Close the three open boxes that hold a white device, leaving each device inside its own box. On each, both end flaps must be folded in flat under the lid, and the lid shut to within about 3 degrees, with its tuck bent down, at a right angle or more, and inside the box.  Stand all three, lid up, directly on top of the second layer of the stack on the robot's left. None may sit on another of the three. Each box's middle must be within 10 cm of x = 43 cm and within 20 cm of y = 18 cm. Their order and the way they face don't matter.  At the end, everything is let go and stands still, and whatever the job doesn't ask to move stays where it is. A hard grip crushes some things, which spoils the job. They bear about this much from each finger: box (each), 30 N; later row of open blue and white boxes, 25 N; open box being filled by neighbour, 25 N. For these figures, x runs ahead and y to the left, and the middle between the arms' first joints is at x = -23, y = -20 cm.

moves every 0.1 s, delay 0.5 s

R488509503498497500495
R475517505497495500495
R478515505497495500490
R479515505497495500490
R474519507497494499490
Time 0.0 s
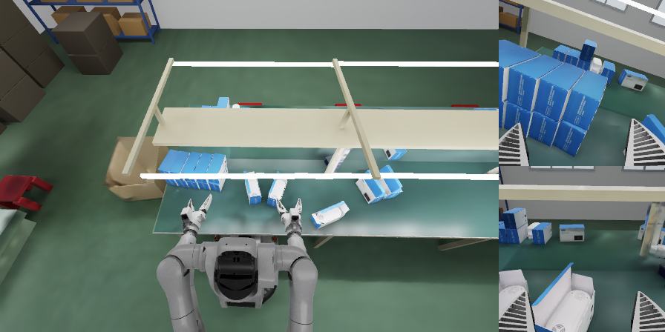C558 R555783369502541591600497499119e530742209 L425787375502537593594468511119e436743210

R470521507497494499490
R471521507497494499490
R471522507496493499490
R474521507496494499490
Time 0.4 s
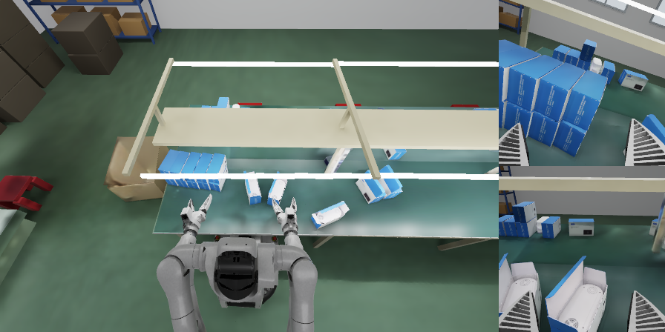C558 R547788370496544590600498505108e532746211 L425787375502537593594468511119e436743210

R474521507497494499490
R475521507497494499490
R478519506497495499490
R483514505498496499490
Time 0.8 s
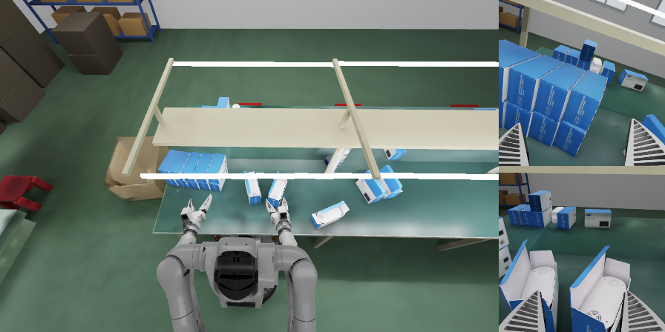C558 R536797373489548587599498514091e536752214 L425787375502537593594468511119e436743210

R487512504499497499490
R488510504499497499490
R490509503499498499490
R492507502499498499490
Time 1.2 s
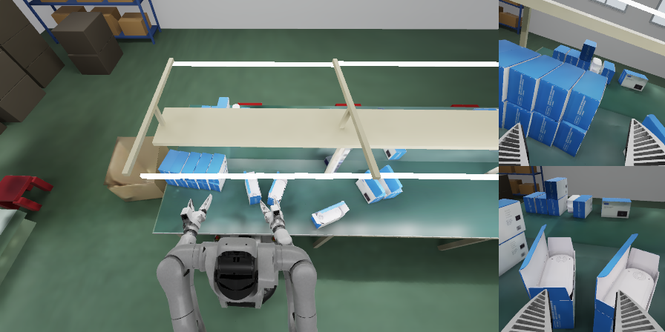C558 R526805376482553583598498522074e539758219 L425787375502537593594468511119e436743210

R494506501499498499490
R495505502499499499490
R495505501499499500490
R496505501500499500490
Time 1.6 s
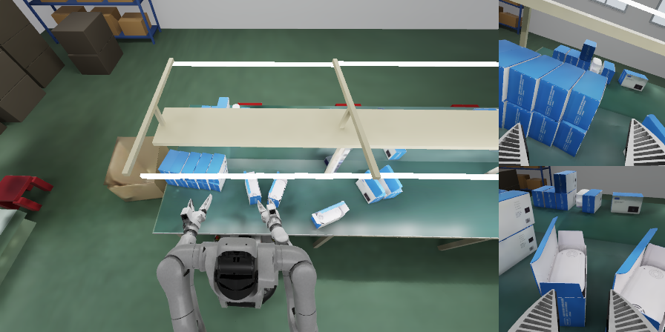C558 R520809377479554581597498526058e540762223 L425787375502537593594468511119e436743210

R496505501500499500490
R495503502500499500490
R496501502500499500490
R498500500500499499490
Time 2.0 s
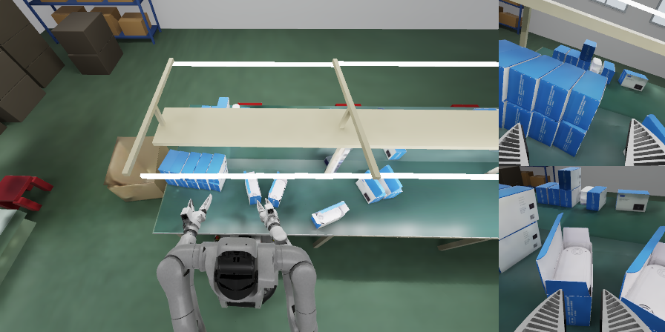C558 R518811378478555580596498528041e540764224 L425787375502537593594468511119e436743210

R499501499499500499490
R499501500500500500491
R500499501500500500493
R501499501500500500495
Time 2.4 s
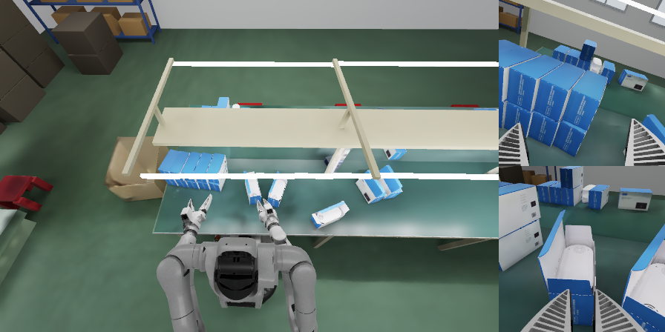C558 R517813378477556580596498529024e540764225 L425787375502537593594468511119e436743210

hold
hold
hold
hold
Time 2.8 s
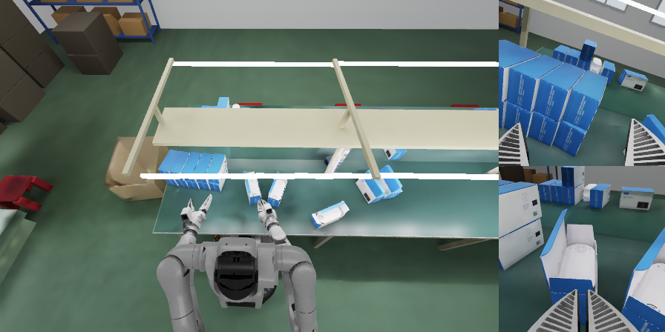C558 R516813378477556580596498529006e541765225 L425787375502537593594468511119e436743210

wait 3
R496512504
R492523508
R490521517
R490512524
R490505531
R490504535
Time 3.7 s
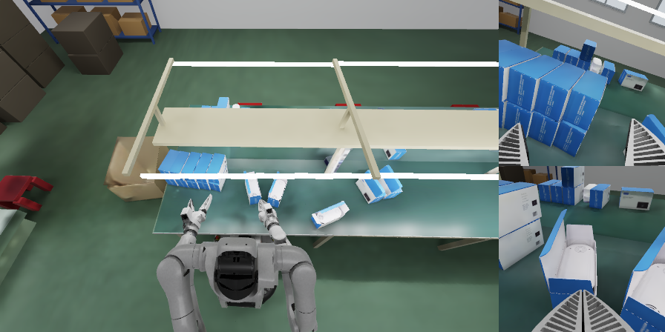C558 R516814379477556579596498529000e540765226 L425787375502537593594468511119e436743210

R494501524
R495506519
R494513520
R491502528
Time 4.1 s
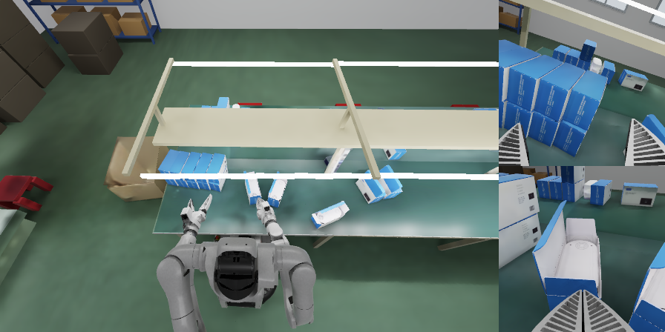C558 R513820386477556579596498529000e539770233 L425787375502537593594468511119e436743210

R490488533
R493489523
R494488523
R492487527
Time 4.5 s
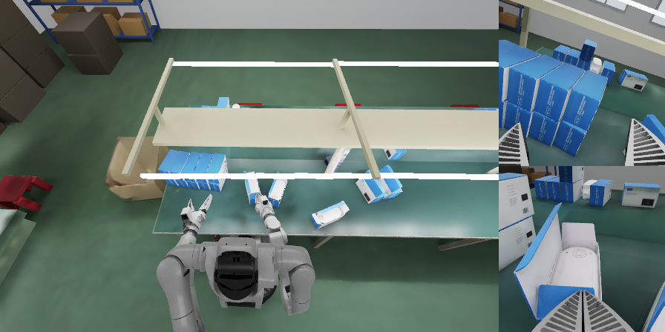C558 R512823395478557579596498529000e537776243 L425787375502537593594468511119e436743210

R492485528
R491487529
R489490532
R488490535
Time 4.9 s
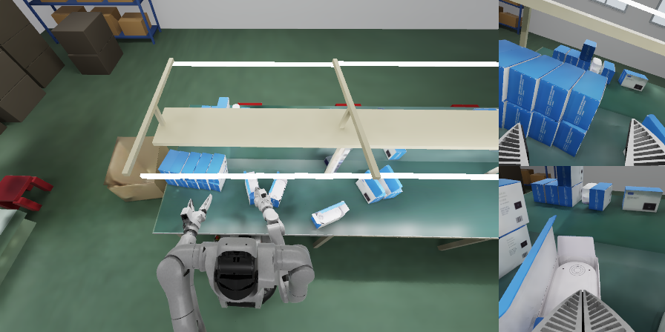C558 R510820406477556580596498529000e534780254 L425787375502537593594468511119e436743210

R489491536
R489493537
R490495532
R490499531
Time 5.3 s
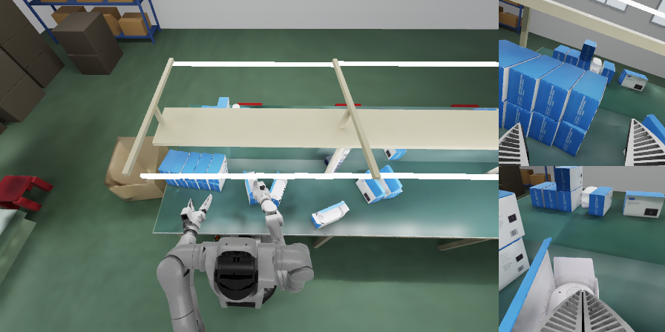C558 R508816417477556579596498529000e532782267 L425787375502537593594468511119e436743210

R490504532
R492513526
R494521518
R501519494
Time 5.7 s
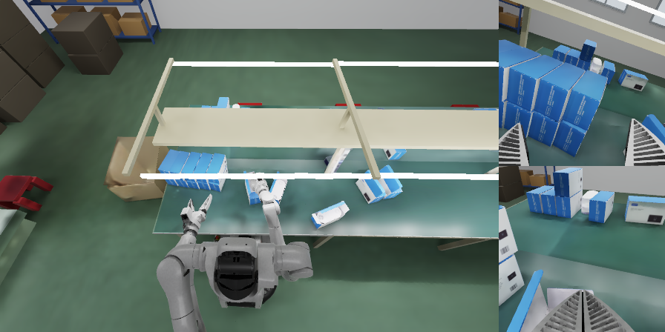C558 R504813430477556579596498529000e529783281 L425787375502537593594468511119e436743210

R505510474
R506508470
R506514469
R506517467
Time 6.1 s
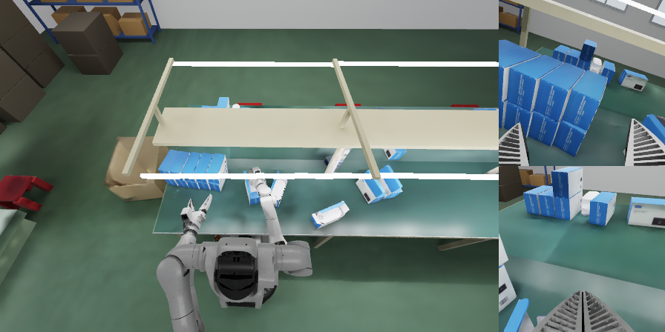C558 R501817441477556579596497529000e527782290 L425787375502537593594468511119e436743210

R504515477
R506497475
R508479469
R510470461
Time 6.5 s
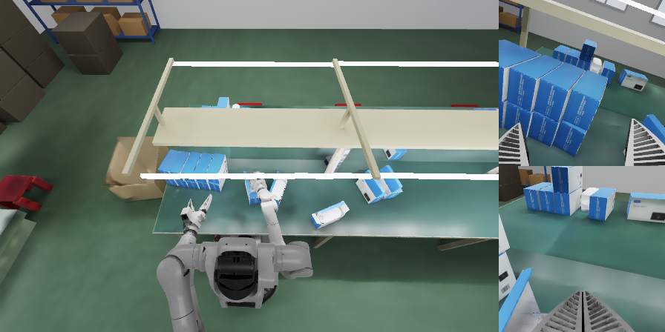C558 R503820434477556580596498529000e528783283 L425787375502537593594468511119e436743210

R510465460
R496463458
R482465455
R474479468
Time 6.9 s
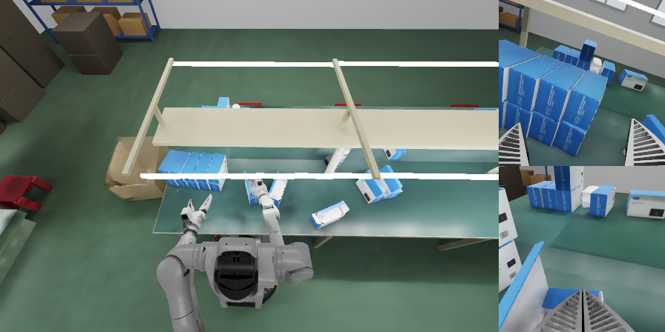C558 R505820424477555580596498529000e530783273 L425787375502537593594468511119e436743210

R470491483
R480506493
R493516497
R500521498
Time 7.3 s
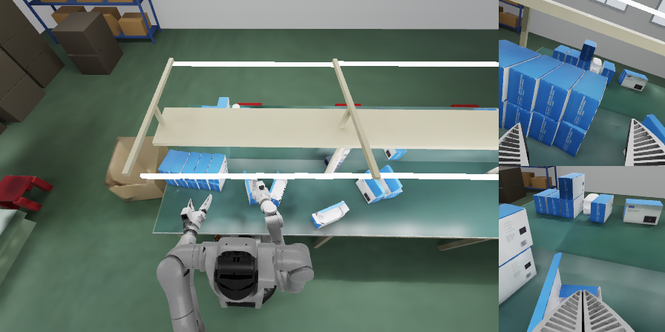C558 R505804409477556580596498529000e531782263 L425787375502537593594468511119e436743210

R502521498
R500516498
R499512498
R499507498
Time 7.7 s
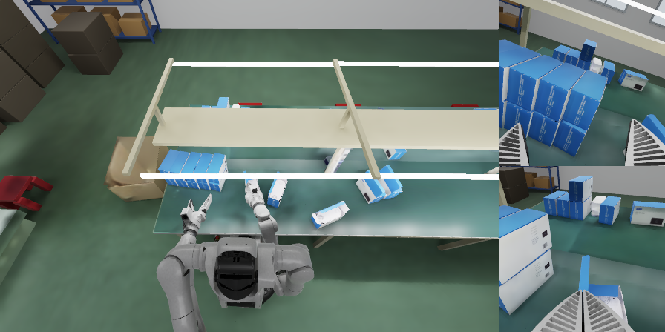C558 R496802403477556580596498529000e528780258 L425787375502537593594468511119e436743210

R499507497e497498496
R497495496e494499500
R498484497
R485485496
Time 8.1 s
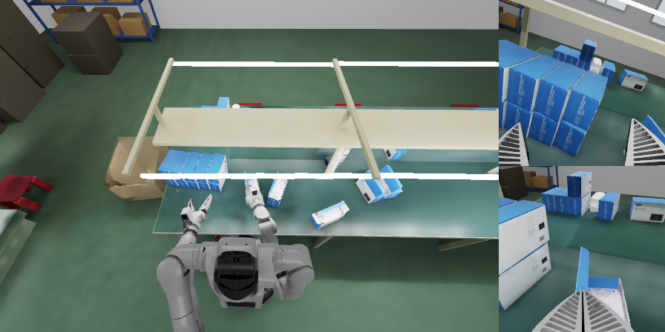C558 R497807403477556580596497529000e528779255 L425787375502537593594468511119e436743210

R476492495
R479512495
R486528496
R503523499
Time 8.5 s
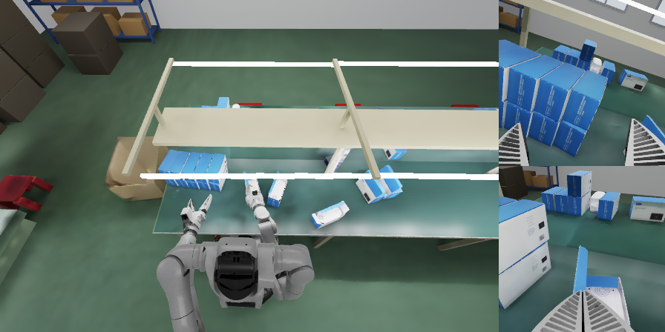C558 R497806402477556580596498529000e527779255 L425787375502537593594468511119e436743210

R518512502
R528508505
R530510505
R521509503
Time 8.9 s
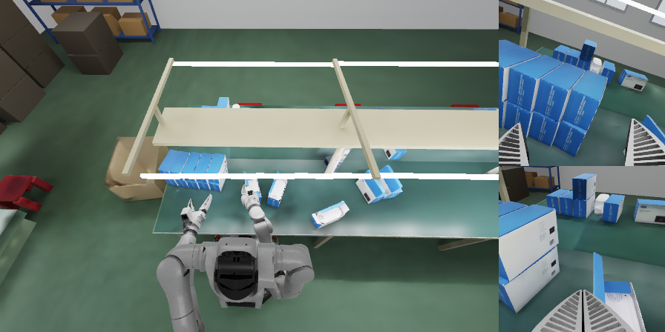C558 R490806401477556580596497529000e525778255 L425787375502537593594468511119e436743210

R515511502
R516516502
R516520502
R512522501
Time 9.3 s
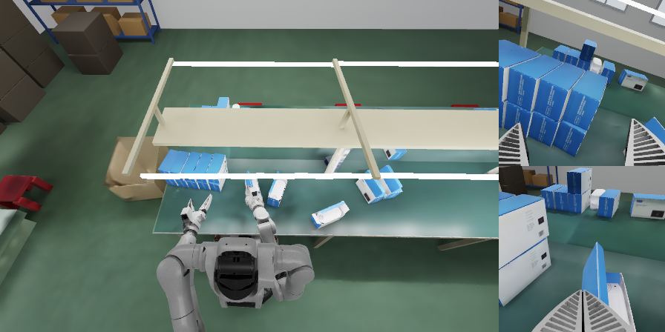C558 R498811403478556580596498529000e528779254 L425787375502537593594468511119e436743210

R508522499
R505522498
R501519498
R500516498
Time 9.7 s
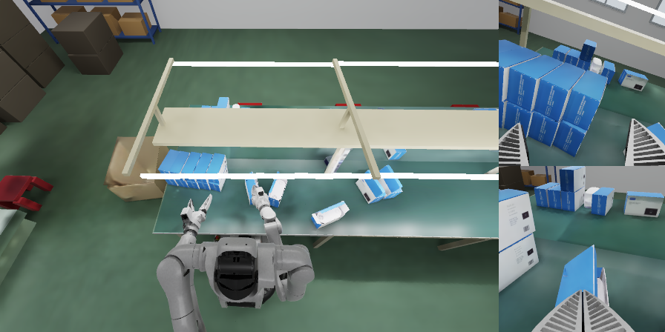C558 R507815405478556580596497529000e532780254 L425787375502537593594468511119e436743210

R499512498
R499510498
R499506498
R499506497
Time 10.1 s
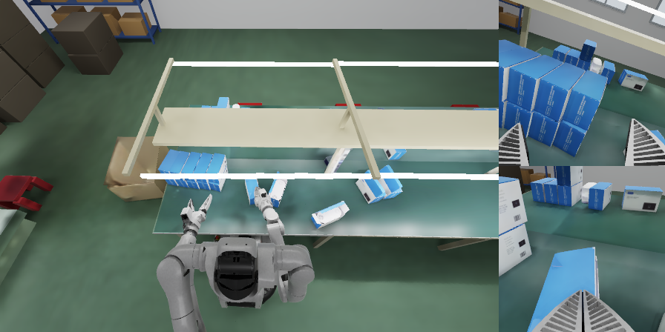C558 R511823406478556580596497529000e534780253 L425787375502537593594468511119e436743210

R499497496
R499489496
R496485500497500499520
R493486505495501498520
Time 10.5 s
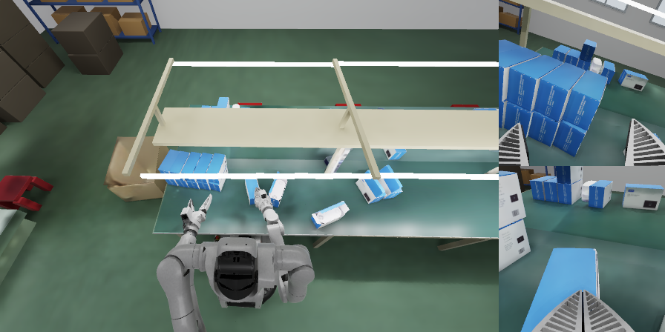C558 R511825406477555580596497529000e534780253 L425787375502537593594468511119e436743210

R491487511493502498540
R490490514492503498533
R490494515492502498540
R491498513493502498533
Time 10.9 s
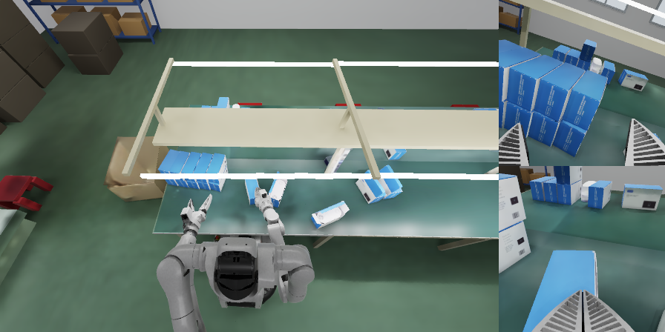C558 R511823405478557579596498529004e533780255 L425787375502537593594468511119e436743210

R494501511494502498520
R494501507496501499506
R495502505497500499525
R495503504497500498524
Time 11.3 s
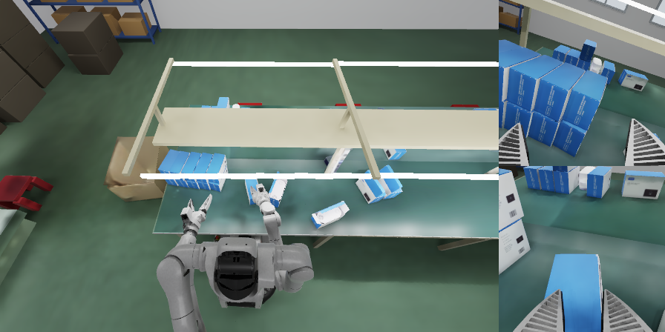C558 R508820409481566573596498526052e528782266 L425787375502537593594468511119e436743210

R495503504497501498513
R492503503496500500500
R489503502496500501500
R490502503
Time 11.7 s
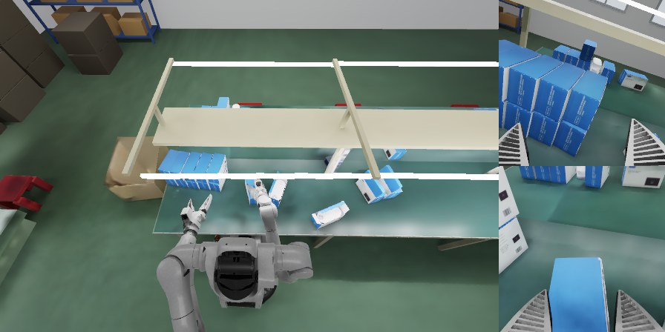C558 R506820412484571568597499524083e523781277 L425787375502537593594468511119e436743210

R493501501
R497500500
R498500500
R498500500
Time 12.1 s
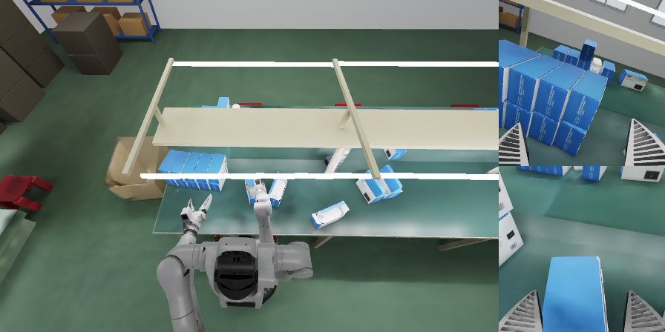C558 R506821414487574565597497523101e515778280 L425787375502537593594468511119e436743210

R498500500
hold
hold
hold
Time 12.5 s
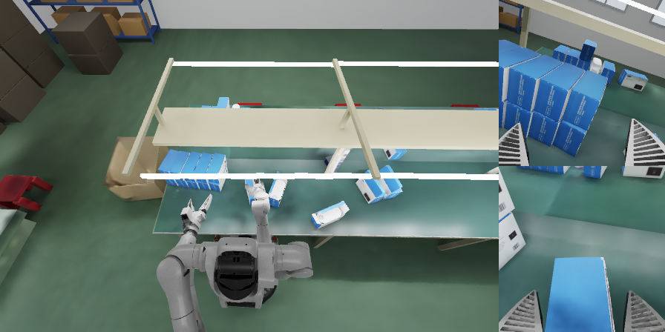C558 R504821414486575564597499523101e512777281 L425787375502537593594468511119e436743210

hold
R499509502
R498516504499499499500
R498520501
R498511501e495498498
R499508500e496498496
R501511498
R502509498
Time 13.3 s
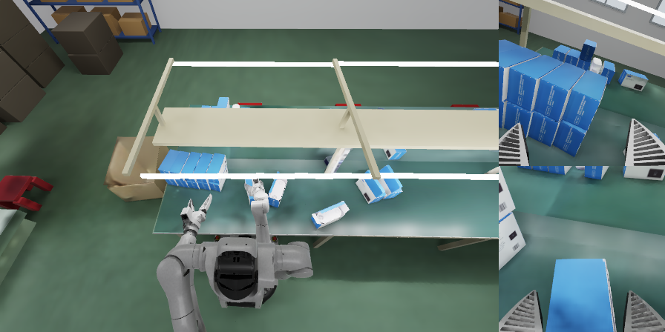C558 R504823415487575565597497523101e511776281 L425787375502537593594468511119e436743210

R500505497499500501495
R500503498500500501495
R499503498500500501490
R500503498499500501490
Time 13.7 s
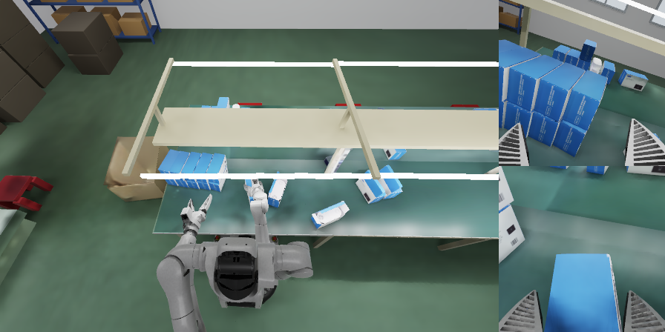C558 R503827416487576564597497524101e510776281 L425787375502537593594468511119e436743210

R500503498499500501490
R500501499500501501490
R500500500500500500490
R500500499500500500490e505503501
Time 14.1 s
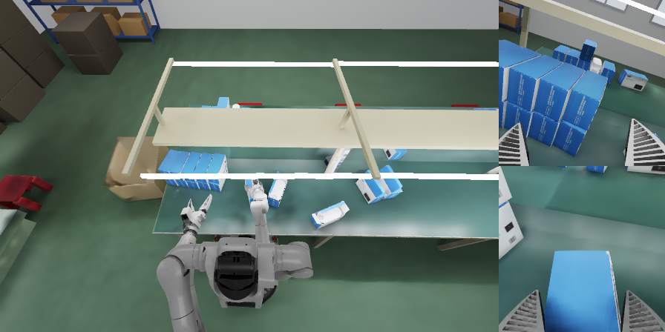C558 R503828416487575564597497524094e510776281 L425787375502537593594468511119e436743210

R500500499500500500495
R500500499500500500495
R500494499499500500495
R500487499499500500505
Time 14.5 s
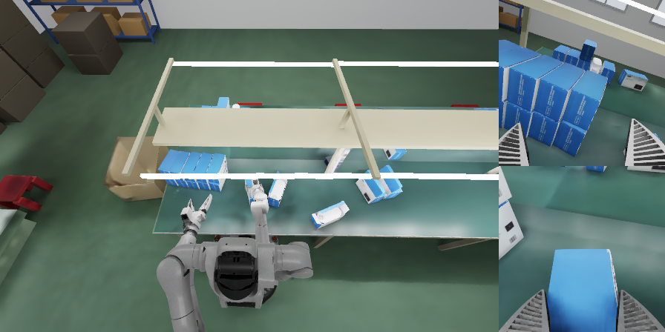C558 R503828416486576564597498524083e510776280 L425787375502537593594468511119e436743210

R500488502
R501492504
R501496503
R501496503
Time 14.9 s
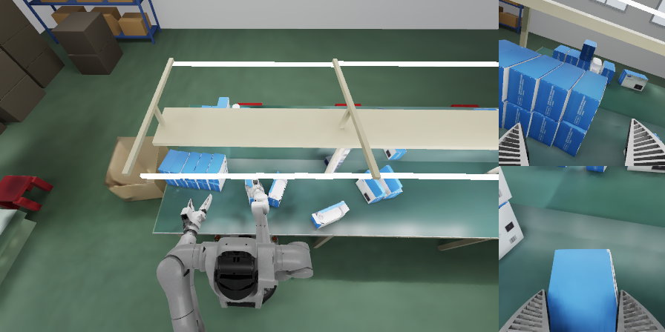C558 R503828415486576564597498524083e511776281 L425787375502537593594468511119e436743210

R501496503
R501496503
R500497502
R498498501
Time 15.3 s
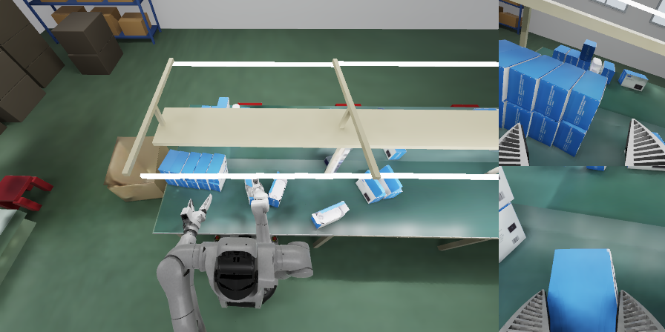C558 R503826415486577563597499524083e511776282 L425787375502537593594468511119e436743210

R498499500
hold
hold
hold
hold
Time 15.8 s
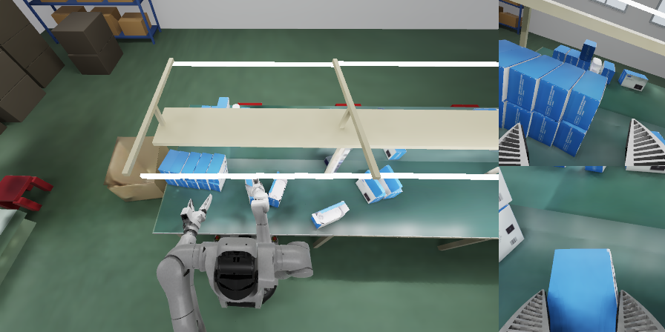C558 R504826415486576563597498524083e512777282 L425787375502537593594468511119e436743210

R493500510501507500500
R486500520501513500500
R477502525500517501500
R476501529500518502500
R487499523500513500500e501498525
R488500524500511500500e502497528
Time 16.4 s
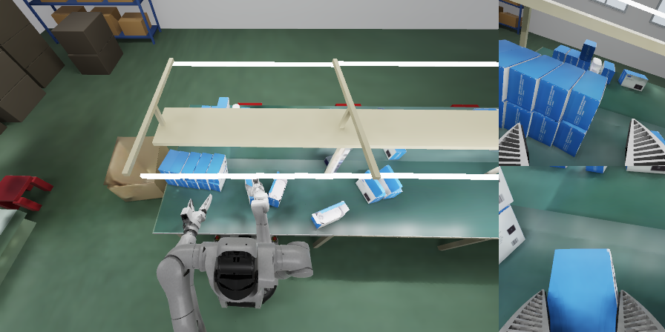C558 R503825416488576564598497522083e510776283 L425787375502537593594468511119e436743210

R488500527500509499500
R489502524500505499500
R490504520
R495506512e508503513
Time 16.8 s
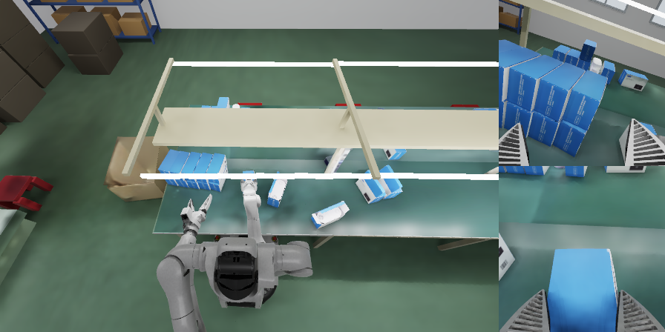C558 R495826424499575566600498503082e501770288 L425787375502537593594468511119e436743210

R498507507e512506509
R503504504501500499520
R504502502501500499520
R502501500500500500513
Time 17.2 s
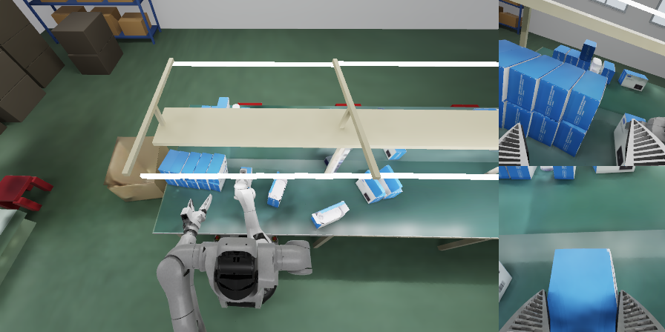C558 R490827432506576565600498494082e502768297 L425787375502537593594468511119e436743210

R500499499e508504504
R500492497e507504504
R504482498
R501477496
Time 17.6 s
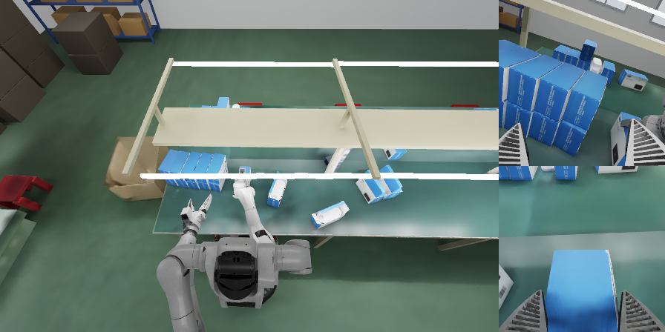C558 R489828435506575565600498494094e505769300 L425787375502537593594468511119e436743210

R498475494
R499485496
R499496498
R501502499
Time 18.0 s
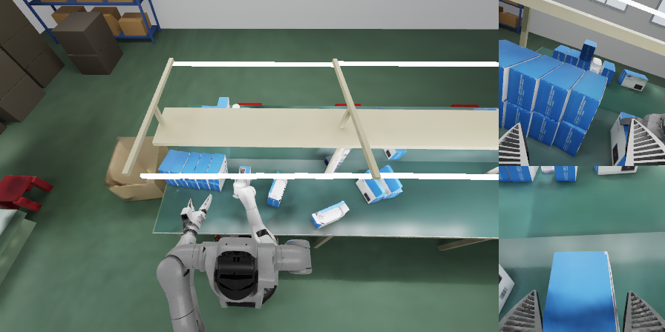C558 R489826435506575566600498493101e506770301 L425787375502537593594468511119e436743210

R501502499
R501502499
R501502499
R501502499
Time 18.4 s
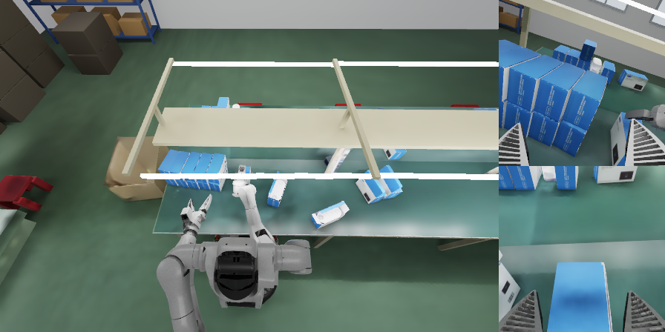C558 R488818433505575566600498494101e505769300 L425787375502537593594468511119e435744210

R501502499
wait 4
R507497487500498500495 L511505508499503503500
R514493474501496500495 L521509517498505505500
R511496479501496499491 L518507514498505504500e469521512
R510497477501496499490 L519506514499505505495e465521515
R512492472502495500490 L525509517498507507495
R514493469502494500490 L527510518498508507500
R515494469501494499490 L525509520498508507496
R516494467501494499490 L526510521498508507495
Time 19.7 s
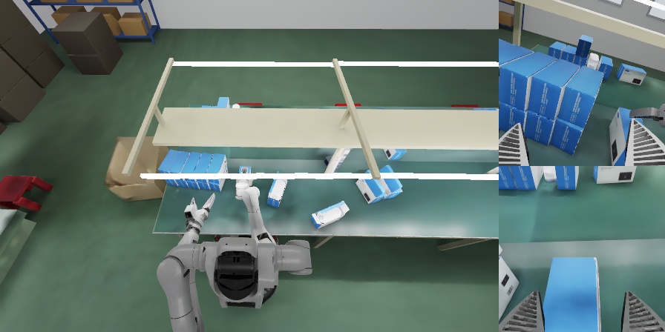C558 R492816428504575566600498496095e507772296 L429789378503539592596472509119e431749213

R521493468502495499490 L527510522498508507500
R519497480502498498490 L517506515499505505500
R517498480502498498490 L517506516499505505500
R517495473502496500490 L523510519498506506500
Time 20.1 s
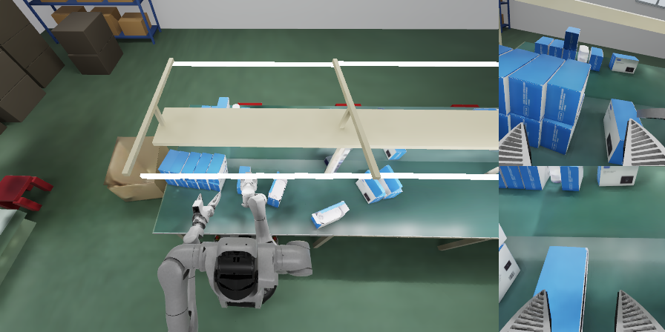C558 R497813418499573568600499503077e514777288 L438793384508542591598480501113e421758222

R521495468502496500490 L526511524498507507500
R516498479501498499490 L515506517499504505500
R513500480501499500490 L515506517499503504495
R517499476501499500490 L521510521498504504495
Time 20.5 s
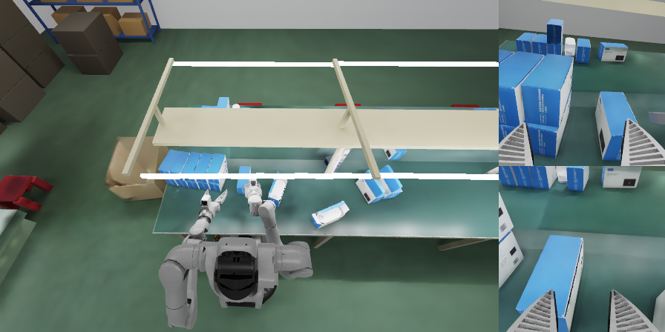C558 R503810408495572570600498509061e526782281 L447796390513545589599488492109e416769235

R521500472502499500490 L523512525498505505500
R523502472502500500490 L520511526497503504500
R528505473502502500490 L519511526497502503500
R530506473503504500490 L519510527497501502500
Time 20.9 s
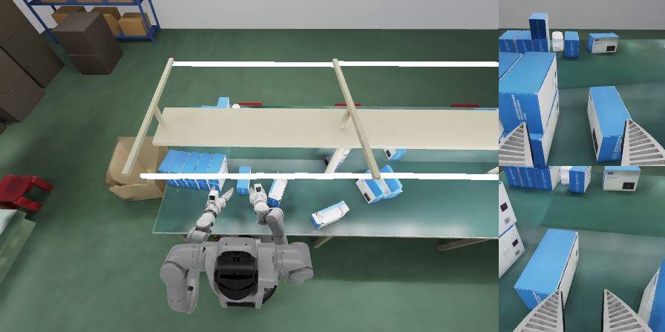C558 R509808398492570571599498513044e537784272 L456800397516548586599494485108e414776249

R518504482502503500492 L511505517
R517506482501503499490 L511506518497499501500
R525505482503504499491 L514512523496498501500
R530507477503505500495 L519513529495497501500
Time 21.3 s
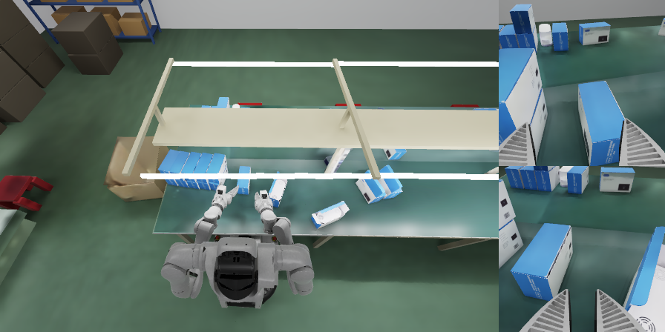C558 R517808388491568573599498513027e548782259 L465806405518553583598499480104e416781264

R518506483501503500500e510478468 L511507519497498500500
R514505484501503500495e505480474 L512506520497498500500
R519503485502504500495 L514512525495497501500
R522505482502504500500 L519513530494497501500
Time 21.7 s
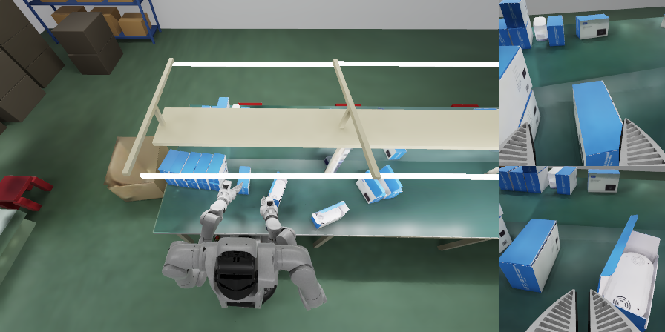C558 R526810381495565576600498508011e558775244 L470810413516556581598500480104e422784277

R513505487 L513506520497498500500
R505504493 L512506520497497500500
R502500499 L511510523496496501500e513492529
R502499501 L513508524496497500500e511490531
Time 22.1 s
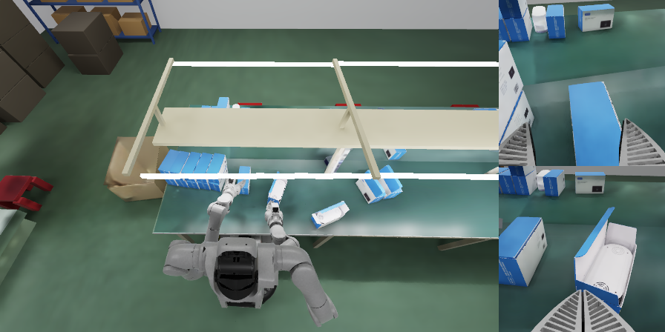C558 R534811374499563578600498503000e564766232 L475815421513561578599500484104e430784288

R502499501 L508504520497498500500
R502499501 L508503516498498500500
L508503514498498500500
L506503512
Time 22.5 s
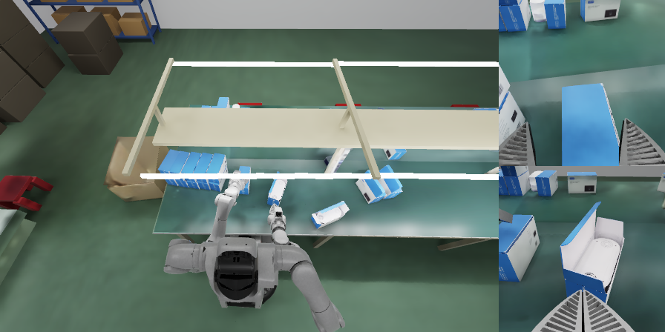C558 R538813370501562578600498500000e566760225 L481820429509566574599500488104e438782299

L504502510e497495513
L502502508499499500500e494496512
L499502507
L501501506499499500500
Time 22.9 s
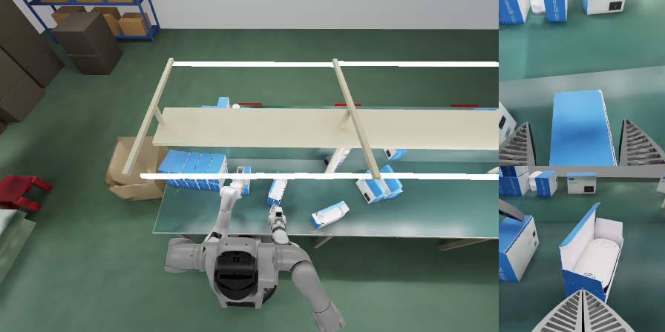C558 R538813370501562578600498500000e566759225 L484823436506570571600500491104e442779308

L501502506
L504501506e495496510
L503500505499499500500e492497510
L498500504
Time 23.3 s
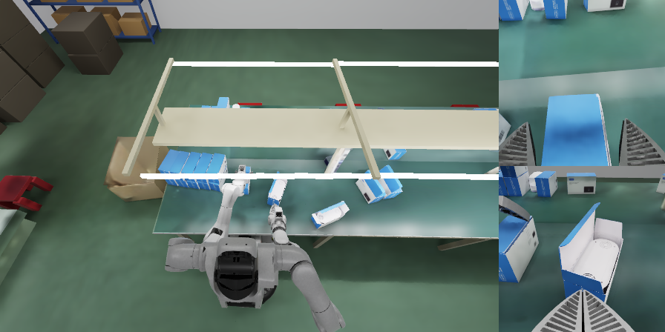C558 R538813370501562578600498500000e566759225 L486824439506571570600500492104e443777312

L499499503
hold
hold
hold
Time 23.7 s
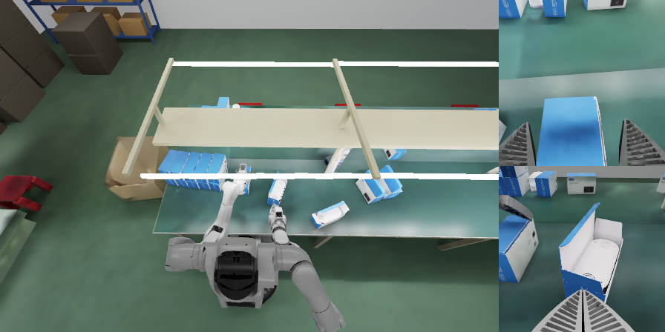C558 R538813370501562578600498500000e566759225 L488825440506572569600499493104e442776315

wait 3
R499512506 L498511503
R498524512 L497522507501501500500
R500520521 L497521505500501500496
R505510527 L496515502e486500503
R509504532 L499506500500500500490e488500504
R511503535 L495502501501500501490
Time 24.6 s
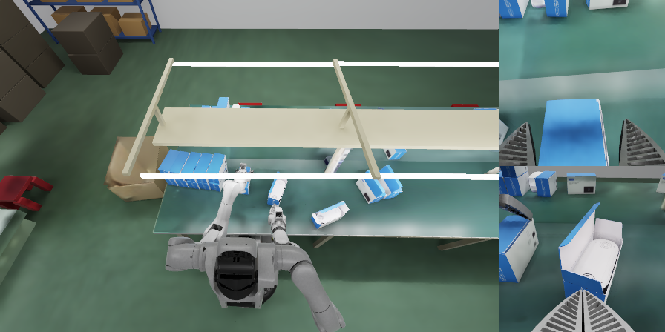C558 R539814371502562578600497500000e566760226 L487825441505572569600500493104e441775317

R507500526 L497500501500500501490
R505505521 L500499501500500500490
R505512521 L501500500500500500490
R509502527 L501501499500500500490
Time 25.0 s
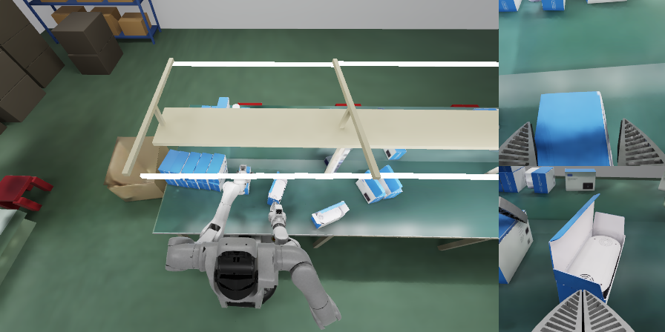C558 R541821378502562578600497500000e566765232 L487832443506572569600499492097e437775317

R511488532 L501500499500500500495e491499504
R506488523 L501500499500500500495e490498504
R505487522e494511522 L497500501500500500495
R507485526e494512529 L496500502500500500505
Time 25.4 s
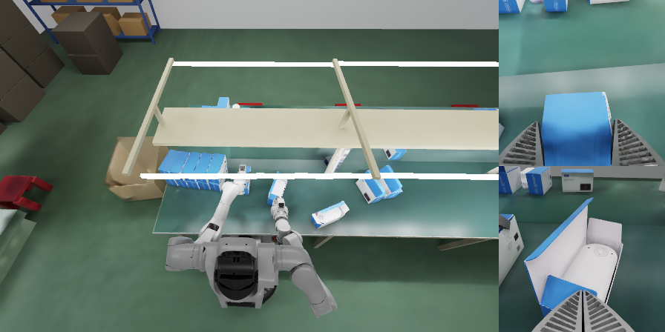C558 R545823388502562578600497500000e566771241 L486832443505572569600501492083e435775318

R507484526 L496500502
R507486529 L496500501
R508489532 L497500501
R508488533 L497500501
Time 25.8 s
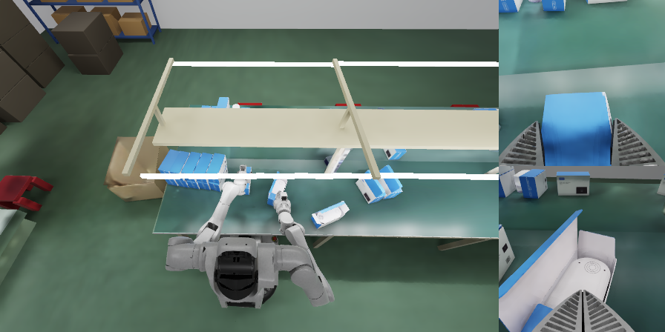C558 R550820398502562579600497500000e566776251 L487832442506572569600500492082e433775319

R508490533 L497492500506499500500
R509492535 L497485499513499500500
R508493530 L501485497513500499500e481511477
R508497530 L499486495514500498505e479510475
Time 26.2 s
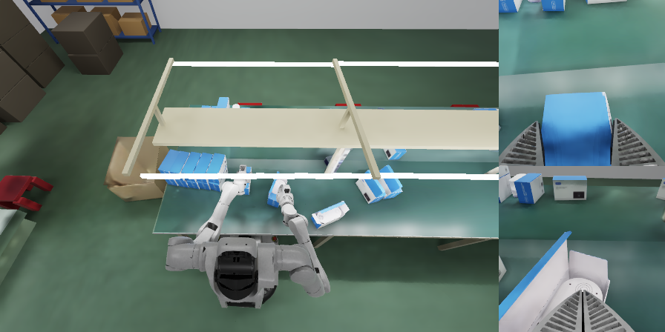C558 R554816408502562578600497500000e565779262 L487832443506572569600500492082e433775319

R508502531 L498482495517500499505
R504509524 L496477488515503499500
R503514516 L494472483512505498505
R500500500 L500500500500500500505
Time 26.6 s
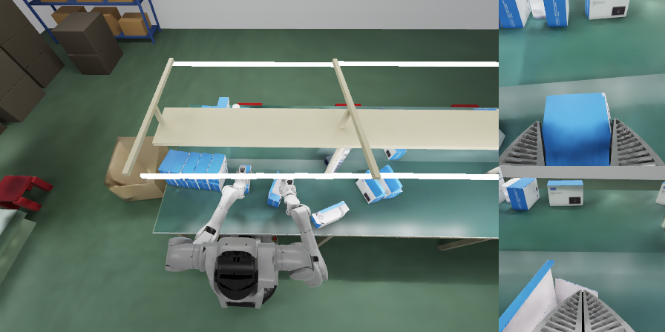C558 R559813421502562578600497500000e566781276 L487828443506564576600500492078e429777314

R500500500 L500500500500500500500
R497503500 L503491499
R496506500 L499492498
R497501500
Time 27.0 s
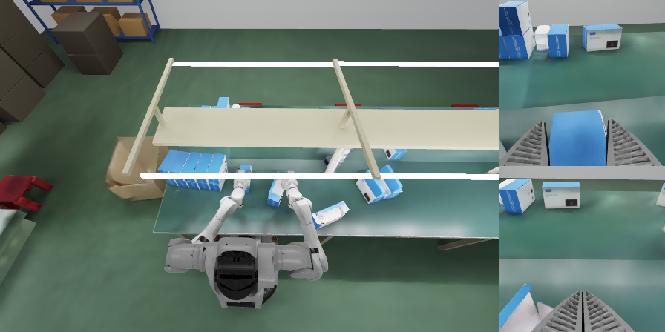C558 R563816430502562578600498500000e568780284 L485819442509547588600499490070e421780305

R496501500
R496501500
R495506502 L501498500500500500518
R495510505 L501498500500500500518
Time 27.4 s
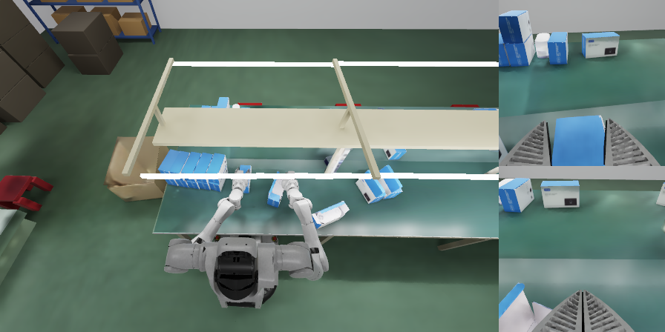C558 R564817431502562579600498500000e568780284 L485817441510545589599499489065e418780303

R491508491 L500499500500500500522
R486507475 L500499500499500500513
R487507474 L500499500499500500507
R488511474 L503503501493499501506
R488515471 L503507503486499501506
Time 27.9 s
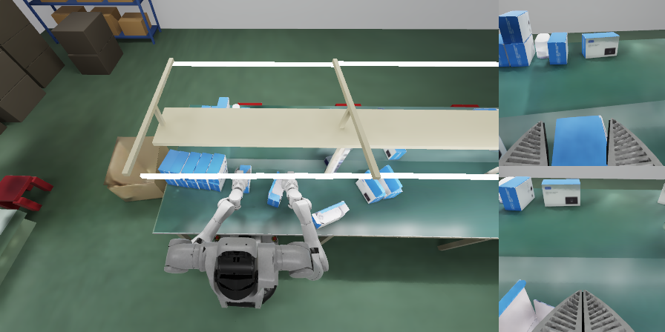C558 R563818431502562578600497500000e568780283 L485817441510545589599499489077e418780303

R489513479 L504503503490500501500
R491497480 L506503504491500501505
R490481477 L505511504486499501500
R490484477 L506508505487500501500
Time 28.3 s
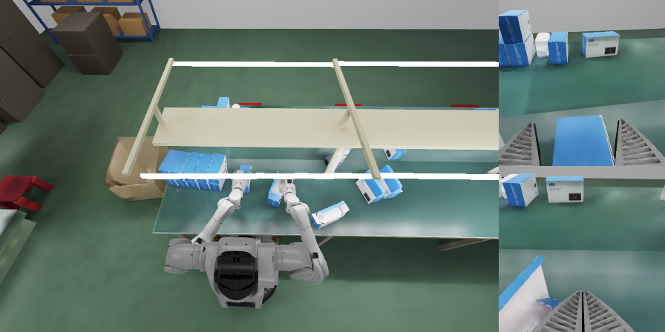C558 R559821424502562579600497500000e567781276 L484817441509547588599499490094e419780304

R490483477 L508506504492501500500
R490477476 L505509504494500500500
R488473475 L503511505493500501500
R483475478 L504513505496500501500
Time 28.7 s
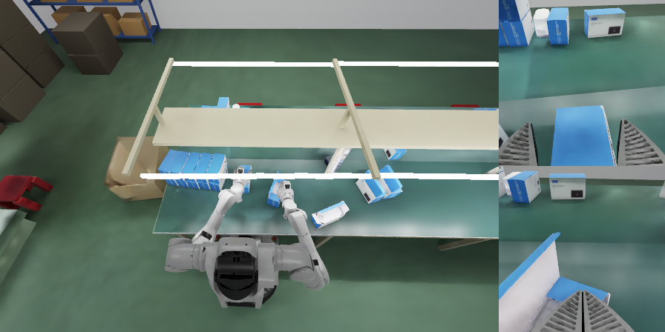C558 R556821416502561579600497500000e566780268 L484820442507561579600500492099e426778311

R478476481 L504515506
R474476482 L502518506
R479483488 L498512504
R476488501 L499508502
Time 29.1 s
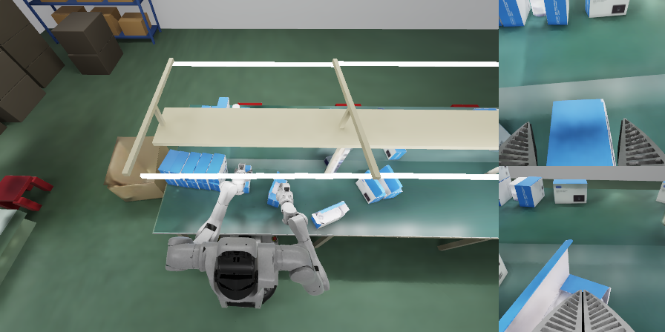C558 R552813407502562579600497500000e564780263 L486824443506570571600500492100e432775319

R468490509 L500508500
R476491508e487505517 L500506500499501500495e494499503
R490495504e499501507 L499504499499501500495e494498503
R497499501 L498501500500500500490
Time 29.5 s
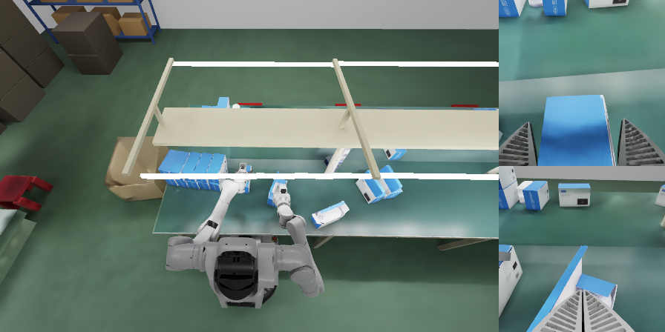C558 R546804400503562578600497499000e558781262 L487830445505572570600500492100e433773322

R496499500 L500501500500500500490
R496499500 L501501499500500500490
R496499500 L501501499500500500490
R497499500 L500501499500500500490
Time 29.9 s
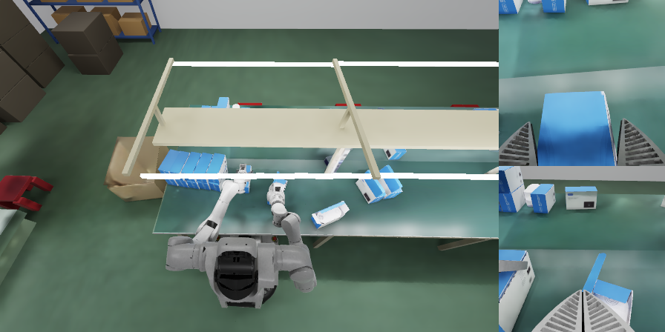C558 R538801402502562578600497500000e552783267 L487832445506572569600500492097e432773322

L500501499500500500490
L500500499500500500495
L500500499500500500495
L500491498508500500495
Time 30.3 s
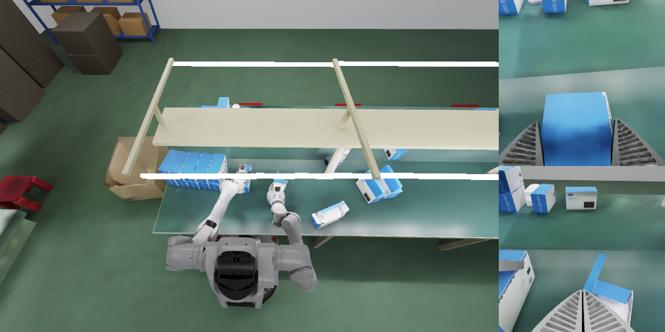C558 R538801402502562578600497500000e552783267 L487832446506572569600500492083e431773322

L500481497516500499505
L498478497518500498500
L496480496518500498500
L494475491516501499500
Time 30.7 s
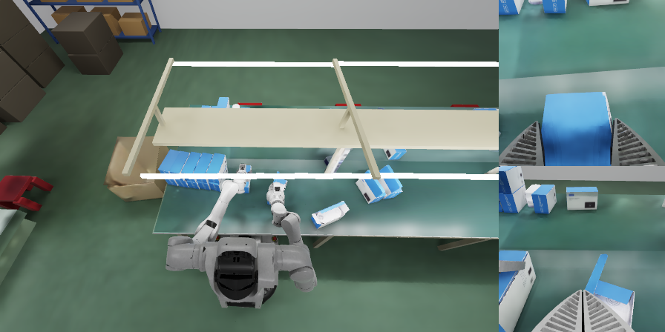C558 R537800402502562578600497500000e552783267 L487832445506572570600500492082e430774321

L492469486514503499500
L494478491509502499500
L493479489506503499500
L492472485506505499500
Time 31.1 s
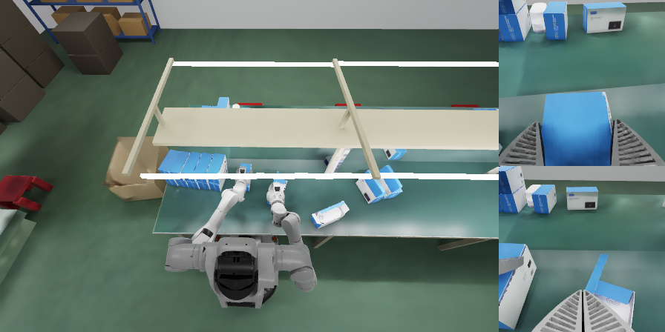C558 R537800402501562578600497500000e552783267 L487825445507557582600500491082e425778312

L489468484507506499500
L489470484504505500500
L488466485503504500500
L491468487502503500500
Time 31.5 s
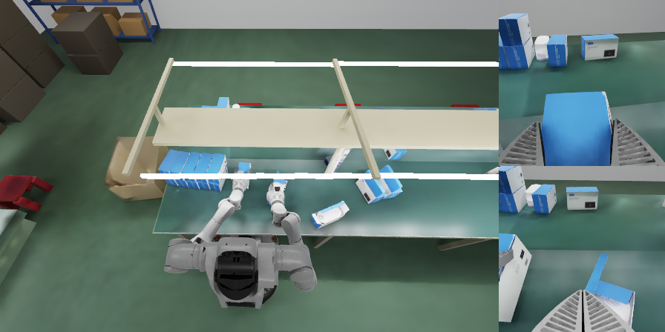C558 R537800402501562578600497500000e552783267 L485816441511543590599499488082e416780303

L491469488501503500500
L490467488500503500500
L489464489501503500500e495499493
L490465489e498500494
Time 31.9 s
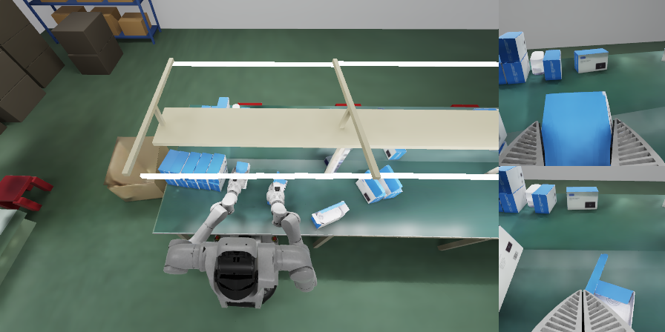C558 R537800402501562578600497500000e552783267 L482805435518537591598499481082e407779296

L492468489501502499500
L493471491
L494477494500501500500
L495481496
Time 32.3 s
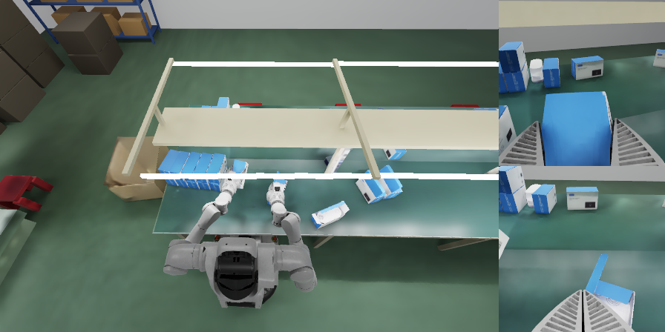C558 R537800402501562578600497500000e552783267 L478793430522537591597500477082e402778294

L495481498501501500500
L496483498e494497503
L497485498
L496487500
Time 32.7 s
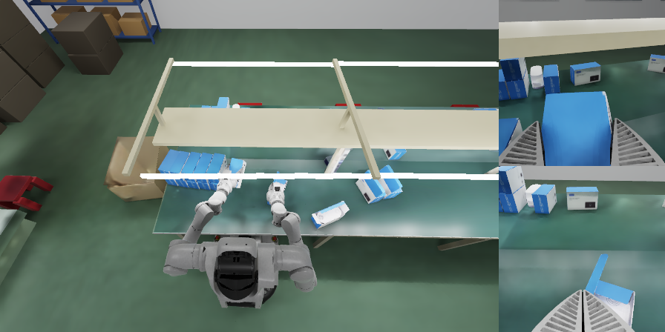C558 R537800402501562578600497500000e552783267 L474782426524537590597499474082e401777292

L497489500
L498489500501501499500e492496503
L497489500e489494503
L495488502
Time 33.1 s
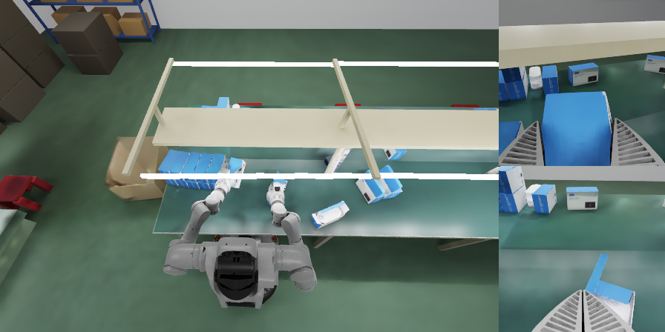C558 R537800402501562578600497500000e552783267 L473778424525537589596499473082e401777293

L497489501
L498492501
L499494501e494497502
L499495502e494497502
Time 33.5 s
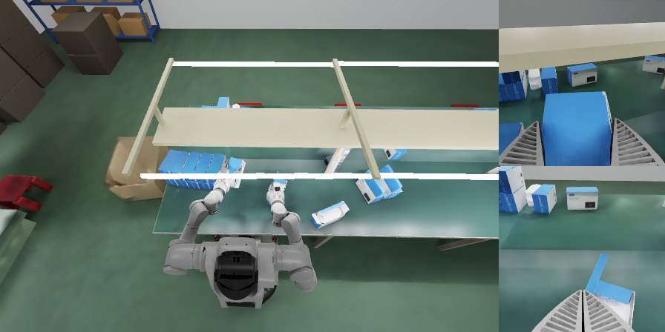C558 R537800402501562578600497500000e552783267 L473776423526538589596499472082e399777294

L498495503
L499496502
L499497502
L499498501
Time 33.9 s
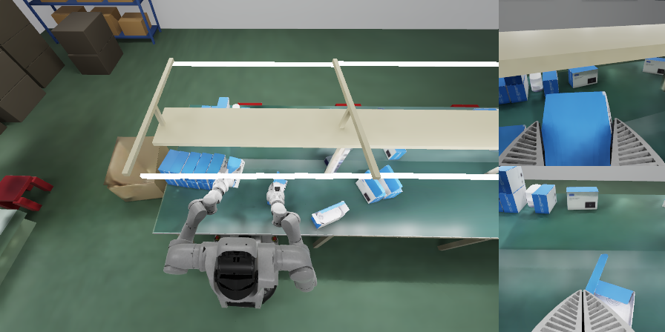C558 R537800402501562578600497500000e552783267 L472774423526537589596499472082e398776295

hold
hold
hold
hold
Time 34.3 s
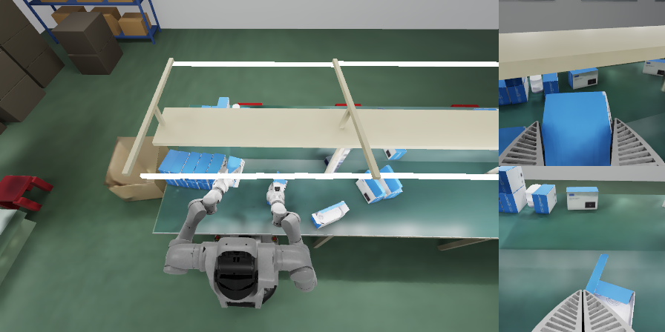C558 R537800402501562578600497500000e552783267 L472773423526537589596499472082e397775295

hold
R499507499 L485499500500498500500
R498514498 L470498501500497500500
R502515498 L476500499e482491488
R503514498 L477502497500498500500e480489487
R504513499 L468500498500497501500
R504514499 L466501498500497501500
R504511499 L469502497500497500500
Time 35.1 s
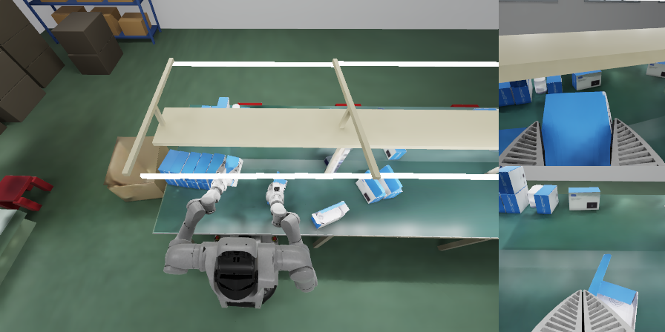C558 R536801402501562579600498501000e553783266 L467772424524536590597499474082e395774294

R504509499 L468502497499497500500
R504509498 L472502498e484487485
R505509498 L471503498499498501500e482485484
R506509498 L466504499
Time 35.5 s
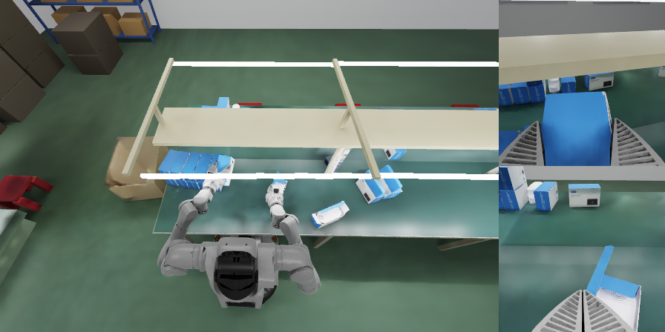C558 R536806402501562579600498501000e556782263 L454771425520535591598499479081e388771289

R506508497e496500495 L471504499500498500500
R505499497e490502500 L472505498
R505490497 L467505499499498500500
R501487499 L470505500
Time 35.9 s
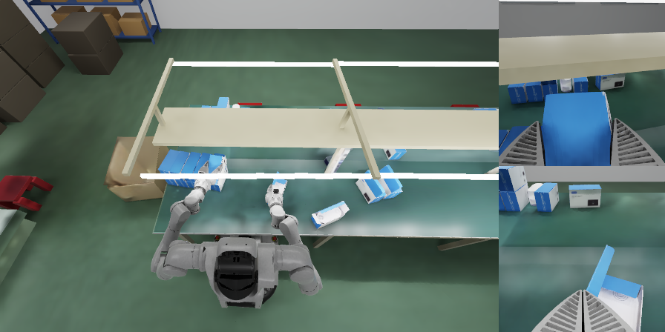C558 R535807402500561579600499501000e557782262 L441770425517535592598499482081e383767282

R493490506 L472505500
R485496509 L468504500499499500500
R486499508 L472505500
R494511507 L473504500499498500500
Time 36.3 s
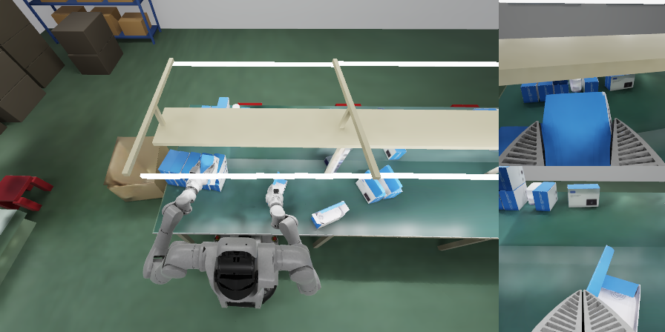C558 R536806401501562579600498500000e555782262 L428770425514535593599499485081e378762276

R495524505 L468503501
R498521503 L475503501
R513512496e504497486 L475505501
R525506492e509495481 L469503501500499501500
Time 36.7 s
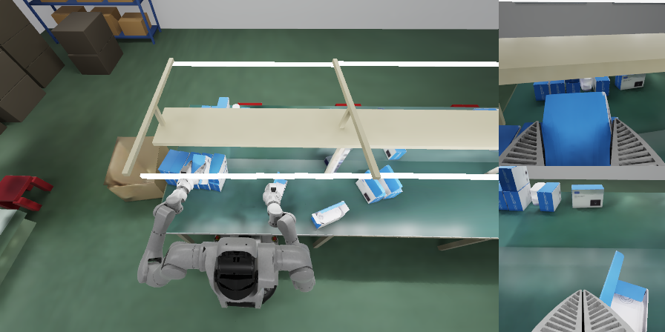C558 R531803403500562578600498501000e550783266 L416770425513535593599499487081e375759271

R521504492 L475504501500498501505
R520507491 L477507500499499500505
R527510490 L469505501
R500500500 L500500500500500500505
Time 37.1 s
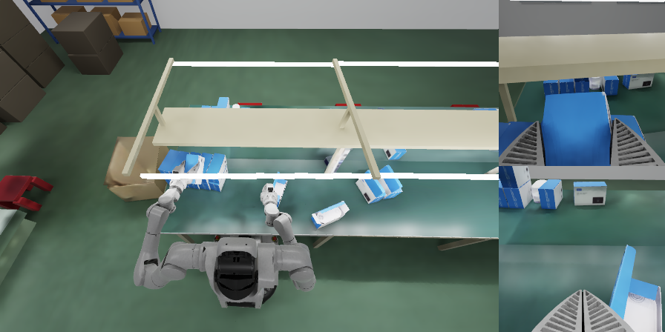C558 R528809404500562579600498501000e551783265 L406770426512536593599499488080e374756268

R500500500 L500500500
R503498502 L500500499500501499505
R509501499 L492503500
R503500500 L499506499
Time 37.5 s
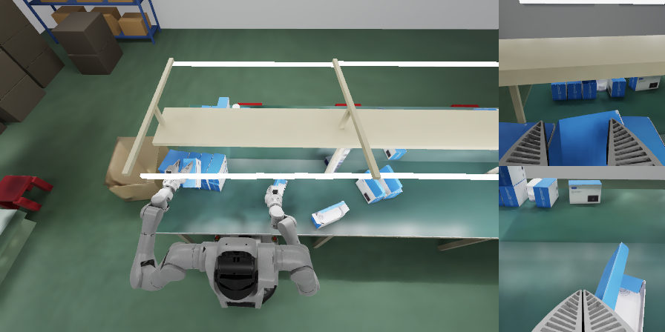C558 R536811402501562579600498501000e554782260 L395770427510534593599499489072e372754266

R503500500 L499506499
R503500500 L500506499
R503500500 L500506498
L500505498
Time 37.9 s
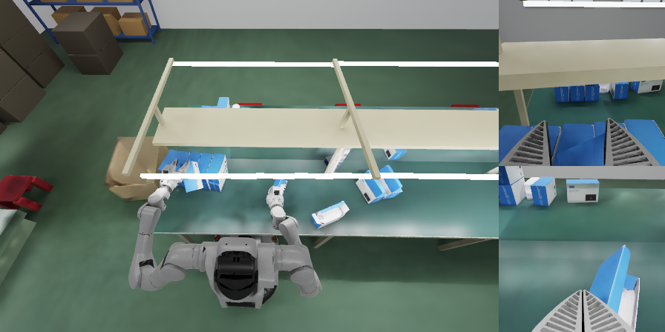C558 R537811401501562578600498500000e556781259 L393768428510533594599499490065e372753265

L500503499
hold
hold
hold
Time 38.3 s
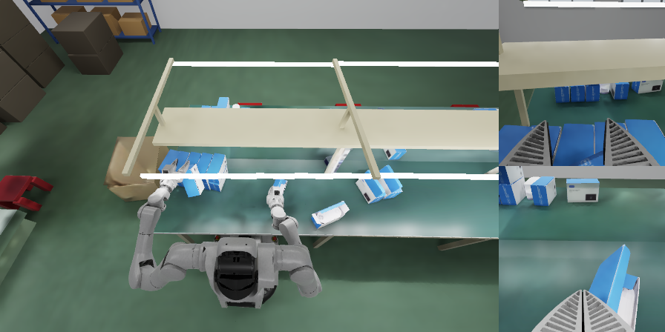C558 R537811401501562578600498500000e556781259 L393768428510533594599499490064e372753265

hold
hold
hold
hold
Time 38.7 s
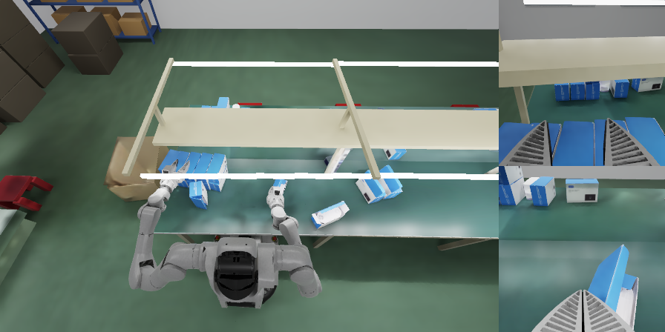C558 R538811401501562578600498500000e556781259 L393769428510534593599499490064e372753265

hold
R507503497 L501506486501501500495
R514506494501500501500 L502512473502501500495
R512506494 L503512474502500500493
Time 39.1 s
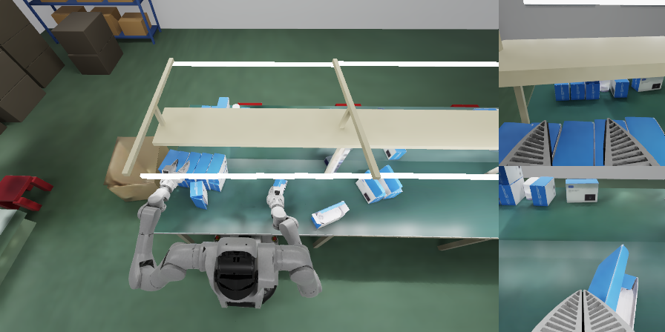C558 R538811401501562578600498500000e556781258 L393769428510534593599499490064e372753264

R515511493 L504514473502500500490
R519515492 L503513469503501500490
R516513493 L502511476501500500494
R513515494 L501512475501500500490
R514518495 L502512471502501500490
R511514496 L502510478
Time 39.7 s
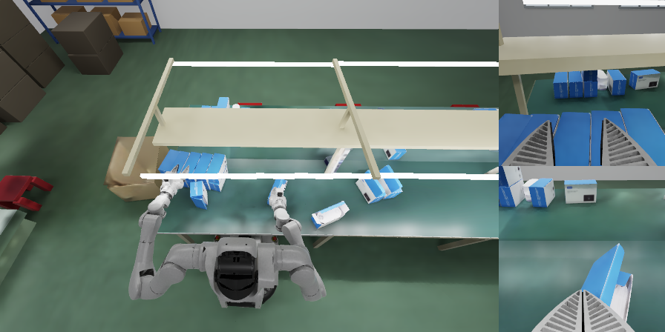C558 R541812399500561579600499501000e560779254 L394773420511532594599499489054e375753254

R508515497 L502510478500500500491
R507517498 L504512472500500501495
R505519497 L505516468499501500490
R501516497 L507517469499501500491
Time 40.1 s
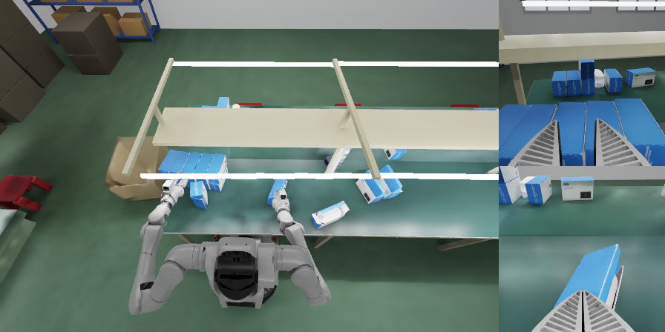C558 R546817397500561579600499501000e563776250 L395778410512530595599500488038e380751242

R501512499 L506516471498501500490
R500509499 L508516471498501500492
R500507498 L507516474498501500492
R500507497 L508517475498501500494
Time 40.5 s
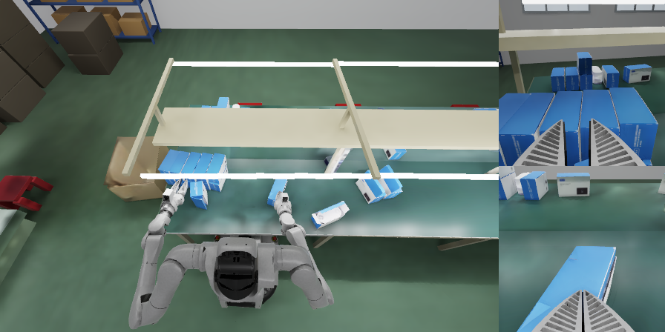C558 R550823397501561579600499500000e565775247 L395783400512530595599500487027e385747232

R500498497 L506518479498501501500
R500490497 L505519481497501501500
R500486502497504499520 L505520484497500500496
R499486507496508500520 L506521486e509500494
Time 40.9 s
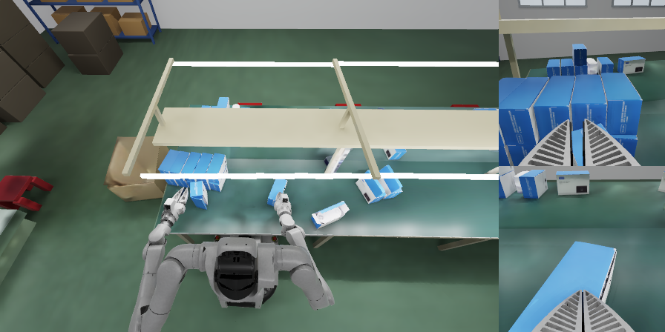C558 R550825397501560580600499500000e565774247 L398790389514532594599499486011e390742223

R495486514495511501540 L505521489498500501500
R494490518493513502533 L505520491498501501500
R492495521493514503540 L506523491497501501500
R492500522493515503534 L506527491497501500505
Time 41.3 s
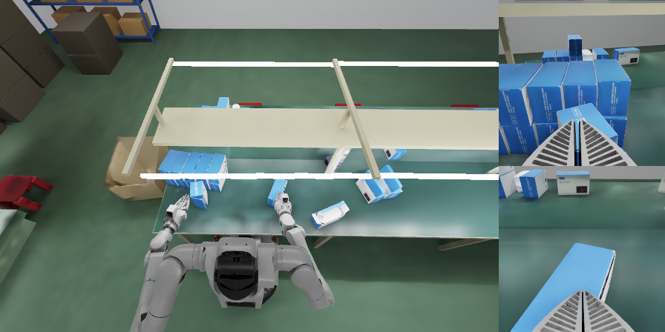C558 R551823396502562579600498499003e563775248 L401798381515535592599499484002e393738218

R491503518494512503540e433497542 L505526493497500500500
R489502515496508503529e445492531 L505521495498500501500
R491503510497507503515 L504515497499501501500
R495502508497505502500 L502511498
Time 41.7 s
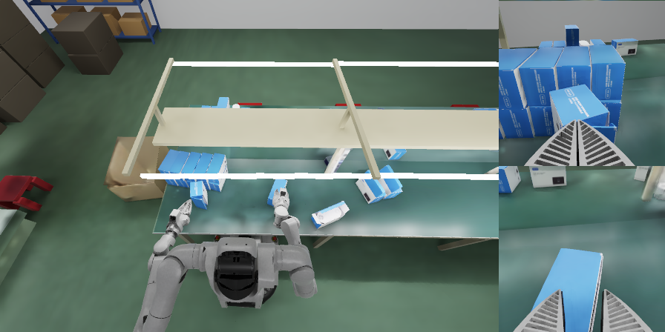C558 R552820400515569571598497482052e548782261 L403807376515538591599500484000e395739217

R497500505 L502509499499500501500
R500499502 L503507499
Re490496500 L502506499
Re488496500 L501505499499501500500
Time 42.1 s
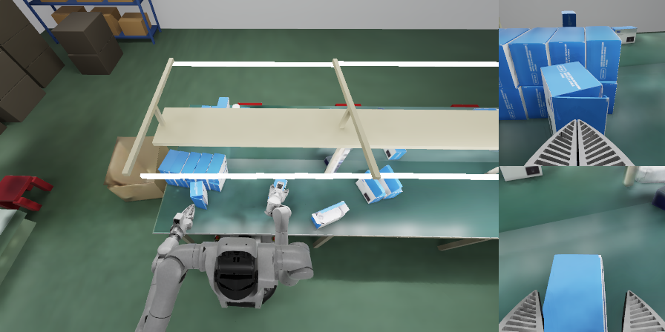C558 R550821405524574563594498466099e526782276 L405817373515542589599499484000e395740218

L501504500
L501504500e503503500
L501505499
L501505499
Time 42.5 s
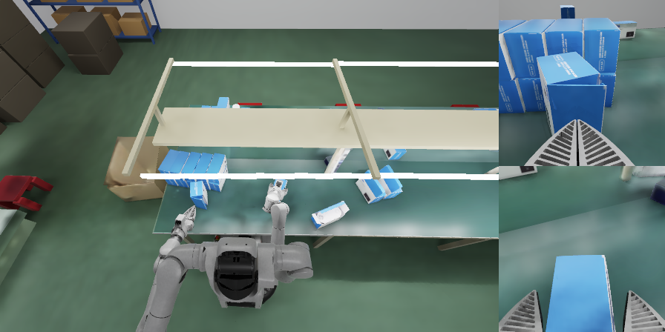C558 R549821407525576561593499463101e522781280 L407821372515544589599499483000e395741218

hold
hold
L500498501
hold
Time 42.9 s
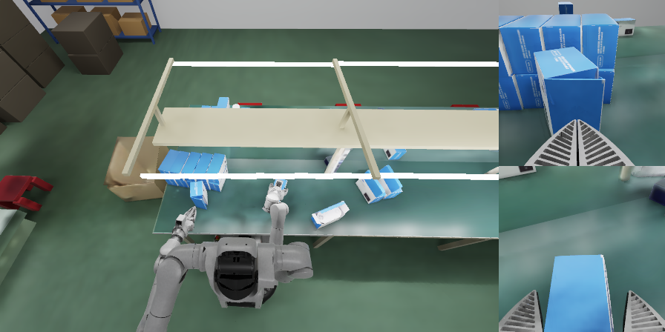C558 R549821407525576560593499463101e519780281 L407823372516545588598499483000e396742219

hold
hold
hold
L504511504
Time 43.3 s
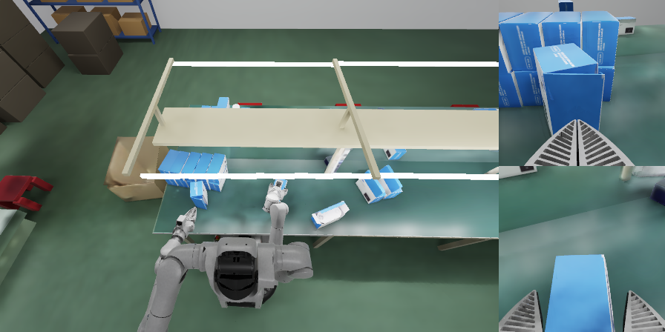C558 R549821407525576560593499463101e519780281 L407825371516545588598499483000e396743219

L507522509501499500500
L509529513502498500500
L509530516503498500500
L504517511
L501507511
L503506512502499500500
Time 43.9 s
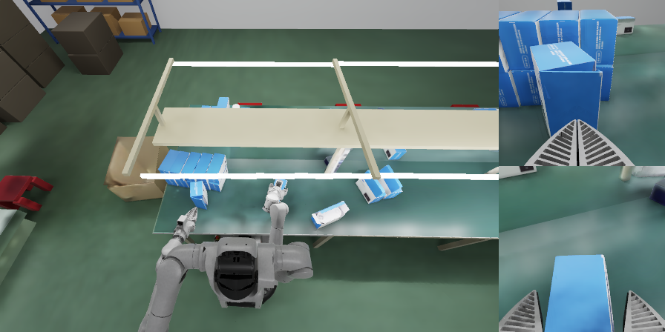C558 R549821407525576560593499463101e519780281 L409827372516545588598499482000e397745220

L504506512502498500500
L502501511503498500500
L501499510502497500500
L500500508502497500500
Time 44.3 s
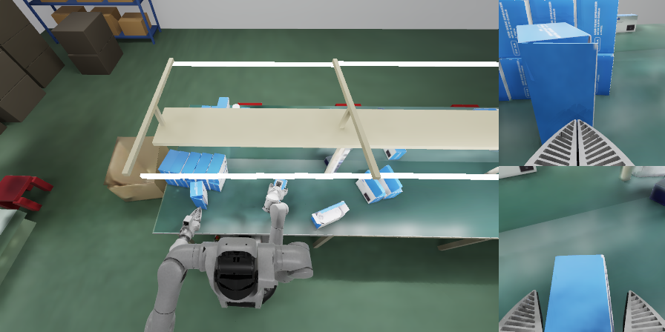C558 R549821407525576560593499463101e519780281 L412837377515542589599499484000e399753225

L501500507501497500500
L500500506
L500500507
L500499508
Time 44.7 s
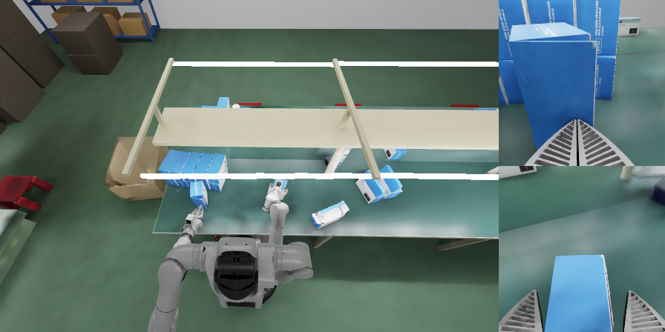C558 R549821407525576560593499463101e519780281 L413838381513540591599500486000e400757228

L500500508
L499500506
L499501503
L499502501
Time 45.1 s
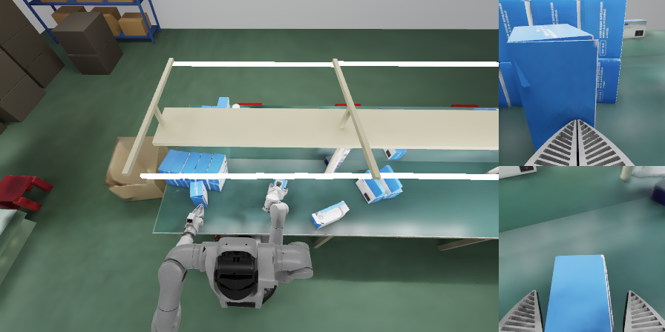C558 R549821407525576560593499463101e519780281 L413838384510539592599500489000e402759229

L499499495502497499514
L499496489503495499510
L500493487504494499523
L499491489505493500516
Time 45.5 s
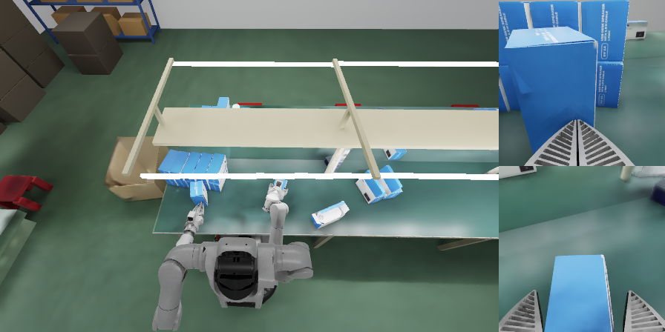C558 R549821407525576560593499463101e519780281 L413838386510538592599500489000e402761231

L498487493506492500530
L497486496506492500523
L496483498506492500536
L495482498506492500526
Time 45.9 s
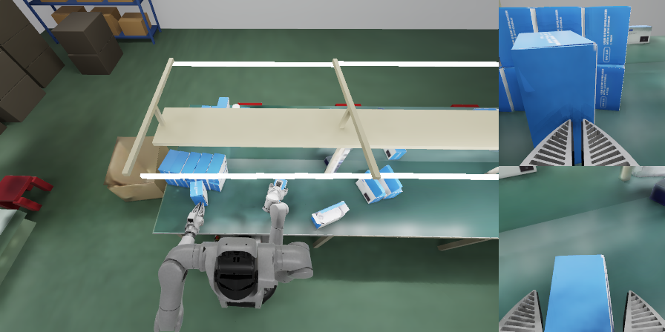C558 R549821407525576560593499463101e519780281 L413836385506535594600500494013e405761229

L495481498507492500536
L496481498507492500525
L496485498505493500530
L496486499505494500519
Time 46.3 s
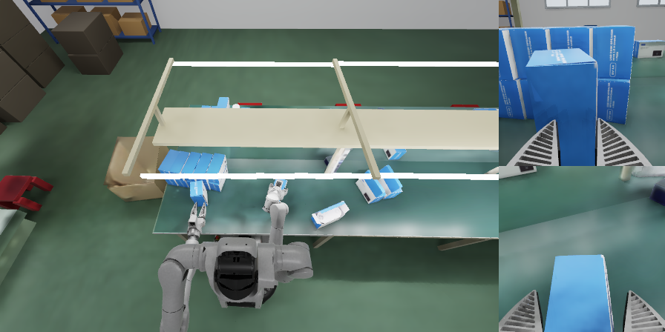C558 R549821407525576560593499463101e519780281 L412830383496527596600500504050e412761226

L497492499503496500510
L499498499
hold
hold
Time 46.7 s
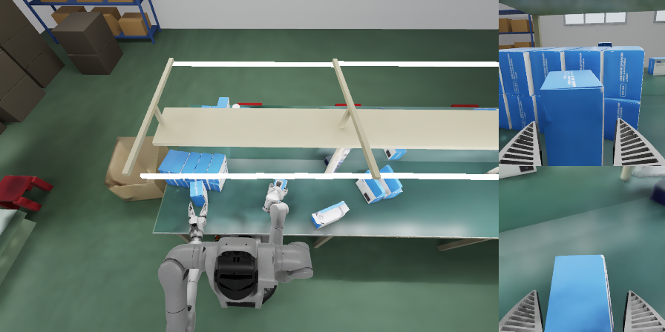C558 R549821407525576560593499463101e519780281 L410822383486518597599500514093e418761225

hold
L497500515
L494500530
L493500530
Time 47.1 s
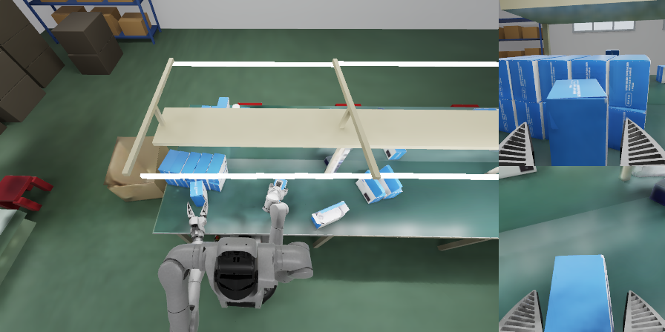C558 R549821407525576560593499463101e519780281 L410820383482514597598499519107e421762226

L494500520
L495501513
L496501507500500500495
L498501503500500500495
L498501501499500500491
L498501500499500500491
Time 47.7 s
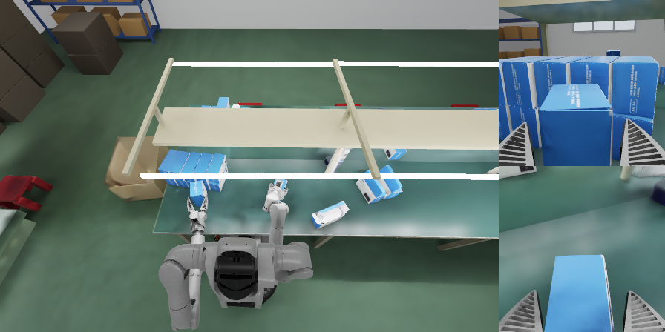C558 R549821407525576560593499463101e519780281 L408819391482514597598499519107e420766230

L498500500500500500491
L498500500500500500491
L499500500500500500491
L499500500500500500495
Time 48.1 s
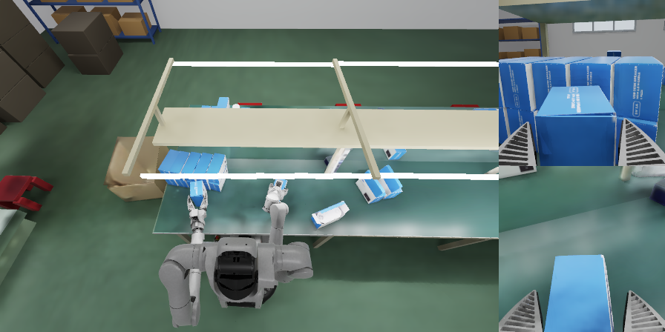C558 R549821407525576560593499463101e519780281 L408820394482514597598499519100e420768232

L499500500500500500495
L499500500500500500495
L500495498497500499505
L501490496494500499500
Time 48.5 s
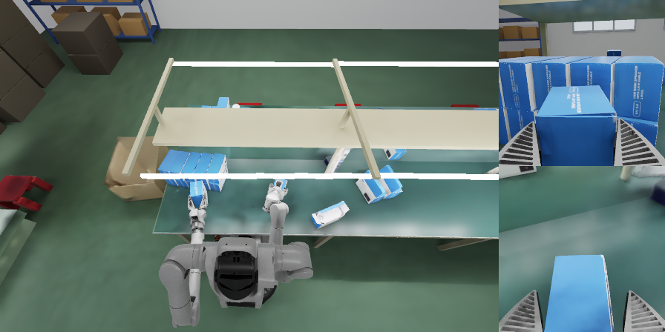C558 R549821407525576560593499463101e519780281 L408819394482514597598499519090e420768232

L502486494491501499500
L503485493489502498500
L505485492488503498500
L508486491487504498500
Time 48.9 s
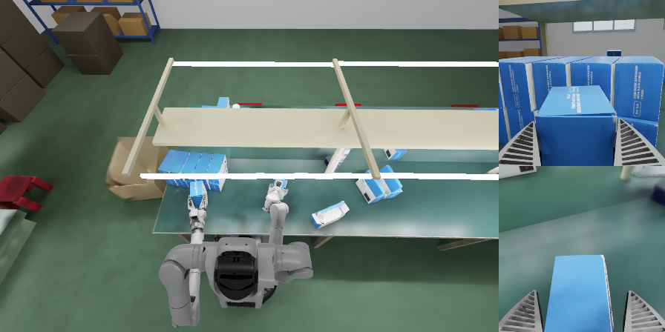C558 R549821407525576560593499463101e519780281 L408819394482515597598499519090e419767232

L508488492488504498500
L508488493490503499500
L505492496494502500500
L502494501
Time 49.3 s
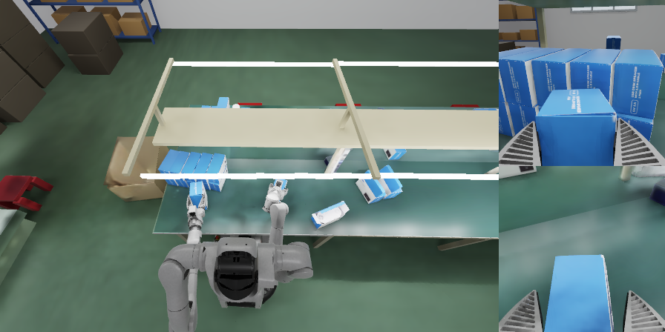C558 R549821407525576560593499463101e519780281 L408816391484529594599499517089e418763227

L500496502
L501496502
L501496502
L501496502
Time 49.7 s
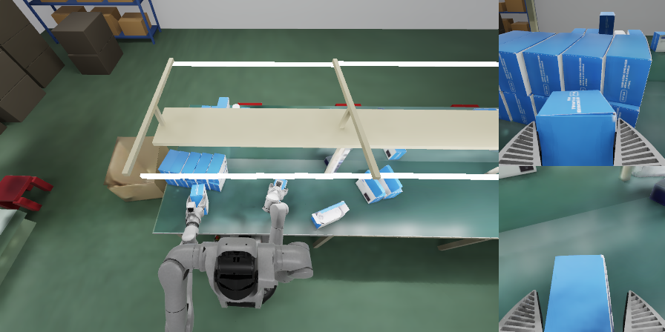C558 R549821407525576560593499463101e519780281 L411813387488544589599500513089e416761225

L501497502
L501498501
hold
hold
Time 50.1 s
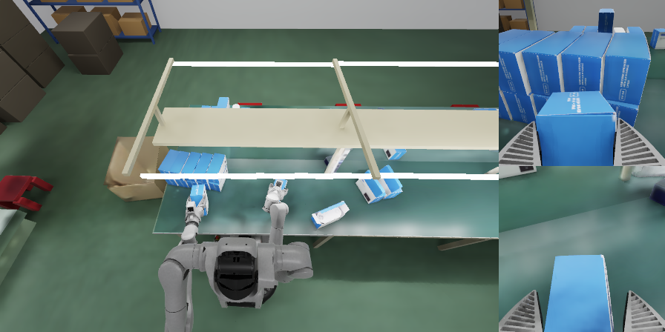C558 R549821407525576560593499463101e519780281 L411812387489545588599500513089e415762226

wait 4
L514500498498506499500
L529500496495512499500
L535501495494515500500
L536500496494516500500
L528500497495512501500
L528500499496512501500
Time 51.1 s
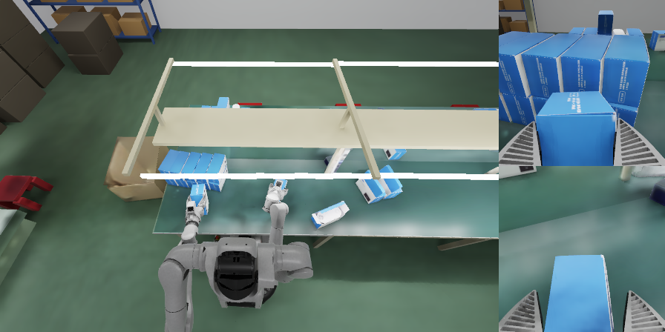C558 R549821407525576560593499463101e519780281 L412811388490545589599500511089e414762226

L534501500496513501500
L530501501496512501500
L532501501496512501500
L535501502497512501500
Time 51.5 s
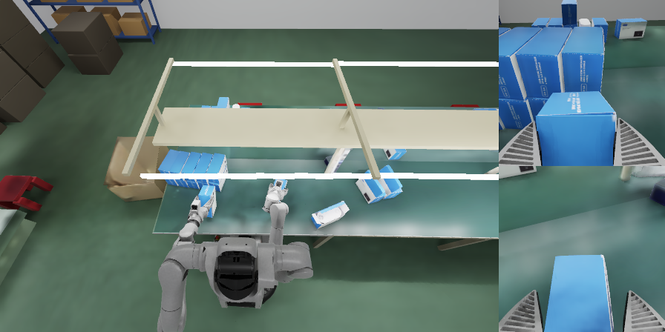C558 R549821407525576560593499463101e519780281 L426811386508551585600499491089e406761229

L530500502498510501500
L527502507498510501500
L530504511498511501500
L528505519498509501500
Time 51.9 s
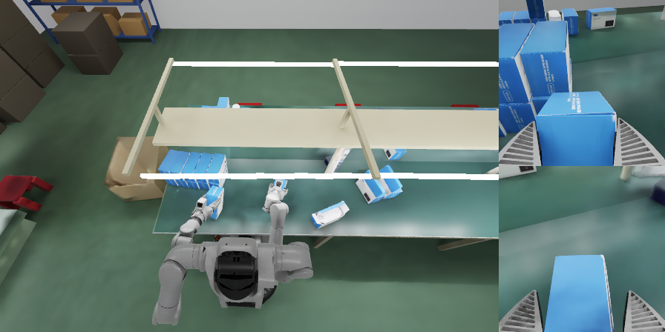C558 R549821407525576560593499463101e519780281 L439812385521556580597500475089e399763237

L523506526499506501500
L517505530499503501500
L513505531
L512505532
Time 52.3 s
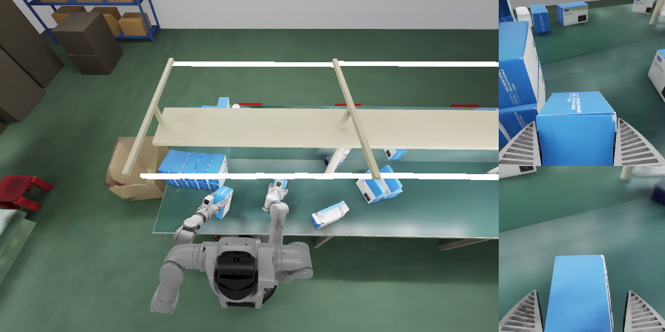C558 R549821407525576560593499463101e519780281 L452812387533559574592499460089e394767248

L512507532499499501500
L511509531498499502500e508507543
L510509530497499501500e507505542
L510511528497499501500
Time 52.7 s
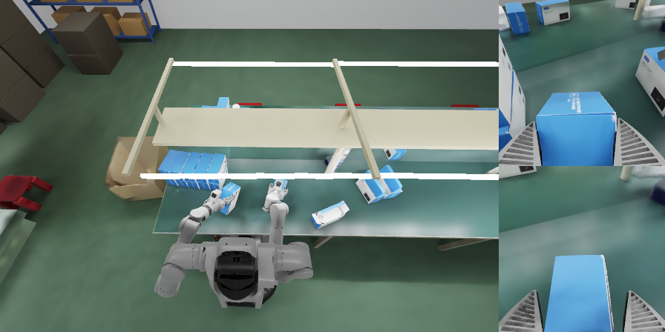C558 R549821407525576560593499463101e519780281 L462814396538560570588500453089e393772265

L510512528498499501500
L510514526497500502500
L509515525497500502500
L508516523496499502505
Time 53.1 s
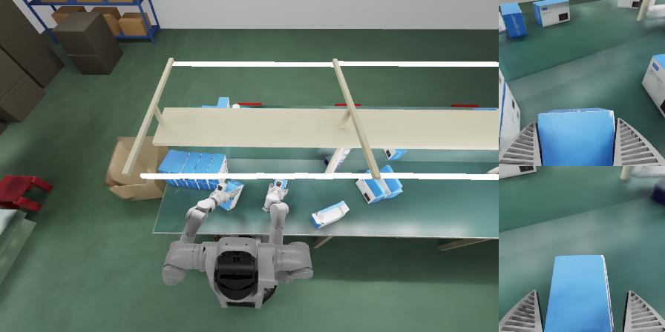C558 R549821407525576560593499463101e519780281 L469816407537561570588500453088e397776280

L507517521496499502500
L507518519496499502500
L506519518497499502500
L505516515497499502500e503494520
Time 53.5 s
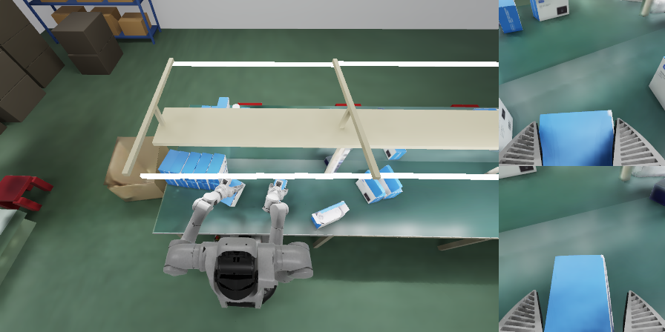C558 R549821407525576560593499463101e519780281 L474821417536564567588500452087e401777293

L504514511498500501491e500494516
L500511509499500501495
L500512504498500501491
L497512500
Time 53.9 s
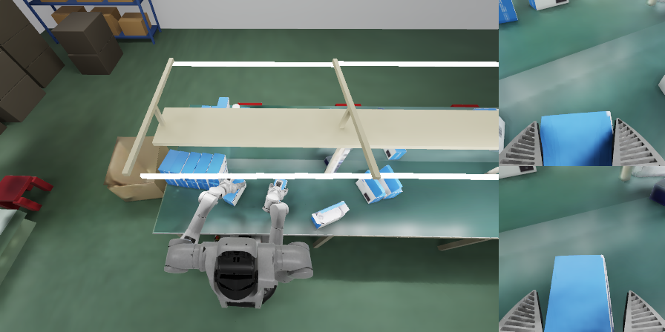C558 R549821407525576560593499463101e519780281 L478828424534568564588500453084e405777303

L496512497
L495512495498499501527
L495511495498499501527
L496507495498499501518e495497502
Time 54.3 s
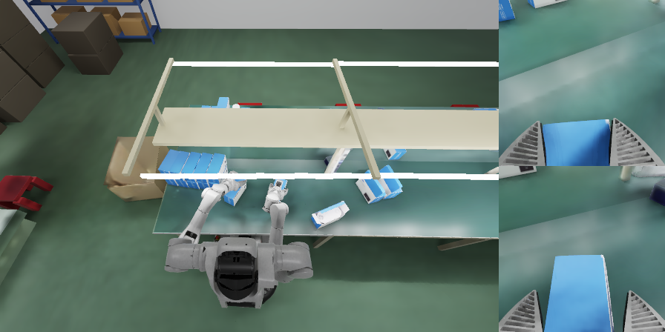C558 R549821407525576560593499463101e519780281 L480831430534569564588500453079e406775309

L497502498e494496504
L492494492
L490487483498500501500
L487483475
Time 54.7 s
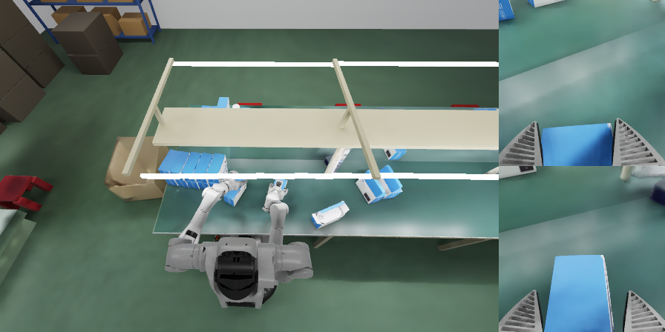C558 R549821407525576560593499463101e519780281 L480832430534569564588500453094e406775310

L487482472
L491491481
L496500491e493497499
L499502497e494496503
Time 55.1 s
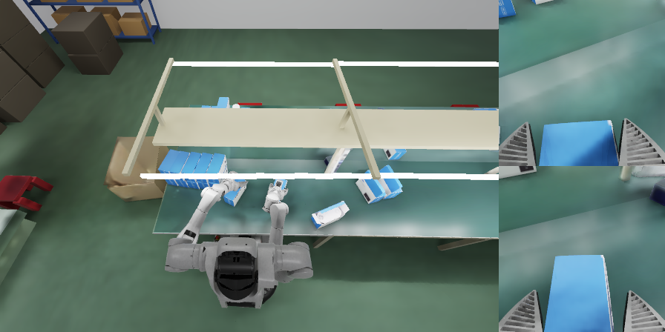C558 R549821407525576560593499463101e519780281 L478830428533570563588500453103e404774309

L497501501
hold
hold
hold
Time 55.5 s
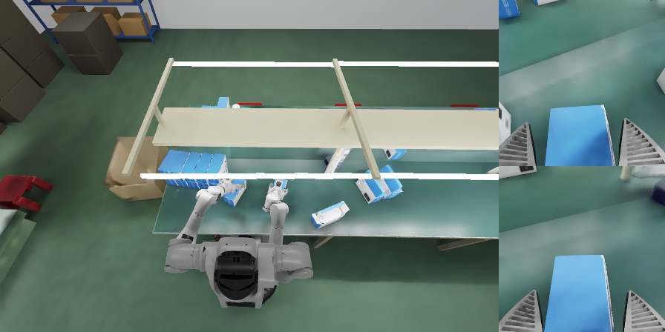C558 R549821407525576560593499463101e519780281 L475825420533571562588500453103e402775305

hold
hold
hold
hold
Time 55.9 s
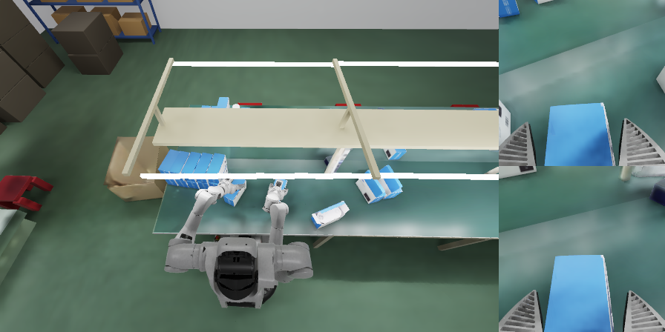C558 R549821407525576560593499463101e519780281 L474825420533571562588500453103e401774305

L500512499
L501525499499500501500
L499524498498500501496
L498515499
L498506500500500500490
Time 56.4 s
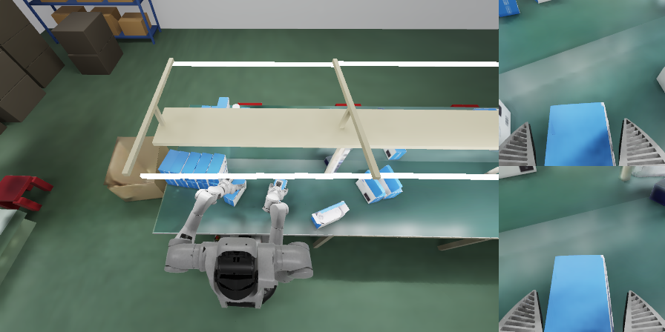C558 R549821407525576560593499463101e519780281 L474825420532572562589500454103e400774305

L499503500500500500490e492495502
L499501500500500500490e491494503
L497501501500500501490
L499500500500500501490
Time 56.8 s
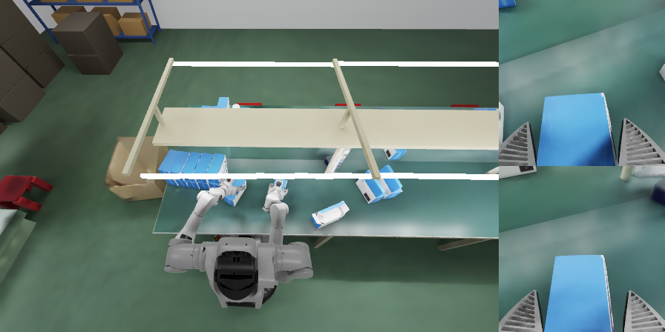C558 R549821407525576560593499463101e519780281 L475832420532572561588500453101e400774305

L500500500500500500490
L499500500500500500495
L499500500500500500495e491494504
L500500500500500500495e490493505
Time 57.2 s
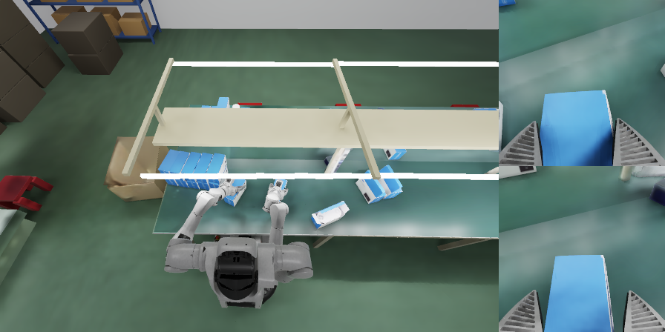C558 R549821407525576560593499463101e519780281 L475833419533572561588500453086e398773305

L499500501500500500505
L499490499507499497500
L498480498514499493500
L499476495517500490500e469490455
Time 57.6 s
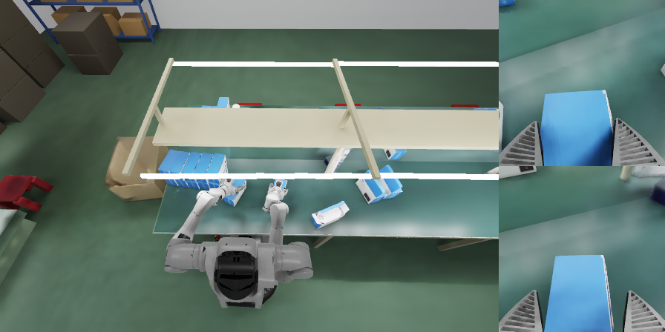C558 R549821407525576560593499463101e519780281 L475833419532572561588500453085e397772305

L498479493517500490500e473488457
L497481493516500491500
L498482493515500491500
L497491496508499494500
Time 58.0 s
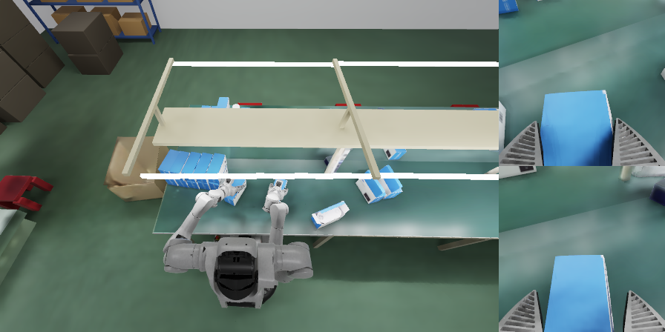C558 R549821407525576560593499463101e519780281 L475830420534567566589500454085e393771302

L497499498502498497500
L497498501
L498497502
L498497502
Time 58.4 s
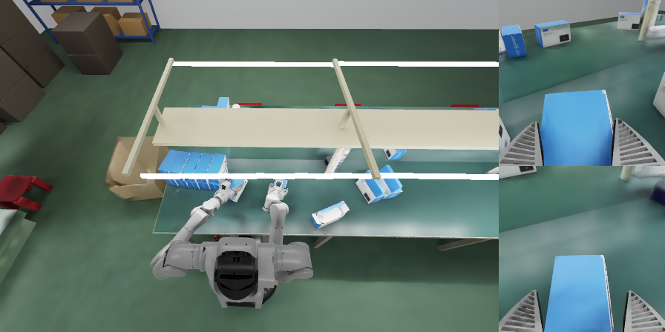C558 R549821407525576560593499463101e519780281 L475821420542545579588501452085e385768287

L498497502
hold
hold
hold
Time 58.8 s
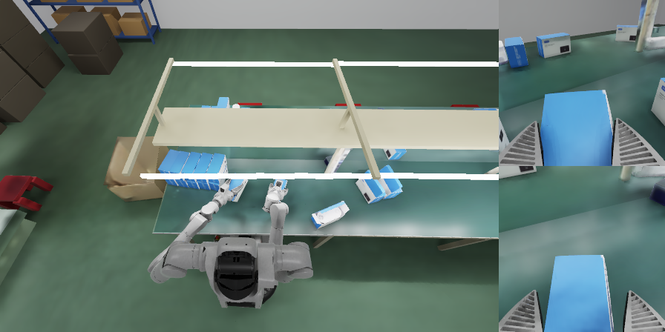C558 R549821407525576560593499463101e519780281 L475820418543540581588500453085e384768283

hold
hold
L498479494501499499500
L495459488502497499500
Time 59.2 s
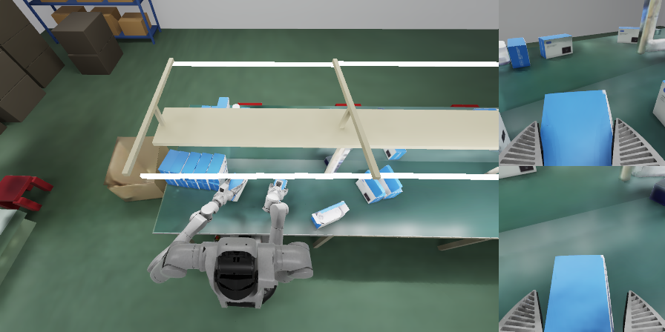C558 R549821407525576560593499463101e519780281 L474820419543540581589500454085e384768283

L493447483503496499500
L493447480502496499500
L489448480500495500500
L487449480499494500500e508505483
L484453482500494500500e513510484
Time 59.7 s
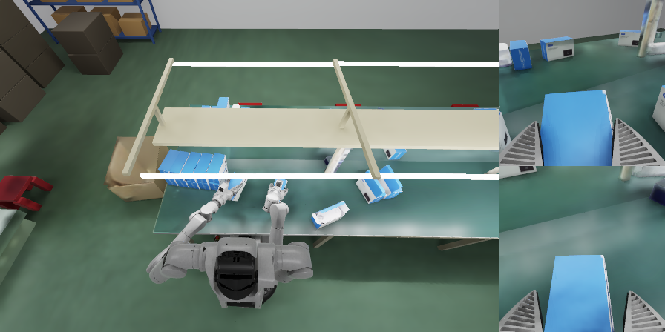C558 R549821407525576560593499463101e519780281 L473814418542538582589499455085e383767281

L481457484500493500500
L474473490500493500500
L470484495500494500500
L466496497499495500500
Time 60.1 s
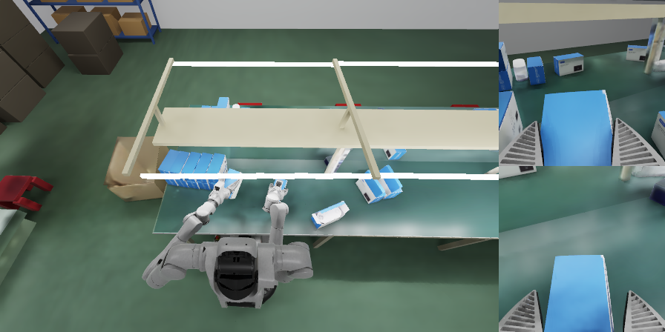C558 R549821407525576560593499463101e519780281 L468792412536536586593499462084e381765274

L465499498499495500500
L468500498499496500500
L469500499500497500505
L466502499500497500505e492486480
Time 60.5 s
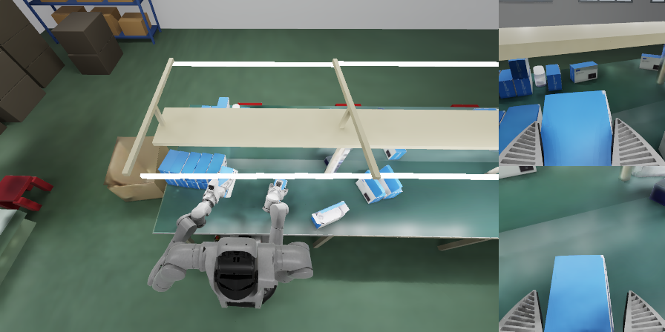C558 R549821407525576560593499463101e519780281 L459777408527536589596499471084e385768269

L462505499499497500500
L500500500500500500505
L500500500
L493497501501500501505
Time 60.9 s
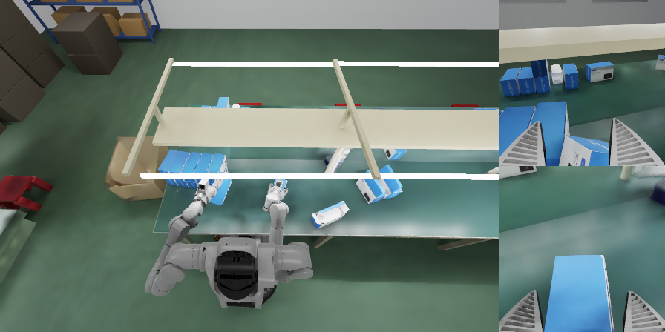C558 R549821407525576560593499463101e519780281 L445775408521536591597500477079e384765262

L492503499499499500505
L499504498
L498503499
L498502500
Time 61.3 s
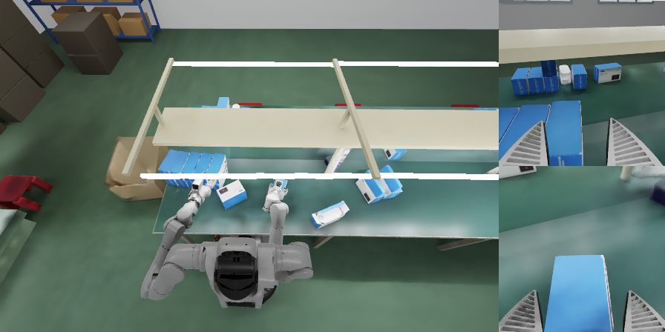C558 R549821407525576560593499463101e519780281 L437774409520535592598499479071e382762258

L498503499
L499502499
L499502500
hold
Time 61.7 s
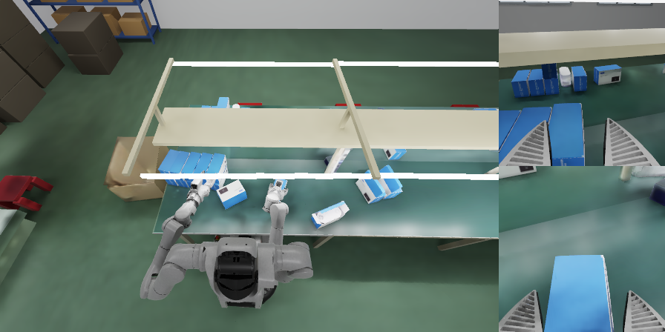C558 R549821407525576560593499463101e519780281 L436773409520534592598499479065e381762257

hold
hold
hold
L498513493499505501500
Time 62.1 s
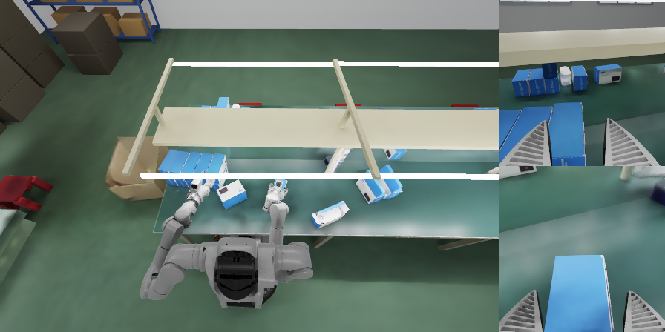C558 R549821407525576560593499463101e519780281 L436774409520535592598499480065e381761257

L497527486498510501500
L497529486498508501500
L497530485497509500504
L497531484497511500500
L495536483497512501500
L497524489498507501500
L497524491498508501500
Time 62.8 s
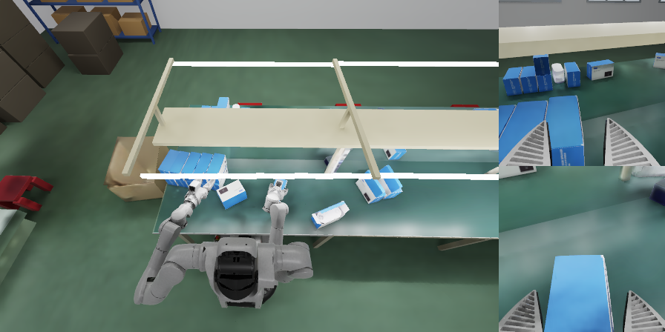C558 R549821407525576560593499463101e519780281 L435780406526536590596500472065e379756252

L500529490498512501500
L497532490498511502500
L500533491497513502500
L502535492497515502500
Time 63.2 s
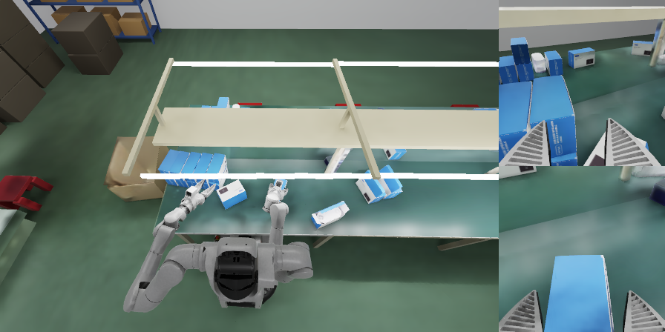C558 R549821407525576560593499463101e519780281 L433791400538539584591499459067e375748247

L499524498499511503500
L499523499499512503500
L502530496497517503500
L498522500498512503500
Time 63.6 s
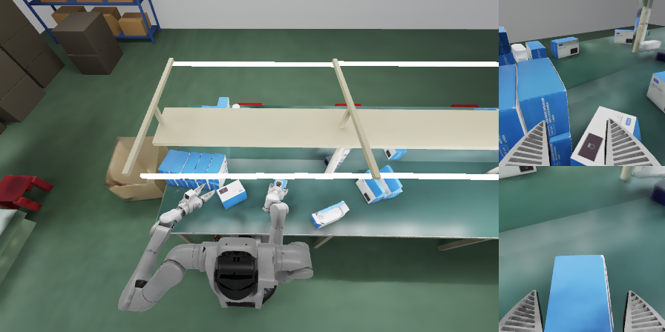C558 R549821407525576560593499463101e519780281 L433803396550542576584498446067e372745249

L497519503500511503500
L502528498499515503500
L497519502500510503500
L496516506501507503500
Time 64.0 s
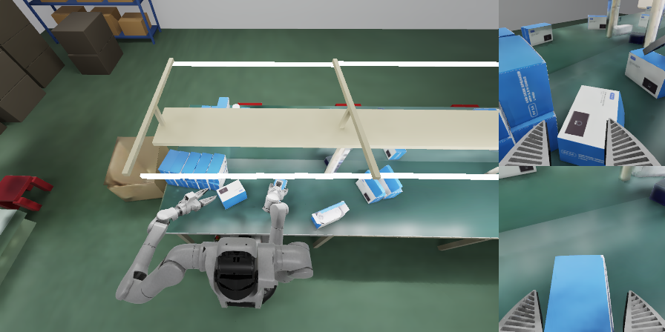C558 R549821407525576560593499463101e519780281 L434816393562547563572498431067e368743258

L501528500499509503500
L498518503500506502500
L498512508502503501500e506512511
L502520503
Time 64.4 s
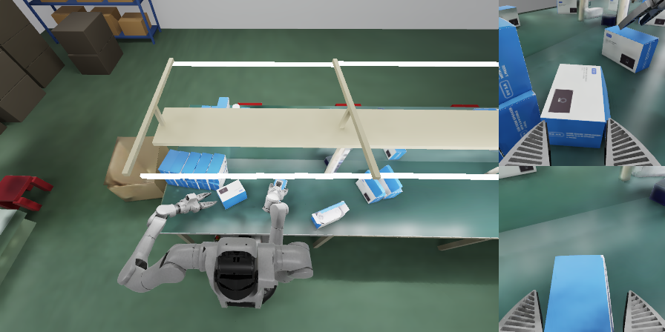C558 R549821407525576560593499463101e519780281 L434828391570551549559497419067e366744271

L504521502
L502511503
L504509503
L505510502
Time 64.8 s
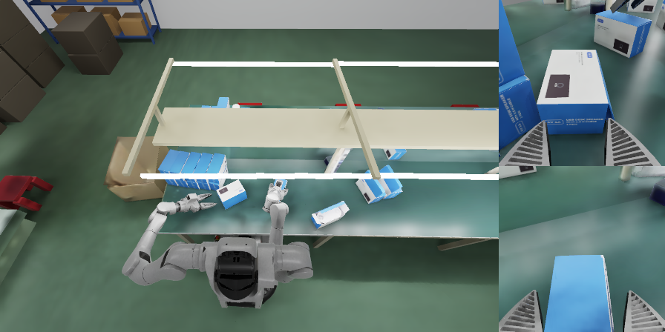C558 R549821407525576560593499463101e519780281 L434836391573554543551498414067e367747279

L505509502
L504507502
L504506502
L503505502
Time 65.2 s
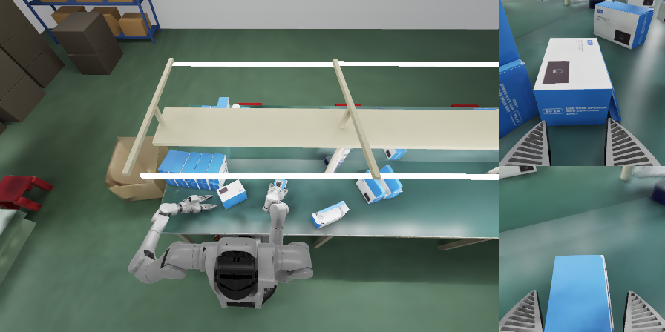C558 R549821407525576560593499463101e519780281 L434844392573554542551499414067e369752281

L503505502
L503505501
L503505501
L503503501
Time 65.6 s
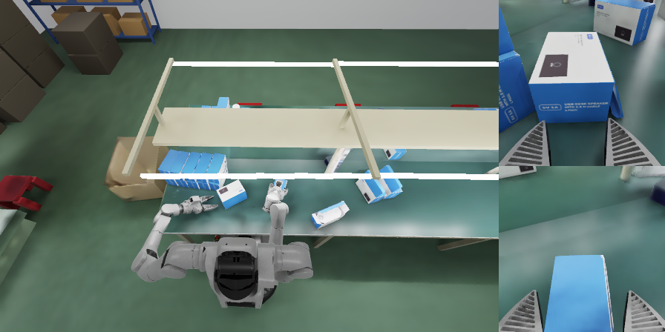C558 R549821407525576560593499463101e519780281 L435847392573554542551499414067e371754283

L502501501
hold
hold
hold
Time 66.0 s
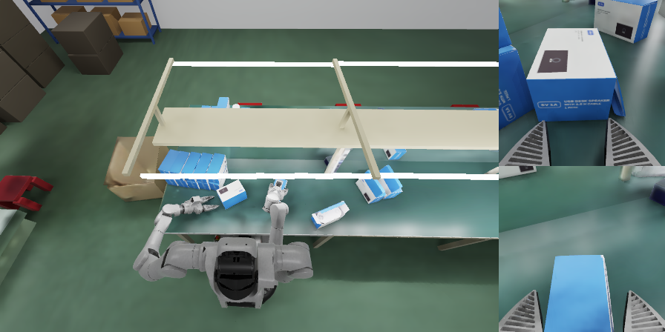C558 R549821407525576560593499463101e519780281 L436850392573554542551499414067e372755284

hold
hold
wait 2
L505500504
L510500509
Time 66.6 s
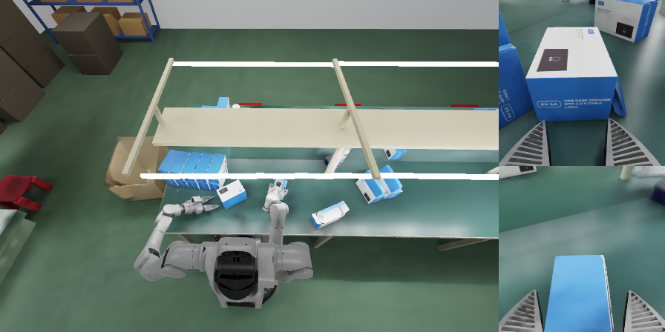C558 R549821407525576560593499463101e519780281 L436850393573554542551499414067e372756285

L515500512
L517498513501501499500
L520497513501500499500
L521498513500498500500
L525498507500496500500
L527498502500495500500
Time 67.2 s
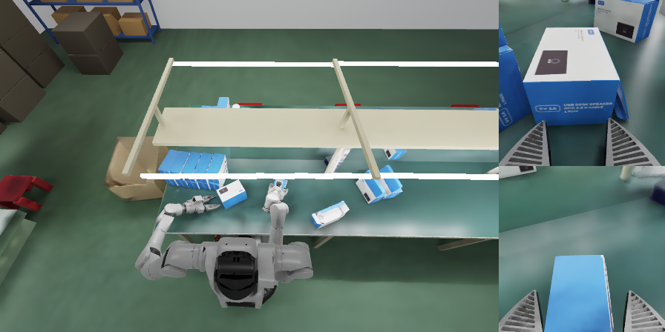C558 R549821407525576560593499463101e519780281 L439851395573554542550499414067e373757286

L529500497499492499500
L530500496499490499500
L530501495499490500500
L530500496499490500500
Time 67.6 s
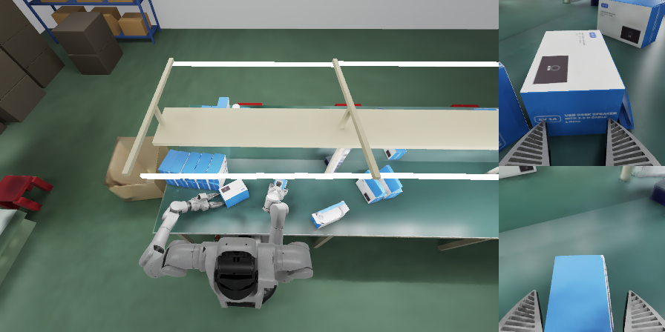C558 R549821407525576560593499463101e519780281 L447850400572553544552500415068e376759288

L531500497499490499500
L531500498499489499500
L531500500500489499500
L531500501500490499500
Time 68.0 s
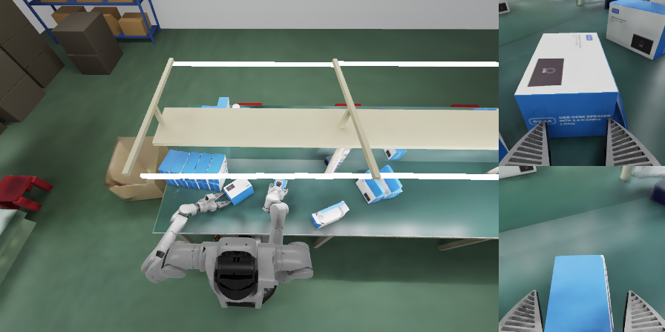C558 R549821407525576560593499463101e519780281 L457850400566553552562500421068e379763282

L531499503499489499500
L532498506499488499500
L531497506499489499500
L527497507500491499500e535516496
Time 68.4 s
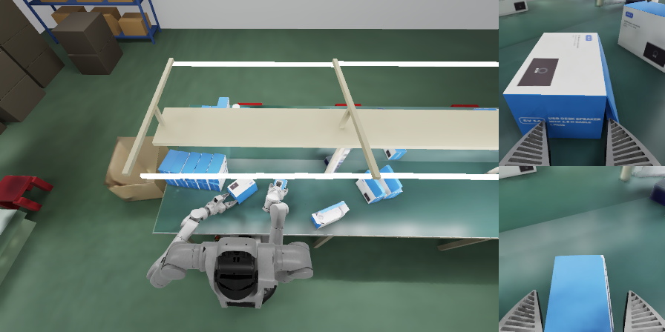C558 R549821407525576560593499463101e519780281 L468850401557553562573500432068e385769275

L512491498500495499500
L500488486
L487484481
L482481480
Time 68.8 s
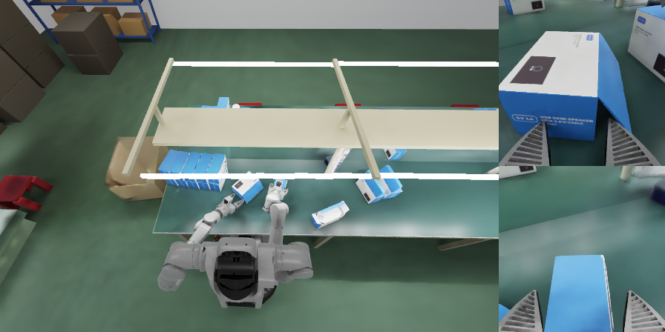C558 R549821407525576560593499463101e519780281 L480851402547554570583500444068e396775272

L477473483499498500505
L473467486498497501505
L470461489497496501508
L468458491496496501506
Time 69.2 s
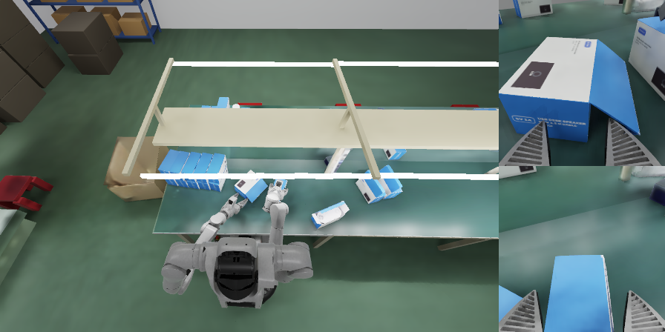C558 R549821407525576560593499463101e519780281 L483846401543553573586500450068e402778268

L471462491497497501506
L475466492497497501500
L487482493
L498493497
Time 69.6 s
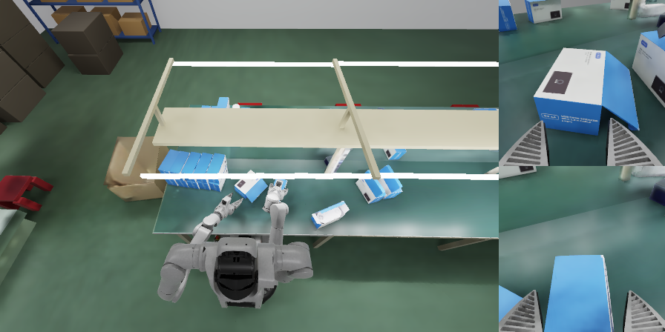C558 R549821407525576560593499463101e519780281 L473834397540554574588500453073e397774260

L501499499
hold
L501499499
L501499499
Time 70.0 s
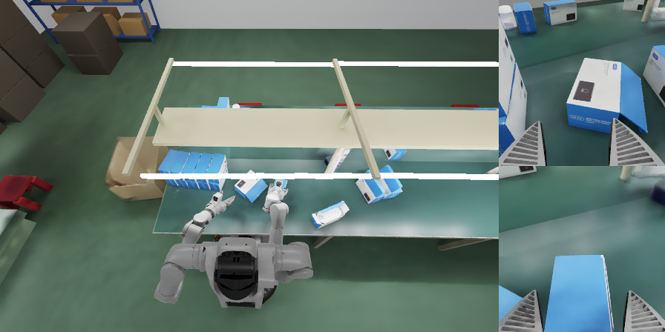C558 R549821407525576560593499463101e519780281 L461820394535558574591500458078e395771257

hold
hold
hold
L501503514500500500495
L501506528499501501495
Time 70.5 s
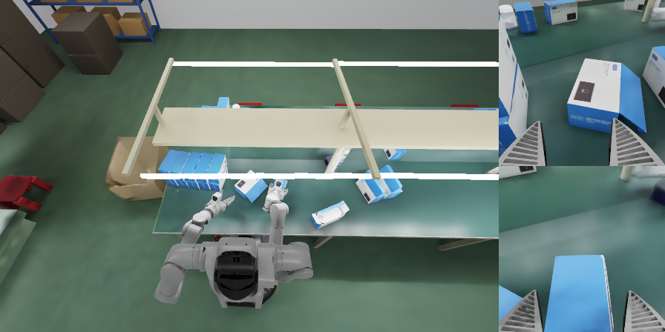C558 R549821407525576560593499463101e519780281 L461819394535558574591499458078e395772258

L501508536499501501490
L500506539499501501490
L501506535499501501490
L501507535499501501490
L501509535499501501490
L500508531499501501490
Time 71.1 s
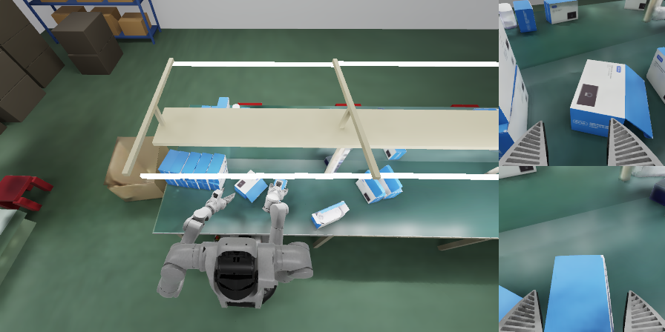C558 R549821407525576560593499463101e519780281 L461821400535559573590499457072e395774264

L500510528499501501490
L501513528499501501490
L501520521500501501490
L500525514501501501490
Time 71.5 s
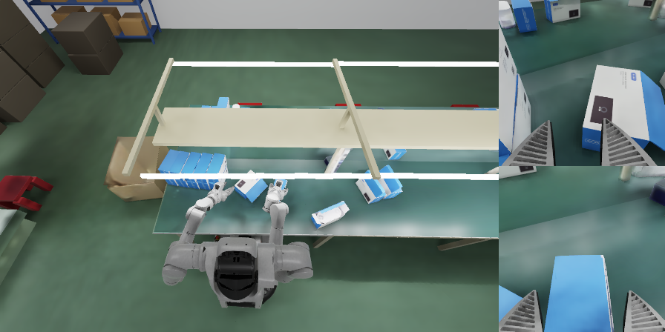C558 R549821407525576560593499463101e519780281 L462824414535560571590499456054e396776279

L501533507500501501490
L501537506500501501490
L500525504500501500490
L501521502500501500490
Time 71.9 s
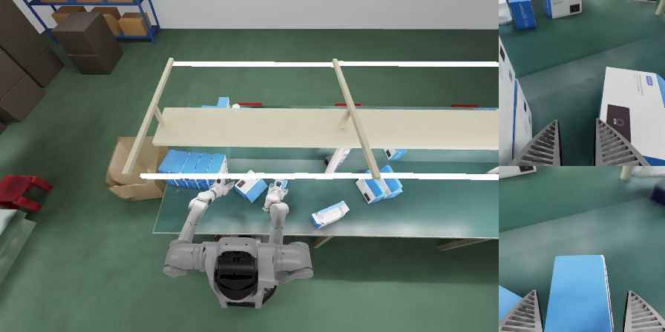C558 R549821407525576560593499463101e519780281 L463829424536562570589499455038e397776290

L503522502501500501491
L507522498500500501493
L510516495500500500495
L512510492500500500495
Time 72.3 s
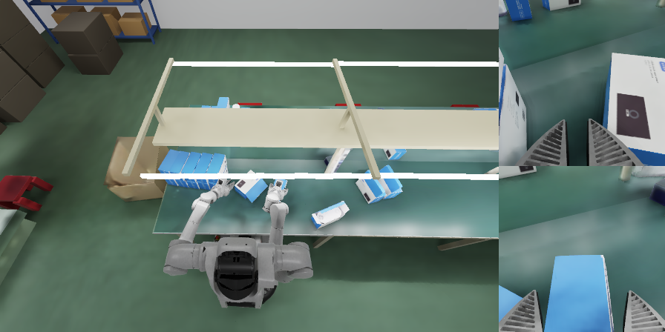C558 R549821407525576560593499463101e519780281 L464840427537562569589499454021e398776292

L514507489
L517503487
L518502486500499500500
L518502485500499500505
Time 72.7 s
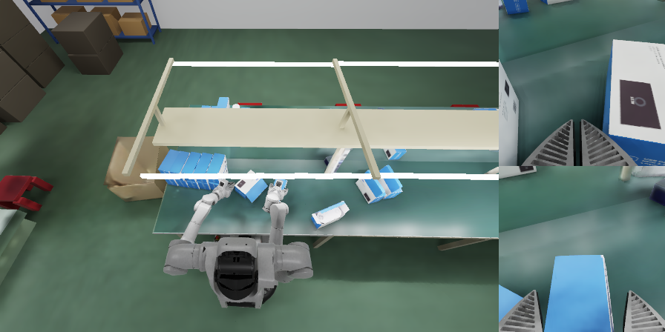C558 R549821407525576560593499463101e519780281 L466847428537562570588500453003e399777292

L519502484
L519502483499499501500
L520502482
L518502485
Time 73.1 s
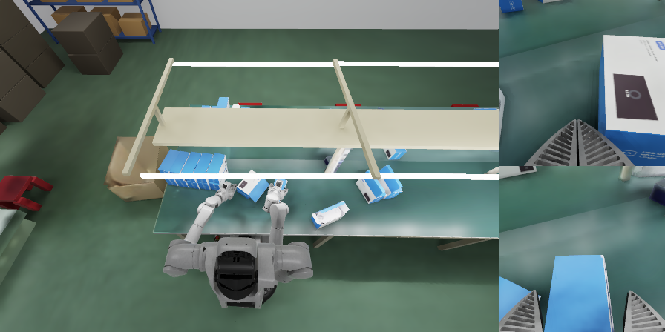C558 R549821407525576560593499463101e519780281 L471849424537561570589500454000e402778290

L514502488500499500500
L500492497
L490481504
L488464499499498501500
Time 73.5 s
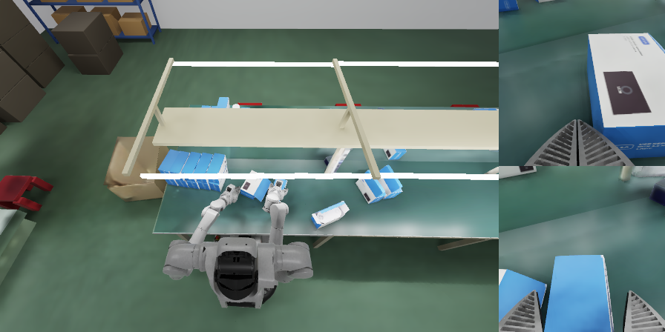C558 R549821407525576560593499463101e519780281 L478849419535562571590500455000e405780287

L493452490497497502500
L498446481496496502500
L498444478495495502500
L500465486497497501500
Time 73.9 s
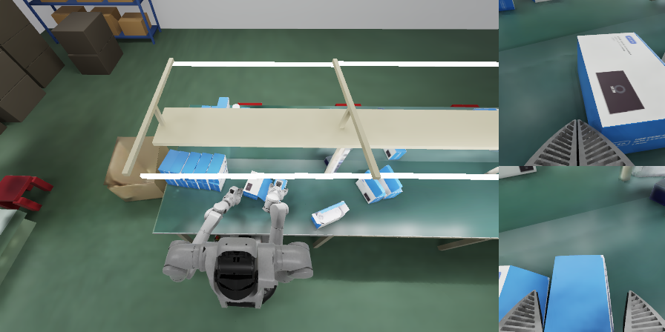C558 R549821407525576560593499463101e519780281 L480847416535562571590500456000e408781284

L501486497
hold
hold
hold
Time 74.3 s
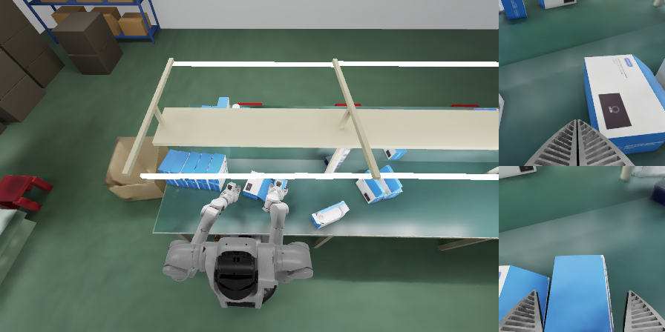C558 R549821407525576560593499463101e519780281 L477828411529566569592500461000e410782285

hold
hold
hold
hold
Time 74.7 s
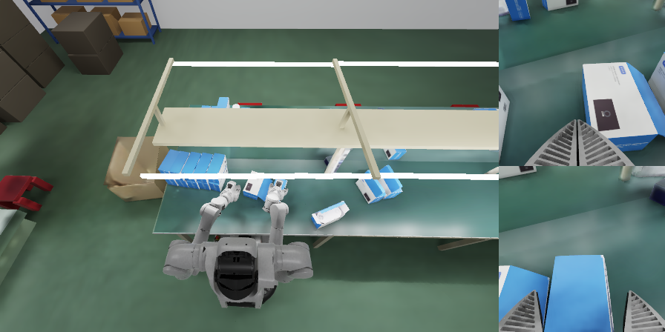C558 R549821407525576560593499463101e519780281 L477822409528567568593500462000e413782287

hold
L508505510500504500500
L517509520500509500500
L522510527500512500500
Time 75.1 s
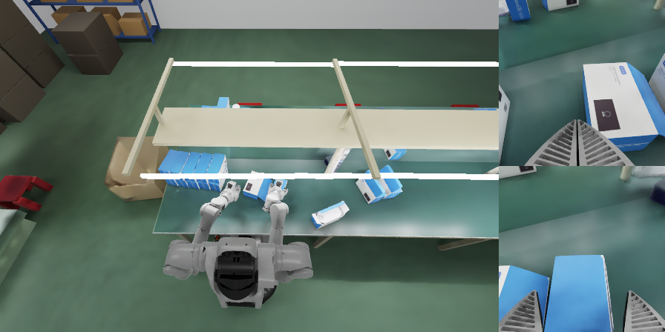C558 R549821407525576560593499463101e519780281 L477822409528567569593500462000e413782287

L522509530501512500500
L515506524501509500500
L511507518501507500500
L513510516501507500500
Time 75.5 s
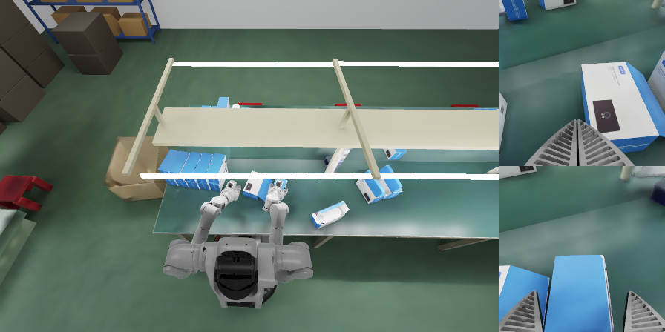C558 R549821407525576560593499463101e519780281 L479824411531567567591500459000e411781291

L508512510500504500500
L502511505
L503512500e495497501
L503512499e494498500
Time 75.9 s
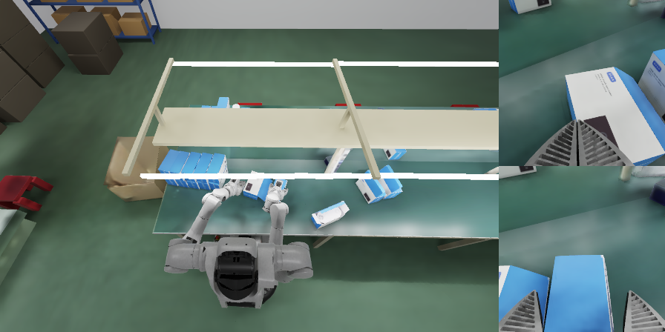C558 R549821407525576560593499463101e519780281 L487827420540567562584500446000e406777303

L499511500
L501509500
L501508498
L501506498
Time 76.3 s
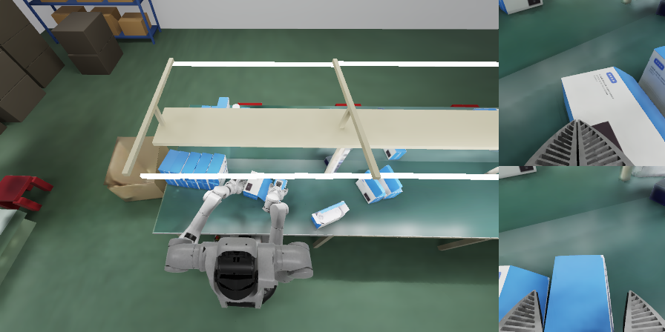C558 R549821407525576560593499463101e519780281 L490832423543567560582499442000e405775307

L498505499
L495504501
L490503503
L487502504
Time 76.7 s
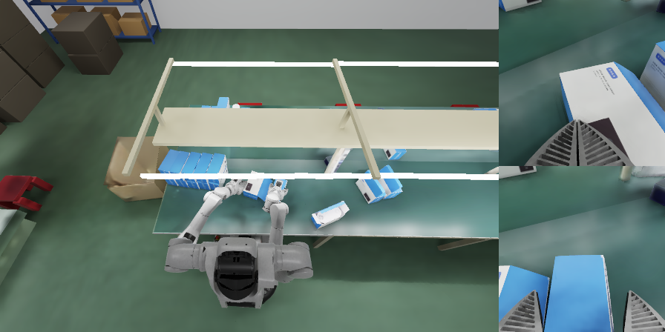C558 R549821407525576560593499463101e519780281 L490835424543567560582499442000e403775307

L488502505
L489502505
L489503505
L489504505
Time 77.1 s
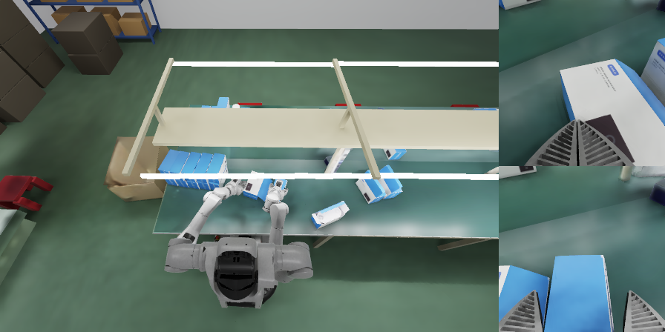C558 R549821407525576560593499463101e519780281 L488836424543567560581500442000e403774307

L489505504
L489505504
L489507504
L490508504
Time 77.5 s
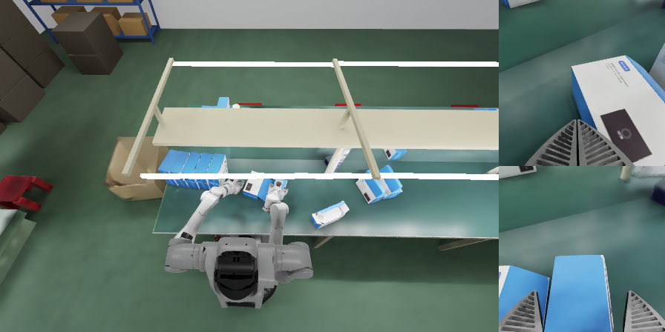C558 R549821407525576560593499463101e519780281 L484837426543567560582500442000e400773307

L491510504
L492510503
L492511503
L492512503
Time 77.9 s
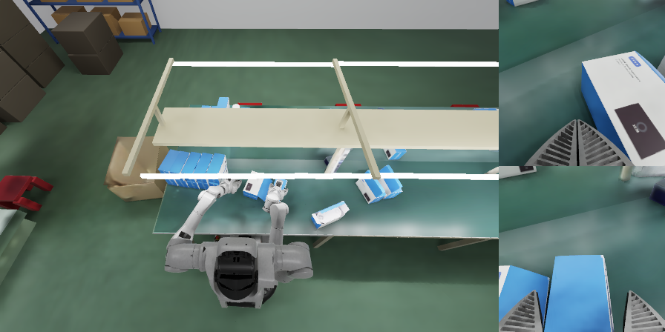C558 R549821407525576560593499463101e519780281 L479838428543567560581500442000e398772307

L492509503
L493506502
L493504503
L492502504
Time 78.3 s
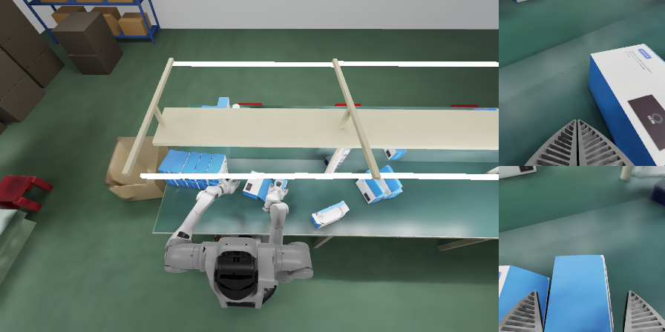C558 R549821407525576560593499463101e519780281 L476842429543567560581499442000e396771307

L489501505
L488500505
L487500505
L487499505
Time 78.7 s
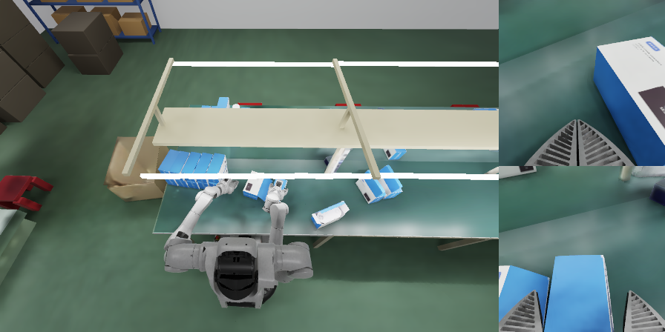C558 R549821407525576560593499463101e519780281 L473845430543567560581499442000e395770307

L486487506
L485475507
L492466504501498501500
L498463500501496501500
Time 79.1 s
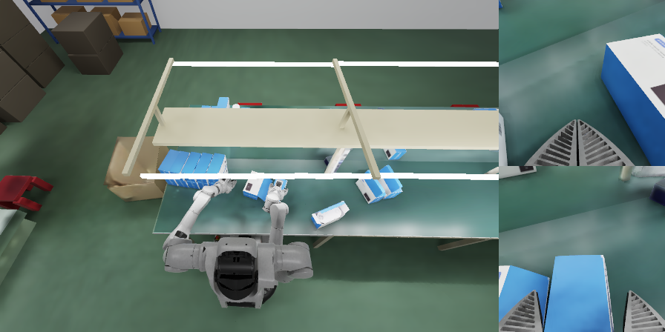C558 R549821407525576560593499463101e519780281 L469845431543567560581500442000e393769307

L507462495501494500500
L513463489500492499500
L515467487499492499500
L515470488499493499500
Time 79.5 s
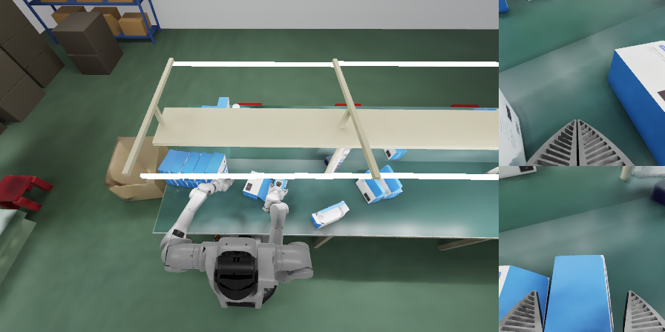C558 R549821407525576560593499463101e519780281 L464839433543567560582499442000e391768308

L511483493500496499500
L507493497
L502500499
hold
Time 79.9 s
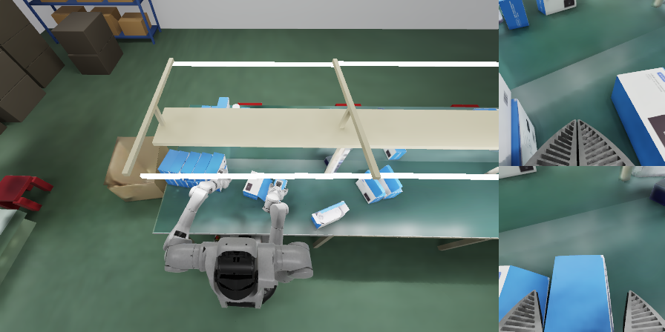C558 R549821407525576560593499463101e519780281 L465824432536567565587501451000e394770307

hold
R497497500501497500495 L508512493503505498500
R495494499501494499495 L515523486506510496500
R494493497501492499490 L516534482507513496500
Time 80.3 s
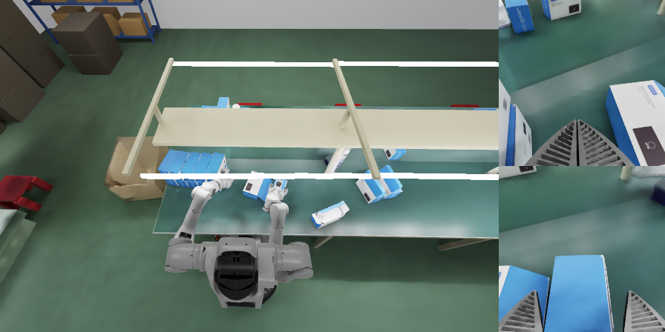C558 R549821407525576560593499463101e519780281 L468818429533567566589500455000e400773306

R493493497500492499490 L514536484507513496500
R496496497500494499490 L509528489505510497500
R496496498500494500490 L508529493505509497500
R495496498500493500490 L511532496506511496500
R498496498501493499490 L509533496505510496500
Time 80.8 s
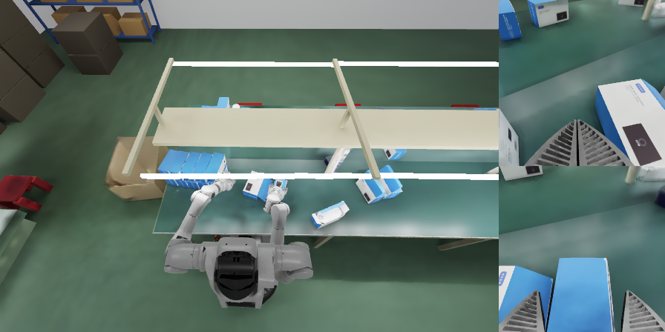C558 R548819407522575563595499468094e521781280 L473822427542561567585499447000e395773301

R494498498501491499490 L507531499505510495500
R488502496500488499490 L509532501505511494500
R493502497500492499490 L504521502503507497500
R489504495500489499490 L502511504503505498500
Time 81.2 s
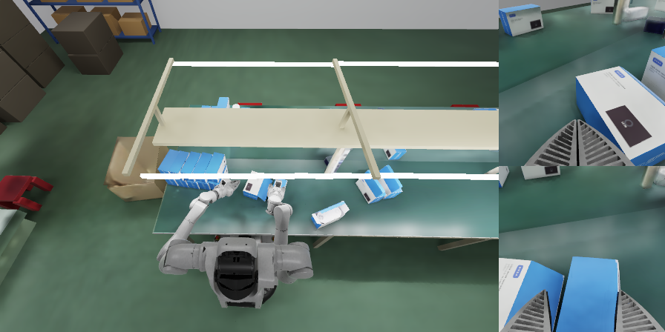C558 R544818406515575565597499477077e526782279 L479833423556553564576500435000e389770296

R477506494500484500490 L503511502503506498500
R475509493500483499490 L502514502502505498500
R474509494500484499490 L502509503502504498500
R485507495499490499490e540495501 L502504502
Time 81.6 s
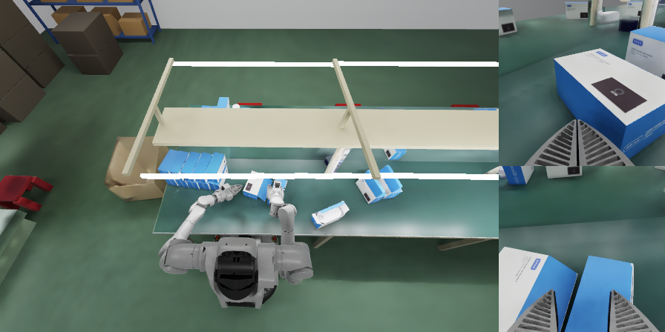C558 R541817406507574567600499490060e537784278 L482847422568545558566499424000e391770300

R489509497499494499490e535494502 L502501501
R491508501501495499490 L502500500
R492506500501496500490 L502500499
R497508501500499499490
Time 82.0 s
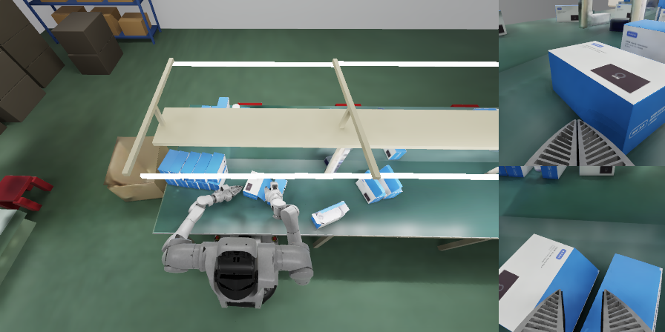C558 R532819405493574567599499511043e550784277 L483852423573542554560499420000e394770305

R497511500499500499490 L502500499
R497510502500500500490e515496502
R498505503501500500492e517495503
R501505502500501499494
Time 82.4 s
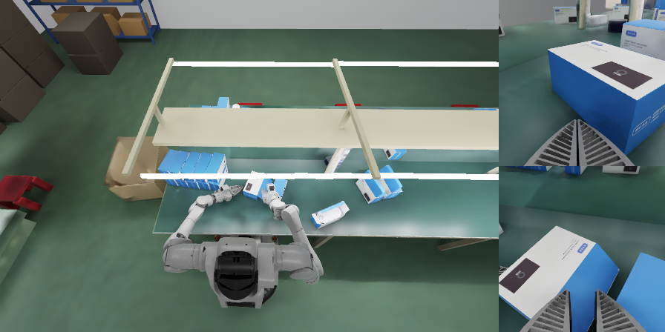C558 R526822404487574566598499521026e562782277 L483852423574541554559499419000e395770307

R498505502500500500495
R495505501e507498502
R498505502
R499505502
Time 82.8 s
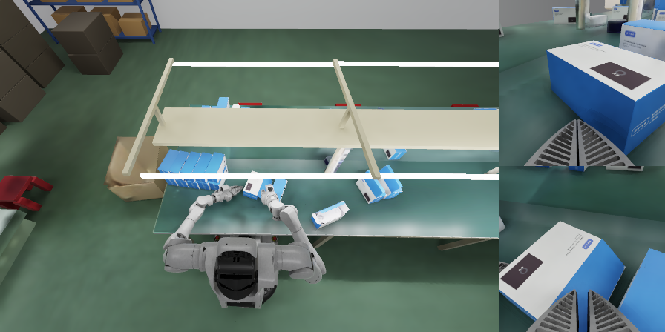C558 R525825404487574566598498522009e564782276 L483852423574541554559499419000e395770307

R499504501
R500502501
hold
hold
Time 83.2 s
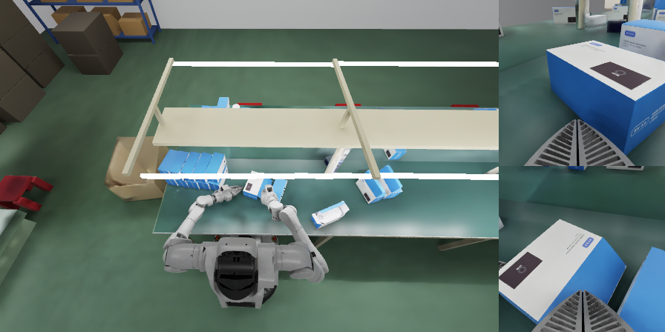C558 R524827404487574566598498522000e567781277 L483852423574541554559499419000e395770307

hold
hold
hold
R500509501 L502501499
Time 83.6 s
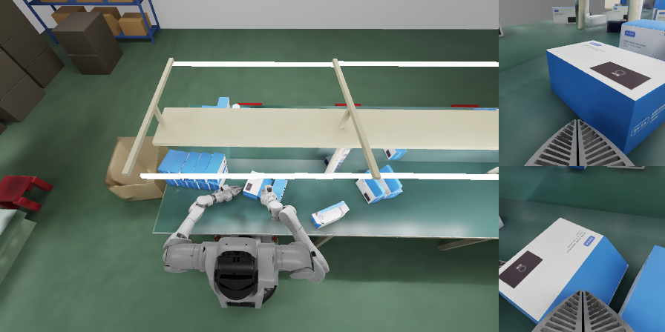C558 R524829404487574566598498522000e568780277 L483852423574541554559499419000e395770307

R500519500 L503502498
R501523499 L504502498
R501523498 L505503497
R497518500 L505504496
R493515501 L505503497
R493513500 L503501498
R493510500
R493506500
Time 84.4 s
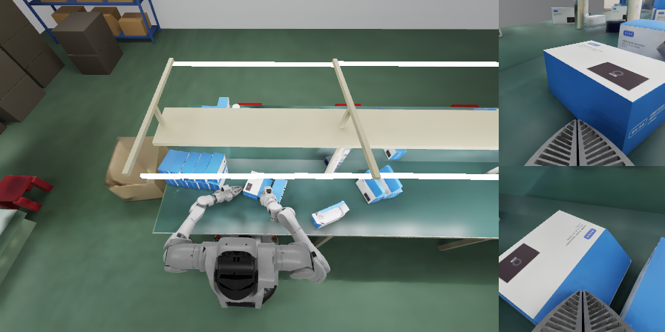C558 R523835405487574566598498522000e569780276 L484853422574541554559500419000e395771307

R493504501
R493499502
R494495502
R493491502
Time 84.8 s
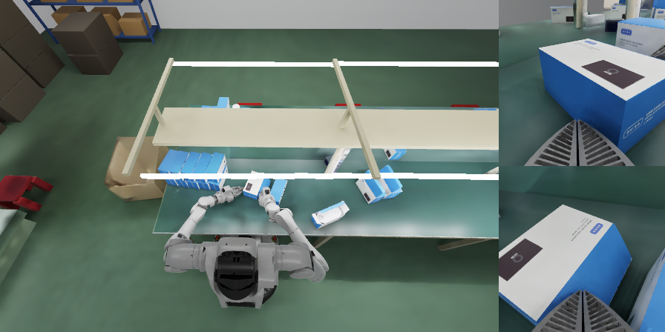C558 R520839406486573567598498522000e567781276 L486854422574541554559500419000e396771307

R491488501
R490487501
R491487502
R491487503e487503507
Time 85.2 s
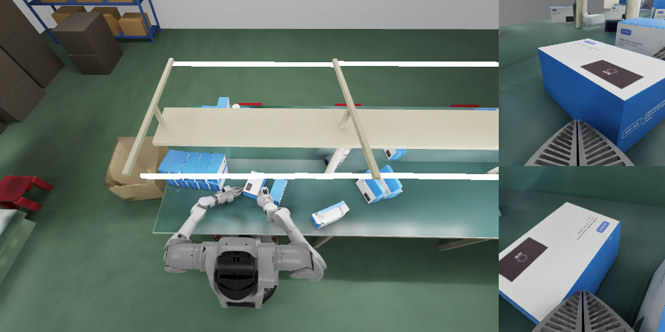C558 R518840407487574566598498521000e565781277 L486854421574540554559500419000e396771307

R490486503e486503507
R489487503
R489488503
R491492501
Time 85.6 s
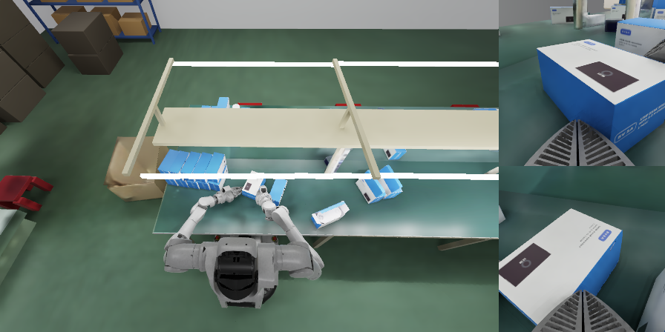C558 R516836407488574566598497521000e563782279 L486854421574540554559500419000e396771307

R491493501
R491494500
R490494500
R491495499
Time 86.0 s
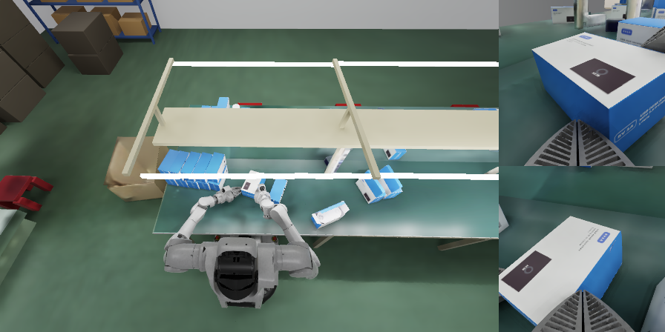C558 R514832409488574566598497521000e559783281 L486854422574541554559500419000e396771307

R490495499
R490495499
R490495499
R490497498
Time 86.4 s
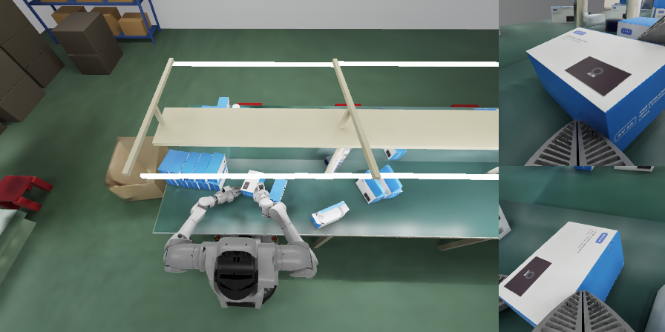C558 R512830410488574566598497521000e557783283 L486854421574541554559499419000e396771307

R492498498
R493499497
R494500497
R494500497
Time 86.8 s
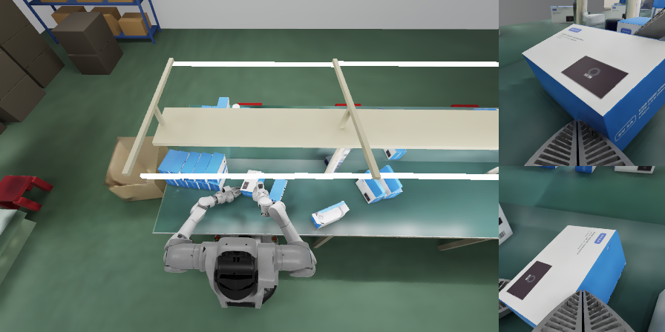C558 R511828411488574566598497520000e555784284 L486854421574541554559499419000e396771307

R494500497
R494500497
R495501497
R496501497
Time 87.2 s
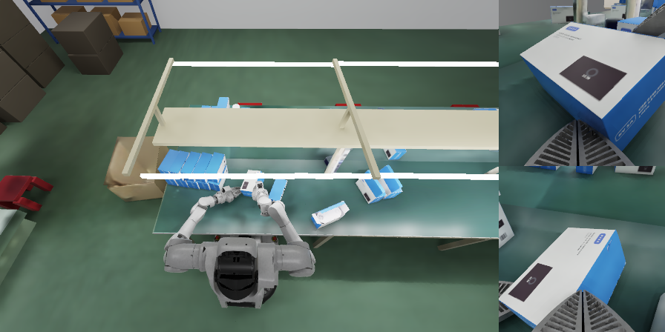C558 R510828411488574567598497520000e554784285 L486854421574541554559499419000e396771307

R496501497
R496501497
R497501497
R497501497
R497502498
R497502498
R497502498
R498502498
R498502498
R497502498
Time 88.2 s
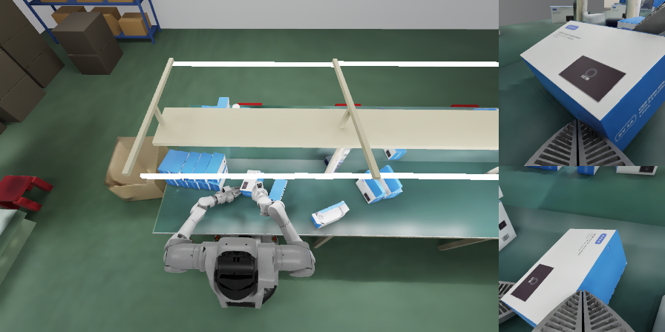C558 R510827411488574566598498521000e554784285 L486854421574541554559500419000e396771307

R497502498
R495501499 L500500501
R493500500498500500500 L499500501
R491499500 L499500501
R490499501 L498499502
R490499501 L498499502
R489499501 L498499502
R489499500 L497498501
R489500500 L496498501500500500500
R491501499 L488495494499496500500
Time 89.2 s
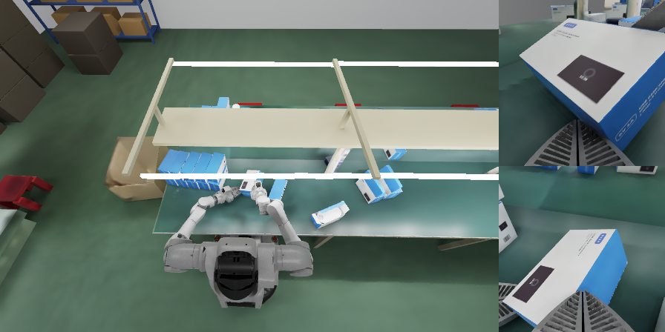C558 R508826412488574566598497520000e551784287 L485854422574541554559500419000e396771307

R493501499 L481492486499493500500
R494501499 L478493475499491501500
R496500500 L476495469498490501500
L485500475498493501500
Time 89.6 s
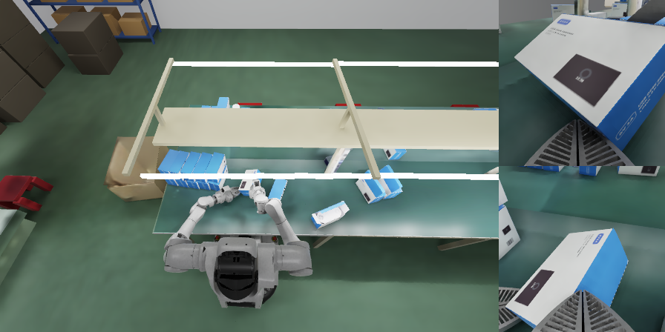C558 R505825413488574566598497520000e548784289 L484855422574541554559500419000e395771306

R501500503 L487498474497492502514
R501500503 L482490473497488502508
R502499503 L489496476497492501505
R502498504 L491496475496492502511
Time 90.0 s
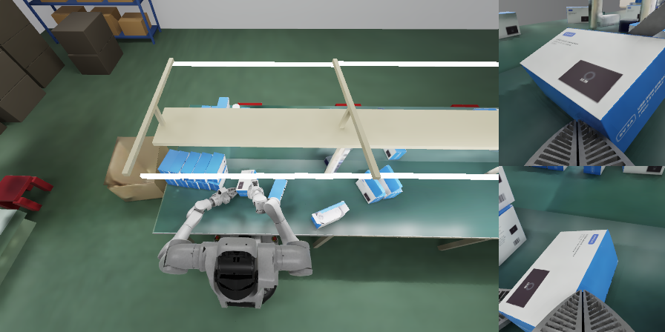C558 R502825412487575565598498521000e547784289 L476850418567541562568500426000e390771295

R500499504 L486486478496489503512
R495498505 L490481477495490503523
R492497507 L491483480494492503517
R490496509e481499505 L492480485494492503530
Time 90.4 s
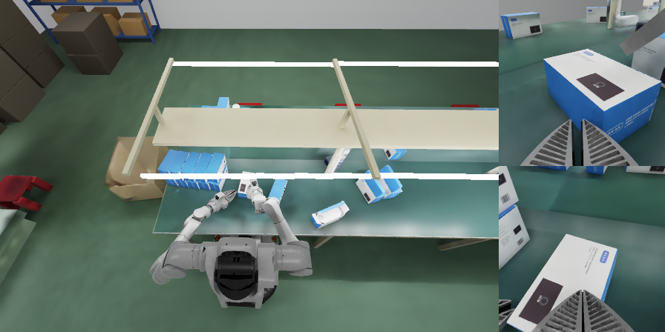C558 R501825412486575565598499522000e546784290 L470845410558543569577500436008e385769279

R490497510e480498505 L493478487494493503523e507502484
R487499508 L495478489494494503533
R488499508 L494478491494494503523
R496497509 L495480493495494502527
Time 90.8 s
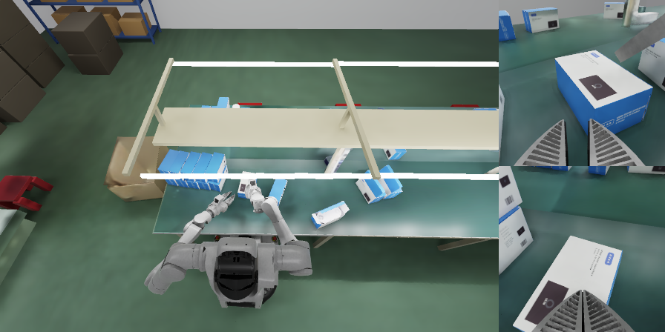C558 R498825413486575564598499522000e544784291 L466838403547548574585500447028e384767268

R501495510 L495481495496495502518
R505490509 L496490497497497501510
R507486508e488498501 L497497500
R508485507502501499500e488498500 L498501501
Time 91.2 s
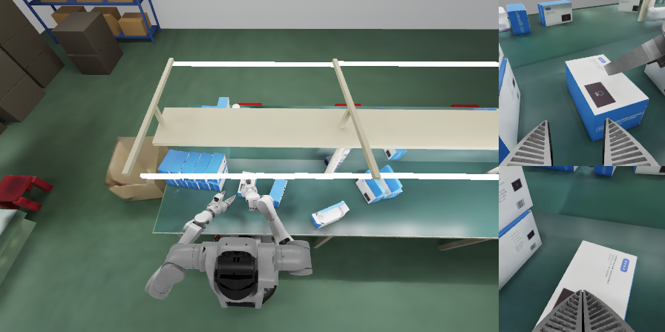C558 R491824415486575564597499523000e537783293 L463828398538555574589500455068e386767263

R507490505 L498501500
R507494503 L498502500
R509494504 L498502499
R509493505 L498502500
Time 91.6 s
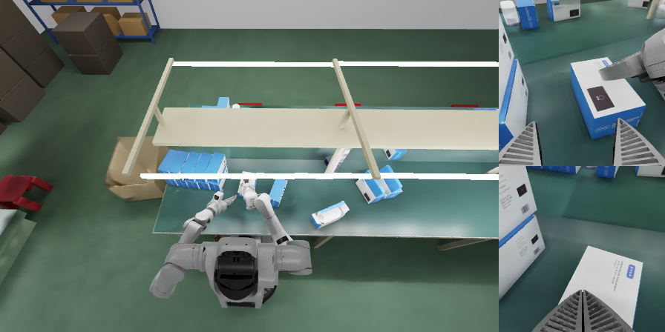C558 R489822416486575564597499522000e534782295 L462822396533559574591499460089e389770263

R508492505 L498502500
R507492504
R507492504
R507493505501502500500
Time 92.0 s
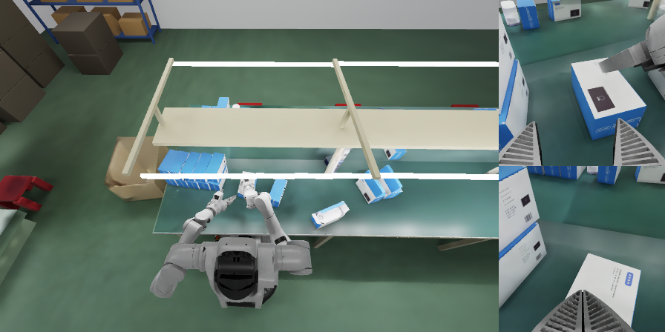C558 R489818417486575565597499523000e531782295 L462822396533559574592499460089e389770263

R506495505
R506498504
R507498504
R507498504
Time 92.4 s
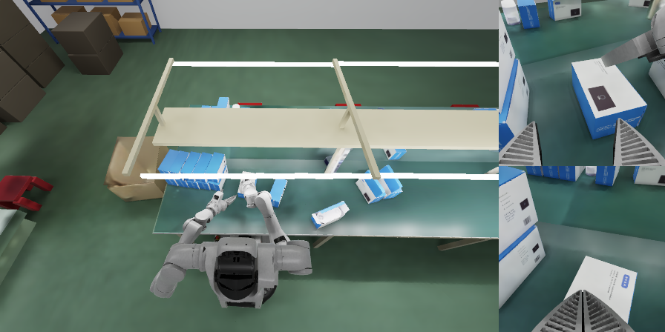C558 R490816417486575565597498523000e530781296 L461822396532559574592500460089e389770263

R507498504
R505499503
R504499502
R503499502
R503500501
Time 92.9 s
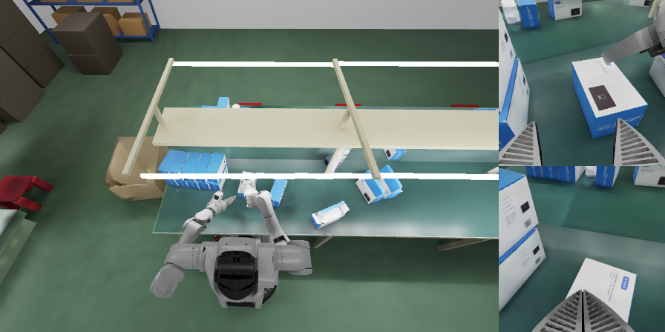C558 R490815418486574565597498522000e529781296 L461822396532560574592500460089e389770263

R502500501
hold
hold
hold
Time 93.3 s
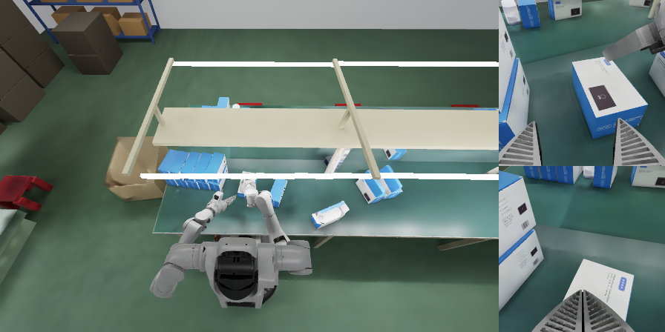C558 R490815418487574566598498522000e529781296 L461822396532560574592500460089e389770263

R505502499 L502503507501501500495
R510504499 L504508514502502500495
R514507497500499500500 L506510520502502499490
R514508495 L507510524502502499490
R515509494499498500500 L507511527503502500490
R515510493 L507512528503503500490
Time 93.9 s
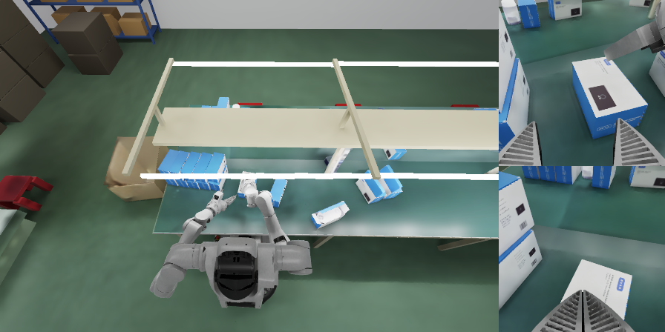C558 R491815419487574566598498521000e530781296 L461823397532559574592500460088e389770264

R517510493499498500500 L507513528503503499490
R517511493 L507512529503503499490
R518511494499498501500 L507513526503503499490
R518511493e533500494 L507513525503503499490
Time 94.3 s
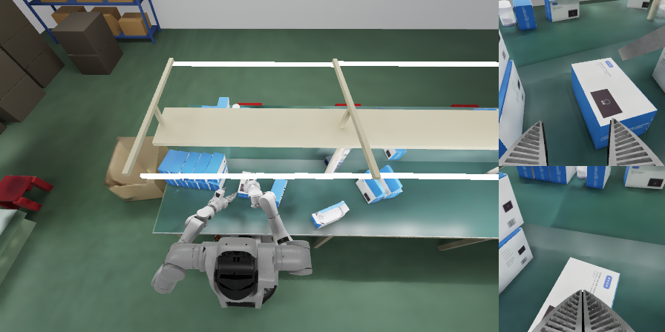C558 R498816419487574567598497521000e535782295 L464828404535557574591499458073e389771270

R519511493499498500500e535499495 L507514520503503499490
R522511494 L506514517504503499490
R520511494499498500500 L506516512504504498490
R518511492 L506517509504506497490
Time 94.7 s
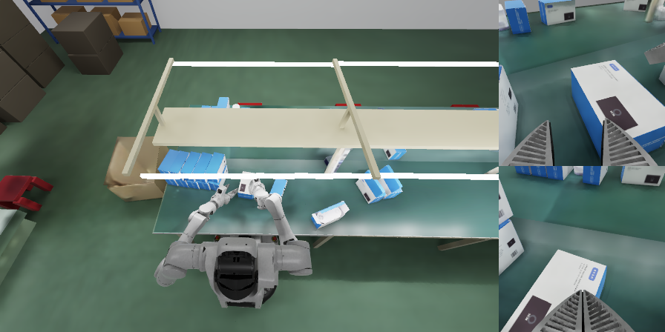C558 R505819417486574566597497523000e543783293 L467834415539554574589499454057e390772278

R517510493499498500500e534493494 L505518507505507497490
R516510493e535491495 L503520506505507498490
R518511494499498499500 L504518504505507498490
R515512492 L505515504504507498490
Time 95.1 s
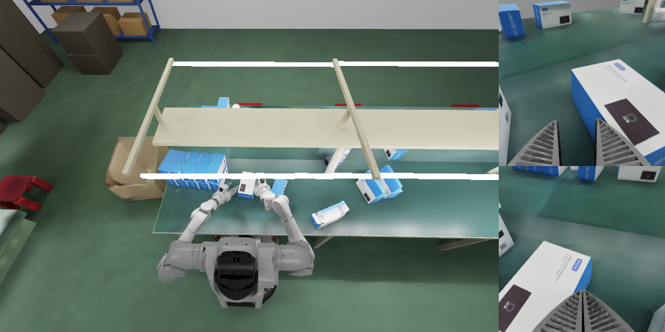C558 R514822416485574566597498525000e555783291 L469840422543550575587500450040e391773285

R514511493 L508510503503506498490
R512510494 L510507502502505499492
R508508496e515494497 L513504500502505499494
R504505496e512495500 L514502500502506499495
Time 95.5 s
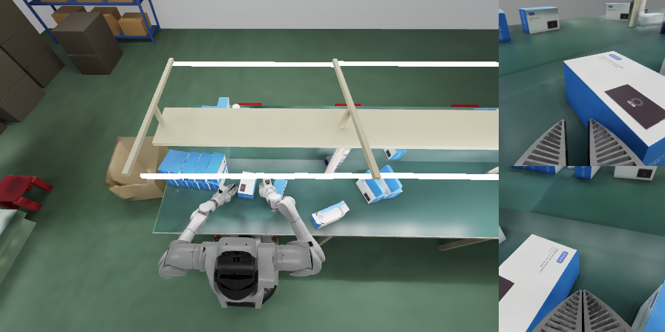C558 R521824415484574566596497526000e566780289 L471848424552544573582499442023e392773289

R498504496 L515500500502506499500
R497503497 L514499500501506499500
R495503496 L515499499501507499500
R495504496 L516500499501507499500
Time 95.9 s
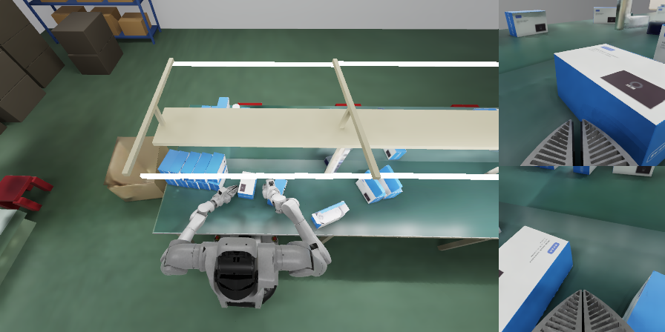C558 R526827414483574565596498527000e572779286 L474852424559540570577499436006e394773294

R497503497 L516499500502507499500
R499502498 L515499500502507499500
Re506497501 L510499500501505500500
Re506497502 L509498500501504500500
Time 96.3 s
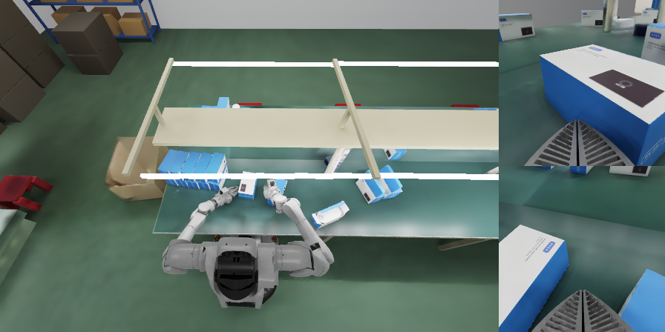C558 R528827414484574565596497527000e575777286 L479853424565538566572499430000e395773298

R502499502 L510499499500504499500
L510500499500504499500
L508499499
L508499499501503500500
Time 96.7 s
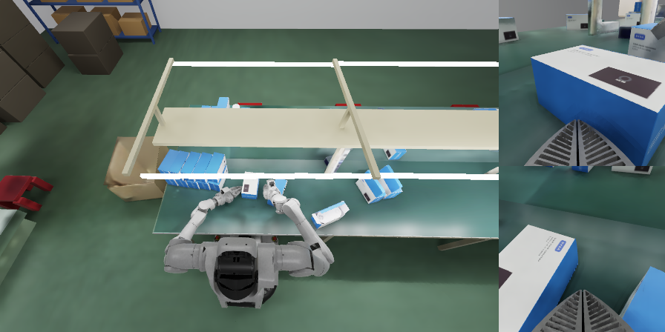C558 R527828413483574565596498527000e575777286 L483853423571536561566499424000e397773304

L509499498501504500500
L509499499501504500500
L507499500
L505499499
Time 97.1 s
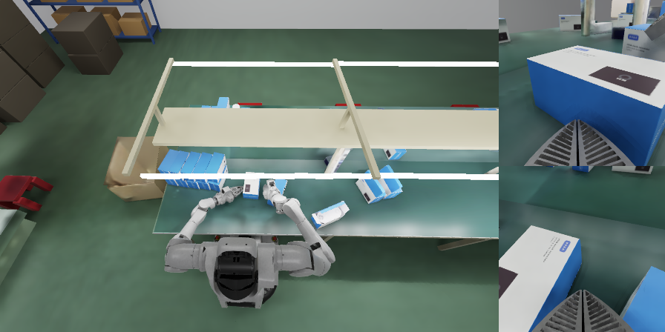C558 R527828413483574565596498527000e576777287 L486853423573536558562499422000e398772307

L504499499
L504500499
L504500498
L504499498
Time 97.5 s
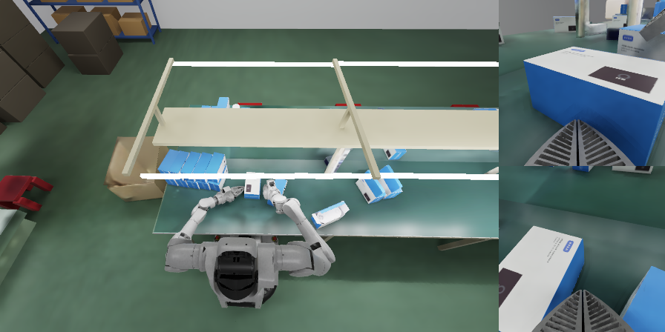C558 R527828413483574565596498527000e576777287 L487853423575535556560500420000e399772309

L503499499
hold
hold
hold
hold
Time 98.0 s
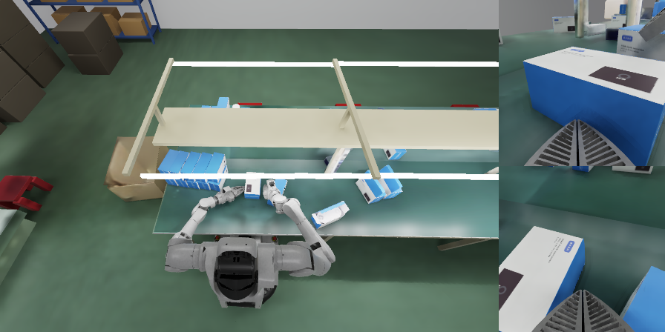C558 R527828413483574565596498527000e576777287 L488853423576535555559500419000e399772309

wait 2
R497506505500496500500 L500500500
R494511510500492500500
R499512514501492499500 L500501500
R499512514501494499500
R499513510501497499500 L500502500
R499512506
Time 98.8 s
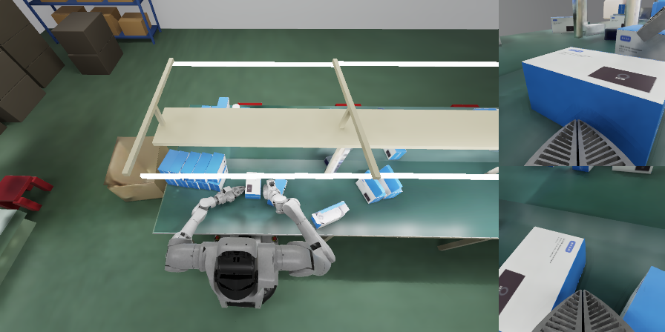C558 R526829413482575564596498529000e577776287 L489853423576535555559500419000e399772309

R499510503
R497508502 L499501500
R496505502 L499502500
R496502502
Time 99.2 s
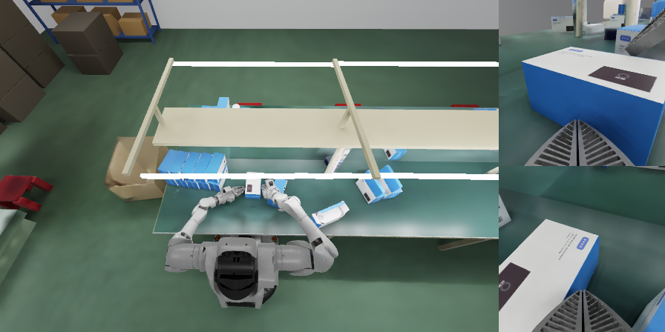C558 R523834417475575562592499538000e580774291 L489853423576535555559500419000e400772310

R496500502
R496500502
R493495502
R489490501 L498500500
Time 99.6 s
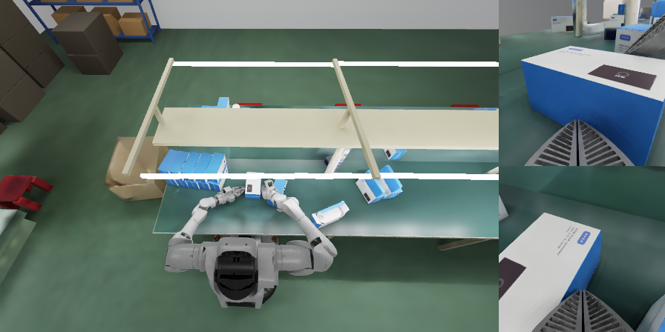C558 R522839417476575562592498538000e579775291 L489854423576535555559500419000e400772310

R487487500 L497500500
R487486499 L497500500
R486487499 L497500500
R487487500 L497499501
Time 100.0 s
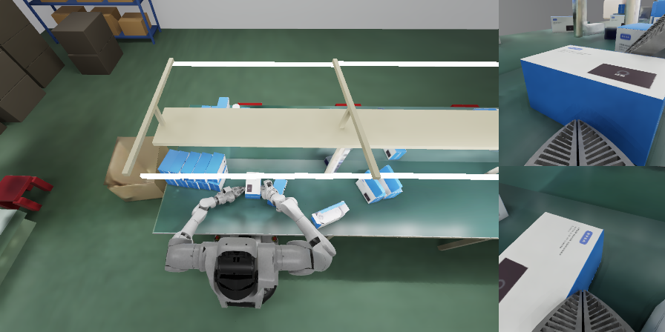C558 R521839418476575562592498538000e578775291 L489854423576535555559500419000e400772310

R487487500 L496499501
R487487501 L496499501
R488488501 L496498501
R489489501 L496498502
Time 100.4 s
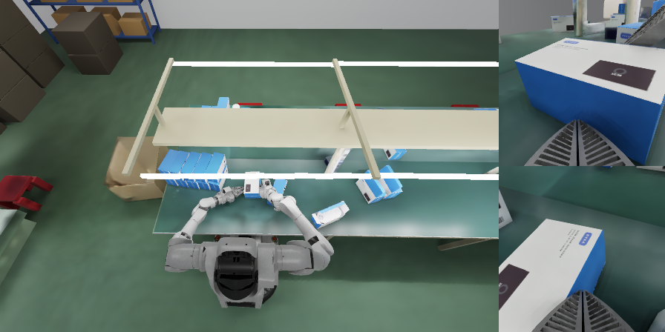C558 R518835418477575562593497538000e576776293 L488854423576535555559500419000e400772310

R492492501 L496498502
R493493501 L496498502
R493493500 L496497502
R493493500 L496497502
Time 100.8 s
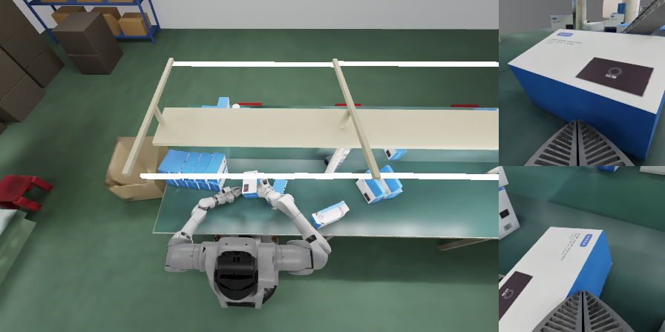C558 R514832418476575562592497538000e573777295 L487855422576535555558500419000e400772310

R493494500 L497497502
R494494501 L497497502
R494494501 L497497503
R496496500e503498504 L498498501
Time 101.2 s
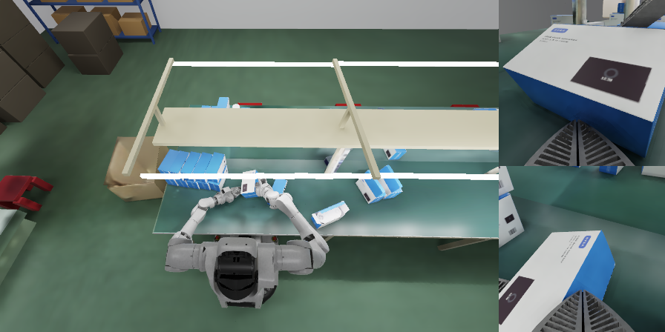C558 R512829419476575562592497538000e571777296 L487855422576535555558500419000e400772310

R498497499e505497503
R499498500
R498498500
R498498500
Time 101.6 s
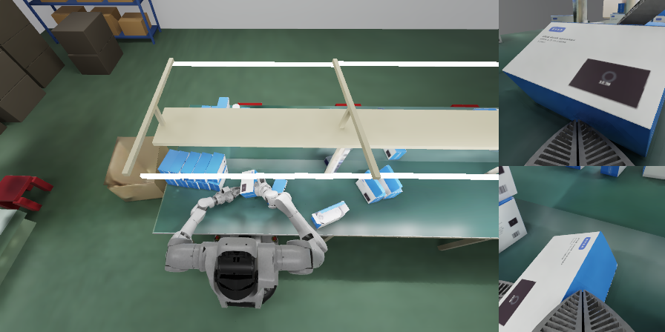C558 R510828419476575562592498538000e570778297 L486855423576535555558500419000e399772310

R498499500
hold
hold
R497498500 L499500500499500499500
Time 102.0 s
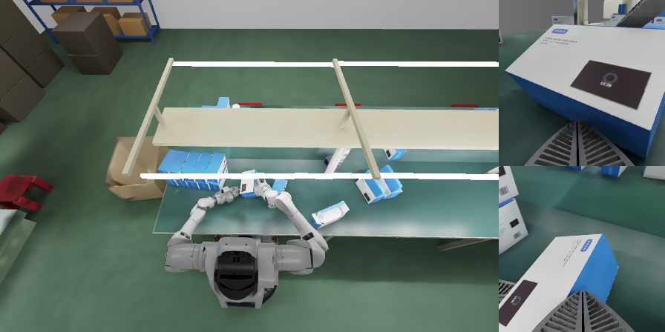C558 R509827419476575562592498538000e570777298 L486854423576535555559500419000e399771310

R495496500500501500500 L498500501
R492495499 L498501501
R489495499500501501500 L497501501
R489495499 L497501501
R489495499500501500500e494500506 L496501501
R488495499e493500507 L495500501
R487494500500501500500 L495500500
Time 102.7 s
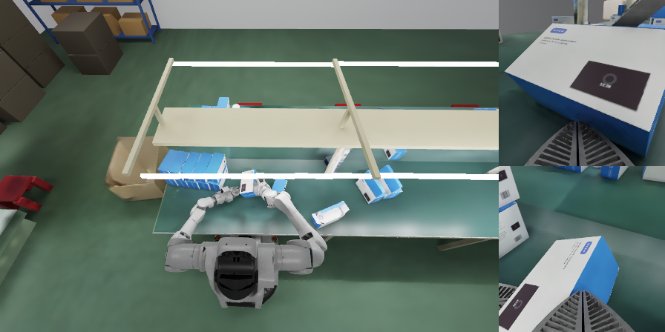C558 R508826419477574563593498537000e569778299 L485854423576535555559499419000e399771310

R488496500500502500500 L495500499
R487498499 L494501497
R488500499499501500500 L494501496
R489501499 L494501496
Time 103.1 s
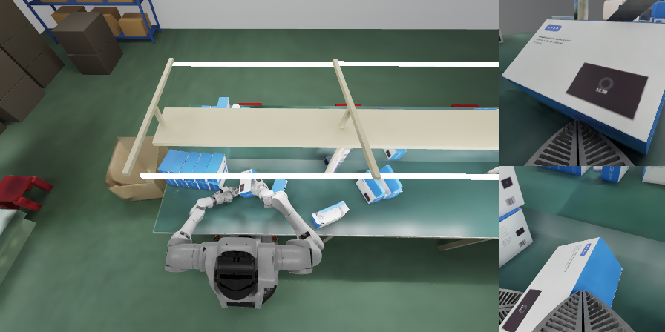C558 R504823419477574564593498536000e566779300 L484854423576535555559499419000e399771310

R489501499499502500500 L493501495
R490502499 L492501494
R489502499 L489501492
R491502500500501500500 L487501491
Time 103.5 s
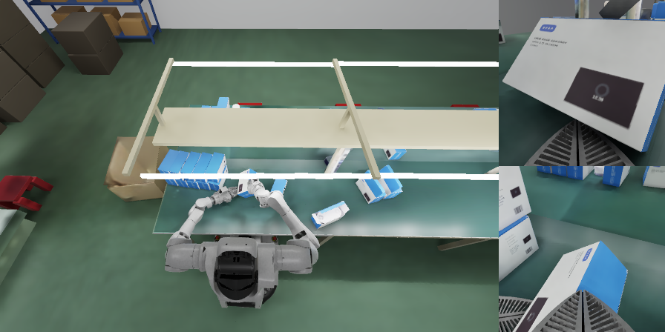C558 R499821420478573565594498534000e561779301 L482854422576534555559499419000e398771310

R491503500 L487501490
R492503501500502499500 L487501490
R492504501500503499500e481503496 L487501490
R492504501e480503494 L487501491
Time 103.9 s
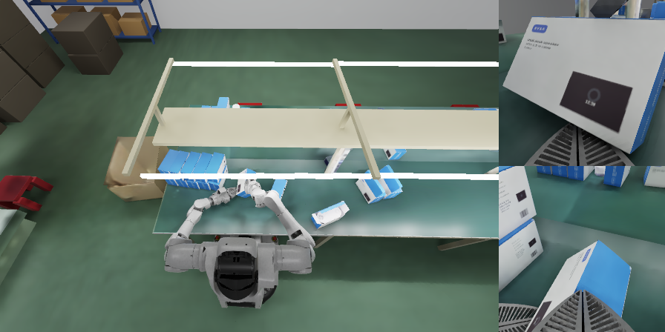C558 R494821420479573565595499532000e556780302 L479854421576534555559499419000e396771308

R495503498 L488502491
R501500499 L488502491
R506496501 L488502491
R504492500 L488502491
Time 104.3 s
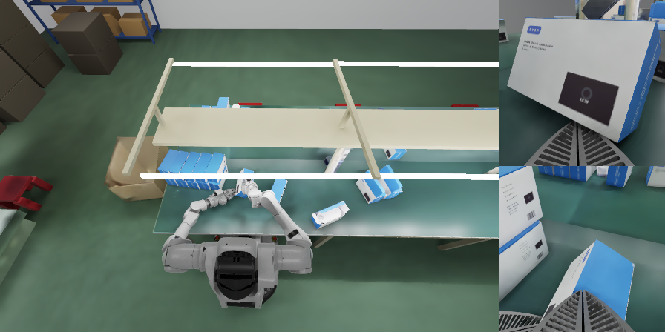C558 R490821420480573565595499530000e552781302 L474854417576534555559499419000e393770305

R502491500e489501498 L487502491
R502491501e489500498 L487502491
R503497499 L485502489
R504501499 L483503488
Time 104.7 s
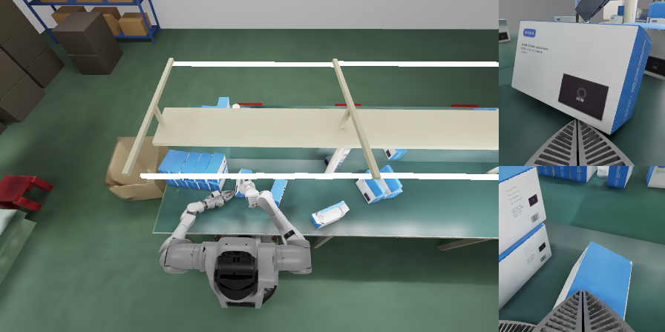C558 R487820420481573566596498530000e546781302 L469854414576534555559499419000e391770302

R504502499 L484495485499498501500
R504502500 L485488484499496502500
R504502500 L490481482497493503500
R503502500 L493477483495491504500
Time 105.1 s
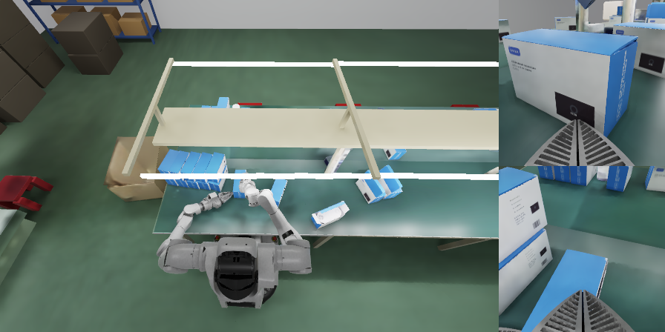C558 R487816420481573566595499530000e543781302 L465854411576534555559499419000e388769299

R502502500 L502474485494490505511
R502501500 L508474488493488505511
Re495501496 L509486490495492503509e497495477
Re494501496 L512487491494492503522e503501481
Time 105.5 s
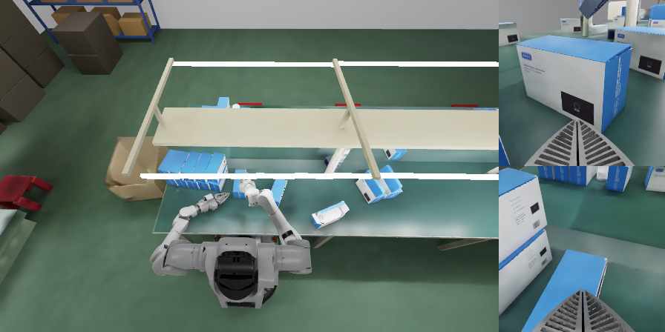C558 R487816420481573566596498530000e543781302 L458849408573535559563500422000e382766291

R498500499 L511480498493487504521
L513481497495490503512
L511485497495490503519
L509485500495489503518
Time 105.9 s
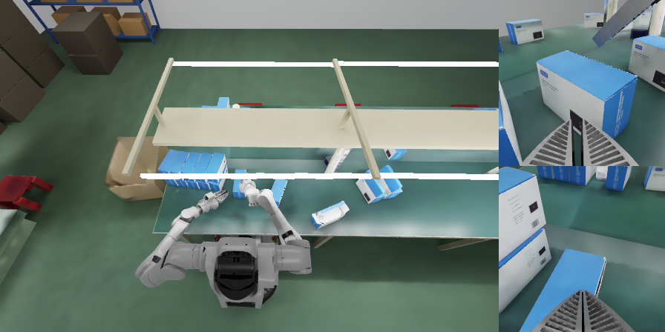C558 R488817420482573565596498529000e543781302 L458836406561542567574500433009e375759277

L510486500497493501510
L508489502497494501518
L507491503496493501517
L508489504497494501510
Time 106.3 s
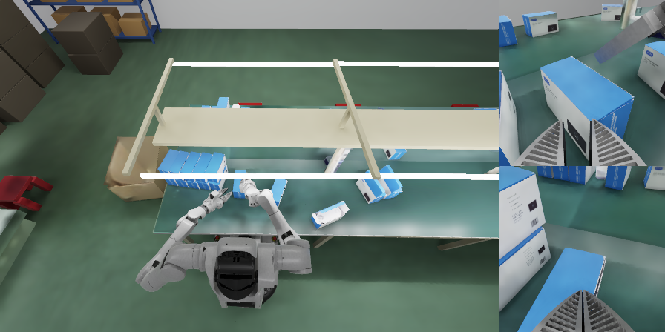C558 R488817420481574565596498529000e541781301 L461829405548550572583500445033e377761272

L506492504498495500500
L505494503498496500514
L505495502498497500514
L505495502498497501508
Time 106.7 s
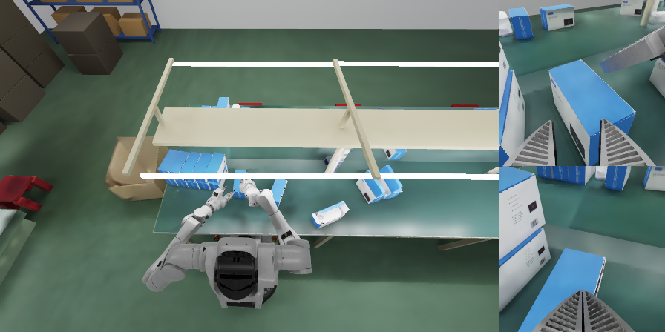C558 R488817420481573565596498529000e541781301 L463824405538555575589500455057e382766272

L505496501498497501500
L505495502499497500500
L504496502499498500500
Re496501497 L504498500
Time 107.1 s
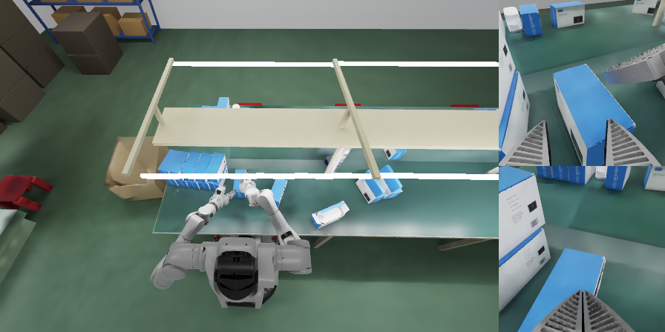C558 R488817420481573565596498529000e541781301 L464821406532557576592499462070e388771274

Re496501497 L503500499
R498501499 L502501499
L502501499
L502502499
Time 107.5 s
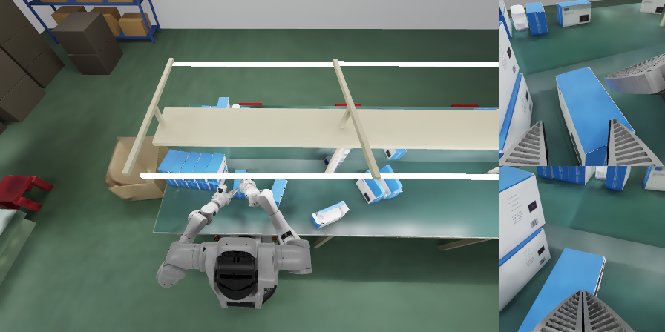C558 R488817420481573565596498529000e541781301 L465819407528559576594500466074e392774276

L501501499
hold
hold
hold
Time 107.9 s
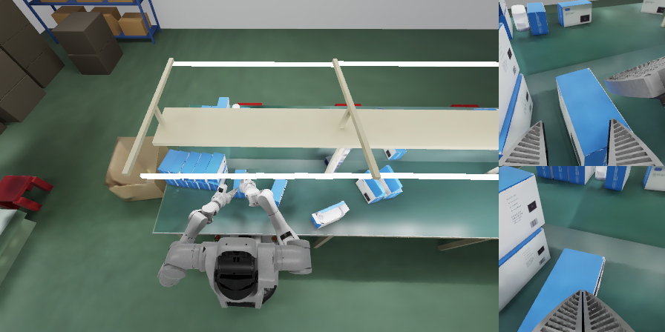C558 R488817420482573565596498529000e540781301 L466819407527559576594500466074e393774277

hold
R497505503 L497500500
R494510506 L493500500
R493512508 L489500500
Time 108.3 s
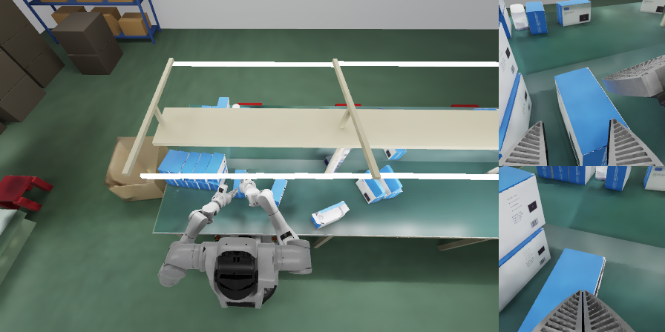C558 R488817420481573565596498529000e540781301 L466819407528559576594500466074e393774277

R495512509 L489501500
R498511506 L491500500
R500510504 L493500499
R501508502 L496501499
R501507501
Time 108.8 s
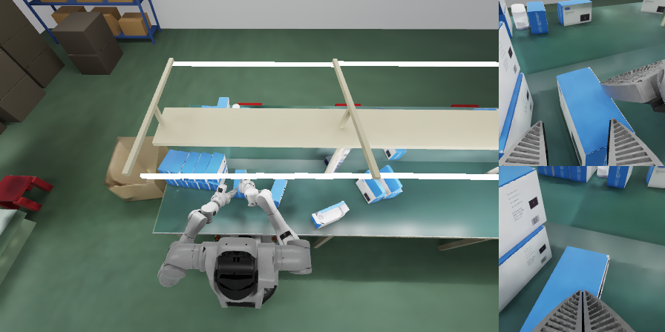C558 R486820421481574565596498529000e540781301 L464819407528559576594500466074e392774277

R501505501 Le494496502
R501505500 Le493496503
R501504499 L498500501
R501504499
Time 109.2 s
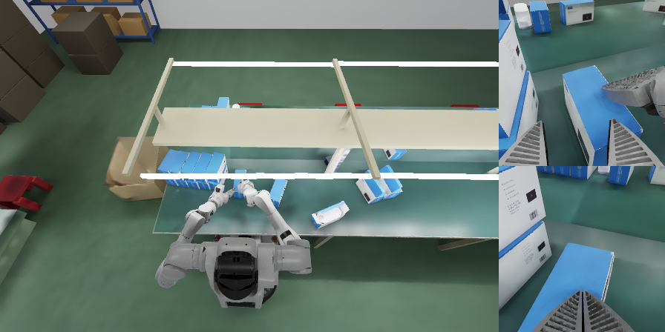C558 R485824423481574565596498529000e541781301 L461819407528559576594500466074e390773276

R501504499
R501504499
R501503499
R503495498
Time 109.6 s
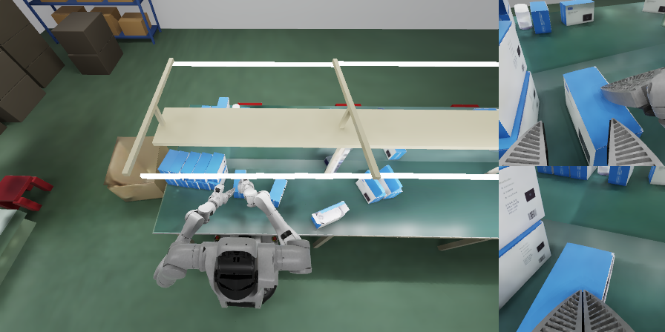C558 R485825423481573566596499529000e542781301 L461819407528559576594500466074e389772276

R504486498
R512481497500501500508
R519479496501503501508
R527484492501506501520e495504484 L502501504499499500500
R530489489501507501515e494505479 L504501508
R532491489501508500508 L505501510499498500500e506504514
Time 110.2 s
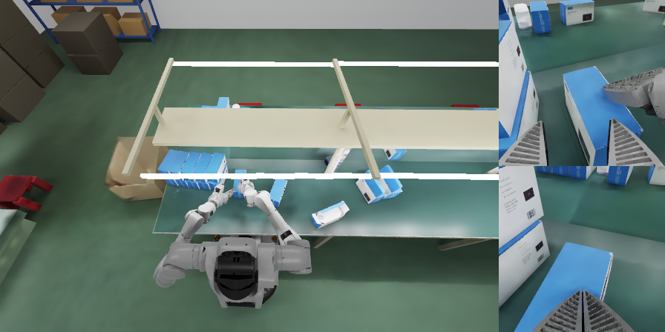C558 R486824423482573566596498529000e542782301 L461819407528559576594500466074e389772276

R522495492500505500500 L503501506
R522496493500505500517 L505501512499497500512
R529495492501507501517 L510503518498496501512
R533494490501508501510 L513501523498496501507
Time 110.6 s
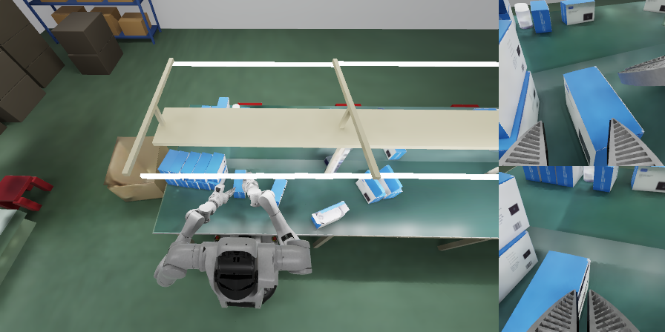C558 R495817422486572568597498523014e541782298 L461819408527560576594500467074e390772277

R523497492500506501500e489501485 L508499518499497500500
R523500492499507501517e483500485 L509500522499495500511e517505526
R529502490499509501517 L513504527497494501511e525505535
R529502492500509500509 L514501528497495501506
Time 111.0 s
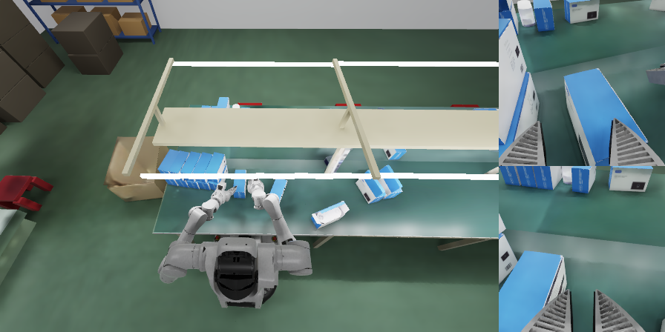C558 R506814419492571570599497513029e539783293 L464820412524561575595500470081e393774283

R530505492499510500520 L513499526497495500508
R535508493498512500520e477497488 L513501524497495500507
R533508493498512500511e473496489 L513502522497495500505
R527511490497512502521 L511502517496496500500
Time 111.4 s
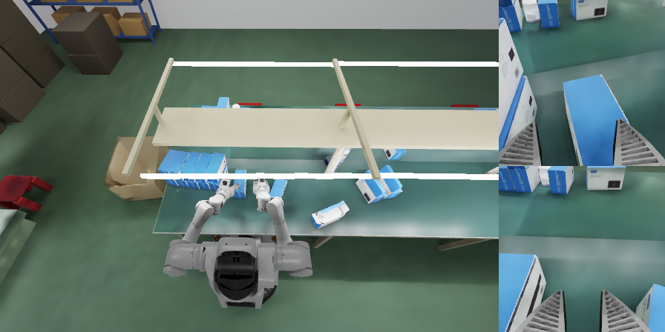C558 R517813416499571570600498503046e536784287 L468822420519564575597500476091e402778293

R530512491498512502519 L509502513495496501500e518495524
R529511493498511501511 L506501511496497501500e514494521
R525510494498510501516e480494498 L505500510496497500500
R521508496498509501515e479494500 L504501508495497500500
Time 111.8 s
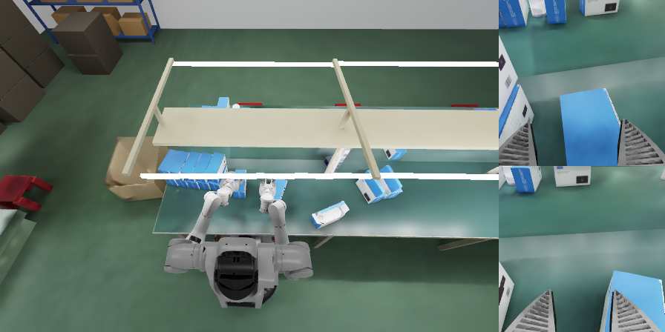C558 R531815413511572569599497487068e532783283 L473823429513567573599500483100e413779305

R513508495498506501508 L504501507495498500500
R513506496499505500500 L504501505496499500500
R512504497499504500500 L503500503
R507502498e490496500 L503501504496499500505
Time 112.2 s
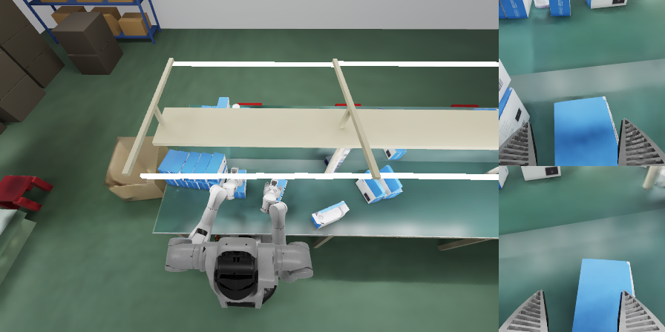C558 R542819409520574564596498472090e526782280 L475825434508572569599500488101e421777313

R503501499e490496500 L502503505494498500505
R499499500 L505501505494498500500
L506500503496499500500
R502499500 L506500503497499500500
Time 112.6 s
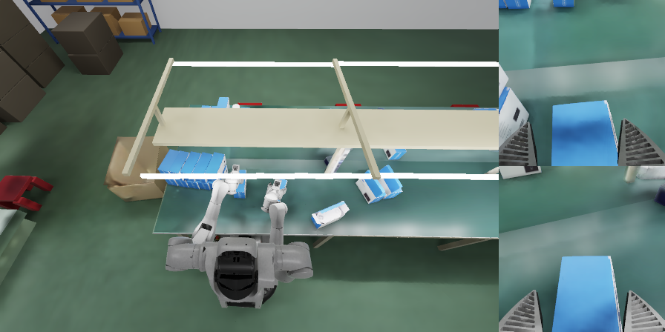C558 R547822408525575561593498464101e521780281 L476825436506575565600500491101e427775318

R503499500 L503502504496498500500
L502502505495498500500
L502500504497499500500
L502499502
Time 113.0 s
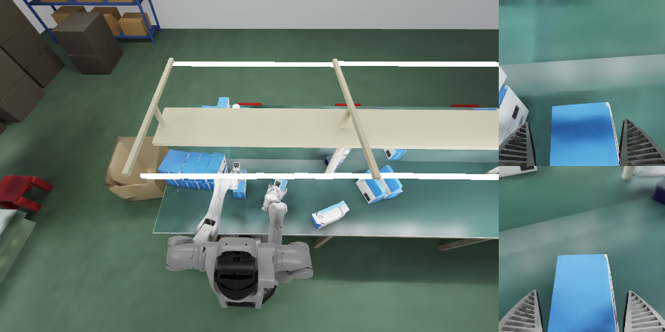C558 R548822408525576560593498463101e518780281 L477827438504580560600500494104e432773323

hold
hold
hold
L501504501498500500500
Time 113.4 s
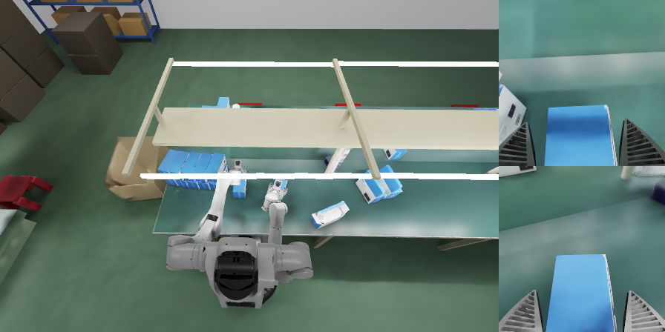C558 R548822407525576560593498463101e518779281 L478828439502583556600500496104e435770327

L501508503496500500500
L502510505496500500500
L502508505496500500500
L500506504
L499504503
L499505502499500500500
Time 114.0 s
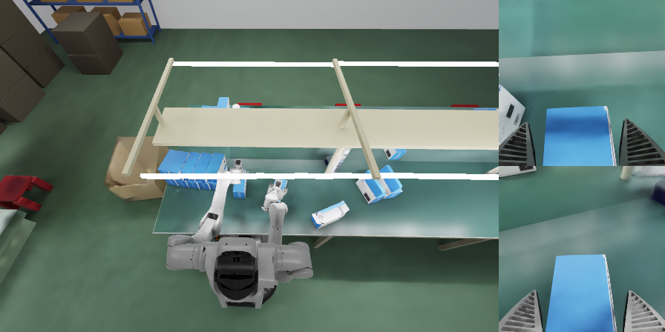C558 R548822407525576560593498463101e518779281 L478829439502584554600500496104e436768329

L498506501498500501500
L498503502
L498503502499499500495
L499504501499499500495
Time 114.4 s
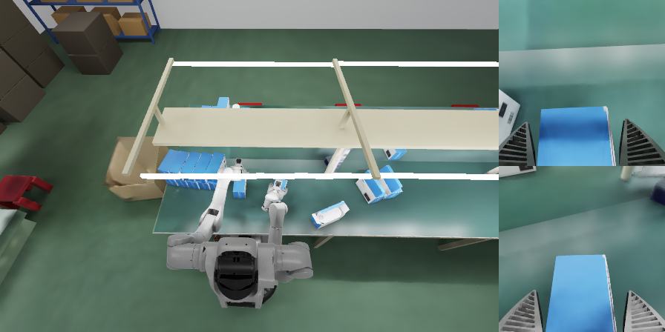C558 R548822407525576560593498463101e518779281 L479832440502586550600500496104e436765333

L499503501500500500490
L499501501500500500490
L498500501500500501490
L500500501500500500490
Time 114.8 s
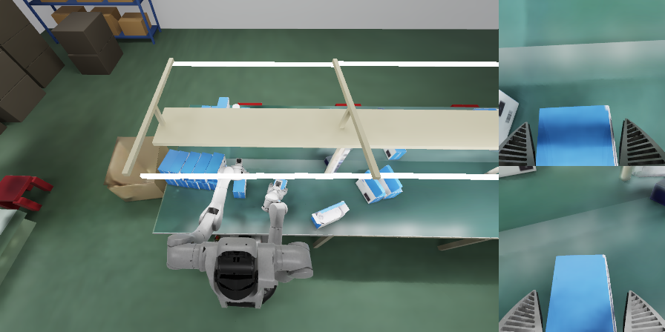C558 R548822407525576560593498463101e518779281 L479834440502588548600500496104e436764334

L500500500500500500490
L500500500500500500495
L500500500500500500495
L500500500500500500495
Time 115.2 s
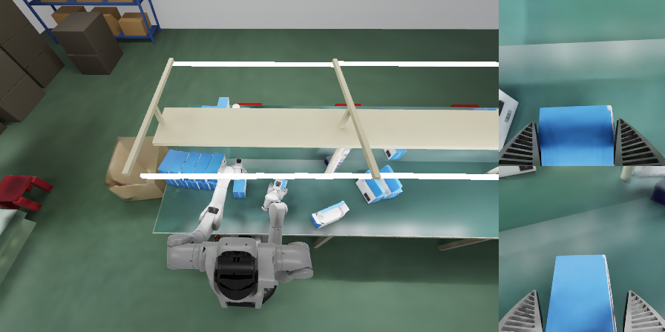C558 R548822407525576560593498463101e518779281 L479835441502588548600500496090e436764335

L500500500500500500505
hold
L499498499502500500500
L499496499503500500500
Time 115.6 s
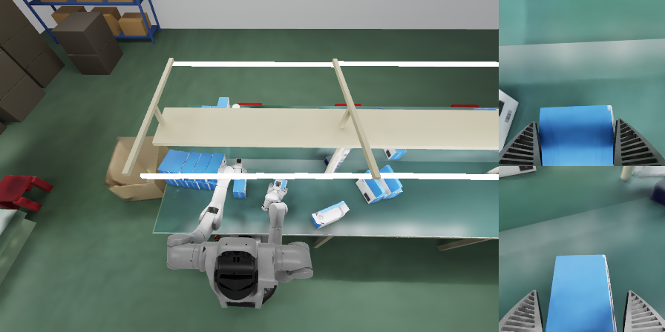C558 R548822407525576560593498463101e518779281 L479835441502588548600500496089e436764335

L499494496505500500500
L499492495507500500500
L498490492508499500500
L497489490509499500500
L497488488510500500500
L497489487511500500500
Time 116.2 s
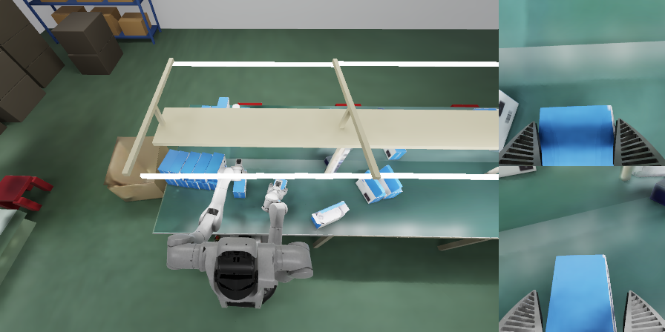C558 R548822407525576560593498463101e518779281 L479834440502587550600500496089e435766332

L496489487511499500500
L496490486511499500500
L497490485511500500500e489514464
L497490484511500499500e489513463
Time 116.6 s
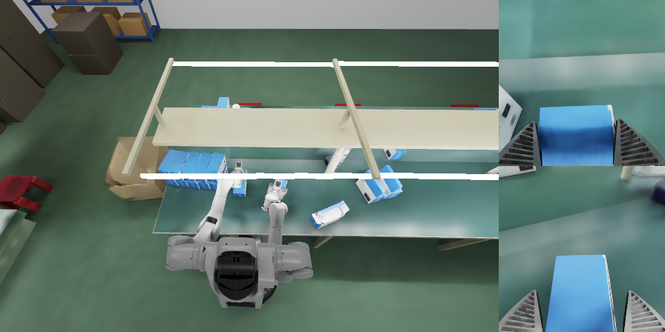C558 R549822407525576560593498463101e518779281 L479829438503580560600500496089e433772323

L499491482510500499500
L499492483510500500500
L497492484511500500500
L498491483511500499500e486504464
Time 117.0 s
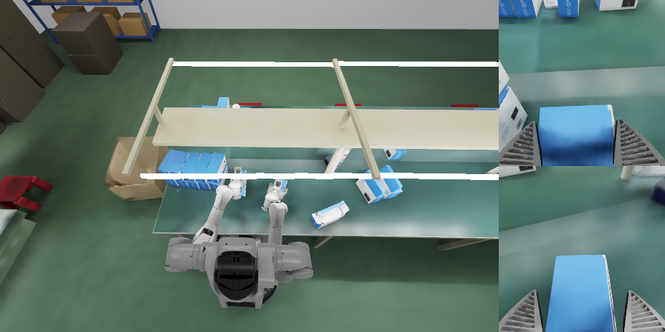C558 R549822407525576560593498463101e518779281 L479823434502569572600500496089e427778311

L497492482511499499500e488503464
L501494480510500499500
L500495482510500500500
L498494484510500500500
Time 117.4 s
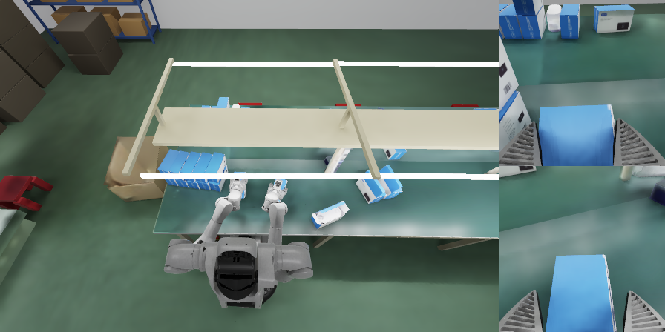C558 R549822407525576560593498463101e518779281 L478819429503558582600500496089e422782298

L499497489506500499500
L498499491504500500500
L500498492505500500500
L500499492505500500500
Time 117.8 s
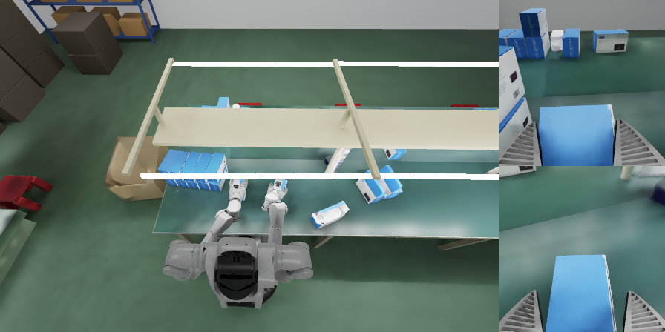C558 R549822407525576560593498463101e518779281 L478815423503544590600500497088e416783286

L500499493504500500500
L500498493503500500500
L500498493503500500500e499499490
L500497495
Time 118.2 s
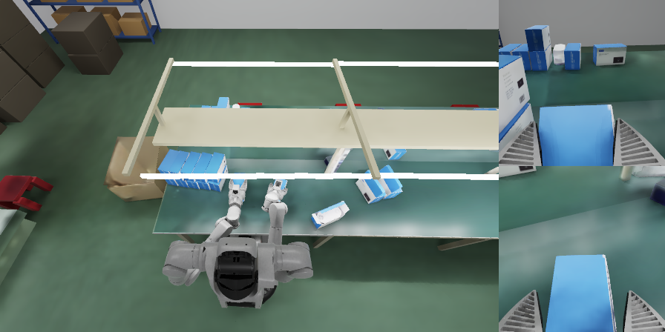C558 R549822407525576560593498463101e518779281 L477813419503536593600499497088e412782280

L500496496501500499500
L500495499
L499496500
L499497501
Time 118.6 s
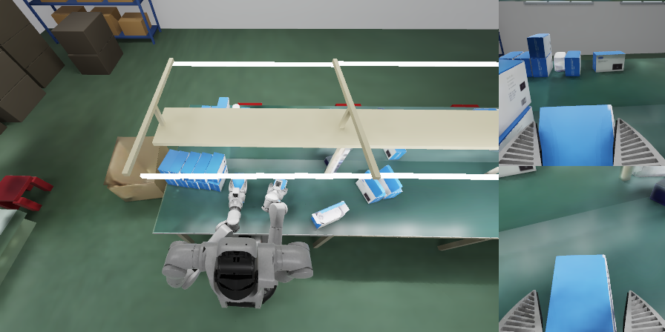C558 R549822407525576560593498463101e518779281 L477812417503531595600499497088e410782277

L499497501
L499497501
L499497501
L499498500
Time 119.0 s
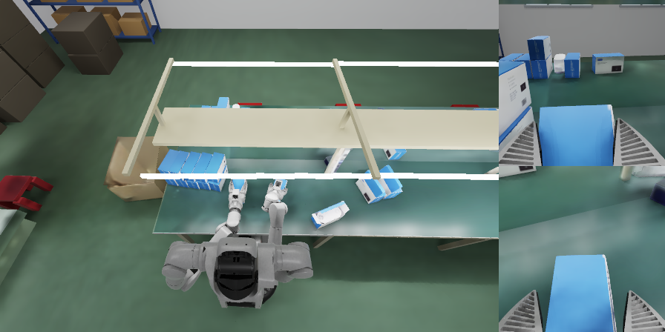C558 R549822407525576560593498463101e518779281 L478812416504530595600499496088e410782275

L499498500
hold
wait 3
L499499500
L499498500
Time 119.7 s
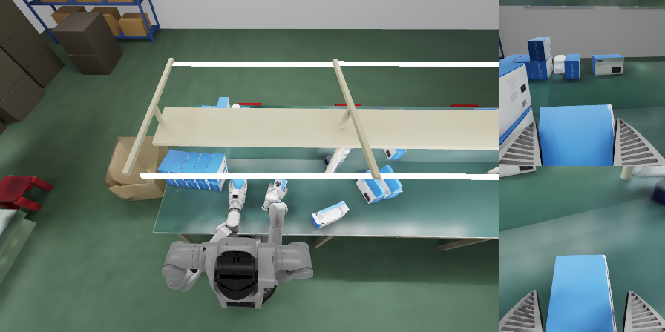C558 R549822407525576560593498463101e518779281 L478811416504529596600499496088e410781275

L500496499500501501500
L500494498
L500490498
L500487497
L499484496500501500500
L498483495
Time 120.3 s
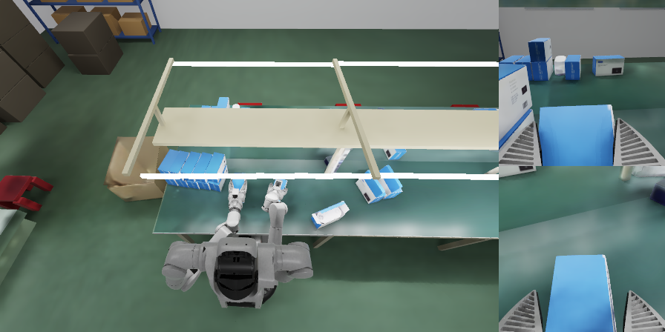C558 R549822407525576560593498463101e518779281 L477810416504529596600499496088e410781275

L498482494500502500500
L498481494499502499500
L497481493499503499500
L497481493
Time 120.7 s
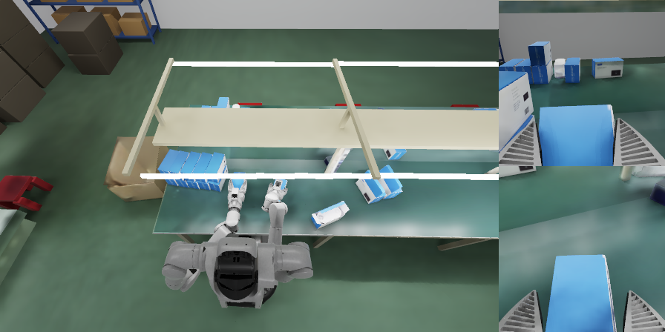C558 R549822407526576560593498463101e518779281 L477805415504528596600500496088e409781275

L495482492500503500500e495497492
L495482493
L493483492499502500500
L493483492499503500500
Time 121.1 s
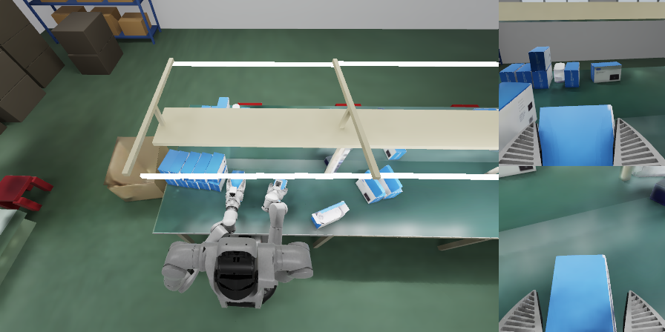C558 R549822407526576560593498463101e518779281 L475797413506528596600499494088e406780273

L491484492500503500500
L491486492500503500500
L489488492499503500500
L489488492499503500500
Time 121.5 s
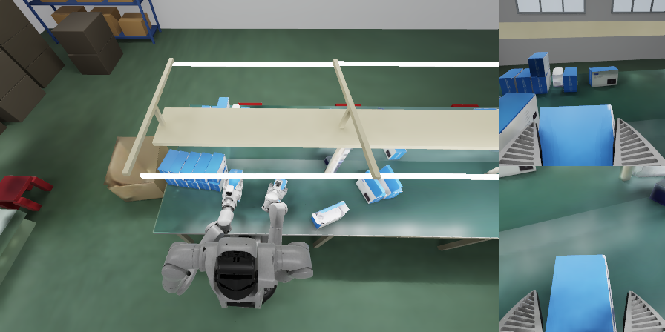C558 R549822407526576560593498463101e518779281 L472789411509528596600499491088e404779271

L487489493499503500500
L487491493499504499500
L487493493500503500500
L489496493499503500500
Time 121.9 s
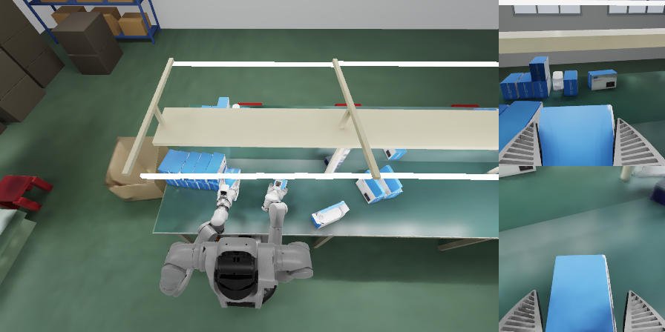C558 R549822407526576560593498463101e518779281 L467782409511528595599500488088e399777268

L493498495
L495499496
L496500497
L496499497
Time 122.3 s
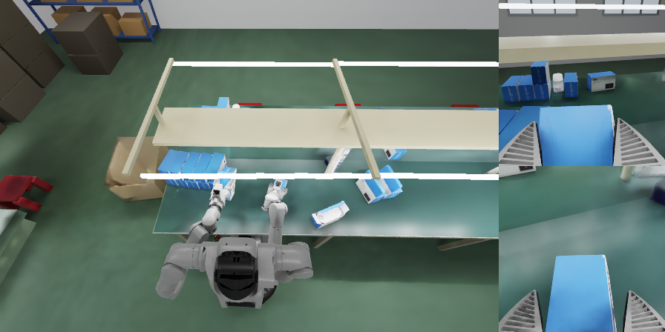C558 R549822407526576560593498463101e518779281 L460777407515528595599500485088e395773264

L498500497500502500500
L499501498
L498500498
L497500498
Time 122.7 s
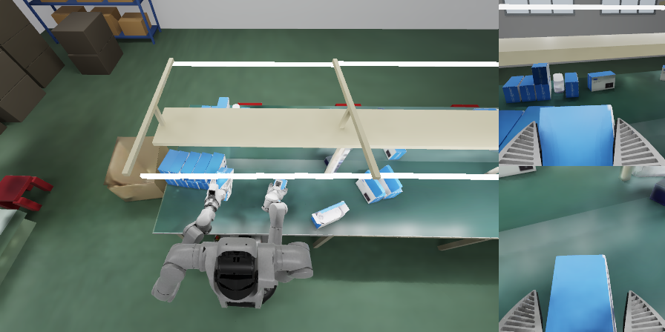C558 R549822407526576560593498463101e518779281 L456776406516529594599500483088e392770260

L498499498
L500499499
L502500499
L503500499
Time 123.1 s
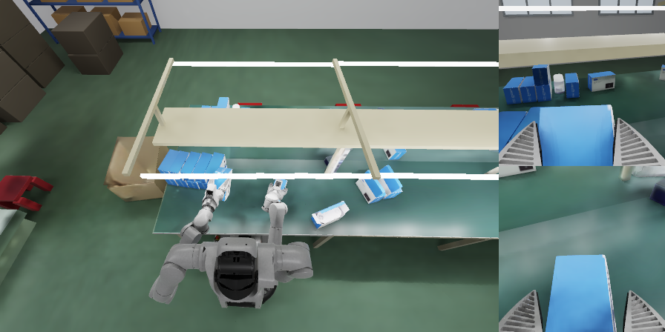C558 R549822407526576560593498463101e518779281 L454775405517528594598501482088e390769258

L503500499
L503500500
L503500500
L502500500
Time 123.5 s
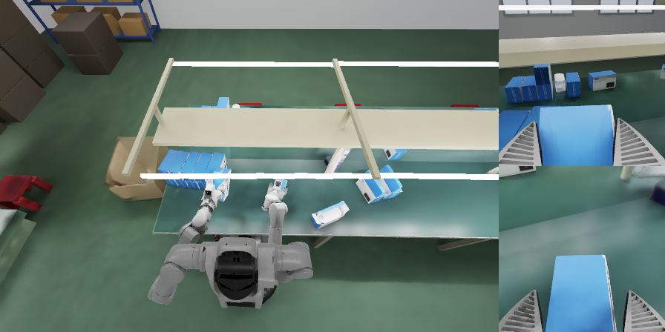C558 R549822407526576560593498463101e518779281 L452775405517529594598501482088e389768257

hold
hold
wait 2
L499500500
L497500500500500499500
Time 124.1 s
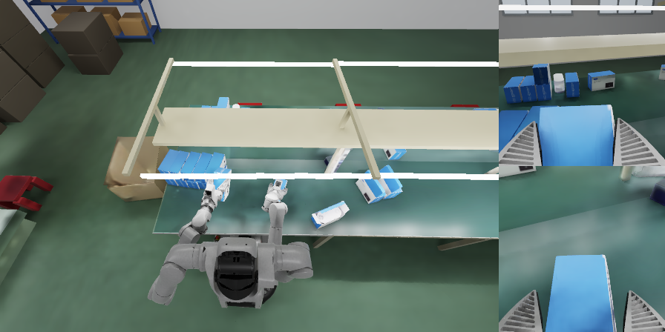C558 R549822407526576560593498463101e518779281 L453775405518529594598500482088e389768256

L493500500
L492501499
L489502498499501500500
L486501498
L482502499
L481502498
L478503498500501500500e491485486
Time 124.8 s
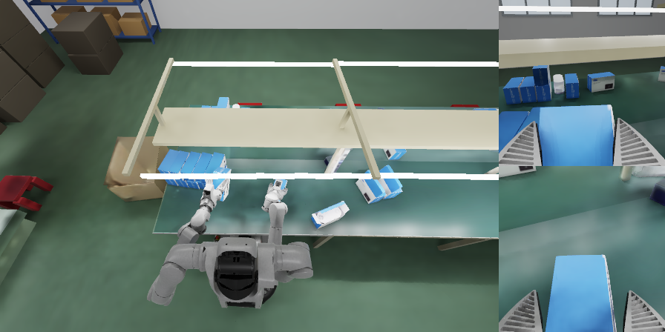C558 R549822407526576560593498463101e518779281 L451775405518528594598499481088e389767255

L477503498e491484485
L475504498
L476503498499501500500
L476503499
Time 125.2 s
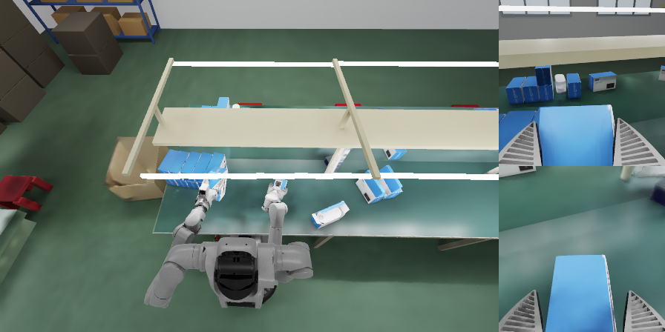C558 R549822407526576560593498463101e518779281 L445774405519528594598499480088e387764251

L476503500
L475502500499501500500
L474502500
L475502500
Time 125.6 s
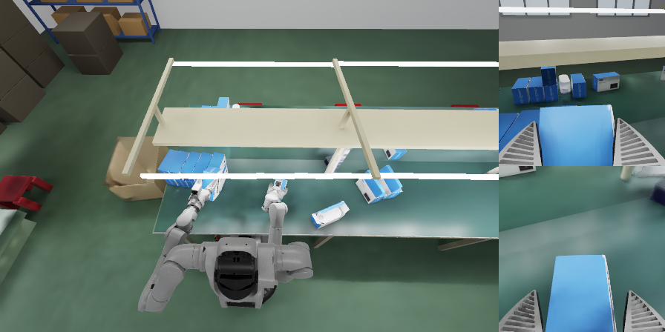C558 R549822407526576560593498463101e518779281 L436774405520528594598499479088e384758246

L476502500
L475502501499501500500
L475502502
L475502502
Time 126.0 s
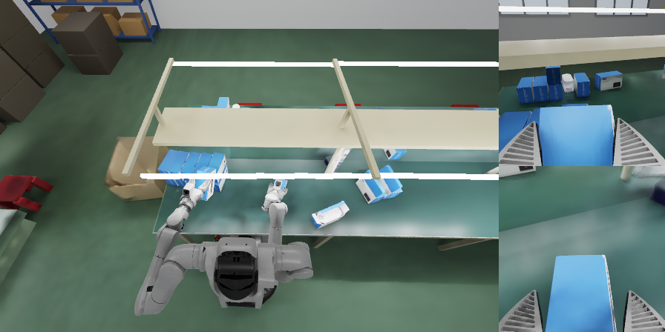C558 R549822407526576560593498463101e518779281 L426774405522528593597499477088e383755243

L476500503
L475500503
L475500504500501500500
L475500504
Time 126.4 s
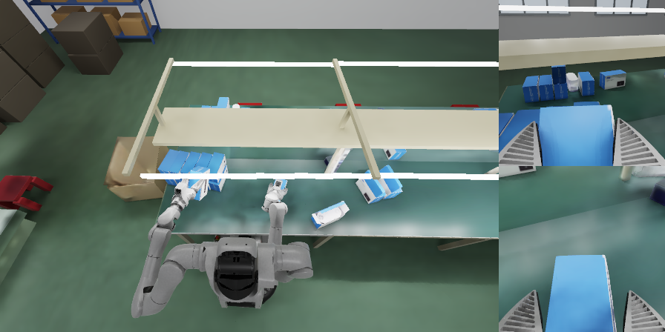C558 R549822407526576560593498463101e518779281 L416774406523529593597499477088e381752241

L474499505
L475499505
L475499505
L475498505
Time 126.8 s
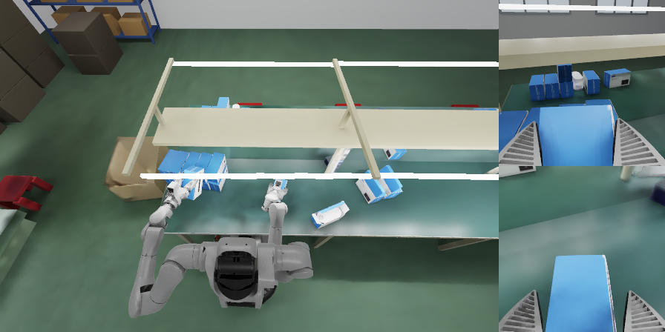C558 R549822407526576560593498463101e518779281 L406774407523529593597499476088e380750241

L475498506
L476498507
L476497508
L476496510
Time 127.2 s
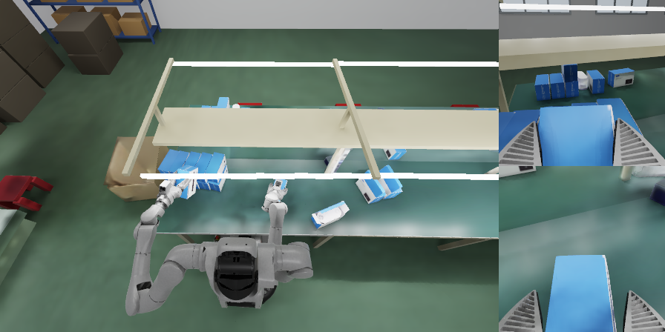C558 R549822407526576560593498463101e518779281 L396774409524529593597499475088e378749243

L476495511
L477493513
L479493514
L482491517
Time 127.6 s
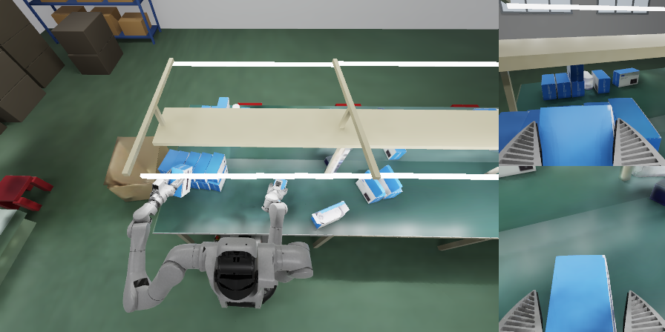C558 R549822407526576560593498463101e518779281 L387774411524529593597499475088e375748246

L484491519
L492495512
L495495511
L497496512
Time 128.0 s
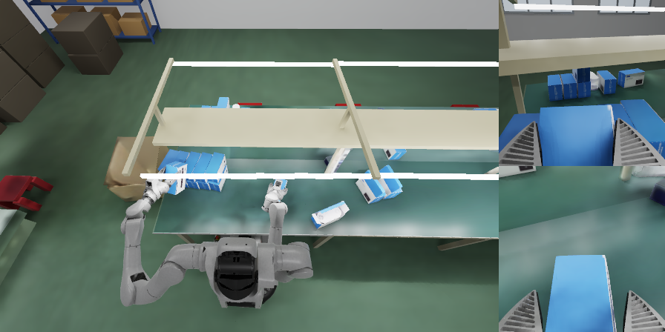C558 R549822407526576560593498463101e518779281 L378772416524530593597499476088e372746251

L496496511
L497496510
L499497509
L499497508
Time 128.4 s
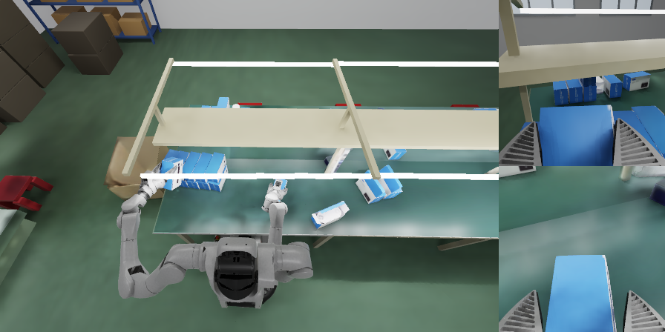C558 R549822407526576560593498463101e518779281 L372769422523529593597499476088e369745257

L499499505
L499499505
L500500505
L499499505
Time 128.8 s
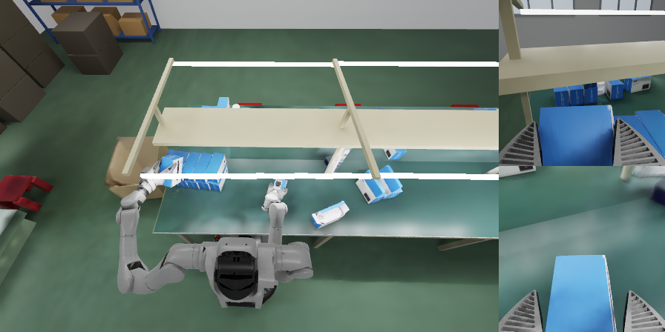C558 R549822407526576560593498463101e518779281 L371767426524529593597499475088e367744261

L499500503
L500501503
L500501503
hold
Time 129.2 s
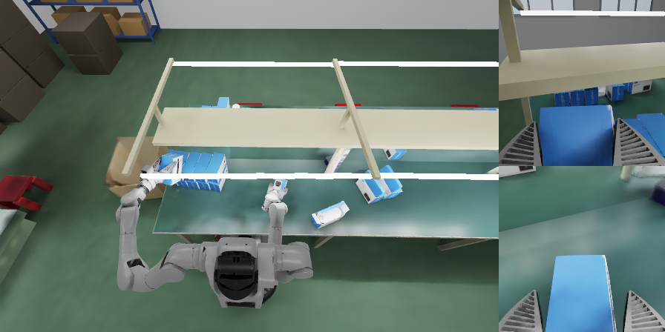C558 R549822407526576560593498463101e518779281 L371766428524529593597499475088e366743264

hold
L500503500
L500503499
hold
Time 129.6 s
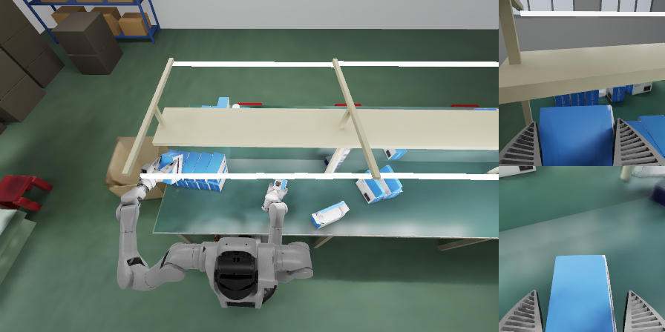C558 R549822407526576560593498463101e518779281 L371765430524529593597499475088e366743265

hold
hold
hold
L501500504500501500500
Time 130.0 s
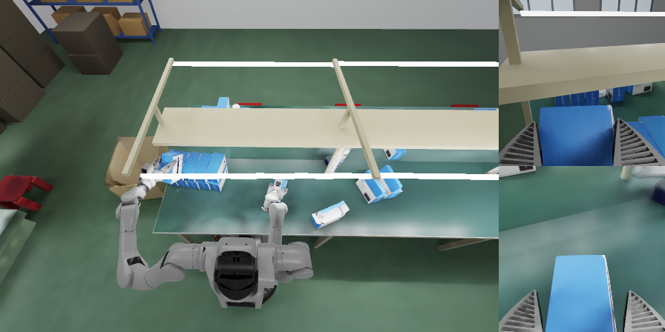C558 R549822407526576560593498463101e518779281 L371765430524529593597499475088e366743265

L502499509
L504497514
L504495516
L504496517
L504497517502500500500
L503498517
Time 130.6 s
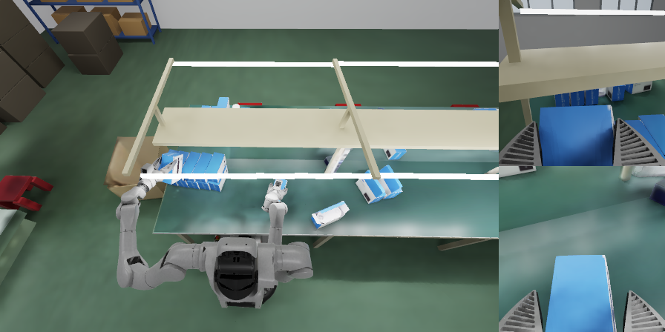C558 R549822407526576560593498463101e518779281 L371767431524530592597499475088e366743266

L503498518502500500505
L502499518501500500517
L502502517501500501520
L501503514501499501516
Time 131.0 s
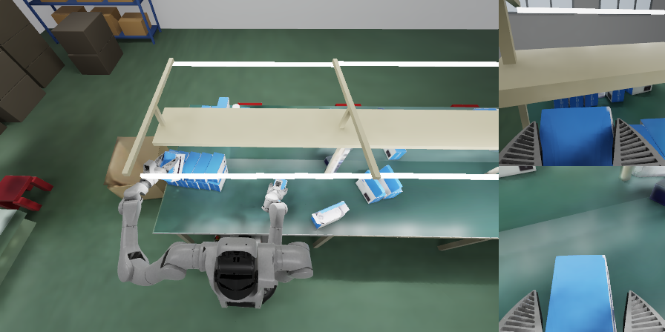C558 R549822407526576560593498463101e518779281 L373767436525530592597499475087e365743272

L500503511501499501507
L498501500
L495500490501500500500
L496501486
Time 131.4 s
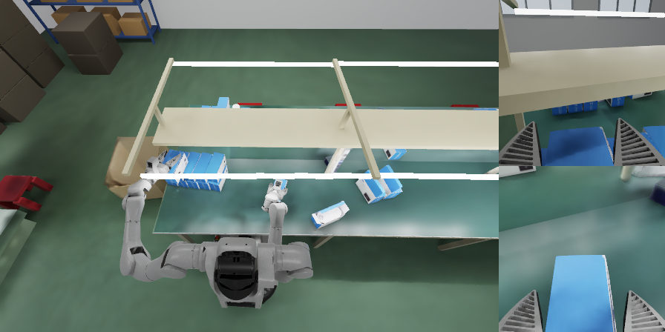C558 R549822407526576560593498463101e518779281 L376767443525528593597498474095e365743277

L498504487
L499503489
L499503490
L499503492
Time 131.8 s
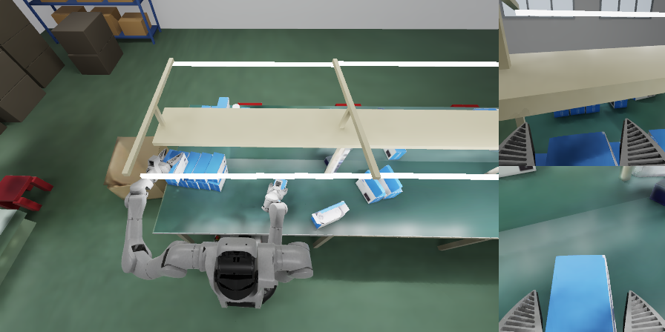C558 R549822407526576560593498463101e518779281 L375768445524527593597499475105e365744279

L499503493
L499502494
L499501494
L499501494
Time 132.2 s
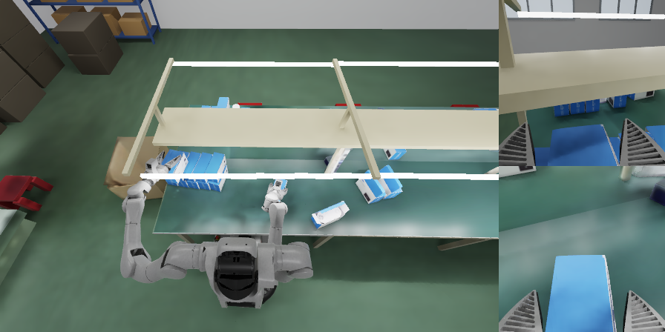C558 R549822407526576560593498463101e518779281 L374768441525526593597499475105e365744275

L500501496
L501502498
hold
hold
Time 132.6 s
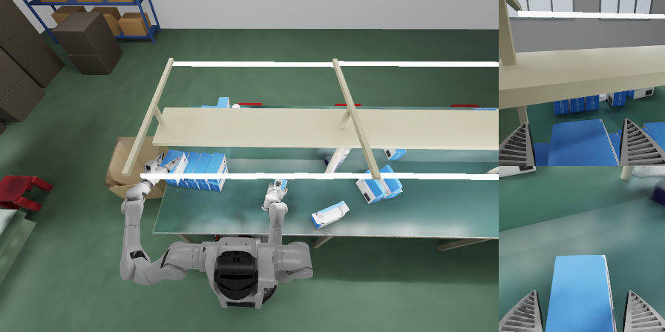C558 R549822407526576560593498463101e518779281 L373768438525526593597499475105e365744272

hold
hold
hold
hold
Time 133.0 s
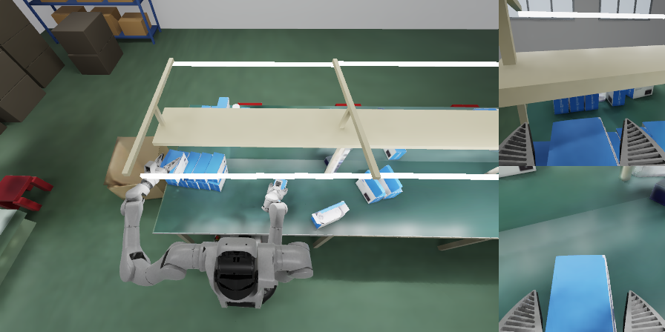C558 R549822407526576560593498463101e518779281 L373768437525527593597499475105e366744271

hold
L497500485500500500495
L494500470500500500495
L496506471499500500490
L497509470499499500490
L495505466499499500490
L495507462499499499490
L497508473499500499490
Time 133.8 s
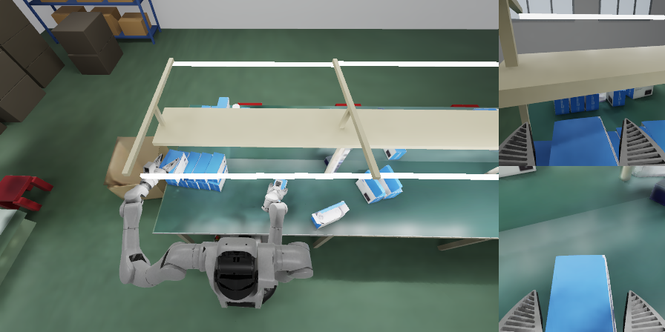C558 R549822407526576560593498463101e518779281 L372767433524526593597499475102e366744268

L497507473499500500490
L494504468500499500490
L495506470500499500490
Re495498498 L495512475499500500490
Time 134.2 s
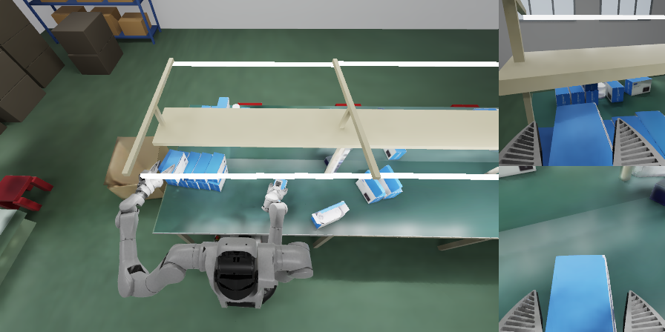C558 R549822407526576560593498463101e518779281 L370767421523526594597500476085e369745256

Re495498498 L496515478499500500490
L496522485500499499490
L497527492500499499493
L499529502
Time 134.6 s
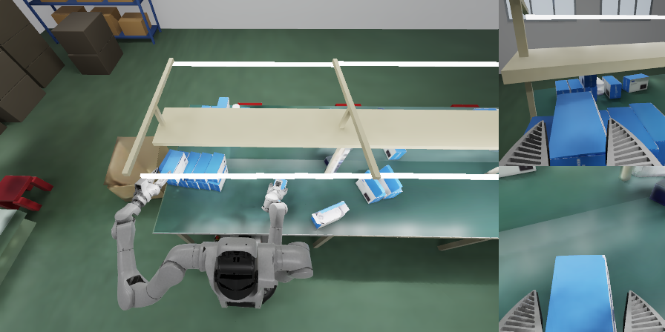C558 R549822407526576560593498463101e518779281 L368768409523526594597500476068e373744246

L501526510
L502515516
L501506518
L502501521
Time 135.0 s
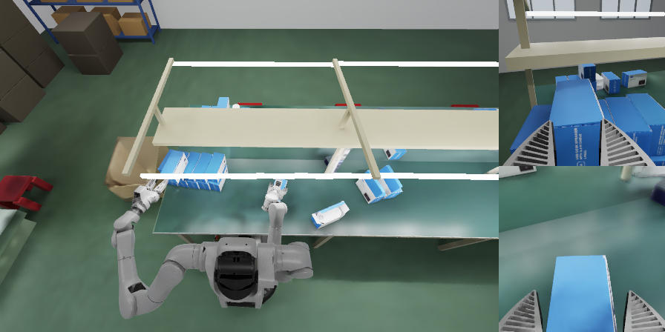C558 R548822408525576560593498463101e517779281 L366775402523526594597500476052e376745241

L502500523
L502500525
L501501527
L499500526
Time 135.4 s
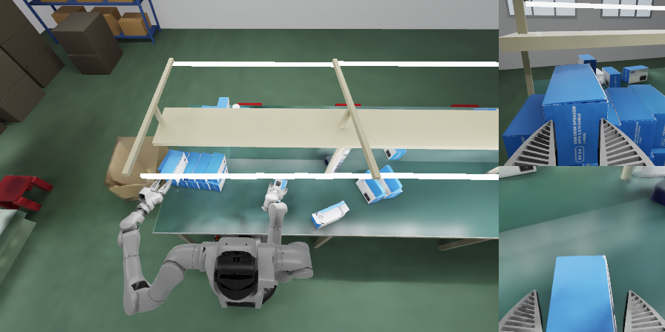C558 R548822408525576560593498463101e517779281 L367784406523526594597499477051e377748244

L499499524
L498500518
L498500513
L497494500500500500495
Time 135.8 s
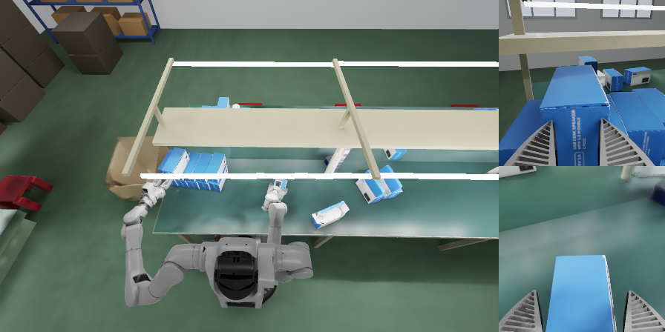C558 R548822408525576560593498463101e517779281 L369784414523526594597499477051e374750251

L496488489499500500495
R500506502498500501500 L498479490499500500490
R501512505496500502500 L502475496498500500490
R499513508496499502500 L504478505498500500490
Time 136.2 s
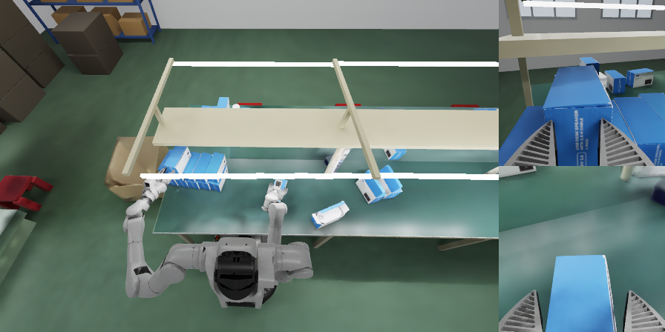C558 R549822408525576560593498463101e517779281 L369783422523526594597499476051e372751257

R496511509497499503500 L506485509497501500490
R496508506 L511491521498501500490
R496505504 L515493531499500501490e494503528
R497505503 L516496533499500500490
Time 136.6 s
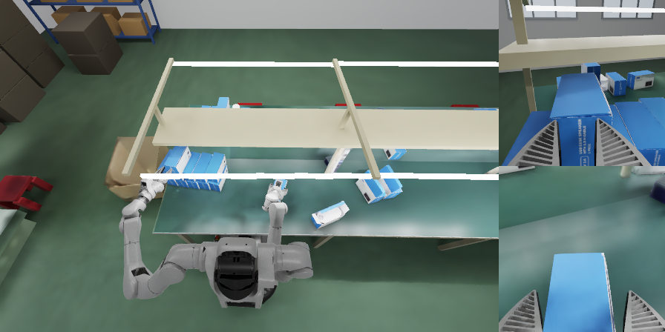C558 R549824407525577558593497463101e517779282 L367777420522526594597500477039e371749256

R498504503 L512495531499500500490
R497505502 L511498530499500500493
R497503501500499500495 L508502523499500500495
R497502501500499500495 L505506516499499500495
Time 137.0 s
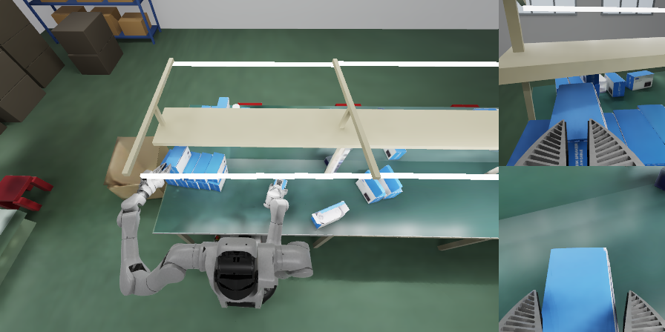C558 R550828409524580555593498463101e516778287 L371772425523529593597499476022e369746261

R496501501500499501490 L501508508
R496501501500500501490 L499509503
R497501501500500500490 L498508501
R499501500500500500490 L500507501
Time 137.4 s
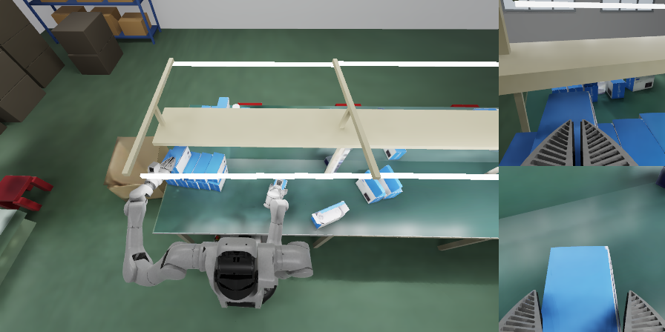C558 R550830410524580555593498463100e517779287 L377772436523531592597499476006e367747271

R499501500500500500495 L500506500
R499501500500500500495 L500506499
R499500500500500500495 L497498498500500500510
R500500500500500500505 L495491496501500500510
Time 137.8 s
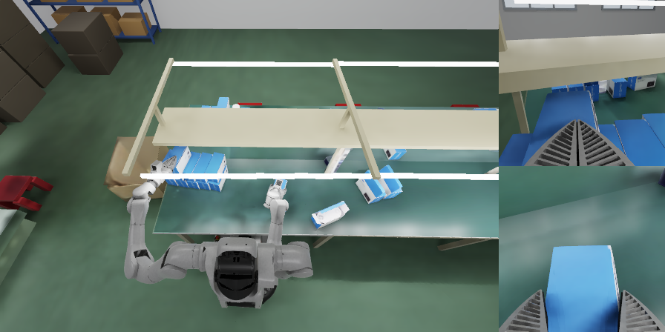C558 R549830410523580556593499464088e517779287 L378774439522531592597499477000e367748274

L495491496501500500509
L497494496501501499531
L497495495501500499530
R500499500 L495495495501500499517
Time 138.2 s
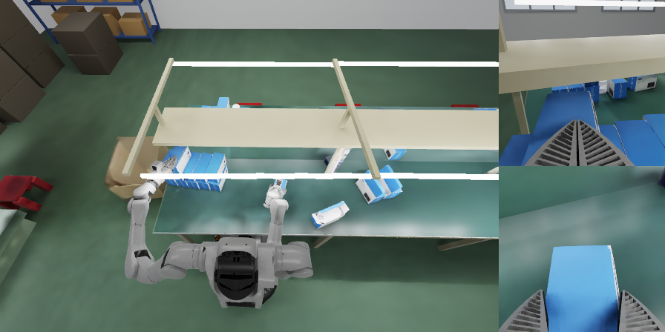C558 R549830410523580556593499464087e517779287 L378774440522531593597499477001e367748274

L498497496
L497497497501500499533
R500499500 L496497497501499499532
R500498500 L497498497501500499518
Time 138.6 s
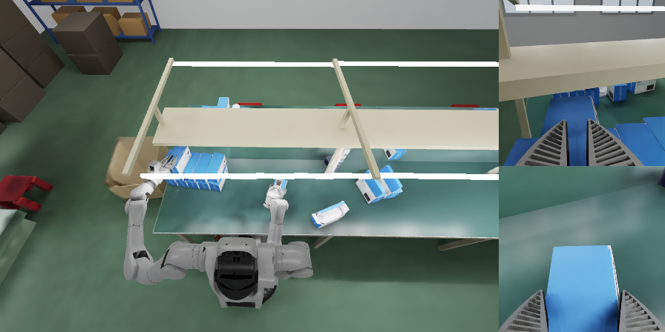C558 R549830410523580556593499464087e517779287 L376771438523529593597500476029e367747273

R500498500 L498497497
R500498500 L497498497
R499498501 L498500498
R499498501
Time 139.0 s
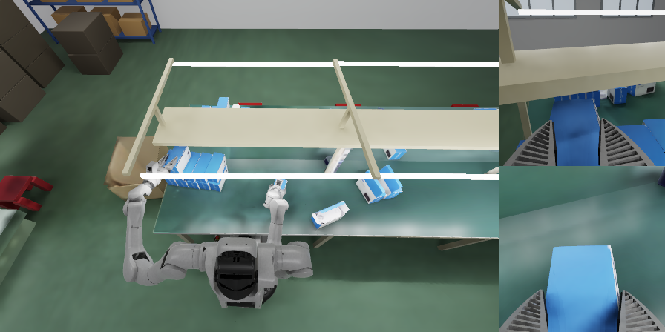C558 R549830410523580556593499463087e517779287 L374769437523527593597500476059e367747271

R499498501
hold
hold
hold
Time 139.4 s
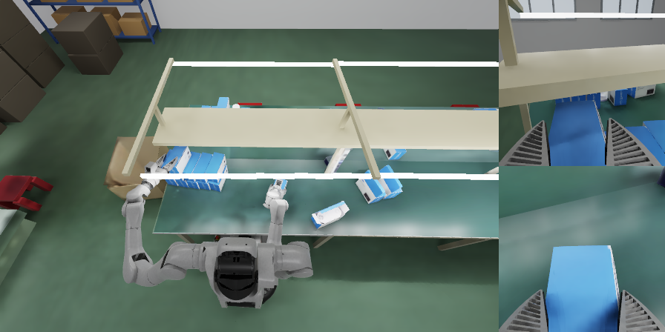C558 R549830409523580555593498463087e517779287 L373768436523526594597500476069e367747270

hold
hold
hold
hold
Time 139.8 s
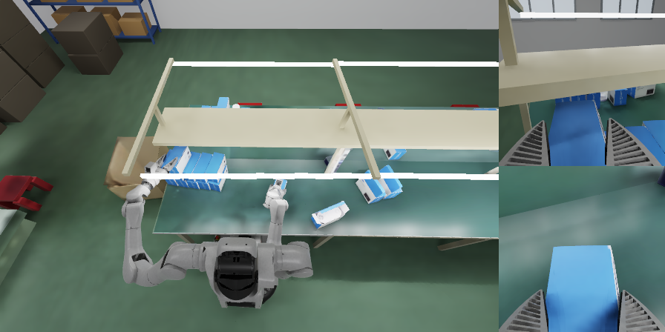C558 R549830409523580555593498464087e517779287 L373768436523526594597500476069e368748269

R499500501 L506503487501499500506
R497499501500499500500 L513505474501499500506
R497500501 L513506479
R492500503500498500500 L515507480500500500506
R488499504500497500500 L519506476501499500506
R483499506500496500500 L525508474501499500507
R479500507500495500500 L526508476501500500505
R475501509500495500500 L528506481500500500505
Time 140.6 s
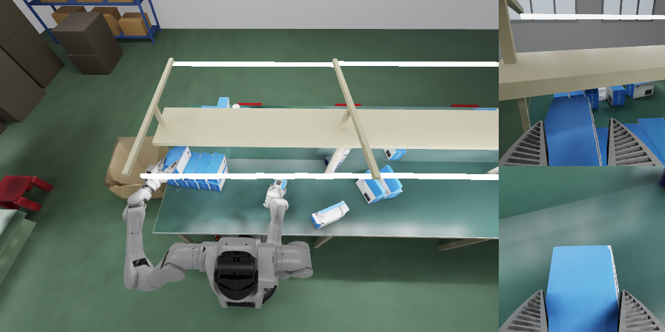C558 R549829410523580556593498464087e517779287 L376769430523526594597499477073e370749263

R473501511499496499500 L528504485
R472500512500496499500 L531505487
R471499512500496500500 L530506489
R473500511 L529506491499500500505
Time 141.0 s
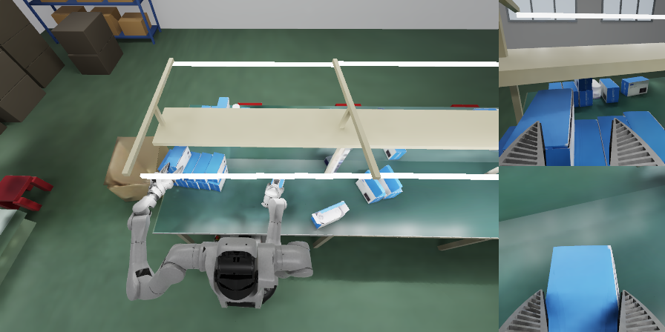C558 R543828412520580557595499468087e516778288 L384771421522525594597499477080e374751254

R472499512500497500500 L528505492499500500505
R470499512500497500500 L527506493499500501506
R471500511500497500500 L525507494
R471500511501497500500 L524507495
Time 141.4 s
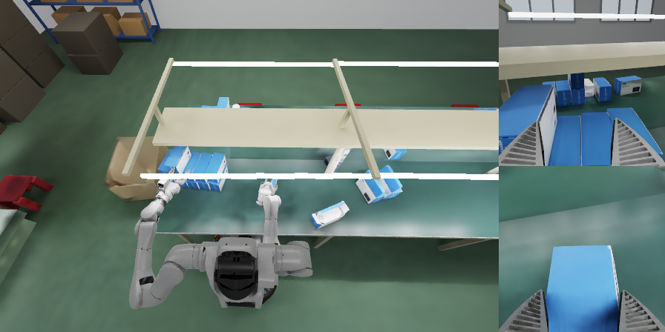C558 R532829416517580558597499474087e515777290 L395773415522525594597499478083e378753247

R472500511 L523506496499501500500
R471500511500498499500 L522505497499501500505
R470499511500498499500 L520506498498500501505
R471499511500498500500 L519507498498500501505
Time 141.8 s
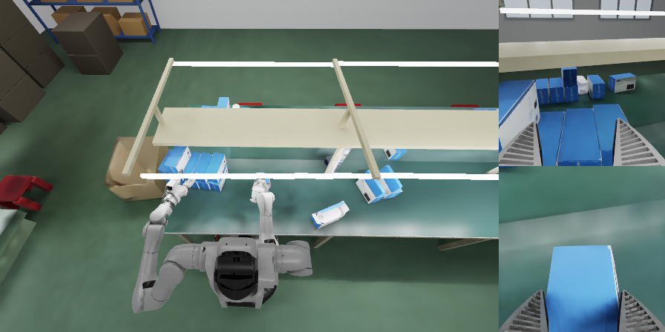C558 R520829421514580558598499478087e512775293 L405775412521526594598499478089e381754245

R471499511500498500500 L519506499
R471499511500498500500 L518506499499501501500
R470499511501498500500 L518506499
R474500510 L515504500499501501500
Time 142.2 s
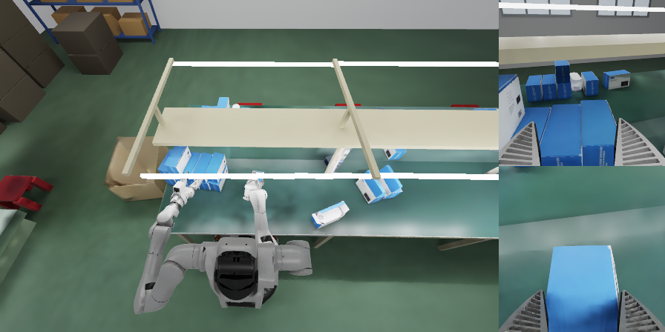C558 R509829425512580559598498482087e508773296 L414778410522528593597499478092e382755244

R477500509500499499500 L512502500
R482500507 L510501500e503506504
R485499506e500497508 L508501501
R491500504e502500505 L508500501499500500505
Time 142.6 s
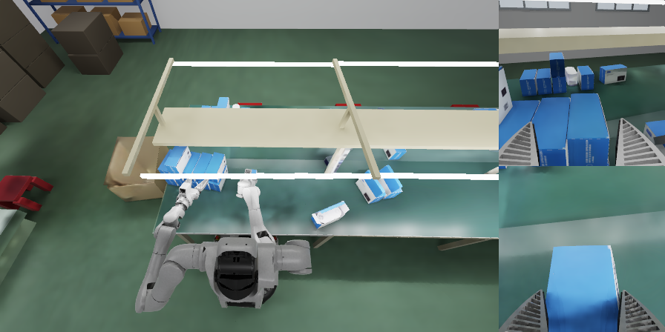C558 R497829429510580559599499485087e505769300 L421782409522531592597499477095e382756245

R495502503 L507500500499500501505
R499503502 L509500500
R499503501 L508501500
R499503500500499500516 L507500501
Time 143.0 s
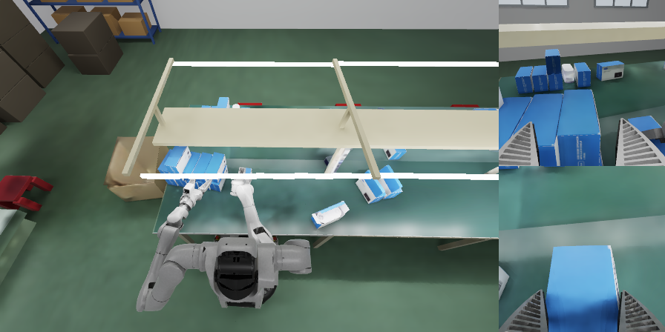C558 R488829432509580559599499487087e502766304 L425785408523532592597499477095e383758246

R500503500500499500516 L508499501500501500500
R500501499500500500514 L508499501
R499500499500500500506 L508501500
R499489497501500500500 L506500500
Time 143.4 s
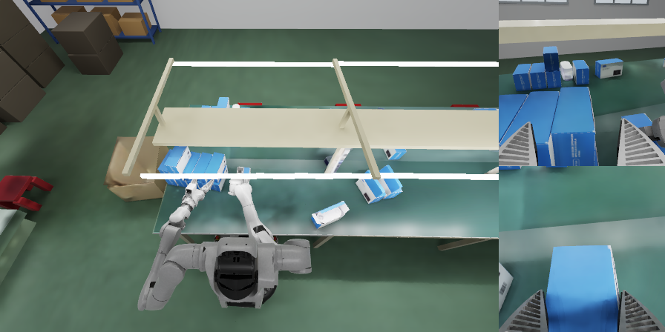C558 R486829433510580559599498486087e503766305 L427786408522534591597499477099e384759247

R499480495502500500500 L503498501
R498482493 L502497501
R498492493500499500500 L502497501
R500494494502498500500 L502497501
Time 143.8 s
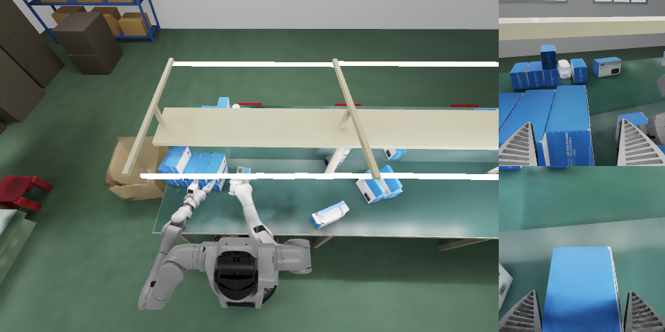C558 R486829433509580560599498487103e503766305 L430787408523534591597499476099e384759248

R502494494503498499500 L502497501
R504497493 L501497501
R503498494501499499500 L501498501
R503499495502499499500
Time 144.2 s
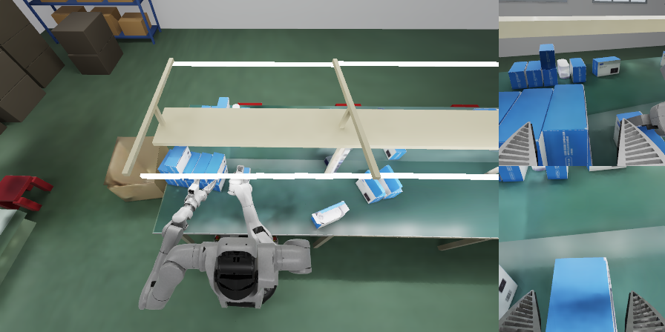C558 R486822433510578562599499486105e502766303 L431788408523535591597498476099e384759248

R503500495
R504500496501499499500
R503498497
R503500496501499499500
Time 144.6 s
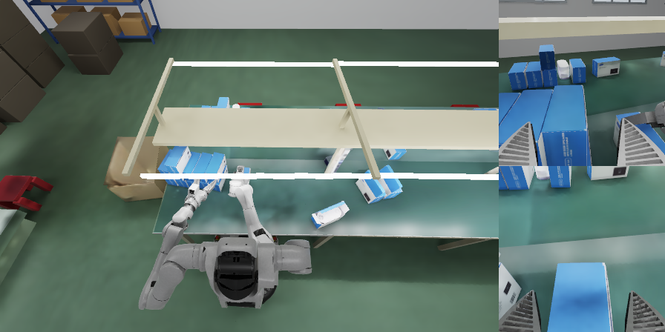C558 R487818432509576565599499488105e503768301 L431787408523534591597499476099e384759248

R502501496
R502504496
R501504498
R501504498
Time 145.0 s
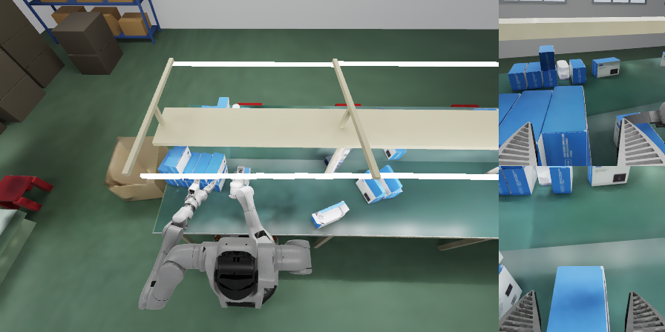C558 R487816431508574567599499489105e504770299 L431787408523534591597499476099e384760248

R501504498
R501504498
R500503498
R500502499
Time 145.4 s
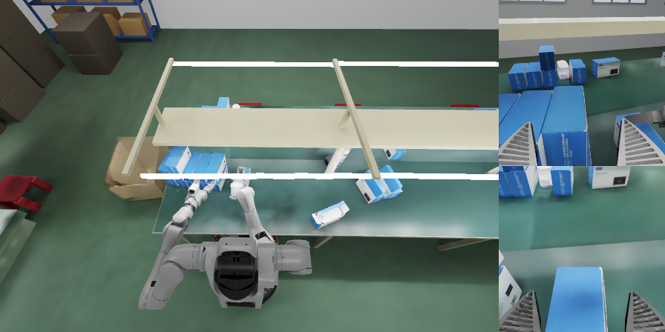C558 R488815431508573568599499490105e505770298 L431787408523534591597499476099e384760248

hold
hold
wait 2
R511499491501500500495
R522499481501500500495
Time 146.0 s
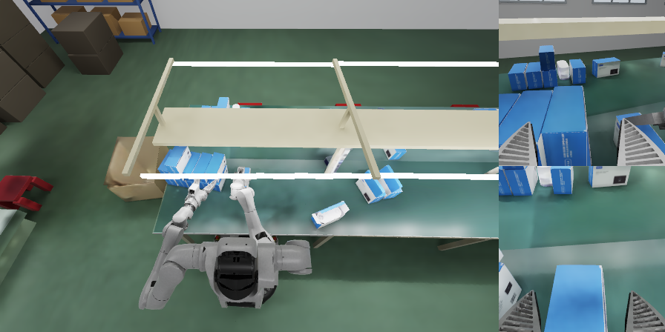C558 R488816430508573568599498490105e505771297 L431787408523534591597499476099e384760248

R528500475501500500490
R527501473501499500490
R520502479500499500490
R520503479500500500490e506505477 L510504500498500501500
R524501477501500500490e508505473 L521508499497500501500
R528502476500500500491 L523509499497501501500
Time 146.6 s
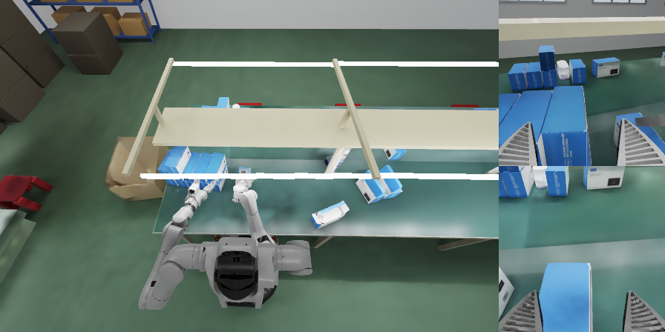C558 R494815426509572569599498489098e508773293 L431787408523534591597499476099e384760248

R529502476500500499490 L522509499497501501500
R529500475501500499490 L523510499497501501500
R528501473501500500492 L524509500497500501500
R529502473501500500490 L523510500497500501500
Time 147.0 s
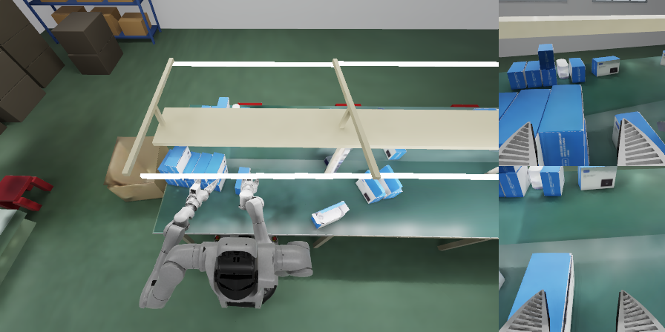C558 R502814418508570571599499490081e512777283 L434788408523535591597499476099e384761250

R529502473501500500490 L522510501497500501500
R529500474501500500493e517499469 L522511501497500501500
R518500483e509498480 L513507501
R520501482500501500490 L511509504497500501500
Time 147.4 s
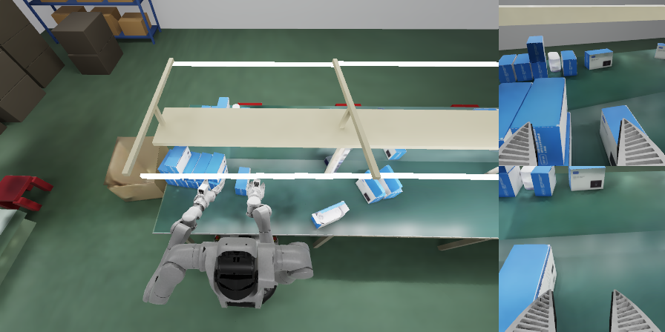C558 R513814409509569572599498489066e518779273 L444792407524539589597499475099e386764255

R526500479501501500495 L515515506495500501500
R528499475501500500495 L519515508495500501500
R517500483 L512510506
R517500482501500500495 L510510509497499500500
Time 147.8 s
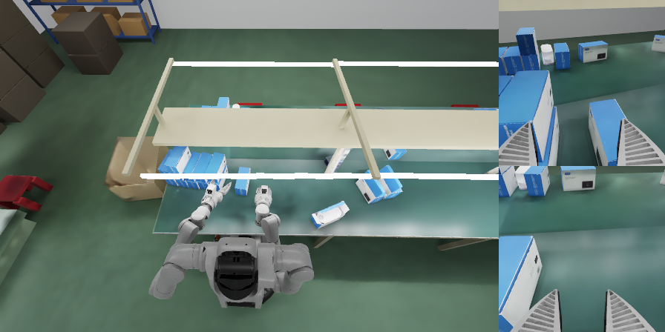C558 R523814399509568573599498490053e526780261 L453796407523543587597499474099e389769262

R523499479502500501491 L513515511496499501500
R527500474501500500492 L516515514496500501500
R526501474501500500491 L514514516496500501500
R526501474501500500495e527479464 L513515518496499501500
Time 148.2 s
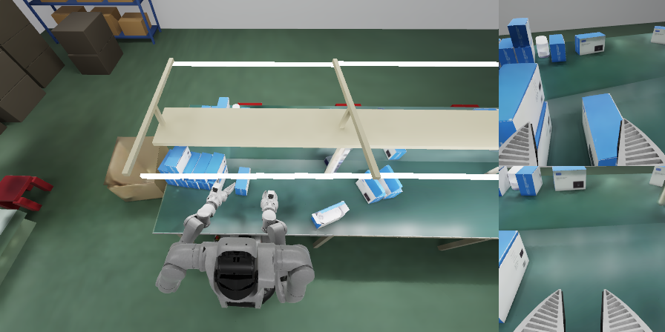C558 R533814391510567574599497489044e532779251 L460800408523547585597500474099e393774269

R524501475e525478466 L512514517496499501500
R523501475501500500495 L511513517496499501500
R525501474501500501495 L511513518496499501500e509501529
R527501473 L512513518496499501500e508499530
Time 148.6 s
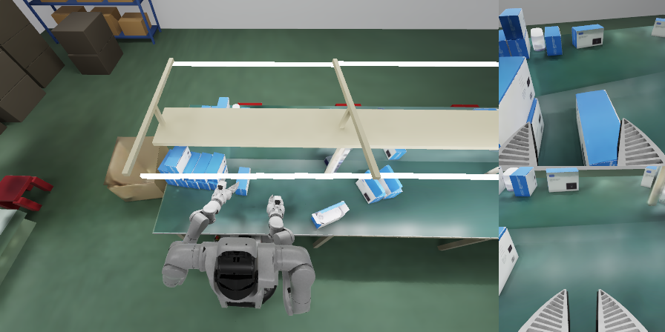C558 R542813384511565575599497488031e539774240 L465806412522552583597500474099e399777278

R525501473501500500495 L511513519496500501500
R525501473501500500495 L512513519495500501500
R529503471501500499500 L513513518495500501500
R518503481 L510508511497500500500
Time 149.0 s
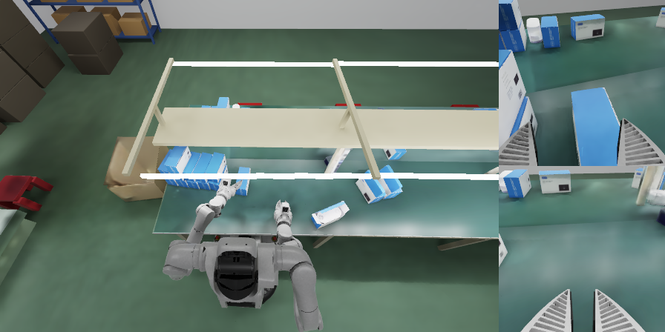C558 R553813374511563577599497488024e548765227 L470811419520556580597500476099e405780288

R519503481 L508508512496500500500
R526500479501501500500 L510512515495499500500e508494527
R530502473 L513512518494499500500e509491531
R519503481 L506506513497499501500
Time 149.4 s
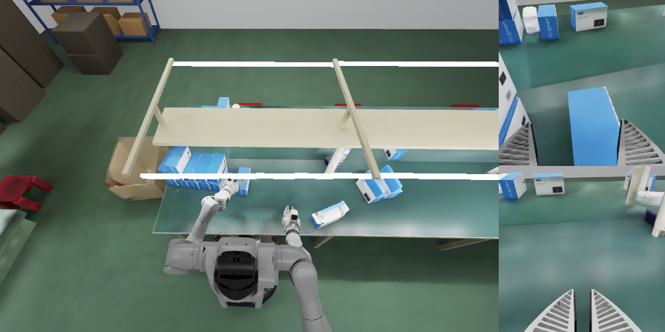C558 R563813365511562578599498488017e552752215 L474816426518561577597501477099e409779299

R519502481500501500495 L506504511496500501500
R524500479501501500495 L508508510494499501500
R530502474501501500495 L509508513493499501500
R530502473 L510507513493499500505e514488528
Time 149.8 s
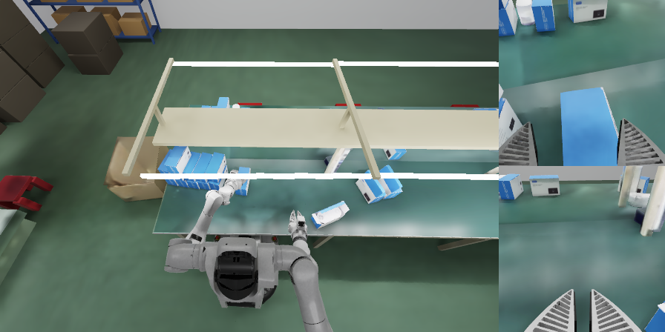C558 R572813357511560579599497488017e552742208 L478820431517566574597500477099e413778307

R531501473501502501500 L508506513493498500505e514486528
R528501476 L505504512494497501500
R527500478501501500500 L507504510493498501500
R524500480 L508504509493498500500
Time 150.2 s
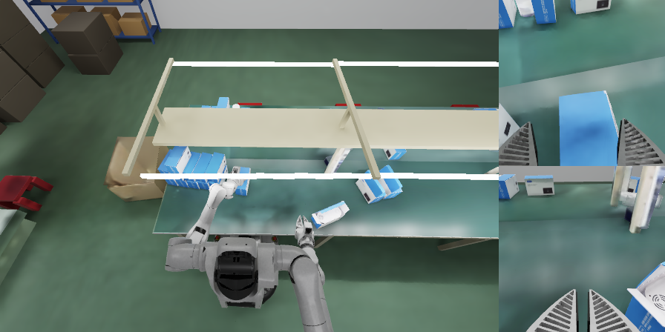C558 R580813349511559580599497488012e551733204 L480823436514570570598501479099e418775316

R522500483501501500500e488499499 L508503508494499500500
R516499488e487503500 L507502504496499500500
R515498491502502500495 L505502503497499500500
R513498493502501499495 L504503502497499500500e502492509
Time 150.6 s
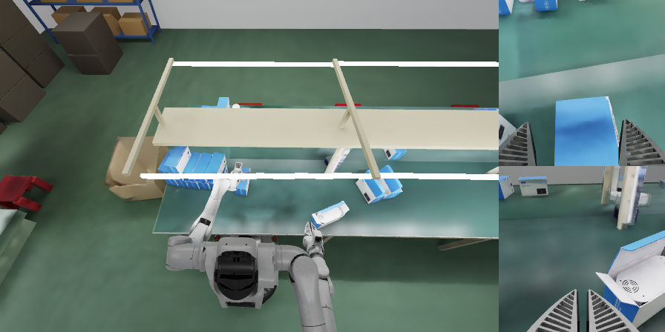C558 R590813339511558580599498488010e549727201 L482825440511576564598501482103e424771325

R512498494501501499496 L502503502e500492509
R510498496 L501502503498500500500
R509498496e493505501 L501503501
R508498496e491506502 L503502501
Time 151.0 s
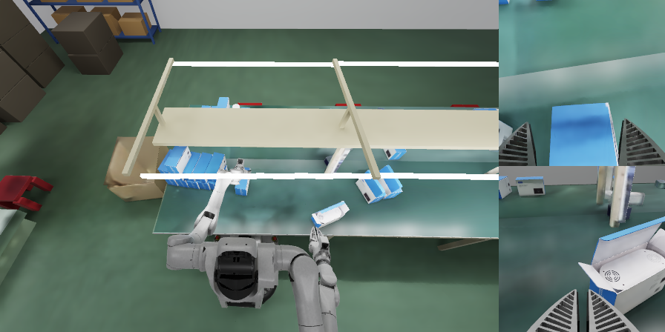C558 R597814333511558581599498488007e546725200 L484826443508580559599501485103e430767331

R508499496501501500505 L504502500498500499500
R508500496 L504502500
R508498497 L503502500498499499500
R506498500 L503502499
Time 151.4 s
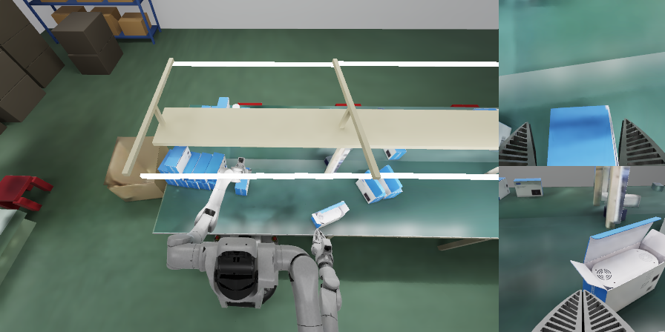C558 R600814331512557581599497487000e545725201 L484827444507582557599501485103e430764334

R504498501 L503501499
R503497501e495505502 L502501499
R503497501e495504501 L502501499
R503498501 L502501499
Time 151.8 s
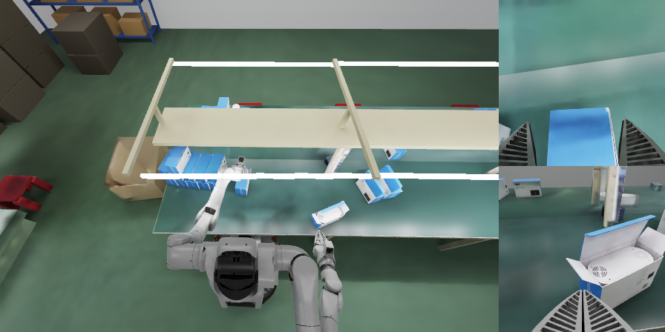C558 R602814329512557582599497487000e543727201 L484827445507583556599501486103e431763336

R501499502
hold
hold
hold
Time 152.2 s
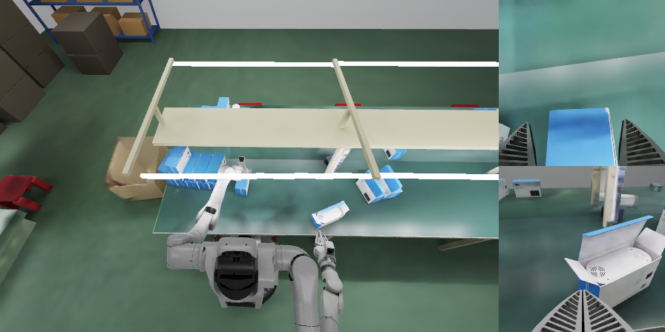C558 R602814328512556582599497487000e542727201 L484827445507583555599501486103e431763336

hold
hold
L501505501498501501500
L501509503496501501500
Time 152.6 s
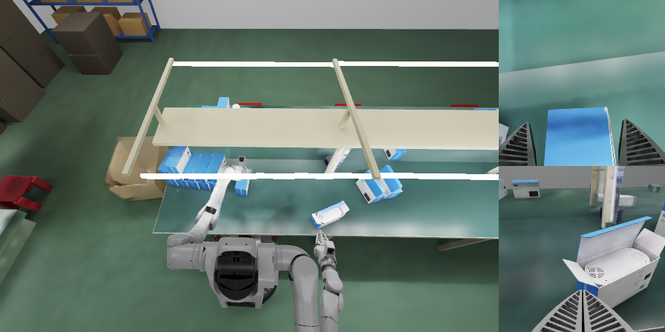C558 R603813329513556582599497487000e542728201 L485827445507583555599500486103e432762336

L502510504496501501500
L502508504497500501500
L500506504
L500504503499500501500
L499505502
L499505502499500501500
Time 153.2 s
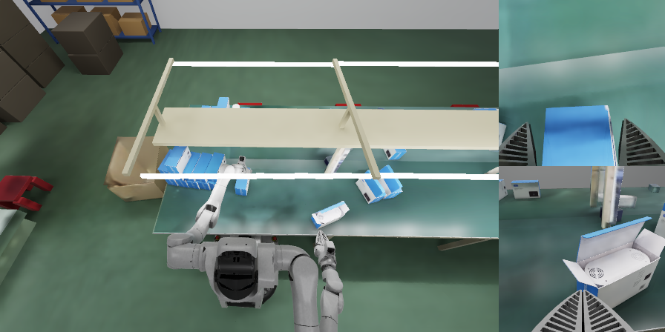C558 R603813329513556582599497487000e542728201 L485830445507585552599500486103e432760339

L499504502e495493506
L498503502499500501496e495493506
L493504504
L496503502500499500490
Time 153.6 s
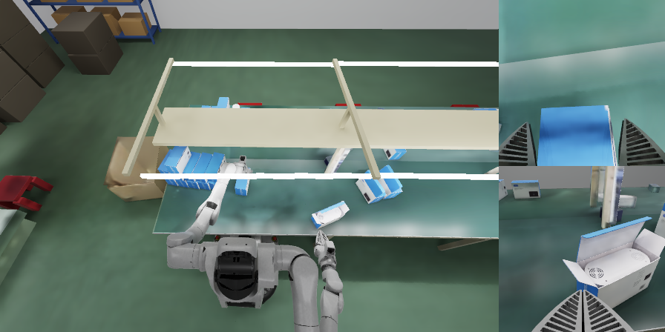C558 R603813329513556582599497487000e542728201 L486833446507587549599500485103e432757341

L497502502500500501490
L498501501500500501490
L500501500500500500490
L499501500500500500495
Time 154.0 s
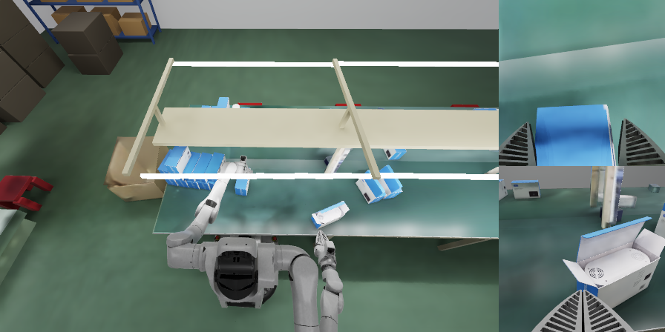C558 R603813329513556582599497487000e542728201 L486834446507588547599500485100e432755343

L499501500501500500495
L500500500501500500495
L500500500500500500505
hold
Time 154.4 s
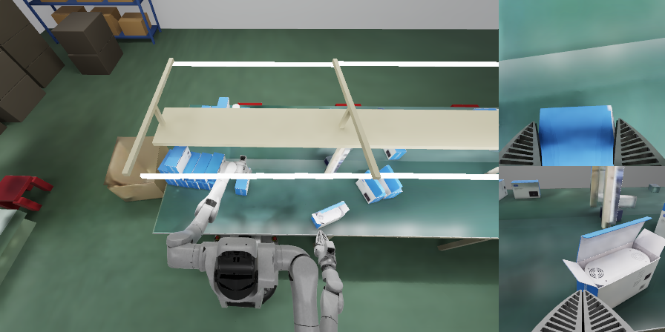C558 R603813329513556582599497487000e542728201 L486835446506588547599501485089e431754344

hold
hold
hold
L499499499501500500500
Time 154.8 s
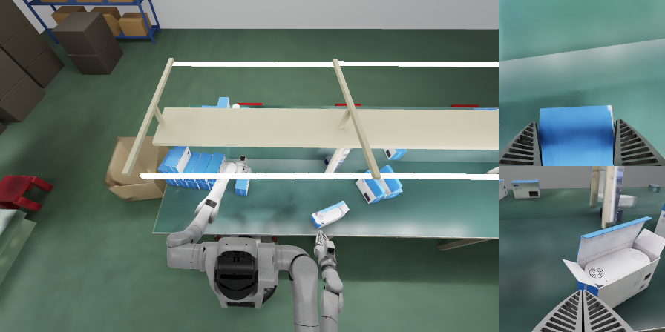C558 R603813329513556582599497487000e542728201 L486835446507588548599501485089e431755344

L499497498502500500500
L499493496505500500500
L499491494507500499500
L498490491508500499500
L498489489509500499500
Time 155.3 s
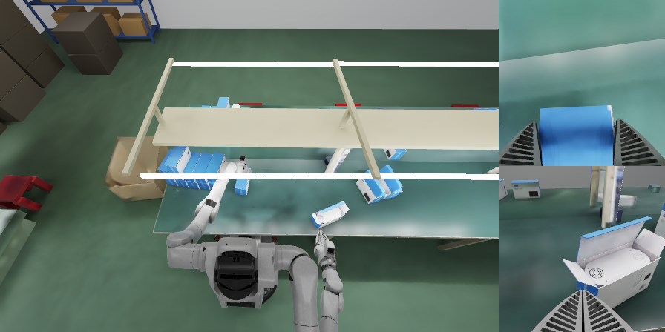C558 R603813329513556582599497487000e542728201 L486835446507588548599500485089e431755343

L498488488510500498500
L496488488511499498500
L495488487511499499500
L496488486511500499500
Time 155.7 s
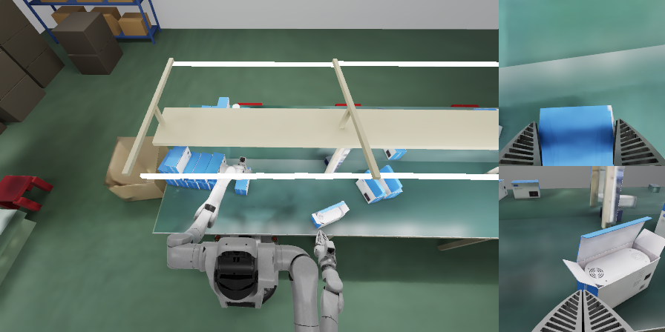C558 R603813329513556582599497487000e542728201 L486832445507584554599501485089e429761338

L496489485511500499500
L495489485511500498500
L495489485511500498500
L495489484511499499500e487513463
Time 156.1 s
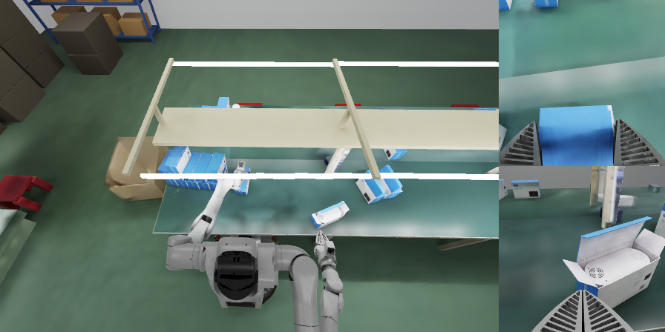C558 R603813329513556582599497487000e542728201 L485826442509575565599500486089e424770327

L496490483511499499500e489511462
L500491481511500497500
L498491482511501498500
L496491482511500498500
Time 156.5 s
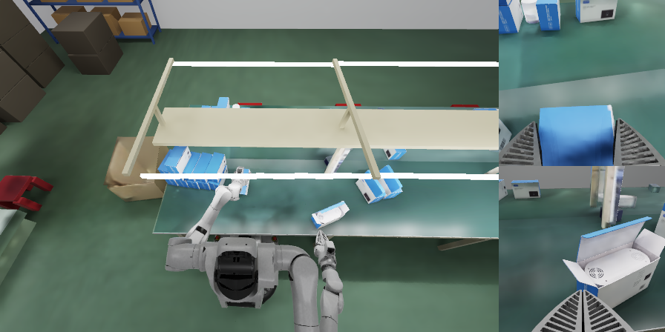C558 R603813329513556582599497487000e542728201 L485822437511564576599500485089e417776315

L496492483511500498500
L497493484510500498500
L498495489506500499500e495501482
L499495491505500499500
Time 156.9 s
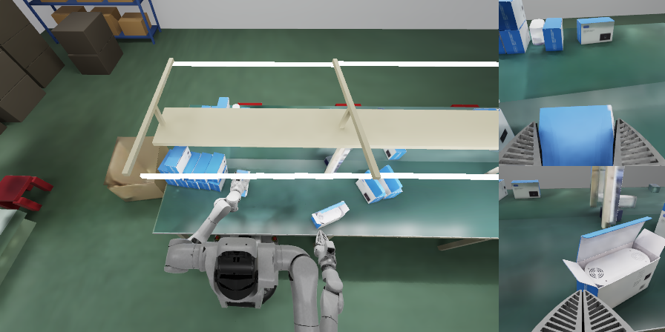C558 R603813329513556582599497487000e542728201 L484817431512551585599500486088e411779302

L499495491505500499500
L499496492505500499500
L499497493504500499500
L499496494503500500500
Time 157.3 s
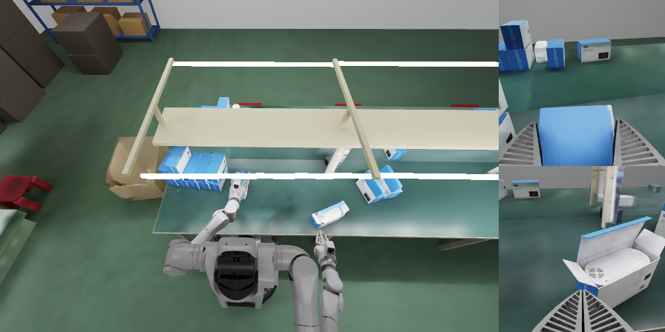C558 R603813329513556582599497487000e542728201 L482815426513539591599500485088e405779293

L499495494503500500500
L499493496503500499500
L499491497
L500493498
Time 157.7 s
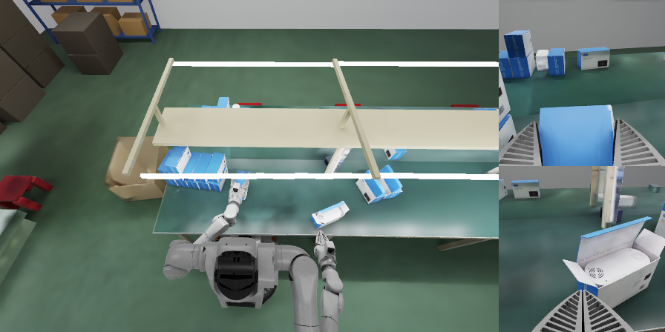C558 R603813329513556582599497487000e542728201 L482814424514533593599499485088e403779288

L500494499
L499496500
L499496500
L499496500
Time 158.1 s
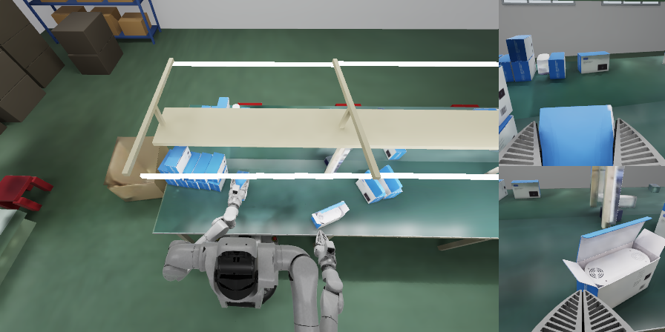C558 R603813329513556582599497487000e542728201 L482813422514531594599499485088e402779286

L499496500
L499496500
L499497500
hold
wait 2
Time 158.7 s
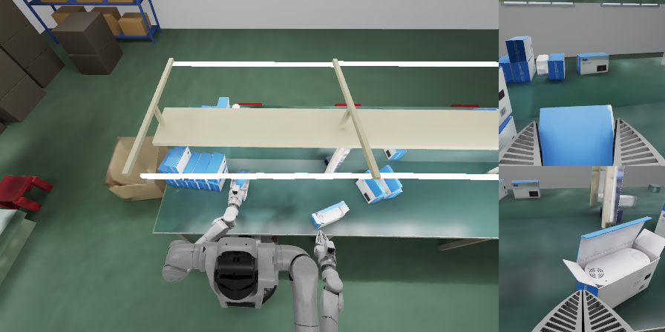C558 R603813329513556582599497487000e542728201 L482812422515530594599499485088e402779286

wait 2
L500499500
L500498500
L500495499
L500492498
L500489497
L501488496500500500500
L500485494
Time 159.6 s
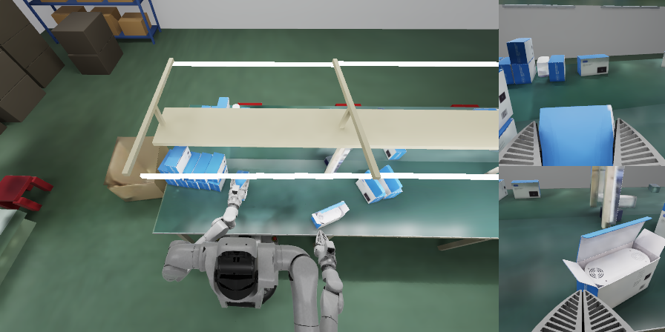C558 R603813329513556582599497487000e542728201 L482811422514529594599499485088e402779285

L500483493500501500500
L499480492
L498479491
L497479490
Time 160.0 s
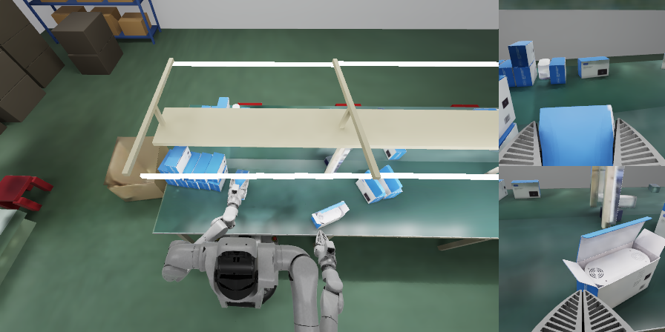C558 R603813329513556582599497487000e542728201 L481807421514529595599500486088e401778285

L497479490500502500500
L496480489
L495480489e498499488
L493482488e499499486
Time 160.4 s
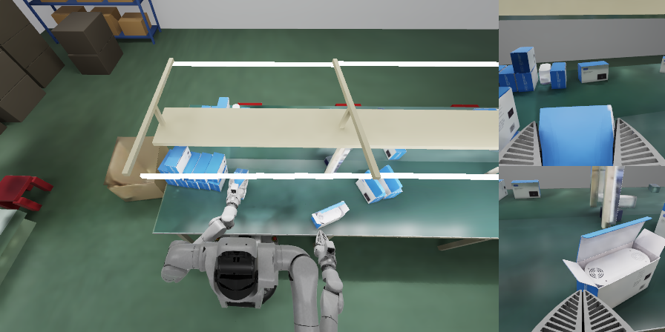C558 R603813329513556582599497487000e542728201 L480799419514528595599500485088e400778284

L492482488
L490484488499502499500
L487485488
L486488488
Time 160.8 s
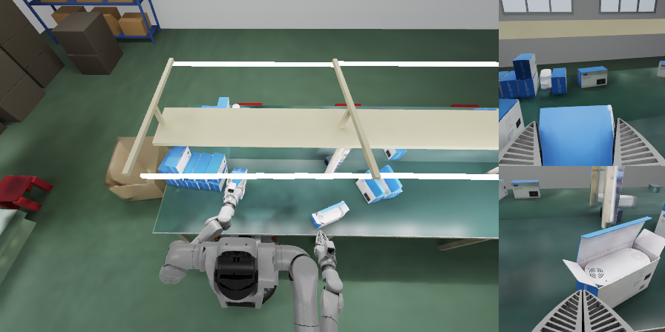C558 R603813329513556582599497487000e542728201 L478790415515528595599500484088e397777282

L486490488499502500500
L484493489
L483495489499502500500
L482498491
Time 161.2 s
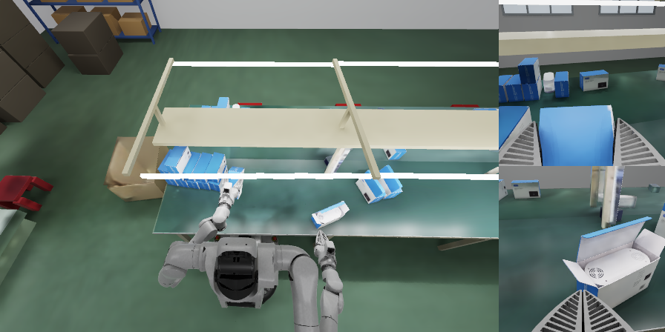C558 R603813329513556582599497487000e542728201 L473782411516528595599500484088e395775277

L481498492499502499500
L481498492499503499500
L481499492
L481501493
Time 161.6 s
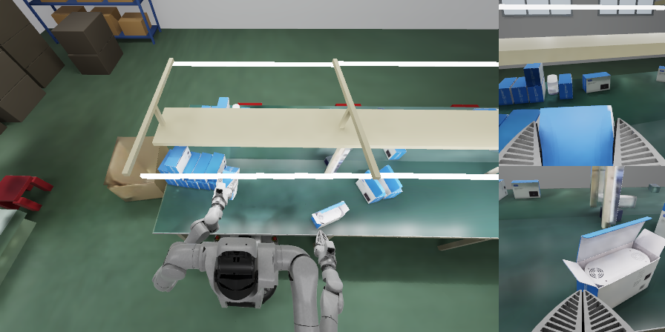C558 R603813329513556582599497487000e542728201 L465777408517528595598500482088e389771271

L480501495
L480501496500502499500
L480502496
L478505497
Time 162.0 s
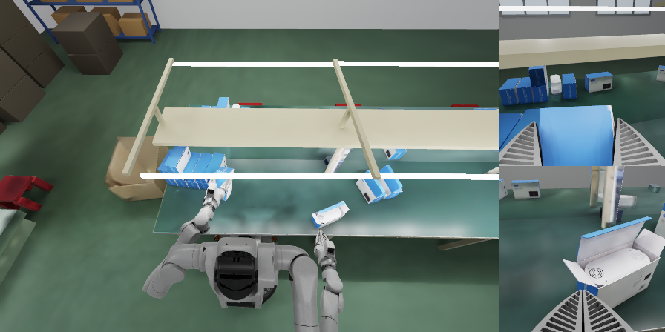C558 R603813329513556582599497487000e542728201 L455775406519528594598500480088e383765263

L478505498498501499500
L477504499
L477503499499501499500
L477503500
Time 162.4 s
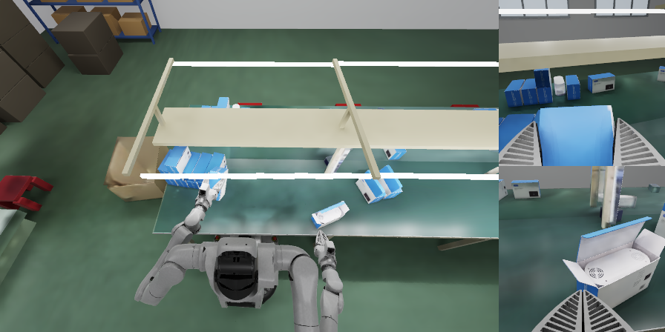C558 R603813329513556582599497487000e542728201 L446773405520527594598500479088e379758255

L476503501
L476503501
L476503502499501499500
L476503503
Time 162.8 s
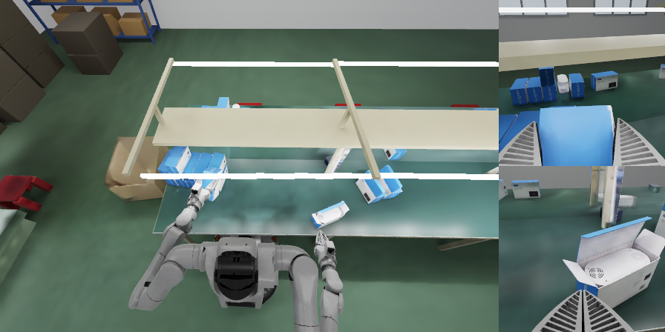C558 R603813329513556582599497487000e542728201 L436773405522528594597501477088e377753248

L476502503
L477501503
L476501504
L476500506
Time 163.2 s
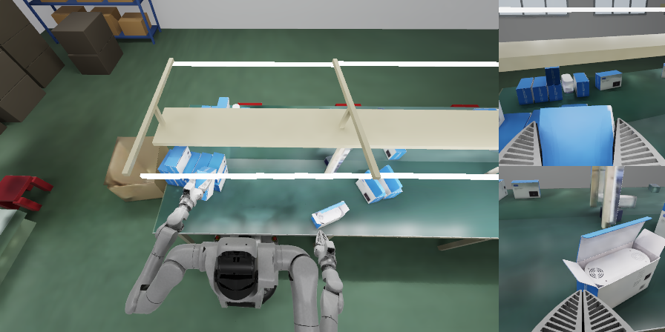C558 R603813329513556582599497487000e542728201 L426773406522528593597501477088e377749245

L477499507
L477497509
L477497510
L478496512
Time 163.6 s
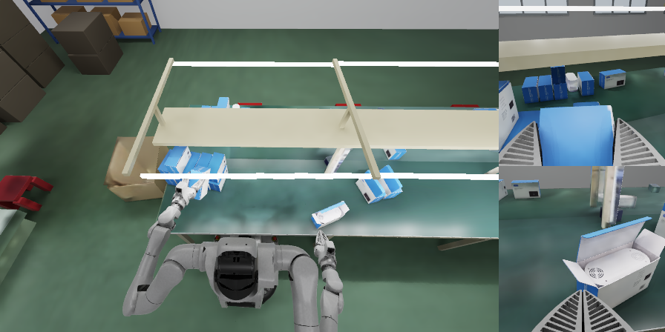C558 R603813329513556582599497487000e542728201 L416774407523529593597500476088e376747243

L479494513
L481492516501501499500
L484493517
L490494512
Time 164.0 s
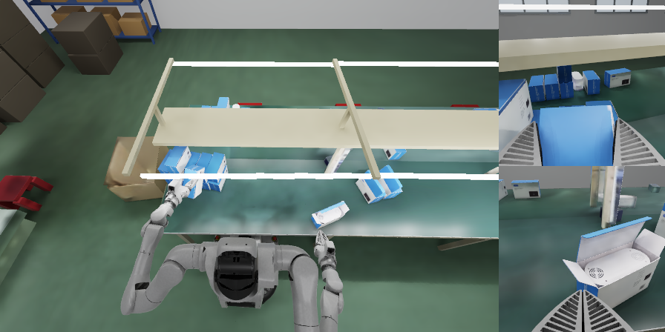C558 R603813329513556582599497487000e542728201 L407774410523530593597500476088e374746244

L494493512
L495494513
L496495512
L498496510
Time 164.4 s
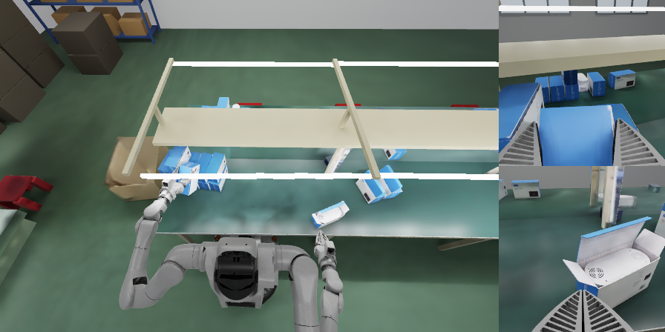C558 R603813329513556582599497487000e542728201 L399772415523529593597500475088e372745249

L499497509
L500497508
L500498506
L500498505
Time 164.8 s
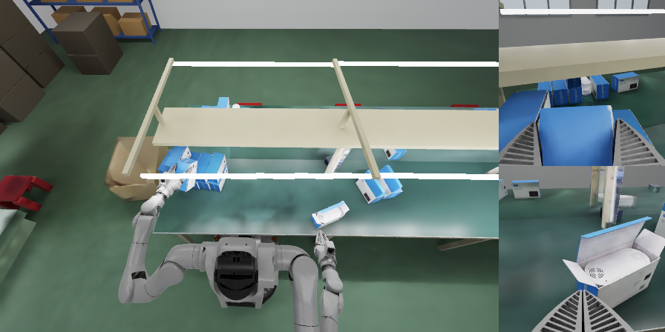C558 R603813329513556582599497487000e542728201 L396769420523528593597500475088e370745254

L501499505
L501499506
L501500504
L501500503
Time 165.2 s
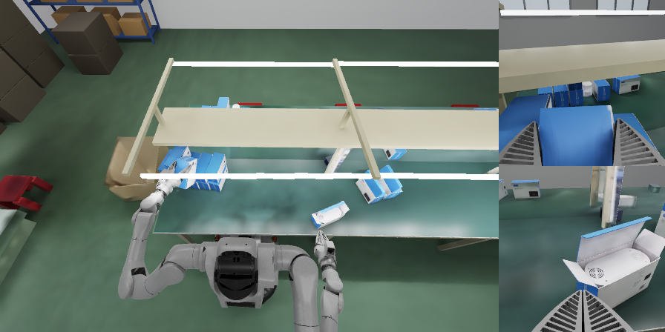C558 R603813329513556582599497487000e542728201 L395768423524528593597500475088e369745257

L501500503
L501500502
hold
L501502500
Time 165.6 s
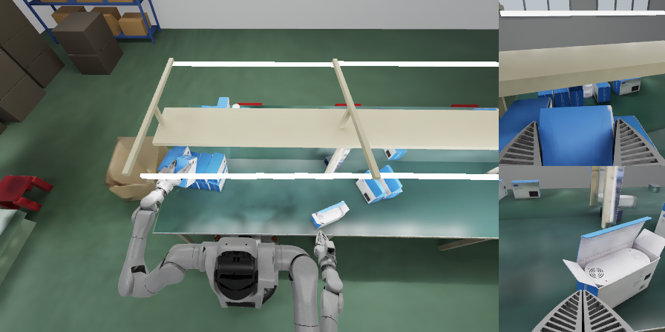C558 R603813329513556582599497487000e542728201 L395767425524528593597500475088e368745259

L501502501
L501501501
hold
hold
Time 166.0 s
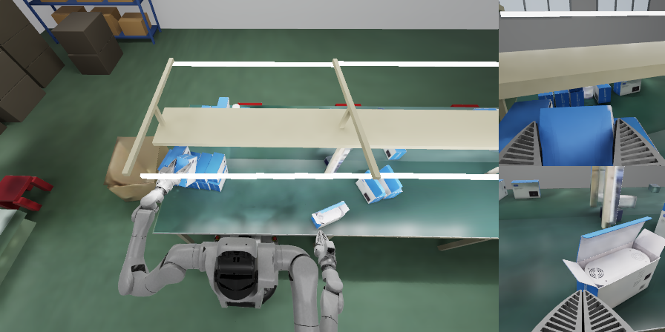C558 R603813329513556582599497487000e542728201 L395766426523528593597501475088e368744260

hold
hold
L501499502
L502498505
L502496509
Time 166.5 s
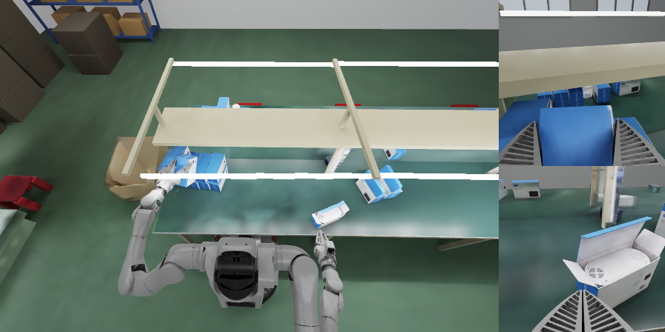C558 R603813329513556582599497487000e542728201 L395767426524528593597500475088e368745260

L502493512
L503493515
L504495517
L504497518501500500500
L503497518
L503497518502500500500
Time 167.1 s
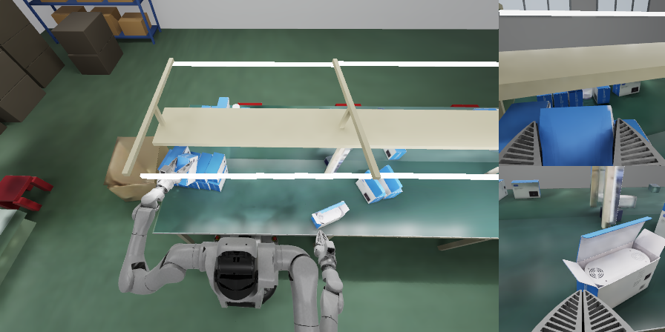C558 R603813329513556582599497487000e542728201 L396766428524529593597499475088e367745263

L502498519502500500505
L501502518501499500519
L501502517501499500520
L501503514501500501514
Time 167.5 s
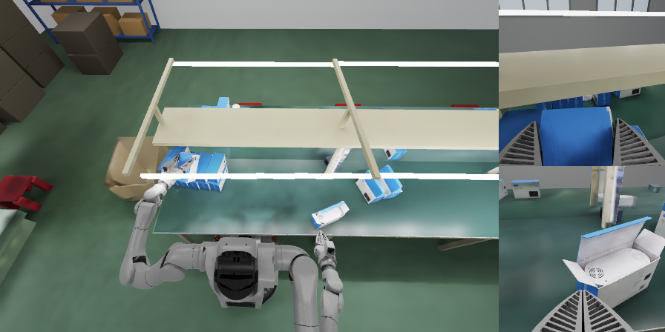C558 R603813329513556582599497487000e542728201 L398766434524529593597499475087e366745269

L500504511501500501505
L498501500
L496499491502500500500
L496501486
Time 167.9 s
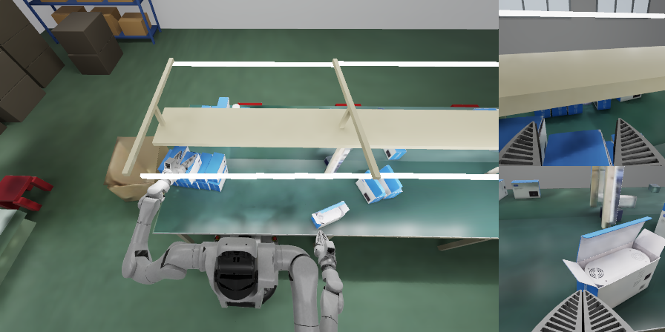C558 R603813329513556582599497487000e542728201 L400767441525527593597498475095e366745276

L498505485
L498504488
L499504490499500500500
L499503492
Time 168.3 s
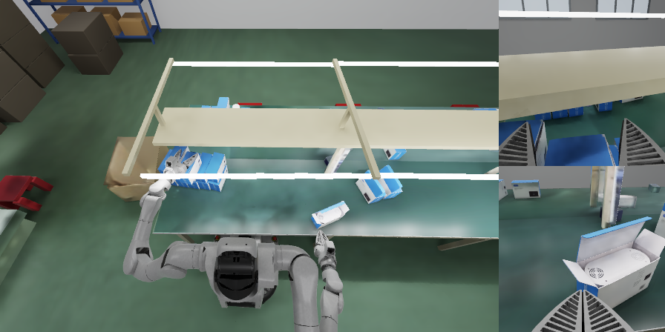C558 R603813329513556582599497487000e542728201 L400767444524526593597499475103e366746278

L500503492
L500504492
L499504493
L499503493
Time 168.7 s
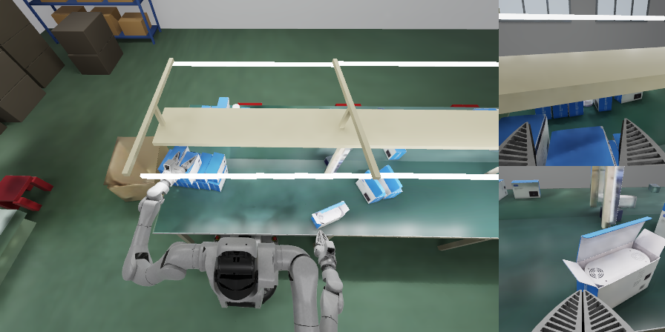C558 R603813329513556582599497487000e542728201 L399767439525525594597499475103e366746273

L500502495
L500502498
hold
hold
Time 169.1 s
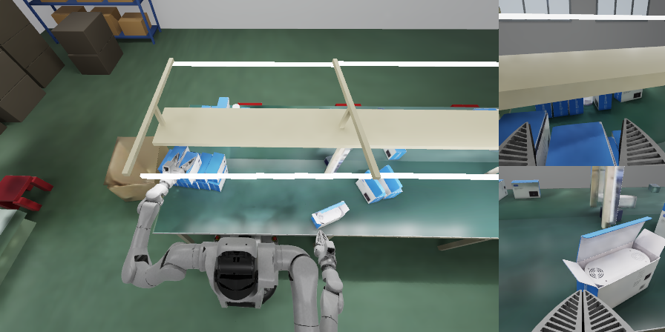C558 R603813329513556582599497487000e542728201 L398768437524526594597499475103e367746270

hold
R493509509 L497501486499499501495
R487518519 L494501474499499501495
R483522524 L495506469499500500491
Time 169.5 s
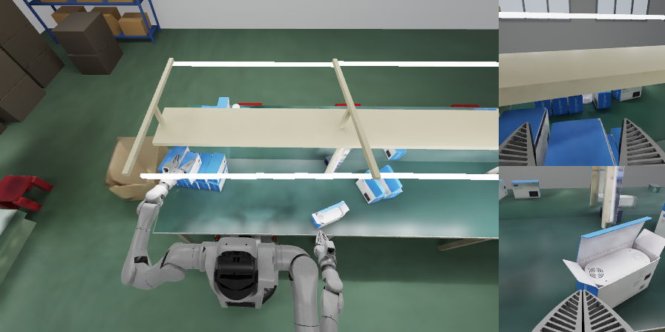C558 R603813329513556582599497487000e542728201 L398768435525526593597499475103e367746268

R487518524 L495509466499500500490
R489515523 L494507463499500500490
R491512519 L495507467499500499490
R496508515 L494507467499500499490
R500506512 L493505465499499500490
R500505508 L494506470499499500490
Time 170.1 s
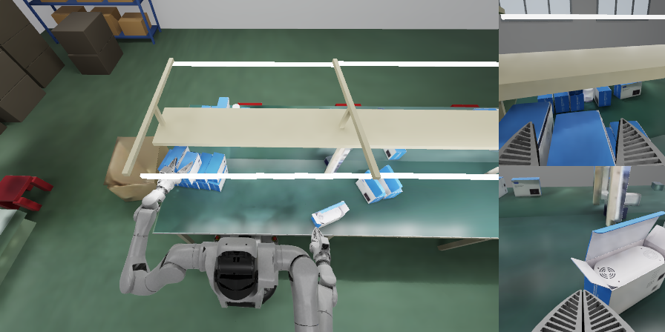C558 R599819335513556582599497486000e542734204 L395767426524526594597500476092e368745260

R510500508 L495510472499500500490
R519496509 L494512471500500500490
R524492511 L495518478500500500490
R522492510 L496523486500499500491
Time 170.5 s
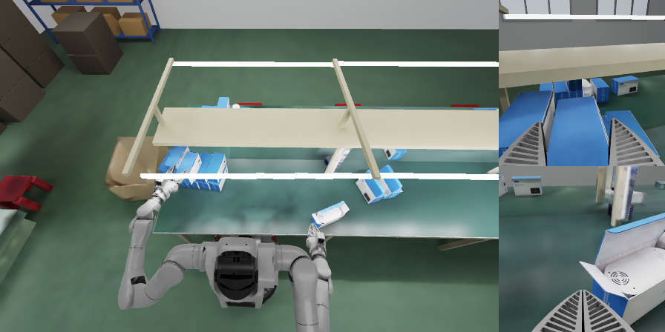C558 R596823342513556582599497486000e544740206 L392768414524526594597499476075e372744247

R525495511 L499527496499499500494
R527499512 L500527503
R527509512 L501519511
R525517512 L502511516
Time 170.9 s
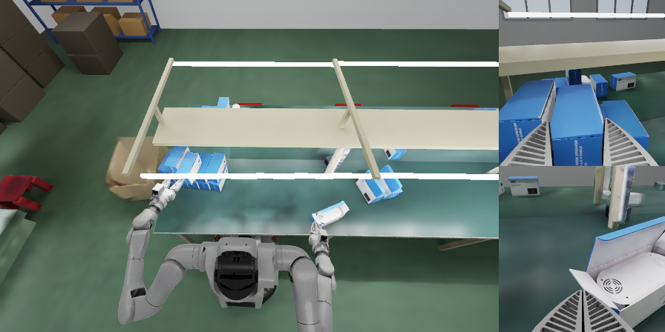C558 R602822346513556582599497487000e548744209 L390771403524526594597500476058e377742236

R527504513 L503505518
R531487515 L503502519
R522488510 L502501514
R521490510 L502501514
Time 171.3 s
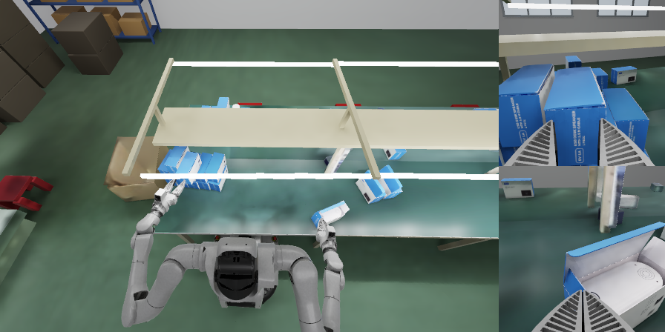C558 R612821350513556582599497487000e555748212 L390782402523527593597499476050e379744235

R527488511 L503501516
R528488512 L504501517
R528492513 L503500516
R531495515 L503501515
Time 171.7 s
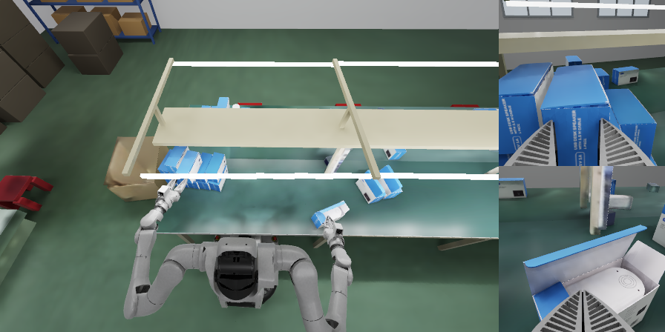C558 R623821354513556582599497487000e562753217 L391783408523527594597500476050e377747241

R534495517 L503501514
R524495513 L502501510
R525496513 L501500509
R530497515 L502501508
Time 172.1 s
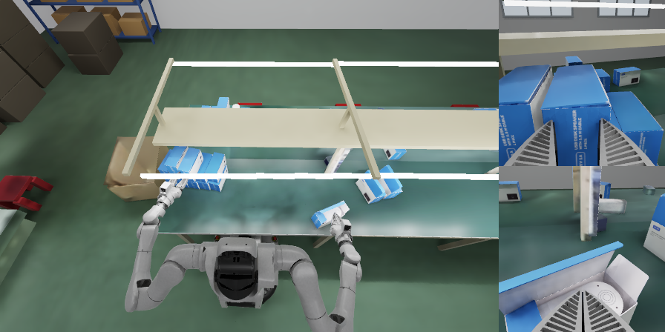C558 R633817358513556582599497487000e570754222 L393784414523527594597500476050e376749247

R535496517 L502501509
R521496512e511506519 L501502506
R522499512e510506520 L500497499500500499495
R530503513 L499493493500500499495
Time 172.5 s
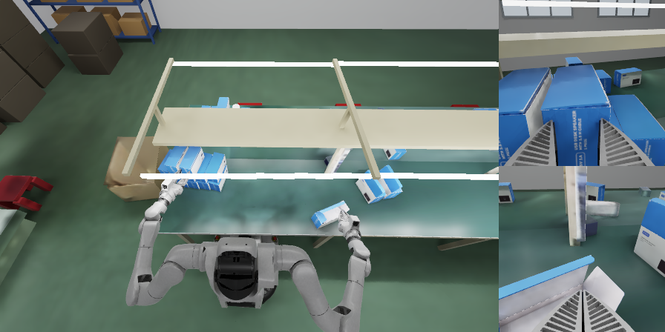C558 R645815363513556582599497487000e578756229 L394783419523527594597500476050e375751251

R523502510 L499495493500500500491
R513511508 L501489494499501500490
R510524506 L500479494498500500490
R496517500 L503477499498500500490
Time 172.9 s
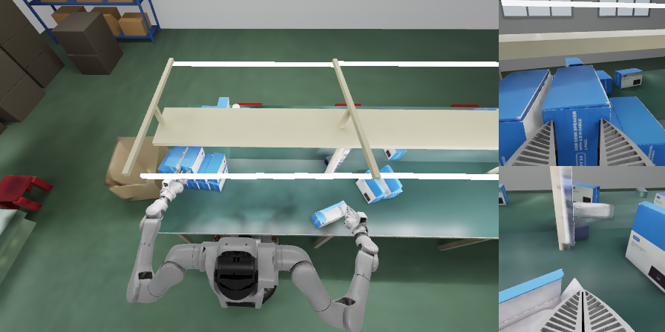C558 R655815367512556582599498487000e584758237 L394783421523526594597500476049e374751253

R480504494 L506482504498501500490
R474500489 L508486512498501501490
R477501487 L510491518499500501490
R475505486 L513495521499500501490e496507525
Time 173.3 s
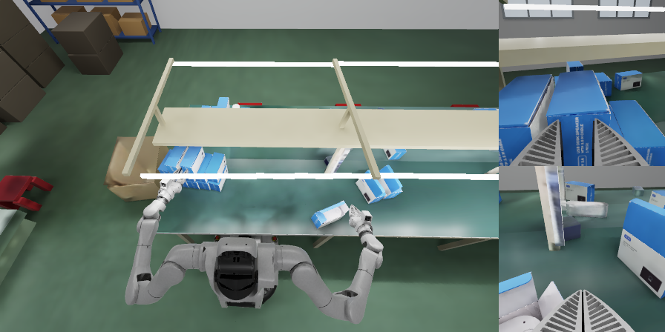C558 R663819370512556582599498486000e587760243 L393778419523526594597500477035e374750252

R473508484498501502500 L512496523499500500493
R472515484 L510497525499500500495
R470522486 L510498525499500500495
R474506483 L509499522
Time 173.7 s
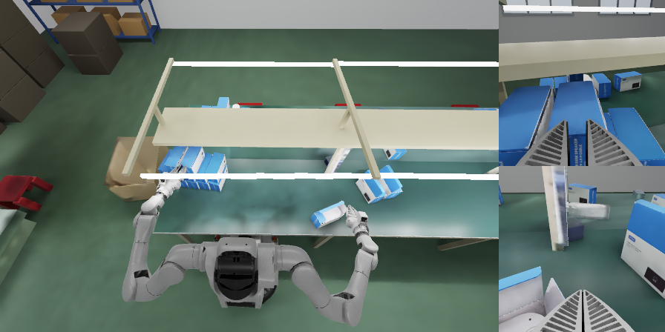C558 R658818370514554583599496487000e584761240 L395772422523529593597499477018e371748256

R477486481 L508500519
R481475481 L505504514
R482474482 L503506509
R487479486 L501505506500500501500
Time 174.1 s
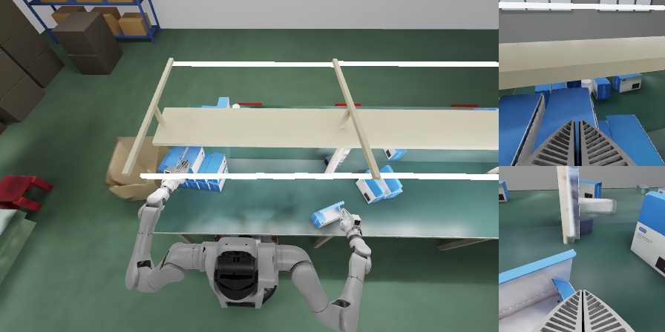C558 R647822365513556582599498486000e578760233 L400772430523531592597499476002e370750266

R485479492 L500505503
R482474497 L499505502
R484478499 L500505501
R487486508 L500506500
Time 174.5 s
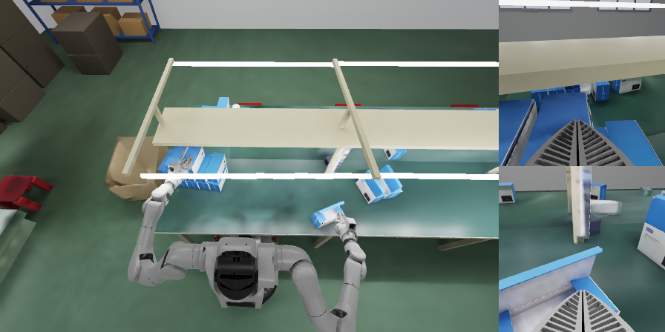C558 R639816359513555582599497486000e572756225 L403773437523531592597499476000e369751273

R490490517 L500507499
R492492515 L500507499
R496496507 L500506499
R499499502 L500506499
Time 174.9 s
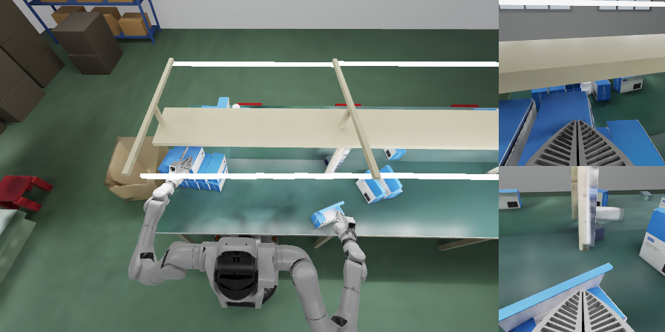C558 R632805358513556582599497486000e570752220 L404774438523531592597500476000e369751274

L497499497499500500510
L495492495500500500510
L497491495501500499509
L499492495501500499531
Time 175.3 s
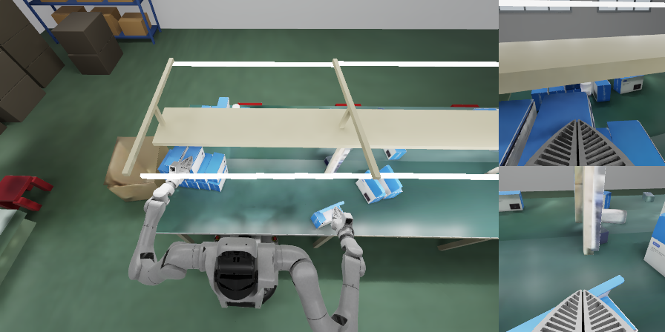C558 R629802362513556582599497486000e572752220 L404774438523530593597500476000e369751274

L497492495501500499530
L497492495502501500517
L499495496
L498495497501500500533
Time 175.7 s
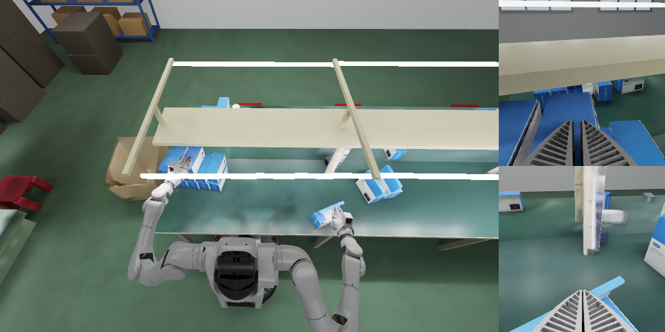C558 R629802362513556582599497486000e572752221 L402773437522530593597500477008e369751273

L498495496501500499532
L498495496501500499518
L498495496
L499494497
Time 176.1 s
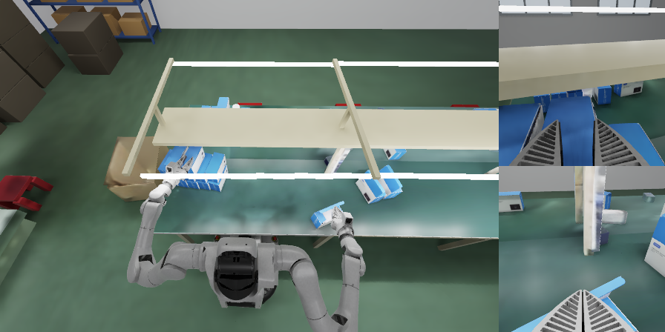C558 R629802362513556582599497486000e572752221 L401770436523529593597500476038e369751271

L501496498
L502498499
L502499499
L502499499
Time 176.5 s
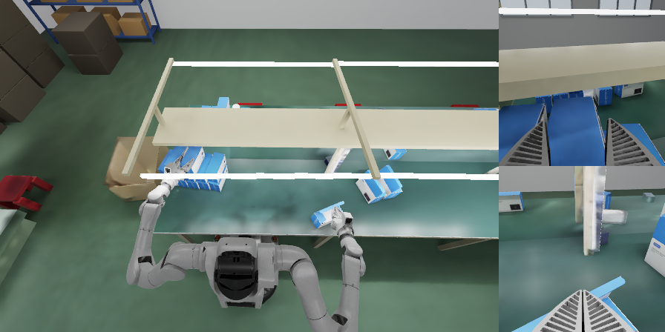C558 R629802362513556582599498486000e572752221 L399769435523528593597499476069e369751269

L501499499
hold
hold
hold
R497507503 L502502486502500500506
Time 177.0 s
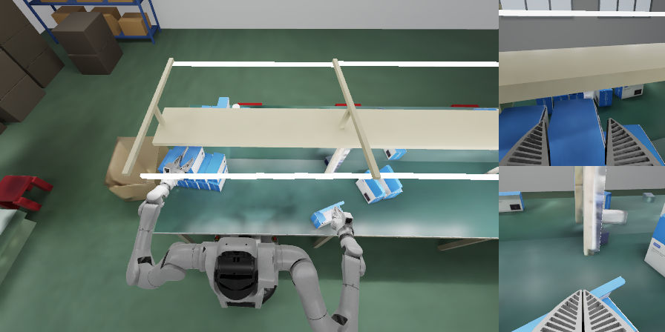C558 R629802362513556582599498486000e572752221 L399768434523527593597499476069e369750268

R494514507 L503504471502500500506
R496517506 L505509465501500499509
R500515505 L508511466501500500506
R501511503 L512512470500500500508
R501507502 L516511472500500500506
R501503501 L520509480500500500506
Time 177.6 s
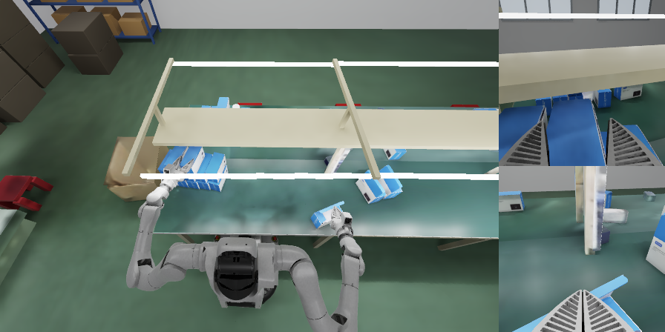C558 R628804363513556582599498486000e571752221 L399768431523526594597500476072e371751264

R501502500 L523508486
R501489500 L526507489499500500505
R501478499 L526506490
R496482509 L524508492499500501505
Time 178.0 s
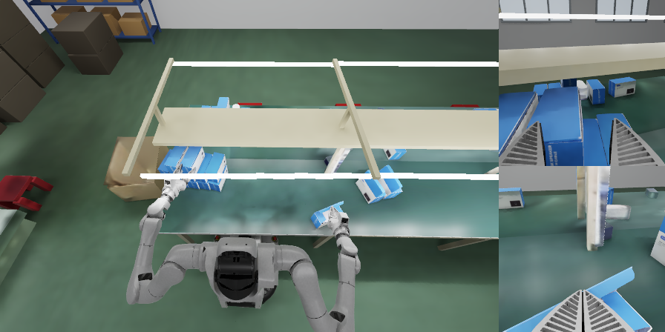C558 R627809364513556582599498486000e571754223 L403771418524525594597499476081e375751251

R491495518 L522509493
R490512520 L522509494498500501505
R491525515 L522508495
R504518497 L520508496
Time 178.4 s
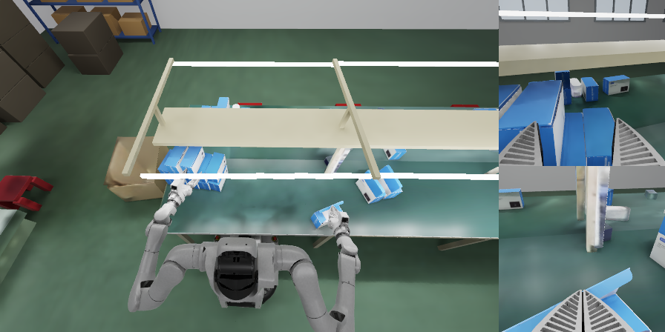C558 R627807365513556582599498486000e571755223 L413774412524525594597499476087e378751246

R511505482 L517507497499500501500
R512506478 L515506498498500501500
R510512482 L516506498e504508505
R510515482 L517506499499500501506e505509505
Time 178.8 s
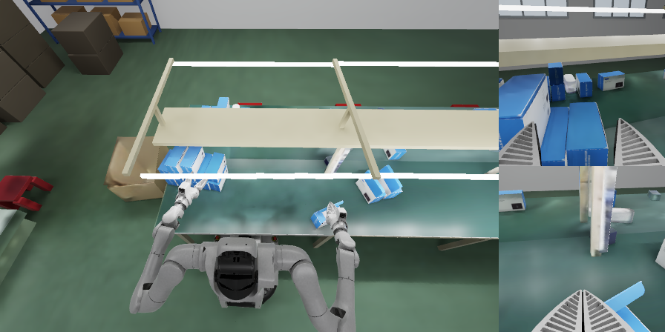C558 R624808370512557582599498486000e573756225 L422777409523527593597499476091e379753245

R509517478 L515506499499499500506
R508520479 L512504499499500500505
R507522482 L510503499
R505521487 L508502500499500501500
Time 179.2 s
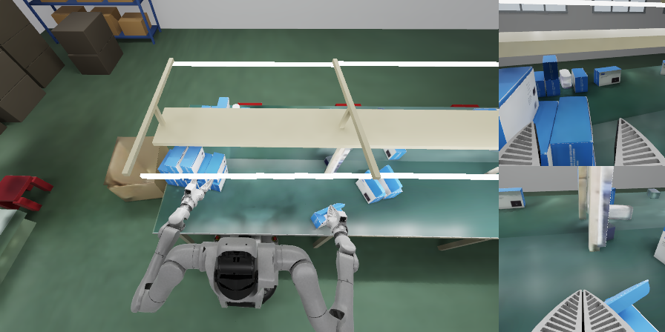C558 R626811366513556582599498486000e571756224 L429781407523530593597499476092e380754246

R504520490 L507502500
R502517495 L507501500
R501513498 L507502500
R500509499 L506501500
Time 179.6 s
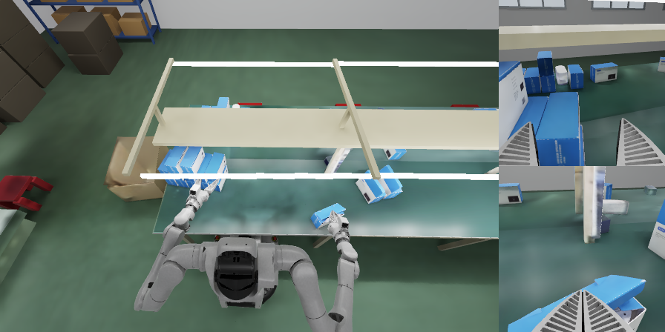C558 R629817360513556582599498486000e568755222 L435784406523531592597499476098e381757247

R500507499 L506501501500500501500
R500506499 L507501501
R499505498 L507501500
R499497497 L506501500499500501500
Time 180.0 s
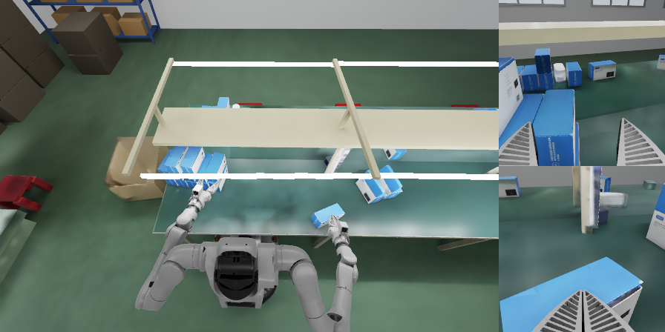C558 R631825356513556582599498486000e567756222 L437785406523533592597499476098e382758249

R499490497 L506501500
R515488493 L506501500
R529491490501500500500 L503501501
R536494488 L501500501
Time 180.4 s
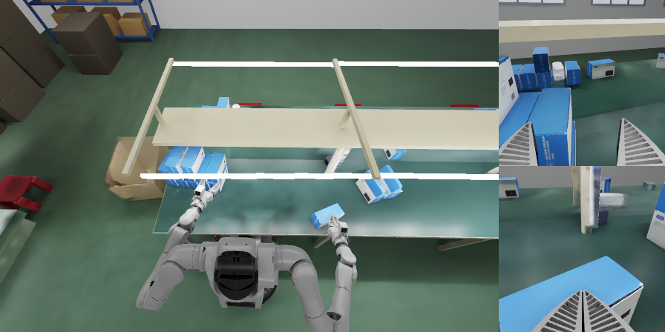C558 R631826357513555582599498486000e567757223 L440786405523533591597499476098e382759250

R525494493
R521505492503500499500
R522516488505500499500
R520518488503500499500
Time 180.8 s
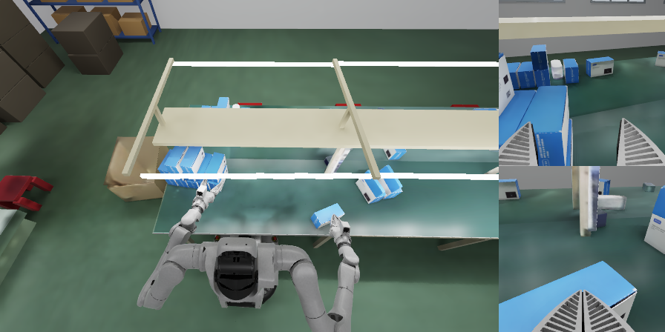C558 R634822356513556582599498486000e568756222 L442787405523534591597499476098e383760251

R514523496503500499500
R510531502503499498500
R509535505503499499500
R507521505
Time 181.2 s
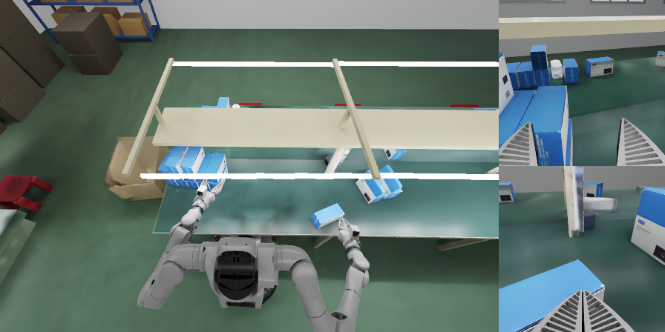C558 R645823351513553584599498486000e571757225 L442787405523534591597499476098e383760251

R500520509
R495527512
R493521514
R494508516
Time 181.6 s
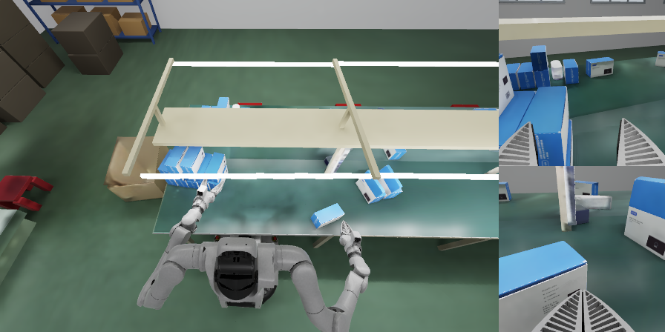C558 R650834349513550586599498486000e570763232 L442787405523534591597500476098e383760251

R494502515
R494502515
R493501519
R491501524
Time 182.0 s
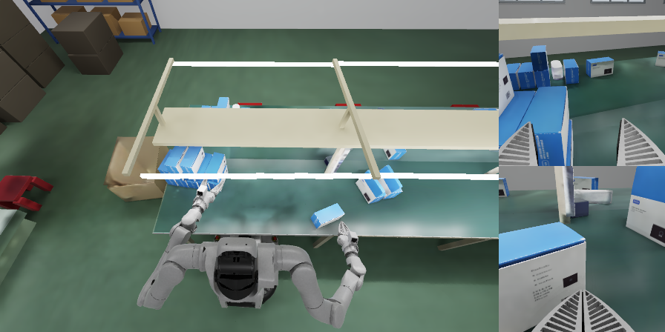C558 R650844352513549586599499486000e571768240 L442787405523534591597500476098e382760251

R489501526
R488501525500497499500
R487501524500491499500
R487501524499486499500
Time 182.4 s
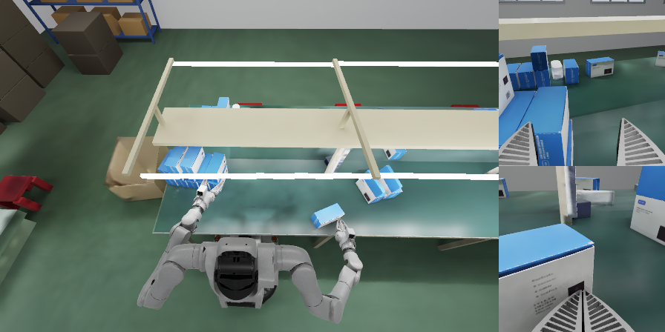C558 R649845358514548586599498485000e571770243 L442787405523534591597500476098e382760251

R488499524500484499500
R487498524500484499500
R486499523500484499500
R485498523501484498500
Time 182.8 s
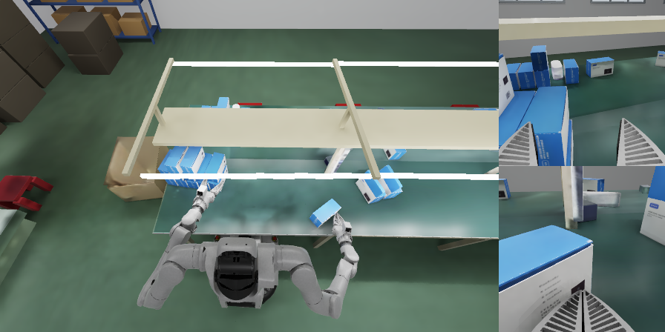C558 R646845368511548587599498488000e572772248 L442787405523534591597500476098e382760251

R500485511499490498500
R513472499497496498500
R511481493497499499500
R501483490496499499500
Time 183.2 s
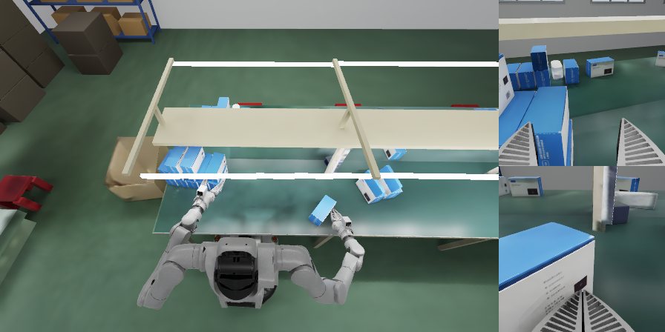C558 R641845376492549587600499509000e580772259 L442787405523534591597500476098e382760251

R498472492496500499500
R495469490495499499500
R491475487494499499500
R489475488494500499500
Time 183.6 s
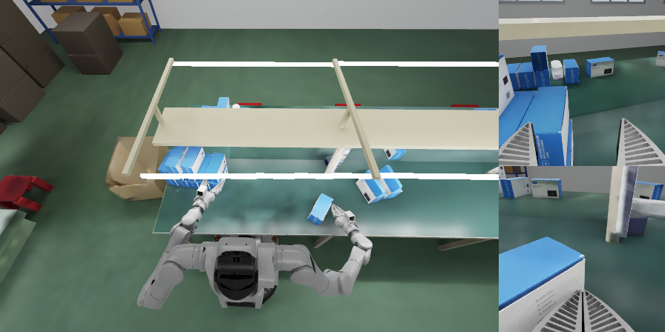C558 R641838381483550585598498521000e587769265 L442787405523534591597500476098e382760251

R487485490494504499514
R486495493494507499511
R485500494494512500526 Le496497502
R485499496494515500519 Le496497502
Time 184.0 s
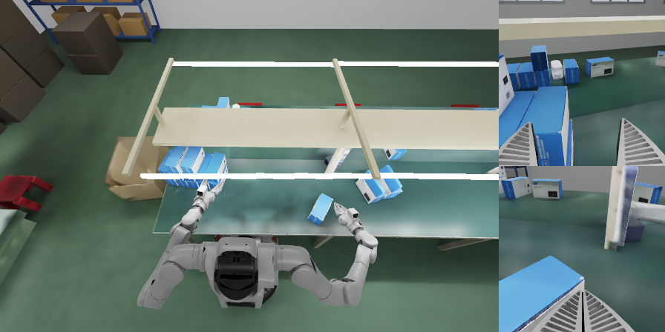C558 R641826379484554583598498520000e589764254 L442787405523534591597500476098e382760251

R483501495494516501528e475512487
R484501496495516501519e473517495
R485500499496517501525
R483501501496516501517
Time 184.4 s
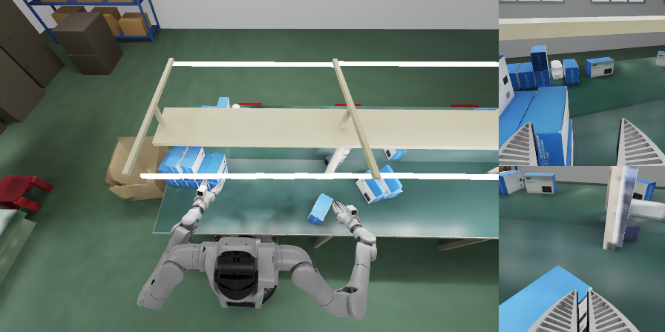C558 R637819377492560580599497512014e588759244 L442787405523534591597500476098e382760251

R480503501495516502525
R481503502495516503518
R486501503498510502509
R488499504499508502516
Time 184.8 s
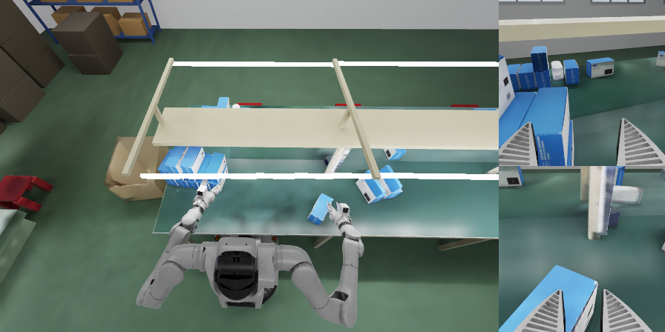C558 R632819376510566575599497489048e580764241 L442787405523534591597500476098e382759251

R490502501498509501515
R487501503498508502509e486511518
R490501503499506502500e494505511
R495501502499505501512
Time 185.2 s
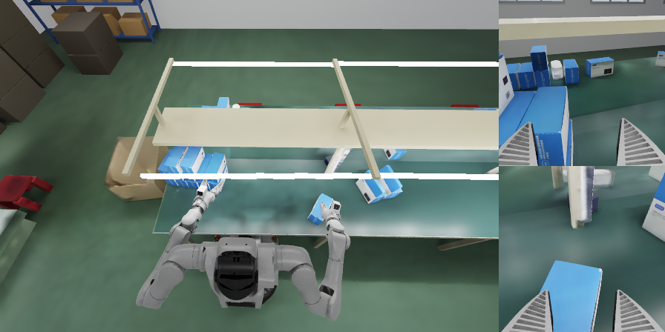C558 R626821375525571566594497467076e569773248 L442787405523534591597500476098e382759251

R494501502499505501511
R491501502499506501506
R491501502499506502500e495504510
R492500503500503502500e506499501
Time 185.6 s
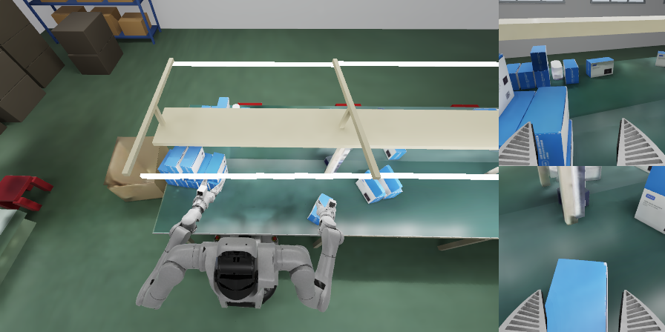C558 R622821375531574560590498456090e562778255 L442787405523534591597500476098e382759251

hold
R501502499
R500503499
R499502499
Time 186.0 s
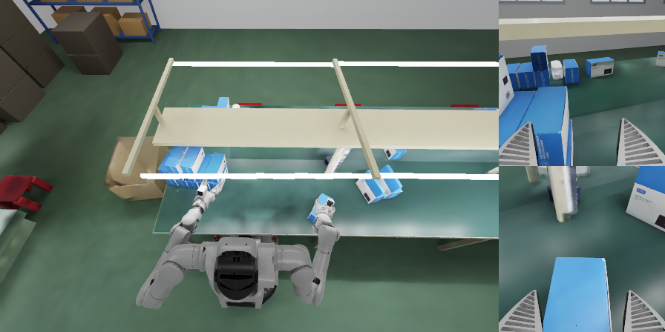C558 R620822375535575556586498449100e559781260 L442787405523534591597500476098e381759251

hold
hold
hold
R502507501497501502500
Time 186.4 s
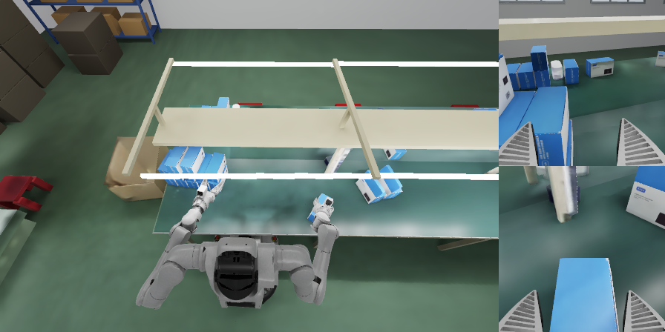C558 R619821376535575555585498448100e560781260 L442787405523534591597500476098e381759251

R504513502494501503500
R505512505494500503500e516500523
R505508505496500503500e520497513
R507506503497501501500
R504505503
R500505503e515494492
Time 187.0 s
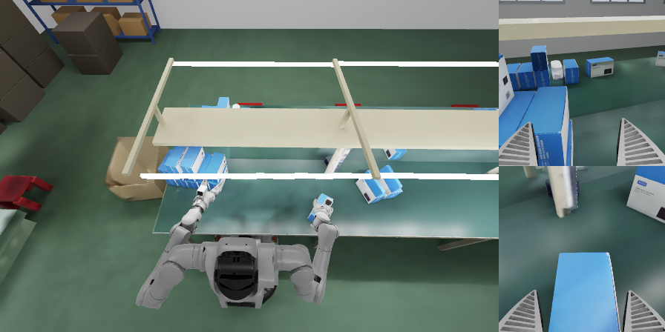C558 R619824376534578553585498447100e560781262 L442787405523534591597500476098e381759251

R502504501e518492488
R504504497
R502504498
R500503500500500500495
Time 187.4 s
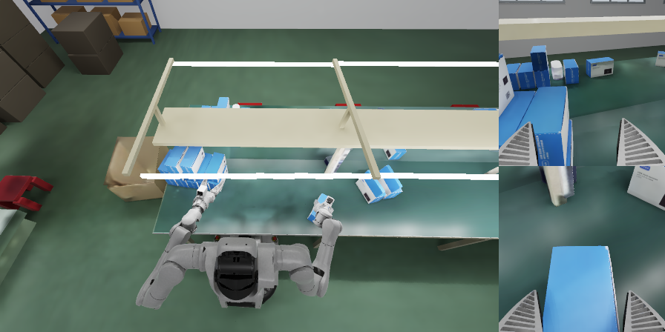C558 R621828376532582548585498447100e565780267 L442787405523534591597500476098e381759251

R502502500499500500495e512494494
R503501499499500500490e512494495
R504500499500500499490
R501500499500500500490
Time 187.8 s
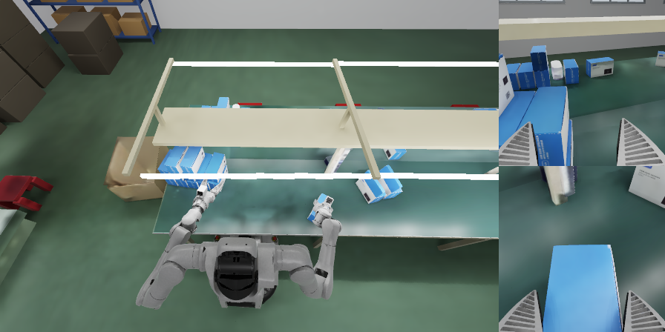C558 R621830377532582548585498447100e569779265 L442787405523534591597500476098e381759251

R501500500500500500490
R501499500500500500495
R501499500500500500495
R501500500500500500495
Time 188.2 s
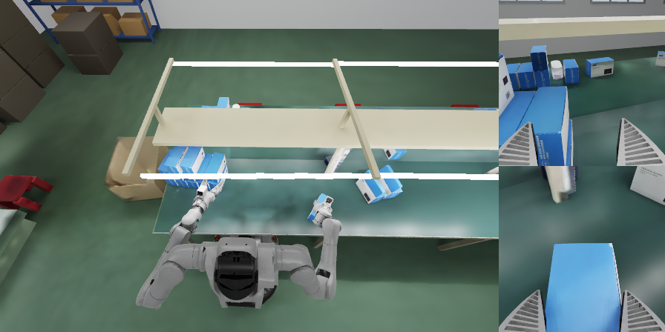C558 R621830377531582548585498447090e571777263 L442787405523534591597500476098e381759251

R500500500500500500505
R500499500
R501498500
R501497500
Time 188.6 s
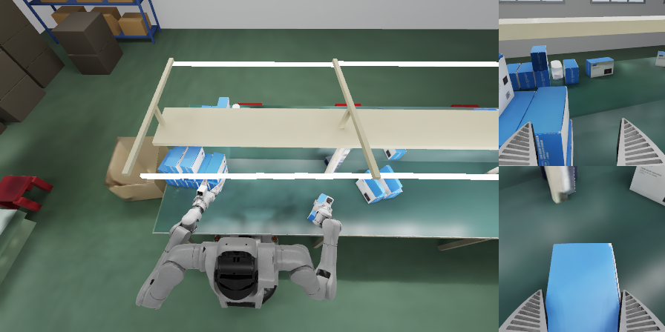C558 R621831377531582548585499447088e572777263 L442787405523534591597500476098e381759251

R501496500e508496496
R501496501e508496496
R502498500
hold
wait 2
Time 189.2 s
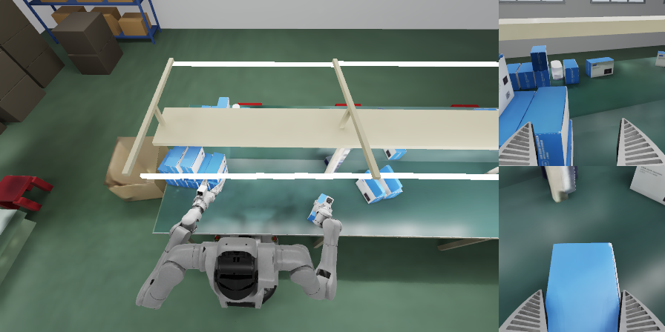C558 R621830377531582548585499447088e572777263 L442787405523534591597500476098e381759251

hold
hold
R498500502
R498499504500499500500
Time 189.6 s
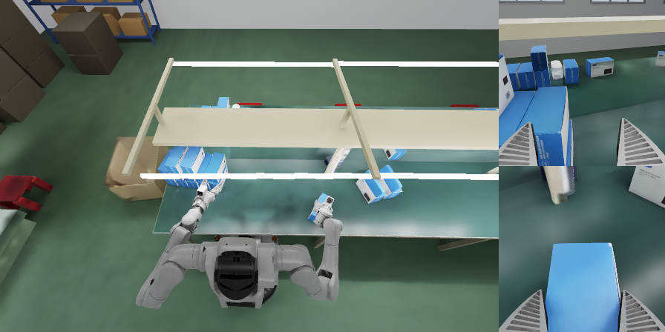C558 R621829377531582548585498447088e574776262 L442787405523534591597500476098e381759251

R496498509500497500500
R494498513500496500500
R489498517500495500500e511496507
R486498520500495500500e512495508
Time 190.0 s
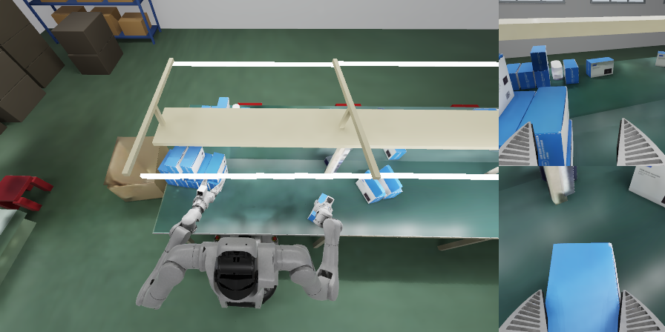C558 R621830377531582547585498447088e574776262 L442787405523534591597500476098e381759251

R484496523501494499500
R482495526501493499500
R479496528501493499500
R479496528501493499500
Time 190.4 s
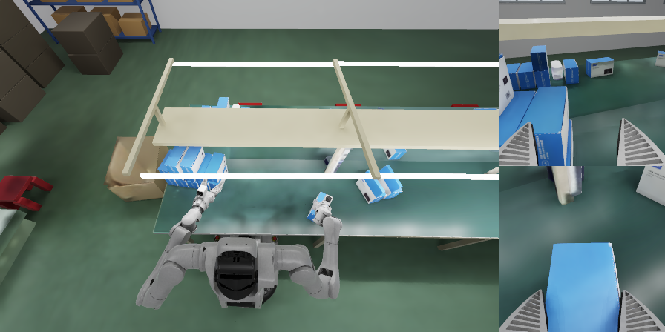C558 R619830380529583548587498450088e575776264 L442787405523534591597500476098e381759251

R477496526501493499500
R477496525501493499500e508497518
R475496525500493499500e507497519
R474495525501494499500
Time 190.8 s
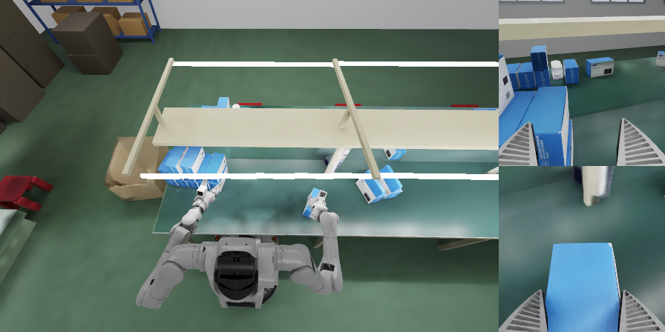C558 R610830389524583551591499459088e579775268 L442787405523534591597500476098e381759251

R473494525501495499500
R473495524501495499500
R472495523501495500500
R471496521501496500500
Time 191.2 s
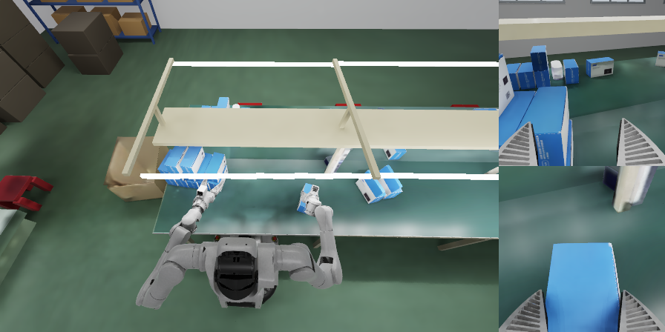C558 R600830398519583553595499468088e580775275 L442787405523534591597500476098e381759251

R484496514
R483495514501498499500e498500513
R476497515500497499500e495500516
R482495513
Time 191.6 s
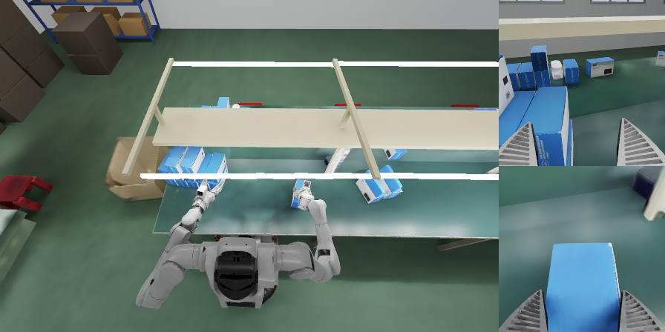C558 R587830407515583555597499476088e579775283 L442787405523534591597500476098e381759251

R481495514501499500500
R472498514501498500500
R479497512
R483495512
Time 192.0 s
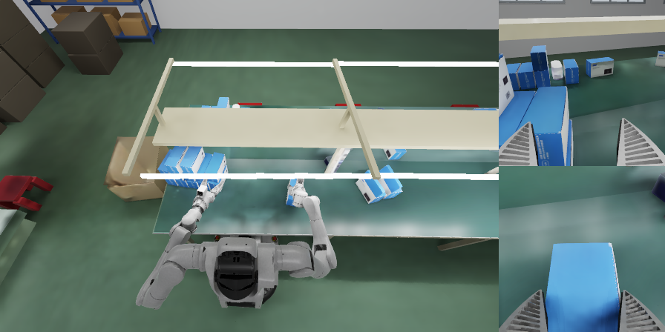C558 R578830412513583555598498480088e577776288 L442787405523534591597500476098e381759251

R475497513501499499500
R479496511
R482495512
R475497513501499499500
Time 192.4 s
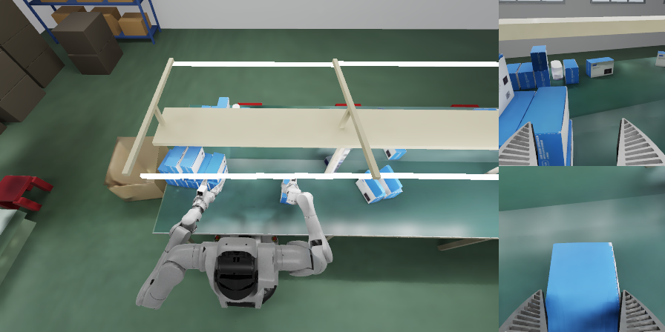C558 R568830416510583555599499484088e573777293 L442787405523534591597500476098e381759251

R476497509
R476497509e464504511
R472498510e455504512
R474497507
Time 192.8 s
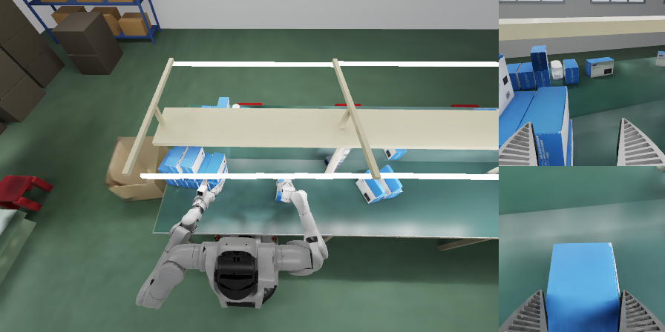C558 R560830419510582556599498485088e568778297 L442787405523534591597500476098e381759251

R474497507500499501500
R472498508
R475498506
R475498506
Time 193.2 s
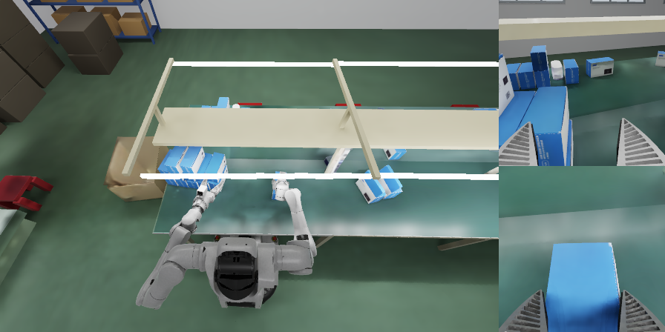C558 R551830422510582556599497486088e555781300 L442787405523534591597500476098e381759251

R472498508
R475498506
R475497506
R471498507500499499500
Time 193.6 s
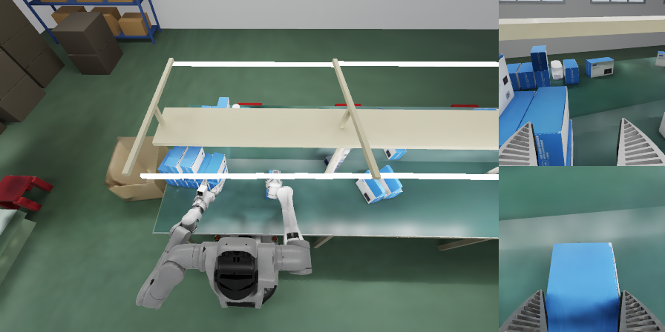C558 R540829425509582556599498487088e543781303 L442787405523534591597500476098e381759251

R475497506
R478496506
R472497507e470491501
R476497506e473492500
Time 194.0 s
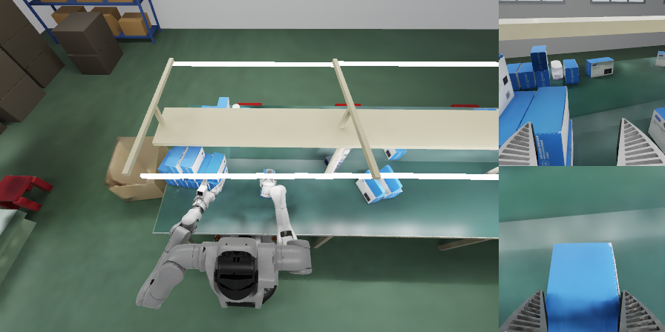C558 R531829427509582556599498487088e535780304 L442787405523534591597500476098e381759251

R472497505
R469499505
R476497505
R479496505e480491501
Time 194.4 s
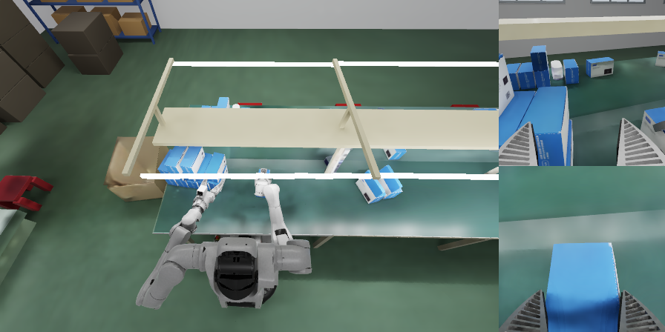C558 R521830428509582556599497487088e528778306 L442787405523534591597500476098e381759251

R473497506e475488501
R473498504
R473498504
R472498505
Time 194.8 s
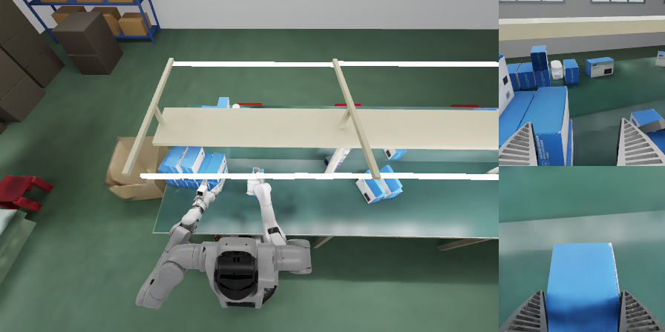C558 R510830430508583556599498488088e519775306 L442787405523534591597500476098e381759251

R466499504
R469500503500500501500
R475501501e484489501
R478501500e486490500
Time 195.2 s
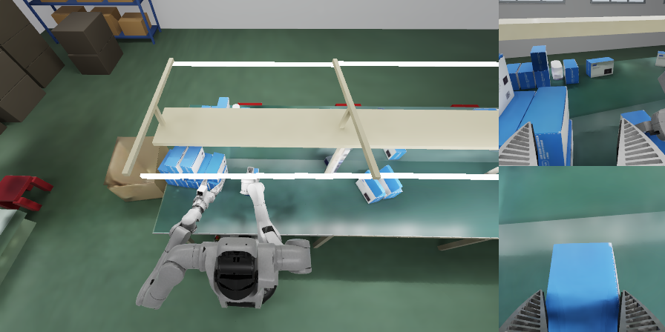C558 R501830431509582556599498488087e512771307 L442787405523534591597500476098e381759251

R481503499
R487503498499499501505
R491504498
R492506497
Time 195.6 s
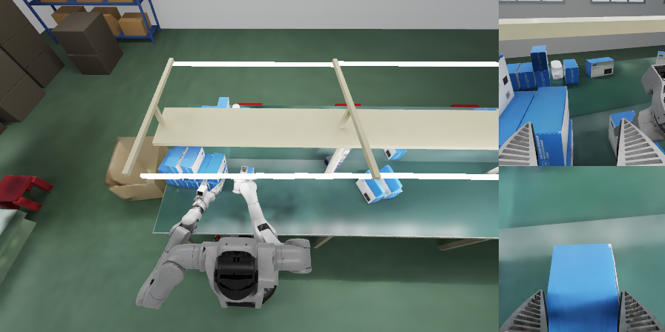C558 R492829433510582557599497486087e507768308 L442787405523534591597500476098e381759251

R493506497499499501517
R493506497499499501517
R494503497499499501514
R495500498499499500505
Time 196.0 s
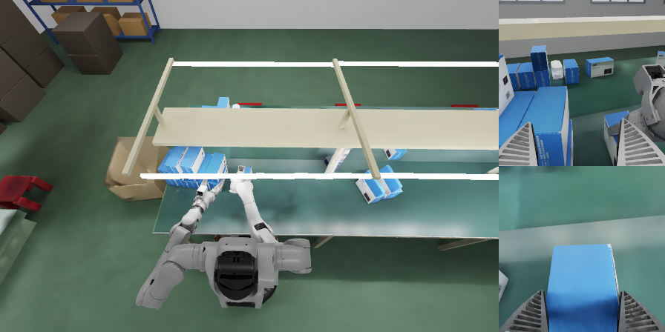C558 R488829434510582557599498486086e504766308 L442787405523534591597500476098e381759251

R496485496501499500500
R497471494503499500500
R508473488506495500500
R520483483509491499500
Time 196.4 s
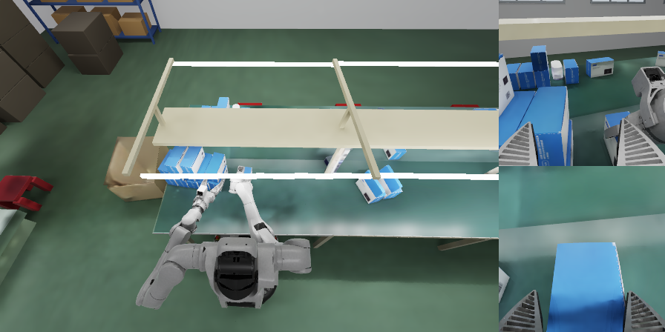C558 R487830433510582557599498486102e504766308 L442787405523534591597500476098e381759251

R522497486506494498500
R524499484506494498500e526521473
R525492483508491499500e537524467
R532494481509492498500
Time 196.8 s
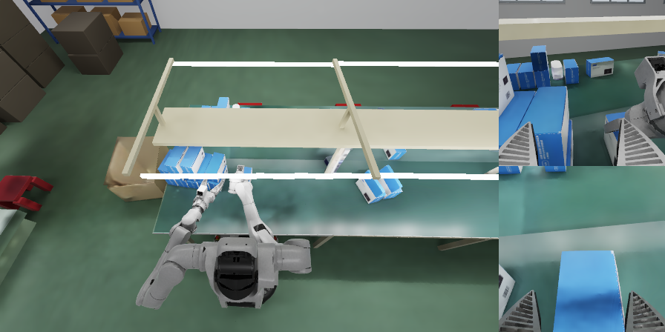C558 R487822432509580560599499487105e504767305 L442787405523534591597500476098e381759251

R533498480509492498500
R532499478511492500500
R529501480509493500500
R530509479508494499500
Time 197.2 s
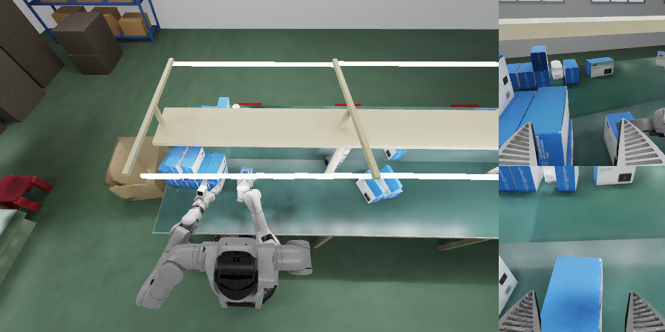C558 R494817428502572569600500498105e515776294 L442787405523534591597500476098e381759251

R528513477510493500500
R532517475511493500500
R522513483506496499500
R520517483505497499509
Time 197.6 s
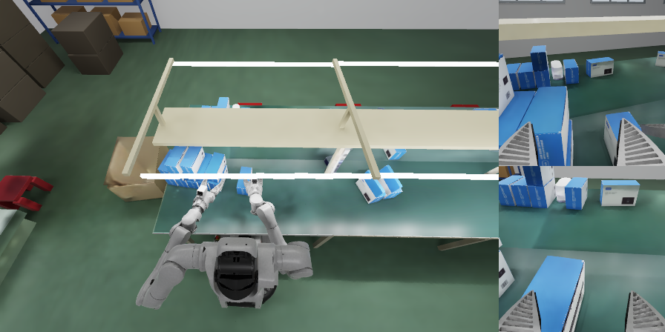C558 R505815420493561579600499509105e537784279 L442787405523534591597500476098e381759251

R521517482508496500509
R525522479508495500506
R521520481506496500500
R518515485505497500507
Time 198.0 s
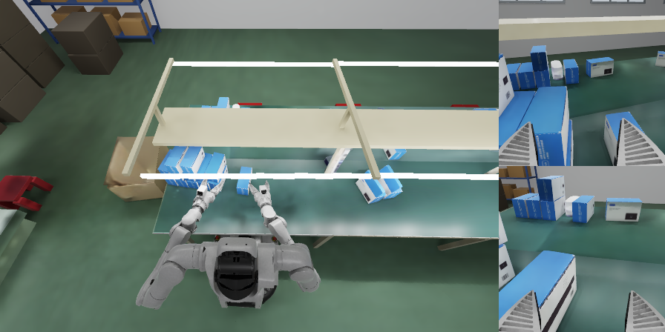C558 R514819413485550585598499518105e557781261 L442787405523534591597500476098e381759251

R514512488504497500507
R512510491504498500500
R510508494503498499500
R509506495502498499500
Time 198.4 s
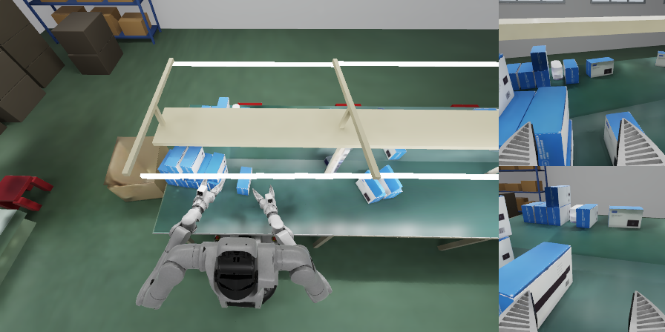C558 R521825406479541589597498524113e566776251 L442787405523534591597500476098e381759251

R508504496
R506505497502499499500e496500497
R506504497e496501497
R506504497502500500500
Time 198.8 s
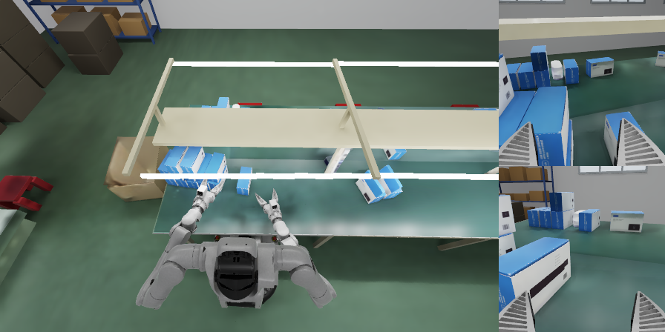C558 R525829402475535590596499528119e569773247 L442787405523534591597500476098e381759251

R506504497
R505503498501499500500
R503502499
R503501500
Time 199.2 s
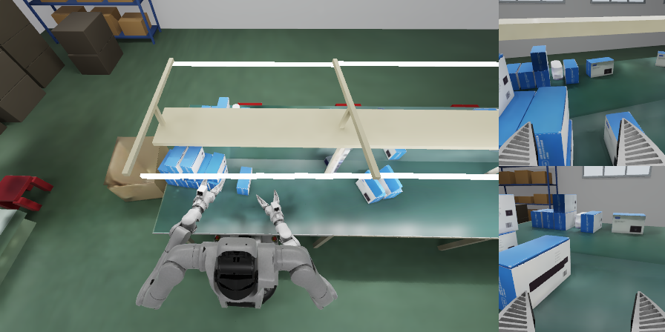C558 R527830400473533590595498530119e569773246 L442787405523534591597500476098e381759251

R502501501
R502501501
R502501501
R502500501
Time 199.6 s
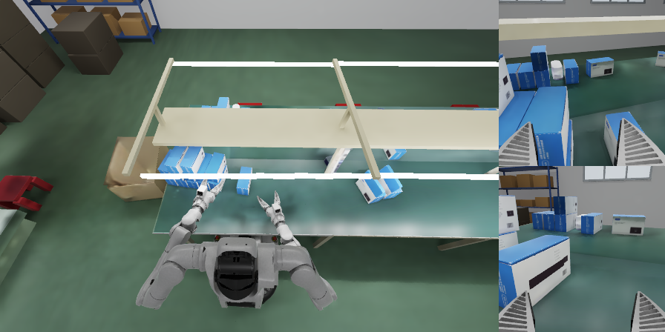C558 R528831399472531591595498530119e568773246 L442787405523534591597500476098e381759251

hold
hold
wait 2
L513507501498500500500
L526515502495501501500
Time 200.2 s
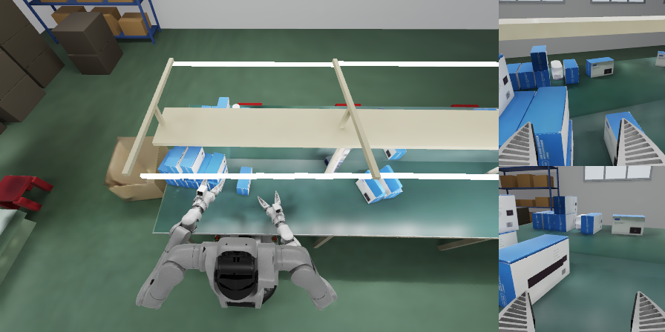C558 R528832399472531591595498530119e569773246 L442787405523534591597500476098e382759252

L520509503497501501500
L520507505498501501500
L527514505496501501500
L524514506495501502500
L522514510495500502500
L525517514495500501500
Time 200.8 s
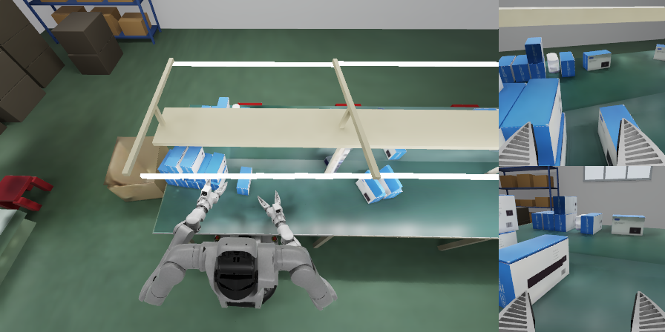C558 R528832399472531591595498530119e569773246 L448791405523538589597499475098e383762256

L521513513496500501500
L518513518496499501500
L520516522495499501500
L522517526495499501500
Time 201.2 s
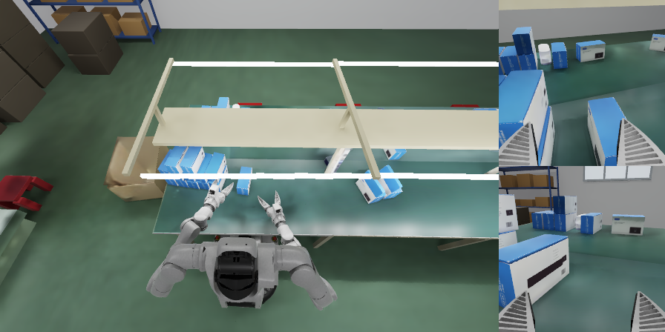C558 R528832399472531591595498530119e569773246 L458797406523544587597500474098e387768266

L515509518
L513508520497500500500
L515514524495500501500
L519516528494500501500
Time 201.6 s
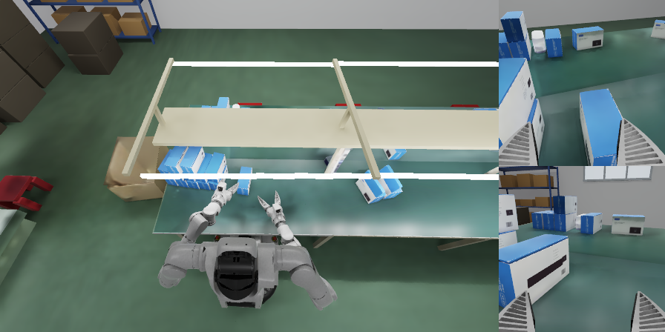C558 R528832399472531591595498530119e569773246 L466805411522551583597500475098e394775277

L515509521496500501500e511498532
L514508522496499501500e511496534
L514512528495499501500
L516511527495499501500
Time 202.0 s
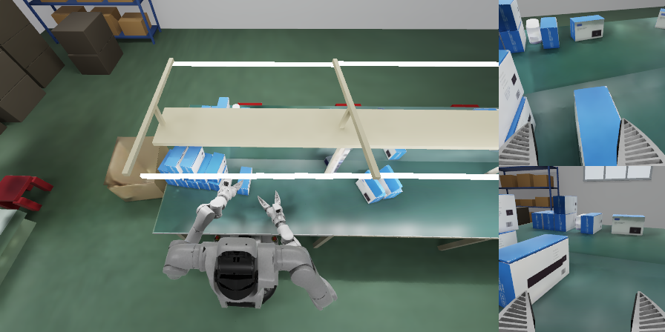C558 R528832399472531591595498530119e569773246 L472811418520556580597500476098e402778289

L515509525493499501500
L515509524492499502500
L511502517495499501500
L510501515494498501506e514488528
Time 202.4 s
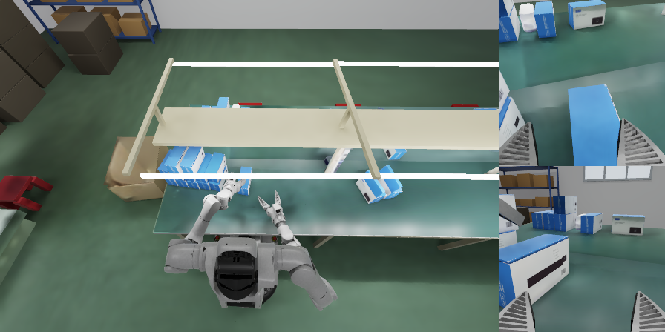C558 R528832399472531591595498530119e569773246 L477818427518562576597500477098e409778303

L509505515492498501506e516485531
L507501515495499501500
L508499512496498500500
L505501510495498501500
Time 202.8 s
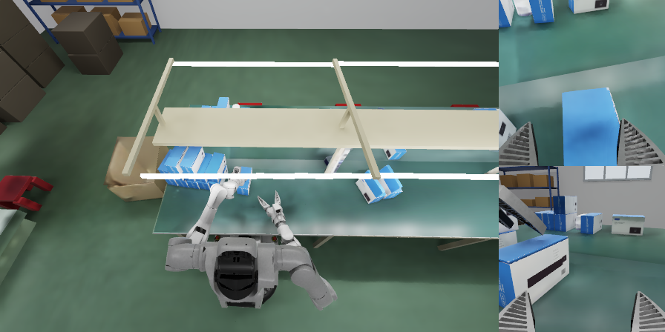C558 R528832399472531591595498530119e569773246 L482823436515570570598501479098e418775316

L507501509495498501500
L506499508496499501500
L506499506497499500500
L503499506497499500500
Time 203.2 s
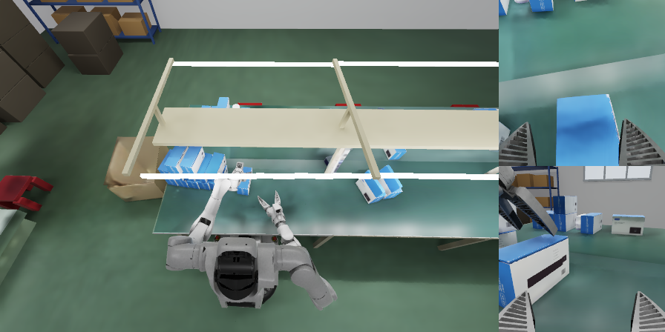C558 R528832399472531591595498530119e569773246 L484825440512576564598500482103e424771326

L503500506497499500500
L504500506497499501500
L504500506497499501500
L503498504e500492509
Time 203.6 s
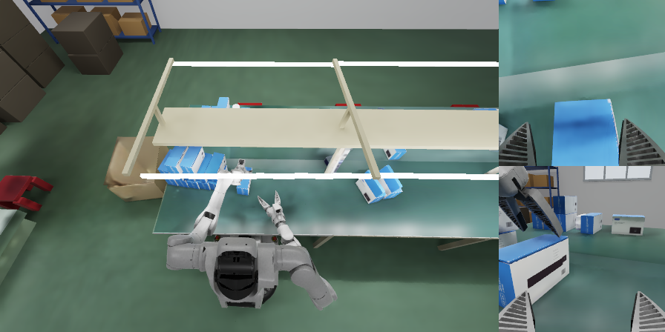C558 R528832399472531591595498530119e569773246 L486826443509580559599501484103e430767331

L501497503e497496505
L499498502
L500499501
hold
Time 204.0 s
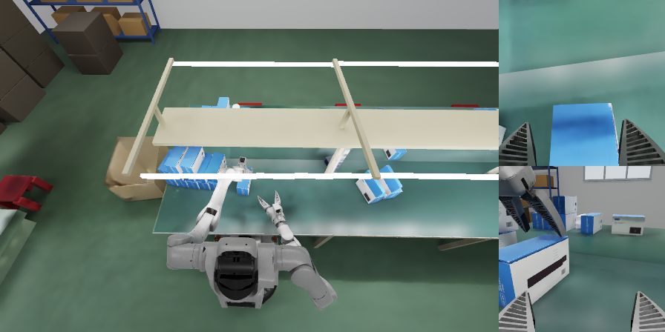C558 R528832399472531591595498530119e569773246 L486827445507583556599501486103e432763335

hold
hold
hold
R492499500500501500495
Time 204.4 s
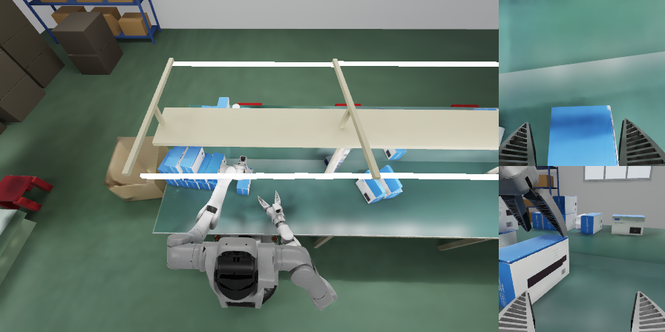C558 R528832399472531591595498530119e568773246 L487827445507583555599501486103e433762337

R483498500500503500495
R474497500500504500490
R472496501501504501490
R469496501501504501490
R468496501500505501490
R467496501500505501490
R466494501501505501490
R467496501500505501490
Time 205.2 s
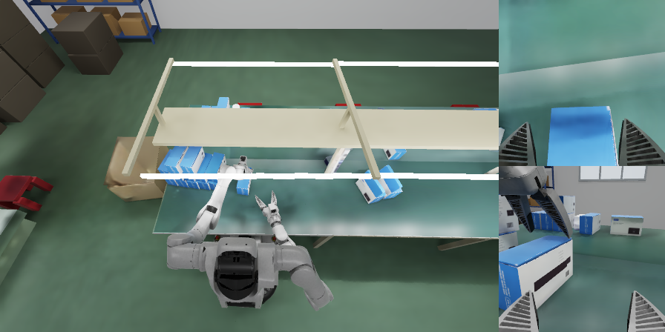C558 R522831399476531592596497526108e564774245 L487827445507583555599501486103e433762337

R470497501500505501490
R480498501500503500490
R483499501500502500490
R483500500500502500490
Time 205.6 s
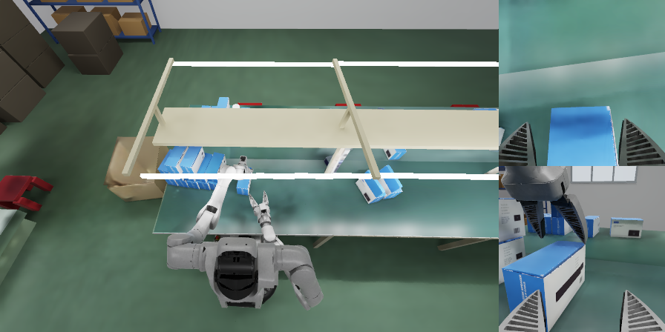C558 R509829399482530594598497520091e554776245 L487827445507583555599501486103e433762337

R483500499500502501490e481500500
R487500500500502501490e484499500
R489501499499501501490
R489500498499501500490
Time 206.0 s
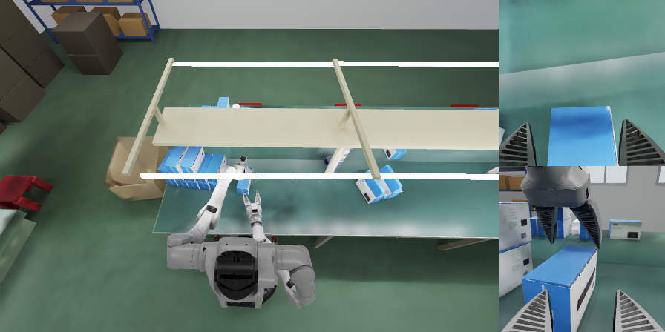C558 R500827400487529595599497514074e545778246 L487827445507583555599501486103e433762337

R491499499500501500490
R491499499500500500490
R492500499500500500490
R491500499500501500490
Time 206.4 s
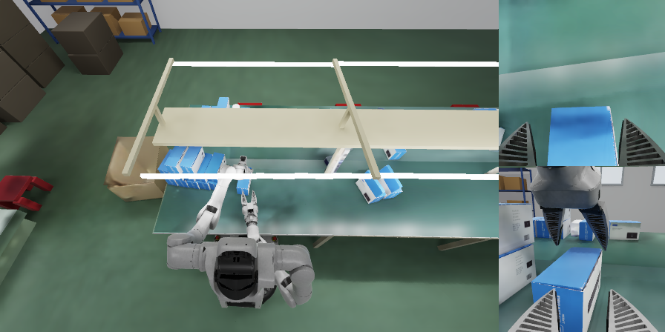C558 R495827400490529595599497512057e539778247 L487827445507583555599501486103e433762337

R492500499500501500490
R494500499500500501490
R496501499500500501490
R497501499500500500490
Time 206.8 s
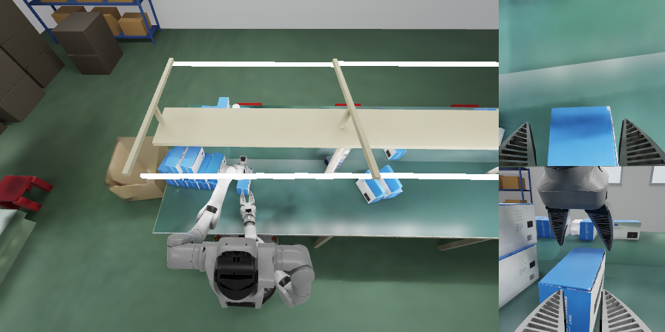C558 R492827400491530595599497510040e537778247 L487827445507583555599501486103e433762337

R497500499500500500490
R497500499500499500492
R496500499500499501494
R498500499500500501495
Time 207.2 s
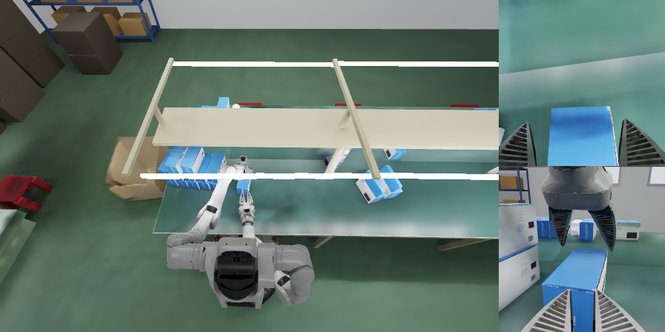C558 R491827400492529595600497509024e536778248 L487827445507583555599501486103e433762337

R499500499500500500495
hold
hold
hold
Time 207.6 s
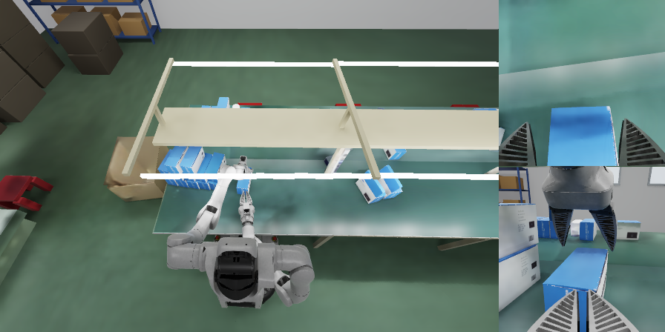C558 R490827400492529595599496509008e535778248 L487827445507583555599501486103e433762337

R512497492500497500514
R524494484501495501508
R523498485501497500506
R521497484501496500507
R528494483501494500507
R529494483501495500505
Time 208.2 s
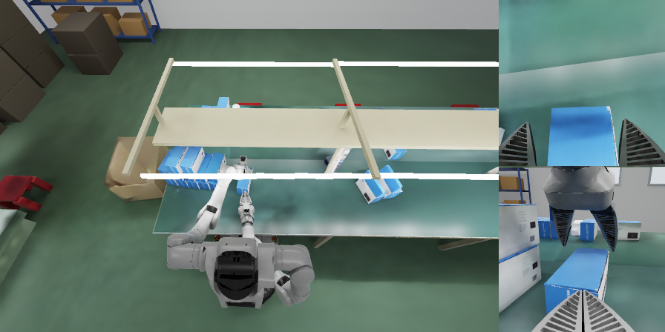C558 R490826399491529595599497511001e537778247 L487827445507583555599501486103e433762337

R529493484501494500513
R533491487501493500513
R525493491501494500507
R523493492501493500520
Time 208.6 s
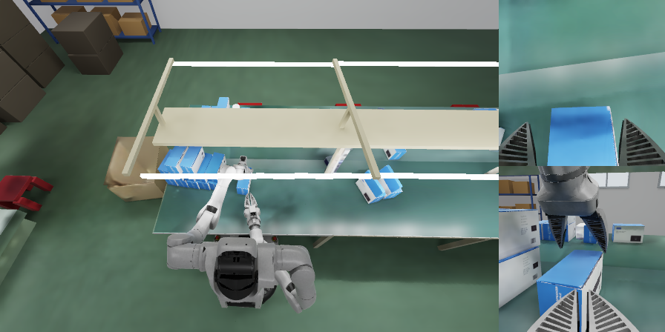C558 R499824394484527595599497517012e547775242 L487827445507583555599501486103e433762337

R530490494502492500519e529486496
R525491495502494500510e522489496
R524493493501493501523
R531492494501492501522
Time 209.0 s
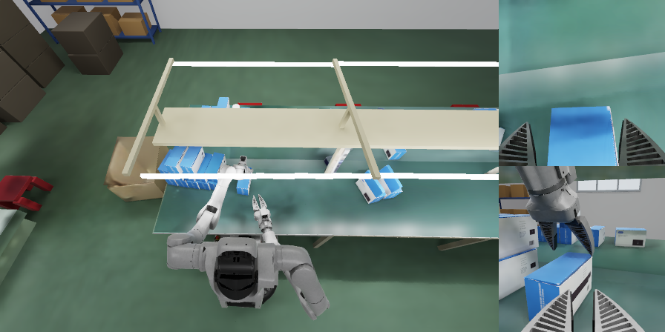C558 R511821389476526594597497525025e560771237 L487827445507583555599501486103e433762337

R526493495502493499512
R521495495501494499522
R522494497501494500522
R521494497501495500512
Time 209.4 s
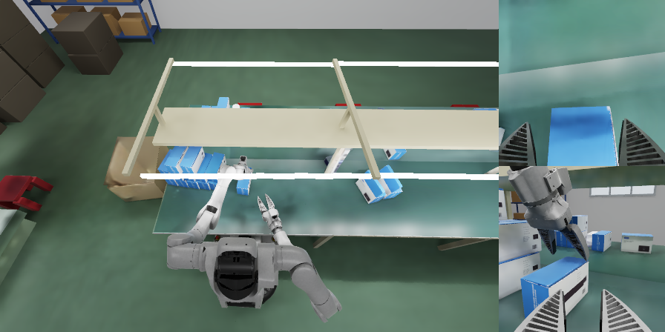C558 R520817388467523591594498535048e570766236 L487827445507583555599501486103e433762337

R516496497501496500500
R513497497500497500516
R512497499500498500516
R510497499501498500509
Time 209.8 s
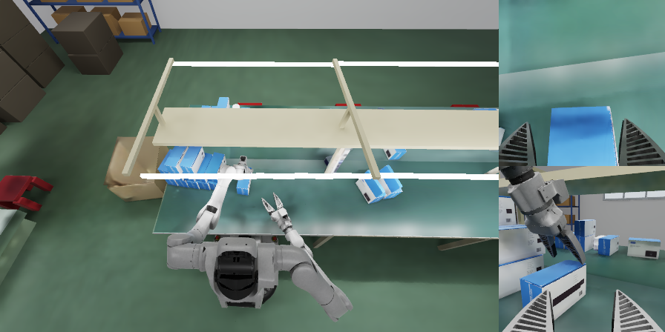C558 R530814387458521588590497544078e579762237 L487827445507583555599501486103e433762337

R509498499
R509497500500499500500
R508497499500498500500
R508498499
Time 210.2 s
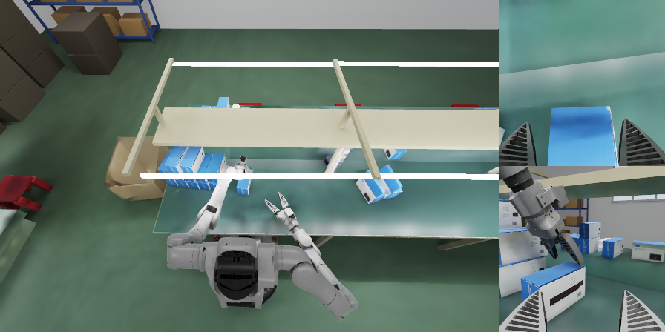C558 R535812386453520586587497548095e584759238 L487827445507583555599501486103e433762337

R508498499501499500500e500500500
R506498500
R505499501
R504498502
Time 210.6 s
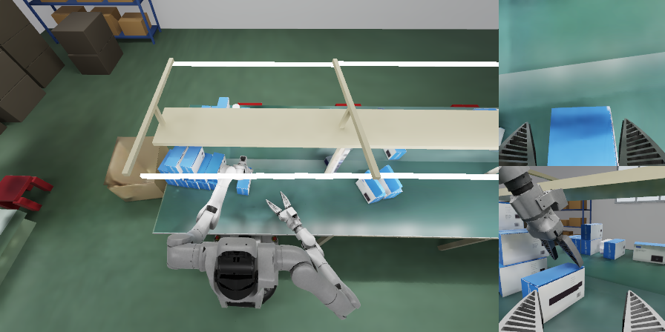C558 R538811386451520585586497551099e586758239 L487827445507583555599501486103e433762337

R503497502
R503497502
R503497502
R502498501
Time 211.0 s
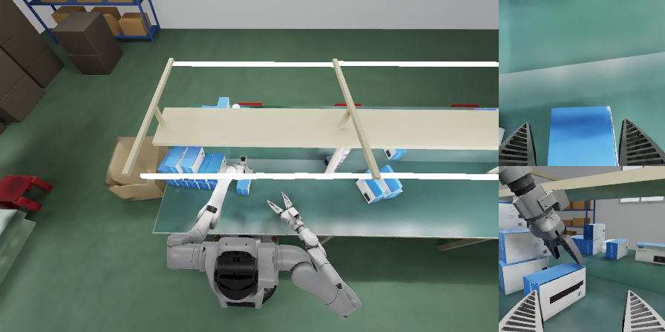C558 R539811385449520584585497552099e586758239 L487827445507583555599501486103e433762337

hold
hold
hold
hold
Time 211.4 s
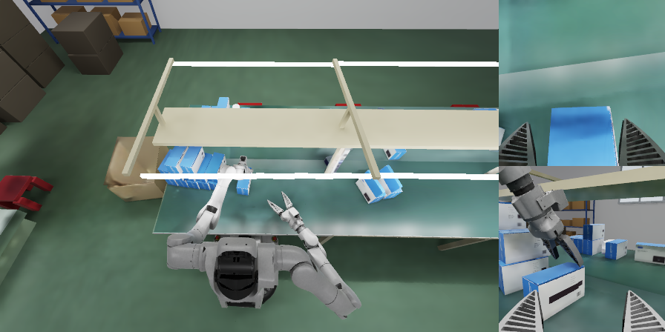C558 R540811385449519584585497552099e586758239 L487827445507583555599501486103e433762337

L502504502499501500500
L504509505497502500500
L503511506496501500500
L501509505497500501500
L502506504498501501500
L503505502498501500500
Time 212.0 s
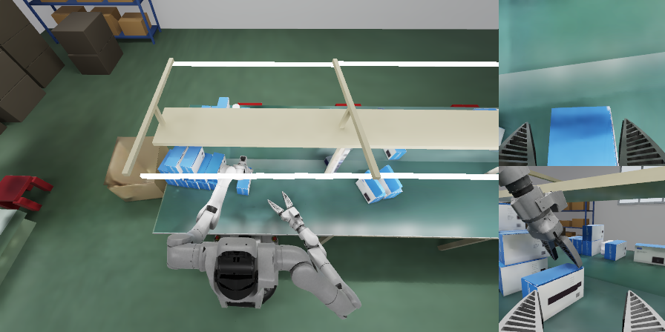C558 R540810385449519584585497552099e586758239 L487827445507583555599501486103e433761338

L501505502
L500505501498500500500
L500504501e496493506
L500503501499500500496
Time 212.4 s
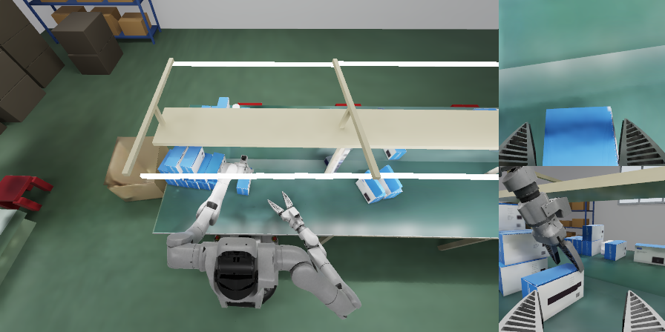C558 R540810385449519584585497552099e586758239 L488831447507586551599501484103e433757342

L497504502
L499503500500500500490
L500502500500500500490
L500501500500500500490e497497503
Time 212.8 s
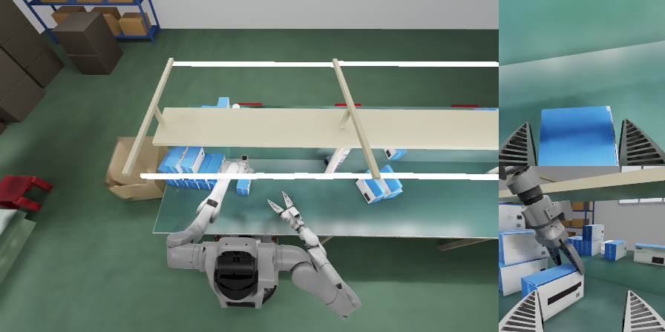C558 R540810385449519584585497552099e586758239 L489833447508587548599500484103e433754344

L500501499499500500490
L500501500499500500490
L500501500500500500490
L500501499500500500495
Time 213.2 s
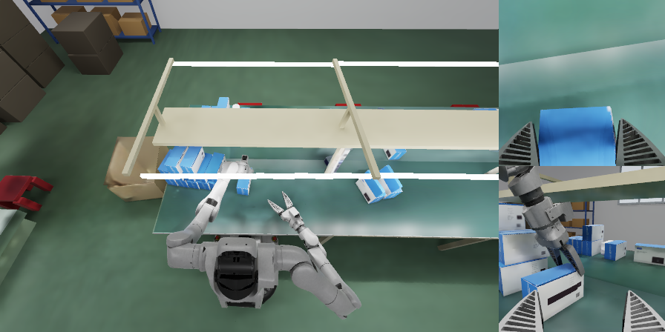C558 R540810385449519584585497552099e586758239 L489834447507587548599501484092e432753345

L500501499500500500495
L500501499500500500495
L500501499500500500505
L500499498501500499500
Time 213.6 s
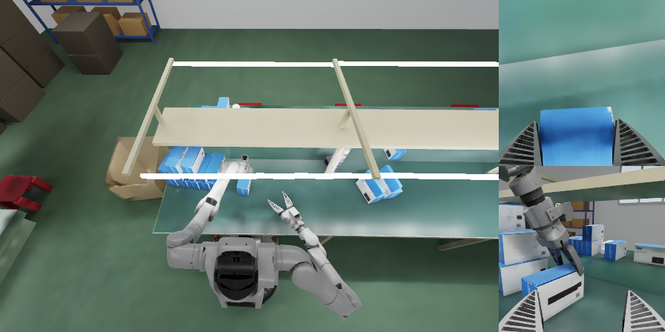C558 R540810385449519584585497552099e586758239 L489834447507588548599501484087e432752346

L500498497502499499500
L500495495504500499500
L500492493506500499500
L499490491508500498500
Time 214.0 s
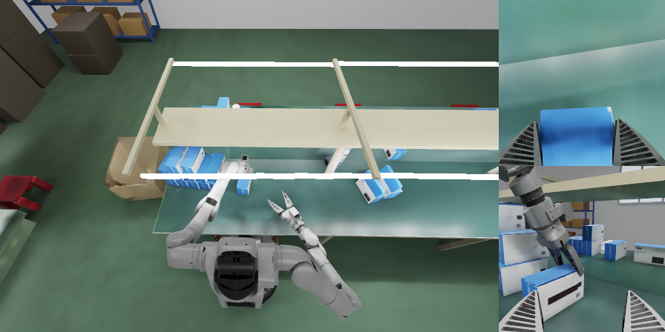C558 R540810385449519584585497552099e586758239 L489834447507587548599501484087e432752345

L499489489508500498500
L498489488510500498500
L498488488511500498500
L496488487511500498500
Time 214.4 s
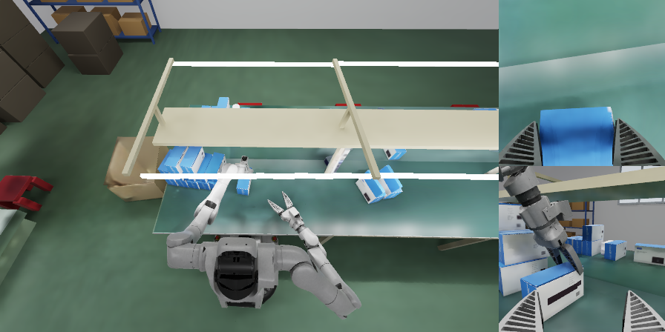C558 R540810385449519584585497552099e586758239 L489833447508585552599501484087e430757342

L496489486510500499500
L496489486511500499500
L497489486511500498500
L496489485511500498500e489516464
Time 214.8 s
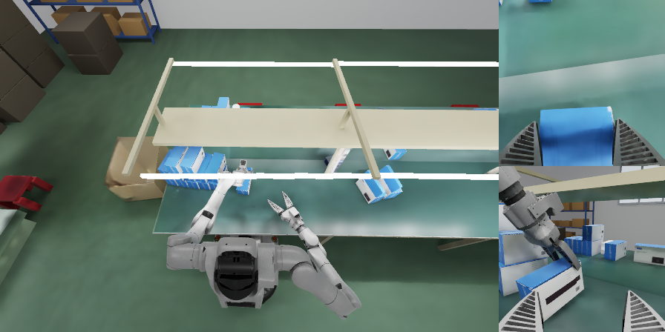C558 R540810385449519584585497552099e586758239 L489828443510577563599500484087e425766332

L496490484511500498500e491515463
L499492482510500497500
L498492483510500498500
L497492483510500498500
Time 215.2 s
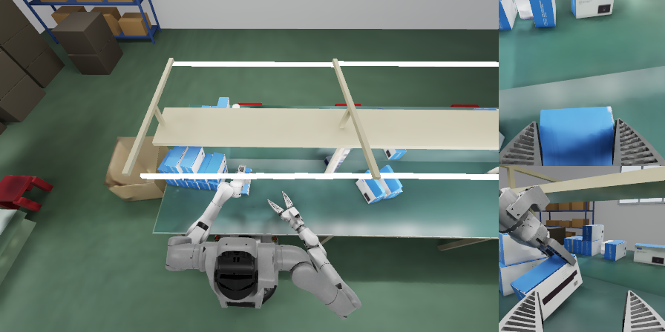C558 R540810385449519584585497552099e586758239 L488822439512567574599500484087e419773320

L497492483511500498500
L497492483511500498500
L497493484509500498500
L498496490506500499500e495502483
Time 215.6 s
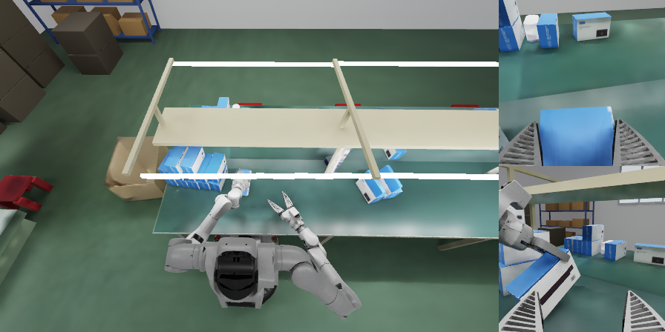C558 R540810385449519584585497552099e586758239 L486818434514554583599500484087e413778307

L499496492505500499500e498501485
L499496492505500498500
L500497493504500499500
L499497494504500500500
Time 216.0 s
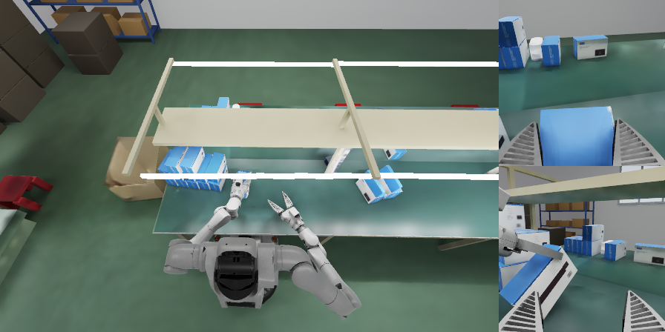C558 R540810385449519584585497552099e586758239 L485815428515541590599500484087e407779297

L499496495504500499500
L498497495504500499500
L499498497
L500497499
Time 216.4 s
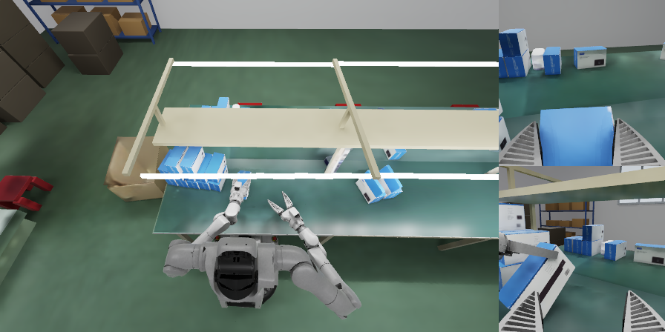C558 R540810385449519584585497552099e586758239 L485813425515534593599499484087e404779291

L500493499
L500494499
L500496500
L499497501
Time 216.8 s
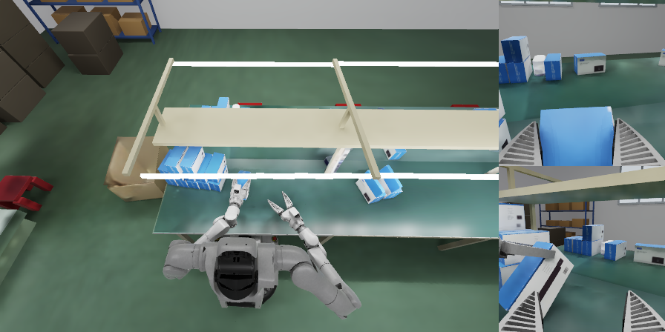C558 R540810385449519584585497552099e586758239 L485813423516530594599499484087e403779288

L499497501
L499497501
L499497501
L499498501
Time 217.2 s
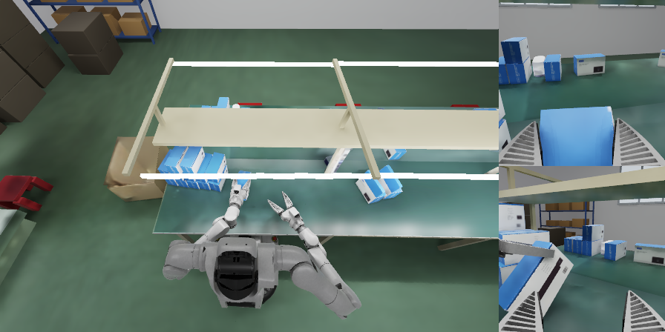C558 R540810385449519584585497552099e586758239 L485812422516530594599499484087e403779288

L499498501
hold
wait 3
L500499500
L500498500
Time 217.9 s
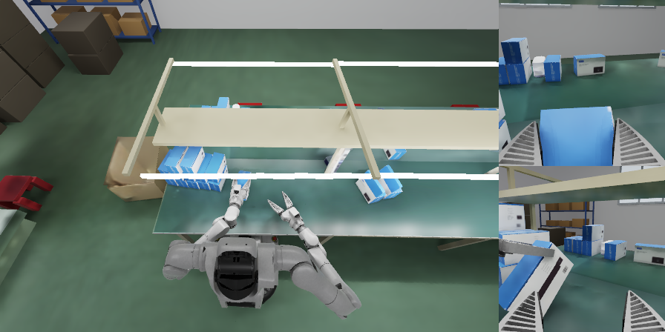C558 R540810385449519584585497552099e586758239 L485811422516529594599499484087e403779288

L499494499
L499492498
L499489496
L499488495
L498484494
L498483492
L498480491501501500500
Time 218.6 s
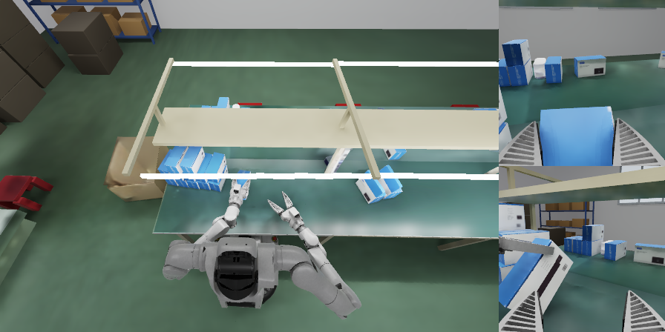C558 R540810385449519584585497552099e586758239 L484809422516529594599499484087e402779288

L497479490
L495480490
L495480489e498500489
L494480489e498500488
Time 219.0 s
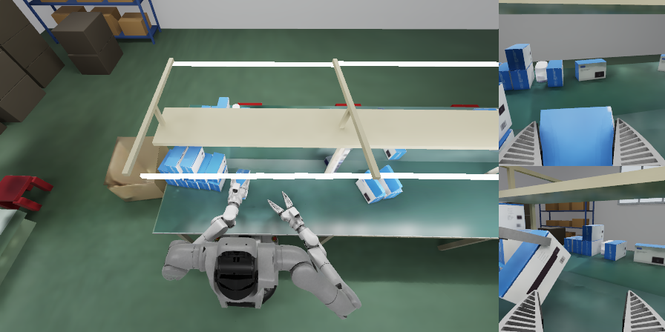C558 R540810385449519584585497552099e586758239 L483803421515529595599499484087e401778287

L494480488499501499500
L493481488
L490483488499502500500
L488485489
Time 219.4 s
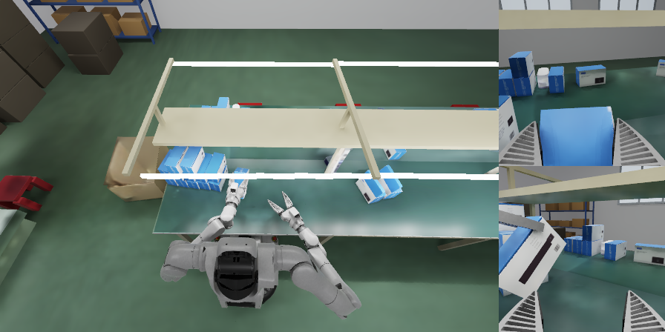C558 R540810385449519584585497552099e586758239 L481794418516528595599500484087e398777285

L487486489
L485489489499502499500
L483490490
L482494490
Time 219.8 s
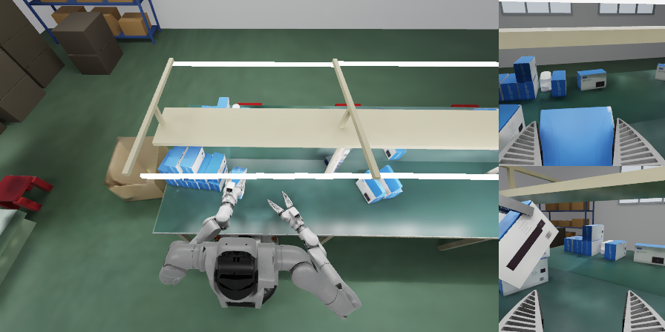C558 R540810385449519584585497552099e586758239 L477785414516528595599499483087e396776281

L482495491499502500500
L481497492
L481498493499502500500e489487476
L481499494e490486476
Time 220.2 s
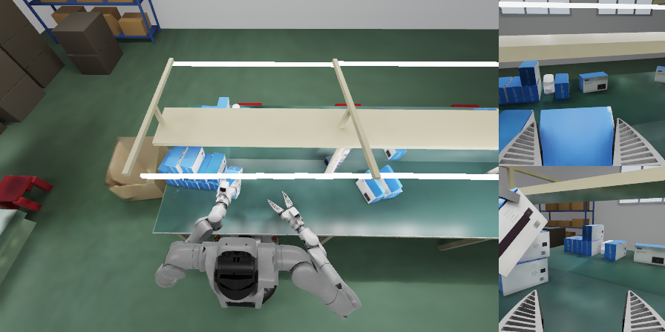C558 R540810385449519584585497552099e586758239 L469779411518528594598499482087e391773276

L480500494499502499500
L480500496
L480501497499502499500
L480501499
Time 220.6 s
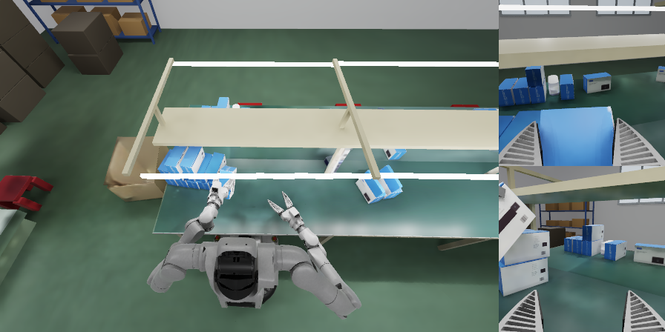C558 R540810385449519584585497552099e586758239 L460775409519528594598500481087e385768269

L478503500499502500500
L478503502
L478503503
L479502506
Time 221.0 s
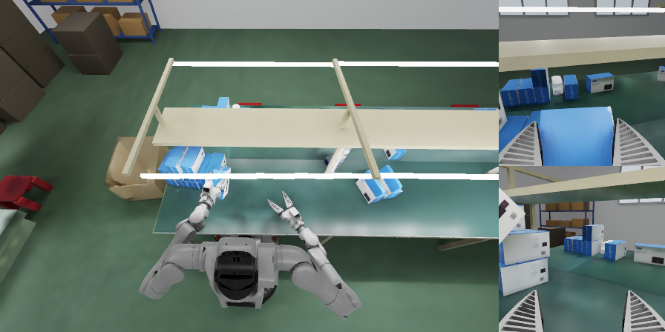C558 R540810385449519584585497552099e586758239 L450774408520528594598500479087e381762261

L479501509500501499500
L483498514
L487496518499501499500
L494492520
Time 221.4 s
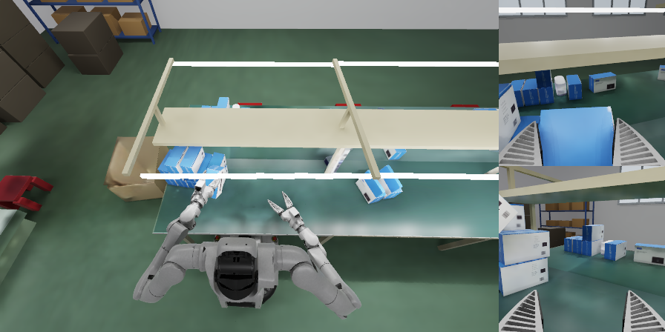C558 R540810385449519584585497552099e586758239 L441773409522528593597501477087e377757256

L497491519
L500493514
L502495510
L503496509
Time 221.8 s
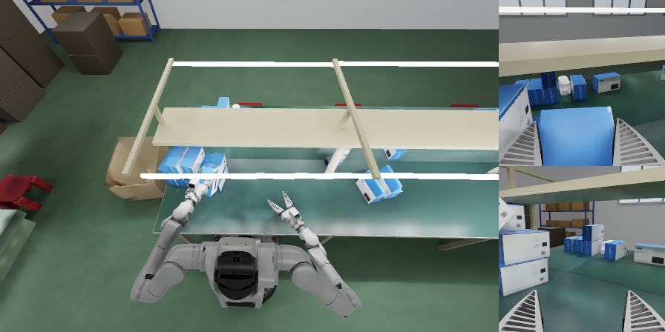C558 R540810385449519584585497552099e586758239 L433773414523528593597500476087e376755257

L503497508
L502498506
L502499505
L503500505
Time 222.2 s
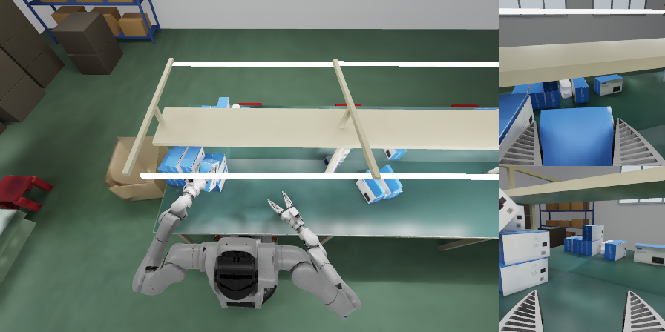C558 R540810385449519584585497552099e586758239 L431769420523528593597500476087e374756264

L503499505
L502499504
L502500503
L503501502
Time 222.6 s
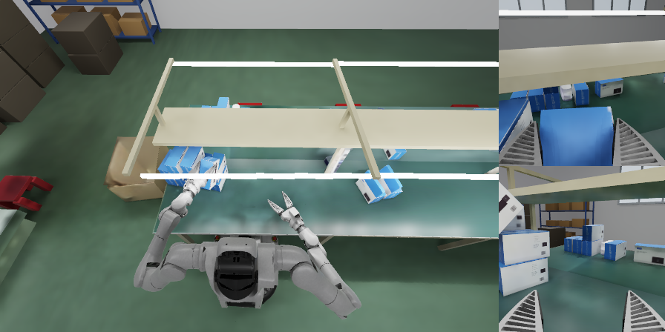C558 R540810385449519584585497552099e586758239 L432768423523528593597500476087e374757268

L502502501
L502502501
L502502500
L502502500
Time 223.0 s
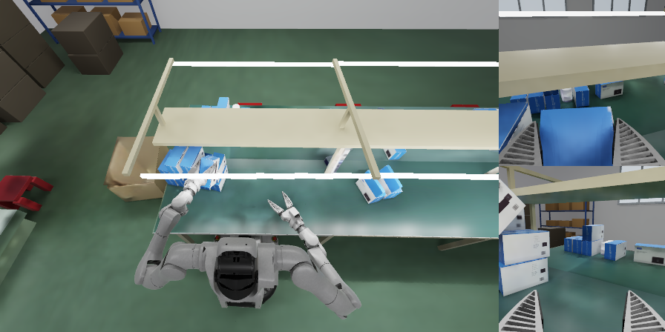C558 R540810385449519584585497552099e586758239 L432767424523528593597500476087e374757270

L501502500
hold
hold
hold
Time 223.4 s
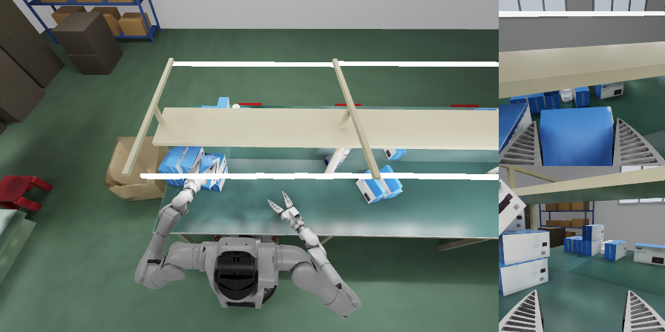C558 R540810385449519584585497552099e586758239 L433767425523528593597500476087e374757271

hold
L501498503
L502496505
L502494509501501500500
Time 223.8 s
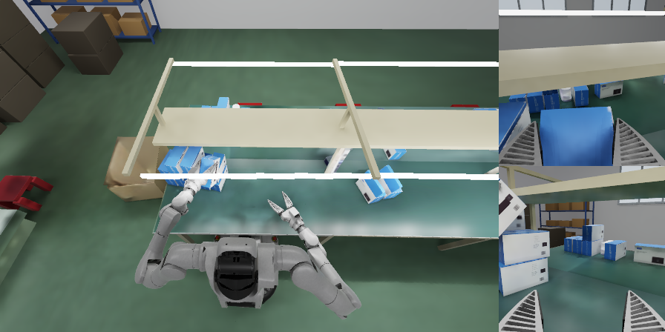C558 R540810385449519584585497552099e586758239 L433767425523529593597500476087e374757271

L502493512
L502494515
L503495517
L503497519501499500500
L503497519
L501497519
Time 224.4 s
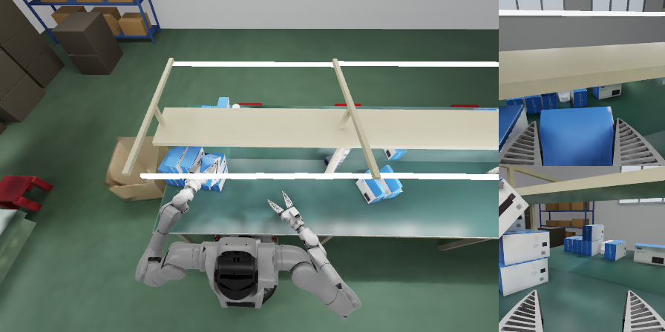C558 R540810385449519584585497552099e586758239 L434766427525528593597499475087e374758274

L501498519502499500500
L501500518502499500517
L501503517501500500521
L501504514501500500514
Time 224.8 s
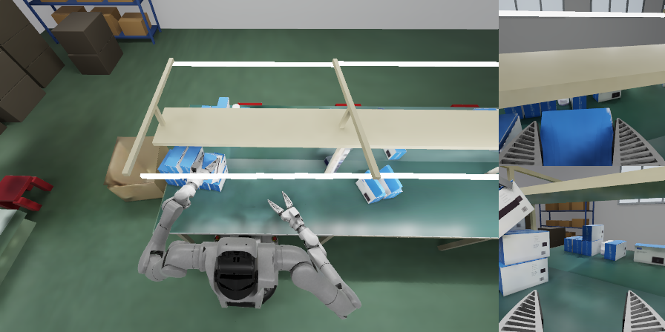C558 R540810385449519584585497552099e586758239 L436766433525528593597499474086e374758281

L500505511501500500505
L499503500
L496500491
L496500486
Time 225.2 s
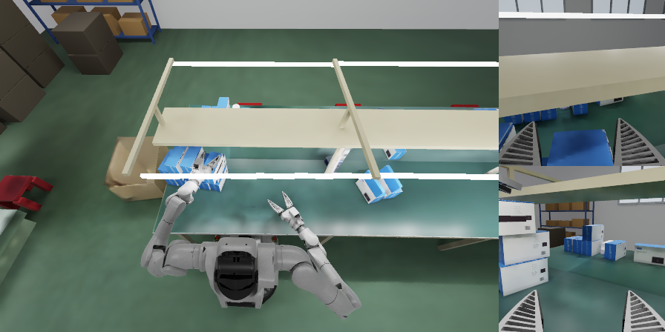C558 R540810385449519584585497552099e586758239 L438766440525527593597499475095e375759287

L498503485
L498504487
L499503490
L499502492
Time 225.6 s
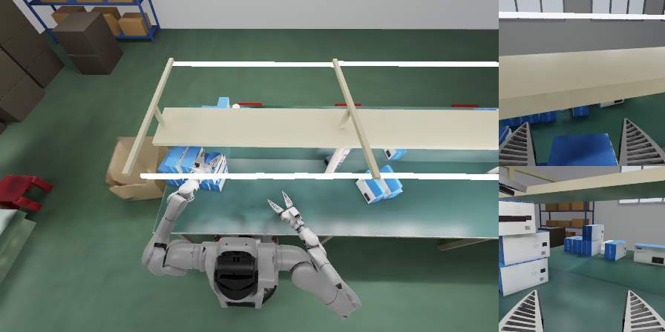C558 R540810385449519584585497552099e586758239 L438767443525526593597499475103e376759289

L499501492
L499502493
L500502493e503503493
L499501493
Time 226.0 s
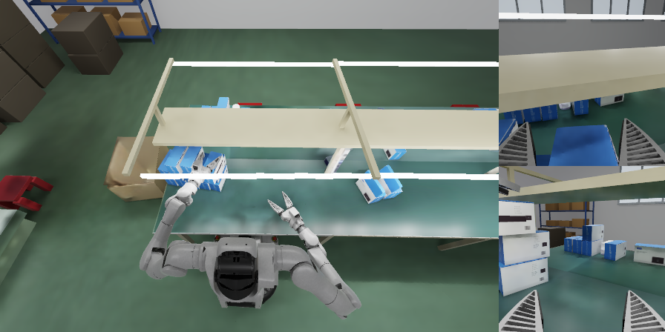C558 R540810385449519584585497552099e586758239 L436768438524526593597499475103e375759284

L499502495
L499502498
hold
hold
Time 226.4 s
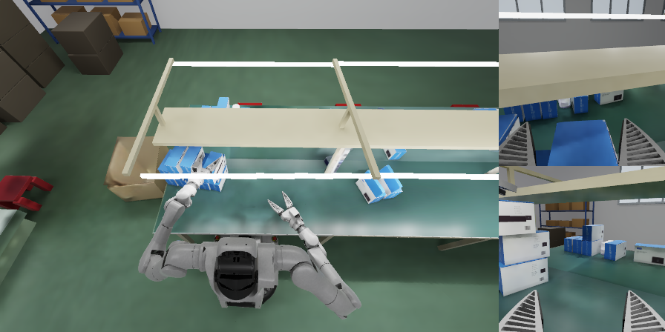C558 R540810385449519584585497552099e586758239 L436768436525526593597499475103e375759281

hold
hold
hold
hold
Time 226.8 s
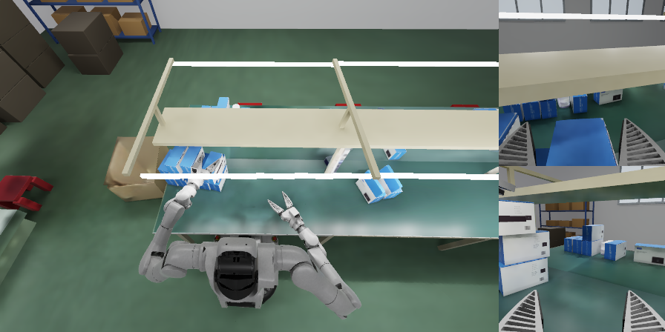C558 R540810385449519584585497552099e586758239 L436768434525526593597499474103e375759279

L496501485499499500495
L493502470499499500495
L497506470499499500491
L498507469499499499490
L493503466500499499490
L494504462500499500490
L497506473499499500490
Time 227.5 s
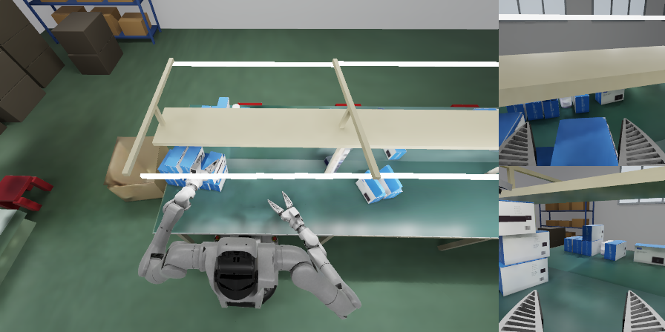C558 R540810385449519584585497552099e586758239 L434767431524526594597500476100e375759276

L497506473499499499490
L494503468500499499490
L495505469499500499490
L496512474499500499490
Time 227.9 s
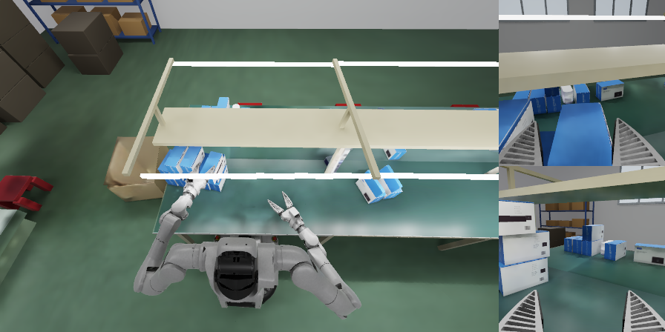C558 R540810385450519584585497552099e586758239 L431767419522525594597500477084e376757261

L496515477499499500490
L498522484499500499490
L501527491499500499494
L499529503
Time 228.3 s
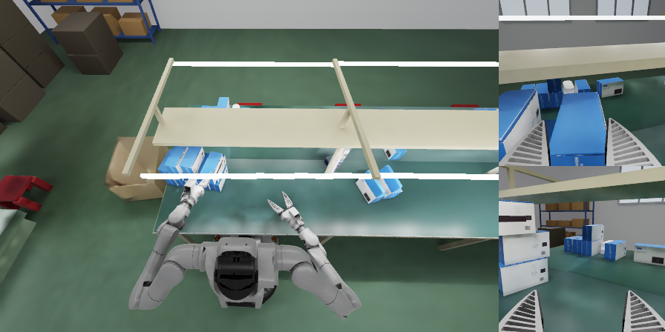C558 R540810385450519584585497552099e586758239 L429768407521526594598500478067e378752247

L501526510
L502516516
L503507518
L503501521
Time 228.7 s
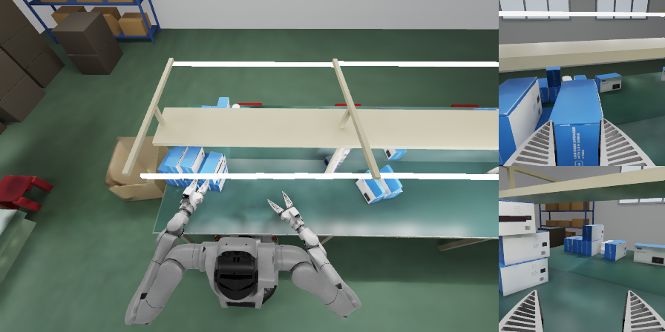C558 R540810385450519584585497552099e586758239 L428775400521526594598500478051e380748237

L503500523
L503500526
L503499527
L503499526
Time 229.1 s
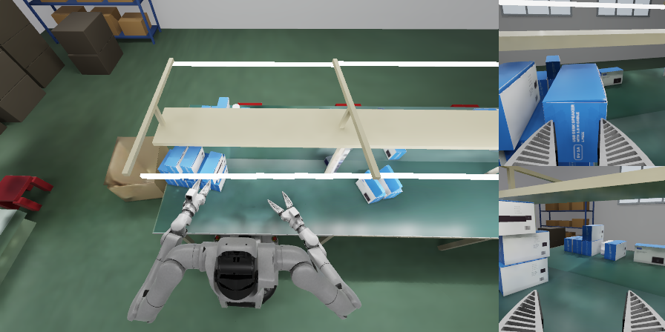C558 R540810385450519584585497552099e586758239 L428784403521527594598499479050e381751241

L503499524e502514524
L502500518e503511518
L501499513
L499495501501500500495
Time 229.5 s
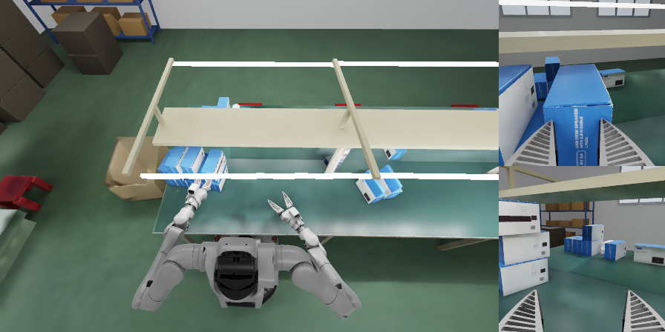C558 R540810385450519584585497552099e586758239 L430784412521527594598499479050e380756250

L497491491500500500495
L495482491500500500490
L496477494499501499490
L489476500498501500490
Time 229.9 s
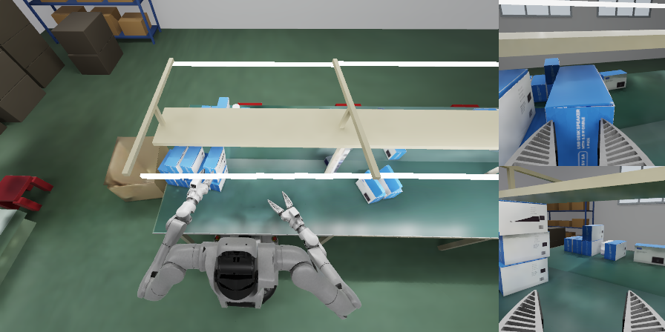C558 R540810385450519584585497552099e586758239 L431784420521527594598499479050e380760258

L484476504498501500490
L478484512499502501490
L474492517499502501490
L480499513499500500490
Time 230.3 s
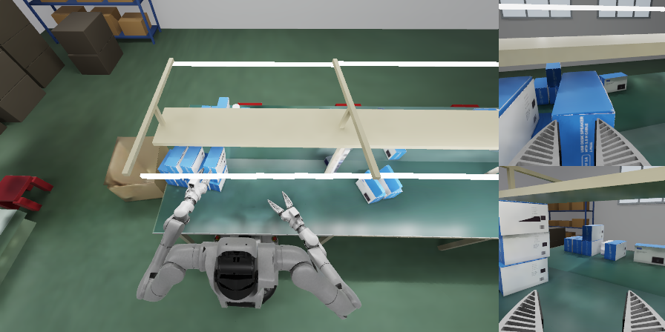C558 R540810385450519584585497552099e586758239 L429778418521526594598499479038e379759257

L480499515499500500490
L476499520499501500493
L475498519499501500495
L479498517500500500495
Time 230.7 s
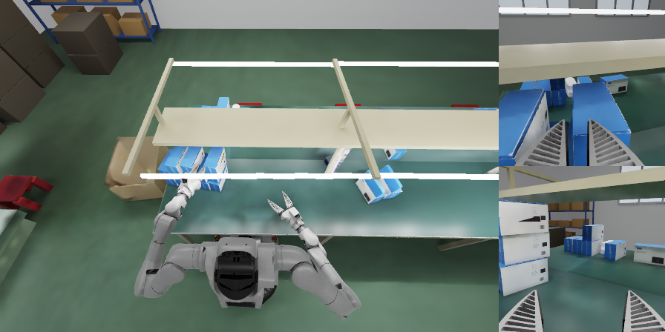C558 R540810385450519584585497552099e586758239 L422771420522529593597499477022e376757260

L481499515
L485499513500500500500
L489503510
L491505509
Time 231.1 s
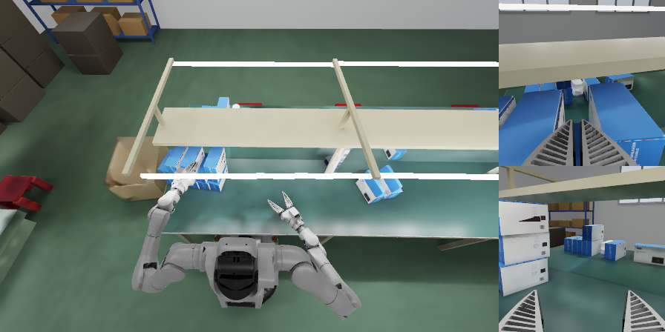C558 R540810385450519584585497552099e586758239 L413771427523530593597499476005e373755265

L492506508
L494503505
L498503503
L500505502
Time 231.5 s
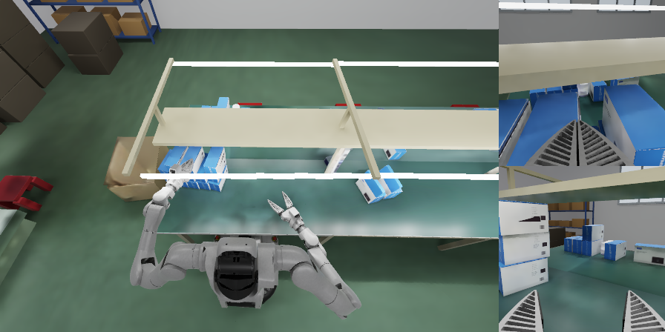C558 R540810385450519584585497552099e586758239 L406771432523531592597499476000e371753269

L500506501
L500505500
L500507500
L500508500
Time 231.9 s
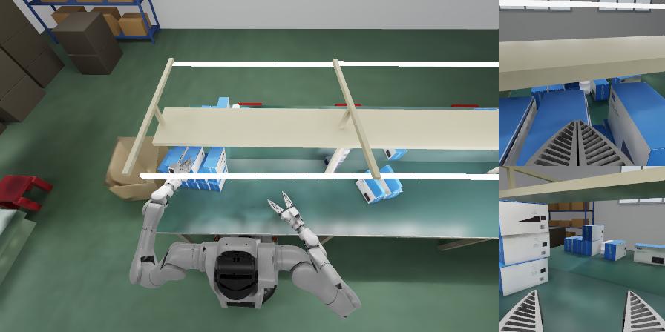C558 R540810385450519584585497552099e586758239 L403773434523531592597499476000e371753270

L500508500
L500508500
L500507499
L499505499
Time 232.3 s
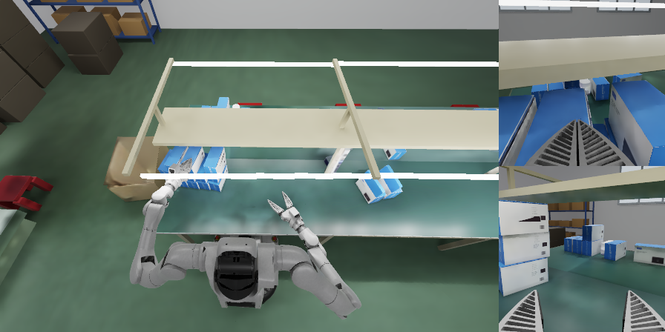C558 R540810385450519584585497552099e586758239 L403774434523530593597499476000e371753270

L499505499
L499505499
L499504500
L499504500
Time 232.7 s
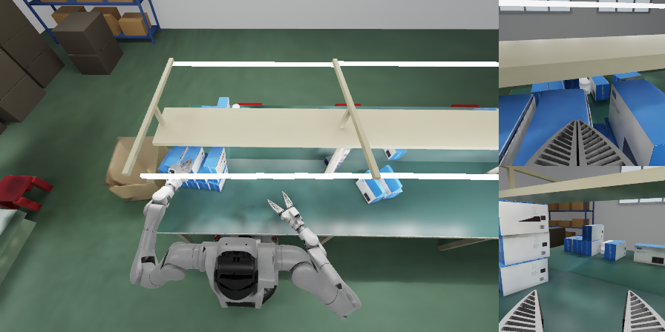C558 R540810385450519584585497552099e586758239 L404775435523530593597499476000e371753270

L499504500
L499504500
L499504500
L499504499
L499504499
L500504500
L500504500
L499504499
L499498499499500500506
L499491499499500500506
L498488496500500500513
L498485494502500500513
L496489481502501500539
L493492469502501499533
L496497476502500499518
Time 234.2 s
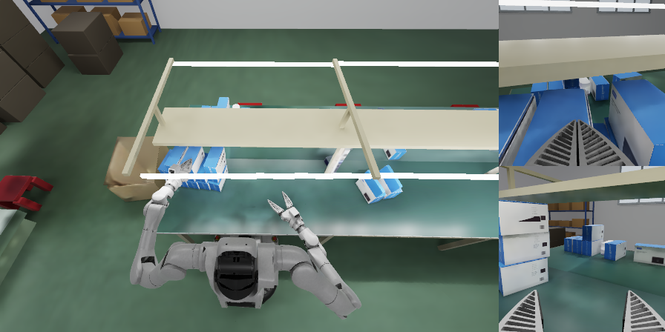C558 R540810385450519584585497552099e586758239 L403775434523530592597499476000e371753269

L496501476502500499534
L492499470503500499532
L493500475502500500518
L493506476502500500529
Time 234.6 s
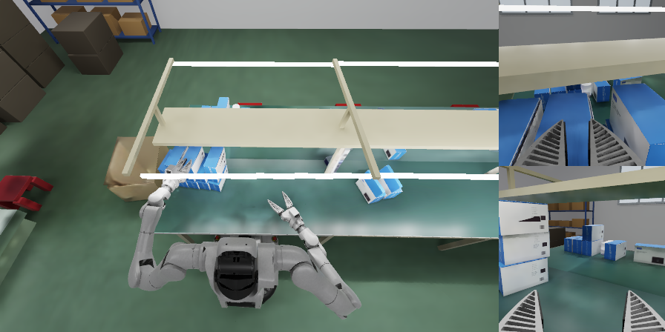C558 R540810385450519584585497552099e586758239 L400770429523529593597500476034e371752265

L492506475503500499527
L492507477502500499515
L494508482501500499514
L496509486501500500513
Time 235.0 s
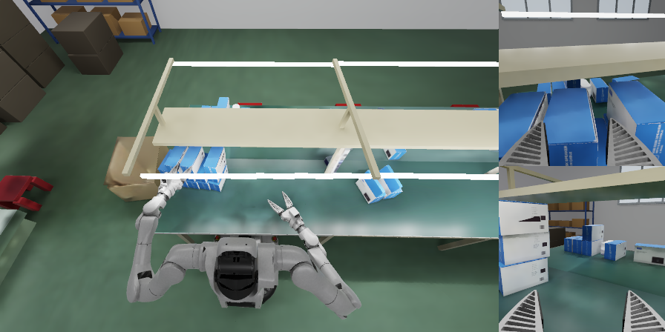C558 R540810385450519584585497552099e586758239 L397770419523526594597499476072e375751252

L496508489501500500507
L498506492
L498505494501500500508
L499505495501500500508
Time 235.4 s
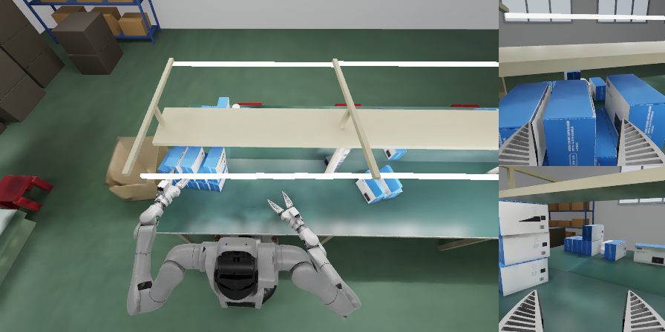C558 R540810385450519584585497552099e586758239 L394773410524524594597499476101e379750242

L499504496501500499505
L500503496
L499503497
L500503497
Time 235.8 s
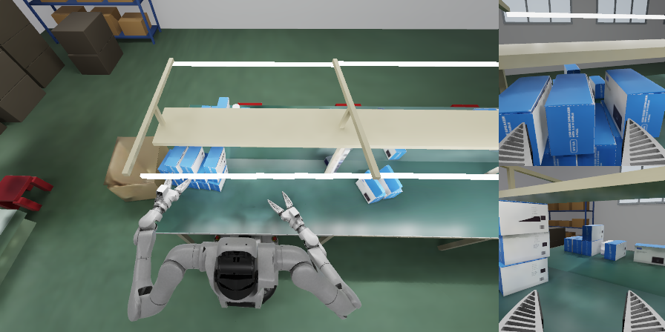C558 R540810385450519584585497552099e586758239 L393776406524523594597499476111e381749238

L500503497
L500501498
hold
hold
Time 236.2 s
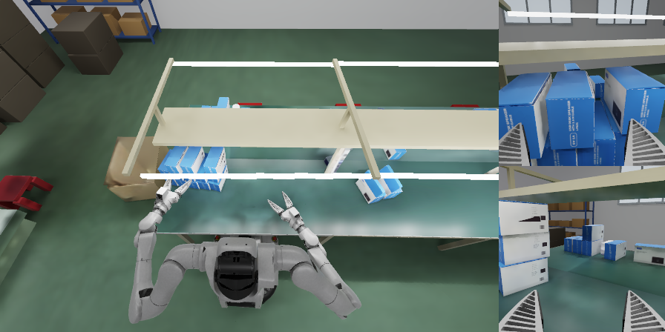C558 R540810385450519584585497552099e586758239 L392778404524523594597499476117e382749237

hold
hold
hold
hold
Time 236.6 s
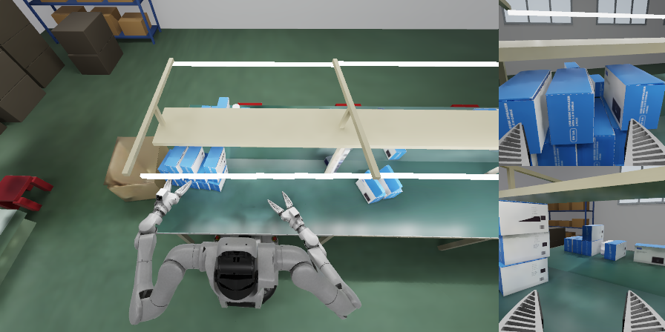C558 R540810385450519584585497552099e586758239 L392780403524523594597499476117e383749236

hold
L494492506500500501495
L487484512499500501495
L482478518498500501490
L481478521497500501490
L481483528497500501490
L481488532497500501490
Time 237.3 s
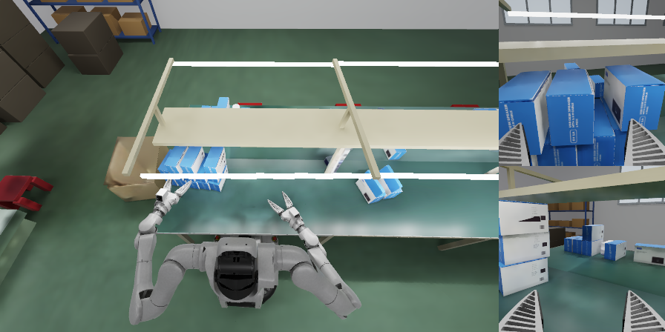C558 R540810385450519584585497552099e586758239 L392779403524522595597499476116e382749236

L487492524498500501490
L491493526499500501490
L491495532499500501490
L490492531499500501490
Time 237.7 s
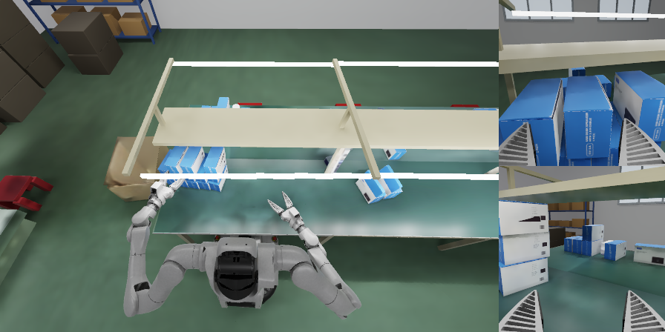C558 R540810385450519584585497552099e586758239 L385773410523526594597499476101e376747243

L494494529499500501490
L498498529499500500490
L499501525500500500490
L499503520500500500490
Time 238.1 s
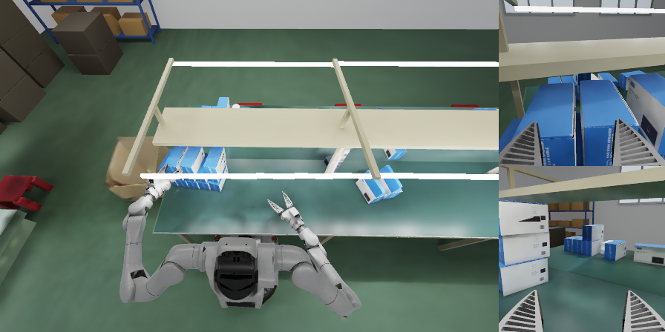C558 R540810385450519584585497552099e586758239 L380771420523529593597499476084e370746255

L499505511500500501490
L498505505501500501490
L499506502501500500490
L500506501500500500490
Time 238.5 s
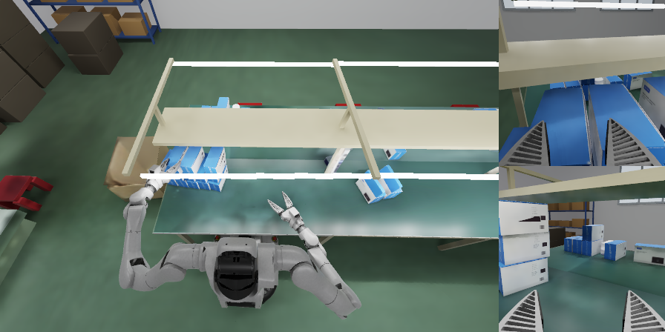C558 R540810385450519584585497552099e586758239 L378772431523531592597499476067e367745266

L501506500499500500490
L502505499499500500490
L502505499499500500490
L502505499499500500490
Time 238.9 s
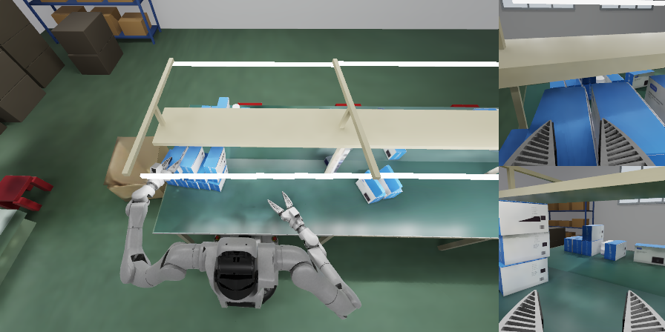C558 R540810385450519584585497552099e586758239 L378775435523531592597500476050e366745270

L503497499499500500490
L505488500500500499490
L515486499500500499490
L526486500501500500490
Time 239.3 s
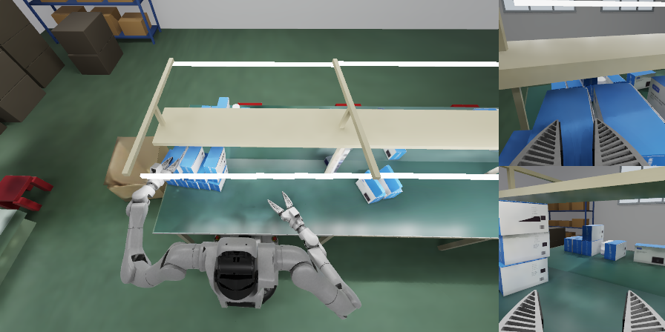C558 R540810385450519584585497552099e586758239 L378775436523530593597500476035e366745270

L534491499501500500492
L539495498501501500494
L537496497500501500495
L536497497500500499495e508513502
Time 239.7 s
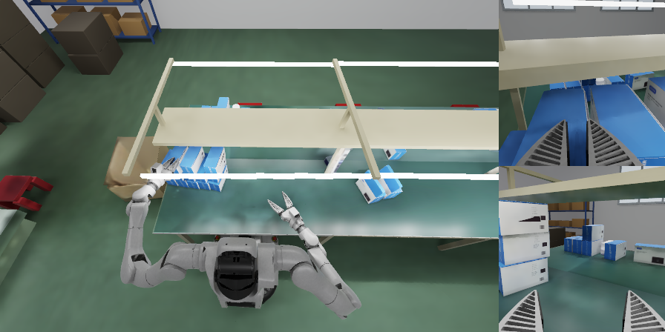C558 R540810385450519584585497552099e586758239 L380773435523531592597499476019e366745270

L538497498e509515504
L536496499
L535496500
L537497500500501500505
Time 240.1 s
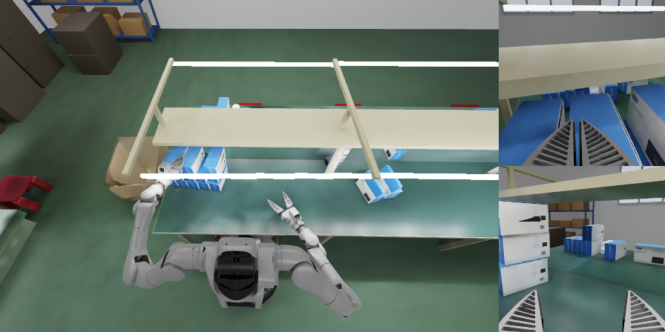C558 R540810385450519584585497552099e586758239 L392770435523530593597500476003e368748269

L539497499
L527496500
L527496500
L533497500
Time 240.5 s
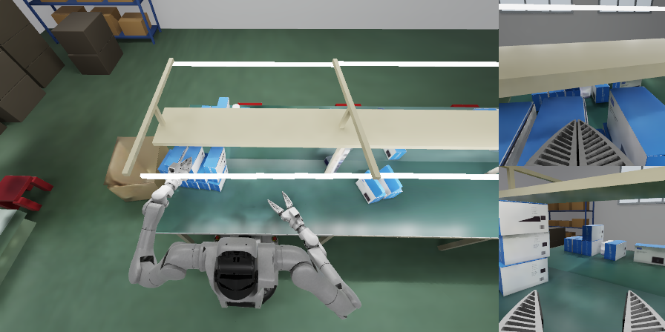C558 R540810385450519584585497552099e586758239 L406770434522530593597499477000e371753271

L537496499
L531496500
L525498500
L518498500
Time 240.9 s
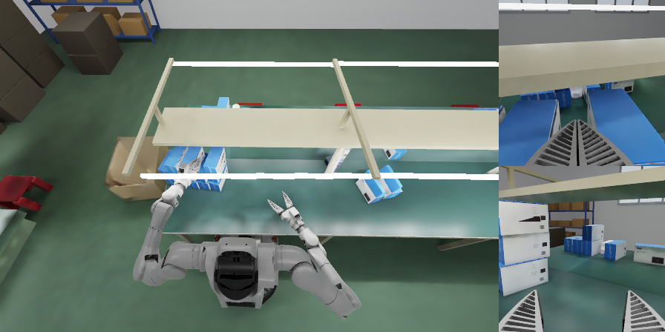C558 R540810385450519584585497552099e586758239 L418771434523530593597499476000e373756274

L513500501500500501500e507508508
L511503501e507508507
L510503500
L505503500
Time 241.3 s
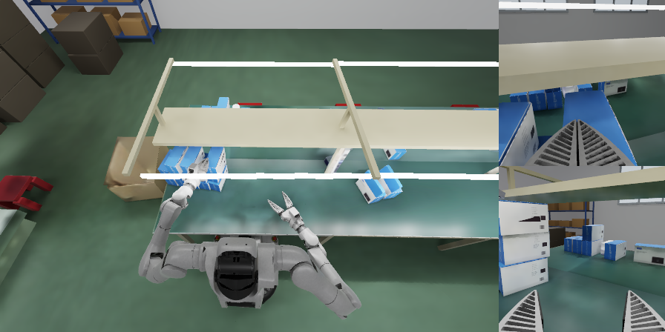C558 R540810385450519584585497552099e586758239 L431771433523530592597499476000e375760278

L501502500
L500504500
L500505500
L500505500
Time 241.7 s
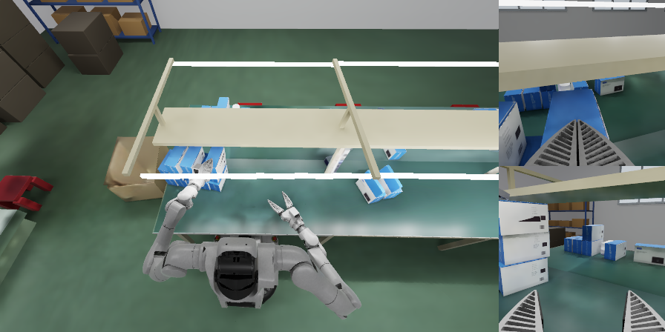C558 R540810385450519584585497552099e586758239 L437773433523531592597499476000e378762281

L500506500
L500507499
L500506499
L499506499
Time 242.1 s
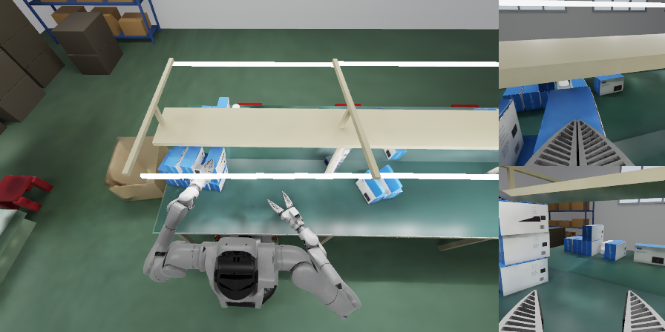C558 R540810385450519584585497552099e586758239 L437774433523530592597500476000e378763280

L499506499
L499506499
L499506499
L499505499
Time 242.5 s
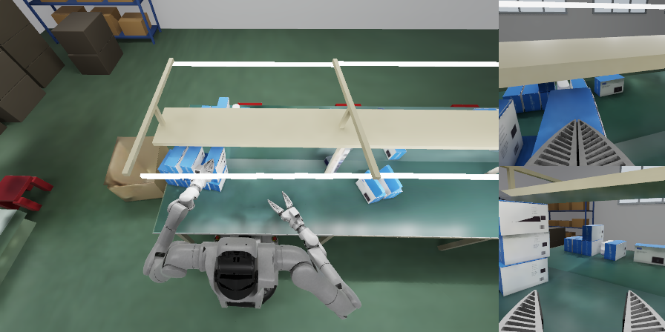C558 R540810385450519584585497552099e586758239 L438775433523529593597499476000e378763280

L499505499
L499506499
L499506499
L499506499
L499505499
L499505499
L499506499
L499506499
L499505499
L499505499
L499506499
L498498497498500501514
L497491495498500500507
L494489486499500500518
L490487480502500500513
L488495471501501500534
L486498467501500500527
L489501471501500500515
L486503472501500499524
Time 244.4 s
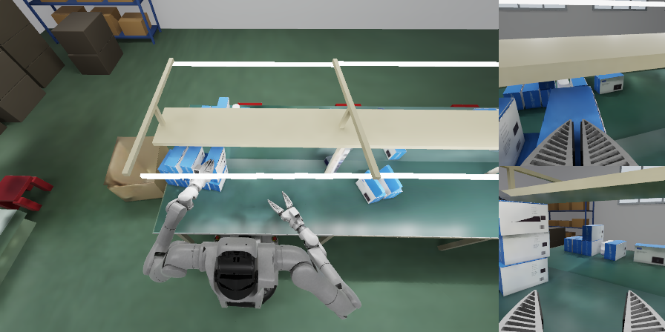C558 R540810385450519584585497552099e586758239 L436773432523531592597499476010e378762278

L480502472502500499522
L481504474501500499513
L479506476500500499522
L474505477501500500520
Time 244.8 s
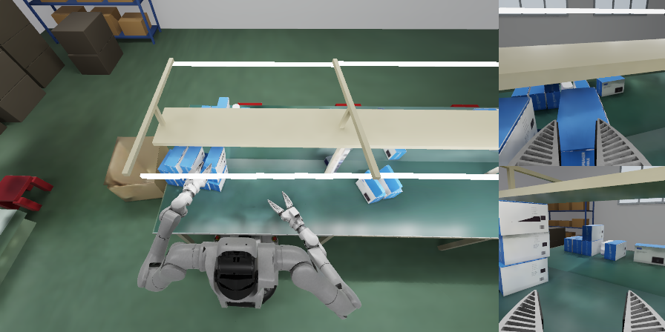C558 R540810385450519584585497552099e586758239 L430770422523528593597500476043e377759265

L472507477501500500511
L470511478500500500516
L469511481500499499515
L478509488500499499509e510495484
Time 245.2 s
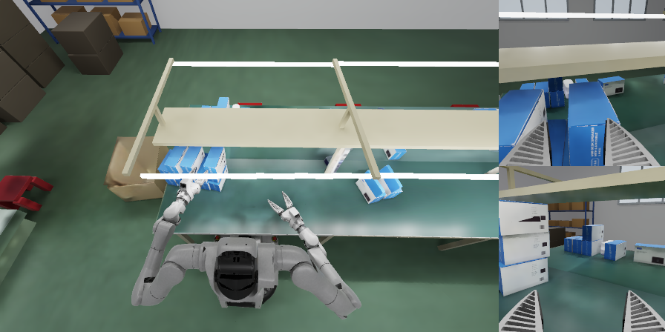C558 R540810385450519584585497552099e586758239 L423770412523526594597499476069e378754249

L481509491501499500514
L481508492501500500513
L481509492500499500507
L486507495
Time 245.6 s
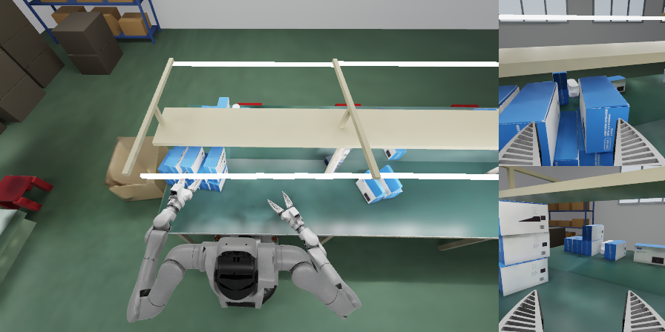C558 R540810385450519584585497552099e586758239 L412772404524524594597499475093e381748237

L489505496501500500509
L490504497501500500509
L490504497500499500506
L492503498
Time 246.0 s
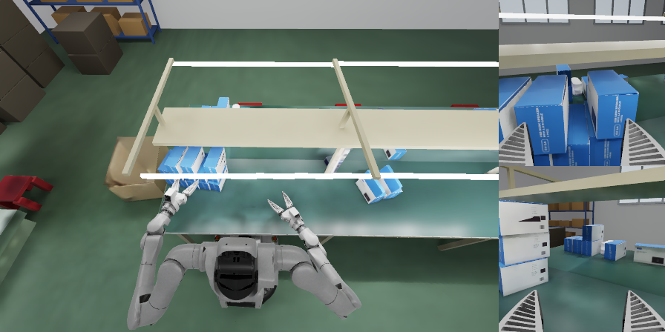C558 R540810385450519584585497552099e586758239 L405776400524523594597499475108e384747232

L493502498
L493502498
L493502498
L494502498
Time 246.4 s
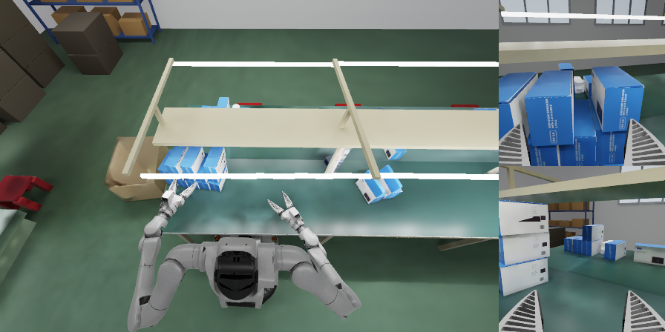C558 R540810385450519584585497552099e586758239 L401778399524523594597499476116e385746231

L496501499
L497500500
L498499500
L499498500
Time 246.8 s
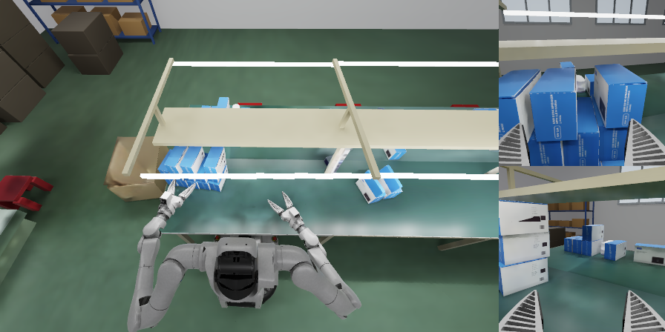C558 R540810385450519584585497552099e586758239 L399779398524523594597498476117e385746230

L499498500
L499498501
hold
hold
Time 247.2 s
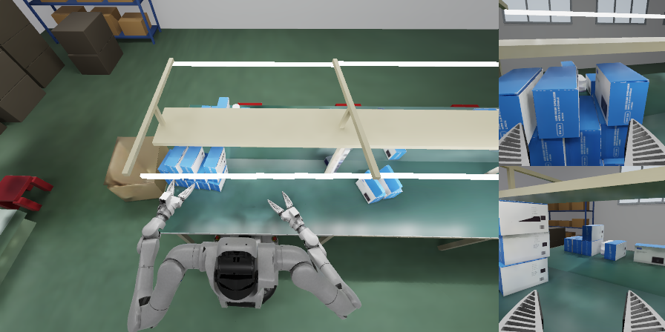C558 R540810385450519584585497552099e586758239 L398780398524523594597498476117e385746230

hold
hold
hold
hold
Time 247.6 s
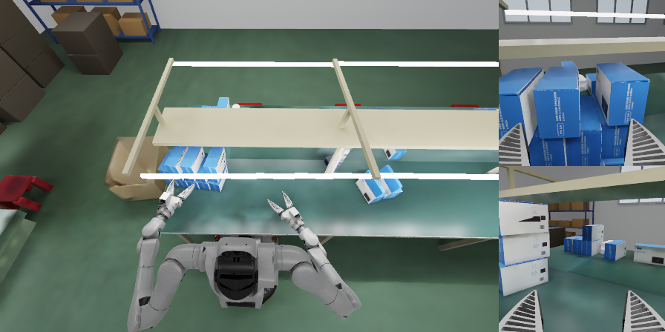C558 R540810385450519584585497552099e586758239 L397780398523523594597499476117e385746230

hold
hold
hold
hold
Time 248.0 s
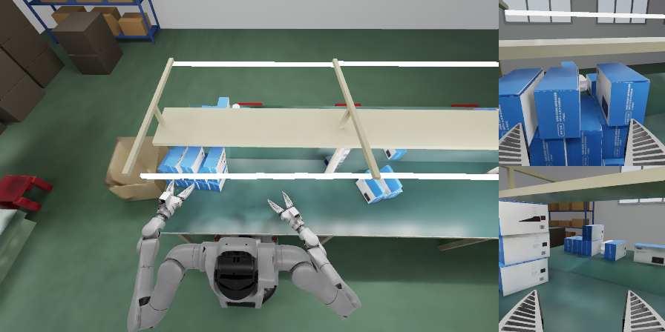C558 R540810385450519584585497552099e586758239 L397780398523523594597499476117e385746230

hold
hold
hold
hold
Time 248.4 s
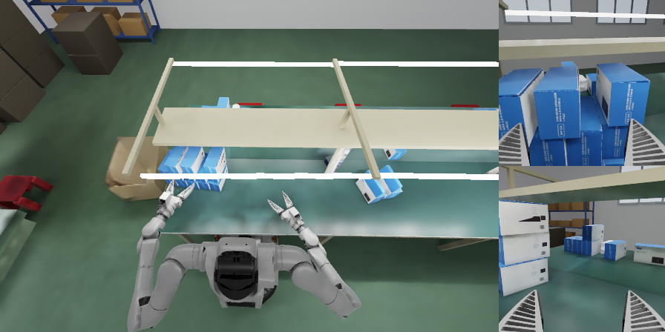C558 R540810385450519584585497552099e586758239 L397780398523523594597499476117e385746230

done
